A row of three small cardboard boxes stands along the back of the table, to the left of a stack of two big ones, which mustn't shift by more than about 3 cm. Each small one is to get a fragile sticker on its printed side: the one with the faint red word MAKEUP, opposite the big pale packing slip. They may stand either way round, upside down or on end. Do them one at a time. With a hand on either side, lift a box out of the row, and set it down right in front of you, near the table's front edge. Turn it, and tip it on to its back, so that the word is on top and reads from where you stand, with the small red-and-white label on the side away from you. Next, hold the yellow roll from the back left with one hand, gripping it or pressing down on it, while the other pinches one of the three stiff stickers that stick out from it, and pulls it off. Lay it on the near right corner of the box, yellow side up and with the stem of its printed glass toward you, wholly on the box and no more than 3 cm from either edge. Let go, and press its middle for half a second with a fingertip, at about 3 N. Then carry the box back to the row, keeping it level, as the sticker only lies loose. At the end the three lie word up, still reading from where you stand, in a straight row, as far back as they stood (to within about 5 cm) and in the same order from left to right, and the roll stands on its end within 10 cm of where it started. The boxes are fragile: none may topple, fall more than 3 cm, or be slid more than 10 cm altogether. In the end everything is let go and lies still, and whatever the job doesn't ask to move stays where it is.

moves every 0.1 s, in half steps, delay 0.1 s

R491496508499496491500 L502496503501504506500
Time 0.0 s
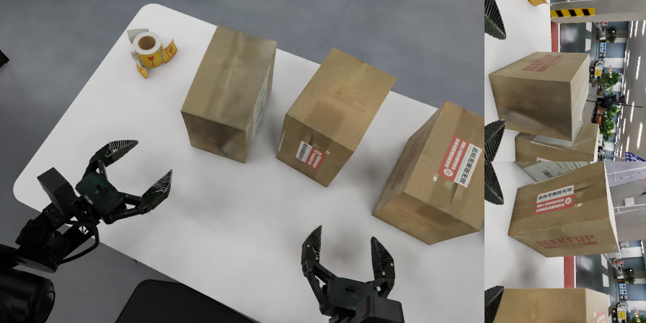C569 R549670288516529594597511480095e506632148 L463666322566519573575492435095e400629194

R482494516497490483500 L504494507505510511500
R463486532495480468494e574508494 L508482516509520523493e422494553
R452480544493474455494e599510500 L508478525510526531493e398488579
R440474551494468448490 L513472525512532539488
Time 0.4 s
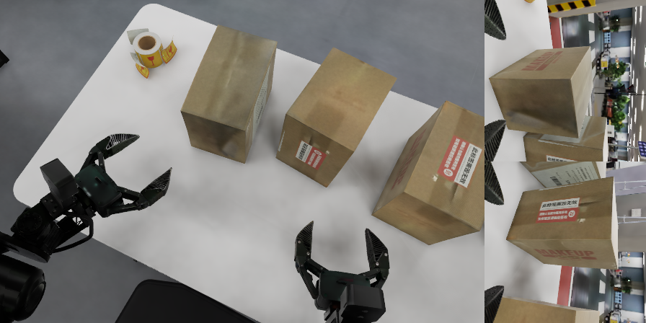C569 R544669291513530594599495488093e513633148 L463666324569525568569503428093e392628200

R438472552495468449492 L515474524512534539491
R439472554493470450490e587508543 L512470523514534538489
R439472554492470449493e589506553 L506472522514532538492
R439468554495468447491 L508474521514532538490
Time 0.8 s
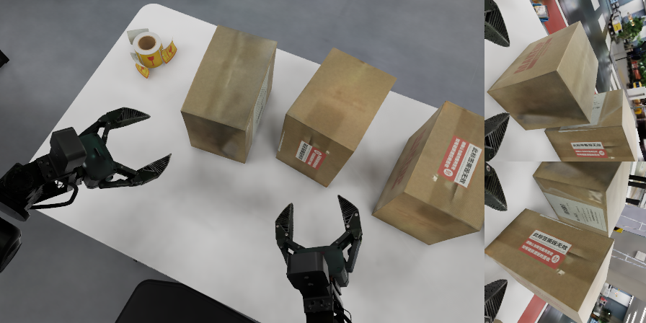C569 R533666301505533594591460509082e529635154 L465662328574541553547526415081e377625218

R438468552495468449494 L513474520514534538493
R439472554494468448491 L515472524514534538491
R440472555494470448494 L517470527512532539494
R441474553495470449491 L519468528512532539493
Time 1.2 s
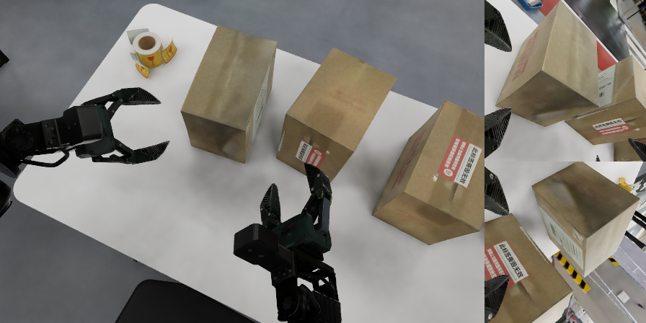C569 R521661311498538592566431530073e540635168 L466658332571558540516542411071e369618237

R441472553495470449494 L523464530514534538495
R447474551493472450492 L521468530513530537494
R449474550494472452494 L515472528513528532495
R460478538498480466494 L513480520509520523500
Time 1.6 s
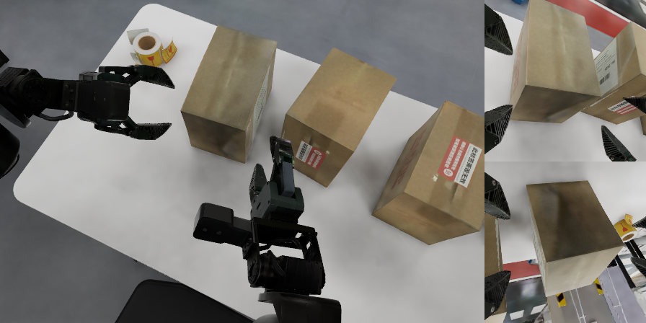C569 R510657320494545589530416545065e547633185 L470652337561573531484549414064e368609258

R475484527499488479500 L508486516506512513500
R487494513498494489500 L505494504501506506500
R496496505 L501496502
hold
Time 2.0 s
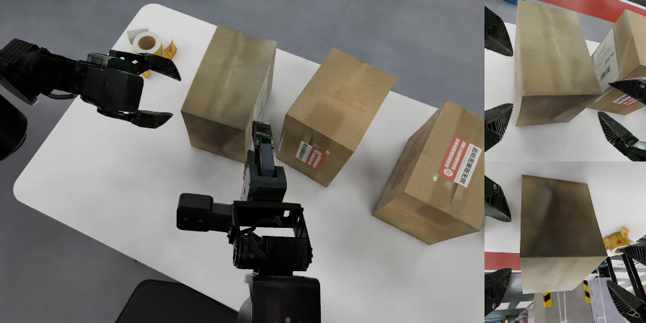C569 R505655324493547588515413547060e549630194 L471650340557577528474550418062e370605266

hold
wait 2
R508514521 L502524515
R513524541 L505548527
R518530557 L511564533
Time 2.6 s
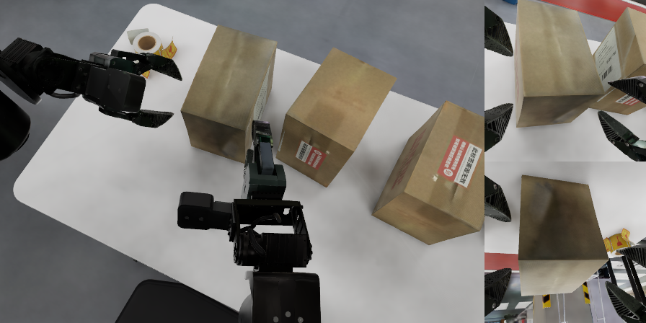C569 R506657326493547588515413548060e548630195 L471652342557577528473550418062e371606266

R518530564 L515564533
R510518543 L514542519
R498506527 L518522506
R482502520 L526510500
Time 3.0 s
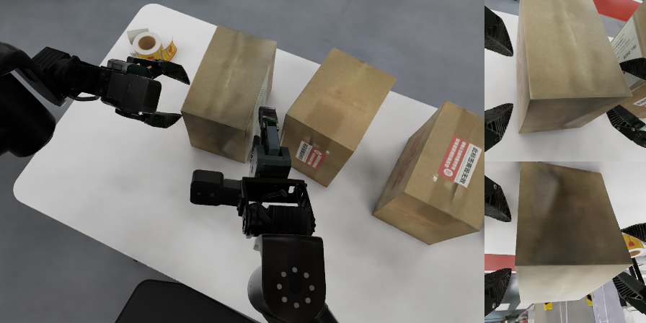C569 R509662336494548588515413548060e546629201 L473663346557578528473550417062e376610267

R472498515502498503500 L527504495499504498500
R464492506503494505500e502492518 L524498490500504496500
R471494502502496503500e509490515 L518494491
R477494500 L517496490
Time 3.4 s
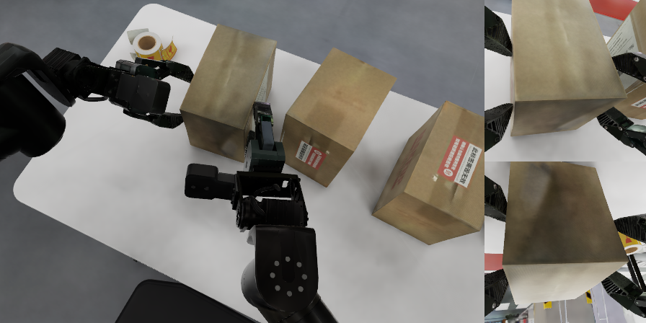C569 R506663338494547588516413547060e545629204 L476664347557577528473550418062e378611268

R475484497 L515486486
R474476495 L514478484
R469466477502492503500 L510468466501506497500
R467464457503492505500 L505466450499508498500
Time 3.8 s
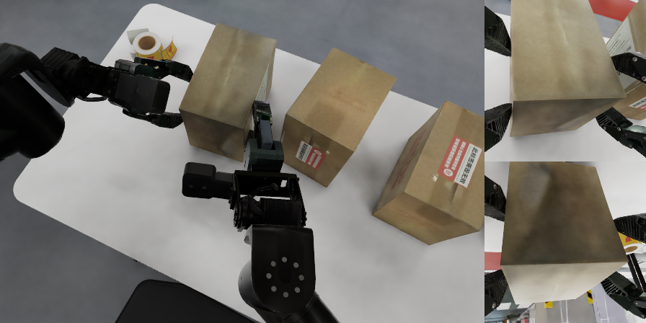C569 R506660337494547588516413547060e546628204 L476662346557577528473550418062e377611268

R466476437501492506500 L505478431498510497500
R463490424502490508500e526508447 L504490422498510497500
R464496421502490508500 L501498417498510497500
R464498421502490508500 L501496417498510497500
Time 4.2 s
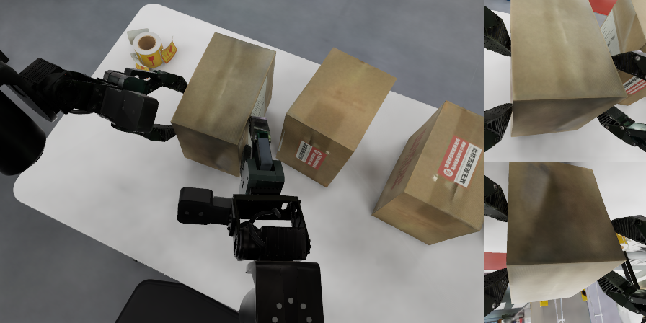C569 R503657326490545589517413546060e551629196 L474658335558577526470550419062e371608264

R464496421504490510500 L501496417498510497500
R465496420504490510500 L503496416498510497500
R467496419502490508500 L501498417498510497500
R465496420502490508500 L501498417498512497500
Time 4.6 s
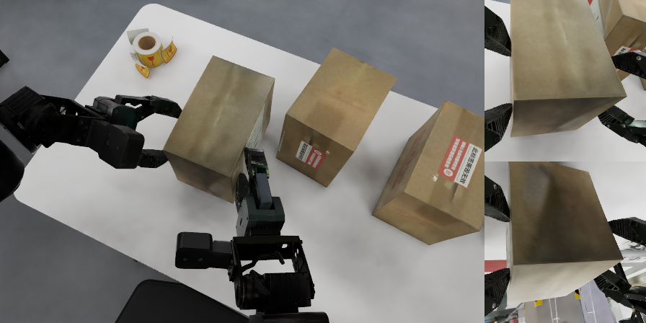C569 R501657311485543589519413545060e555629184 L472658322559577524467550420062e364604258

R465496420504492510500 L502496419498512497500
R470496420504492510500 L506496419497514499500
R474496420505492511500 L511496418497516499500
R478494429504492510500 L513496429498514497500
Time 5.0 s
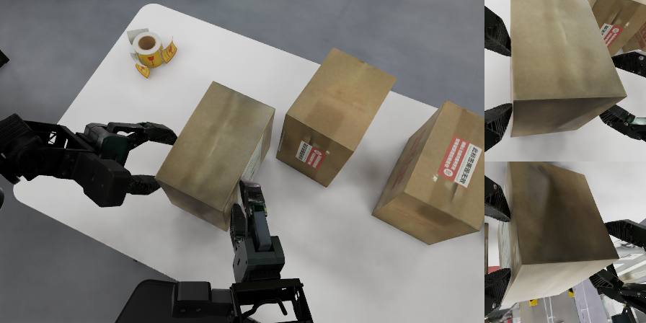C569 R498657297481540589522413544060e559627171 L471658309560577520461550422062e359600252

R484494428504494510500 L518496430498518497500
R489492425506496513500 L525494430500522496500
R490494438505496511500 L524494440498518497500
R498496440506498510500 L533498442498522497500
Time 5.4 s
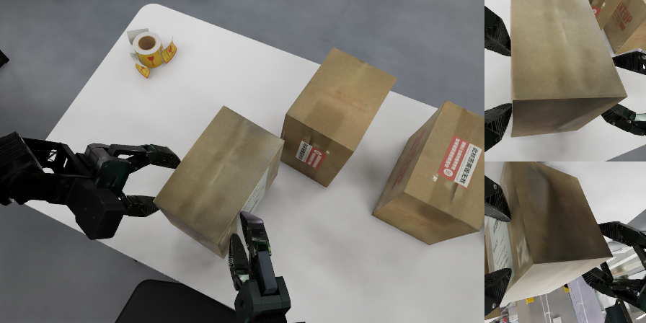C569 R498656284477536590526413542060e564622159 L473658299562577514454550427062e357598251

R506492433508498514500 L543496441498528497500
R499494449506498510500 L533496451498522497500
R508494453508500509500e513464457 L547496457498526497500
R520492445511502514500 L563498454498534497500
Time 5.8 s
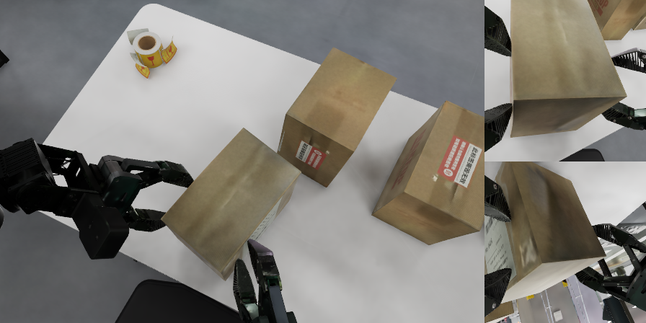C569 R501657273476531592532413537060e568614149 L478659292563577505444550434062e359599254

R531496439513504513500 L577496450497540495500
R535498446513506511500 L579496454497540495500
R521498466509502506500 L557496467497526495500
R522498468509502506500 L557496467497526495500
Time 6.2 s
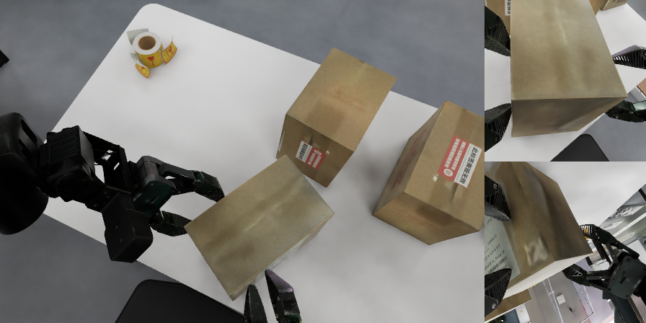C569 R507657262477521595540413529061e572605142 L490660286563577490431550448062e369608261

R524494467511504507500 L561496462498530497500
R523498469509504506500 L558496464498526497500
R519500477508502505500 L549498470498522497500
R516500483508502505500 L543500471498520497500
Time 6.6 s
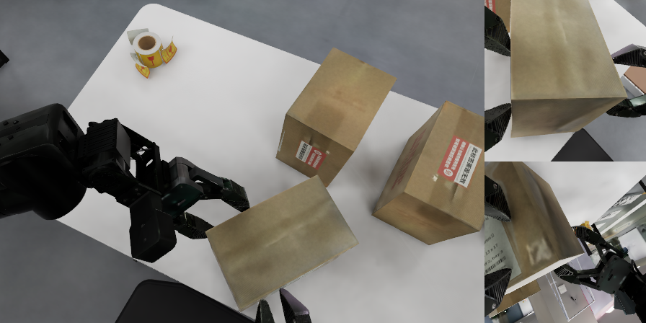C569 R512657256479515597544413523061e575601140 L499660282560577480423549459062e379614266

R513502487507502503500 L537500473498516497500
R510500489507502503500 L531498474498514497500
R506496494 L523496476496510498500
R502502499 L515502479496506498500
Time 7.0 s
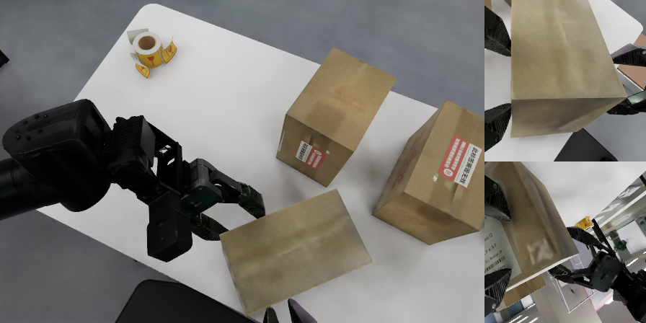C569 R515658253480511597546413519061e575599139 L504661280558577475420549466062e385617268

R498506501 L512506481498506497500
R499508503 L512510481498506497500
R498506504 L512508481498504497500
R497504507 L509508480
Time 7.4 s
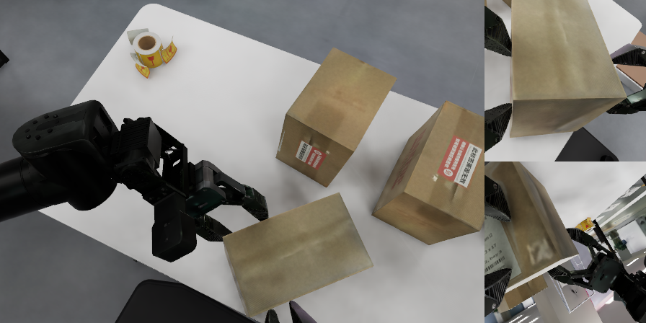C569 R515661253480511597546413519061e575600139 L505663280558577474419549467062e387618268

R495504508 L506506480496504498500
R496500505 L506504480495504496500
R498498504 L508500479495504496500
R498496501 L508500479
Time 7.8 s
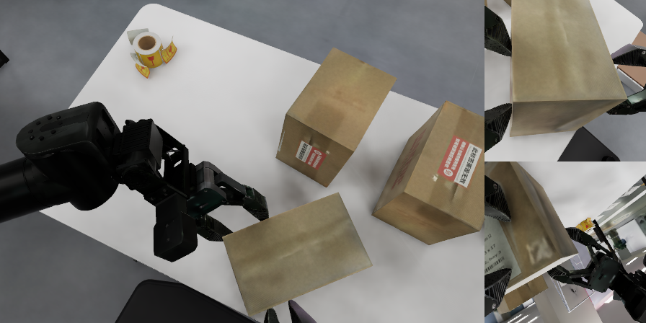C569 R515662253480510598546413518061e574601139 L506664280558577474420550467062e387618268

R498496501 L506498480
R499496503 L506498480
R499496503 L505498478
R497496502 L506498480
R497496502 L506498480
R499496503 L506498480
R499496503 L506498480
R497496502 L506498480
R497496502 L505498478
R500498500 L506498487499502498500
R502500499 L504498495500500500500
R507498489 L500498504
R513498476 L496498512
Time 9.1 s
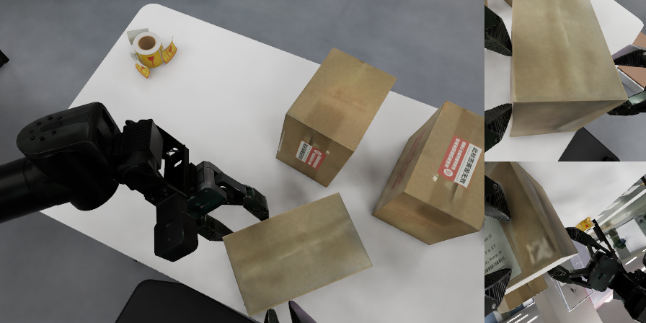C569 R515662253480510598546413518061e575600140 L506664280558577474420550467062e387618268

R548494475485492495500 L479500522489490497500
R580492481469484491500 L464500529481480495500
R609478494466476486500 L447506525472468496500
R617472499462474484500 L442508519465462496500
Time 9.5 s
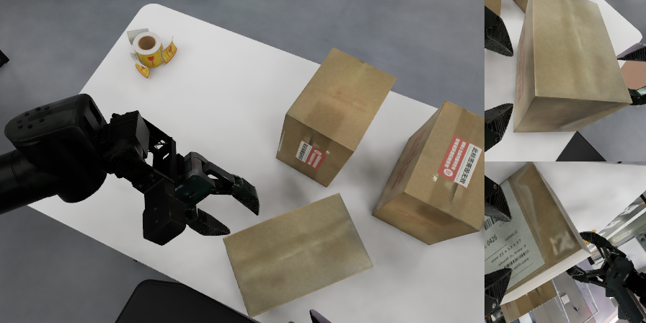C569 R526662248473524593543416534060e583584141 L501664284563572472425548455062e382616267

R621464503460472480500 L444510508463462497500
R615456507460472480500 L449508505465462496500
R616448509457472479500 L459506495465462496500
R611440509455470481500 L465506489463462497500
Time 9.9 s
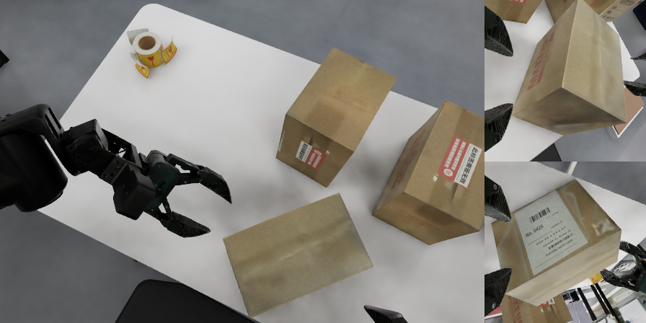C569 R546656247459555573525430567060e590555148 L491665286573563473442535426062e372613259

R604436516458470481500 L475504478462462495500
R598440522458472481500 L479504473464462494500
R568460534463474485500e520556525 L483502468464464494500
R530478533481486493500e517552520 L489502478477478497500
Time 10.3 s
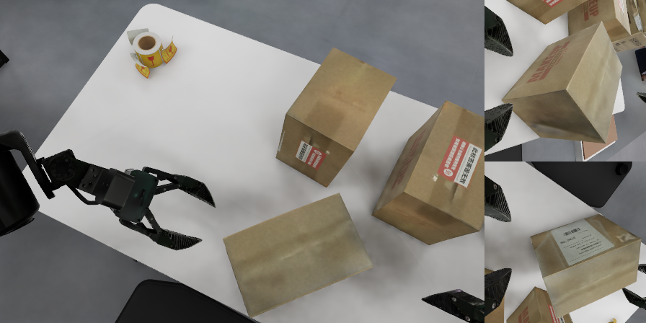C569 R566646247456580540500455589060e590547152 L487665283582554479466514407062e365611249

R516494523481490495500 L490500480477478497500
R510500517482490497500 L496498490485484498500
R494520539476486496500e511436636 L491502482479478496500
R479546550469482491500e499430686 L490498480471466494500
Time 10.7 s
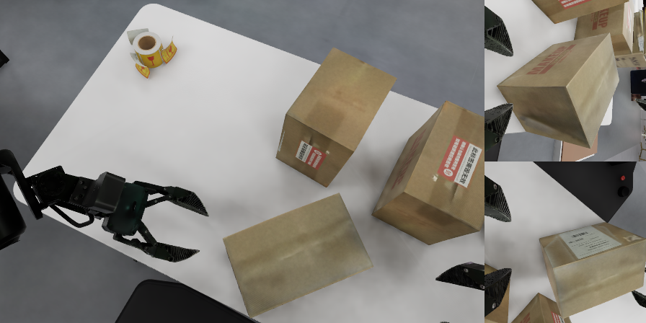C569 R570644253456586526492467594060e592551163 L485665279585550483480501402062e362610241

R457566564466478490500 L486504466462462495500
R447576570469480491500 L487502468462462495500
R440578574469480491500 L504504465464462494500
R439578577470480493500 L521508457464462494500
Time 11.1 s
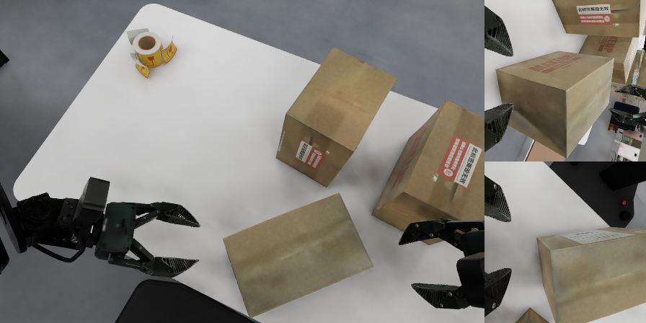C569 R563655267460592502479488597060e588545199 L484666274590544495506477403062e361611228

R441574576472480493500 L543512448465464496500
R441572572474482492500 L558514441466466495500
R454554554482488494500 L549506454475476494500
R464538536489492497500 L532506468483486496500
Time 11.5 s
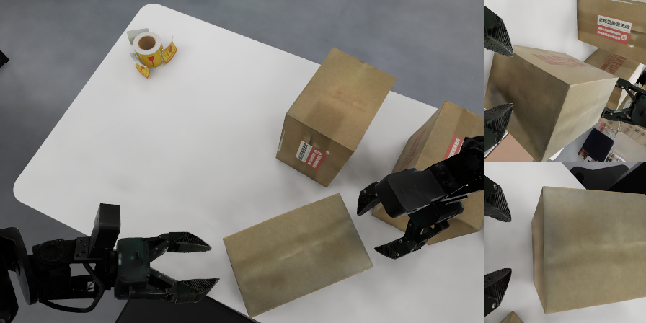C569 R554667281467592481467508594060e576557226 L492668265591542508528455415062e366616213

R483520515496496500500 L514502489492494498500
R490510506 L506500494
R496502500
hold
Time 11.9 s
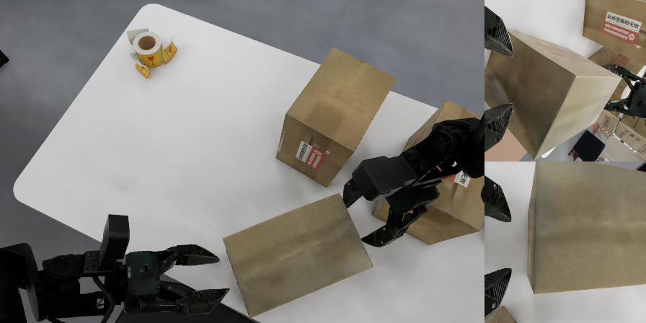C569 R551671284468592477465511593060e571564231 L495669262591541509531450419062e369617209

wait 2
R494502499
R489502497 L504500502
R479502492497500499500 L512502509
R470500490 L519502512
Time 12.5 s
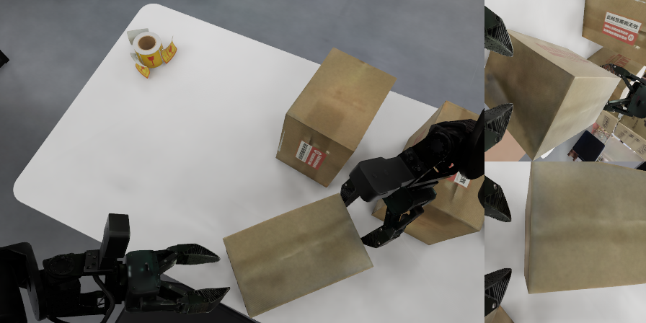C569 R549671284468592476465511593060e570564231 L495669263591541509531450419062e370618209

R474498492 L517500508
R482496494 L513500506
R485496498499500503500 L510494505502500499500
R479496496499500506500e506510494 L510488505502500496500
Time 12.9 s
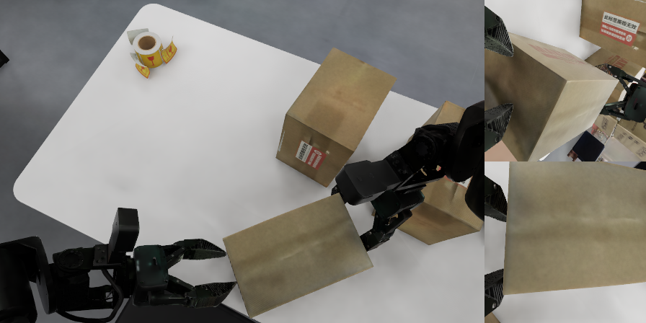C569 R545671282468592476465512593060e570562232 L498669265591541509531450419062e372620211

R482498497e507510493 L507490503
R483500496 L507492503
R487492494501500506500 L507482503503500498500
R487482494504502507500 L507474503507502500500
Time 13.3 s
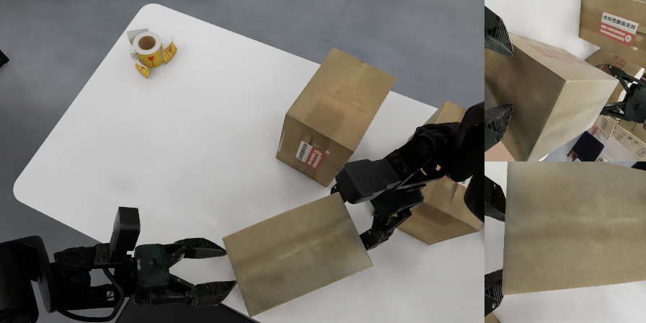C569 R544671282467591476465512593060e572562230 L498669265591541510531450419062e372621212

R486468492512506512500 L504462510515508502500
R486460492518510515500 L501454513521512504500
R488464491523514519500 L501454521528516504500
R485470491527514521500 L499462524534518505500
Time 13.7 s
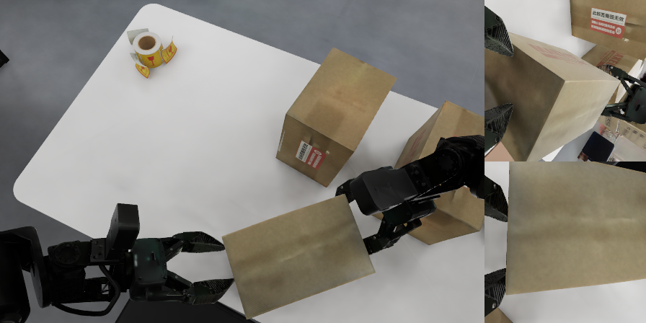C569 R544666282460591488471500596060e578557223 L497665267590544509528460413062e370619216

R483474487529514520500 L497468523535518504500
R484474486529514520500 L499470522534518502500
R482478485529514520500 L500476519534520502500
R482480485530514519500 L500476519534520502500
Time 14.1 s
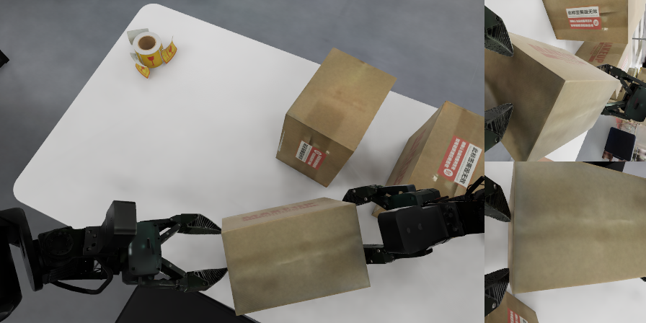C569 R544662282450586512483477596060e587554209 L495661272588546509518484403062e365616225

R478482483531512516500 L500480516533520501500
R478484483531512516500 L500482516533520501500
R475486482533512515500 L498488515532520499500
R475488482532512513500 L498488515534520498500
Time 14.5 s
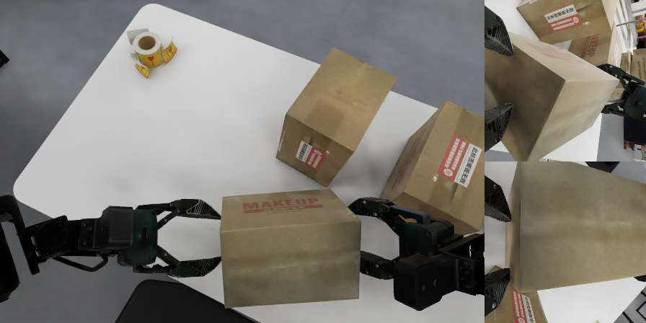C569 R543659281445575537495453588060e592556194 L494658277588546508505508400062e362612233

R471492480532510513500 L497496514534518498500
R471496480531510512500 L499496514533518496500
R470500478530510510500 L498500513532520495500
R469500479531508509500 L497500514532520495500
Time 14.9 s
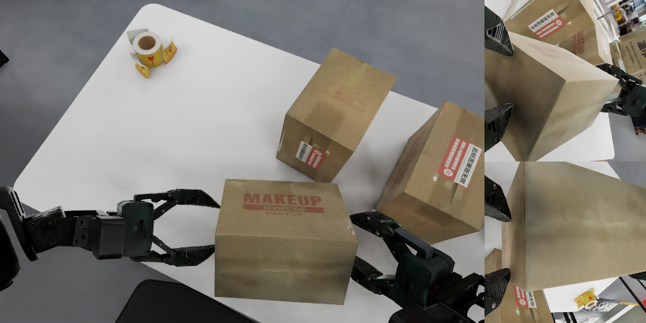C569 R542659279446561559506433574060e595561183 L493658282590543508493532406062e360609237

R466504479532506506500 L497504514532520495500
R467508480532508506500 L498506513532520495500
R464510480531508505500 L498510513533518492500
R464514480532506502500 L498512513531518490500
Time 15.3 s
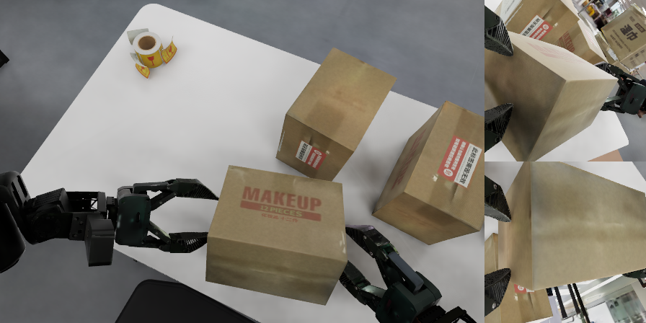C569 R539660278451543576511417555060e595567177 L492659286592538506483554418062e360608242

R461514482531506500500 L498516513531520490500
R459516483531506497500 L501516513531520490500
R456518485531504497500 L502520515530518488500
R454520486530502496500 L503522512529518487500
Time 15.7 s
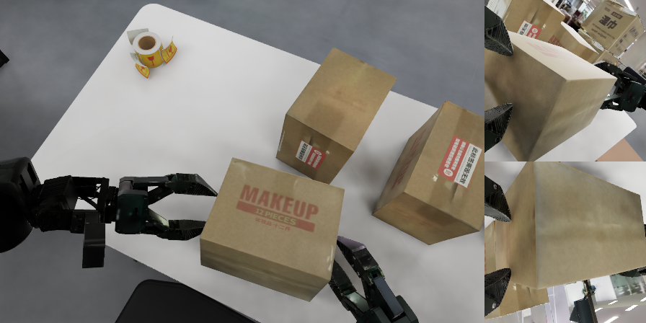C569 R537662276459525588511406532060e594575179 L490663290595531502478573435062e364612246

R457522487527502495500 L504522510527518486500
R459520487523502495500 L503520505522516489500
R464516491515500498500 L504514502514512492500
R469512495507496500500 L505510497506508494500
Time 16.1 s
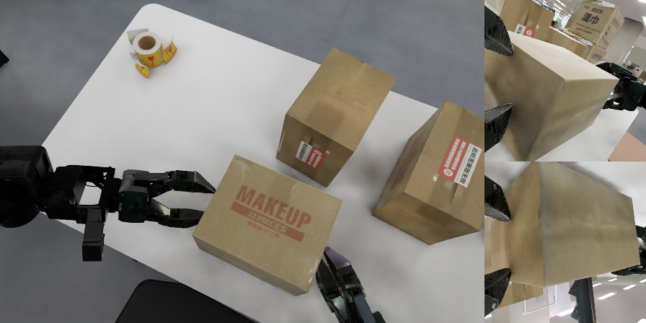C569 R533667274464511593506401514060e591585185 L489668294597524498478585452062e371616250

R476510499506496501500 L508506490502504496500
R481508500 L508506486502504496500
R481508500 L507508484501506494500
R482508502 L509506485500504496500
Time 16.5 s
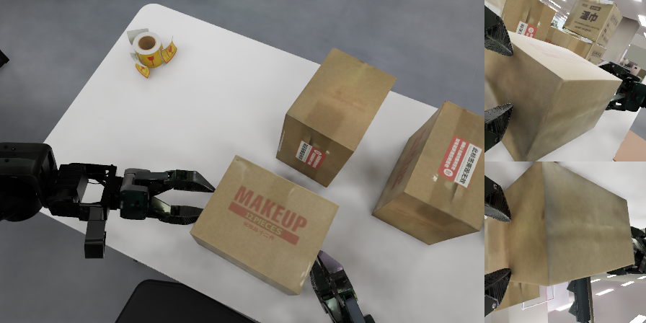C569 R532670273464509593505401511060e590589187 L489670296597523497478587455062e373618252

R482508502 L508510486
R481504500 L507508484
R482502497 L504506483
R483502496 L504504483
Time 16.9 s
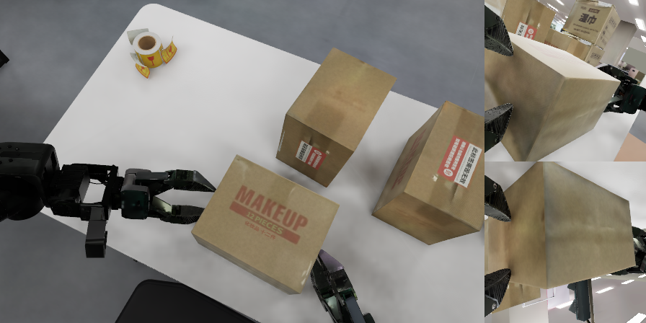C569 R532671274464508593505401510061e589591188 L489671296598522497480587455062e374619252

R485502495 L502504485
R483502496 L504504483
R483500496 L504504483
R483500496 L504504483
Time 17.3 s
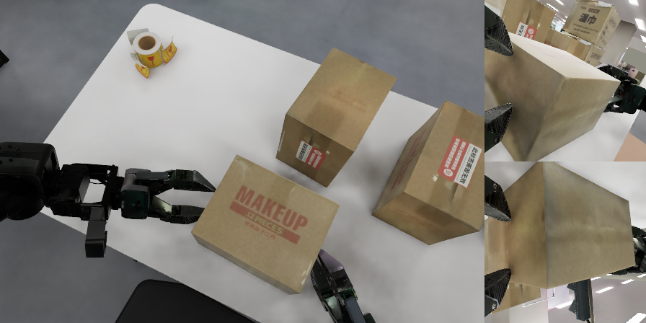C569 R532671274464507593505401510061e589591188 L489671296598522497480587455062e374619252

R483500496 L504504483
R483500496 L504504483
R483502496 L504504483
R483500496 L504504483
R483500496 L504504483
R492500498501498502500 L503502489
R499498498502500499500 L501502494500502500500
R504500495 L491502501
R511500491 L482502504
R523488484496498505500 L468500529491492501500
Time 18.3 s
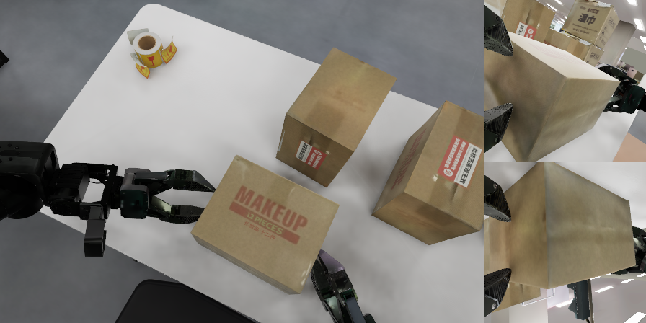C569 R533671274464507593505401509061e589590187 L489671296598521496479587455062e374618253

R538478481495498508500 L459496556483484503500
R542444488491496515495 L456498581474472507493
R537420491483492522495 L459496598466464506493
R536402501482492525492 L461494597462462507491
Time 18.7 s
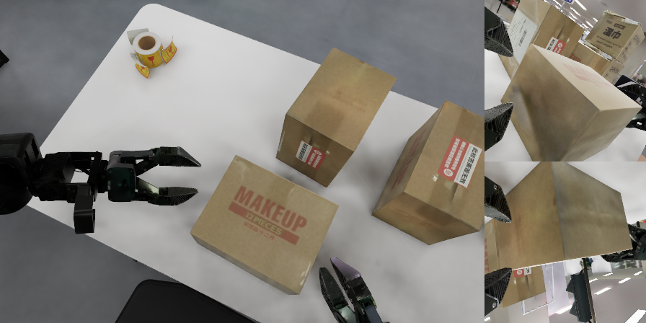C569 R537665269459510591515403518058e592583180 L481669310597523508486579440059e372616253

R533404508483492527494 L461492597462462507494
R510416520483492529491 L460488595462462507492
R493430530481490530494 L460488595462460507494
R464448541479488531491 L461486594464460506492
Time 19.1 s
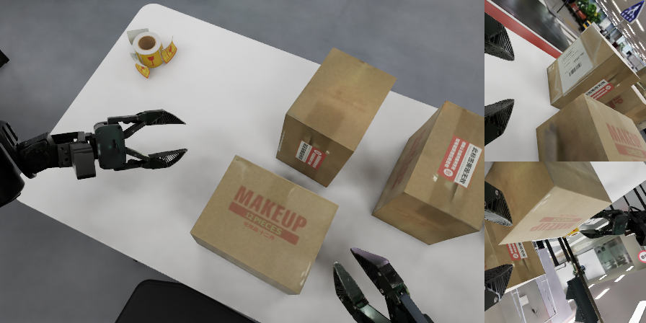C569 R539648270450514585534412534049e595571171 L473668332590533529504558418050e368612253

R445462552478488530494 L463486593464462506495
R423474554478486530492 L461488597464462506493
R419482552481486530494 L461484601465462505495
R413496546482486528493 L464488602468464505493
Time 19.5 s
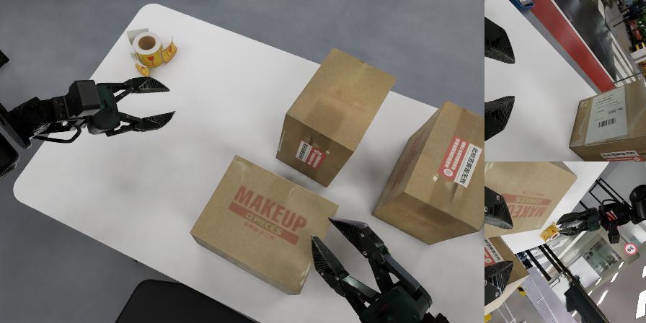C569 R528641280440514579549428550041e594570182 L463668352577548542528534410043e368609257

R410506544481486526495 L466490605468464505495
R406508541481488523493 L467498607467464504493
R406510541483488522495 L469504606469466503495
R411508535485488521494 L468508601472468503493
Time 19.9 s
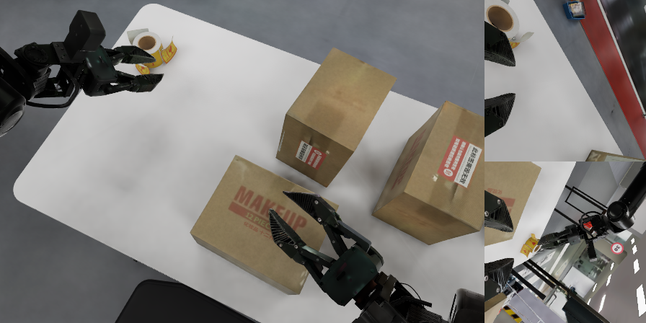C569 R511641290432512572557446562034e591574199 L455669372563562547551513415036e376610268

R421508532486490520500 L471506598473468502495
R443508521489494513500 L481502573480478503500
R462506514494496509500 L490498548489486502500
R483504506 L495500522496494500500
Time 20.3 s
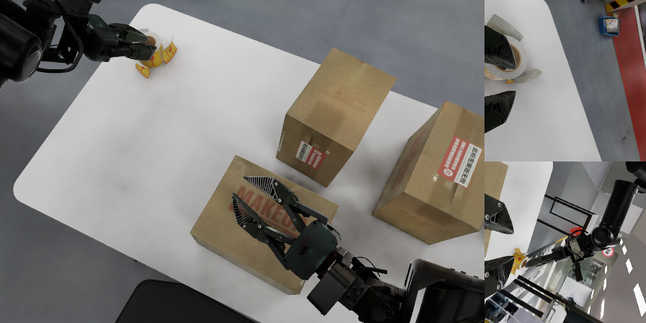C569 R498642296427509568559458569029e585579209 L449671388552571546566501425030e389608280

R494502501 L499502506
hold
hold
hold
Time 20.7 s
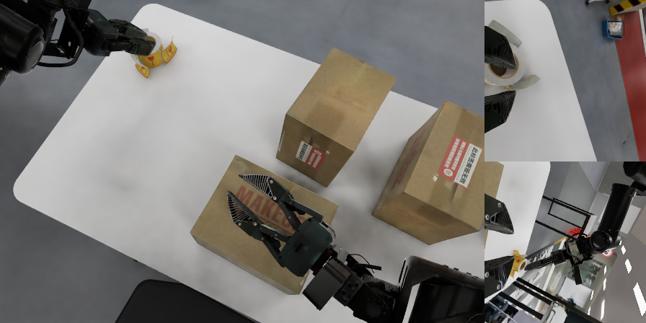C569 R496642296427509567559459570029e584580211 L449671390552572546567499426030e392607282

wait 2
L503512501499506503500
L506524501499510503500
L506534501499510503500
L503540501499508503500
L501536502
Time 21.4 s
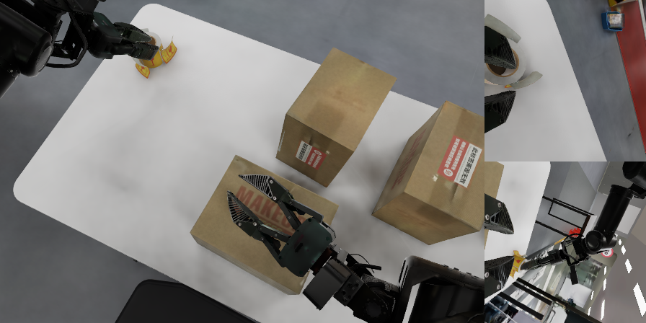C569 R496642296427509567559459570029e584580211 L450676390553573543562501422030e394607284

L499532503
L499520503
L498514501
L498506501500500500471
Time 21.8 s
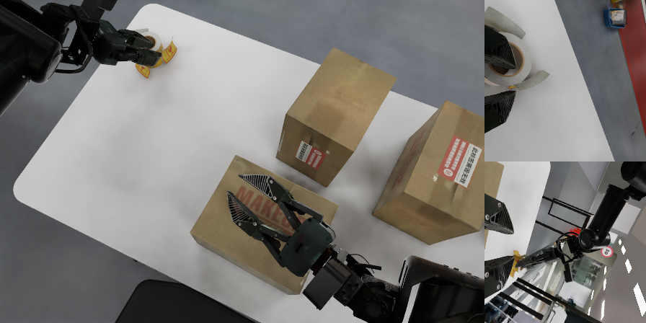C569 R496642296427509567559459570029e584580211 L450681391553573542561501421030e397607284

L499502498498500501471
L499500498498500501479
L499502498500500500482
L500502500500500500482
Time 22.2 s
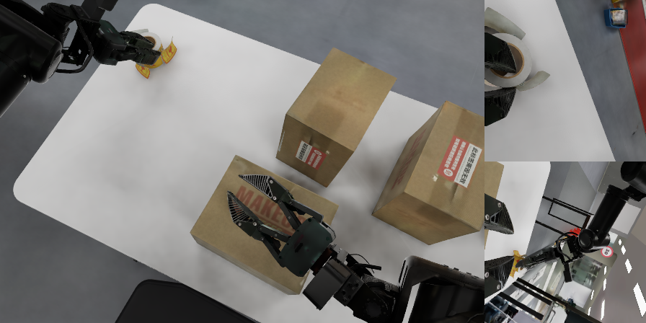C569 R496642296427509567559459570029e584580211 L450681391553574542561501421020e398607285

L499502498500498500482
hold
hold
L496486498
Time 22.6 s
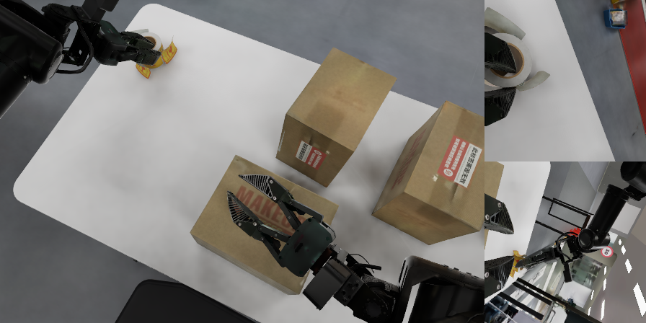C569 R496642296427509567559459570029e584580211 L450681391553574542561501421020e397608284

L494470494
L500446484501500497490
L505432474504500495490
L505446478505502497490
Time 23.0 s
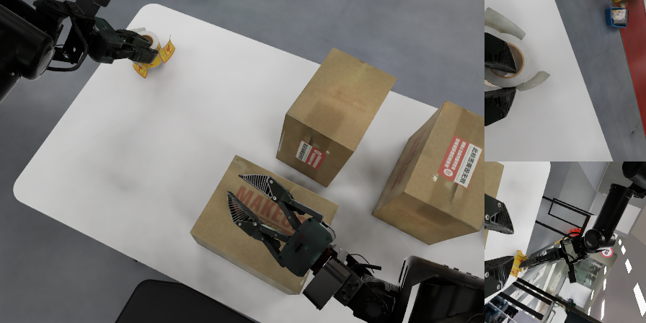C569 R496642296427509567559459570029e584580211 L450675387554574541562499421020e393607282

L515462467506502494490
L527468453506500491490
L532466441506500491490
L530466442506500491490
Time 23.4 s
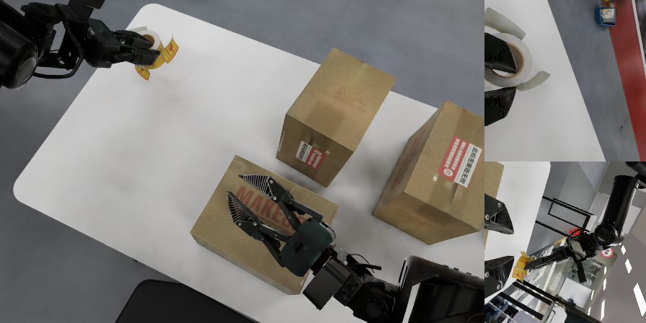C569 R496642296427509567559459570029e584580211 L454668379557569543561499421019e385609276

L528464443506500491490
L530466442505500490490
L519476465505500492490
R498500501 L520478464506500494490
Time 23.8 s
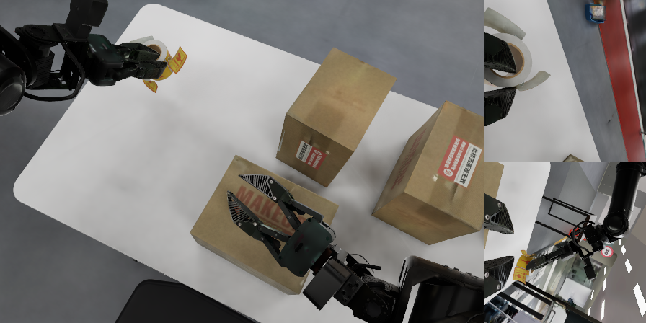C569 R496642296427509567559459570029e584580211 L460662368562564546561498421019e380613268

R497500502 L524470455505500492490
R498502504 L536464440505502490490
L517478466504500495490
R496502505 L519478462506500494490
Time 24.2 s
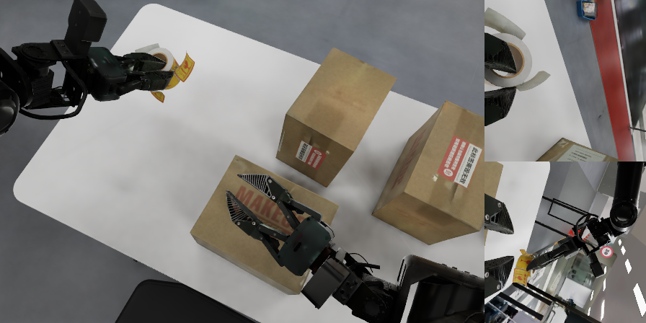C569 R496642297426509567559459570029e584580211 L465657359565560547561497420019e377616261

R491500508 L524470455506498491490
R490500511 L537464438505500490490
R495502508 L520476464503500493490
R490504511502498499500 L520474464505500492490
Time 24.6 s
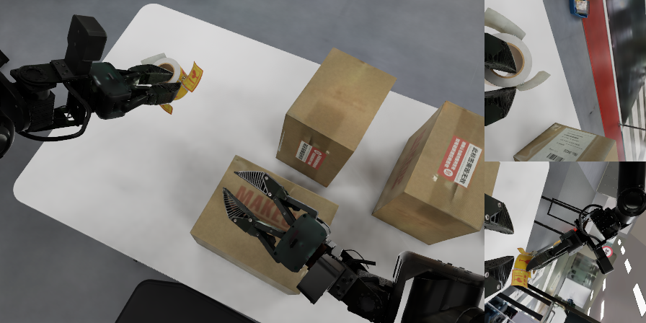C569 R495642298426509567559459570029e583581212 L470653350568555549561496421019e377620254

R485504514 L524468455506500491490
R480502517 L535464439507502489490
R487502510 L519476465506500494490
R488504512 L519476465504498495490
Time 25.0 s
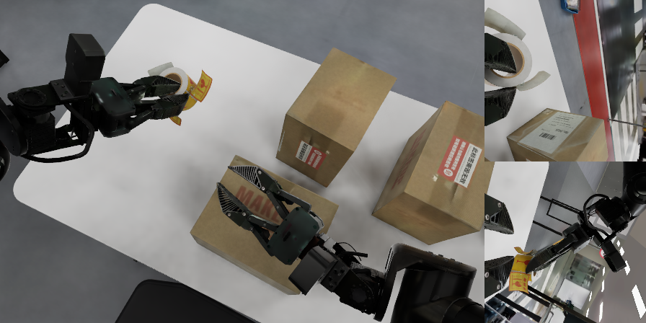C569 R492642300426508566558459570029e581582215 L475648341571550550560495420019e376622247

R486504516 L524468455505498492490
R483502518499498498500 L534464441505502490490
R487502510 L519478465505500492490
R492502510 L516478472506500494490
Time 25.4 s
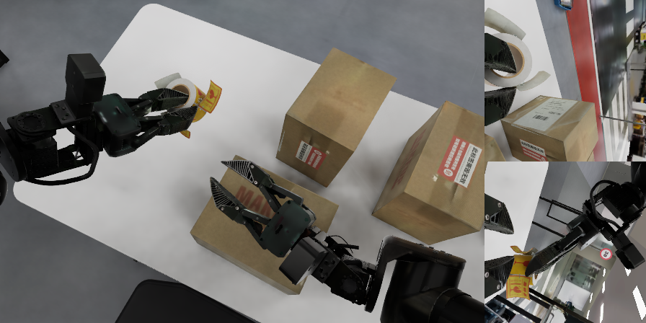C569 R489643303425509566557459571029e580583217 L480643332573545551560494420019e377625241

R494502509 L514478470504498495490
R494502509 L520476467504500495490
R494502506 L516482472504500495490
R496502505 L511486477
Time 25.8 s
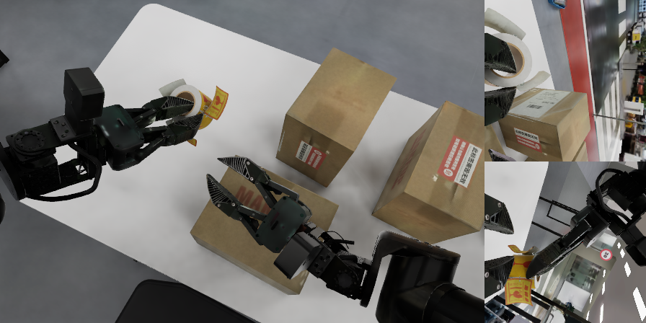C569 R488643304425509566557459571029e579583218 L483640327574541553560494420019e377626236

R498502504 L510488482502500496490
R499502503 L506490491
R499502503 L505492492
R498502504 L505488490
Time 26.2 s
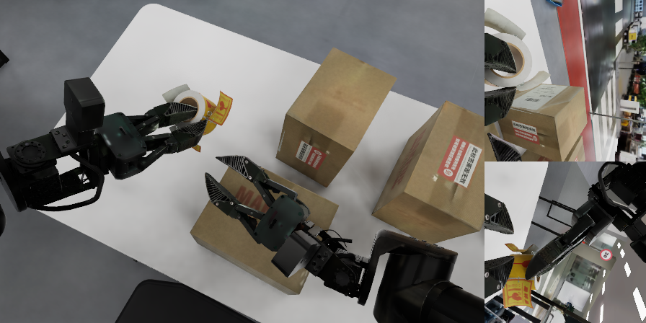C569 R487643305425509566557459571029e578583219 L485639324575540553560494420019e377626234

R498502504 L506488487503500498490
R498500504 L506488487
L505492490
L504492495
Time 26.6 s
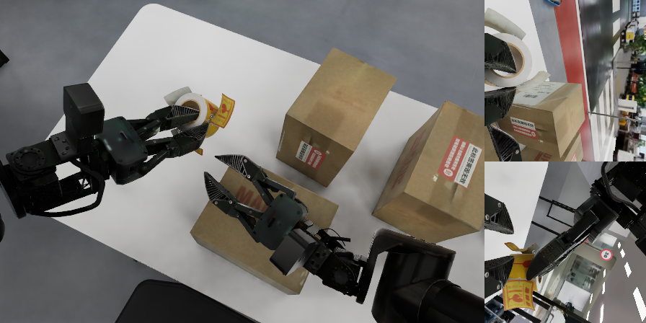C569 R487643305425509566557459571029e578583219 L486637322576538553559494420019e377626232

L502494499
L500494500
L500494500
L500494500
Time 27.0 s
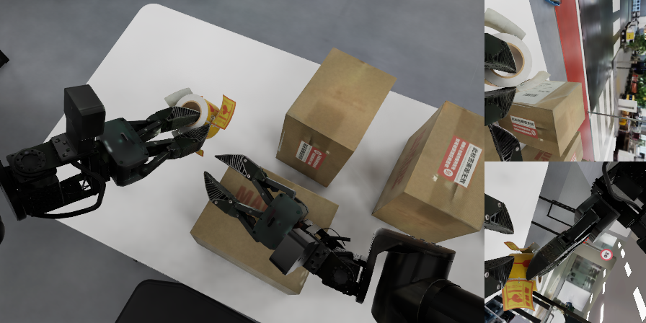C569 R487643305425509566557459571029e578583219 L486637321576538553559494420019e377626232

hold
hold
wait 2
R494500509499498503500
R488500519
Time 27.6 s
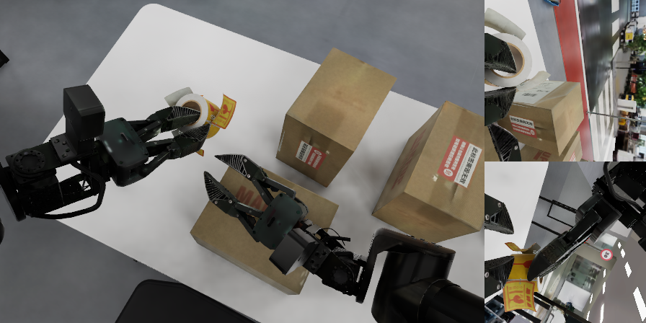C569 R487644306425509566557459571029e577584220 L486637321576538553559494420019e377626232

R477500528
R469500533499498503500
R467502527499498503493
R472502519501498502493
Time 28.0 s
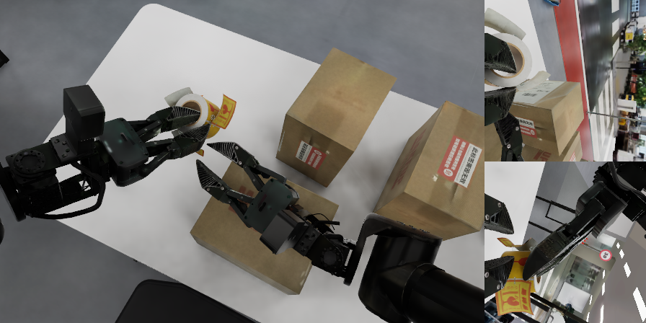C569 R482644311424509565557460572028e574586223 L486637321576538553559494420019e377626232

R478502511501500502492
R486502508
R493502504500500500478
R499500503500500500479
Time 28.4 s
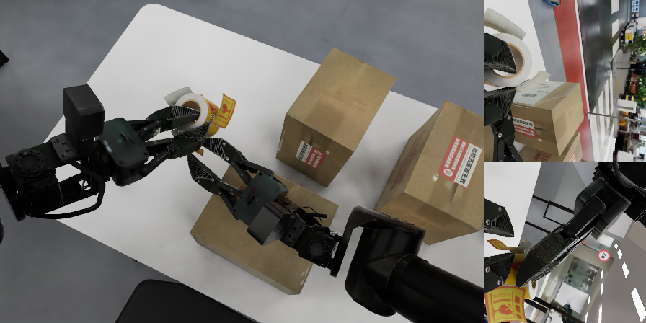C569 R479644314424508565557460572018e571588225 L486637321575538554560494420019e377626232

R501500502500500500486
hold
hold
hold
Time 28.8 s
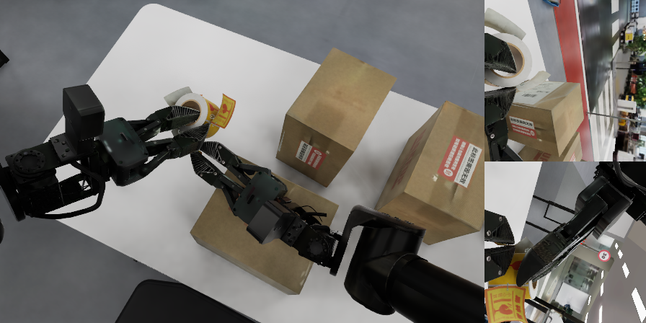C569 R479644314424508565557460572002e571588225 L486637321575538554560494420019e377626232

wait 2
R504498495
R509498492
R517498482
R528498476
R535498469490502506499 L479512504499506503490
R539498464480504513499 L456522506500514507490
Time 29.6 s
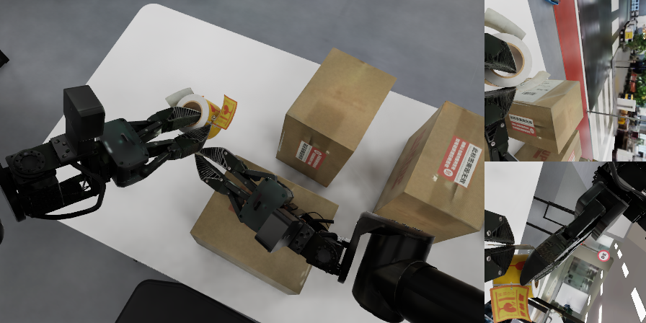C569 R482644311424508565558462572002e574587223 L486636320577538552558494419019e376625232

R543500455464506522499 L421540509499526514490
R548502452451510528499 L401550507500534519490
R550502448446512531499 L386560513500534523490
R549500446445512533499 L387560511499534522490
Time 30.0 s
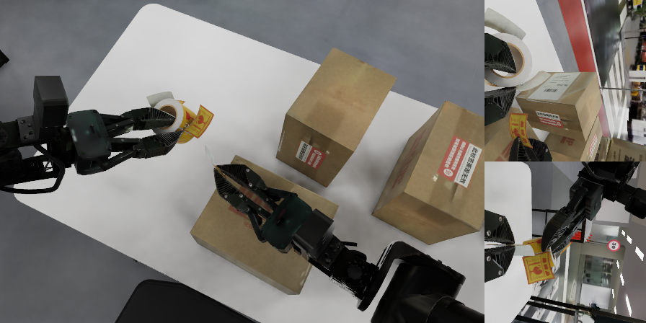C569 R490645302426514566566494575002e581583214 L472643321582545535540498408019e364614234

R551498445444512534499 L389556510499536522490
R551498445445510533499 L389558510499536522490
R549496446445510533499 L390556511499536522490
R549496449445512533499 L389556510498534520490
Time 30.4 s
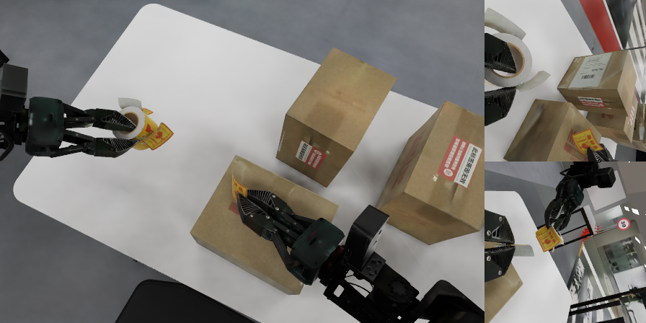C569 R500646291426523564567540563002e589576202 L451654321582556512513502401019e356602240

R549494449447512532499 L391554510498534520490
R550494451447512532499 L391556510498536520490
R551494453445512533499 L392552512501536521490
R552492454447512532499 L393552514501536521490
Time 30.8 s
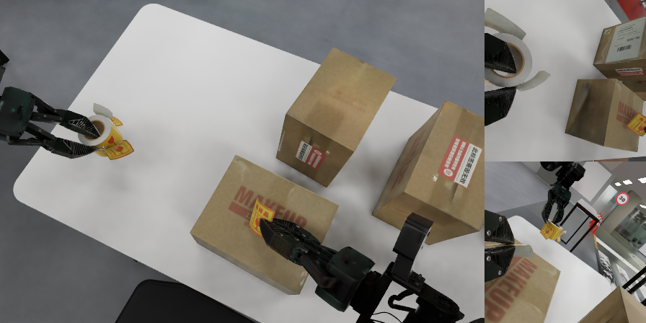C569 R509647280425530558556576533002e593569191 L429664322574567490485502401019e356597250

R552494454447512532499e507478451 L427558512499524514490
R554496458447514532499e505484459 L456566513500512507490
R547496469459512525499 L486554504
R538498477471508518499 L498538504
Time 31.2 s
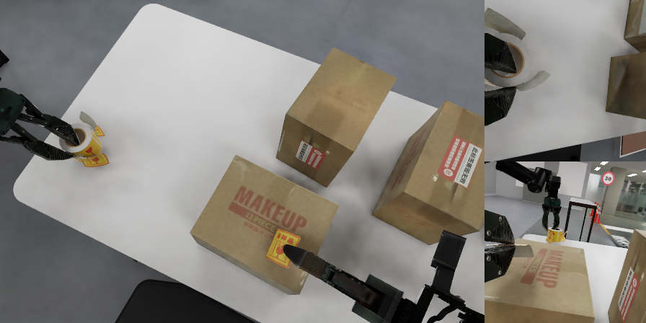C569 R517647270421533552536593495002e595564183 L416677323565573479469500405019e361599258

R522500486483504510499 L503518505
R511500495495502503499 L499512503
L499506503
hold
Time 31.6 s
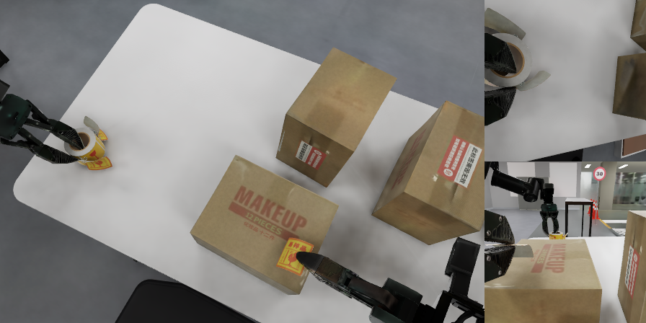C569 R521647268421534551530594484002e595563182 L416681323566573479469500405019e364603259

hold
hold
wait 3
R497504499 L499500498498500501509
R493508500
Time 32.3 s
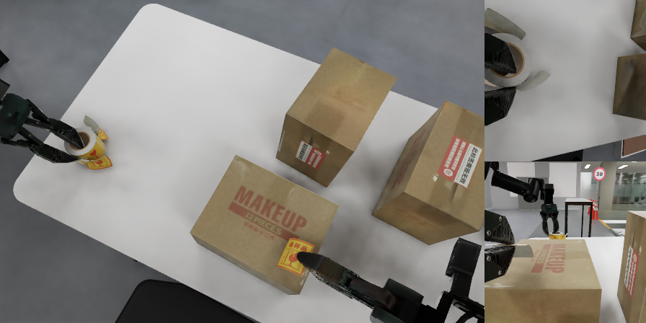C569 R521647268421534551530594484002e595563181 L416681324566573479469500405019e364603260

R486516499 L499500498500500500514
R478524499 L500500496
R482524497492498491514 L500500496500500500506
R488520496486498481507 L499496498
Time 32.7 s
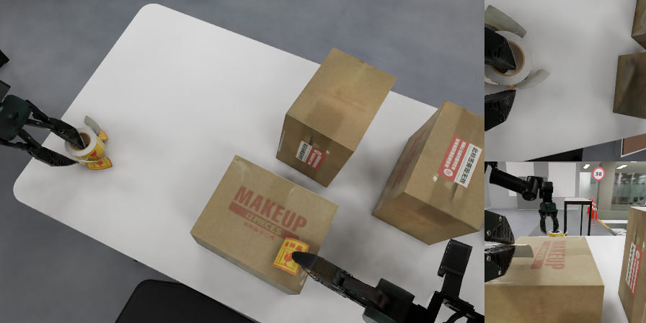C569 R519650268421535551531594483002e595564183 L416681323565573478469499405029e364603259

R496506500486500473510 L494472501
R498502501486500469505 L490452504
R501500502485500467512 L502446499506500501500
R502498503483500468510 L517450490508500502500
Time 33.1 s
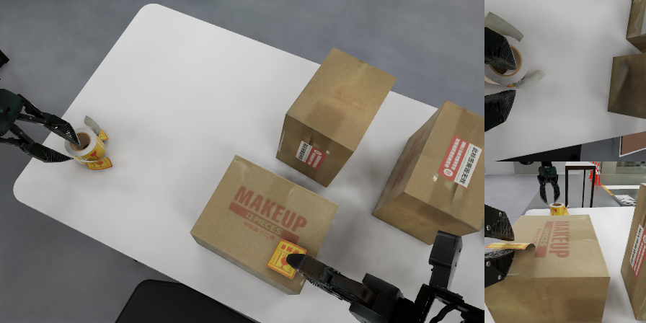C569 R519654267431556545549583473012e595560183 L415675323566573480470500405028e360599258

R503498501485498472512 L540468473513502502506
R504498500490498476508 L555484467515504502506
R506500499491498477505 L559492459515506502505
R507498496489500478500 L561490462517504501507
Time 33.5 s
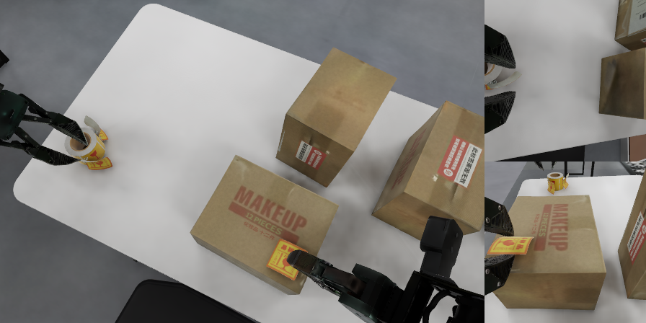C569 R520654267443573538564568465024e594554185 L423669319564575486469509405032e355593252

R510498496489500478500 L564492463519502500506
R510496496490498480500 L567492464519504500505
R504496500494498487500 L541496475509502499500
R499492503496498490488 L544498476512502500506
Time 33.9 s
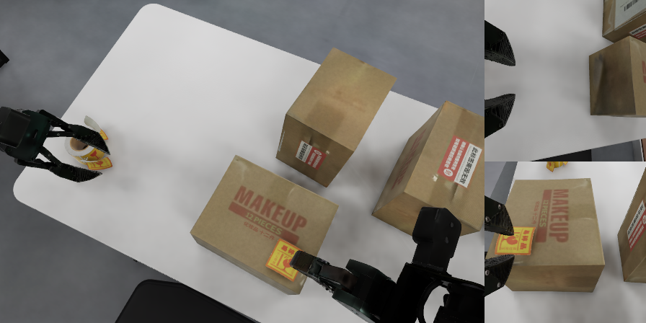C569 R523654266454583532573556460026e593550188 L435668313563577494467520408038e353593245

R497490502495500491488 L554502477517502501505
R493484504495500491491 L573498462521506499500
R493490504497500495500 L543500474512502500500
R488500507501498497490 L543502471510502501507
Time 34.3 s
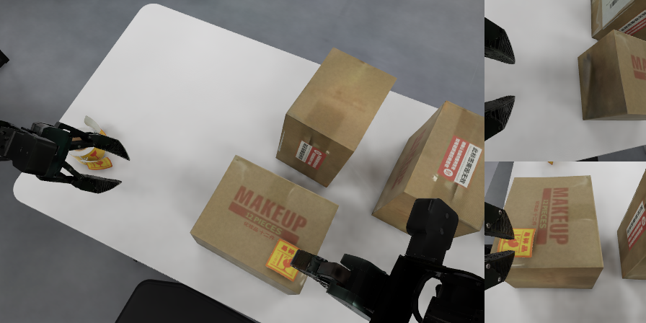C569 R522653266459586530576550458015e592548191 L446668309563578503466531411043e352594243

R485508509500500500491 L554506474517502501506
R479512508500500500494e498516520 L574504460519506500505
R486508504e501516509 L544504473510504501500
R492506498498498501496 L547500473511504498506
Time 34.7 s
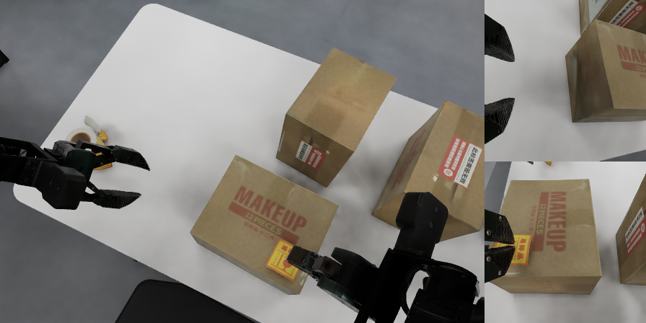C569 R520653268460586530576550459002e591548194 L456669304562578510464540415049e353596242

R497504499 L556504477516502500505
R498504501 L572502461516504500500
L547500473510502501500
L542498477509504499505
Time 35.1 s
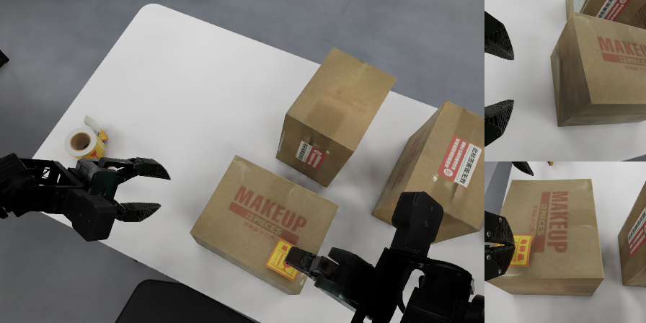C569 R519654268459586530576550459000e591549194 L466670299562577518463548420053e355599244

L540502485510502501505
Re504512495 L544500476509502499500
Re503514493 L537498480508502498500
L530500484
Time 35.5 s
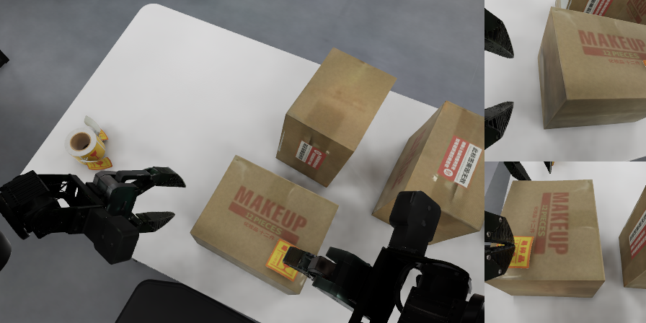C569 R518654268459586529576550459000e592550194 L473671296561576522462553424058e358603246

L523500491504502500500
L515498493
L512498493
L513500494502500499500
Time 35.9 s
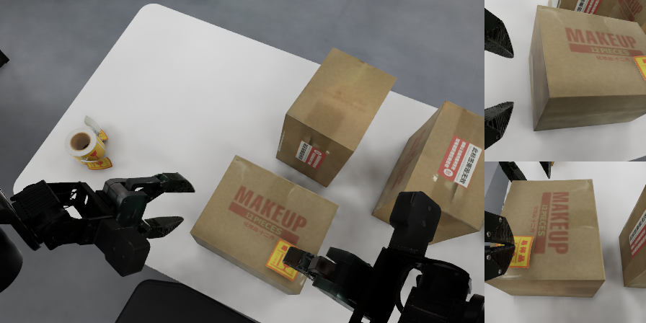C569 R518654268459586529576550459000e592550194 L476671294562575524461555426058e360606246

L516500492504500500500
L516500492
L516498492
L510498496
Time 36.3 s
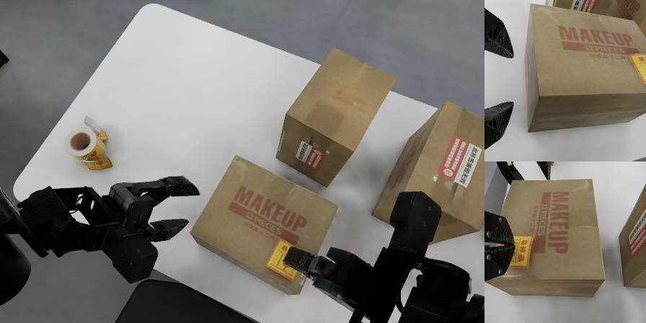C569 R519654268459586529576550459000e592551194 L479671293561575525461556427058e361608245

Re503510493 L503498498
Re503510493
hold
hold
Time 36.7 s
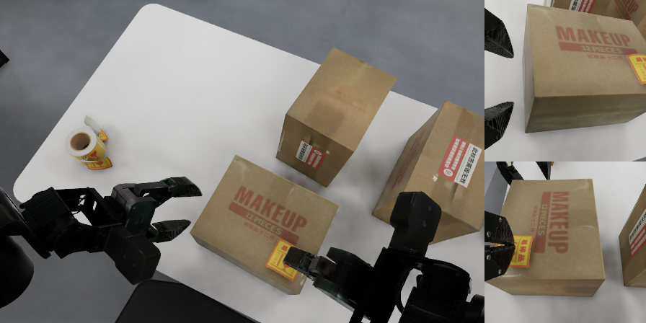C569 R519654268459586529576550459000e592552193 L480671293561575525461556427058e362609245

hold
R499504503
R498508504
R497512502
R497514502
R498512501
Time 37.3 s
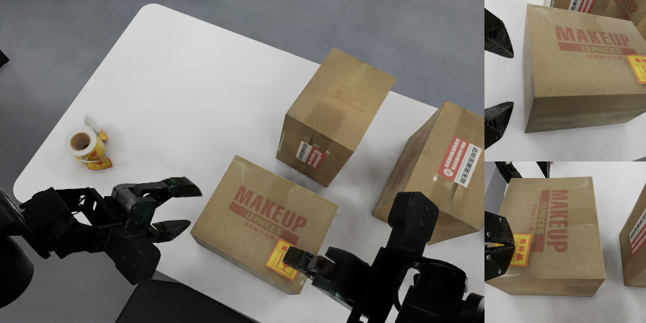C569 R518656268459586529576550459000e592552194 L480671293562575525461556427058e362609245

R498508501
R500506500
R500506500
R500506500
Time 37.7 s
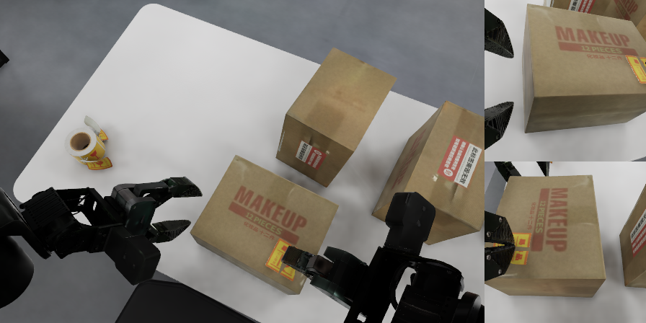C569 R518657268459586529576550459000e592553195 L480671293562575525461556427058e362609245

R500500500
hold
hold
hold
R500502500
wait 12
R500498500
hold
hold
hold
hold
hold
hold
hold
hold
hold
hold
R500492500
R500484500
R503472498505496497514
R506462499507492493506
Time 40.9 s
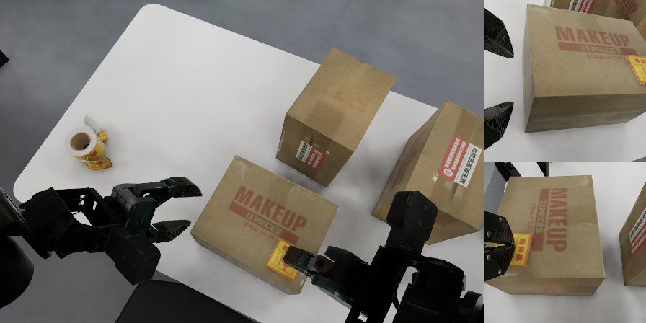C569 R519655268460587529577550459001e592552194 L480671293562575525461556427058e362609245

R518464496517480482508
R532470495529470471500
R536476490532466468509
R534478486531464470507
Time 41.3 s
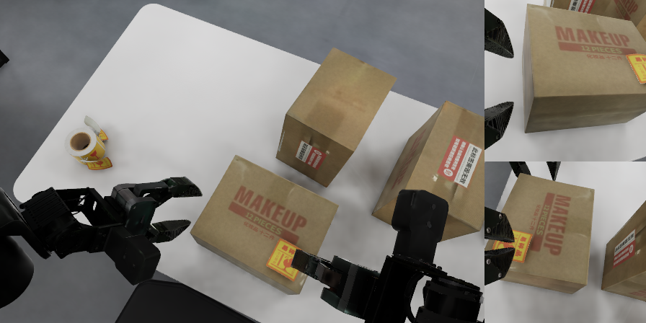C569 R524649267468588536589541480008e593549188 L480671293562575525461556427058e362609245

R532486487531466467511
R529490487531466467508
R522500482530464468510
R521504485531466470506
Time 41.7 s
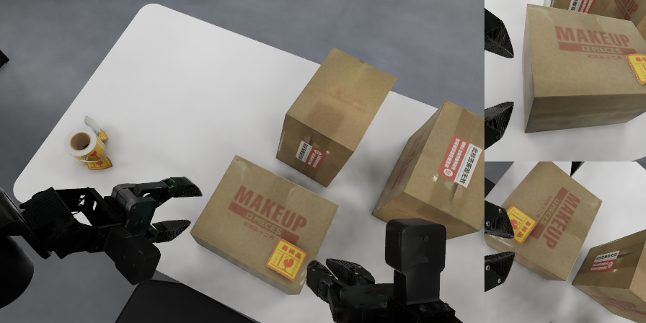C569 R531647265479584549598517511019e594550178 L480671293562575525461556427058e362609245

R515512482531466470508
R512518478530466468506
R509522476528466469508
R509524476526466470506
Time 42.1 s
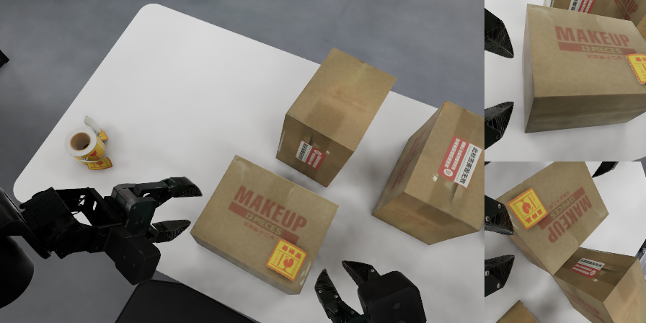C569 R536649264485575564592486537028e594556167 L480671293562575525461556427058e362609245

R509524476526466470508
R510526475527466472505
R506530482527468472509
R505534490531468470507
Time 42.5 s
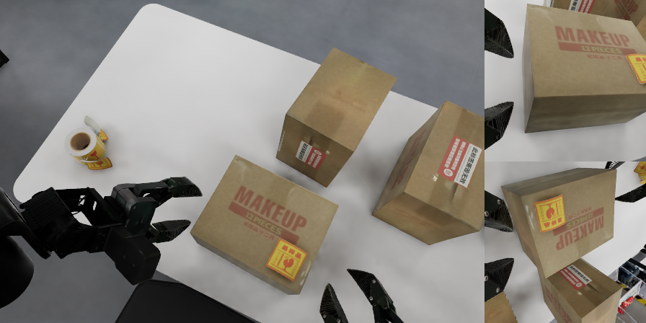C569 R538653261484564575573456553036e592565155 L480671293562575525461556427058e362609245

R490552492528466469513
R485566498525468468510e539464652
R465576505520460464514
R459576506521464469510
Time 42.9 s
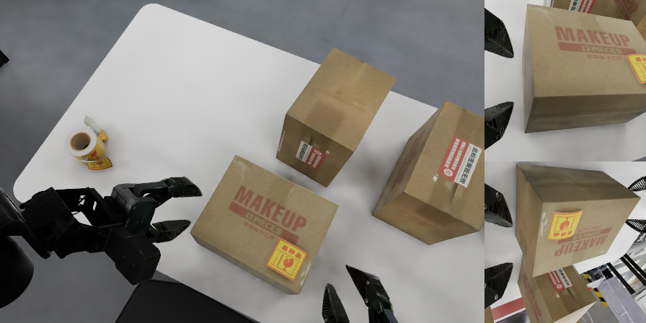C569 R538660263480549585547428552048e594565166 L480671293562575525461556427058e362609245

R465558505514472480510
R475542501506482487506
R488520500503492493500
R492508498
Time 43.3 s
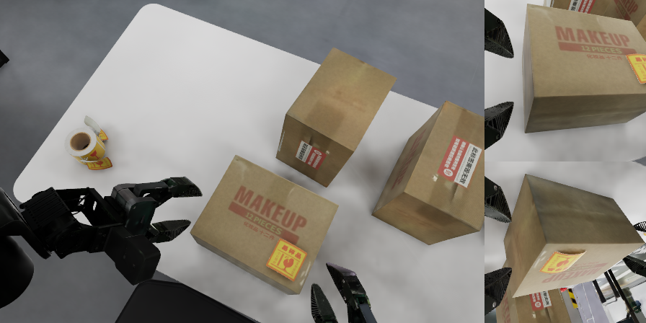C569 R534669265473544586528418551059e595570182 L480671293562575525461556427058e362609245

R499504498
R499502498
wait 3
R496502500 L502500499503500501500
R492500502 L505500497
R483500506 L517500490
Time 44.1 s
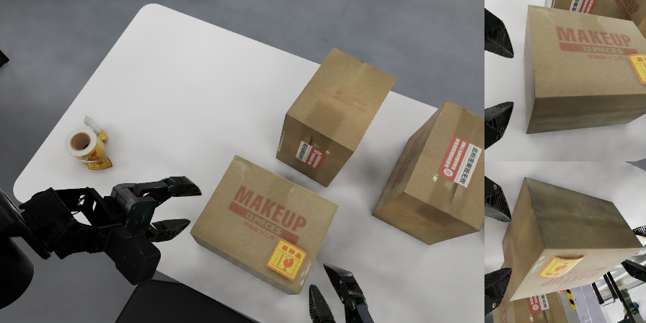C569 R533670265472544585527418551059e594571184 L480671293561575526461557427058e362609245

R474500511 L524498490502502499500
R473500510 L523498491
R480500505501500502500 L515500493
R483496503502498503500 L513498490502502499500
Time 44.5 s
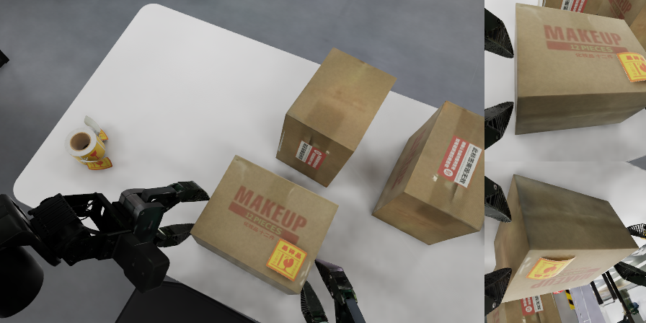C569 R529670267472544586527418551060e594572187 L483671291562574526461558428058e364612245

R480490503503496505500 L515494486501504497500
R483492503 L513496487
R488492503 L512496488
R489484505 L510486489
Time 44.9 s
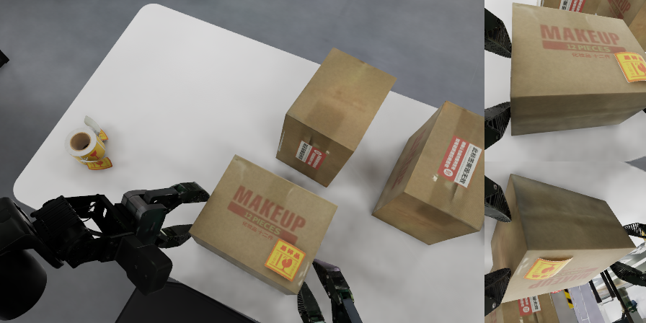C569 R528670267471543586527418550060e594573187 L484671291562574526461558429058e365612245

R489474505 L510478489
R477464516 L498468501
R466458528 L488462515
R448468546 L471472529
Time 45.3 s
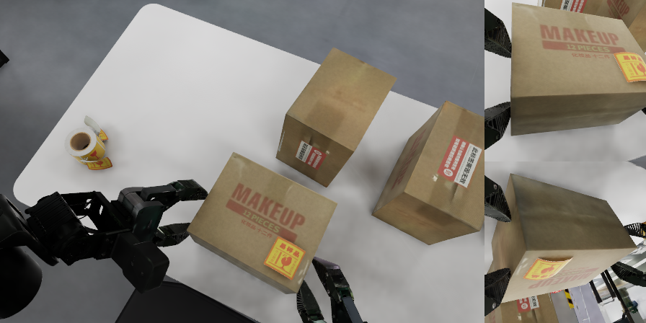C569 R527667268472543586528418550060e594572188 L483667292562574526461557428058e363611246

R437480555 L463484539
R431486552504494502500 L461494540
R431486552504494502500 L460494538499500498500
R431486556502494503500 L459494539
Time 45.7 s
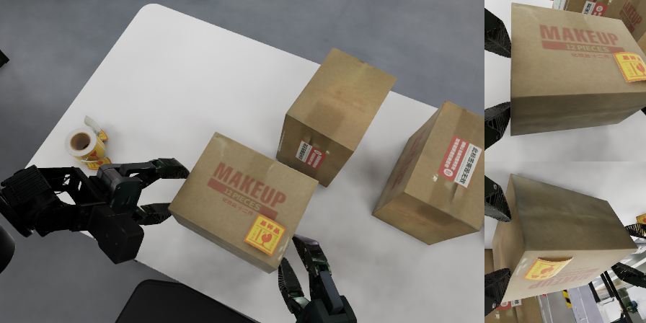C569 R518665277472543586527418550060e591575198 L474665301562574526461558428058e358602248

R434486552502494503500 L462494537
R434486552502494503500 L462494537
R432488553502496503500 L460494541
R435488551502496503500e471526544 L463494539
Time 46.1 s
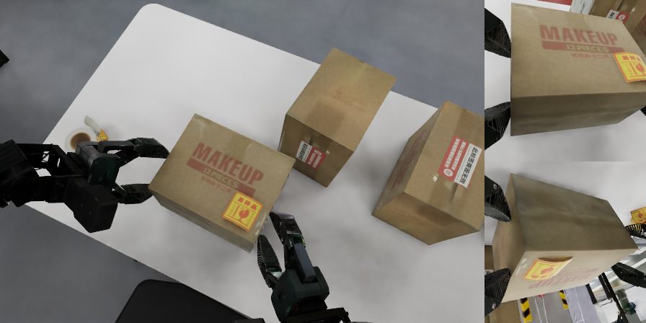C569 R509664288471544585526418551060e586579208 L464665310562574526462557427058e354596247

R437488555502496503500 L467494541502500499500
R441490560502496503500 L470494547
R446488554504496502500 L476494541
R450488556502496503500 L482494546
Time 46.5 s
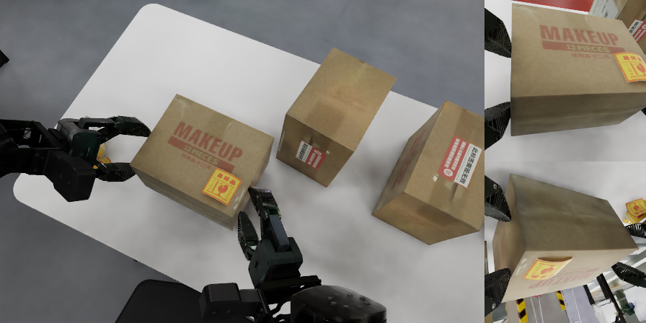C569 R500664299471543585526418551060e580583217 L455665321561574528463558427058e353594248

R453490564 L485494552
R457488557503496505500 L489492547
R460490557502496503500 L494494548
R463494565 L497498553
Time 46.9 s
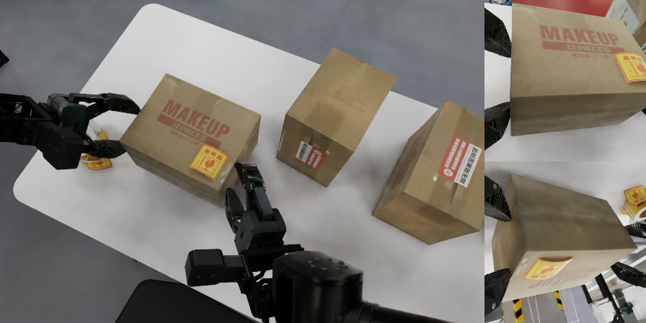C569 R495664310470543585526418551060e574584223 L450665332561574528463558427058e355592253

R464488560 L500496549
R464490560503496505500 L503496550
R464492567 L503496555
R466490559 L505494551
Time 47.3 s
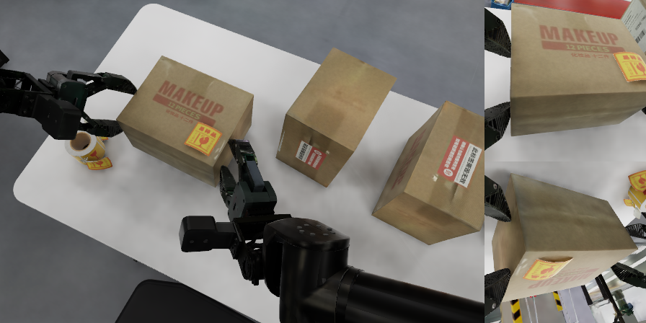C569 R492665322470543585526418551061e568586229 L447666344561575527462557427058e358593260

R464488560 L506494552
R461492566 L504498556
R464488560 L506494552
R463488558e463522516 L509494553501504494500
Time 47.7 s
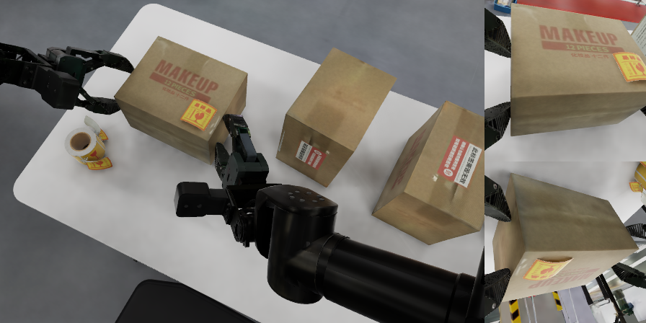C569 R489666335470543585526418551061e561587234 L444666357561575527463557427058e365598266

R462490561e458526516 L508496556501504494500
R462490556 L508496551
R461492547 L510496543
R463494539 L512498535
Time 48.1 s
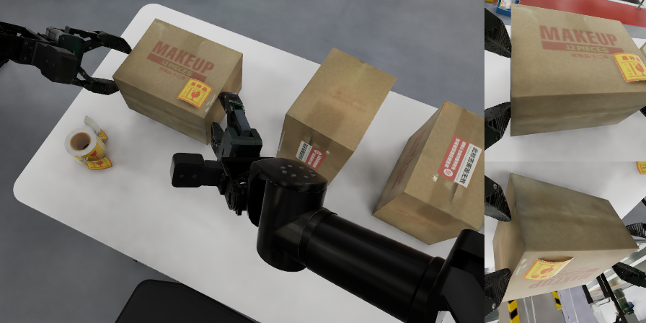C569 R487666347470543585526418550061e554591237 L441666369561574528463558427058e374602273

R465494531 L515500528
R467492523e475522501 L515500521
R467492515e482522497 L517498513
R471500506 L519502505
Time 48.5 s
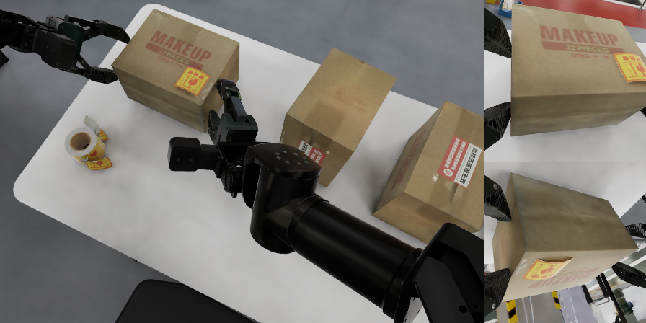C569 R485666353470543585525417550061e549593238 L440667374561574528464558427058e380603278

R472504503 L521508499
R471506502 L520512497
R472504501 L521510496
R473504498e489520493 L523508495
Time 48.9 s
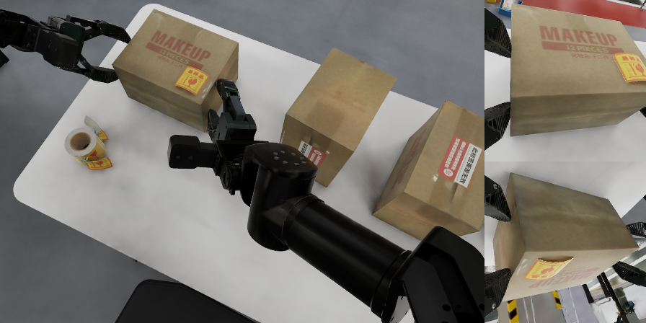C569 R485669354470543585526418550061e547596238 L440669376561574528464558427058e382603280

R472502496e490522492 L522508494
R474500495 L525504492
R478498495 L526500489501506497500
R478496495 L524500490501506497500
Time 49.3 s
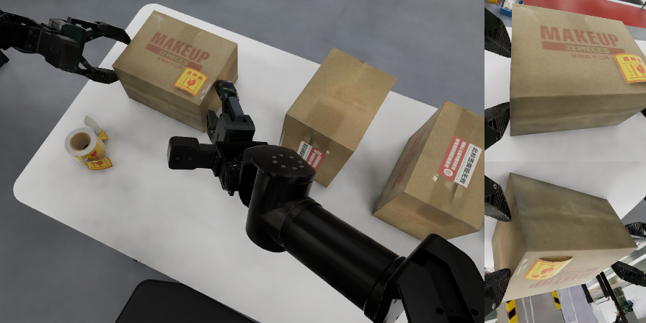C569 R485670354470542586526417550061e546599237 L439671376561574528464558427059e383603280

R475496494 L523500491501506497500
R475496494 L523500491
R478496495 L523500491
R478496495 L523500491
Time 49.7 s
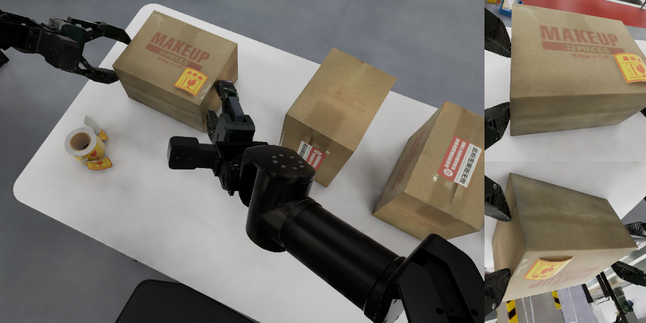C569 R485670354470542586526417550061e546599237 L439671376562574528464558427059e384603280

R475496494 L523500491
R475496494 L523498491
R478496495 L523498491
R478496495 L523500491
R477496493 L523500491
R489498497500498500500 L513500494500502500500
R503500501499500498500 L503500501501500502500
R505500497 L497500502
R507498493 L490500504
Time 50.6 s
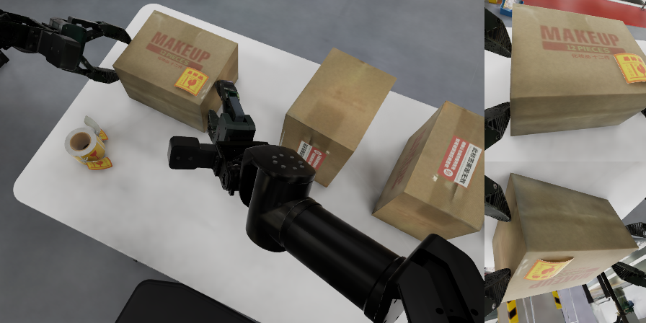C569 R485670354470542586526417550061e547599236 L439671377561574528464558427059e383603280

R503496477 L478498479
R500496462e531510478 L465496454
R499498472e521514480 L469502461
R491500466 L473504456
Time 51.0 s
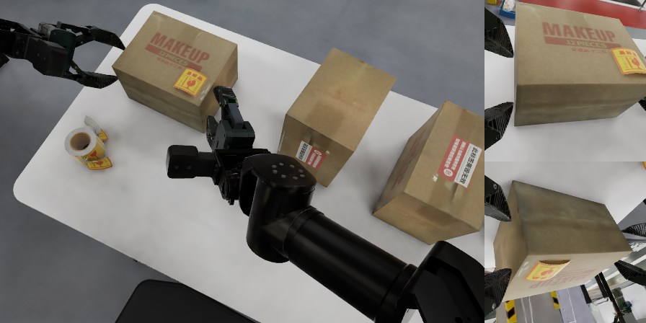C569 R484669350469542585525417550061e550599235 L435670372562573528464558427059e377602276

R483496454 L473498444
R475496452 L464502442
R478498448 L480500437501502502500
R480498440 L492494430504502500500
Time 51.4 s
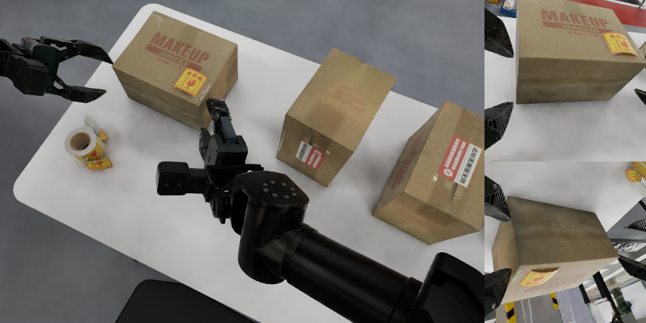C569 R481668342470542586525417550061e553601232 L430669363562573529464559428059e366597268

R481500450 L494498440504504500500
R499502461502502499500 L516498446505504497500
R519500462506506494500e518518475 L537488449510502494500
R522502456506506494500e519520470 L550482439513504494500
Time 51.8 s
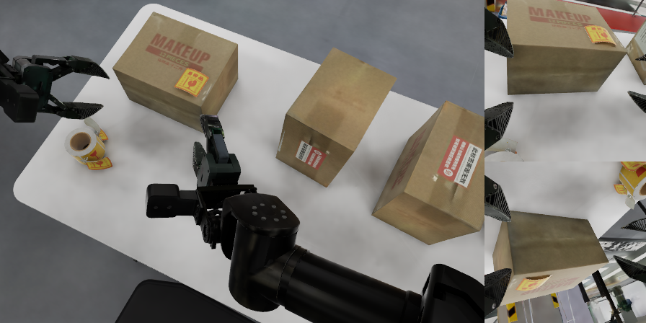C569 R479667333471541587525416548061e556602229 L432666352565569532466564431059e357590261

R512504469 L528494457508504498500
R528502476504506495500 L530494461509504495500
R546498472511510491500 L539486460512502493500
R554504462512512488500 L554482446514504492500
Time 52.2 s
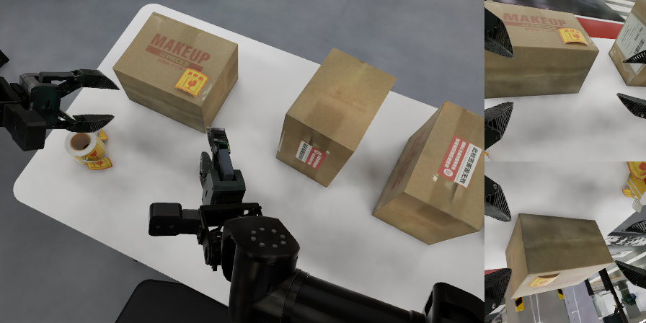C569 R484666328477537590524413543061e559605225 L440663344568564536467571437059e354588255

R534508472505506492500 L535486465509502495500
R534504472507508493500 L539490469509502495500
R551496469516514488500 L549488470512502493500
R557504458515514486500 L565488458513504490500
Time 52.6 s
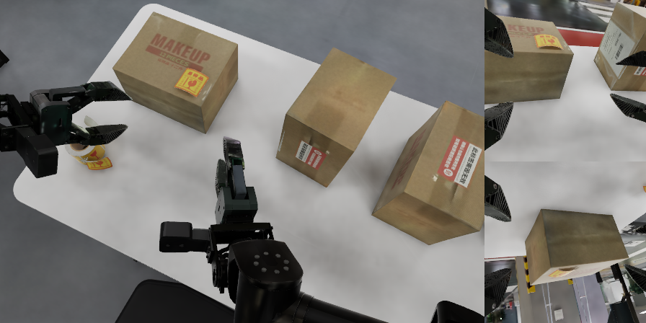C569 R493665322486531594521408533061e562607220 L449660337571558540469577444059e353592248

R554506458512514485500 L566496466512502493500
R557502463514516484500 L573498474510502494500
R554502462515516486500 L575496477510504494500
R556504468511512491500 L577498483510504494500
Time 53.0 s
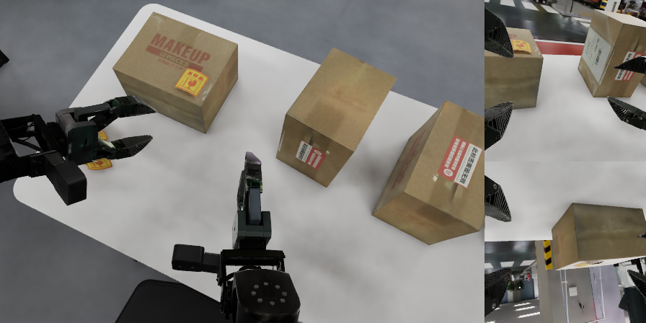C569 R504664315499520598513403520061e563611214 L462659331574551544473583451059e355597246

R559506473507508493500 L578502490510504494500e535556504
R565500479506506491500 L582502492511504491500e542562503
R543502486504504495500 L553502495506502494500
R542500488 L552504496509500495500
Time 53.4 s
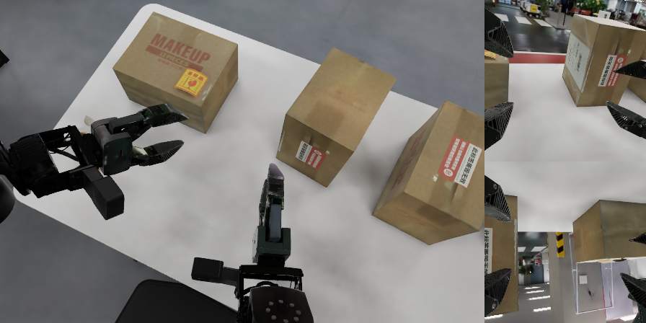C569 R515664311506514599509401514061e566612209 L476659329578544545475587457059e361607247

R554498488502502499500 L562506497515502493500
R572498487503504493500 L579508487514504489500
R549496491502504496500 L552506494510502494500
R544498492502504496500 L554504493512502493500
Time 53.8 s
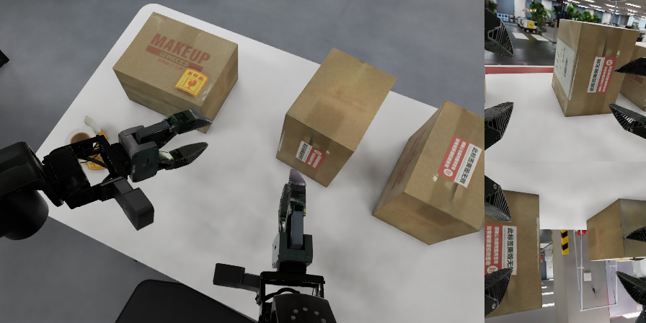C569 R525665308508513599507401512061e572610204 L488661328580536548479591465059e368615247

R553496491 L563506496517502490500
R568496489502504496500 L577512488518504487500
R551496492 L551508492514504492500
R538496493503502498500 L544506492512504493500
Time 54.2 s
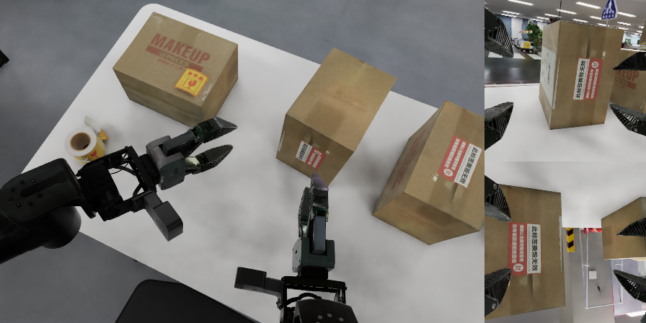C569 R534664306510511599506401511061e576607200 L500662327583525550486596475059e377623246

R535496495 L546504495515504493500
R541498494 L549508489512504493500
R535496495502502496500 L538506493510502494500
R528498497 L530506496509502495500
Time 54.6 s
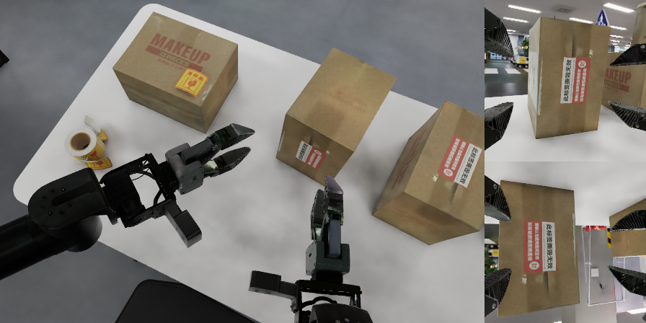C569 R540664305510510599506401509061e578605197 L508663326585516550490598484059e383627247

R521498496 L526504496507502496500
R520498497 L521502496508502498500
R518498498 L518502496506502499500
R515498498 L518502496505502497500
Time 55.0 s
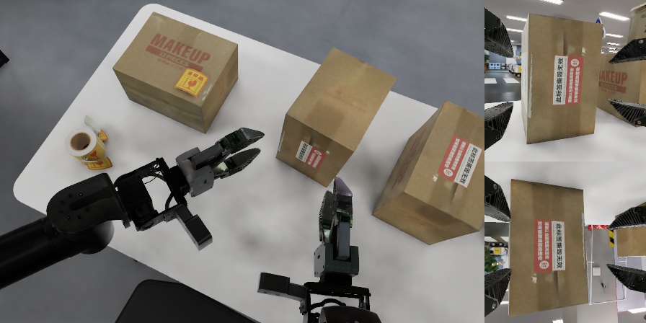C569 R543664305510509599505400508061e580604196 L512663325586512550493599489059e387629247

R516498500501502497500 L518500496505502497500
R516498500 L518502496505502497500
R512498500 L512502497
R509496499 L508502498
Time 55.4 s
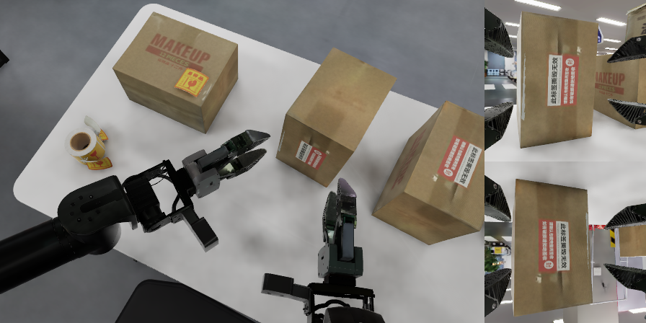C569 R545664304511509599505400508061e580604195 L515664325586508550495600492059e390630247

R506496501 L503500498
R506498501 L503498498
R503498501 L503498498
R503498501
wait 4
R518502522 L512502523
R533502546503498501500 L526504543500498500500
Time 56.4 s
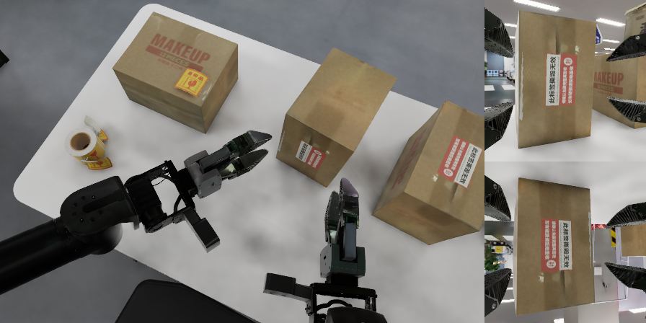C569 R546664305511509599504400508061e580603195 L516664325587508550495600493059e392631248

R543502563 L537502560
R539504568 L544504560
R524502551 L531504547
R504500537 L526500524
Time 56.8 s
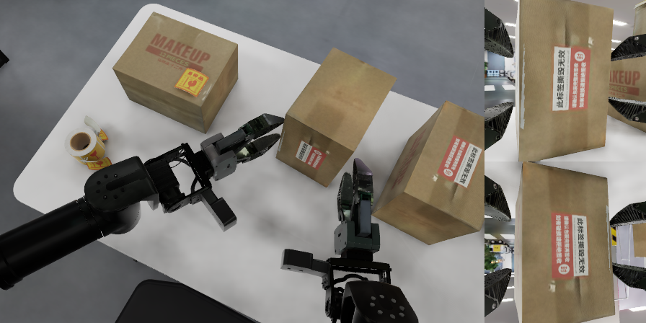C569 R554665315510507599504400507061e580602199 L523665335586508550495600493059e400632254

R491502531 L529502508
R477496524502498503500 L528500492499502498500
R470490516503494505500 L522496482499506498500
R470492509502494503500 L516498481
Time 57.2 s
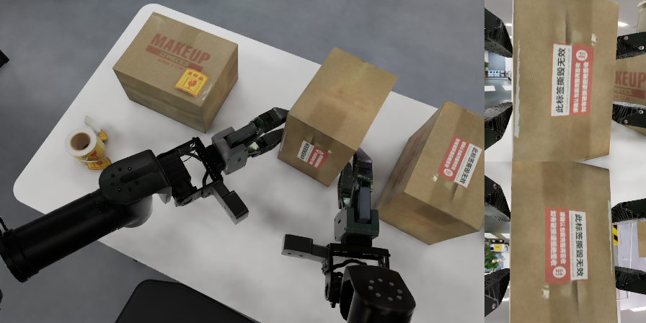C569 R554665320511507599504400507061e578603202 L527665337586507550496600493059e405632256

R475492506 L515498482
R474482504 L512490481
R473472502 L510480478
R466458490497494507500 L503464467494504501500
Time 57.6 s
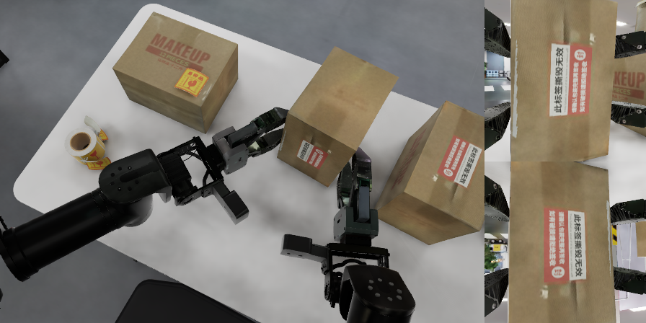C569 R553664320510507599504400507061e579602202 L527664337586508550495600493059e404632256

R460450480491494512500 L497456460487506506500
R451446467484490519500 L489452448478512511500
R445446456478488525500 L482454440473514517500
R445446452477488528500 L480454437473514517500
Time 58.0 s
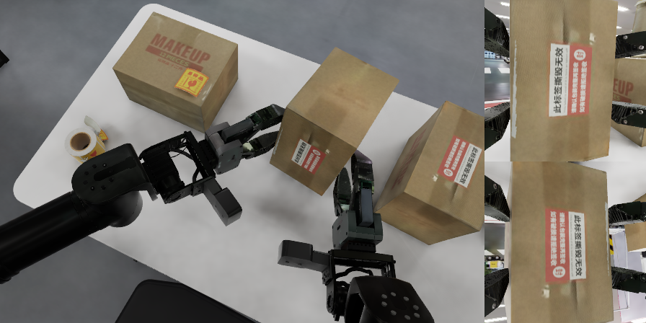C569 R549658314507519598512402518061e584595197 L524658332586521546486597481059e397630255

R446448454477488528500 L481456439473514517500
R447452455478490530500 L481462442471514518500
R448452457481490530500 L480462444472514519500
R450458456482490532500 L482468443472514519500
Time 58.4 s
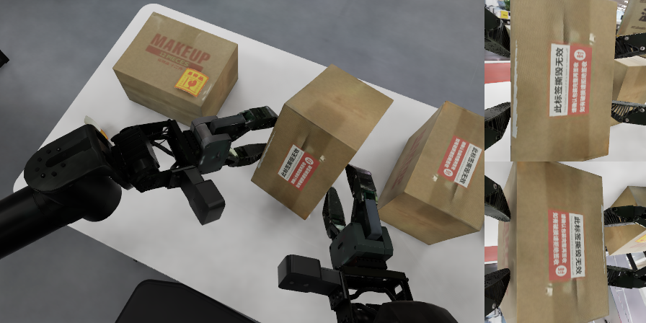C569 R542652303497538592529412537061e591585188 L518652322584543533470588463059e389626256

R452458457483492534500 L483468445474512518500
R453462458486494534500 L485472448475514520500
R455466462486494534500 L486476450475514520500
R456472463488496533500e506476464 L488482453475516520500e522494529
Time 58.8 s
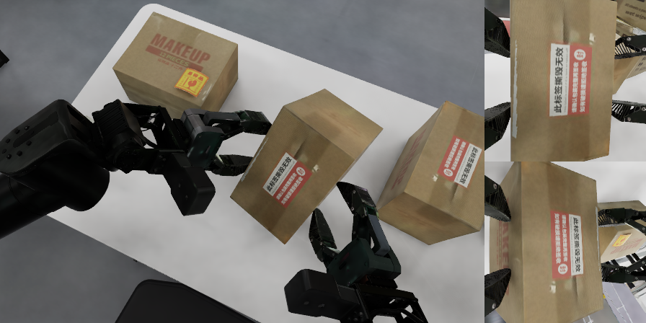C569 R534648293484549586546427551061e593580178 L512649314577561517453572449059e388624261

R459474464490498534500 L489486455475518520500
R460480466491500536500 L491492459476518522500
R461486467494504536500 L492496460478520521500
R462492469496506535500 L495502461478522521500
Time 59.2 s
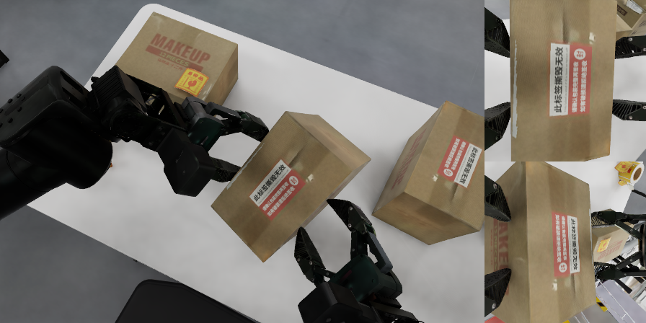C569 R528647285472552581562446556061e594577171 L508647307566575498437554444059e393621268

R462496469497508537500 L496506463479522522500
R465500470499510536500 L499510463480524521500
R470506469499512536500 L500510462480526521500
R471510468501514537500 L499514463481526523500
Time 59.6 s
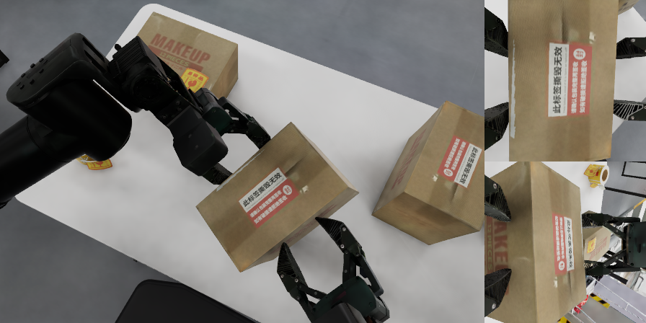C569 R521647279466546582578465552061e593578165 L505649303551583479423535447059e400618276

R472514470501516537500 L501514464483526522500e538464547
R473520467503516536500 L500518462484524524500e536458548
R471518468506516536500 L497520464485524526500
R470524467505516535500 L498522462485526526500
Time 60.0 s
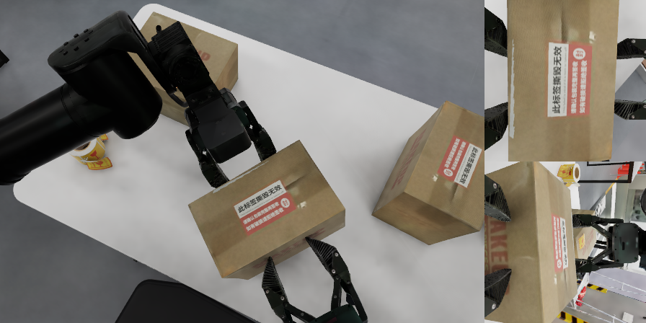C569 R517649273465535587590485542061e591583163 L504653299532588464411515457059e408612284

R472528470504518533500 L500522462487524524500
R480520482503510520500 L501512471491514515500e526468527
R483520484502508515500 L503512475493512511500e517464527
R484510489506508517500 L498516478494512513500
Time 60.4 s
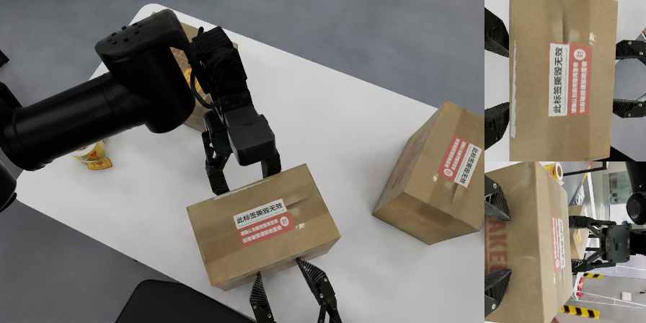C569 R513654267469526591595500532061e589591164 L504657295515588455406499467059e416608288

R483516487504508518500 L499518475494514513500
R489510493504504510500 L502508480494508506500e513478513
R493510500e496514517 L502508485497504502500e500474516
R493508504502500503500e497510518 L500510488
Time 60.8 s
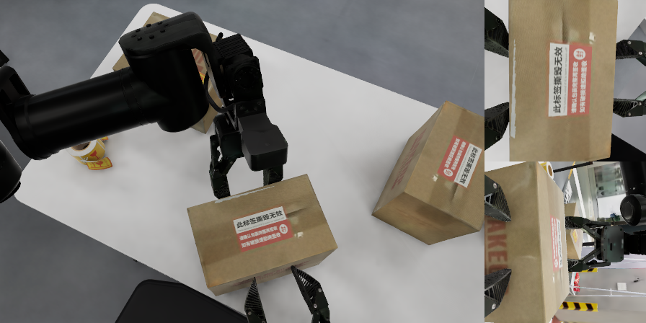C569 R512657265471522593596507528061e587596165 L503659293507588453404492472059e419604291

R494508506 L502514487
R494506506 L503514486496504500500
R494506506 L502514485e503478512
R494506506 L502514485e499472514
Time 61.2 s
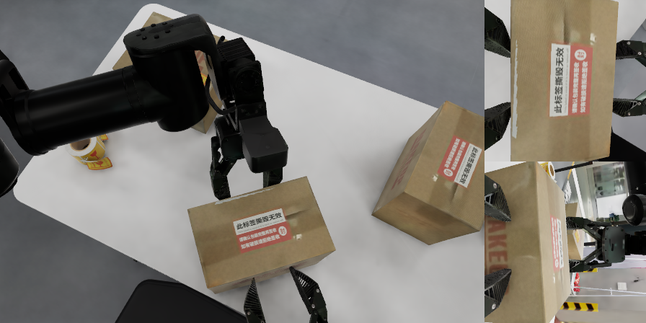C569 R512660265471521593596508528061e586597167 L503662293506588453404492473059e419602292

R494500506 L499510487
R495496503 L500506484
R495494503 L501504486
R495494503 L501504486
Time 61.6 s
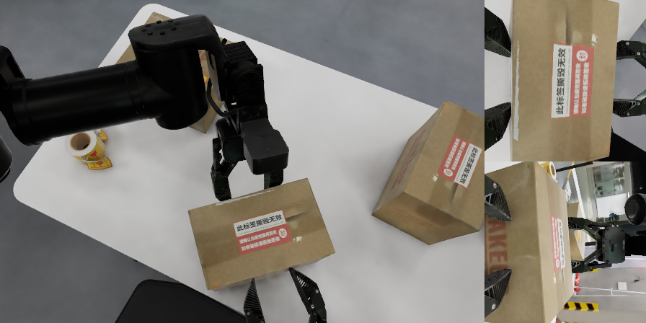C569 R511661265471521593596508528062e586598167 L503663293506588453404492473060e419598294

R496494505 L501502486
R496494505 L501502486
R496494505 L501502486
R496494505 L501502486
R496494505 L501502486
R496494505 L501502486
R496494505 L501502486
R496494505 L501502486
R497498502 L499502491498500501500
R496500498500502500500 L499500498500500500500
R502500487 L496500509
R504500476 L491500520e497476511
R535500474506490487500 L463502532504488488500e431476507
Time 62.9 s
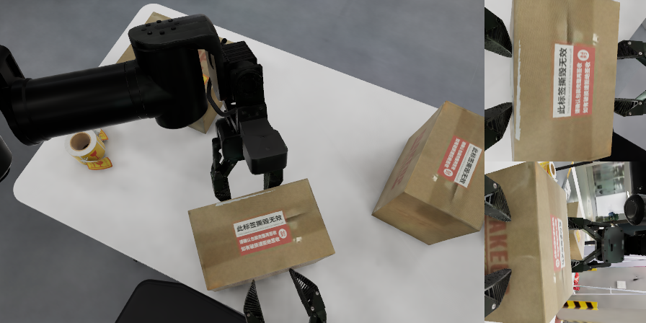C569 R512660264472521594596507527061e586597167 L503663293506588452404492474059e417598294

R563504476512482474500 L433502544513476476500
R599508489518478461500 L410506529512468467500
R606506496522476456500 L410506510514466461500
R601506508525476452500 L417510483514466461500
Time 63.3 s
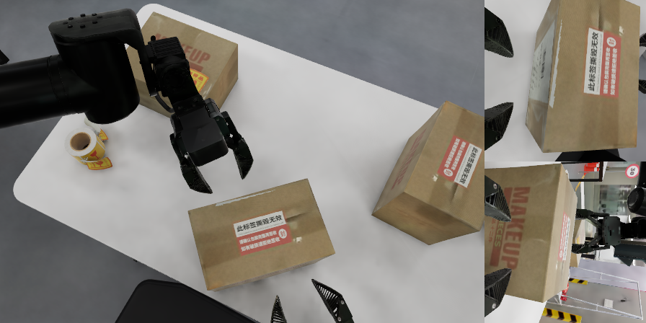C569 R523661259462518591590486540061e588591162 L492663301532588464411515458059e394593291

R589508516525474452500 L426510463514468461500
R572506526523474453500 L433512447514468461500
R562508532523474453500 L431514449515466463500
R546504540524472455500 L432518443513468464500
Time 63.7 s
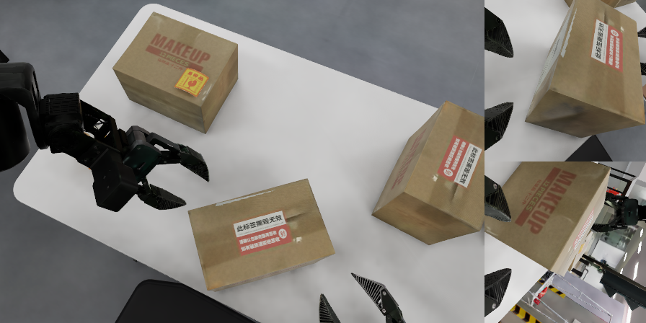C569 R540663261451518585571451551061e590587163 L480663297565575487434547441059e365582276

R539506544524474455500 L432520439511468465500
R534506547524474455500 L449522435510468463500
R529504548524472455500 L467522431510468463500
R507504557525472457500 L499522421510468463500
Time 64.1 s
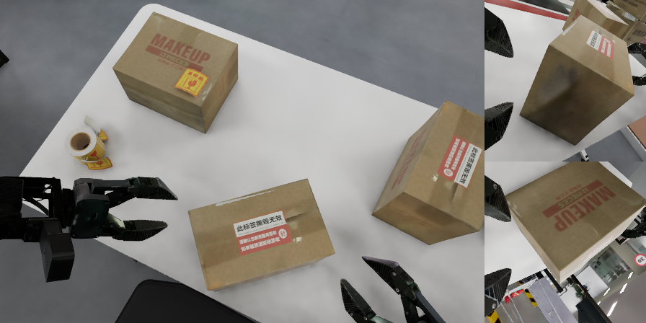C569 R547666268441522577539424552061e591588170 L470665288584552514467570437059e356572266

R485506563525474457500 L523522415510468463500
R456508567524474459500 L545518409509470461500
R440506567524474462500e498494558 L553518414509470464500
R444502551517480473500e499494548 L540518435506480475500
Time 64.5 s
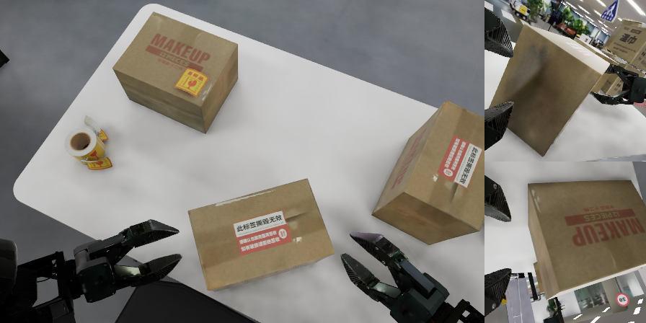C569 R544669279435530570504409542061e591588179 L476666275589524539503581442059e358588263

R459498532510486482500 L524514455502488485500e518570461
R481502514504494491500 L505510485502494496500e504530472
R489500505 L499506494
R496500500 L498502504
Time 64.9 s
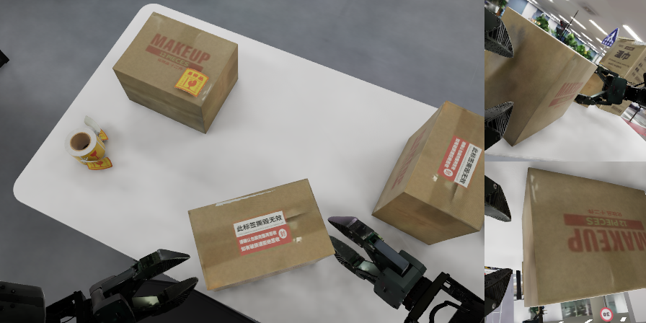C569 R538669285434533567490407536061e591587185 L481668267588515546516582444059e362602258

R496500500
R496500500
hold
hold
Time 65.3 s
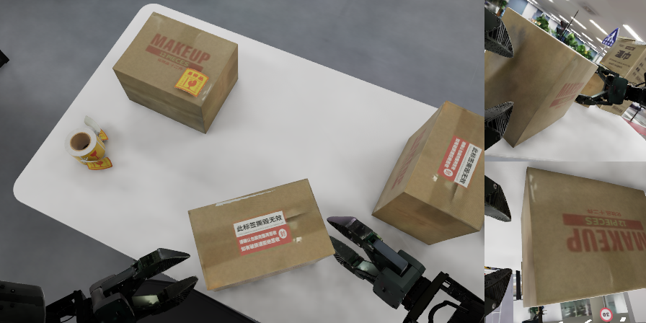C569 R537669285433533567490407536061e591587185 L481668267588515546515582444059e362602258

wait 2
R498500501
R493500500 L504502502
R482500497 L516502507
R474500492 L523500511
R479502492 L522498512
R486502492 L515500509
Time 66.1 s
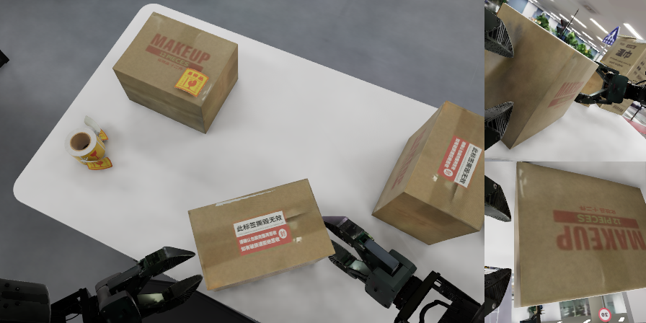C569 R533668285433533567490407535061e591587185 L484669268588515546515582444059e363603258

R485502491499498503500 L512496504
R476500484499496506500 L512488504502500496500
R480502486498496504500 L509490504
R483502487 L509492504
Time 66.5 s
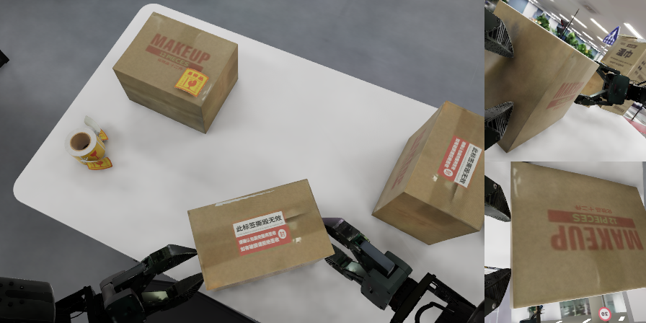C569 R532668284433533567490407535061e591587184 L485669269587515546515582445059e364604258

R483492487495498503500 L509482504498502497500
R483482487492498502500 L509472506493504497500
R483468484484500500500 L509460511484506493500
R486460485477502500500 L509452518479508492500
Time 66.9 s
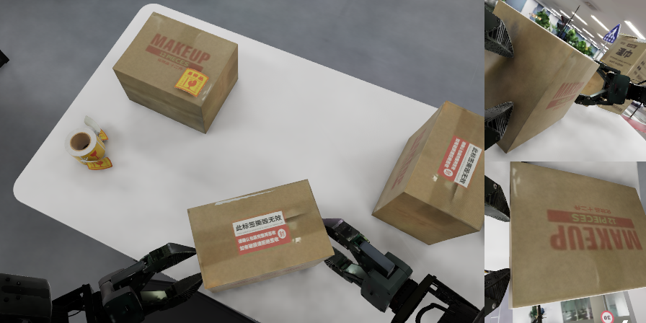C569 R532667283434537566490409541061e591586182 L485667269588518544514579440059e363601259

R487460487472504501500 L508454525472512493500
R485466488468506501500 L508460528468514494500
R484468486466506502500 L507466531468514494500
R483470487467506504500 L507470531466514495500
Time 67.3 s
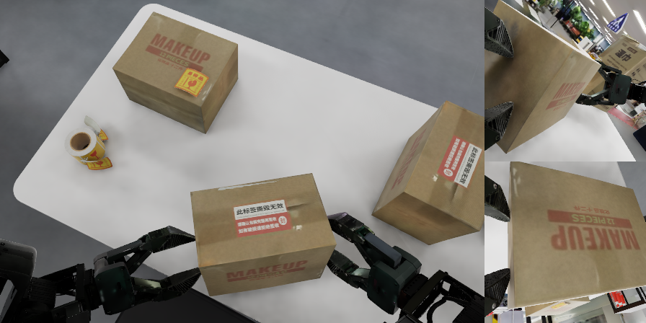C569 R533663281439552560492421561061e593580178 L485662272592524531510562423059e359591264

R484474489466506506500 L508474533467514497500
R482476490466508506500 L508474533468514498500
R483480492467508508500 L510478531468514501500
R481480493467508511500 L511480533468514501500
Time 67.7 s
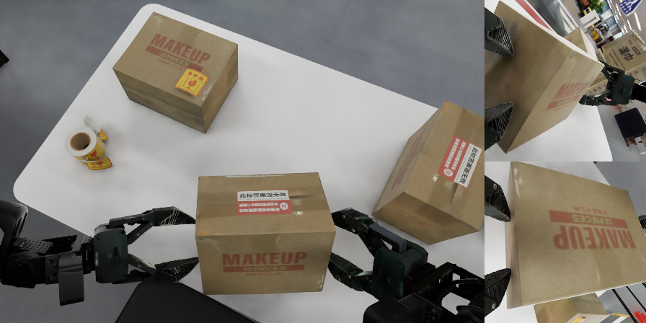C569 R534661279443566549500440580061e594576177 L485660277594532514501540408059e358584266

R482484494467508511500 L514480531468516501500
R479486496468508513500 L513484532469516503500
R479490496469510514500 L516486530469516503500
R482494497469510514500e499488533 L519488531470516504500
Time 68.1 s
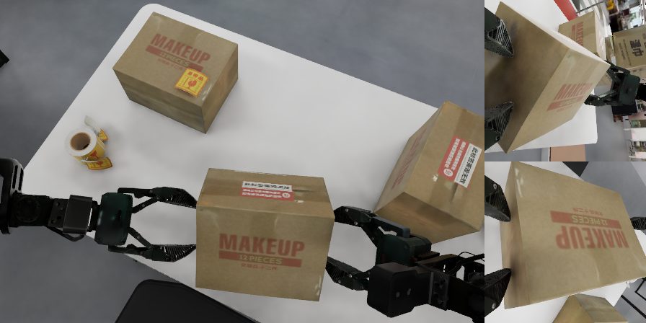C569 R533660278442573536511463592061e594574180 L485660282592538495488514402059e360583269

R485496498470510516500e499488536 L521492530468516505500
R486498499470510516500 L521492530468516505500
R487504498470512516500 L522494529469516507500
R487506498469514519500 L522498529470516509500
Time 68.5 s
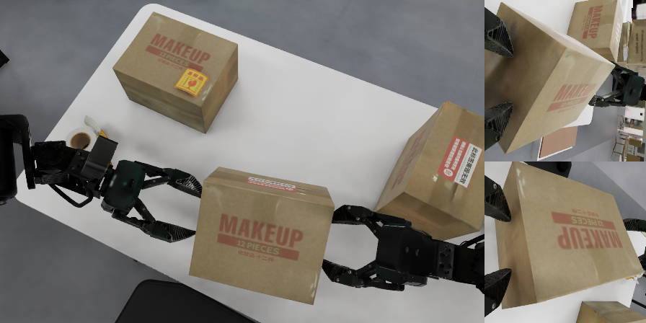C569 R533661276438574525523487596061e594573186 L485662286587541474477488403059e364587272

R488508500470514521500 L526500527470518509500e549548526
R487514501470514521500 L526502527470518509500e559552527
R488518500472516519500 L528504527470516509500
R486518499473516521500 L527508525471516511500
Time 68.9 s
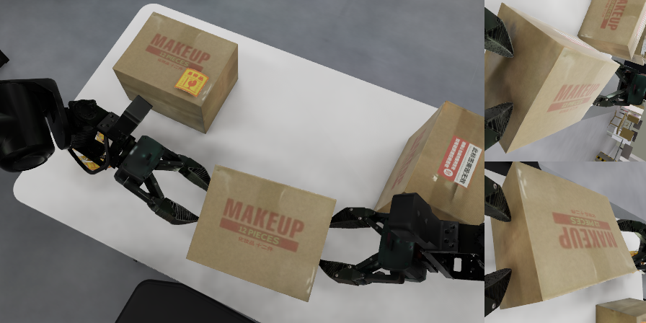C569 R533664275431570516534512593061e593575191 L487665291578542454468464413059e374596278

R487518498475514520500 L528508523474516511500
R487518501478512518500 L528510518478516511500
R485510502486508516500 L524508513485512507500
R486508504493504511500 L520508506494506501500
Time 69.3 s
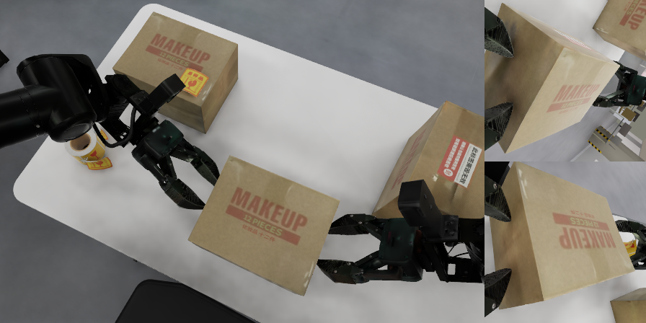C569 R533669275425565512542532585061e591579195 L489668295569539439463446424059e388602284

R486508504497502507500 L515508502497502499500
R484506505 L513508499497502499500
R484506505499500506500 L513508499
R484502505501500506500 L514502496499504498500
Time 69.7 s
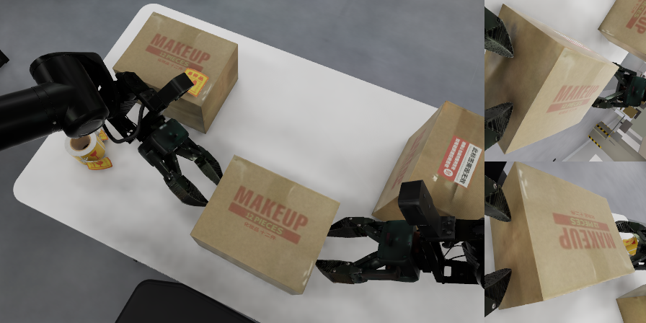C569 R533672274423563512543536583061e590581196 L490671296567539437464443427060e393603286

R484502505 L513502494
R486504504 L514504496
R487500506 L513502494
R486496504 L512500493
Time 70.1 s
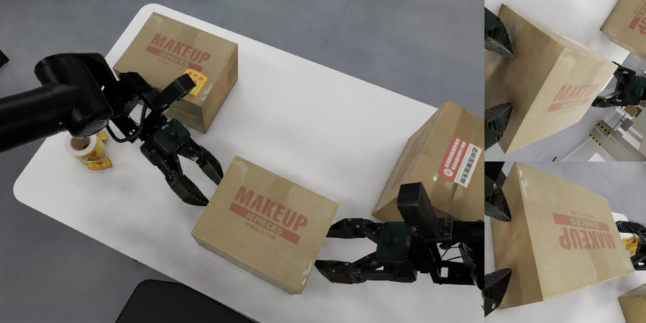C569 R533674274423562512543537582061e590582197 L490672297566538436463442427060e395604286

R486492504 L510500494
R488492503 L510500494
R488492503 L510500494
R486492504 L510500494
R486492504 L510500494
R486492504 L510500494
R486492504 L510500494
R488492503 L510500494
R488492503 L510500494
R486492504 L510500494
R496498500501500502500 L507500496
R503504498499500498500 L502500499
R509502495 L490500504
R513500494 L482500509
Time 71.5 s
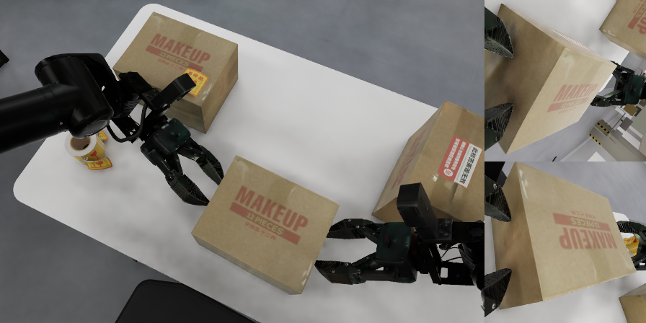C569 R533674274423563512543537582061e590582197 L490672297566538435462443427060e394604286

R522496489501502502500 L461498521501484506500
R534490486504502502500 L444496532506468513500
R538466486512508504495 L431490537509454518500
R536444490519512507495 L437484534508446521500
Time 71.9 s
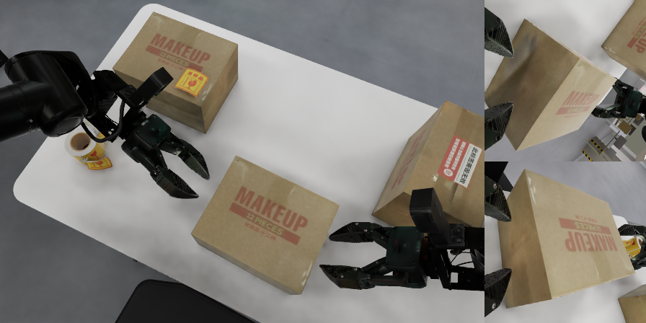C569 R536672272422561513542536583060e591581193 L482672302573544448478443421059e384599283

R531428493525516510492 L432484530508444521494
R525424499526516512494 L432484527508446521494
R504434502526516512492 L434486526508446521492
R486446508526516512494 L440486525508444521494
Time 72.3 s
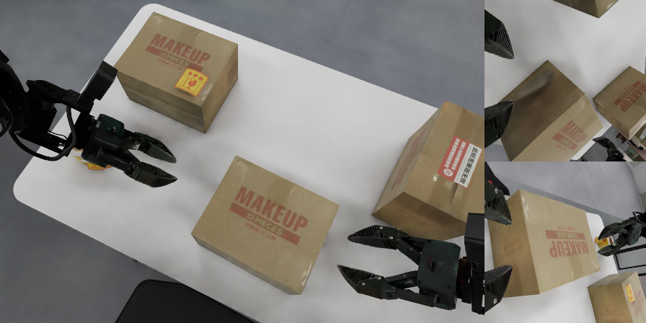C569 R541658271420551531548525584052e594578180 L468669311580558484521448417054e365583274

R460456515524514513492 L444490520508444521494
R445464522522514512494 L447492514508446521500
R431470526522512512493 L450496510506444522494
R428474528522512512495 L453498508506444522500
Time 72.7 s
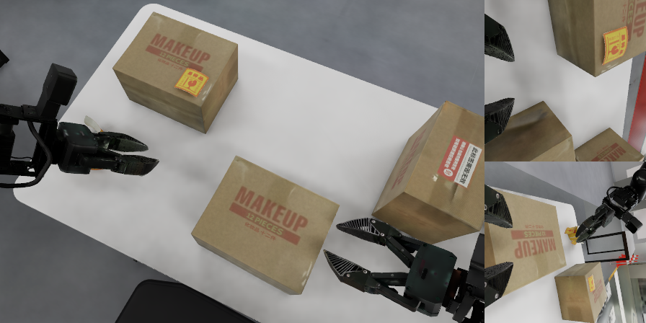C569 R533649276420538547555514582044e593579174 L457666318569569521561460431048e356568268

R426482532521512511494 L456498506505444520494
R421486532518510510495 L456498508505444520500
R422490534515508509494 L451502511507444519494
R421492536515506509495 L447506516507444519495
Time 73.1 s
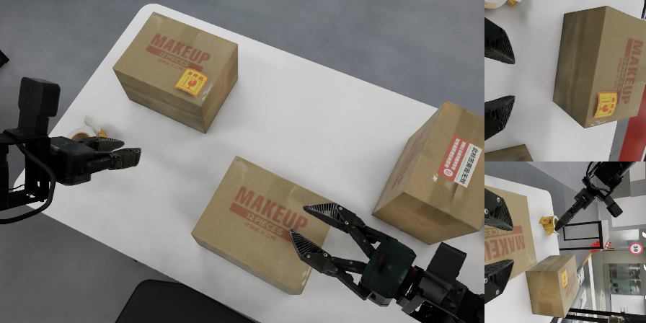C569 R519645284423525559562506578038e592584177 L446665322542576550589476462042e355564265

R424494540515506509494e484532559 L439516519505444520493
R425496542512506509500e482532563 L432518527507444519494
R433500536510504505495 L427522531509446518492
R443496533510504505500 L424524533507446519494
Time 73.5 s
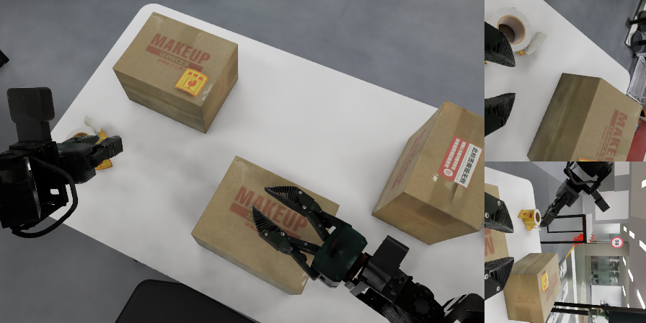C569 R504643292425514564565502576032e589590187 L432667328506576565600491501035e357574267

R461502521507504503500 L446520523504462514495
R475500513 L469512519504476507500e512546497
R491500508 L484502512504488502500e503526493
R500500504 L494504501
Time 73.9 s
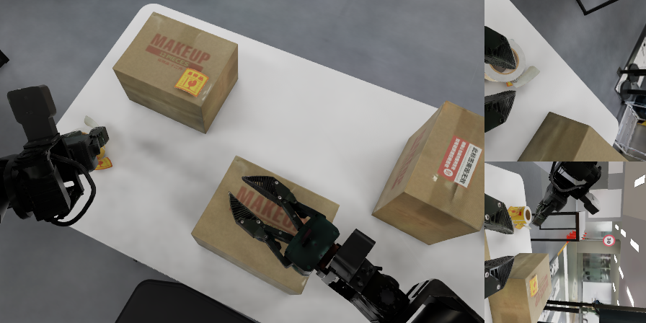C569 R497642296426510566566500575029e586594193 L422670332484573566597499524029e360584269

R504502502
R504504502
R504504502
R504502502
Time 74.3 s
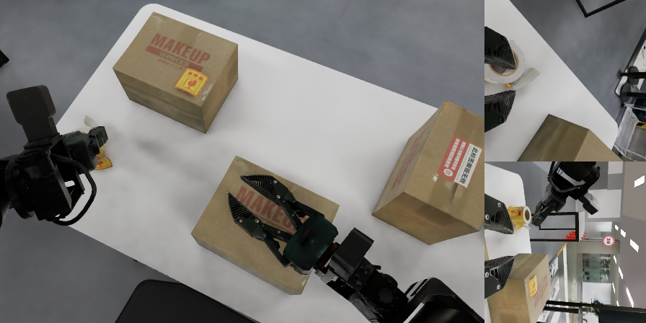C569 R497642296426510566566500575029e586594193 L422671332483573566597499525029e360585268

hold
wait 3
L499512503498504501500
L498526504498508501500
L496536505500508500500
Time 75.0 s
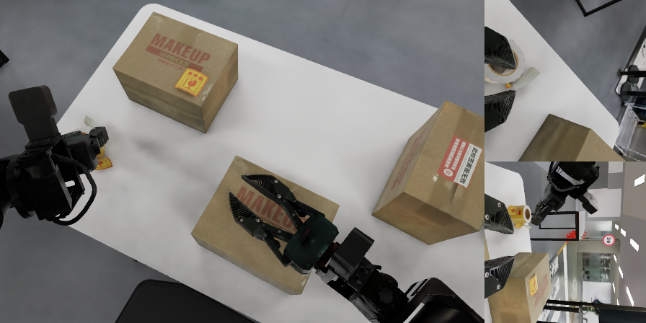C569 R497642296426510566567500575029e586594193 L422672333484573566597500524029e360585268

L494540501498508501500
L494538499
L496532500
L499524498
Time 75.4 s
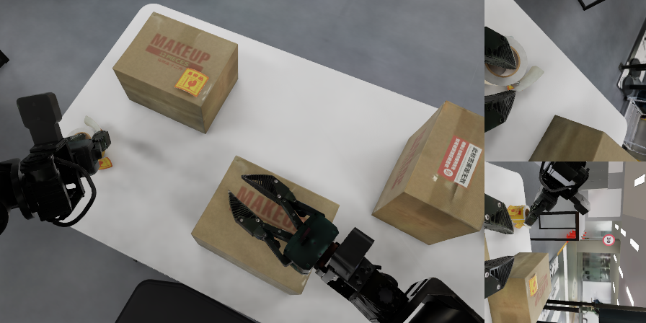C569 R497642296426510566567500574029e586594193 L421679334487573567598500519029e360587268

L499516498
L499508498500500500471
L499504498500500500471
L500502500500500500480
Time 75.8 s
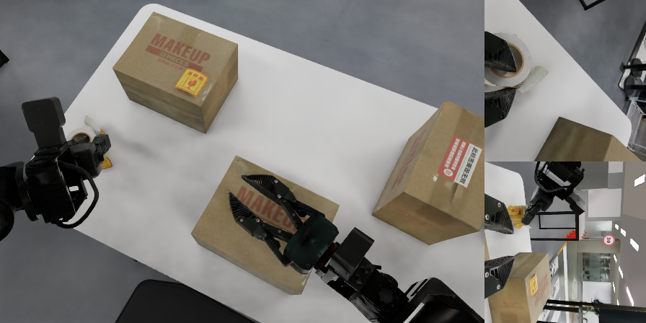C569 R497642296426510566567500574029e586594193 L421681334486573567598501519020e361589267

L501502497500500500482
L499502498500500500482
L499502498500500500482
hold
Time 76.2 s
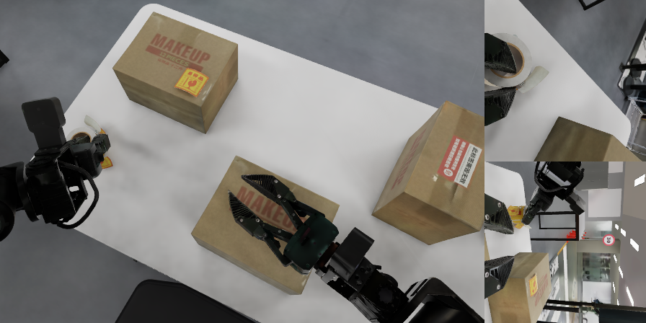C569 R497642296426510566567500574029e586594193 L421681334486573567598501519019e361588267

hold
L496490490
L491480482
L482456467
L476436456
L475428447
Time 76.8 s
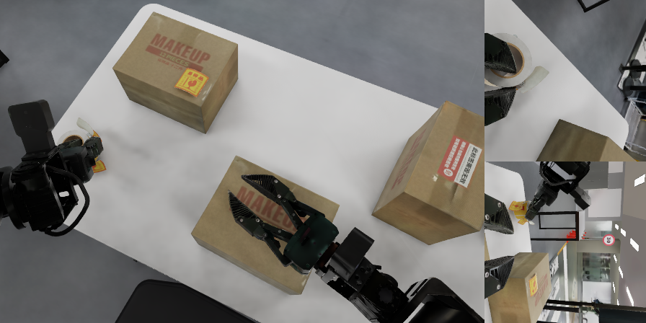C569 R497642296426510566567500574029e586594193 L418675329486573567598500520019e358582267

L474428446
L474430446
L473430444
L486434450499504498490
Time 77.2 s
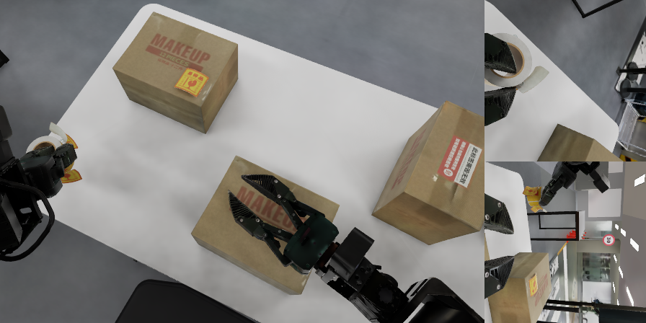C569 R497642296426510566567500574029e586594193 L413661319486573567598500520019e355565265

L500440458499508498490
L528450473499518498490
R498500501 L549460484501524497490
R495502503 L577470502501532494490
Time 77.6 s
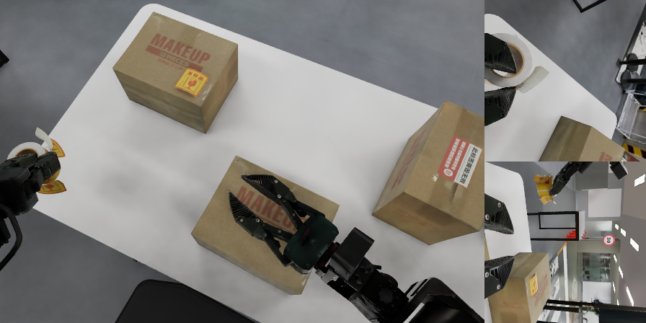C569 R497642296426510566567500574029e586594193 L415651311493574567599500511019e355551264

R493502507 L599476517500540493490e512480512
R486500511 L610476526500542493490e511490514
R483500515501498502500 L613478527503544493490
R480500517 L616480528502544492490
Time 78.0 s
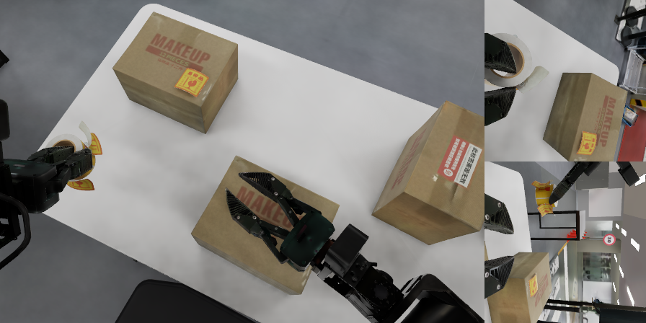C569 R495643298426510566567500574029e585595195 L434648313515575564598495483019e357548266

R478500518 L615478530502542492490
R475498520 L617474534504542491490
R474500523 L618474531504542491490
R475500520 L616474532503542489490
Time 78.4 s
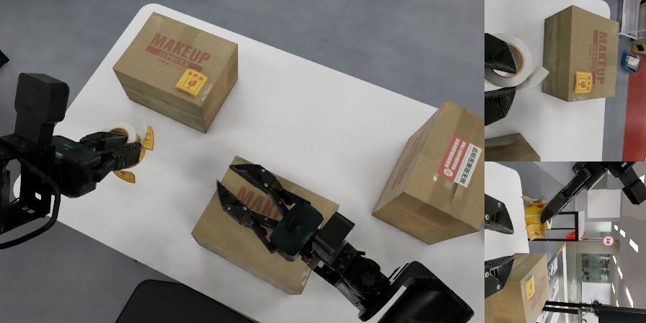C569 R491643302425510566566500575029e583597199 L457647316537575555588491453019e357559268

R478500518503498501500 L617472534503542489490
R484500512 L611472535503538489490
R487500510 L609468536503536489490
R490498506 L580472531504526491490
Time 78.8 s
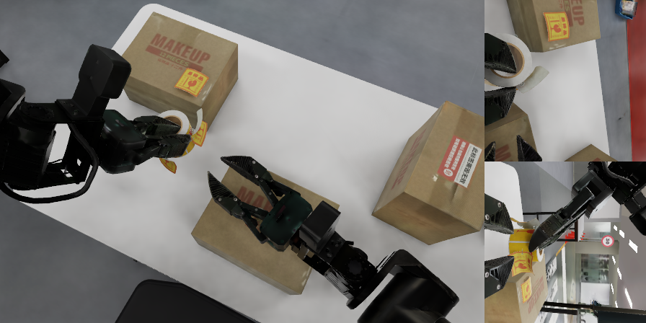C569 R488644305425509566566499575029e581598202 L479645320556573539569486429019e363584272

R491498505 L553478521503516493490
R495498503 L522488510502508499490
L509492506
L502494503
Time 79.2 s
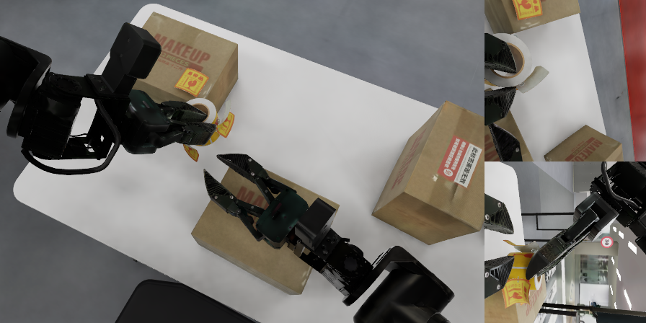C569 R487643305425509565566499575029e580599203 L487642323562571534560485422019e370592277

L501494502
L501494502
L501494502
L501496502
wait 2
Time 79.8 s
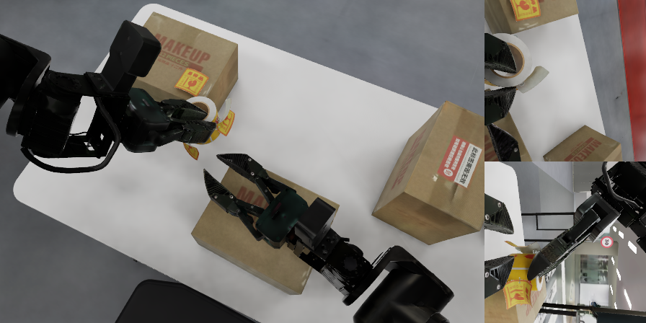C569 R487643306425509565566499575029e580599204 L488642323562571534560485422019e371592277

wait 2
R493502507
R486502516
R475504525498502501500
R468506532
R466504525498500501492
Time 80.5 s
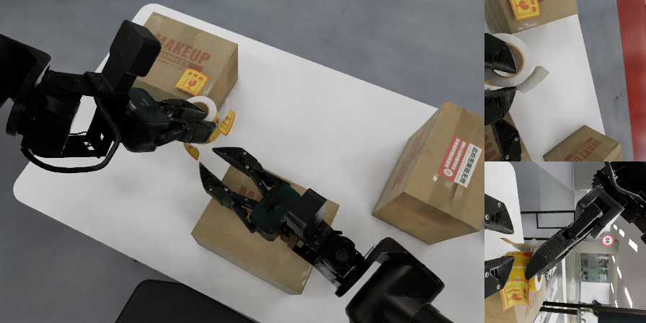C569 R484644310426509566567500575029e578600206 L488642323562571534560485422019e371592277

R469502519501500502492
R480502513501500502493
R485502507
R492500502500500500478
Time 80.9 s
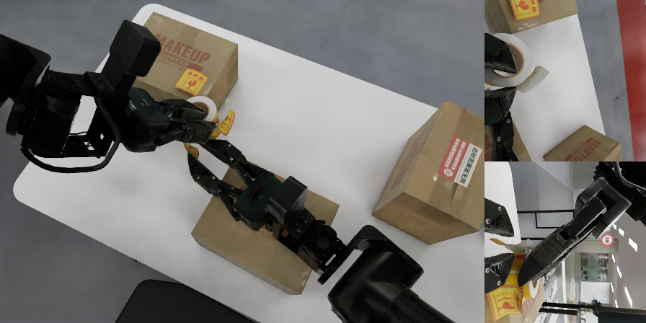C569 R479645313426509566567500575022e574602211 L488642323562571534560485422019e371592277

R496500500500500500479
R499500498500500500486
hold
hold
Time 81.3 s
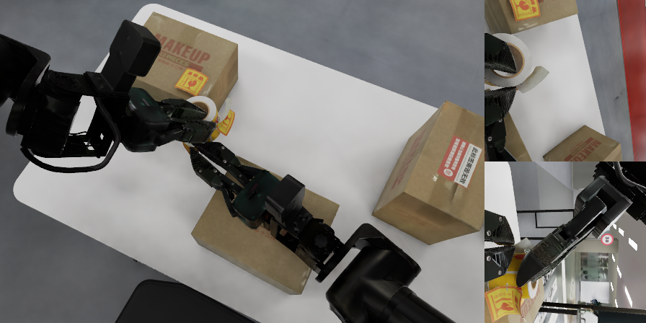C569 R478644314426509567567500574002e574602211 L488642323562571534560485422019e371592277

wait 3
R503500493
R508500490
R519500481
R528498473
R541500463485502507499 L469502503503510501490
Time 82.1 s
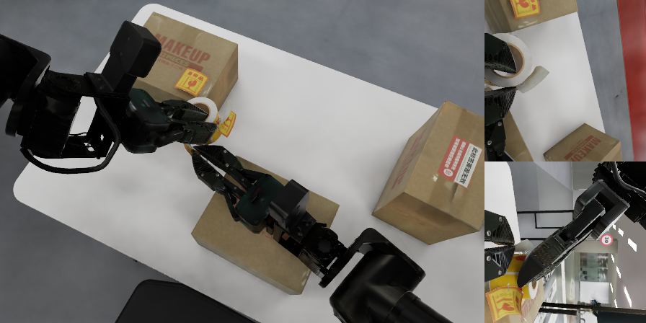C569 R480644311426508567567500574002e576601208 L488642323562571533560485421019e369590276

R546500456473504514499 L440502502504522500490
R557500444458506523499 L401504507507532503490
R565504434445508529499 L383508501508540505490
R570502431442508531499 L370512502507542507490
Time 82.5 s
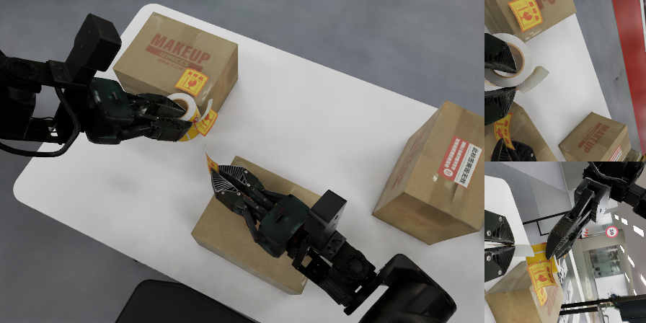C569 R489645301426515566567527569002e583596199 L476640323569568524543487411019e361574272

R570498431443508533499 L368518499505542509490
R571498433440510532499 L366522500505542509490
R572498434440510532499 L367518502505542509490
R572494437442510531499 L368516503506540506490
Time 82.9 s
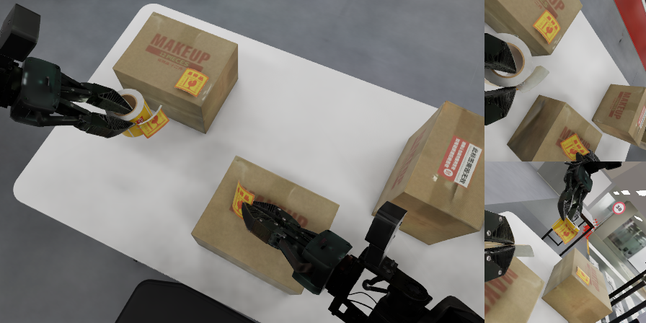C569 R502646287425526561558569543002e591586184 L451641323572569504512494401019e357549266

R573496439442510531499 L372512506506540506490
R571496440444510532499 L377518505506538506490
R575500442445512529499 L387518506507536503490
R562502455455510523499 L412538502504528502490
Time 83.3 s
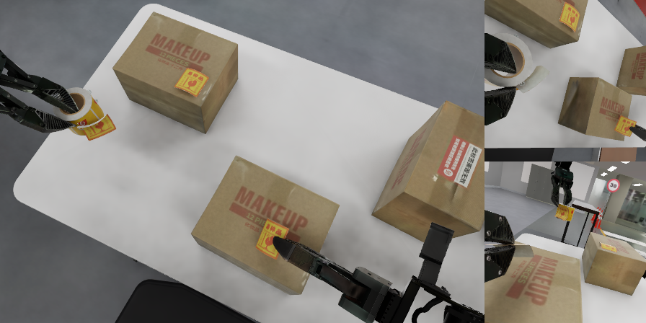C569 R514646272421532552540592504002e594578175 L427642323568572486481499402019e356550266

R549500470467508515499e504478491 L437552504501518502490
R529500487484504508499e502484499 L469570500500508500490
R516500500 L489582505
R507498503 L502588499
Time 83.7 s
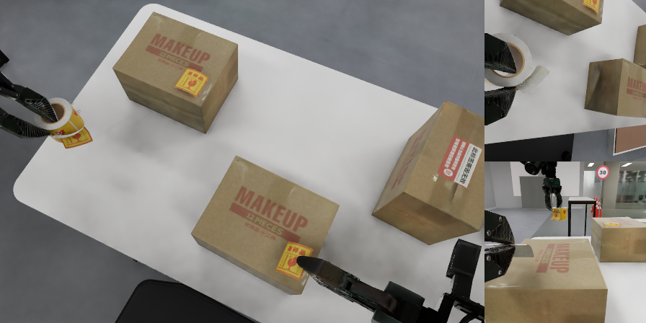C569 R521647267420534549530594484002e594574172 L416654324565573479470500405019e356563268

L503588498
L502584499
L500582500
L501562502
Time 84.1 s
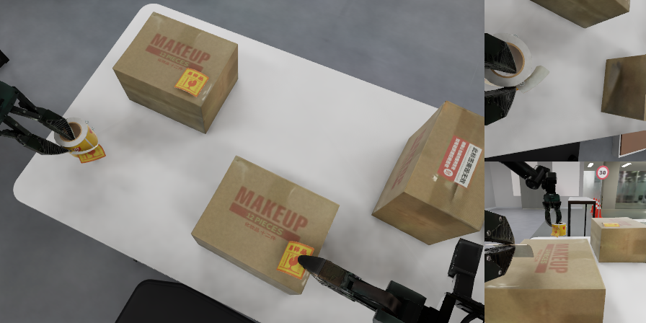C569 R522646267420534549530594484002e594574172 L416672323565573479470500405019e358578269

L504546502
L501526502
L502516499
L501506497
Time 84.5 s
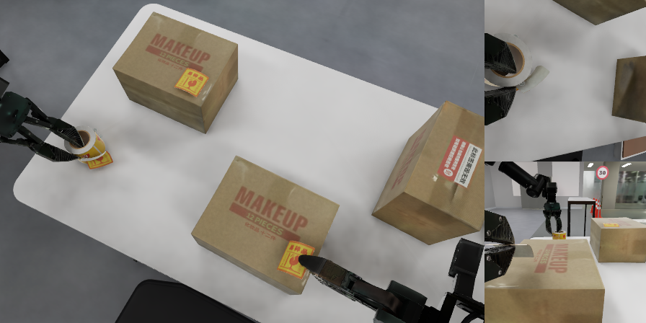C569 R522646267420534549530594484002e594574172 L416680324565573480470500405019e361587269

hold
Le502510496
Le502510496
hold
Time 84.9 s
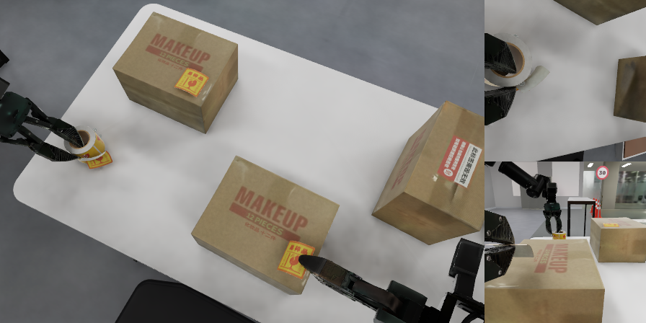C569 R522646267420534549530594484002e594574172 L416680324565573480470501405019e361588269

hold
hold
hold
hold
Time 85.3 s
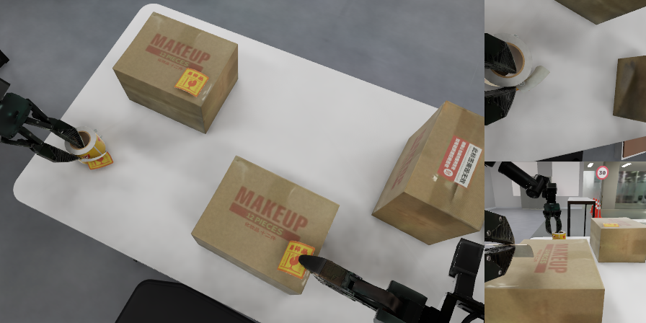C569 R522646267420534549530594484002e594574172 L416680324565573480470500405019e361588268

hold
hold
R497504502 L499502498500502500509
R494508501
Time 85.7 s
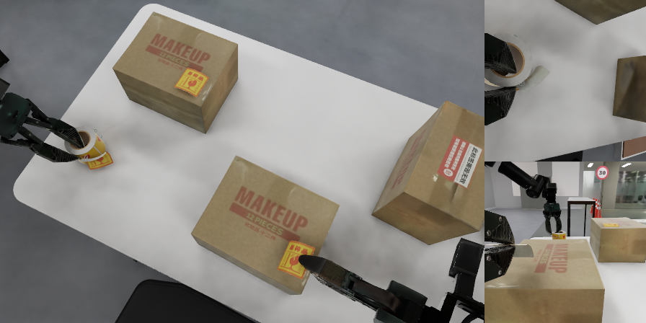C569 R522646267420534549530594484002e594574172 L416680324565573479470500405019e361588268

R487518506 L498500501500500500514
R483526506
R483526503494500490514 L499498498500500500507
R490522499490500480507 L498498497
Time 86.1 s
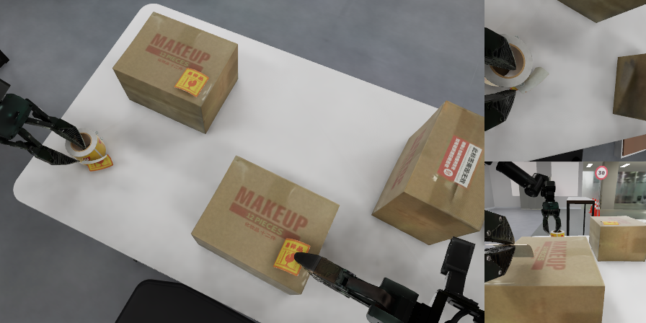C569 R521650268421536549532593483002e594575174 L416681323565573479469500405029e361588268

R493508500489500474510 L493474500
R498504501486500469506 L488452500
R499496503485500467513 L501446497504500502500
R499496503485498467510 L516454488507500503500
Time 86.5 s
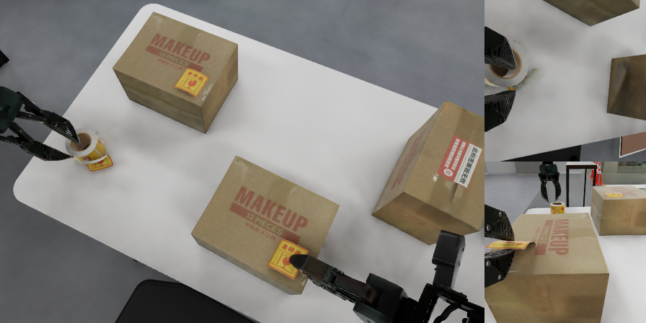C569 R520654267430556544550582473013e594573174 L415674324566573480470501405029e359582268

R501496502488498472512 L541472468508504502506
R503496501490498476508 L555490459512504504506
R503498498491498477505 L561496453512504504505
R505498497492498479500 L559496455512504504507
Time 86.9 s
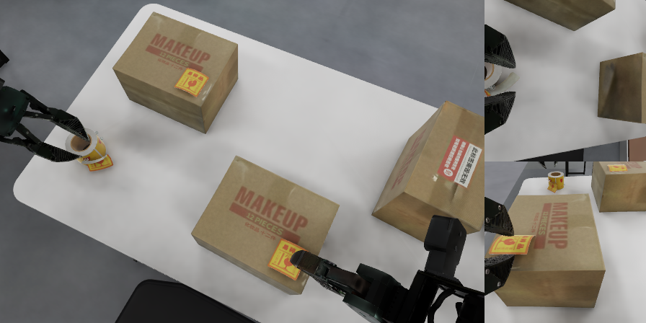C569 R522655267443573538565568465025e595570176 L424668321565575487470510405033e357568268

R507496496490498480500 L561498458514504503506
R510496496489500478500 L564498456514504503500
R503496501494500487500 L539498469508502502500
R492490502499498494488 L541500470510502501507
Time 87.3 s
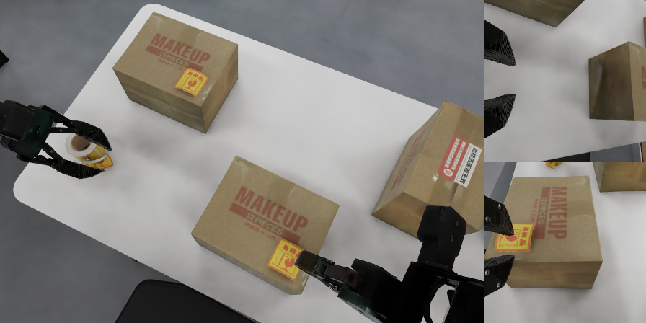C569 R524655265455583532573555460026e595568179 L437667314563577494468519407039e357559268

R492488502498498492488 L549504472518502506506
R490484506496498490490 L567500456519504505505
R491488505499498494500 L546496472513504502500
R485498507501498497491 L544500473512504500507
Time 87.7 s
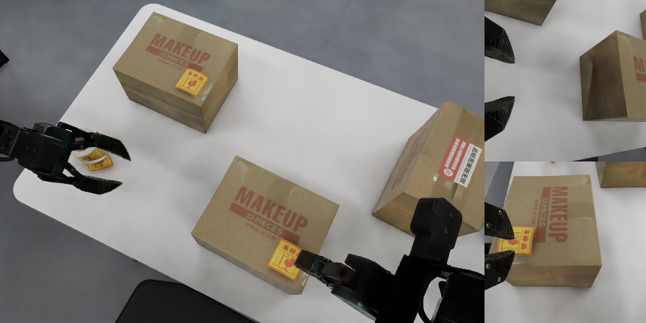C569 R523653266459586529576550459015e595567181 L446667308561579502467528410044e357557268

R482506509500500500491 L554506477518502503506
R476510507500500500494 L573502458520504502505
R483508503 L549498470512502500500
R489506497500498500496e498494513 L548500471512502500505
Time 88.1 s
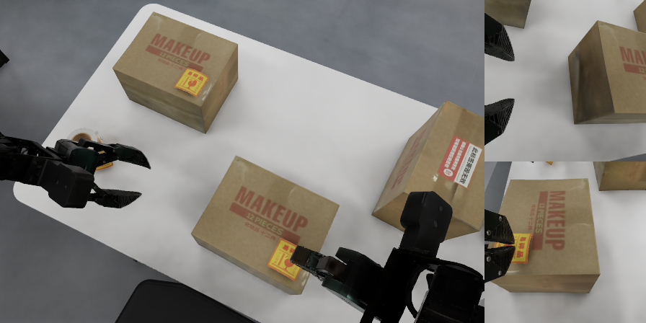C569 R521653268459586530576550459002e595567184 L456668304559580512465538415050e357563268

R494504499e499492510 L553508475518502503505
R496500500 L576504456516504500500
R495498503 L549502470509502499500
R496500500 L542500472506502499500
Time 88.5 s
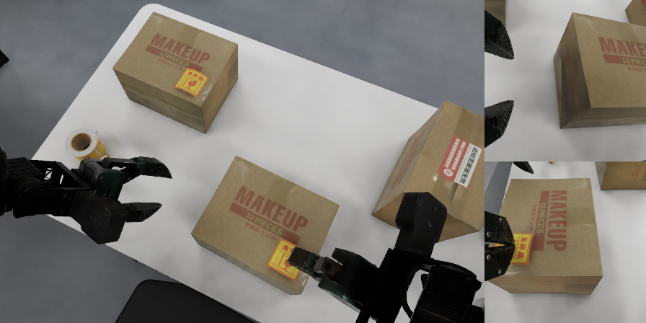C569 R520654268459586530577550460000e594567185 L467669300558579521463548420055e357576267

L534508479511500503500
L545504470509502499500e517586478
L535504474504502500500e516568481
L525506480503500501500
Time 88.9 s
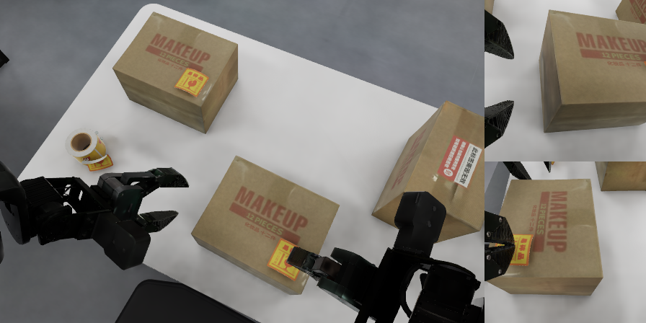C569 R520654268459586530577550460000e594567185 L474669296557578526462553424055e360590265

L520506483503500501500
L513502490
L509502492503502501505
L510502494504502502505
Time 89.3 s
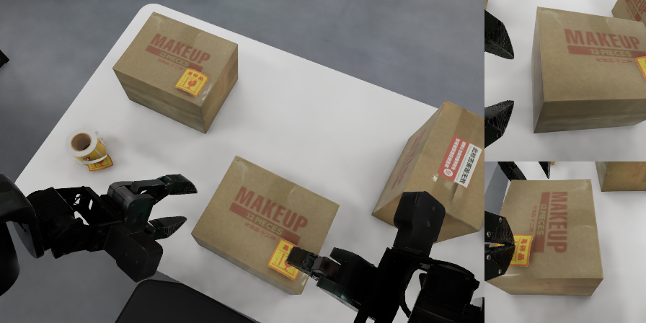C569 R520654268459586530577550460000e594567185 L477670295557577528462555426055e362597263

L515504486
L514504489503500501500
L514504492
L508504490
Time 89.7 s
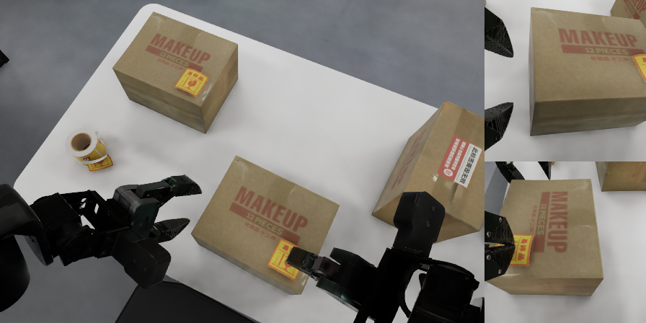C569 R520654268459586530577550460000e594567185 L480670293556577530461557427060e364600263

L504502495
hold
hold
hold
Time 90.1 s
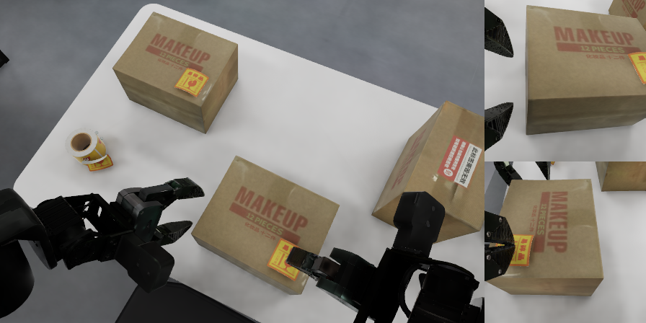C569 R520654268459586530577550460000e594567185 L480670293556577530461557427060e365602263

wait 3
R498506501
R497510502
R497514502
R499516503
R501512502
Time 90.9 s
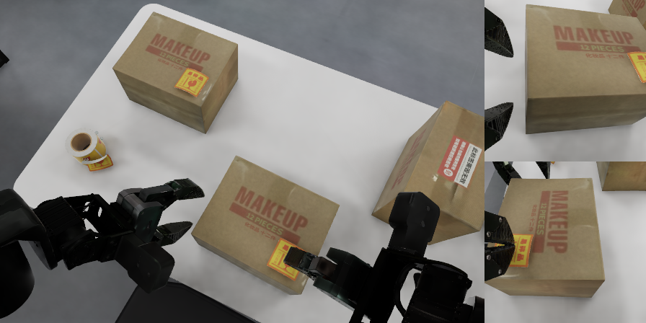C569 R519656268459586530577550460000e594567186 L480671292556577530461557427060e365602263

R502508499
R502506499
R503506501
R503506501
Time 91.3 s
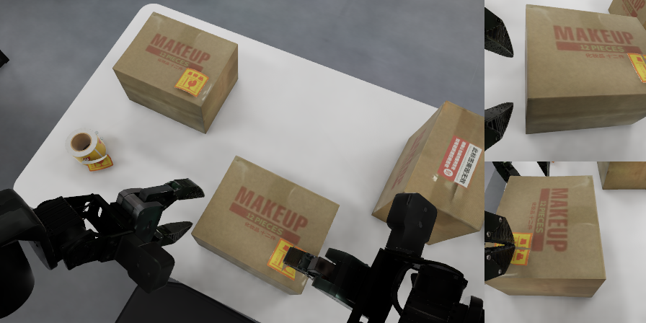C569 R519657268459586530577550460000e594568187 L480671292556577530461557427060e365602263

R500500500
hold
hold
hold
hold
R500502500
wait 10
R500492500
R500482500
R507468500504494495514
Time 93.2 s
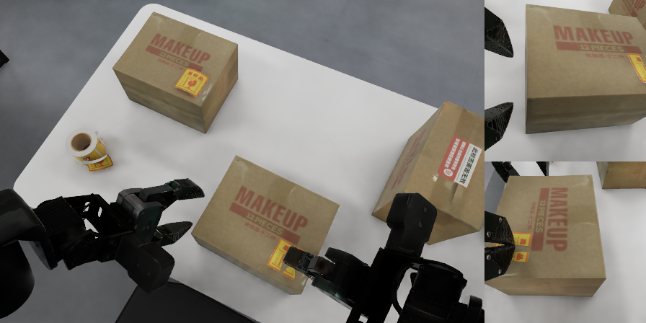C569 R519657268459586530577550460000e594567187 L480671292556577530461557427060e365602263

R513456502509488492506
R529458501518474480509
R541466498523460469505
R545472496526456465512
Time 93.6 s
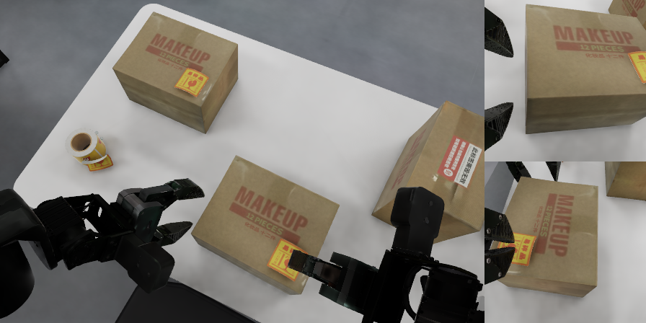C569 R522651267464588530586544475007e595564185 L480671292556577530461557427060e365602263

R543474497528456466510
R538484493527456467513
R536494490527458467509
R532504487525456468510
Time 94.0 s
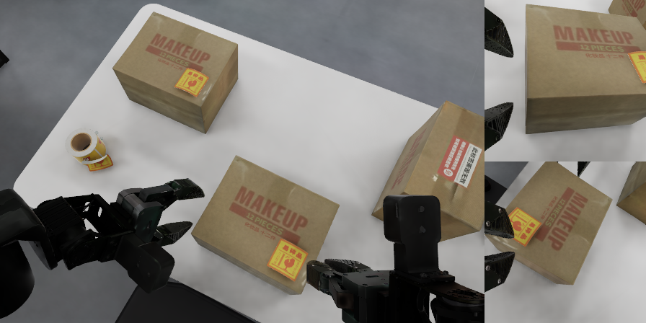C569 R531649265476590537597521512020e595561181 L480671292556577530461557427060e365602263

R529512482524456467507
R529516482524456467509
R524518478523456469507
R524524478522458468510
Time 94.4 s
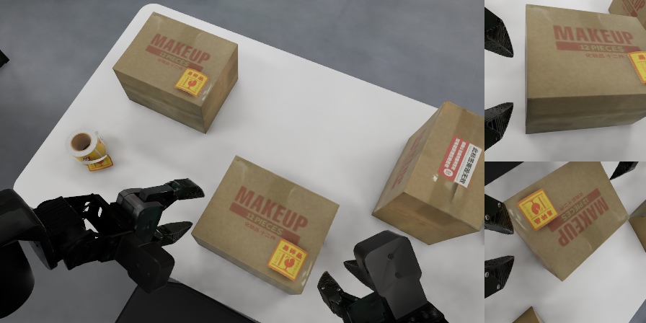C569 R538651263484587547589492544030e595562175 L480671292556577530461557427060e365602263

R519528477522458468507
R502542485521456469513
R489554490521458469510
R468568498519458470517
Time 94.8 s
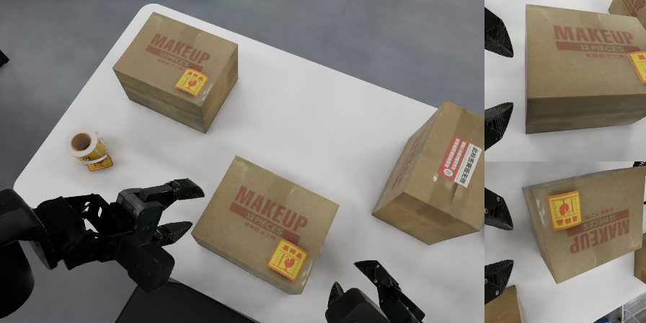C569 R542657262489580559566461564042e595566169 L480671292556577530461557427060e365602263

R456576501516458472512e502520572
R463560501511470479512e500512568
R478542499506480487507
R492518502503490493500
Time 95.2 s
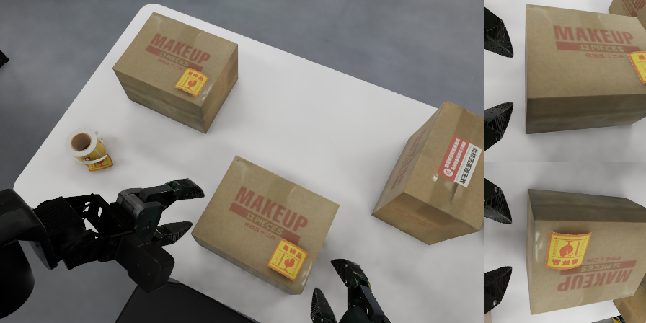C569 R535669264488575565540444572057e595569178 L480671292556577530461557427060e365602263

R499508498
hold
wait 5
R499500503
R496500505 L503500498
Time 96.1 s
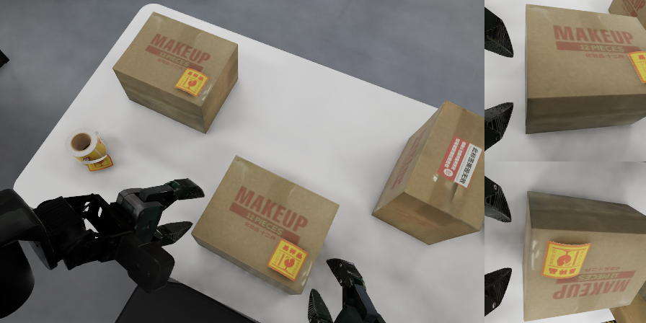C569 R534670264487575565537443573059e595570181 L480671292556577530461557427060e365602263

R485500509501502502500 L514500492502500499500
R477500512 L522500486
R476500510 L519500486
R484500508 L514500492
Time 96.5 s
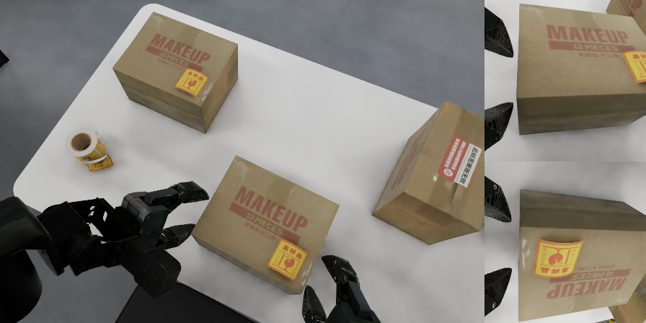C569 R532670265488574566539442572059e594571184 L483671291557577531461557428060e367605262

R484496508501500502500 L514496492501502497500
R482492509505498504500 L518494484500504496500
R484492508 L515496486
R486494504 L512496488
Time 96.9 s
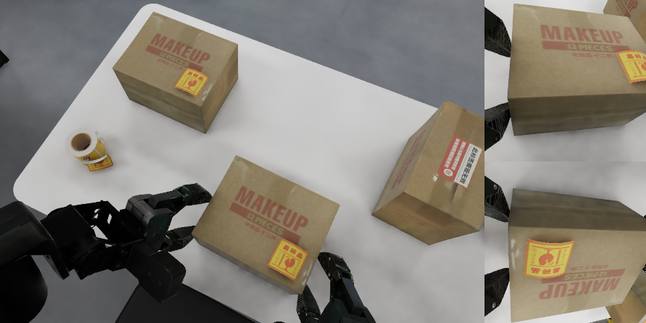C569 R530670266488574566539442572060e594572187 L485670290557576531462558428060e368607262

R486486504 L510488489
R486476504 L512478488
R489466521 L515468502
R494460536 L519464516
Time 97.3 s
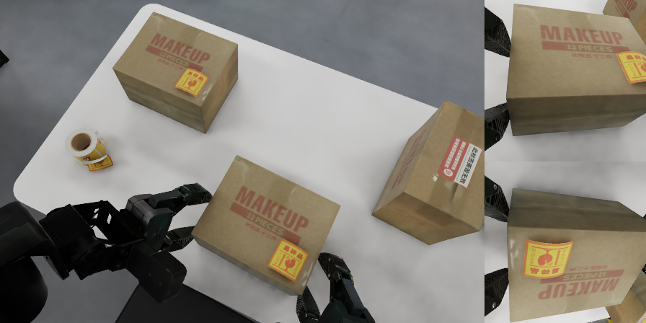C569 R530669266488574566539443572060e594572187 L485669290557577531461557428060e369607263

R498466562 L527470540
R503476578504496502500 L531482554
R501482574504494502500 L528488553e517512508
R500484573504494502500 L529488550e520516506
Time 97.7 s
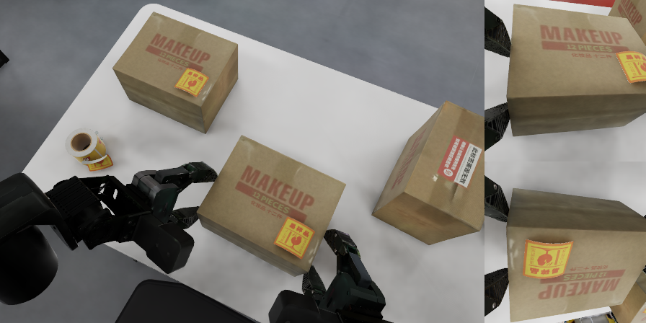C569 R533666278487574565539443572060e593569191 L488665302557576531461558428060e372607266

R500486577504496502500 L531492554
R498484574504496502500 L529492550500500496500
R497484575504496502500 L530492552
R498488577504496502500 L533494555
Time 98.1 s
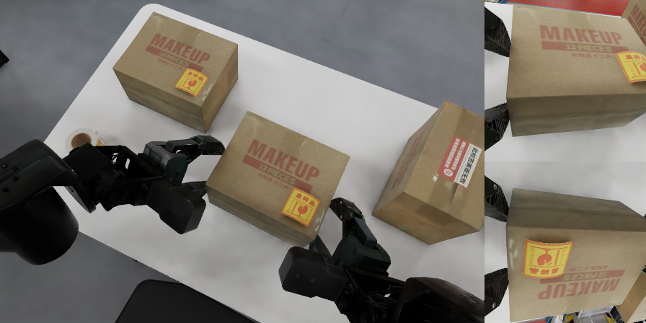C569 R536666289487575565538443573060e592568197 L491665312557576532463558427060e375609268

R495486569504494502500 L534492547
R495488569504494502500 L533494546
R497490575505496504500 L536494551
R492490568505496504500 L533492543
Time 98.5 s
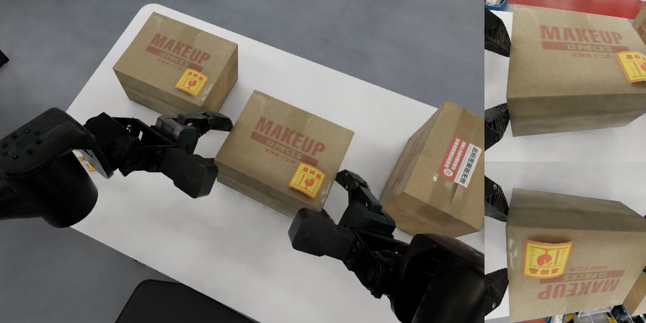C569 R540666301487575565537443573060e590568204 L494666325556576532463558427060e380610272

R491492566504496502500 L535496542
R491494569502496503500 L536498544
R488492564502494503500 L534498540
R486494553504494502500 L532498530
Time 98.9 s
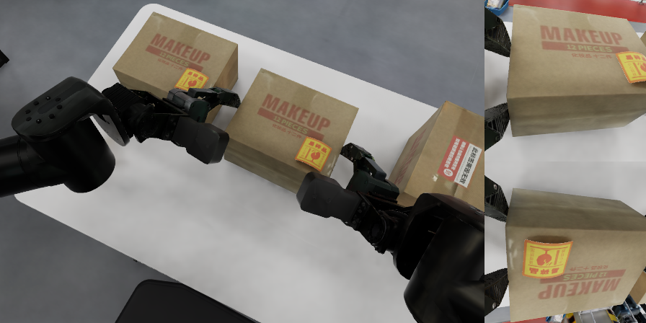C569 R543666314487575565538443573060e587569210 L498666337556576532463558427060e386611276

R482496544505496504500 L530502519498506497500
R480496536503496505500 L528502511498506497500
R478496530502494503500 L526500505
R477492524502494503500 L527498498
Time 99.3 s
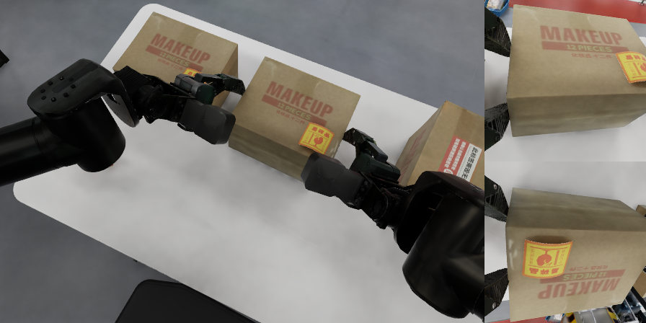C569 R545667321487574566538442572060e584570214 L500667344556576532463558427060e390611278

R473498517503494505500 L524502490
R471502511503494505500 L522508486498504497500
R470506509502496503500 L523510484498506497500
R470504509502496503500 L523508484498506497500
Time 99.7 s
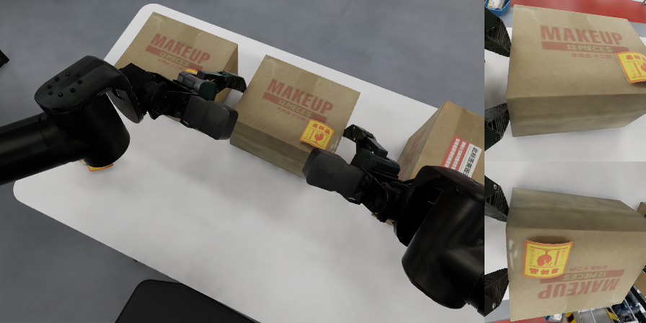C569 R546669323487574566537442573060e583572215 L500669346556576532463558427060e392611279

R472502508502494503500 L522506482498506497500
R473502505502494503500 L522504479500506496500
R472500503500496504500 L521504478498506497500
R471498502500496504500 L521502478498506497500
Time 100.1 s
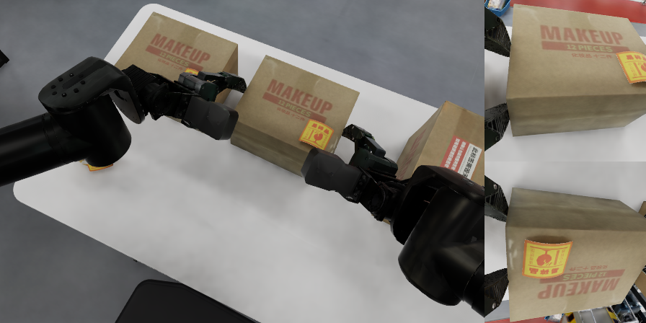C569 R546670324488574566537442572060e583573216 L500670347556576533464558427060e393612279

R472498501500496504500 L521500478498506497500
R472498501500494504500 L521500478498506497500
R472498501500494504500 L520500476498506497500
R472498501502496503500 L520500476498506497500
R472498501502496503500 L520500476498506497500
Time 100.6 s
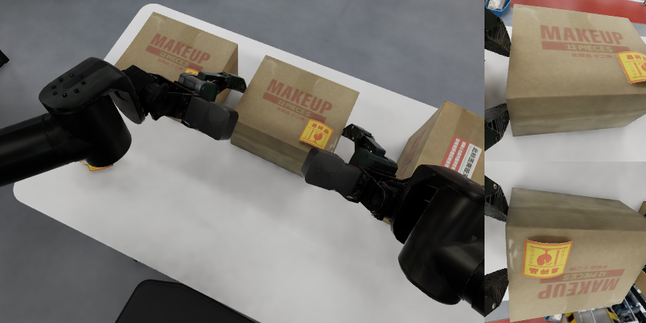C569 R546670324487574566537442572060e582573216 L500671347556576533464558427060e393612279

R472498501500494504500 L520500476498506497500
R472496501500494504500 L520500476498506497500
R472496501500496504500 L520500476498506497500
R472496501500496504500 L520500476498506497500
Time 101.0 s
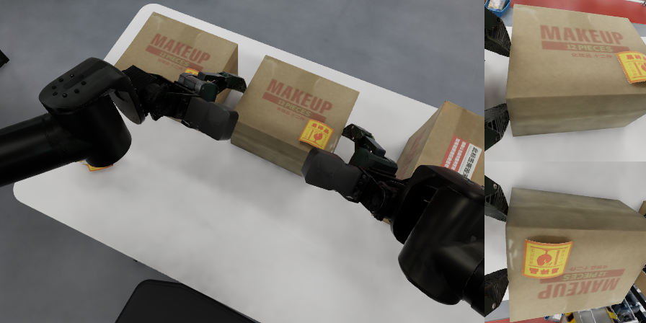C569 R546670324487574566537442572061e582573216 L500671347556576533464558427060e393612279

R472496501500496504500 L520500476498506497500
R486498499501498502500 L512498488499504498500
R501500497500500500500 L502498499500500500500
R504500495 L496498500
R506498491 L489498502
R500480474 L478476483
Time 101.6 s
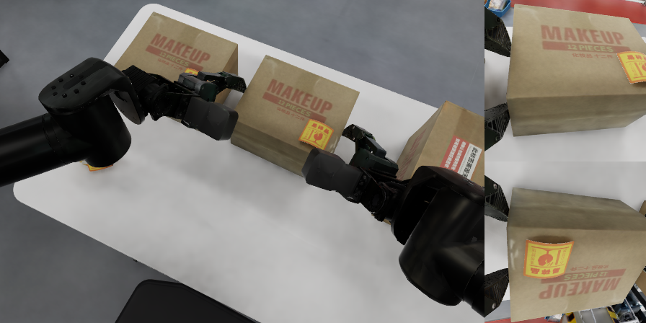C569 R546670323487574566537442572061e583572215 L500671347556576533464558427060e392611279

R494460459 L467456466
R494442448 L481444446
R497436441 L498446436502502499500
R515444444 L528460434
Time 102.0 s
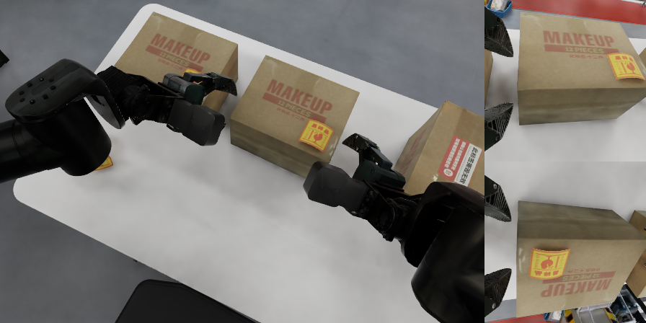C569 R545663315487574566537442573061e587568209 L496662339556576533464558427060e386609277

R531456451 L542476442
R543464452 L555484440501504497500
R528476469 L540486462
R529476471504502500500 L536490464
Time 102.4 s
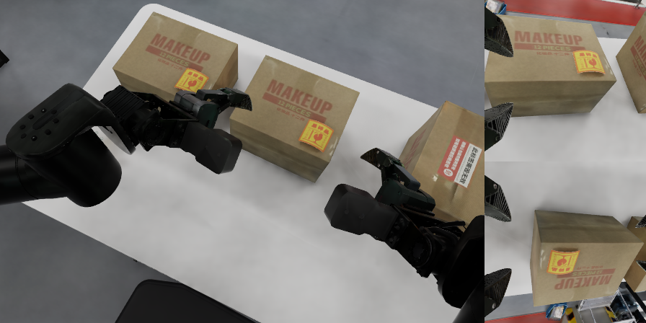C569 R551655305487574566537442572061e592562197 L504657328558575533463560429060e389611277

R534472460 L541486461
R544470450504502500500 L559482443501504497500
R531476467 L541488461e531520497
R530480465504502500500 L539490460499504498500e533518496
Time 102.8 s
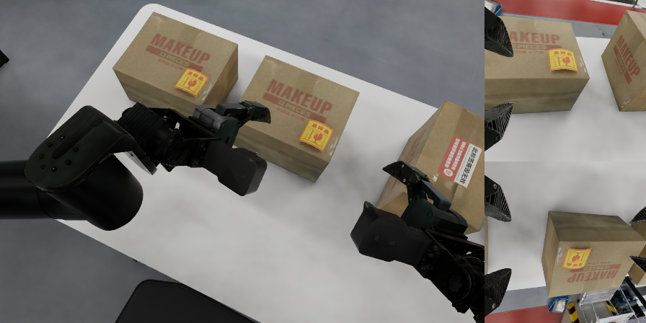C569 R557651297488572568537440570061e594561185 L512654321558574533463560429060e396614278

R536474459506502499500 L544488454
R548472452506504499500 L555484445501504497500
R531478467504504500500 L541486461
R531478467506504499500 L538490463
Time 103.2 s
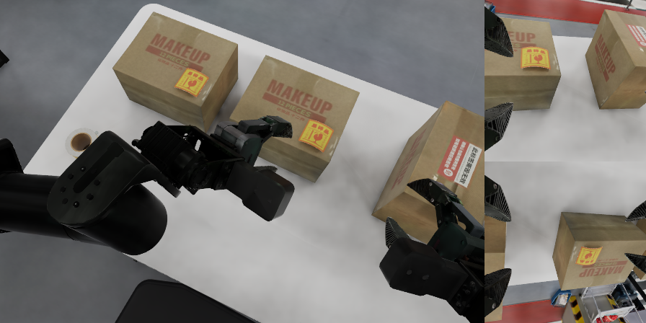C569 R564646290490570571537437568061e595562171 L520652312560574532463561430060e405617278

R536476459508502498500 L545488458502502499500
R548474452508504498500 L558484446
R534482467504504500500 L538492463502504499500
R534488475504504500500 L547500478505508492500
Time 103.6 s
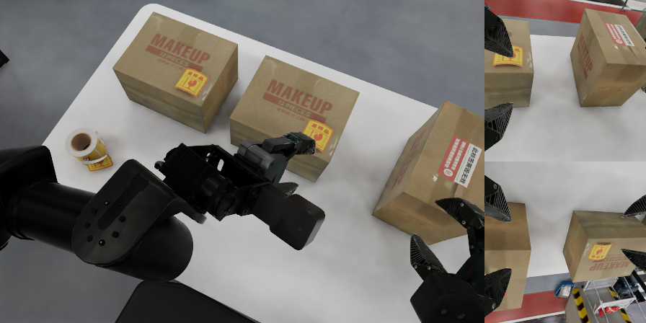C569 R572642282493567574537433565061e593565157 L529649304561573532463562431060e414619278

R539492476506502499500 L560508487507510489500
R552496470506502499500 L568514482505512490500
R539498479 L543510490503508493500
R542510488 L544508494502504496500
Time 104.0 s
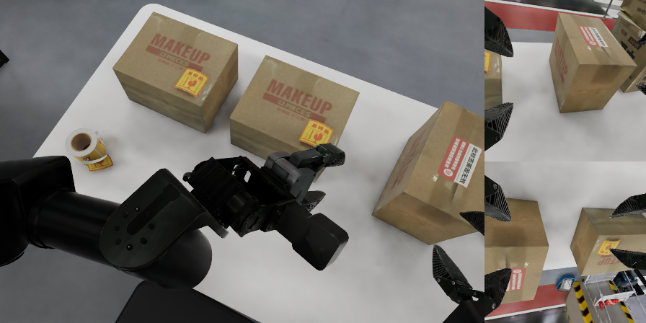C569 R579641277494564576537430562061e590568148 L541650301568567531462567436060e419621276

R545520496503502501500 L561508496
R560530494 L576506491502504496500
R539524495 L552504494
R536524501 L542506495
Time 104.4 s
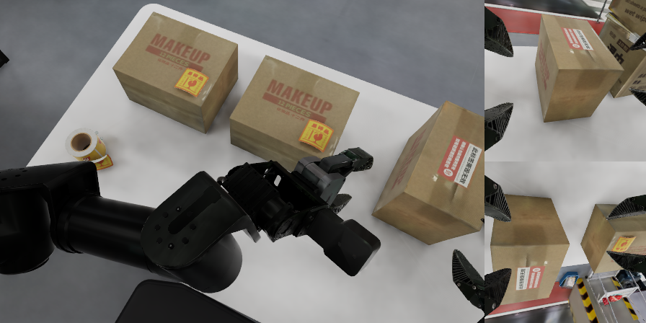C569 R588644276494563577538430560061e589568147 L552651300570565530463569438060e428622274

R532526506 L546504495502502499500
R534528505 L548502494
R525524503 L536504497
R521520504 L529504498501502497500
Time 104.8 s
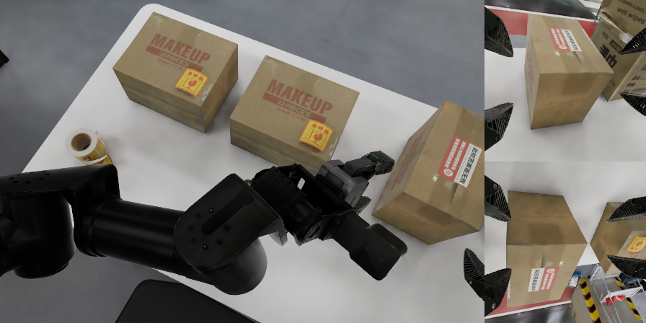C569 R594648278495563577537429560061e591567150 L561652299570564530463570439060e435622273

R515516502 L526502496
R513512502 L518504498
R510510501 L516502500e513488511
R510512501502500499500 L516500500e512486512
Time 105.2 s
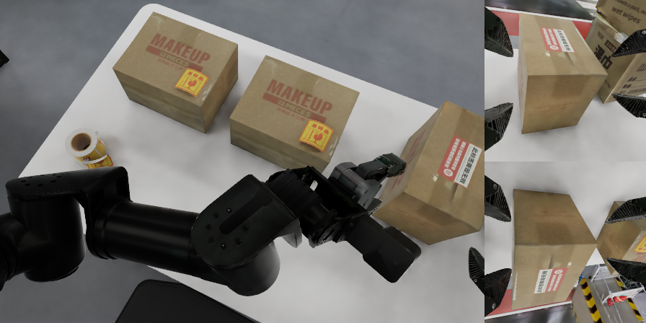C569 R598650278495563577537429560061e592567153 L565652298572563530463570439060e438621272

R507510500 L514500501
R507512500 L515502498
R506508501 L511502498
R502506499 L504500500
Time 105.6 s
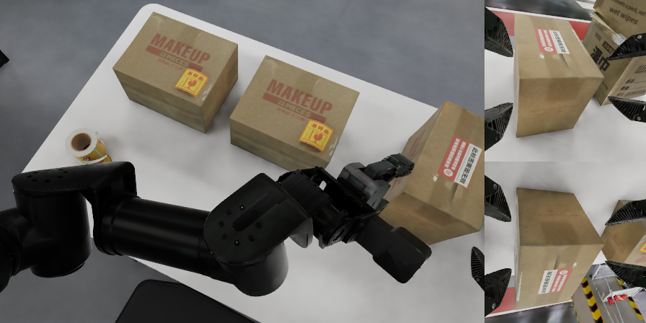C569 R600652279495563578537429560061e592567154 L568652298571563530463571440060e441619273

hold
hold
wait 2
R509516515 L506518517
R517532532498498501500 L514536531
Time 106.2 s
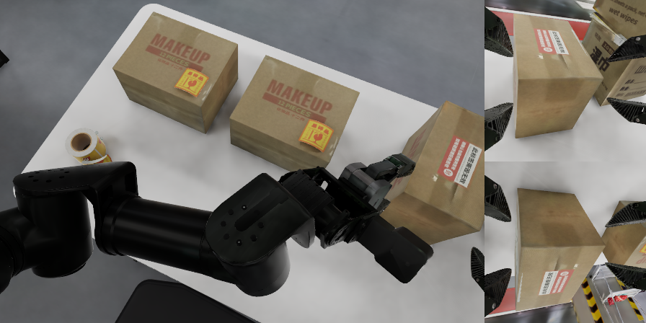C569 R600653279495562578537429559061e592567156 L569653298572563530463571440060e442619273

R519550542 L518550545
R521556546 L524554544
R508540528 L518536529
R492522517 L516516511e516486507
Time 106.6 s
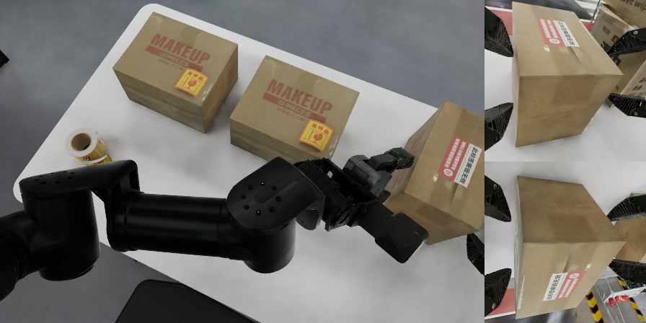C569 R604661287494563578537429560061e595566169 L573662305572563530462571440060e444619273

R485510518 L524504497e519484507
R478502518500498500500 L523496488502504496500
R473492517501494502500 L520492479500506496500
R472490512502494503500 L516494476499506498500
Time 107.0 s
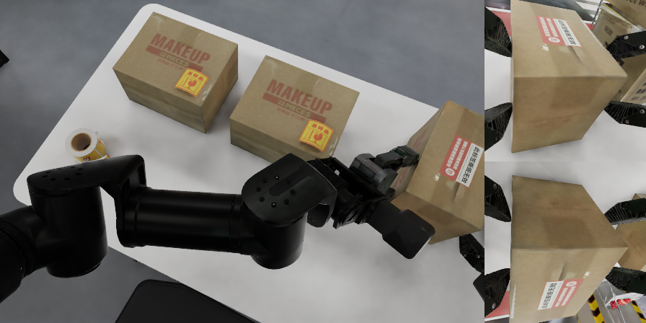C569 R603663289495564577537429561061e595567174 L576663306572562530463571440060e447617273

R476492510502494503500 L512494478
R476482507 L511484477e503488512
R475472506 L509474476e500484516
R464462491504494502500 L497464460500506496500
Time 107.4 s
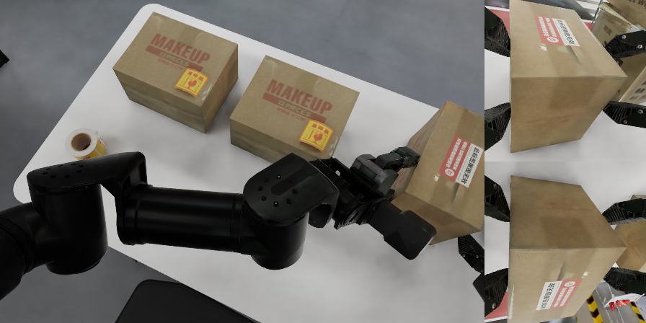C569 R602663289494564577537430561061e595566172 L576662306572563530463571440060e447616274

R453458477503492501500 L484460444498506492500
R444472462502490503500 L472474428496506490500
R439482458504488502500 L466484422495506489500
R435490455502488503500 L463492420494506490500
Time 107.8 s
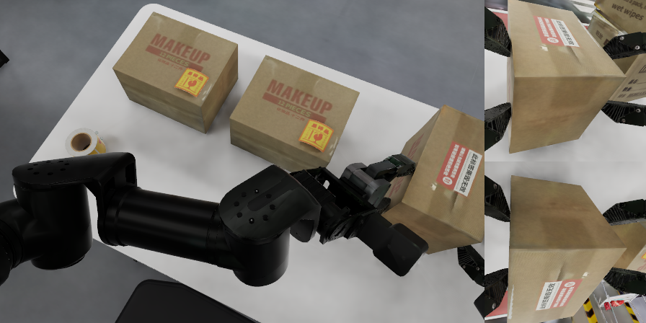C569 R597658283492563577534429562061e594566163 L571658298574561529465571439060e441618275

R452490475502492503500 L480492444495506491500e469510500
R452488475502492503500 L481490446495506491500e468508498
R441488466502488503500 L469486437496506490500
R435490455502488503500 L460490424495506489500
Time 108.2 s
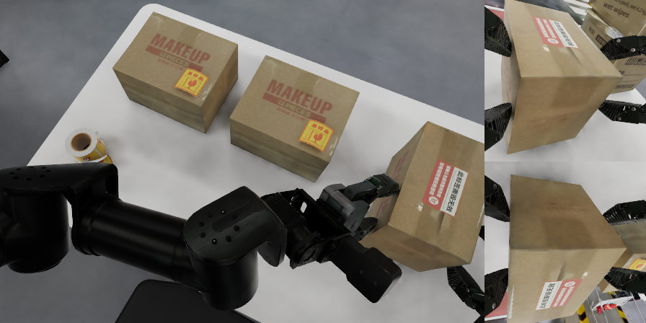C569 R590658275489564576532429563061e592567155 L563657290577558526468571438060e432621274

R453490473502492503500 L480492444496506493500
R449490478502490503500 L477492451496504493500
R437488473504486502500 L464488445495502489500
R430490466502486503500 L456492436494504487500
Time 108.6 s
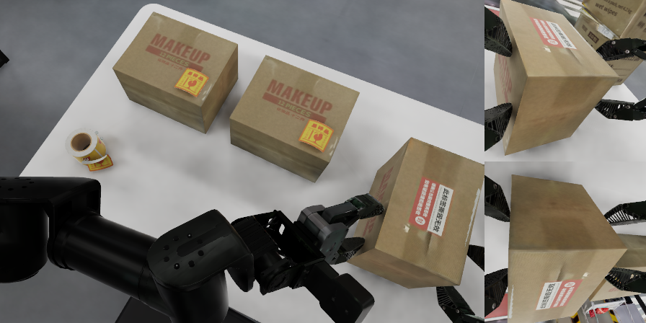C569 R584658268485563576529429565061e589569146 L556657281580555525471571436060e424625271

R426492471500484504500 L451494439494502487500
R420492476502482503500 L445492445494500487500
R423494482502482503500 L450492449495500489500
R419494486500480504500 L447492455494500487500
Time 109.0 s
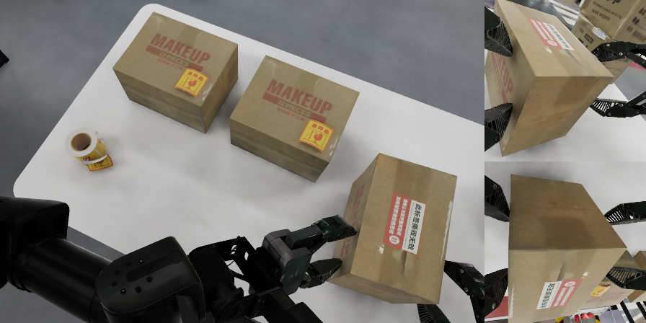C569 R573657263479563575523429567061e586571141 L545657273583549525477572434061e410628266

R413494492500476504500 L440492459493498485500
R415494496500476504500 L441494466494498487500
R413496504500476504500 L442494474494496487500
R407496513502472503500 L435494481496494486500
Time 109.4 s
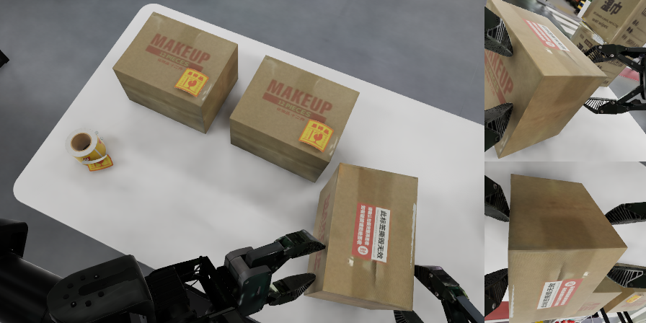C569 R562658261470563571516430569061e587570143 L533657267586543526485572432061e395627260

R408494514502472503500 L435496486496494486500
R408496514500472504500 L437496489496494486500
R404496519500472504500 L436496495496492486500
R402496520500470504500 L435496498497490488500e431462472
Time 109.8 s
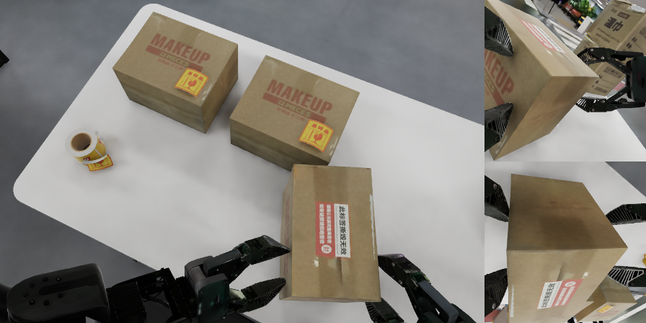C569 R548658265460563566505429571061e591568153 L519657266588535531496572431061e379621255

R407496520499470503500 L435496498499492487500e438458475
R407496520499470503500e514476599 L435494498501492486500
R402496520500470504500e510476604 L433498501502490487500
R434496507499480503500 L461498501499494491500
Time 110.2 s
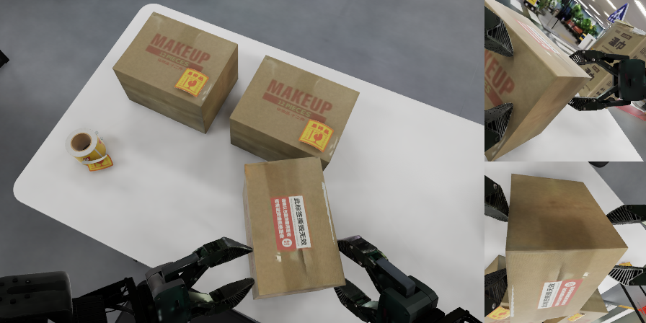C569 R534659271449563559494429570061e595565169 L505657267589527537507572431061e367612252

R434496507499480503500 L463498501500496493500
R421496513498476504500 L448494504503492489500
R409496516499472503500 L439498504502492487500
R433496506499480503500 L463500504500496493500
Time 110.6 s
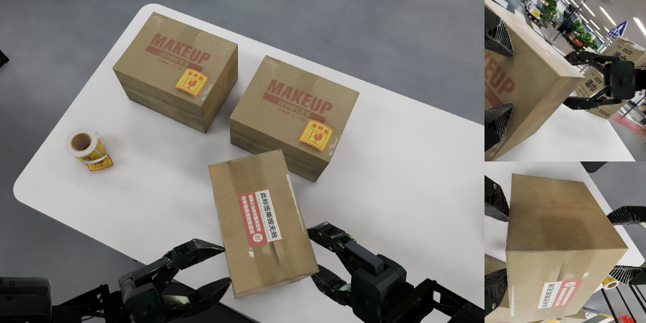C569 R523659275442563552485430569061e595563183 L495657267589521542516571432061e362605251

R441498503499484506500 L471502506503496493500
R441500503499484506500 L471498506503494493500
R440502502499484503500 L470502504503494493500
R448500499499486503500 L478498502501496494500
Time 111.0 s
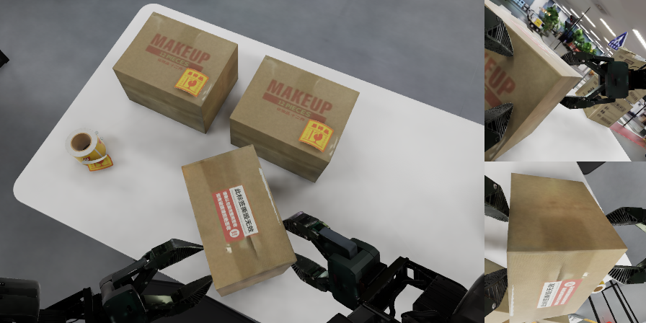C569 R515660278438563547479429568061e593563193 L488658268588516545521571433061e359601252

R456498497498486504500 L482498502501498494500
R465496493499490506500 L491496501
R473502491499494503500 L497502502
R477508489499494503500 L500506500
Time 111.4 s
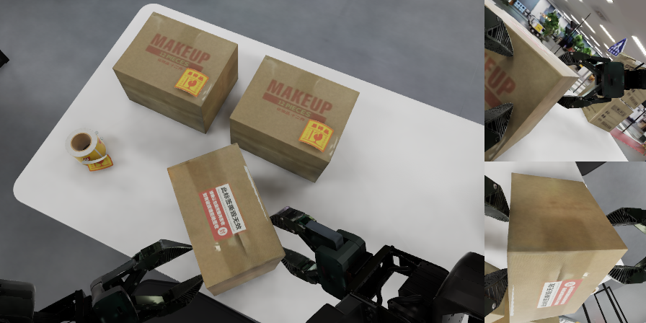C569 R511660280436563544476430567061e592564199 L485659268587514547524571434061e358600252

R475510490498494504500 L500508500
R475508490498494504500 L501506502
R477508489499494503500 L503506501
R478508488499494503500 L504506502
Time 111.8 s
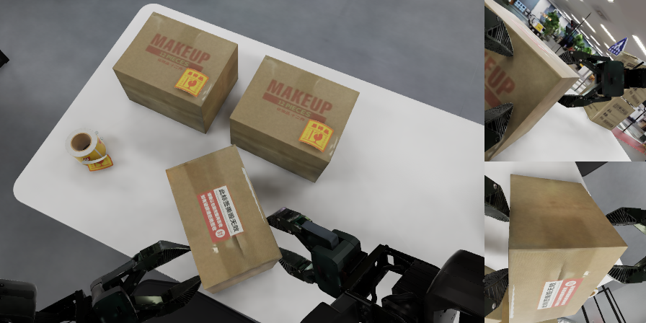C569 R510663280435563543476430567061e591565200 L484661268587514547524571434061e358600251

R481504488498496504500 L506500501
R483500487 L503498501
R482500485
R482500485 L502496499
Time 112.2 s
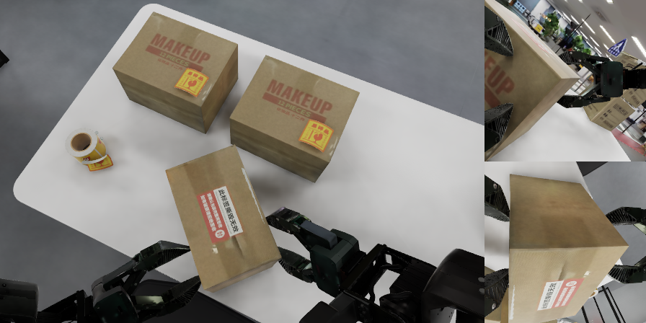C569 R510663280435563543476429566061e591566201 L484662268587514547524571434062e358601251

R482498485
R482498485 Le499506491
R482498485 Le499506491
R483498487
R483498487
R482498485
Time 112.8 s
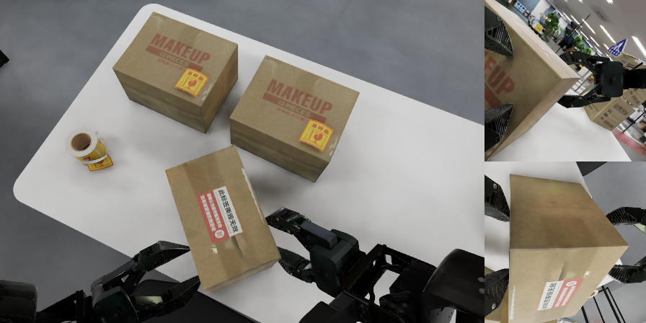C569 R510663280435563543476429566061e591566201 L483662268587514547524571434062e358601250

R483498487
R483498487
R490500492499498503500 L502498499
R497500499500500500500 L500500500
R506500501 L486500497
R511500503 L474498492
R534502494505506504500 L450492519505504504500
R553508484510514505500 L435486547509510506500
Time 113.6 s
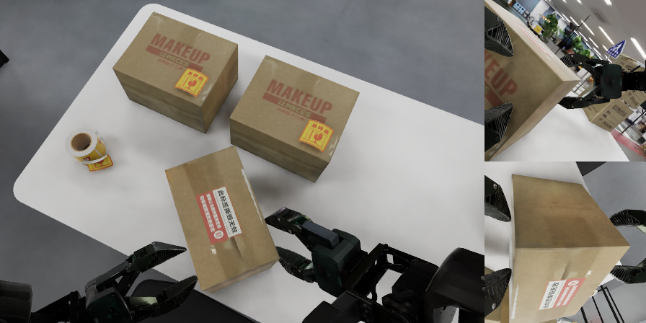C569 R511663280434562543477429566061e591566199 L480661268588513546524571434061e357597252

R565518460513526511500 L430482578514516508500
R563518442517534516500 L433482590517520508500
R546518430518538517500 L442492604521526511500
R529516428519538519500 L451502607524530513500
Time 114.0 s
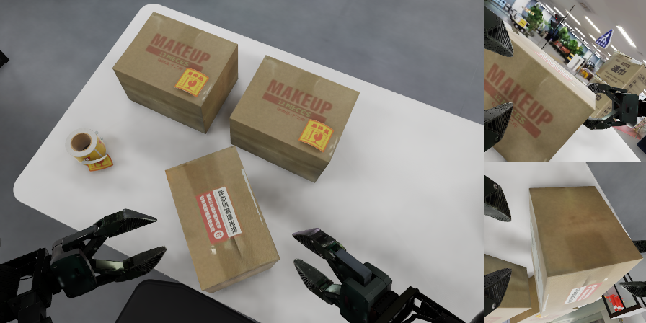C569 R523665274440550562494419559061e594570184 L467658281592514536513577437061e355582261

R494510426520536521500 L459510617530532514500
R479510424519538519500 L464514621530534514500
R449508433516536518500 L479516616530532514500
R436510445516534518500 L493516607530532514500
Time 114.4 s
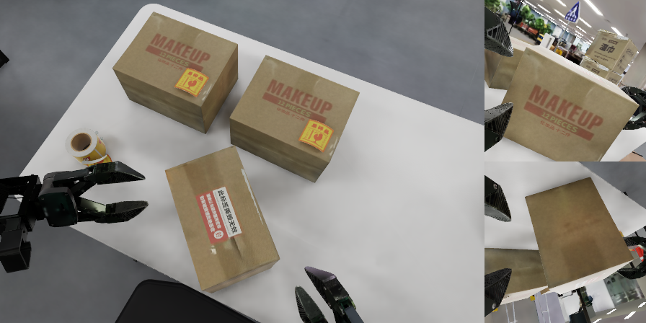C569 R524666262455531584519411542061e593579172 L459661301597519514490587451061e358583265

R412508467514528519500 L530516576528532511500
R400512482513524518500 L558516561528528511500
R398508494513520518500 L587516527524528509500
R405508497511518514500 L597518513524528509500e572558533
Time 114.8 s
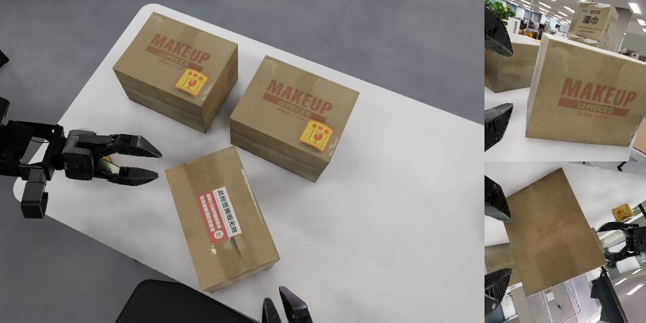C569 R510667258473515595536410525061e587596178 L466666313596527495472592472061e367597270

R434508500508514509500 L577514502518522506500e557542524
R453504500504508507500 L554502507511512503500
R481504500 L520502509506504501500
R494500501 L507500500
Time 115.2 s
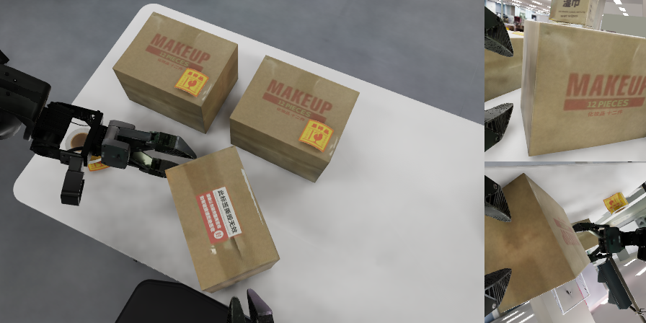C569 R499668257480509598543411517061e578610182 L479668314594532486466593486061e377604275

L497504499
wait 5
R498500501 L501502497
R497500507 L502502492499502503500
R492500517499502503500 L506502482
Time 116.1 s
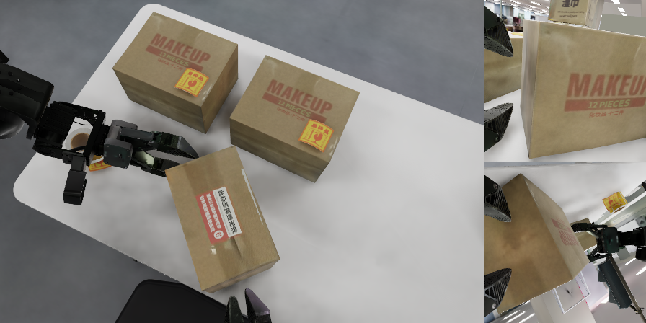C569 R499668258481509598543411516061e577611183 L480669314594532486466593486061e378604275

R487500524 L511498477
R488498522 L508500479501502502500
R492500514500502500500 L505500485
R494496509 L505498485498502501500
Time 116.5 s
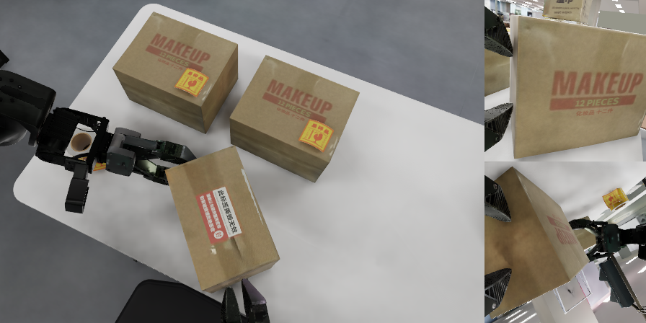C569 R497668262482509598544412516061e576613184 L481669309593534484464593487061e376604274

R494490509503500501500 L506496475494506499500
R494490506 L507496477496506498500
R494490506 L507498481
R495482508501498506500 L506488482497502502500
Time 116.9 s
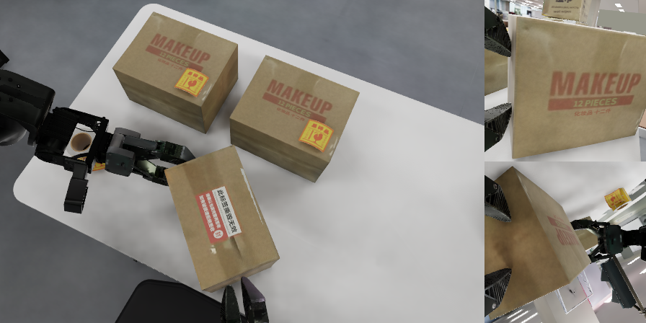C569 R497668262483509598544411516061e576613185 L481669309593534484464592487061e376604274

R498472508500498507500 L505478481496502505500
R508462509495494515500 L505466478490500511500
R515456509492492521500 L506462475487498517500
R531462512488490526500 L509464473483496522500
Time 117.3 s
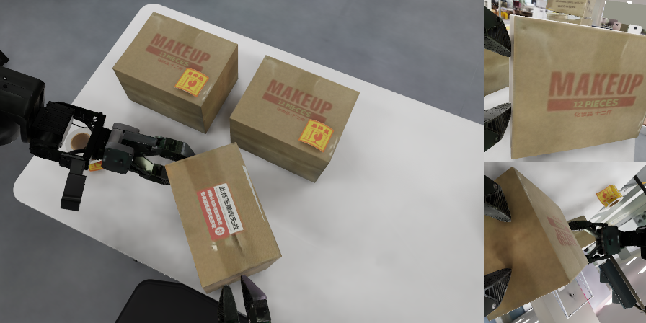C569 R497664263479511597550416521061e579608183 L481665309590541485457589482061e373600274

R535470511483488529500 L512472469481496526500
R542474514482488528500 L518474468478494525500
R542474514482488528500 L519474470478494525500
R540478515481488526500 L519476470475494525500
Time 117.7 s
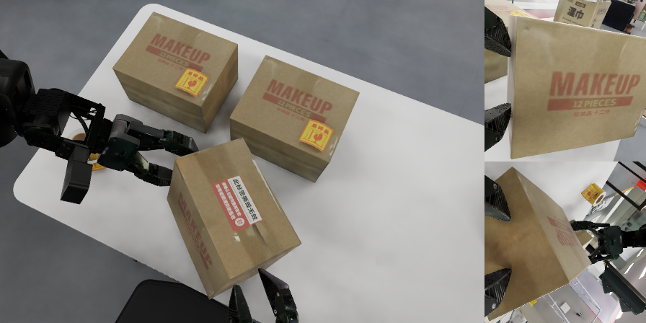C569 R502659264467519592564433537061e588595177 L481662307581557485442574467061e368594273

R543482516481488526500 L521476469474494523500
R541484517478488525500 L522478470473494521500
R539486518477486524500 L524478471472492519500
R536484520479486522500 L527482474471490518500
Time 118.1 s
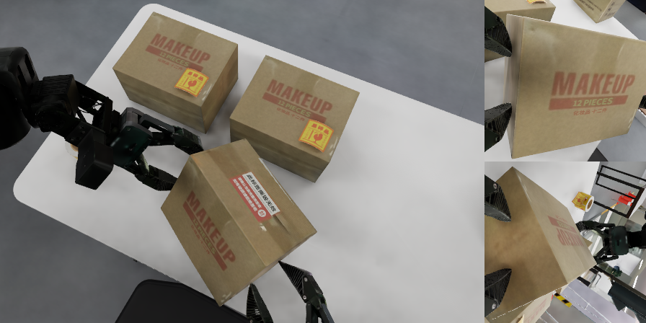C569 R509658265454528584571455554061e592585171 L481661305569569480432553449061e368592275

R536488520477486524500 L525484473471492518500
R533492520476484522500 L525488473470492516500
R531492521477484519500 L527490474469490514500
R527494521477484519500 L527496474469490514500e532532511
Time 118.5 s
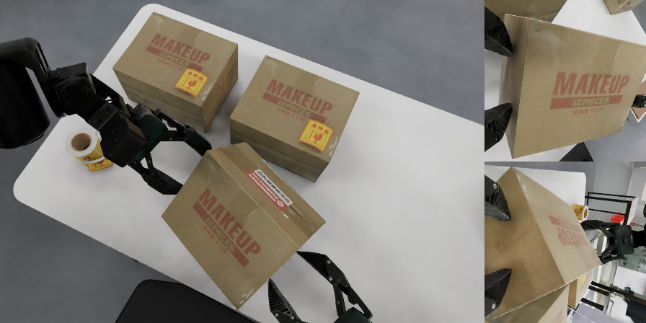C569 R517659267441535572571480568061e593580169 L483661303560574471431530434061e372594277

R525496522475484520500 L525498475469490514500e536534509
R524500523474482518500 L526498477468488513500
R522500524473480517500 L524500478467486511500
R520506525474480516500 L525504480467486511500
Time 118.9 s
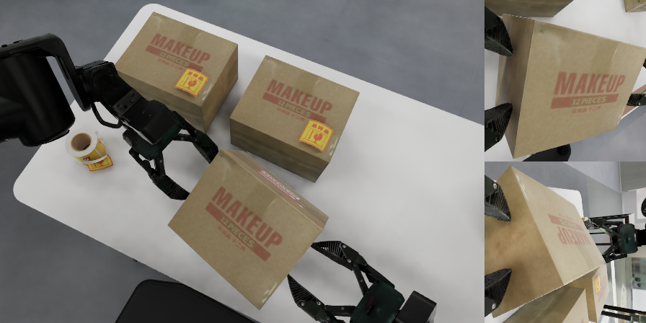C569 R523661270428540557564506577061e593579174 L485662300554574461437505423061e379600279

R517508525474480516500 L522508479465486512500
R516514523471480513500 L522510479464486510500
R515514524471480513500 L522512479465486508500
R510512524474482511500 L522514482469486507500
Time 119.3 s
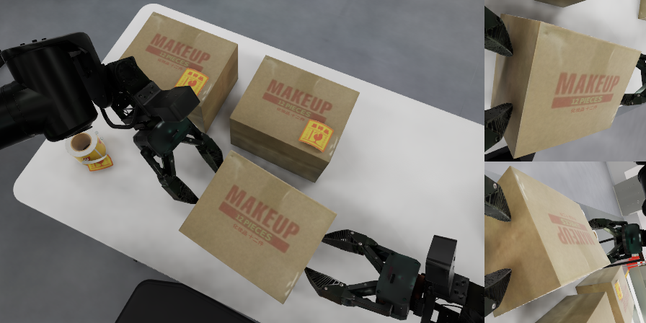C569 R529665272417542537552530580061e593579186 L488666298553569450447480417061e385604281

R506514522479484508500 L520512483473488505500
R502510518485486507500 L518506484480492503500
R494510513493492504500 L515506486488496500500
R490512506498496504500 L513504487492500498500
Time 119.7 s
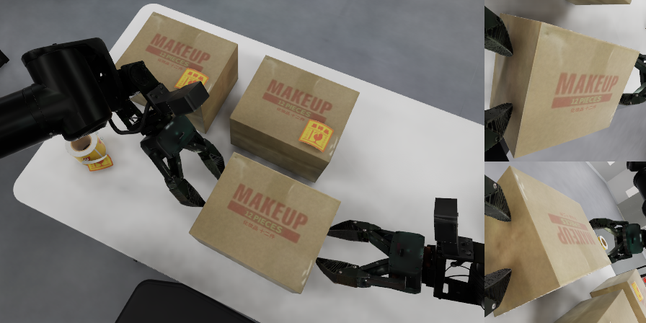C569 R532668275413542523543544579061e590582197 L489670297554563445457465417061e390607282

R488510503498496504500 L513506487493500497500
R489508505498496504500 L513506487493500497500
R487502506 L513502487
R486504504 L513500487
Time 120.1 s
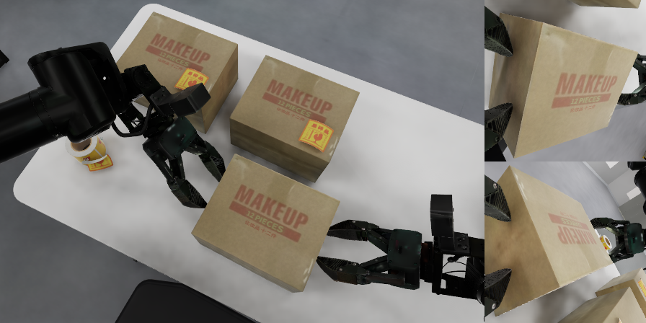C569 R533671276412542521541546578061e588584200 L489672297555562444458462417061e391608281

R485506502 L512504488
R485502502 L511502487
R487498501 L509500488
R487496501 L508500486
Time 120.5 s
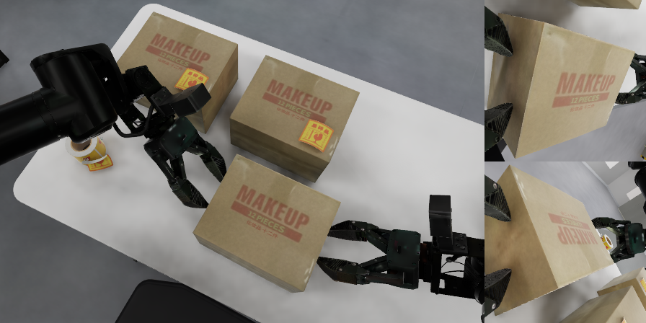C569 R533673276412542521541546578061e587585201 L490673297555561444458462418061e392608281

R488496500 L508500486
R487496501 L508500486
R487496501 L508498486
R487496501 L509498488
R487496501 L508500486
R487496501 L508500486
R487496501 L508498486
R487496501 L508498486
R487496501 L509500488
R492500498 L505500492
R498502497498498501500 L501500497500502500500
R506502491 L490500504
R513502490 L479498508
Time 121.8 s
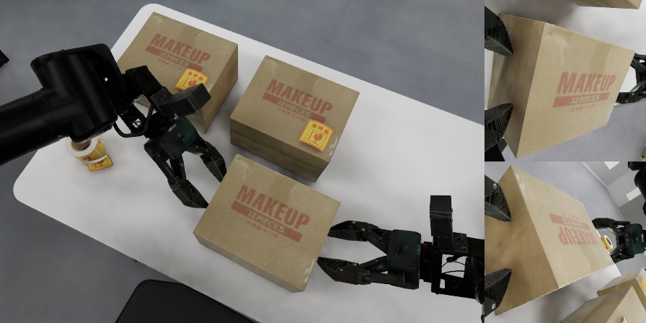C569 R534673276412542521540547579061e587585200 L490673297555561443457462418061e391608281

R527484486506500501500 L449494524504488502500
R538468481513502502500 L424492540508476505500
R542436484524504504491 L402486551510464505491
R535410492533504508491 L399482553513456506491
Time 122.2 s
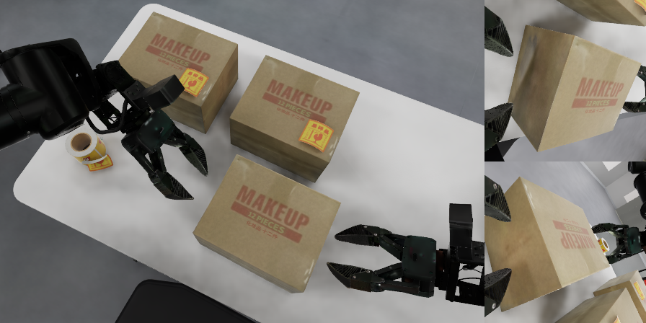C569 R539668273411539524540542581060e589584196 L479672303560564453468465412060e381603278

R508410502539504509486 L389484552514450508488
R481422507541504510490 L390484546514450508493
R443442518541502510487 L387486541513448511491e421362464
R422460529539502509491 L386488539513448511494e458312493
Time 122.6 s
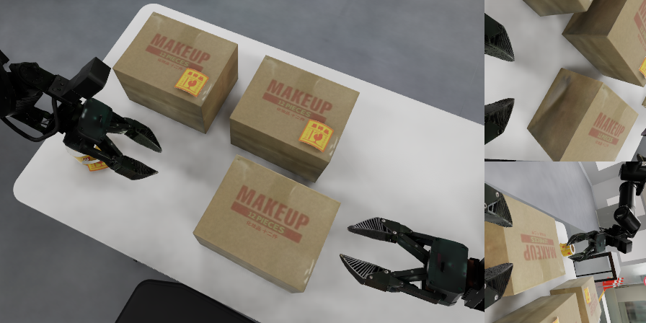C569 R539651275410525536541520589046e592582188 L458668316570570485504475403048e362583271

R408474542527500509491 L384496536515448512492
R408482552516498507494 L378510530511448514494
R409484558512498504493 L374520523508450514491
R409482563512498504495 L381522531511450510494
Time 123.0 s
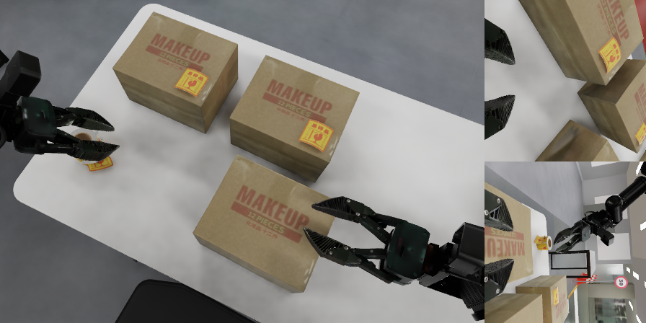C569 R523646285410515541542506590036e589587193 L436665326565573521542488410040e360551271

R413484558509498504494 L391520536512452509491
R421488555508498502500 L396524533511454507494
R443492537506498501500 L426518524508468505494
R462496523 L452514513504480502500
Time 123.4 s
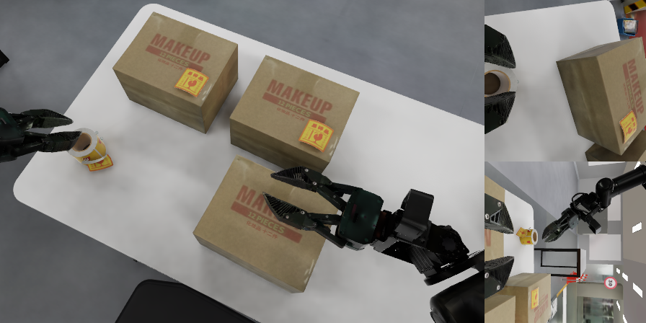C569 R508642297410510542542501591030e585590203 L415669334549574546569499428031e359547269

R482502509 L479504508503490501500
R492502502 L494502501
hold
hold
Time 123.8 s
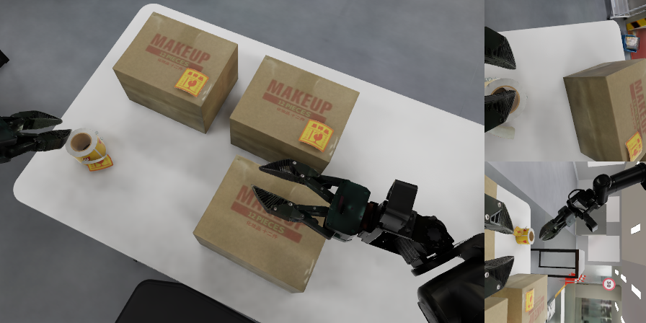C569 R505642299409510541542500591029e583591206 L410671335545574550574501433029e359548269

hold
L507510503
L510522505
L511532507
L510536505499498498500
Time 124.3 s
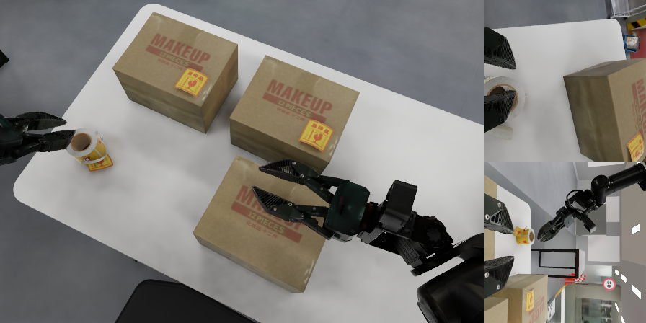C569 R505642299409510541541500591029e583591206 L412673336546573551574500433029e358551269

L507534503
L503532501
L500522500
L502514499
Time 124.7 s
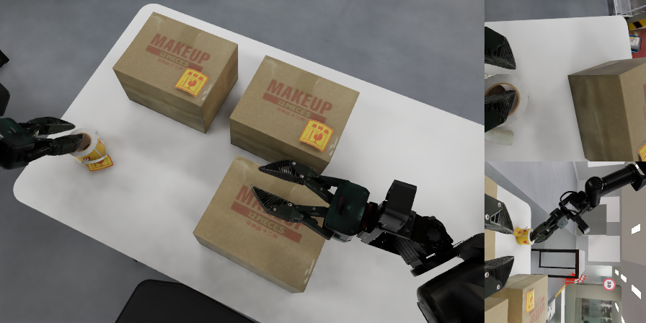C569 R505642299409510541541500591029e583591206 L413680336546573551575499434029e357558268

L500506500501502502472
L500504500500502500472
L498502501500500500480
L496504498498500501484
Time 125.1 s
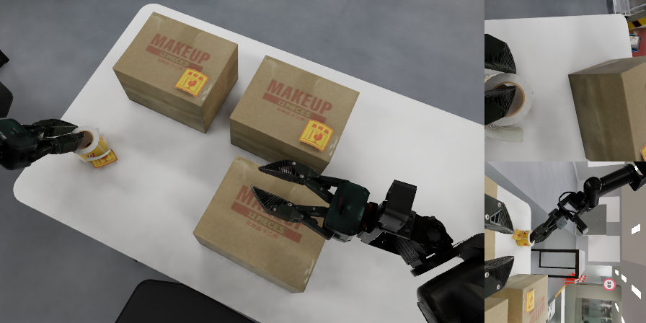C569 R505642299409510541541500591029e583591206 L414680337546573551574500433018e356560268

L498504497498500501484
L498504497500500500484
L498504497
L496504498
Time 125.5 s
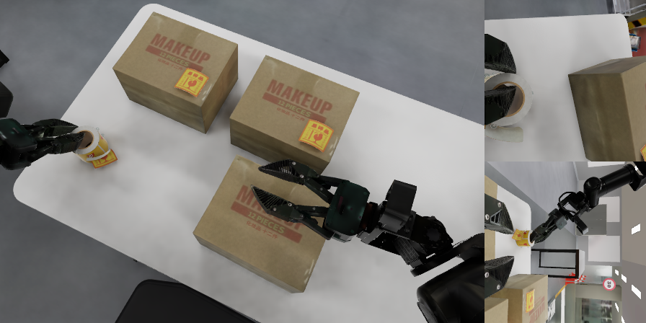C569 R505642299409510541541500591029e583591206 L414680337546573551574500433018e356559268

L493492488
L489480478
L485460467
L481446462
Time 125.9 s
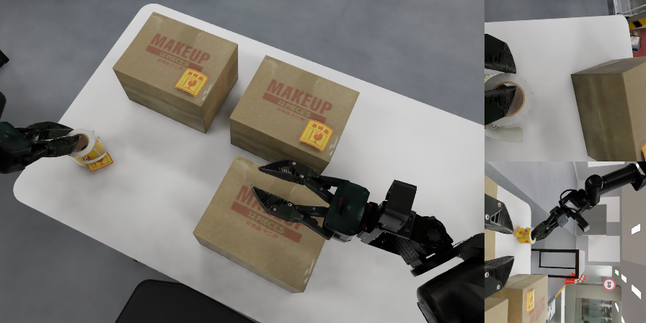C569 R505642299409510541541500591029e583591206 L412678334546573551574499433018e357555268

L480454463
L481454462
L483446461
L484450466
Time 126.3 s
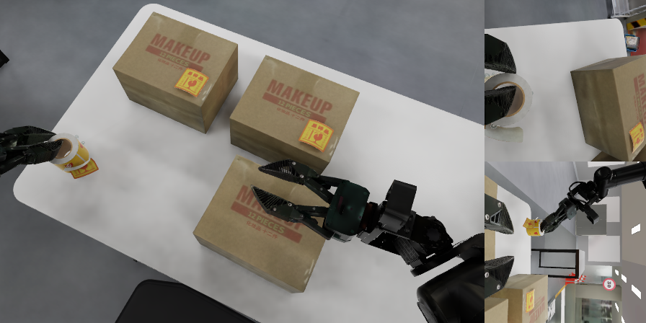C569 R505642299409510541541500591029e583591206 L408668326546573551574500433018e360542268

L484452463
L484444458
L485450464
L498452471500504500490
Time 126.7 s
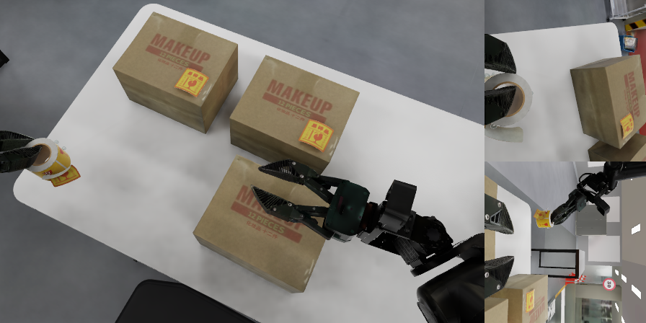C569 R505642299409510541541500591029e583591206 L404658319546573551574500433018e364531266

L516448472499508498490
L543452486501516497490
R498500501 L563464496501520494490
L550478502501516494490
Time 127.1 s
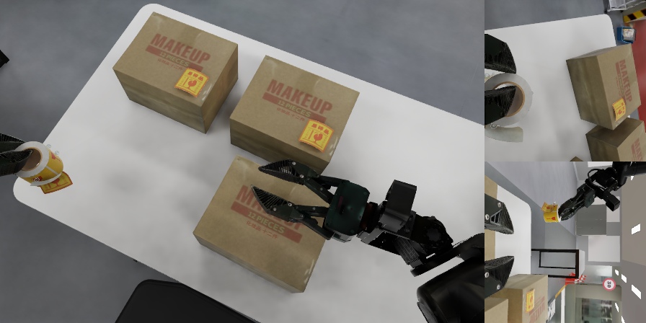C569 R505642299409510541541500591029e583591206 L408650314550573547570499428018e368523264

R497500502 L552486508502516496490
R495500503 L565490514501518497490
R493500504503500501500 L581486518501522494490
R495500503 L554490511501514494490
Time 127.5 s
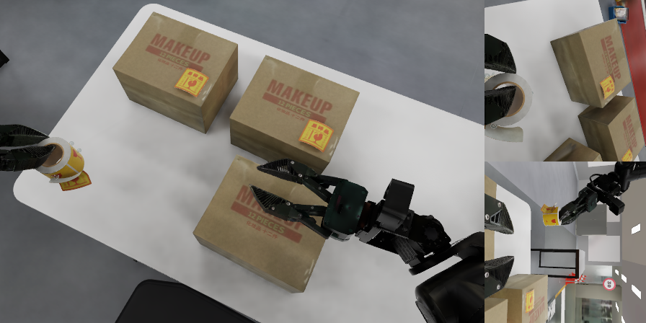C569 R504642299409510541542500591029e583591206 L420648316557572541561497420018e370522265

R492500502 L552492513502514496490
R489500505 L563494515501518497490
R487500506 L581488518501522494490
R490500504 L555492513500516496490
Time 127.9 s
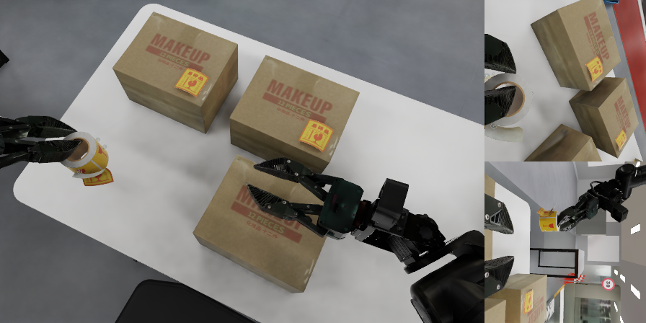C569 R502643300409509541542500591029e582592207 L431647318562571534551496414018e370524268

R490500506 L554492511500516496490
R486500508 L563494515500518496490
R482500509 L580488519501520494490
R489500505 L555490513502514496490
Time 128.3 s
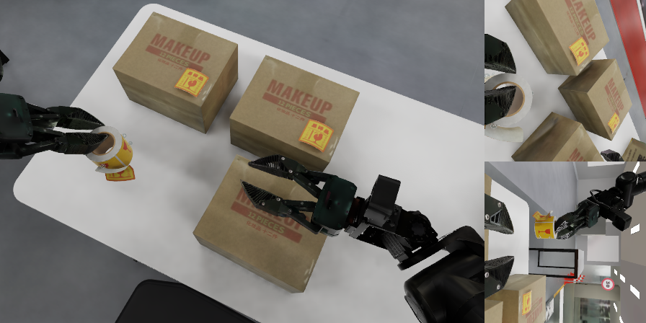C569 R500643301409509542542499591029e581592208 L443646320567569526540494409018e371527271

R487500506500502500500 L557490512501516494490
R484502508 L564494512500518496490
R478500506 L579488517501522494490
R483500503 L556490510501514494490
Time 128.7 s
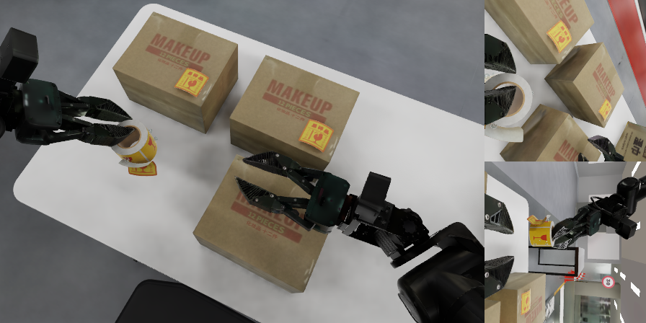C569 R498643303410509543543499590029e580592210 L455645323571568518529494405018e372532276

R488500503 L555492513501514494490
R489500505 L564496512500518496490
R485500507 L579488517501522494490
R490500504 L554492511501514497490
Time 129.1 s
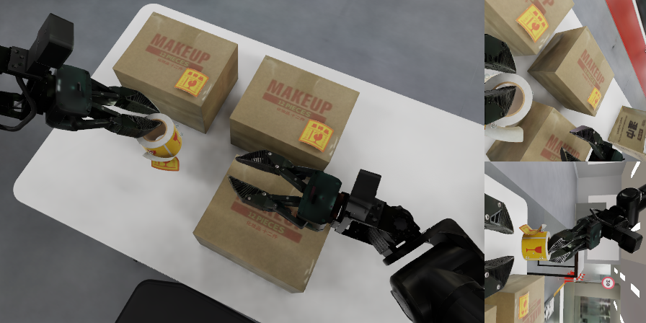C569 R495643304410509542543499591029e579593211 L467644326575565509518493402018e375536281

R493500504 L546494510501512497490
R495502503 L546496507501514497490
R495500503 L548494510501514497490
R495500503 L542494507501512497490
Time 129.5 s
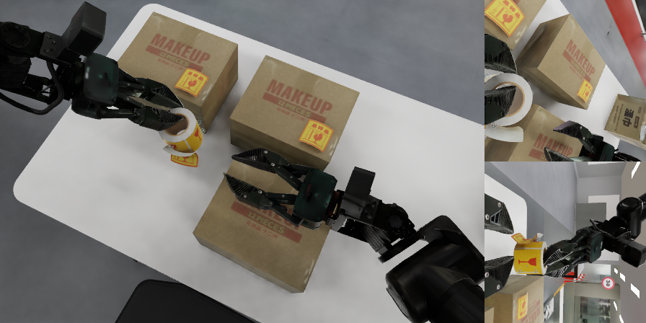C569 R494643304410509542542499591029e579593212 L476643328576564502509493401018e381539287

R497500502 L534494505501510497490
R497500502 L527496502499508498490
L521496504
L521494504501504497490e507508507
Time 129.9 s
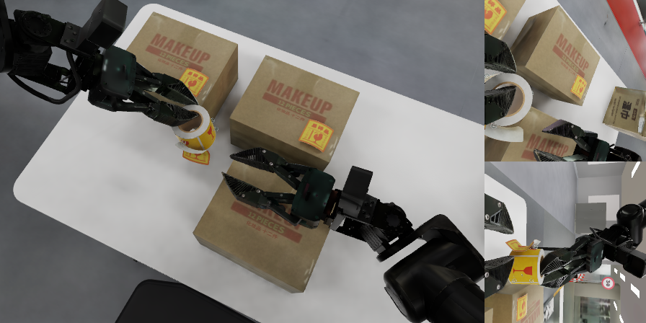C569 R493643305410509542542499591029e578593212 L481643329577564498503493400018e386540290

R498500501 L520494502501506497490e506510506
L518496503501506497490
R497500502 L515496502
L513496499
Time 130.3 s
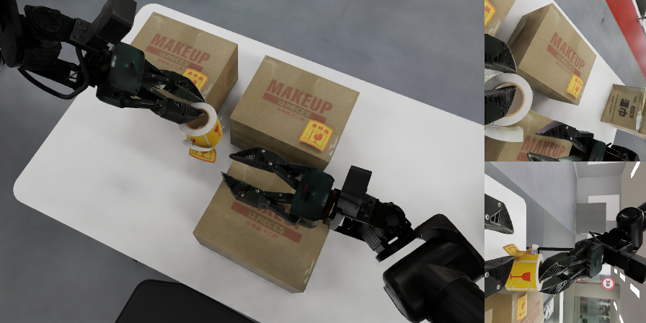C569 R493643305410509542542499591029e578594212 L484643330577563496501493400018e388541292

L509494499
L506496501
L506496501
L506494499
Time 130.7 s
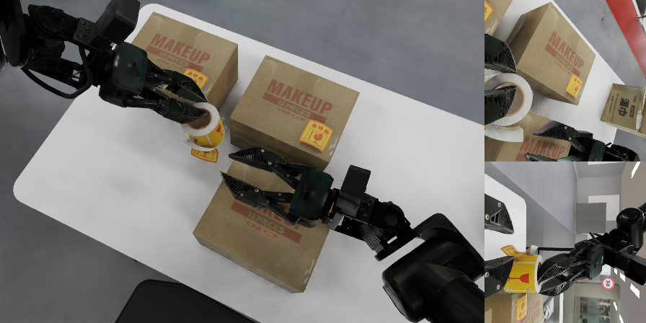C569 R492643305410509542542499591029e578594213 L485643330577563496500493400018e388542292

L506494499
L503496501
L503496501
hold
hold
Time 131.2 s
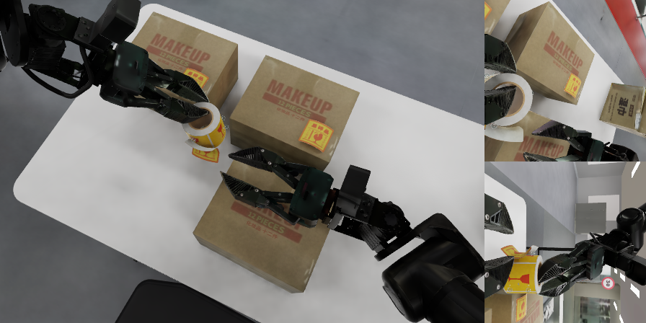C569 R492643305410509542542499591029e578594213 L486642330578563496500493400018e388541292

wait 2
R500500504501496502500
R499502510499492503500
R495502522497482502500
R491502531497476502500
R484500531498484501495
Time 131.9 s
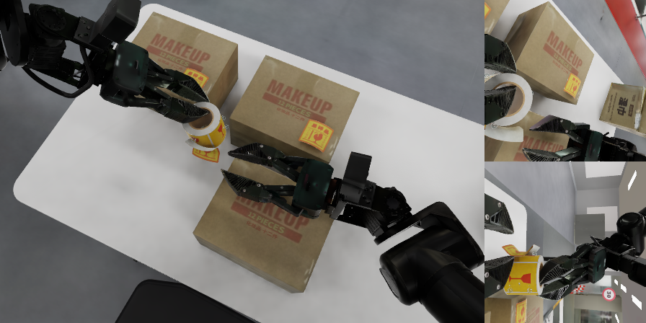C569 R492644307406509533533502594029e574596217 L486642330578563496500493400018e388541292

R478502521500490500495
R474502507500494500493
R476500507500500500495
R482500502
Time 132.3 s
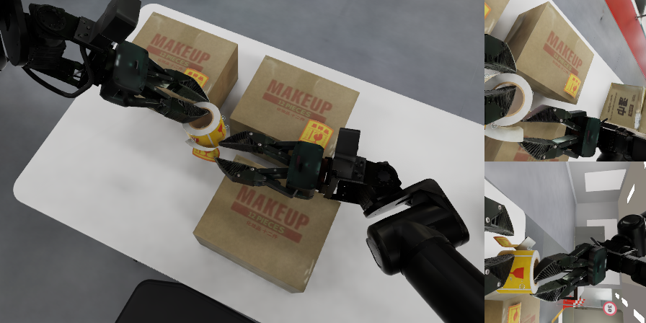C569 R489644311404509528528502596023e567598223 L486642330578563496500493400018e388541292

R487500498
R493502497500498500478
R496502498500498500479
R499502498500498500485
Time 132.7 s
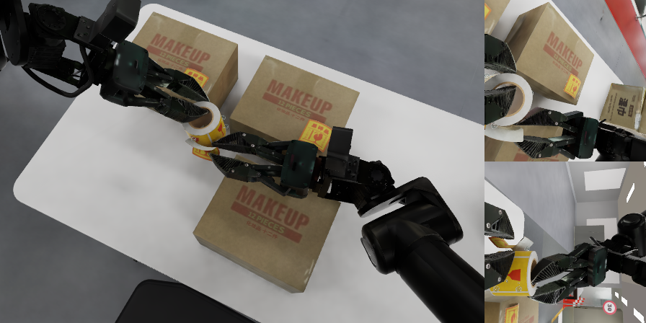C569 R487644312404508528528502596008e567598224 L486642330578563496500493400018e388541292

hold
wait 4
R505498497
R511498495
R525498492
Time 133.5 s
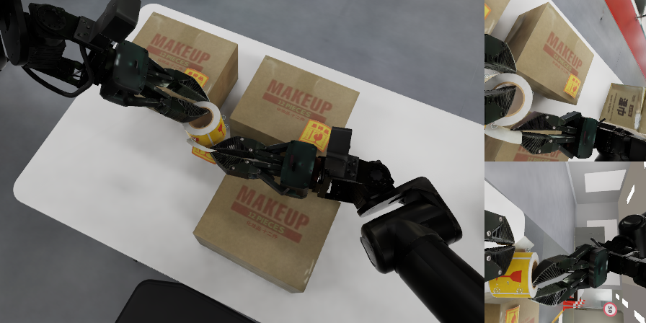C569 R487645311404508527527502596001e567598223 L486642330578563496500493400018e388541292

R536496490
R544496480488508503500 L481502523499492503490
R542496469476510507500 L464502545499484503490
R546498453458516512500 L444502574500472504490
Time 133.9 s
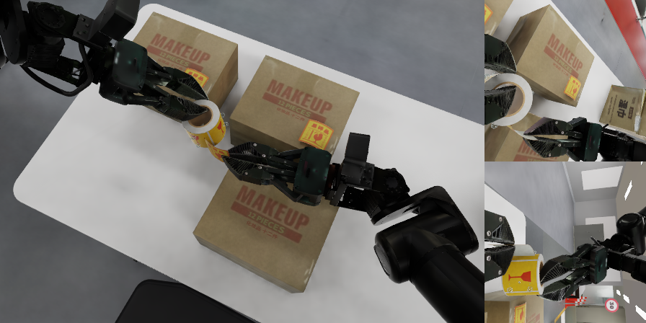C569 R493644308405508529530509595001e572596219 L484642332578563498503493400017e388541292

R549498442446520515500 L433502590499464506490
R550496432440522518500 L428500600501462506490
R551496434439524516500 L428500600501462506490
R548498433439522516500 L428500596500462504490e478514490
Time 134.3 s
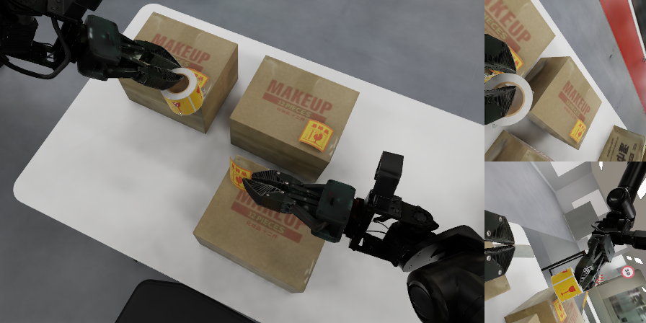C569 R502645297409511539540548578001e584588205 L471642350573566516527493404017e384541290

R549494435440522518500 L428500596500462504490e480516494
R550496436439524516500 L430498599500462504490
R549496435439524516500 L431498598501464506490
R548494437441524515500 L429502595500464507490
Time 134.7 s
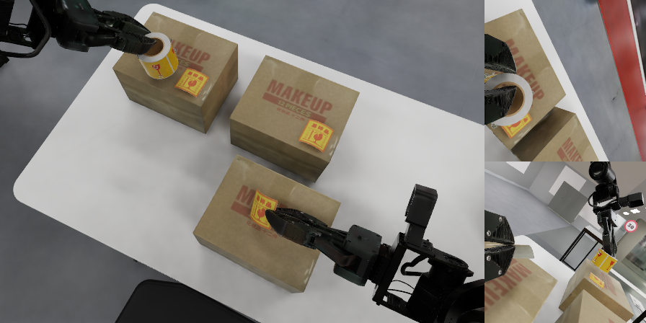C569 R511646284414520547541581541001e592580190 L457642369564569534552494415017e382543289

R548496437441524515500 L429502595500462507490
R544494442446522515500 L429502598500462507490
R543496448450520514500 L429504595500464507490e523522519
R528496466469512510500 L434510587501466506490e527528521
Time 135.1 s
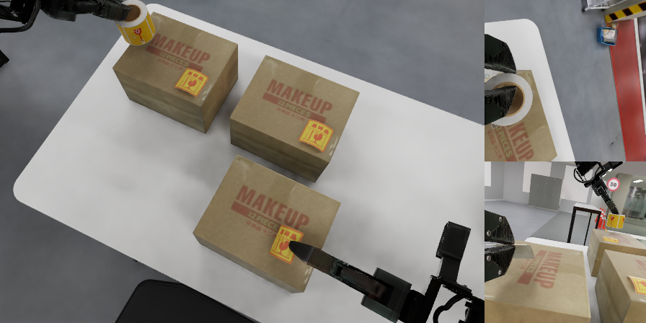C569 R519647271419532549534594496001e594574178 L442643389549572549573497432017e386545292

R517496482486506504500 L440514582500468504490
R509498495494504501500 L454538559499478506490
R504498500 L468554543500484504490
L483578518499492503490
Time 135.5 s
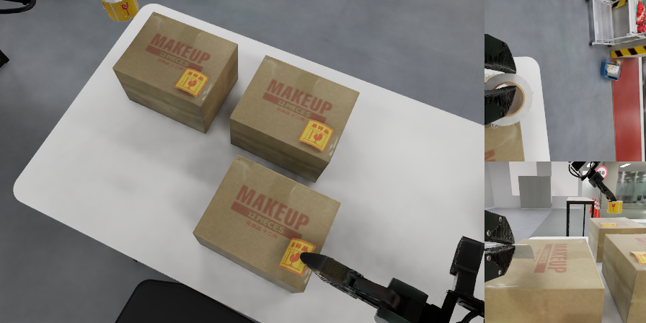C569 R523646268420534550531594484001e595572174 L432646404537573558585499447017e392551296

L491588505
L498594497
L497594495
L497592495
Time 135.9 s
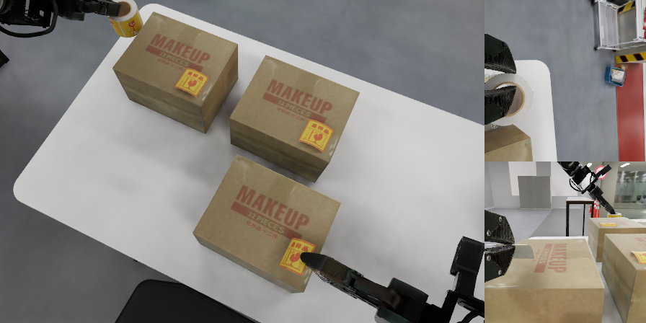C569 R523646268420534550531594484001e595572174 L430662405535573559586500449017e398562299

L497590495
L498570497
L498552497
L497528502
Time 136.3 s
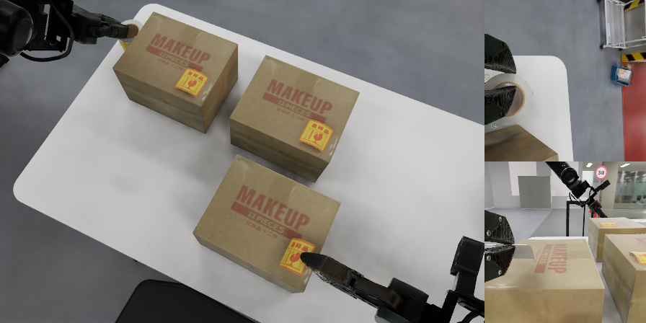C569 R523646268420534550531594484001e595572174 L430677405535573558586500449017e403574300

L498518501
L498508501
L500504500
hold
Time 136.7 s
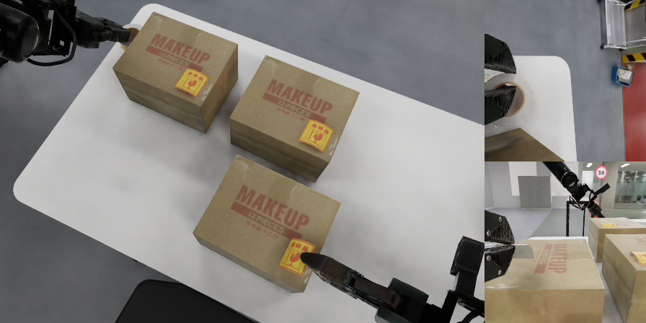C569 R523646268420534550531594484001e595572174 L430680405535573559586500449017e405578300

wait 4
R497504499 L499502498500500500514
R494510501
R489518505502498499500 L497502499
R484526505 L496502500500500500496
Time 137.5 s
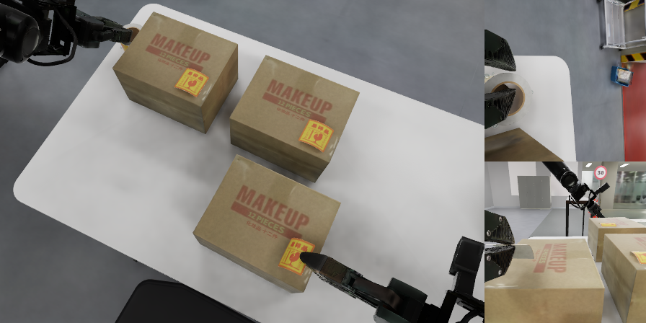C569 R522647268420534550531594484001e595572174 L430680405535573559586500449026e405578300

R489526505494498490514 L496500500
R494522501489498481507 L497496502
R497508502486498473511 L496472498500500500505
R499502503486498469506 L491448494500500500507
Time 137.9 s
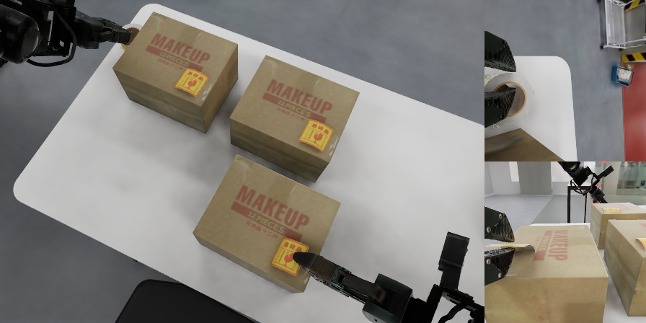C569 R521653268424545547540589479008e595572177 L430680405535573559586500449022e403577299

R499496503487498468513 L486436481504506502507
R503498505486500466510 L485442464506512506500
R506498501485500467513 L479462428509524511505
R507498500485498467508 L476472404513534513500
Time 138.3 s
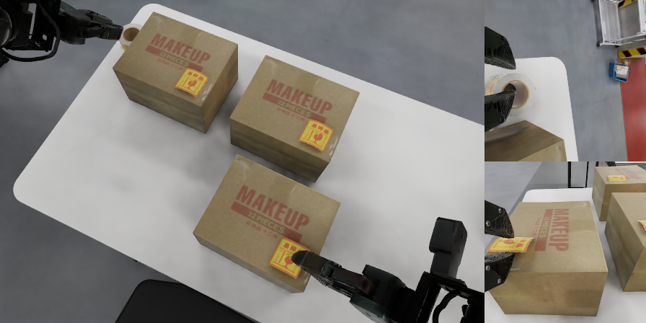C569 R522655267438568539560573468020e595568178 L428670399537572558582505443029e394564298

R512496497486498466506 L473486387513536513507
R517494497487498468500 L477486390514538515505
R503488501491498477487 L491486393514536515507e421472443
R489482509493498485486 L502484396513532513505e431476444
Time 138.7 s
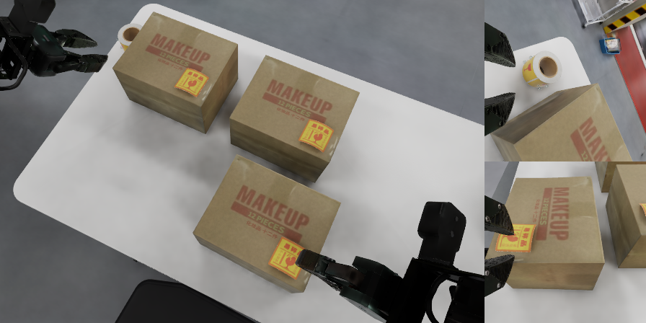C569 R525654266456585529576552461024e595564183 L423667374544572554558523422036e377554288

R475492513498500492482 L523486397511528510506
R470504516501500497488 L536488398511528510500
R478508506500498500488 L548494398511526510505
R489506502500498500495 L552496398509524511500
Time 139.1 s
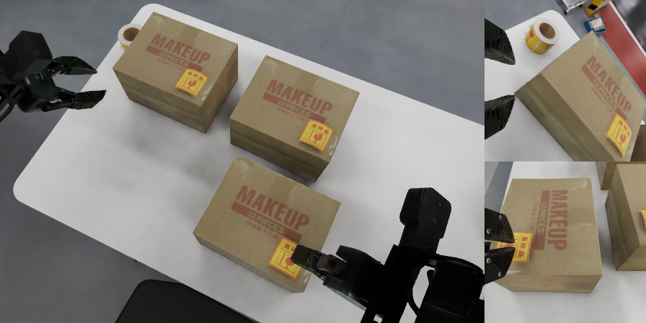C569 R521654268459587528577549461003e594562187 L428665356549571551542532415042e370548282

R497502502 L557498394508526509505
L556498396508526509500e508476498
L559502398509526511505e508484502
L567500403509526511500
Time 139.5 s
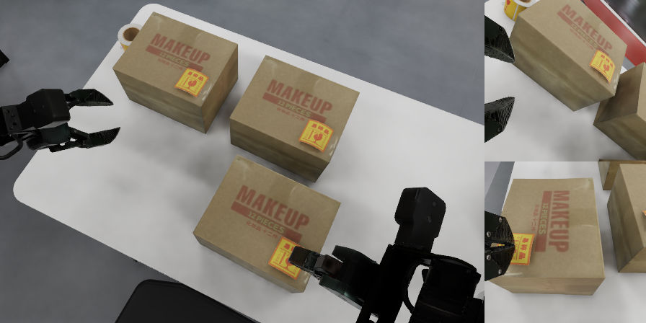C569 R521654268459587528578549461000e594563188 L439665336552571547524541412046e373543282

L575504407509530511505
L577510408510532513500
L582512412510532513505
L589512412510534513500e545524536
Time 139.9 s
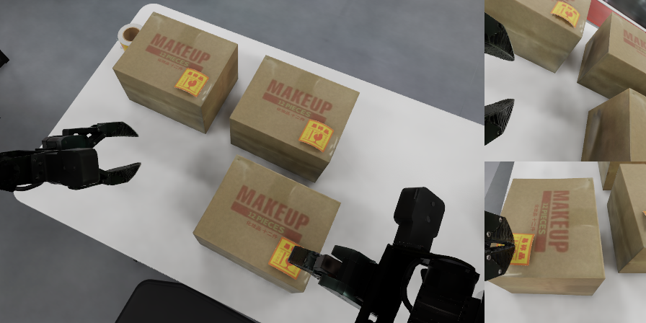C569 R520654268459587528578549461000e594563188 L453666319554573542502549413051e379542287

L590514414512534512505e556528541
L593512415512534512500
L589514415510532513505
L584512418509532511500
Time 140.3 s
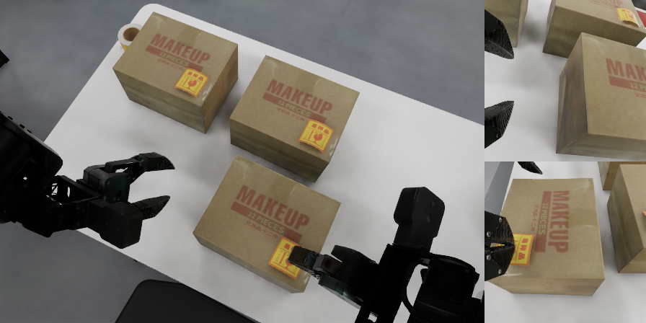C569 R520654268459587528578549461000e594563188 L470669303555575537477556420056e393546295

L560510437505524509500e571522524
L541506461503516505500e543518513
L520502483501506502500
L507500493
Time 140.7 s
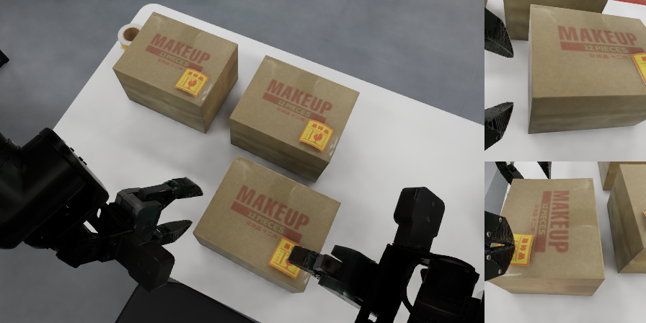C569 R520654268459587528578549461000e594563188 L480671293556577531463557427059e406549300

hold
hold
R496506500
R494510501
R494508499
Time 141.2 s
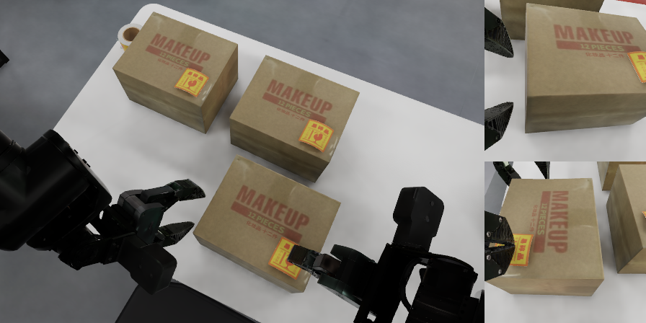C569 R520655269459587529578549461000e594563188 L481671292556577531463557427059e407549300

R496510498
R499514498
R501512497
R503508498
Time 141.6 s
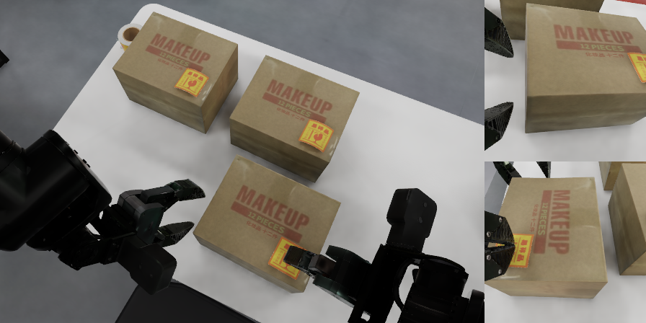C569 R519656268459587529578550461000e594564189 L481671292556577531463557427059e407549300

R503506501
R502508499
R502508499
R503508498
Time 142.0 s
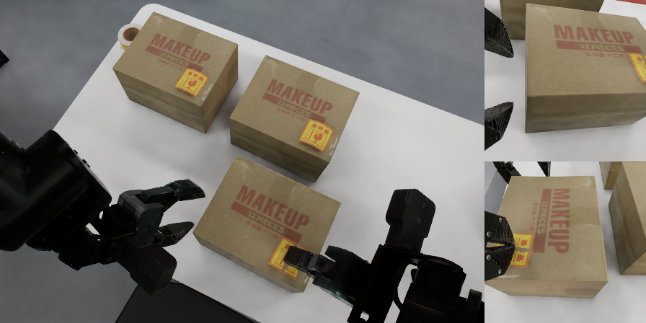C569 R519657269459587529578550462000e594564190 L481671292556577531463557427059e407549300

R500500500
hold
hold
hold
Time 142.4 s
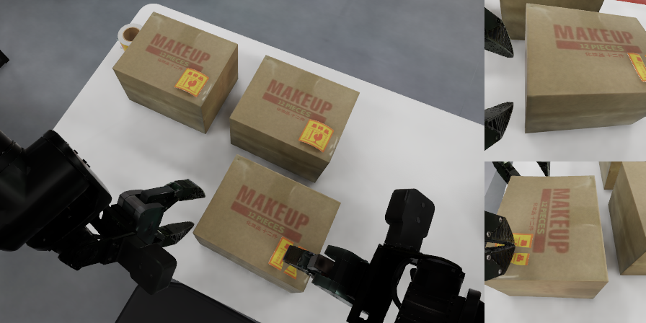C569 R519657269459587529578550461000e594564190 L481671292556577531463557427059e407549300

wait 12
R500502500
R500504500
hold
hold
hold
hold
hold
hold
hold
hold
hold
hold
R500498500
hold
hold
hold
hold
hold
hold
hold
hold
hold
hold
hold
R500496500
R500494500
R500496500
hold
hold
R500496500
hold
hold
hold
hold
hold
hold
R500500500
R500502500
hold
hold
hold
hold
hold
hold
hold
hold
hold
hold
R500502500
hold
hold
hold
hold
hold
hold
hold
hold
hold
hold
hold
R500502500
hold
hold
hold
hold
hold
hold
hold
hold
hold
hold
hold
R500492500
R500484500
R505468497504494495514
R511456495507488493506
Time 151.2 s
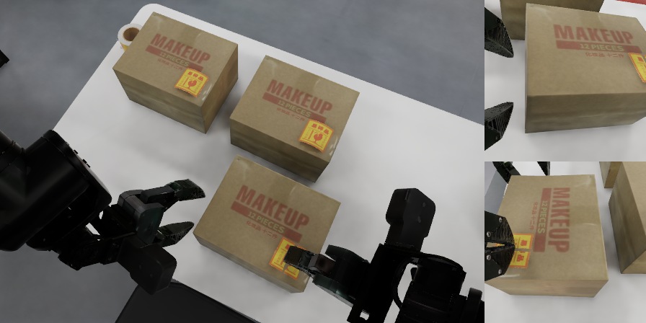C569 R519656268459587528578549461001e594563189 L481671292556577531463557427059e407549300

R530454491516474481508
R547460485523462469500
R549464484526456465511
R547468485526456465510
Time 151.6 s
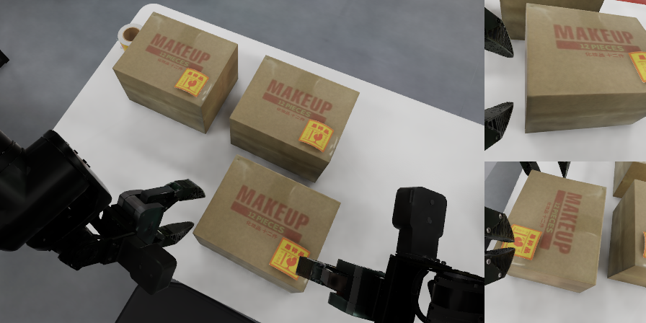C569 R526650264468590529591538485008e594559185 L481671292556577531463557427059e407549300

R541478487525456468513
R535488488525456468509
R529502489524456467511
R522510489524456467507
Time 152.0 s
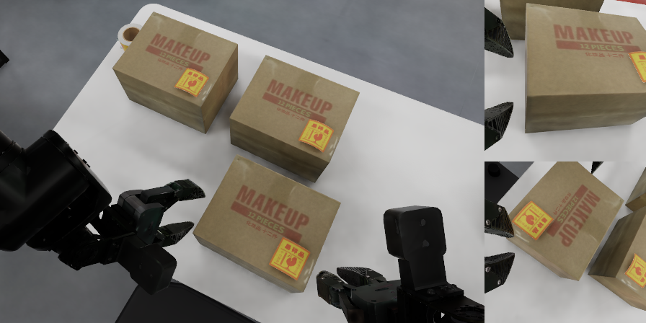C569 R535648262480591537597514520022e595557179 L481671292556577531463557427059e407549300

R519518489522456468510
R517524485522456468507
R514528484520456467510
R510532482520456467507
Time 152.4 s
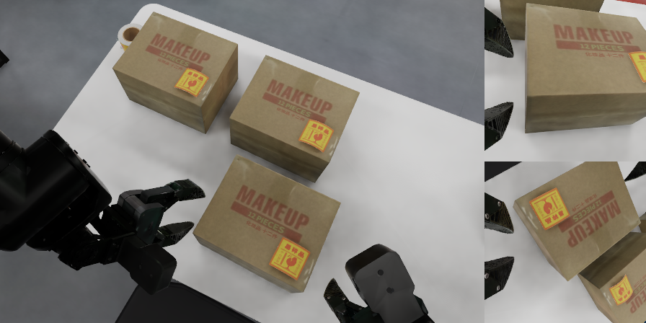C569 R540652261489587548585483550032e595558176 L481671292556577531463557427059e407549300

R499540494521456469513
R486554497519456470510
R469566507517456471517
R458572512516458472513
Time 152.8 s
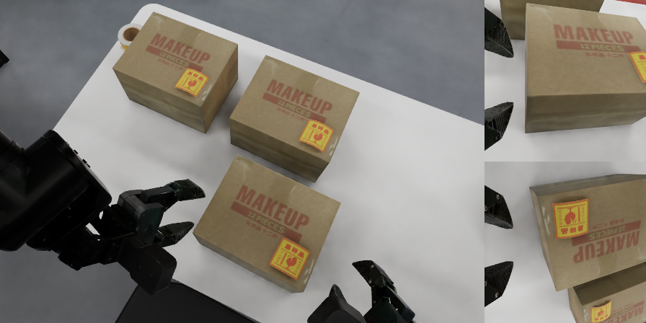C569 R541661262494580559558455568045e595563177 L481671292556577531463557427059e407549300

R466556509511470479513e491516585
R474540504506480487507e491510562
R489516505503490493500
R497504502
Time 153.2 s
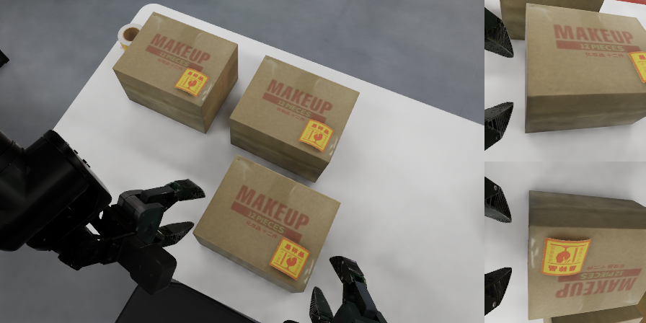C569 R536670264492577564538443573059e594566189 L481671292556577531463557427059e407549300

R499498503
R499498503
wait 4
R495498503 L506500499
R485498509 L516498495
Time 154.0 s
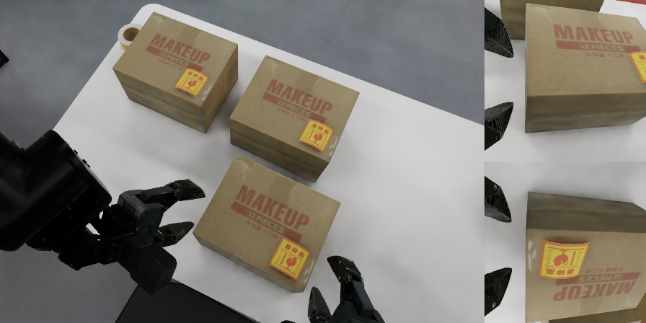C569 R535671264492577564537443573059e593566191 L481671292556577531463557427059e407549300

R476498515502500499500 L525498492
R480498513 L524498493
R483500506 L517498494
R485496507 L516494495501502497500
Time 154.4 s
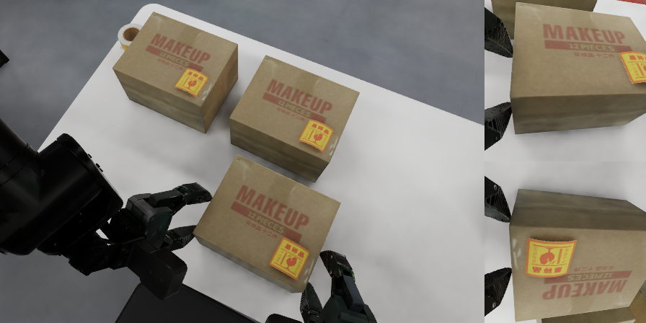C569 R532670267493576564537442573059e592567195 L484671290556577531463557427059e411550301

R482492509504498502500 L519490493501504494500
R482492509 L517492494
R485494507 L515494493
R487484506 L515484493
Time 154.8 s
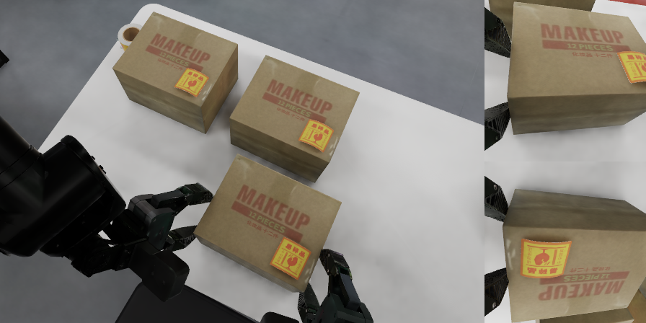C569 R531670267494576565537442572059e592568197 L485671290557576531463558427059e411550301

R486474504 L513472494
R506466501 L533464489
R524462497 L554462485
R545472493 L578470478
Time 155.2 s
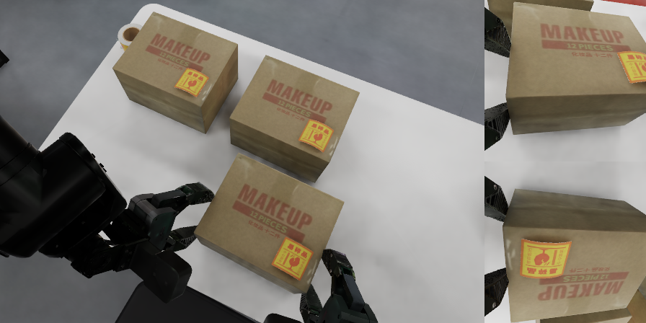C569 R533667266493577564537442573059e593566193 L487667290556577531463557427059e413549301

R555482490 L587480477
R555488487 L588488474500502496500
R557488486 L588488474499502494500e561520500
R560488487 L592488474500504493500e560520498
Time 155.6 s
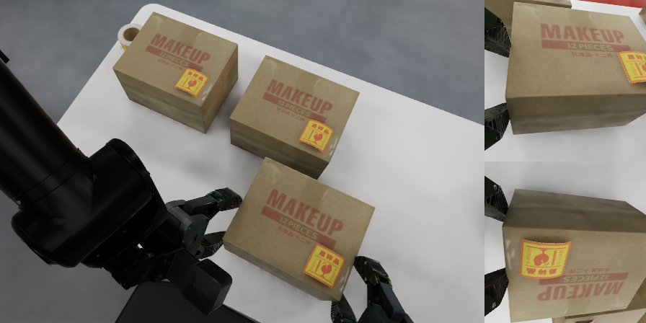C569 R545665263493576564536442573059e595562176 L500666286555577532462557427059e425549301

R558488488502498503500 L590488475499502494500
R559488489 L589486476499502494500
R560488491 L590484475500502493500
R556490489 L586486476501502494500
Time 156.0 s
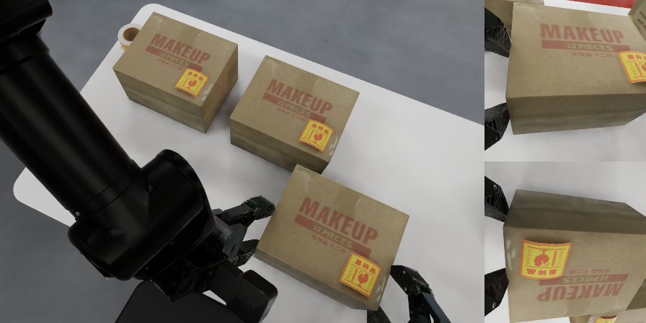C569 R560665259493577563535443574059e592565156 L514666283556577531463557427059e436553300

R556490499505502504500 L588488483e546526491
R558490507505502504500 L593488490e537532491
R546490507 L578488490497502495500
R543494516 L576490498497502495500
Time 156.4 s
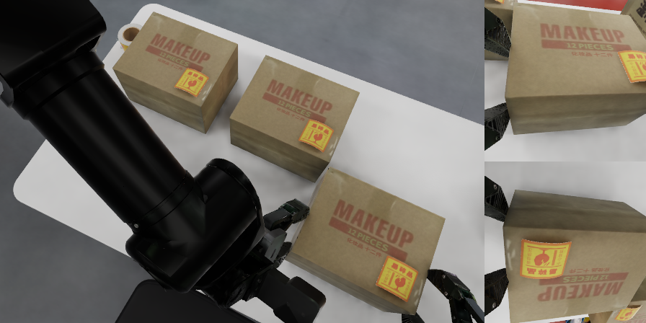C569 R573665258493577564536442573060e585576140 L528665282556576532463558427059e446557298

R544496529 L578492513
R534492528e520478532 L566488511499502494500e512526497
R526492538e540426576 L556488519499502494500e501528502
R523494554502496503500 L558494530
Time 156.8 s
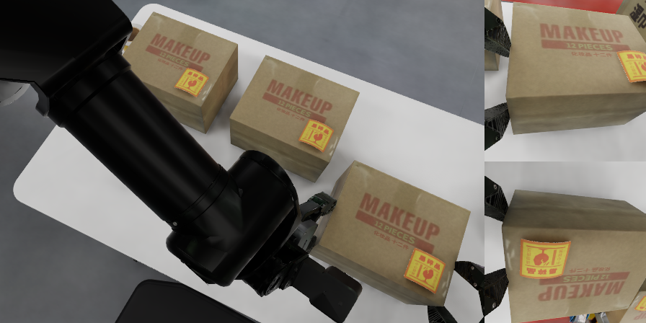C569 R584666262494576564538442572060e588572146 L538665286556577532462557427059e450559296

R524488551502492499500 L558490530499502494500
R520498551499492498500 L554492530499504494500
R518502557 L555494537e503522498
R513498560501494502500 L550492540e502526499
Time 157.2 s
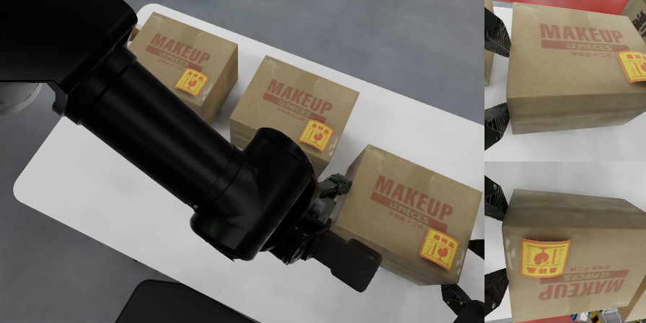C569 R592665272494576564538442572060e594557165 L546666295557576532463558428059e451562296

R512498558501494502500 L550494535
R515500563 L555494539
R514496562 L554492538
R506500552502494503500 L547496527e512526493
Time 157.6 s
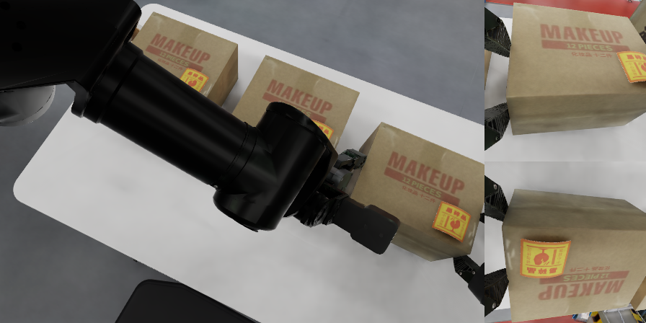C569 R599665282494577564537442573060e595556179 L554666306556576532463558427059e452565295

R499502545502494503500 L542498519e509530495
R496502540 L537498510
R491500536 L534496505
R489498528 L534492498
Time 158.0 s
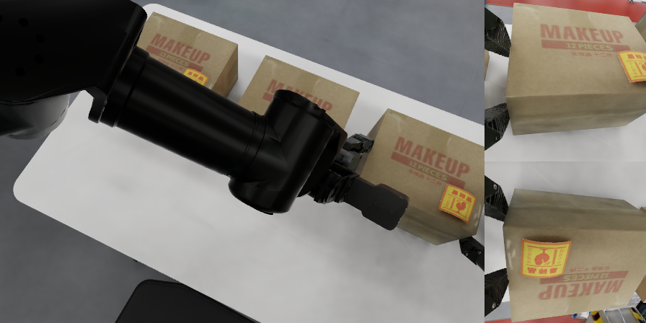C569 R604666290493576564537442573060e594557187 L558667313556576532464558427059e454569294

R482502520 L527500490498504497500
R477506516502496503500 L524504485498506497500e501528497
R475510513502496503500 L521506485498506497500e496534498
R476510515502494503500 L522506482495502496500
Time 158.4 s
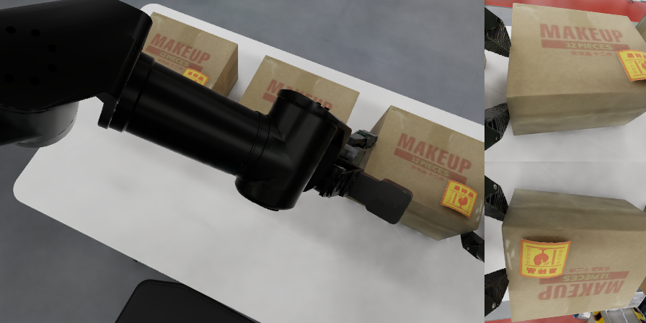C569 R606668292494577564537442573060e594559190 L560669315556576532462558428059e454572294

R478506514503494505500 L520504483
R477506512503496505500 L520502483500504496500
R475502508 L520498479498506497500
R474500507 L519496477498506497500e501512497
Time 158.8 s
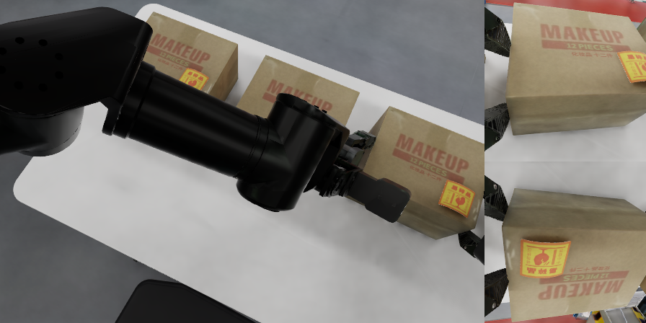C569 R606670292494576565537442572060e593560191 L560671316556576532463558427060e454575293

R474498507500496504500 L517496478498504497500e499512498
R474498507500494504500 L516496476495504496500
R474498507502494503500 L514494477495504496500
R474498507 L516494476498504497500
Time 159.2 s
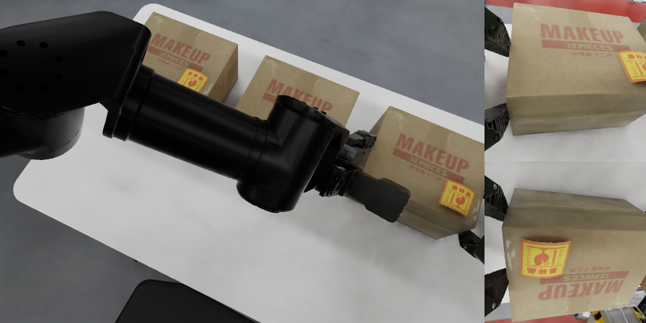C569 R606670293494576565537442572060e593561191 L560671316556576533463558427060e454576293

R474498507 L516494476498504497500
R474498507 L516494476498504497500
R474498507 L516494476496504498500
R474498507 L516494476496504498500
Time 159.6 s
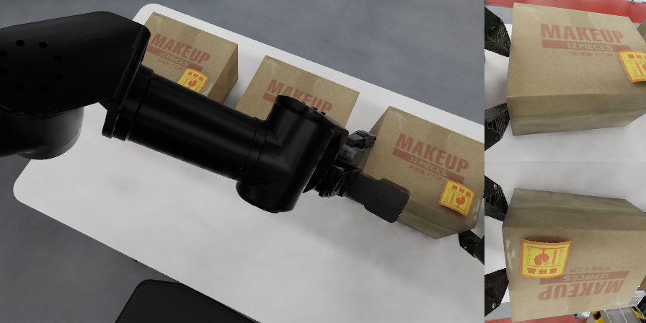C569 R606670293494576565537442572060e593561191 L560671316556576533463558427060e454576293

R474498507 L517494478496504498500
R474498507 L517494478498506497500
R474498507 L516494476498506497500
R474498507 L516494476498504497500
R474498507 L516494476498504497500
R474498507 L517494478496504498500
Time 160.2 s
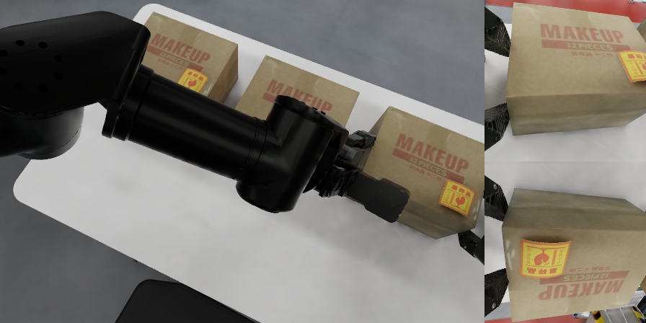C569 R606670293494576565537441572060e593561191 L560671316556576533463558427060e454576293

R474498507 L517494478496506498500
R474498507 L517494478498506497500
R474498507 L517494478498504497500
R474498507 L516494476498504497500
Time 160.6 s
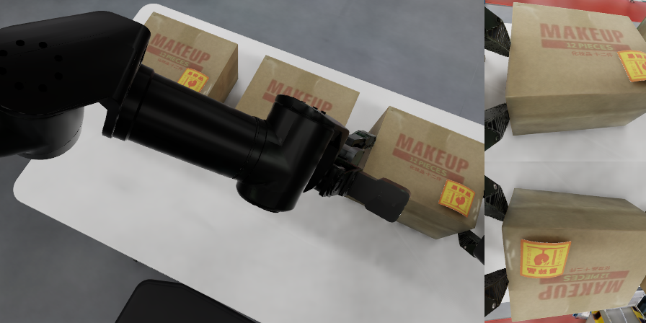C569 R606670293494576565537441572060e593561191 L560671316556576532463558427060e454576293

R488498503501498502500 L507496489499502498500
R500498500500500500500 L500498500500500500500
R502498499 L496498500
R503500498 L489496502
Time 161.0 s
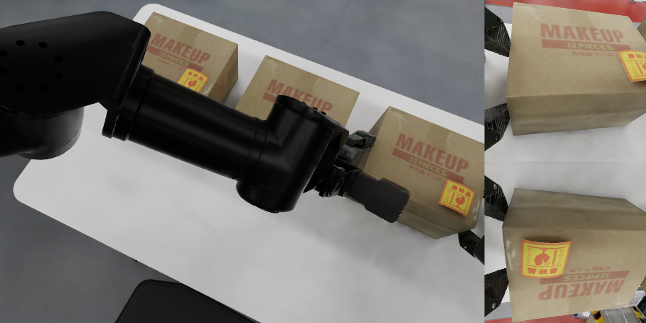C569 R606670293494576565537441572060e594560191 L560671316556576533463558427060e453576294

R504488488 L482474490e471496513
R505478478 L478452479e464488517
R497456469 L479432461
R489442462 L479422454
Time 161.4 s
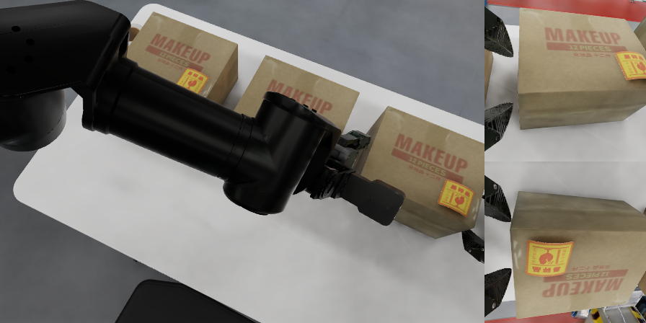C569 R606668290493576565537442573060e594559187 L555666313556577532463558427060e448575296

R483434464 L469430461503504493500
R484436466 L455448469506504491500
R487456480 L458478481
R482472483506500499500 L459492483504504495500
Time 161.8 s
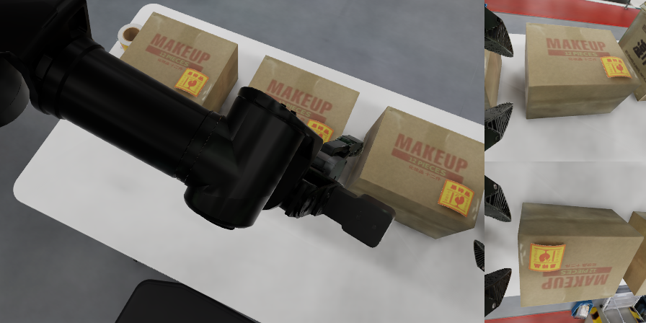C569 R604657282493576564537442573060e595554174 L548655306558574533464560429060e439570300

R474484473510500496500 L444498490508506490500
R466486467511500498500 L425508489510506489500
R459494467512500497500 L424514483508506490500
R454500467516498495500 L426516482508508490500
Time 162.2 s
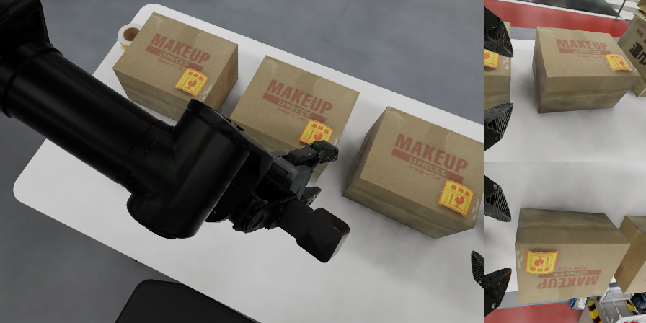C569 R599654277495573568534437570060e593558162 L537654304565567536466567434060e427571302

R449508466517498497500 L425514485508508490500
R467504480512500500500 L449512489504504495500
R465502481513502502500 L450510488506504494500
R461502475516498495500 L443506488510506489500
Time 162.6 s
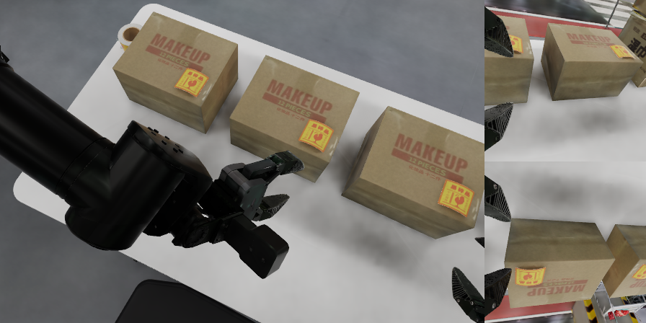C569 R591656271497567574531430564060e588572146 L525656301570561536468573439060e414572302

R449512463519500500500 L421518485506504491500
R467510473510500501500 L452512490504502495500
R466512472509500499500 L453510492504504495500
R459508471514498496500 L443504491508506490500
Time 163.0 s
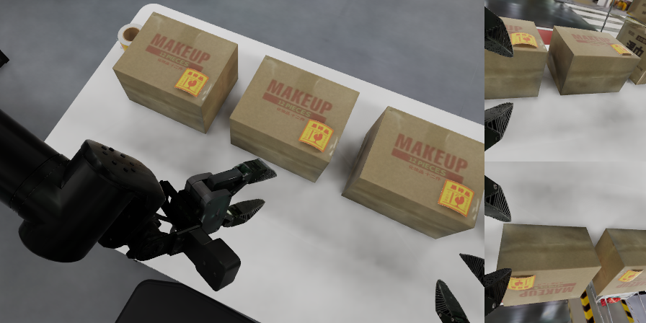C569 R585657266498559580528423557060e579583134 L514657299575555537471578444060e402573300

R447518460515498498500 L420516488509504492500
R466512472509500499500 L450512491504502495500
R472510477504500500500 L458510493502502496500
R475504482508500498500 L462502495507504493500
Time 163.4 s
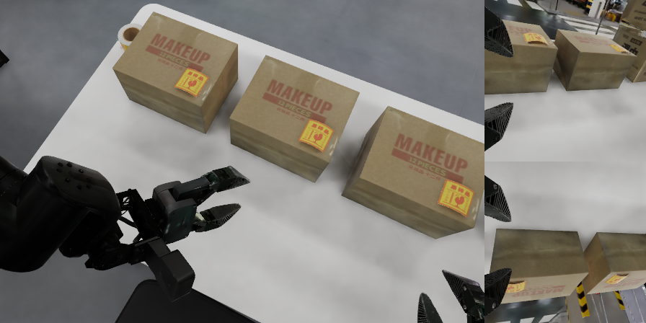C569 R578659260498553585525418551060e573586127 L503659297579549537473582449060e391573296

R474506481508500498500 L454510493507502496500
R475508482504498500500 L464508494502502496500
R477506486504498500500 L474504495502502496500
R484504489 L477502500
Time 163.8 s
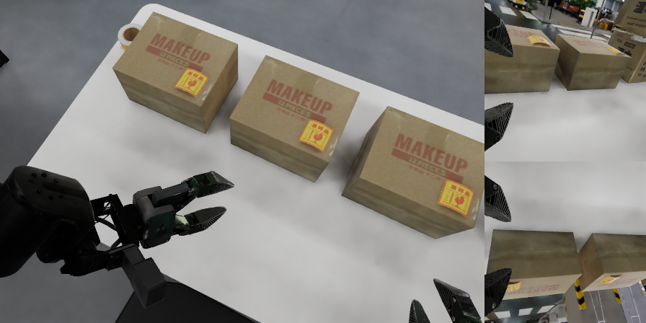C569 R574660257499548587523415547060e570587124 L496660296582544537476585453060e385573293

R489504493 L487502498
R490502495503500501500 L490500499502502499500
R490500495 L489500497502502496500
R486504492503498501500 L484502500
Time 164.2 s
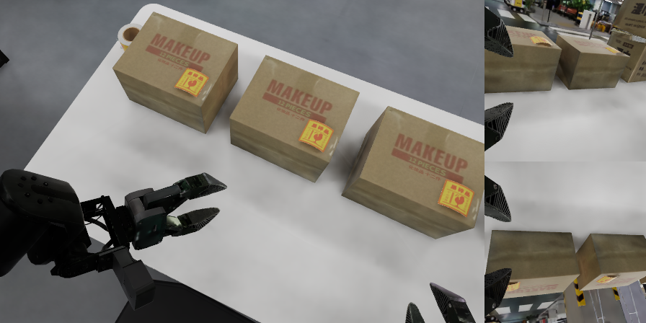C569 R573660256500547588523414546060e569587123 L493660295583543537476586454060e382572292

R487502494 L484504500503500498500
R489504493502500499500 L486502499
R494502494 L491502501
R495500496
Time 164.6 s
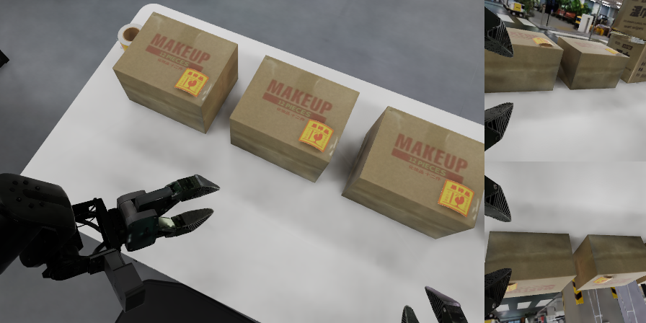C569 R571660255499546589522413545060e568587122 L490660295583541537477587455060e380572291

R497500499
hold
hold
hold
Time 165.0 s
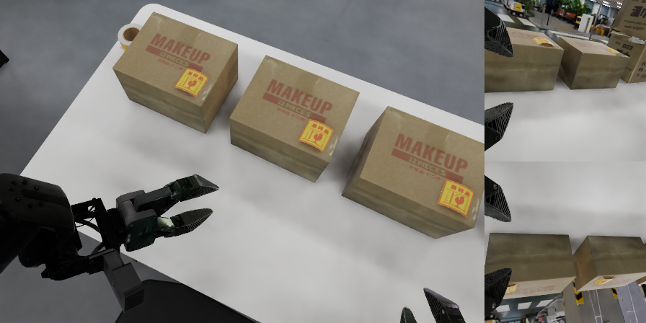C569 R570661255499546589523414545060e567587122 L490660295583541537478587456060e380572291

hold
hold
hold
hold
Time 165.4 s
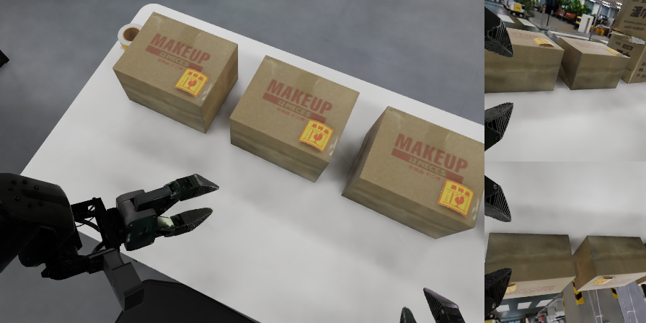C569 R570661255499546589522413545060e567587122 L490660295583541537478587456060e380572291

hold
hold
hold
hold
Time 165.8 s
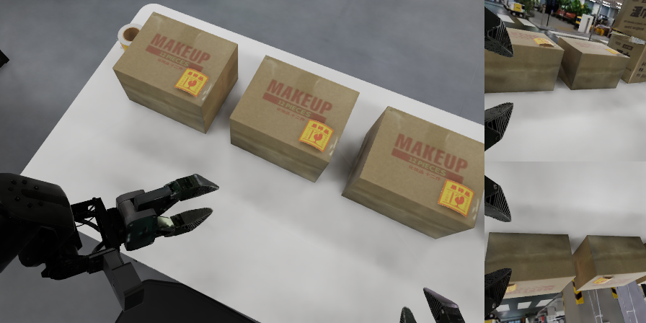C569 R570661255499546589522413545060e567587122 L490660295583541537478587456060e380572291

hold
hold
hold
hold
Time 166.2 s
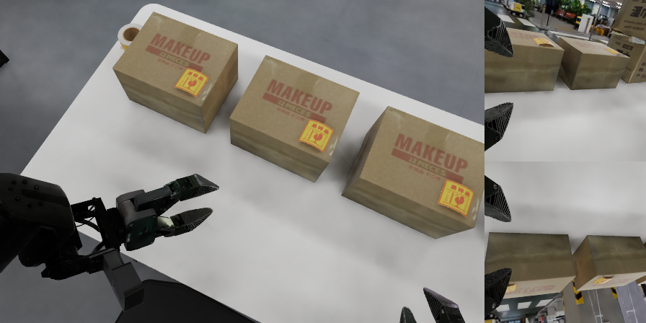C569 R570661255499546589522413545060e567587122 L490660295583541537478587456060e380572291

done
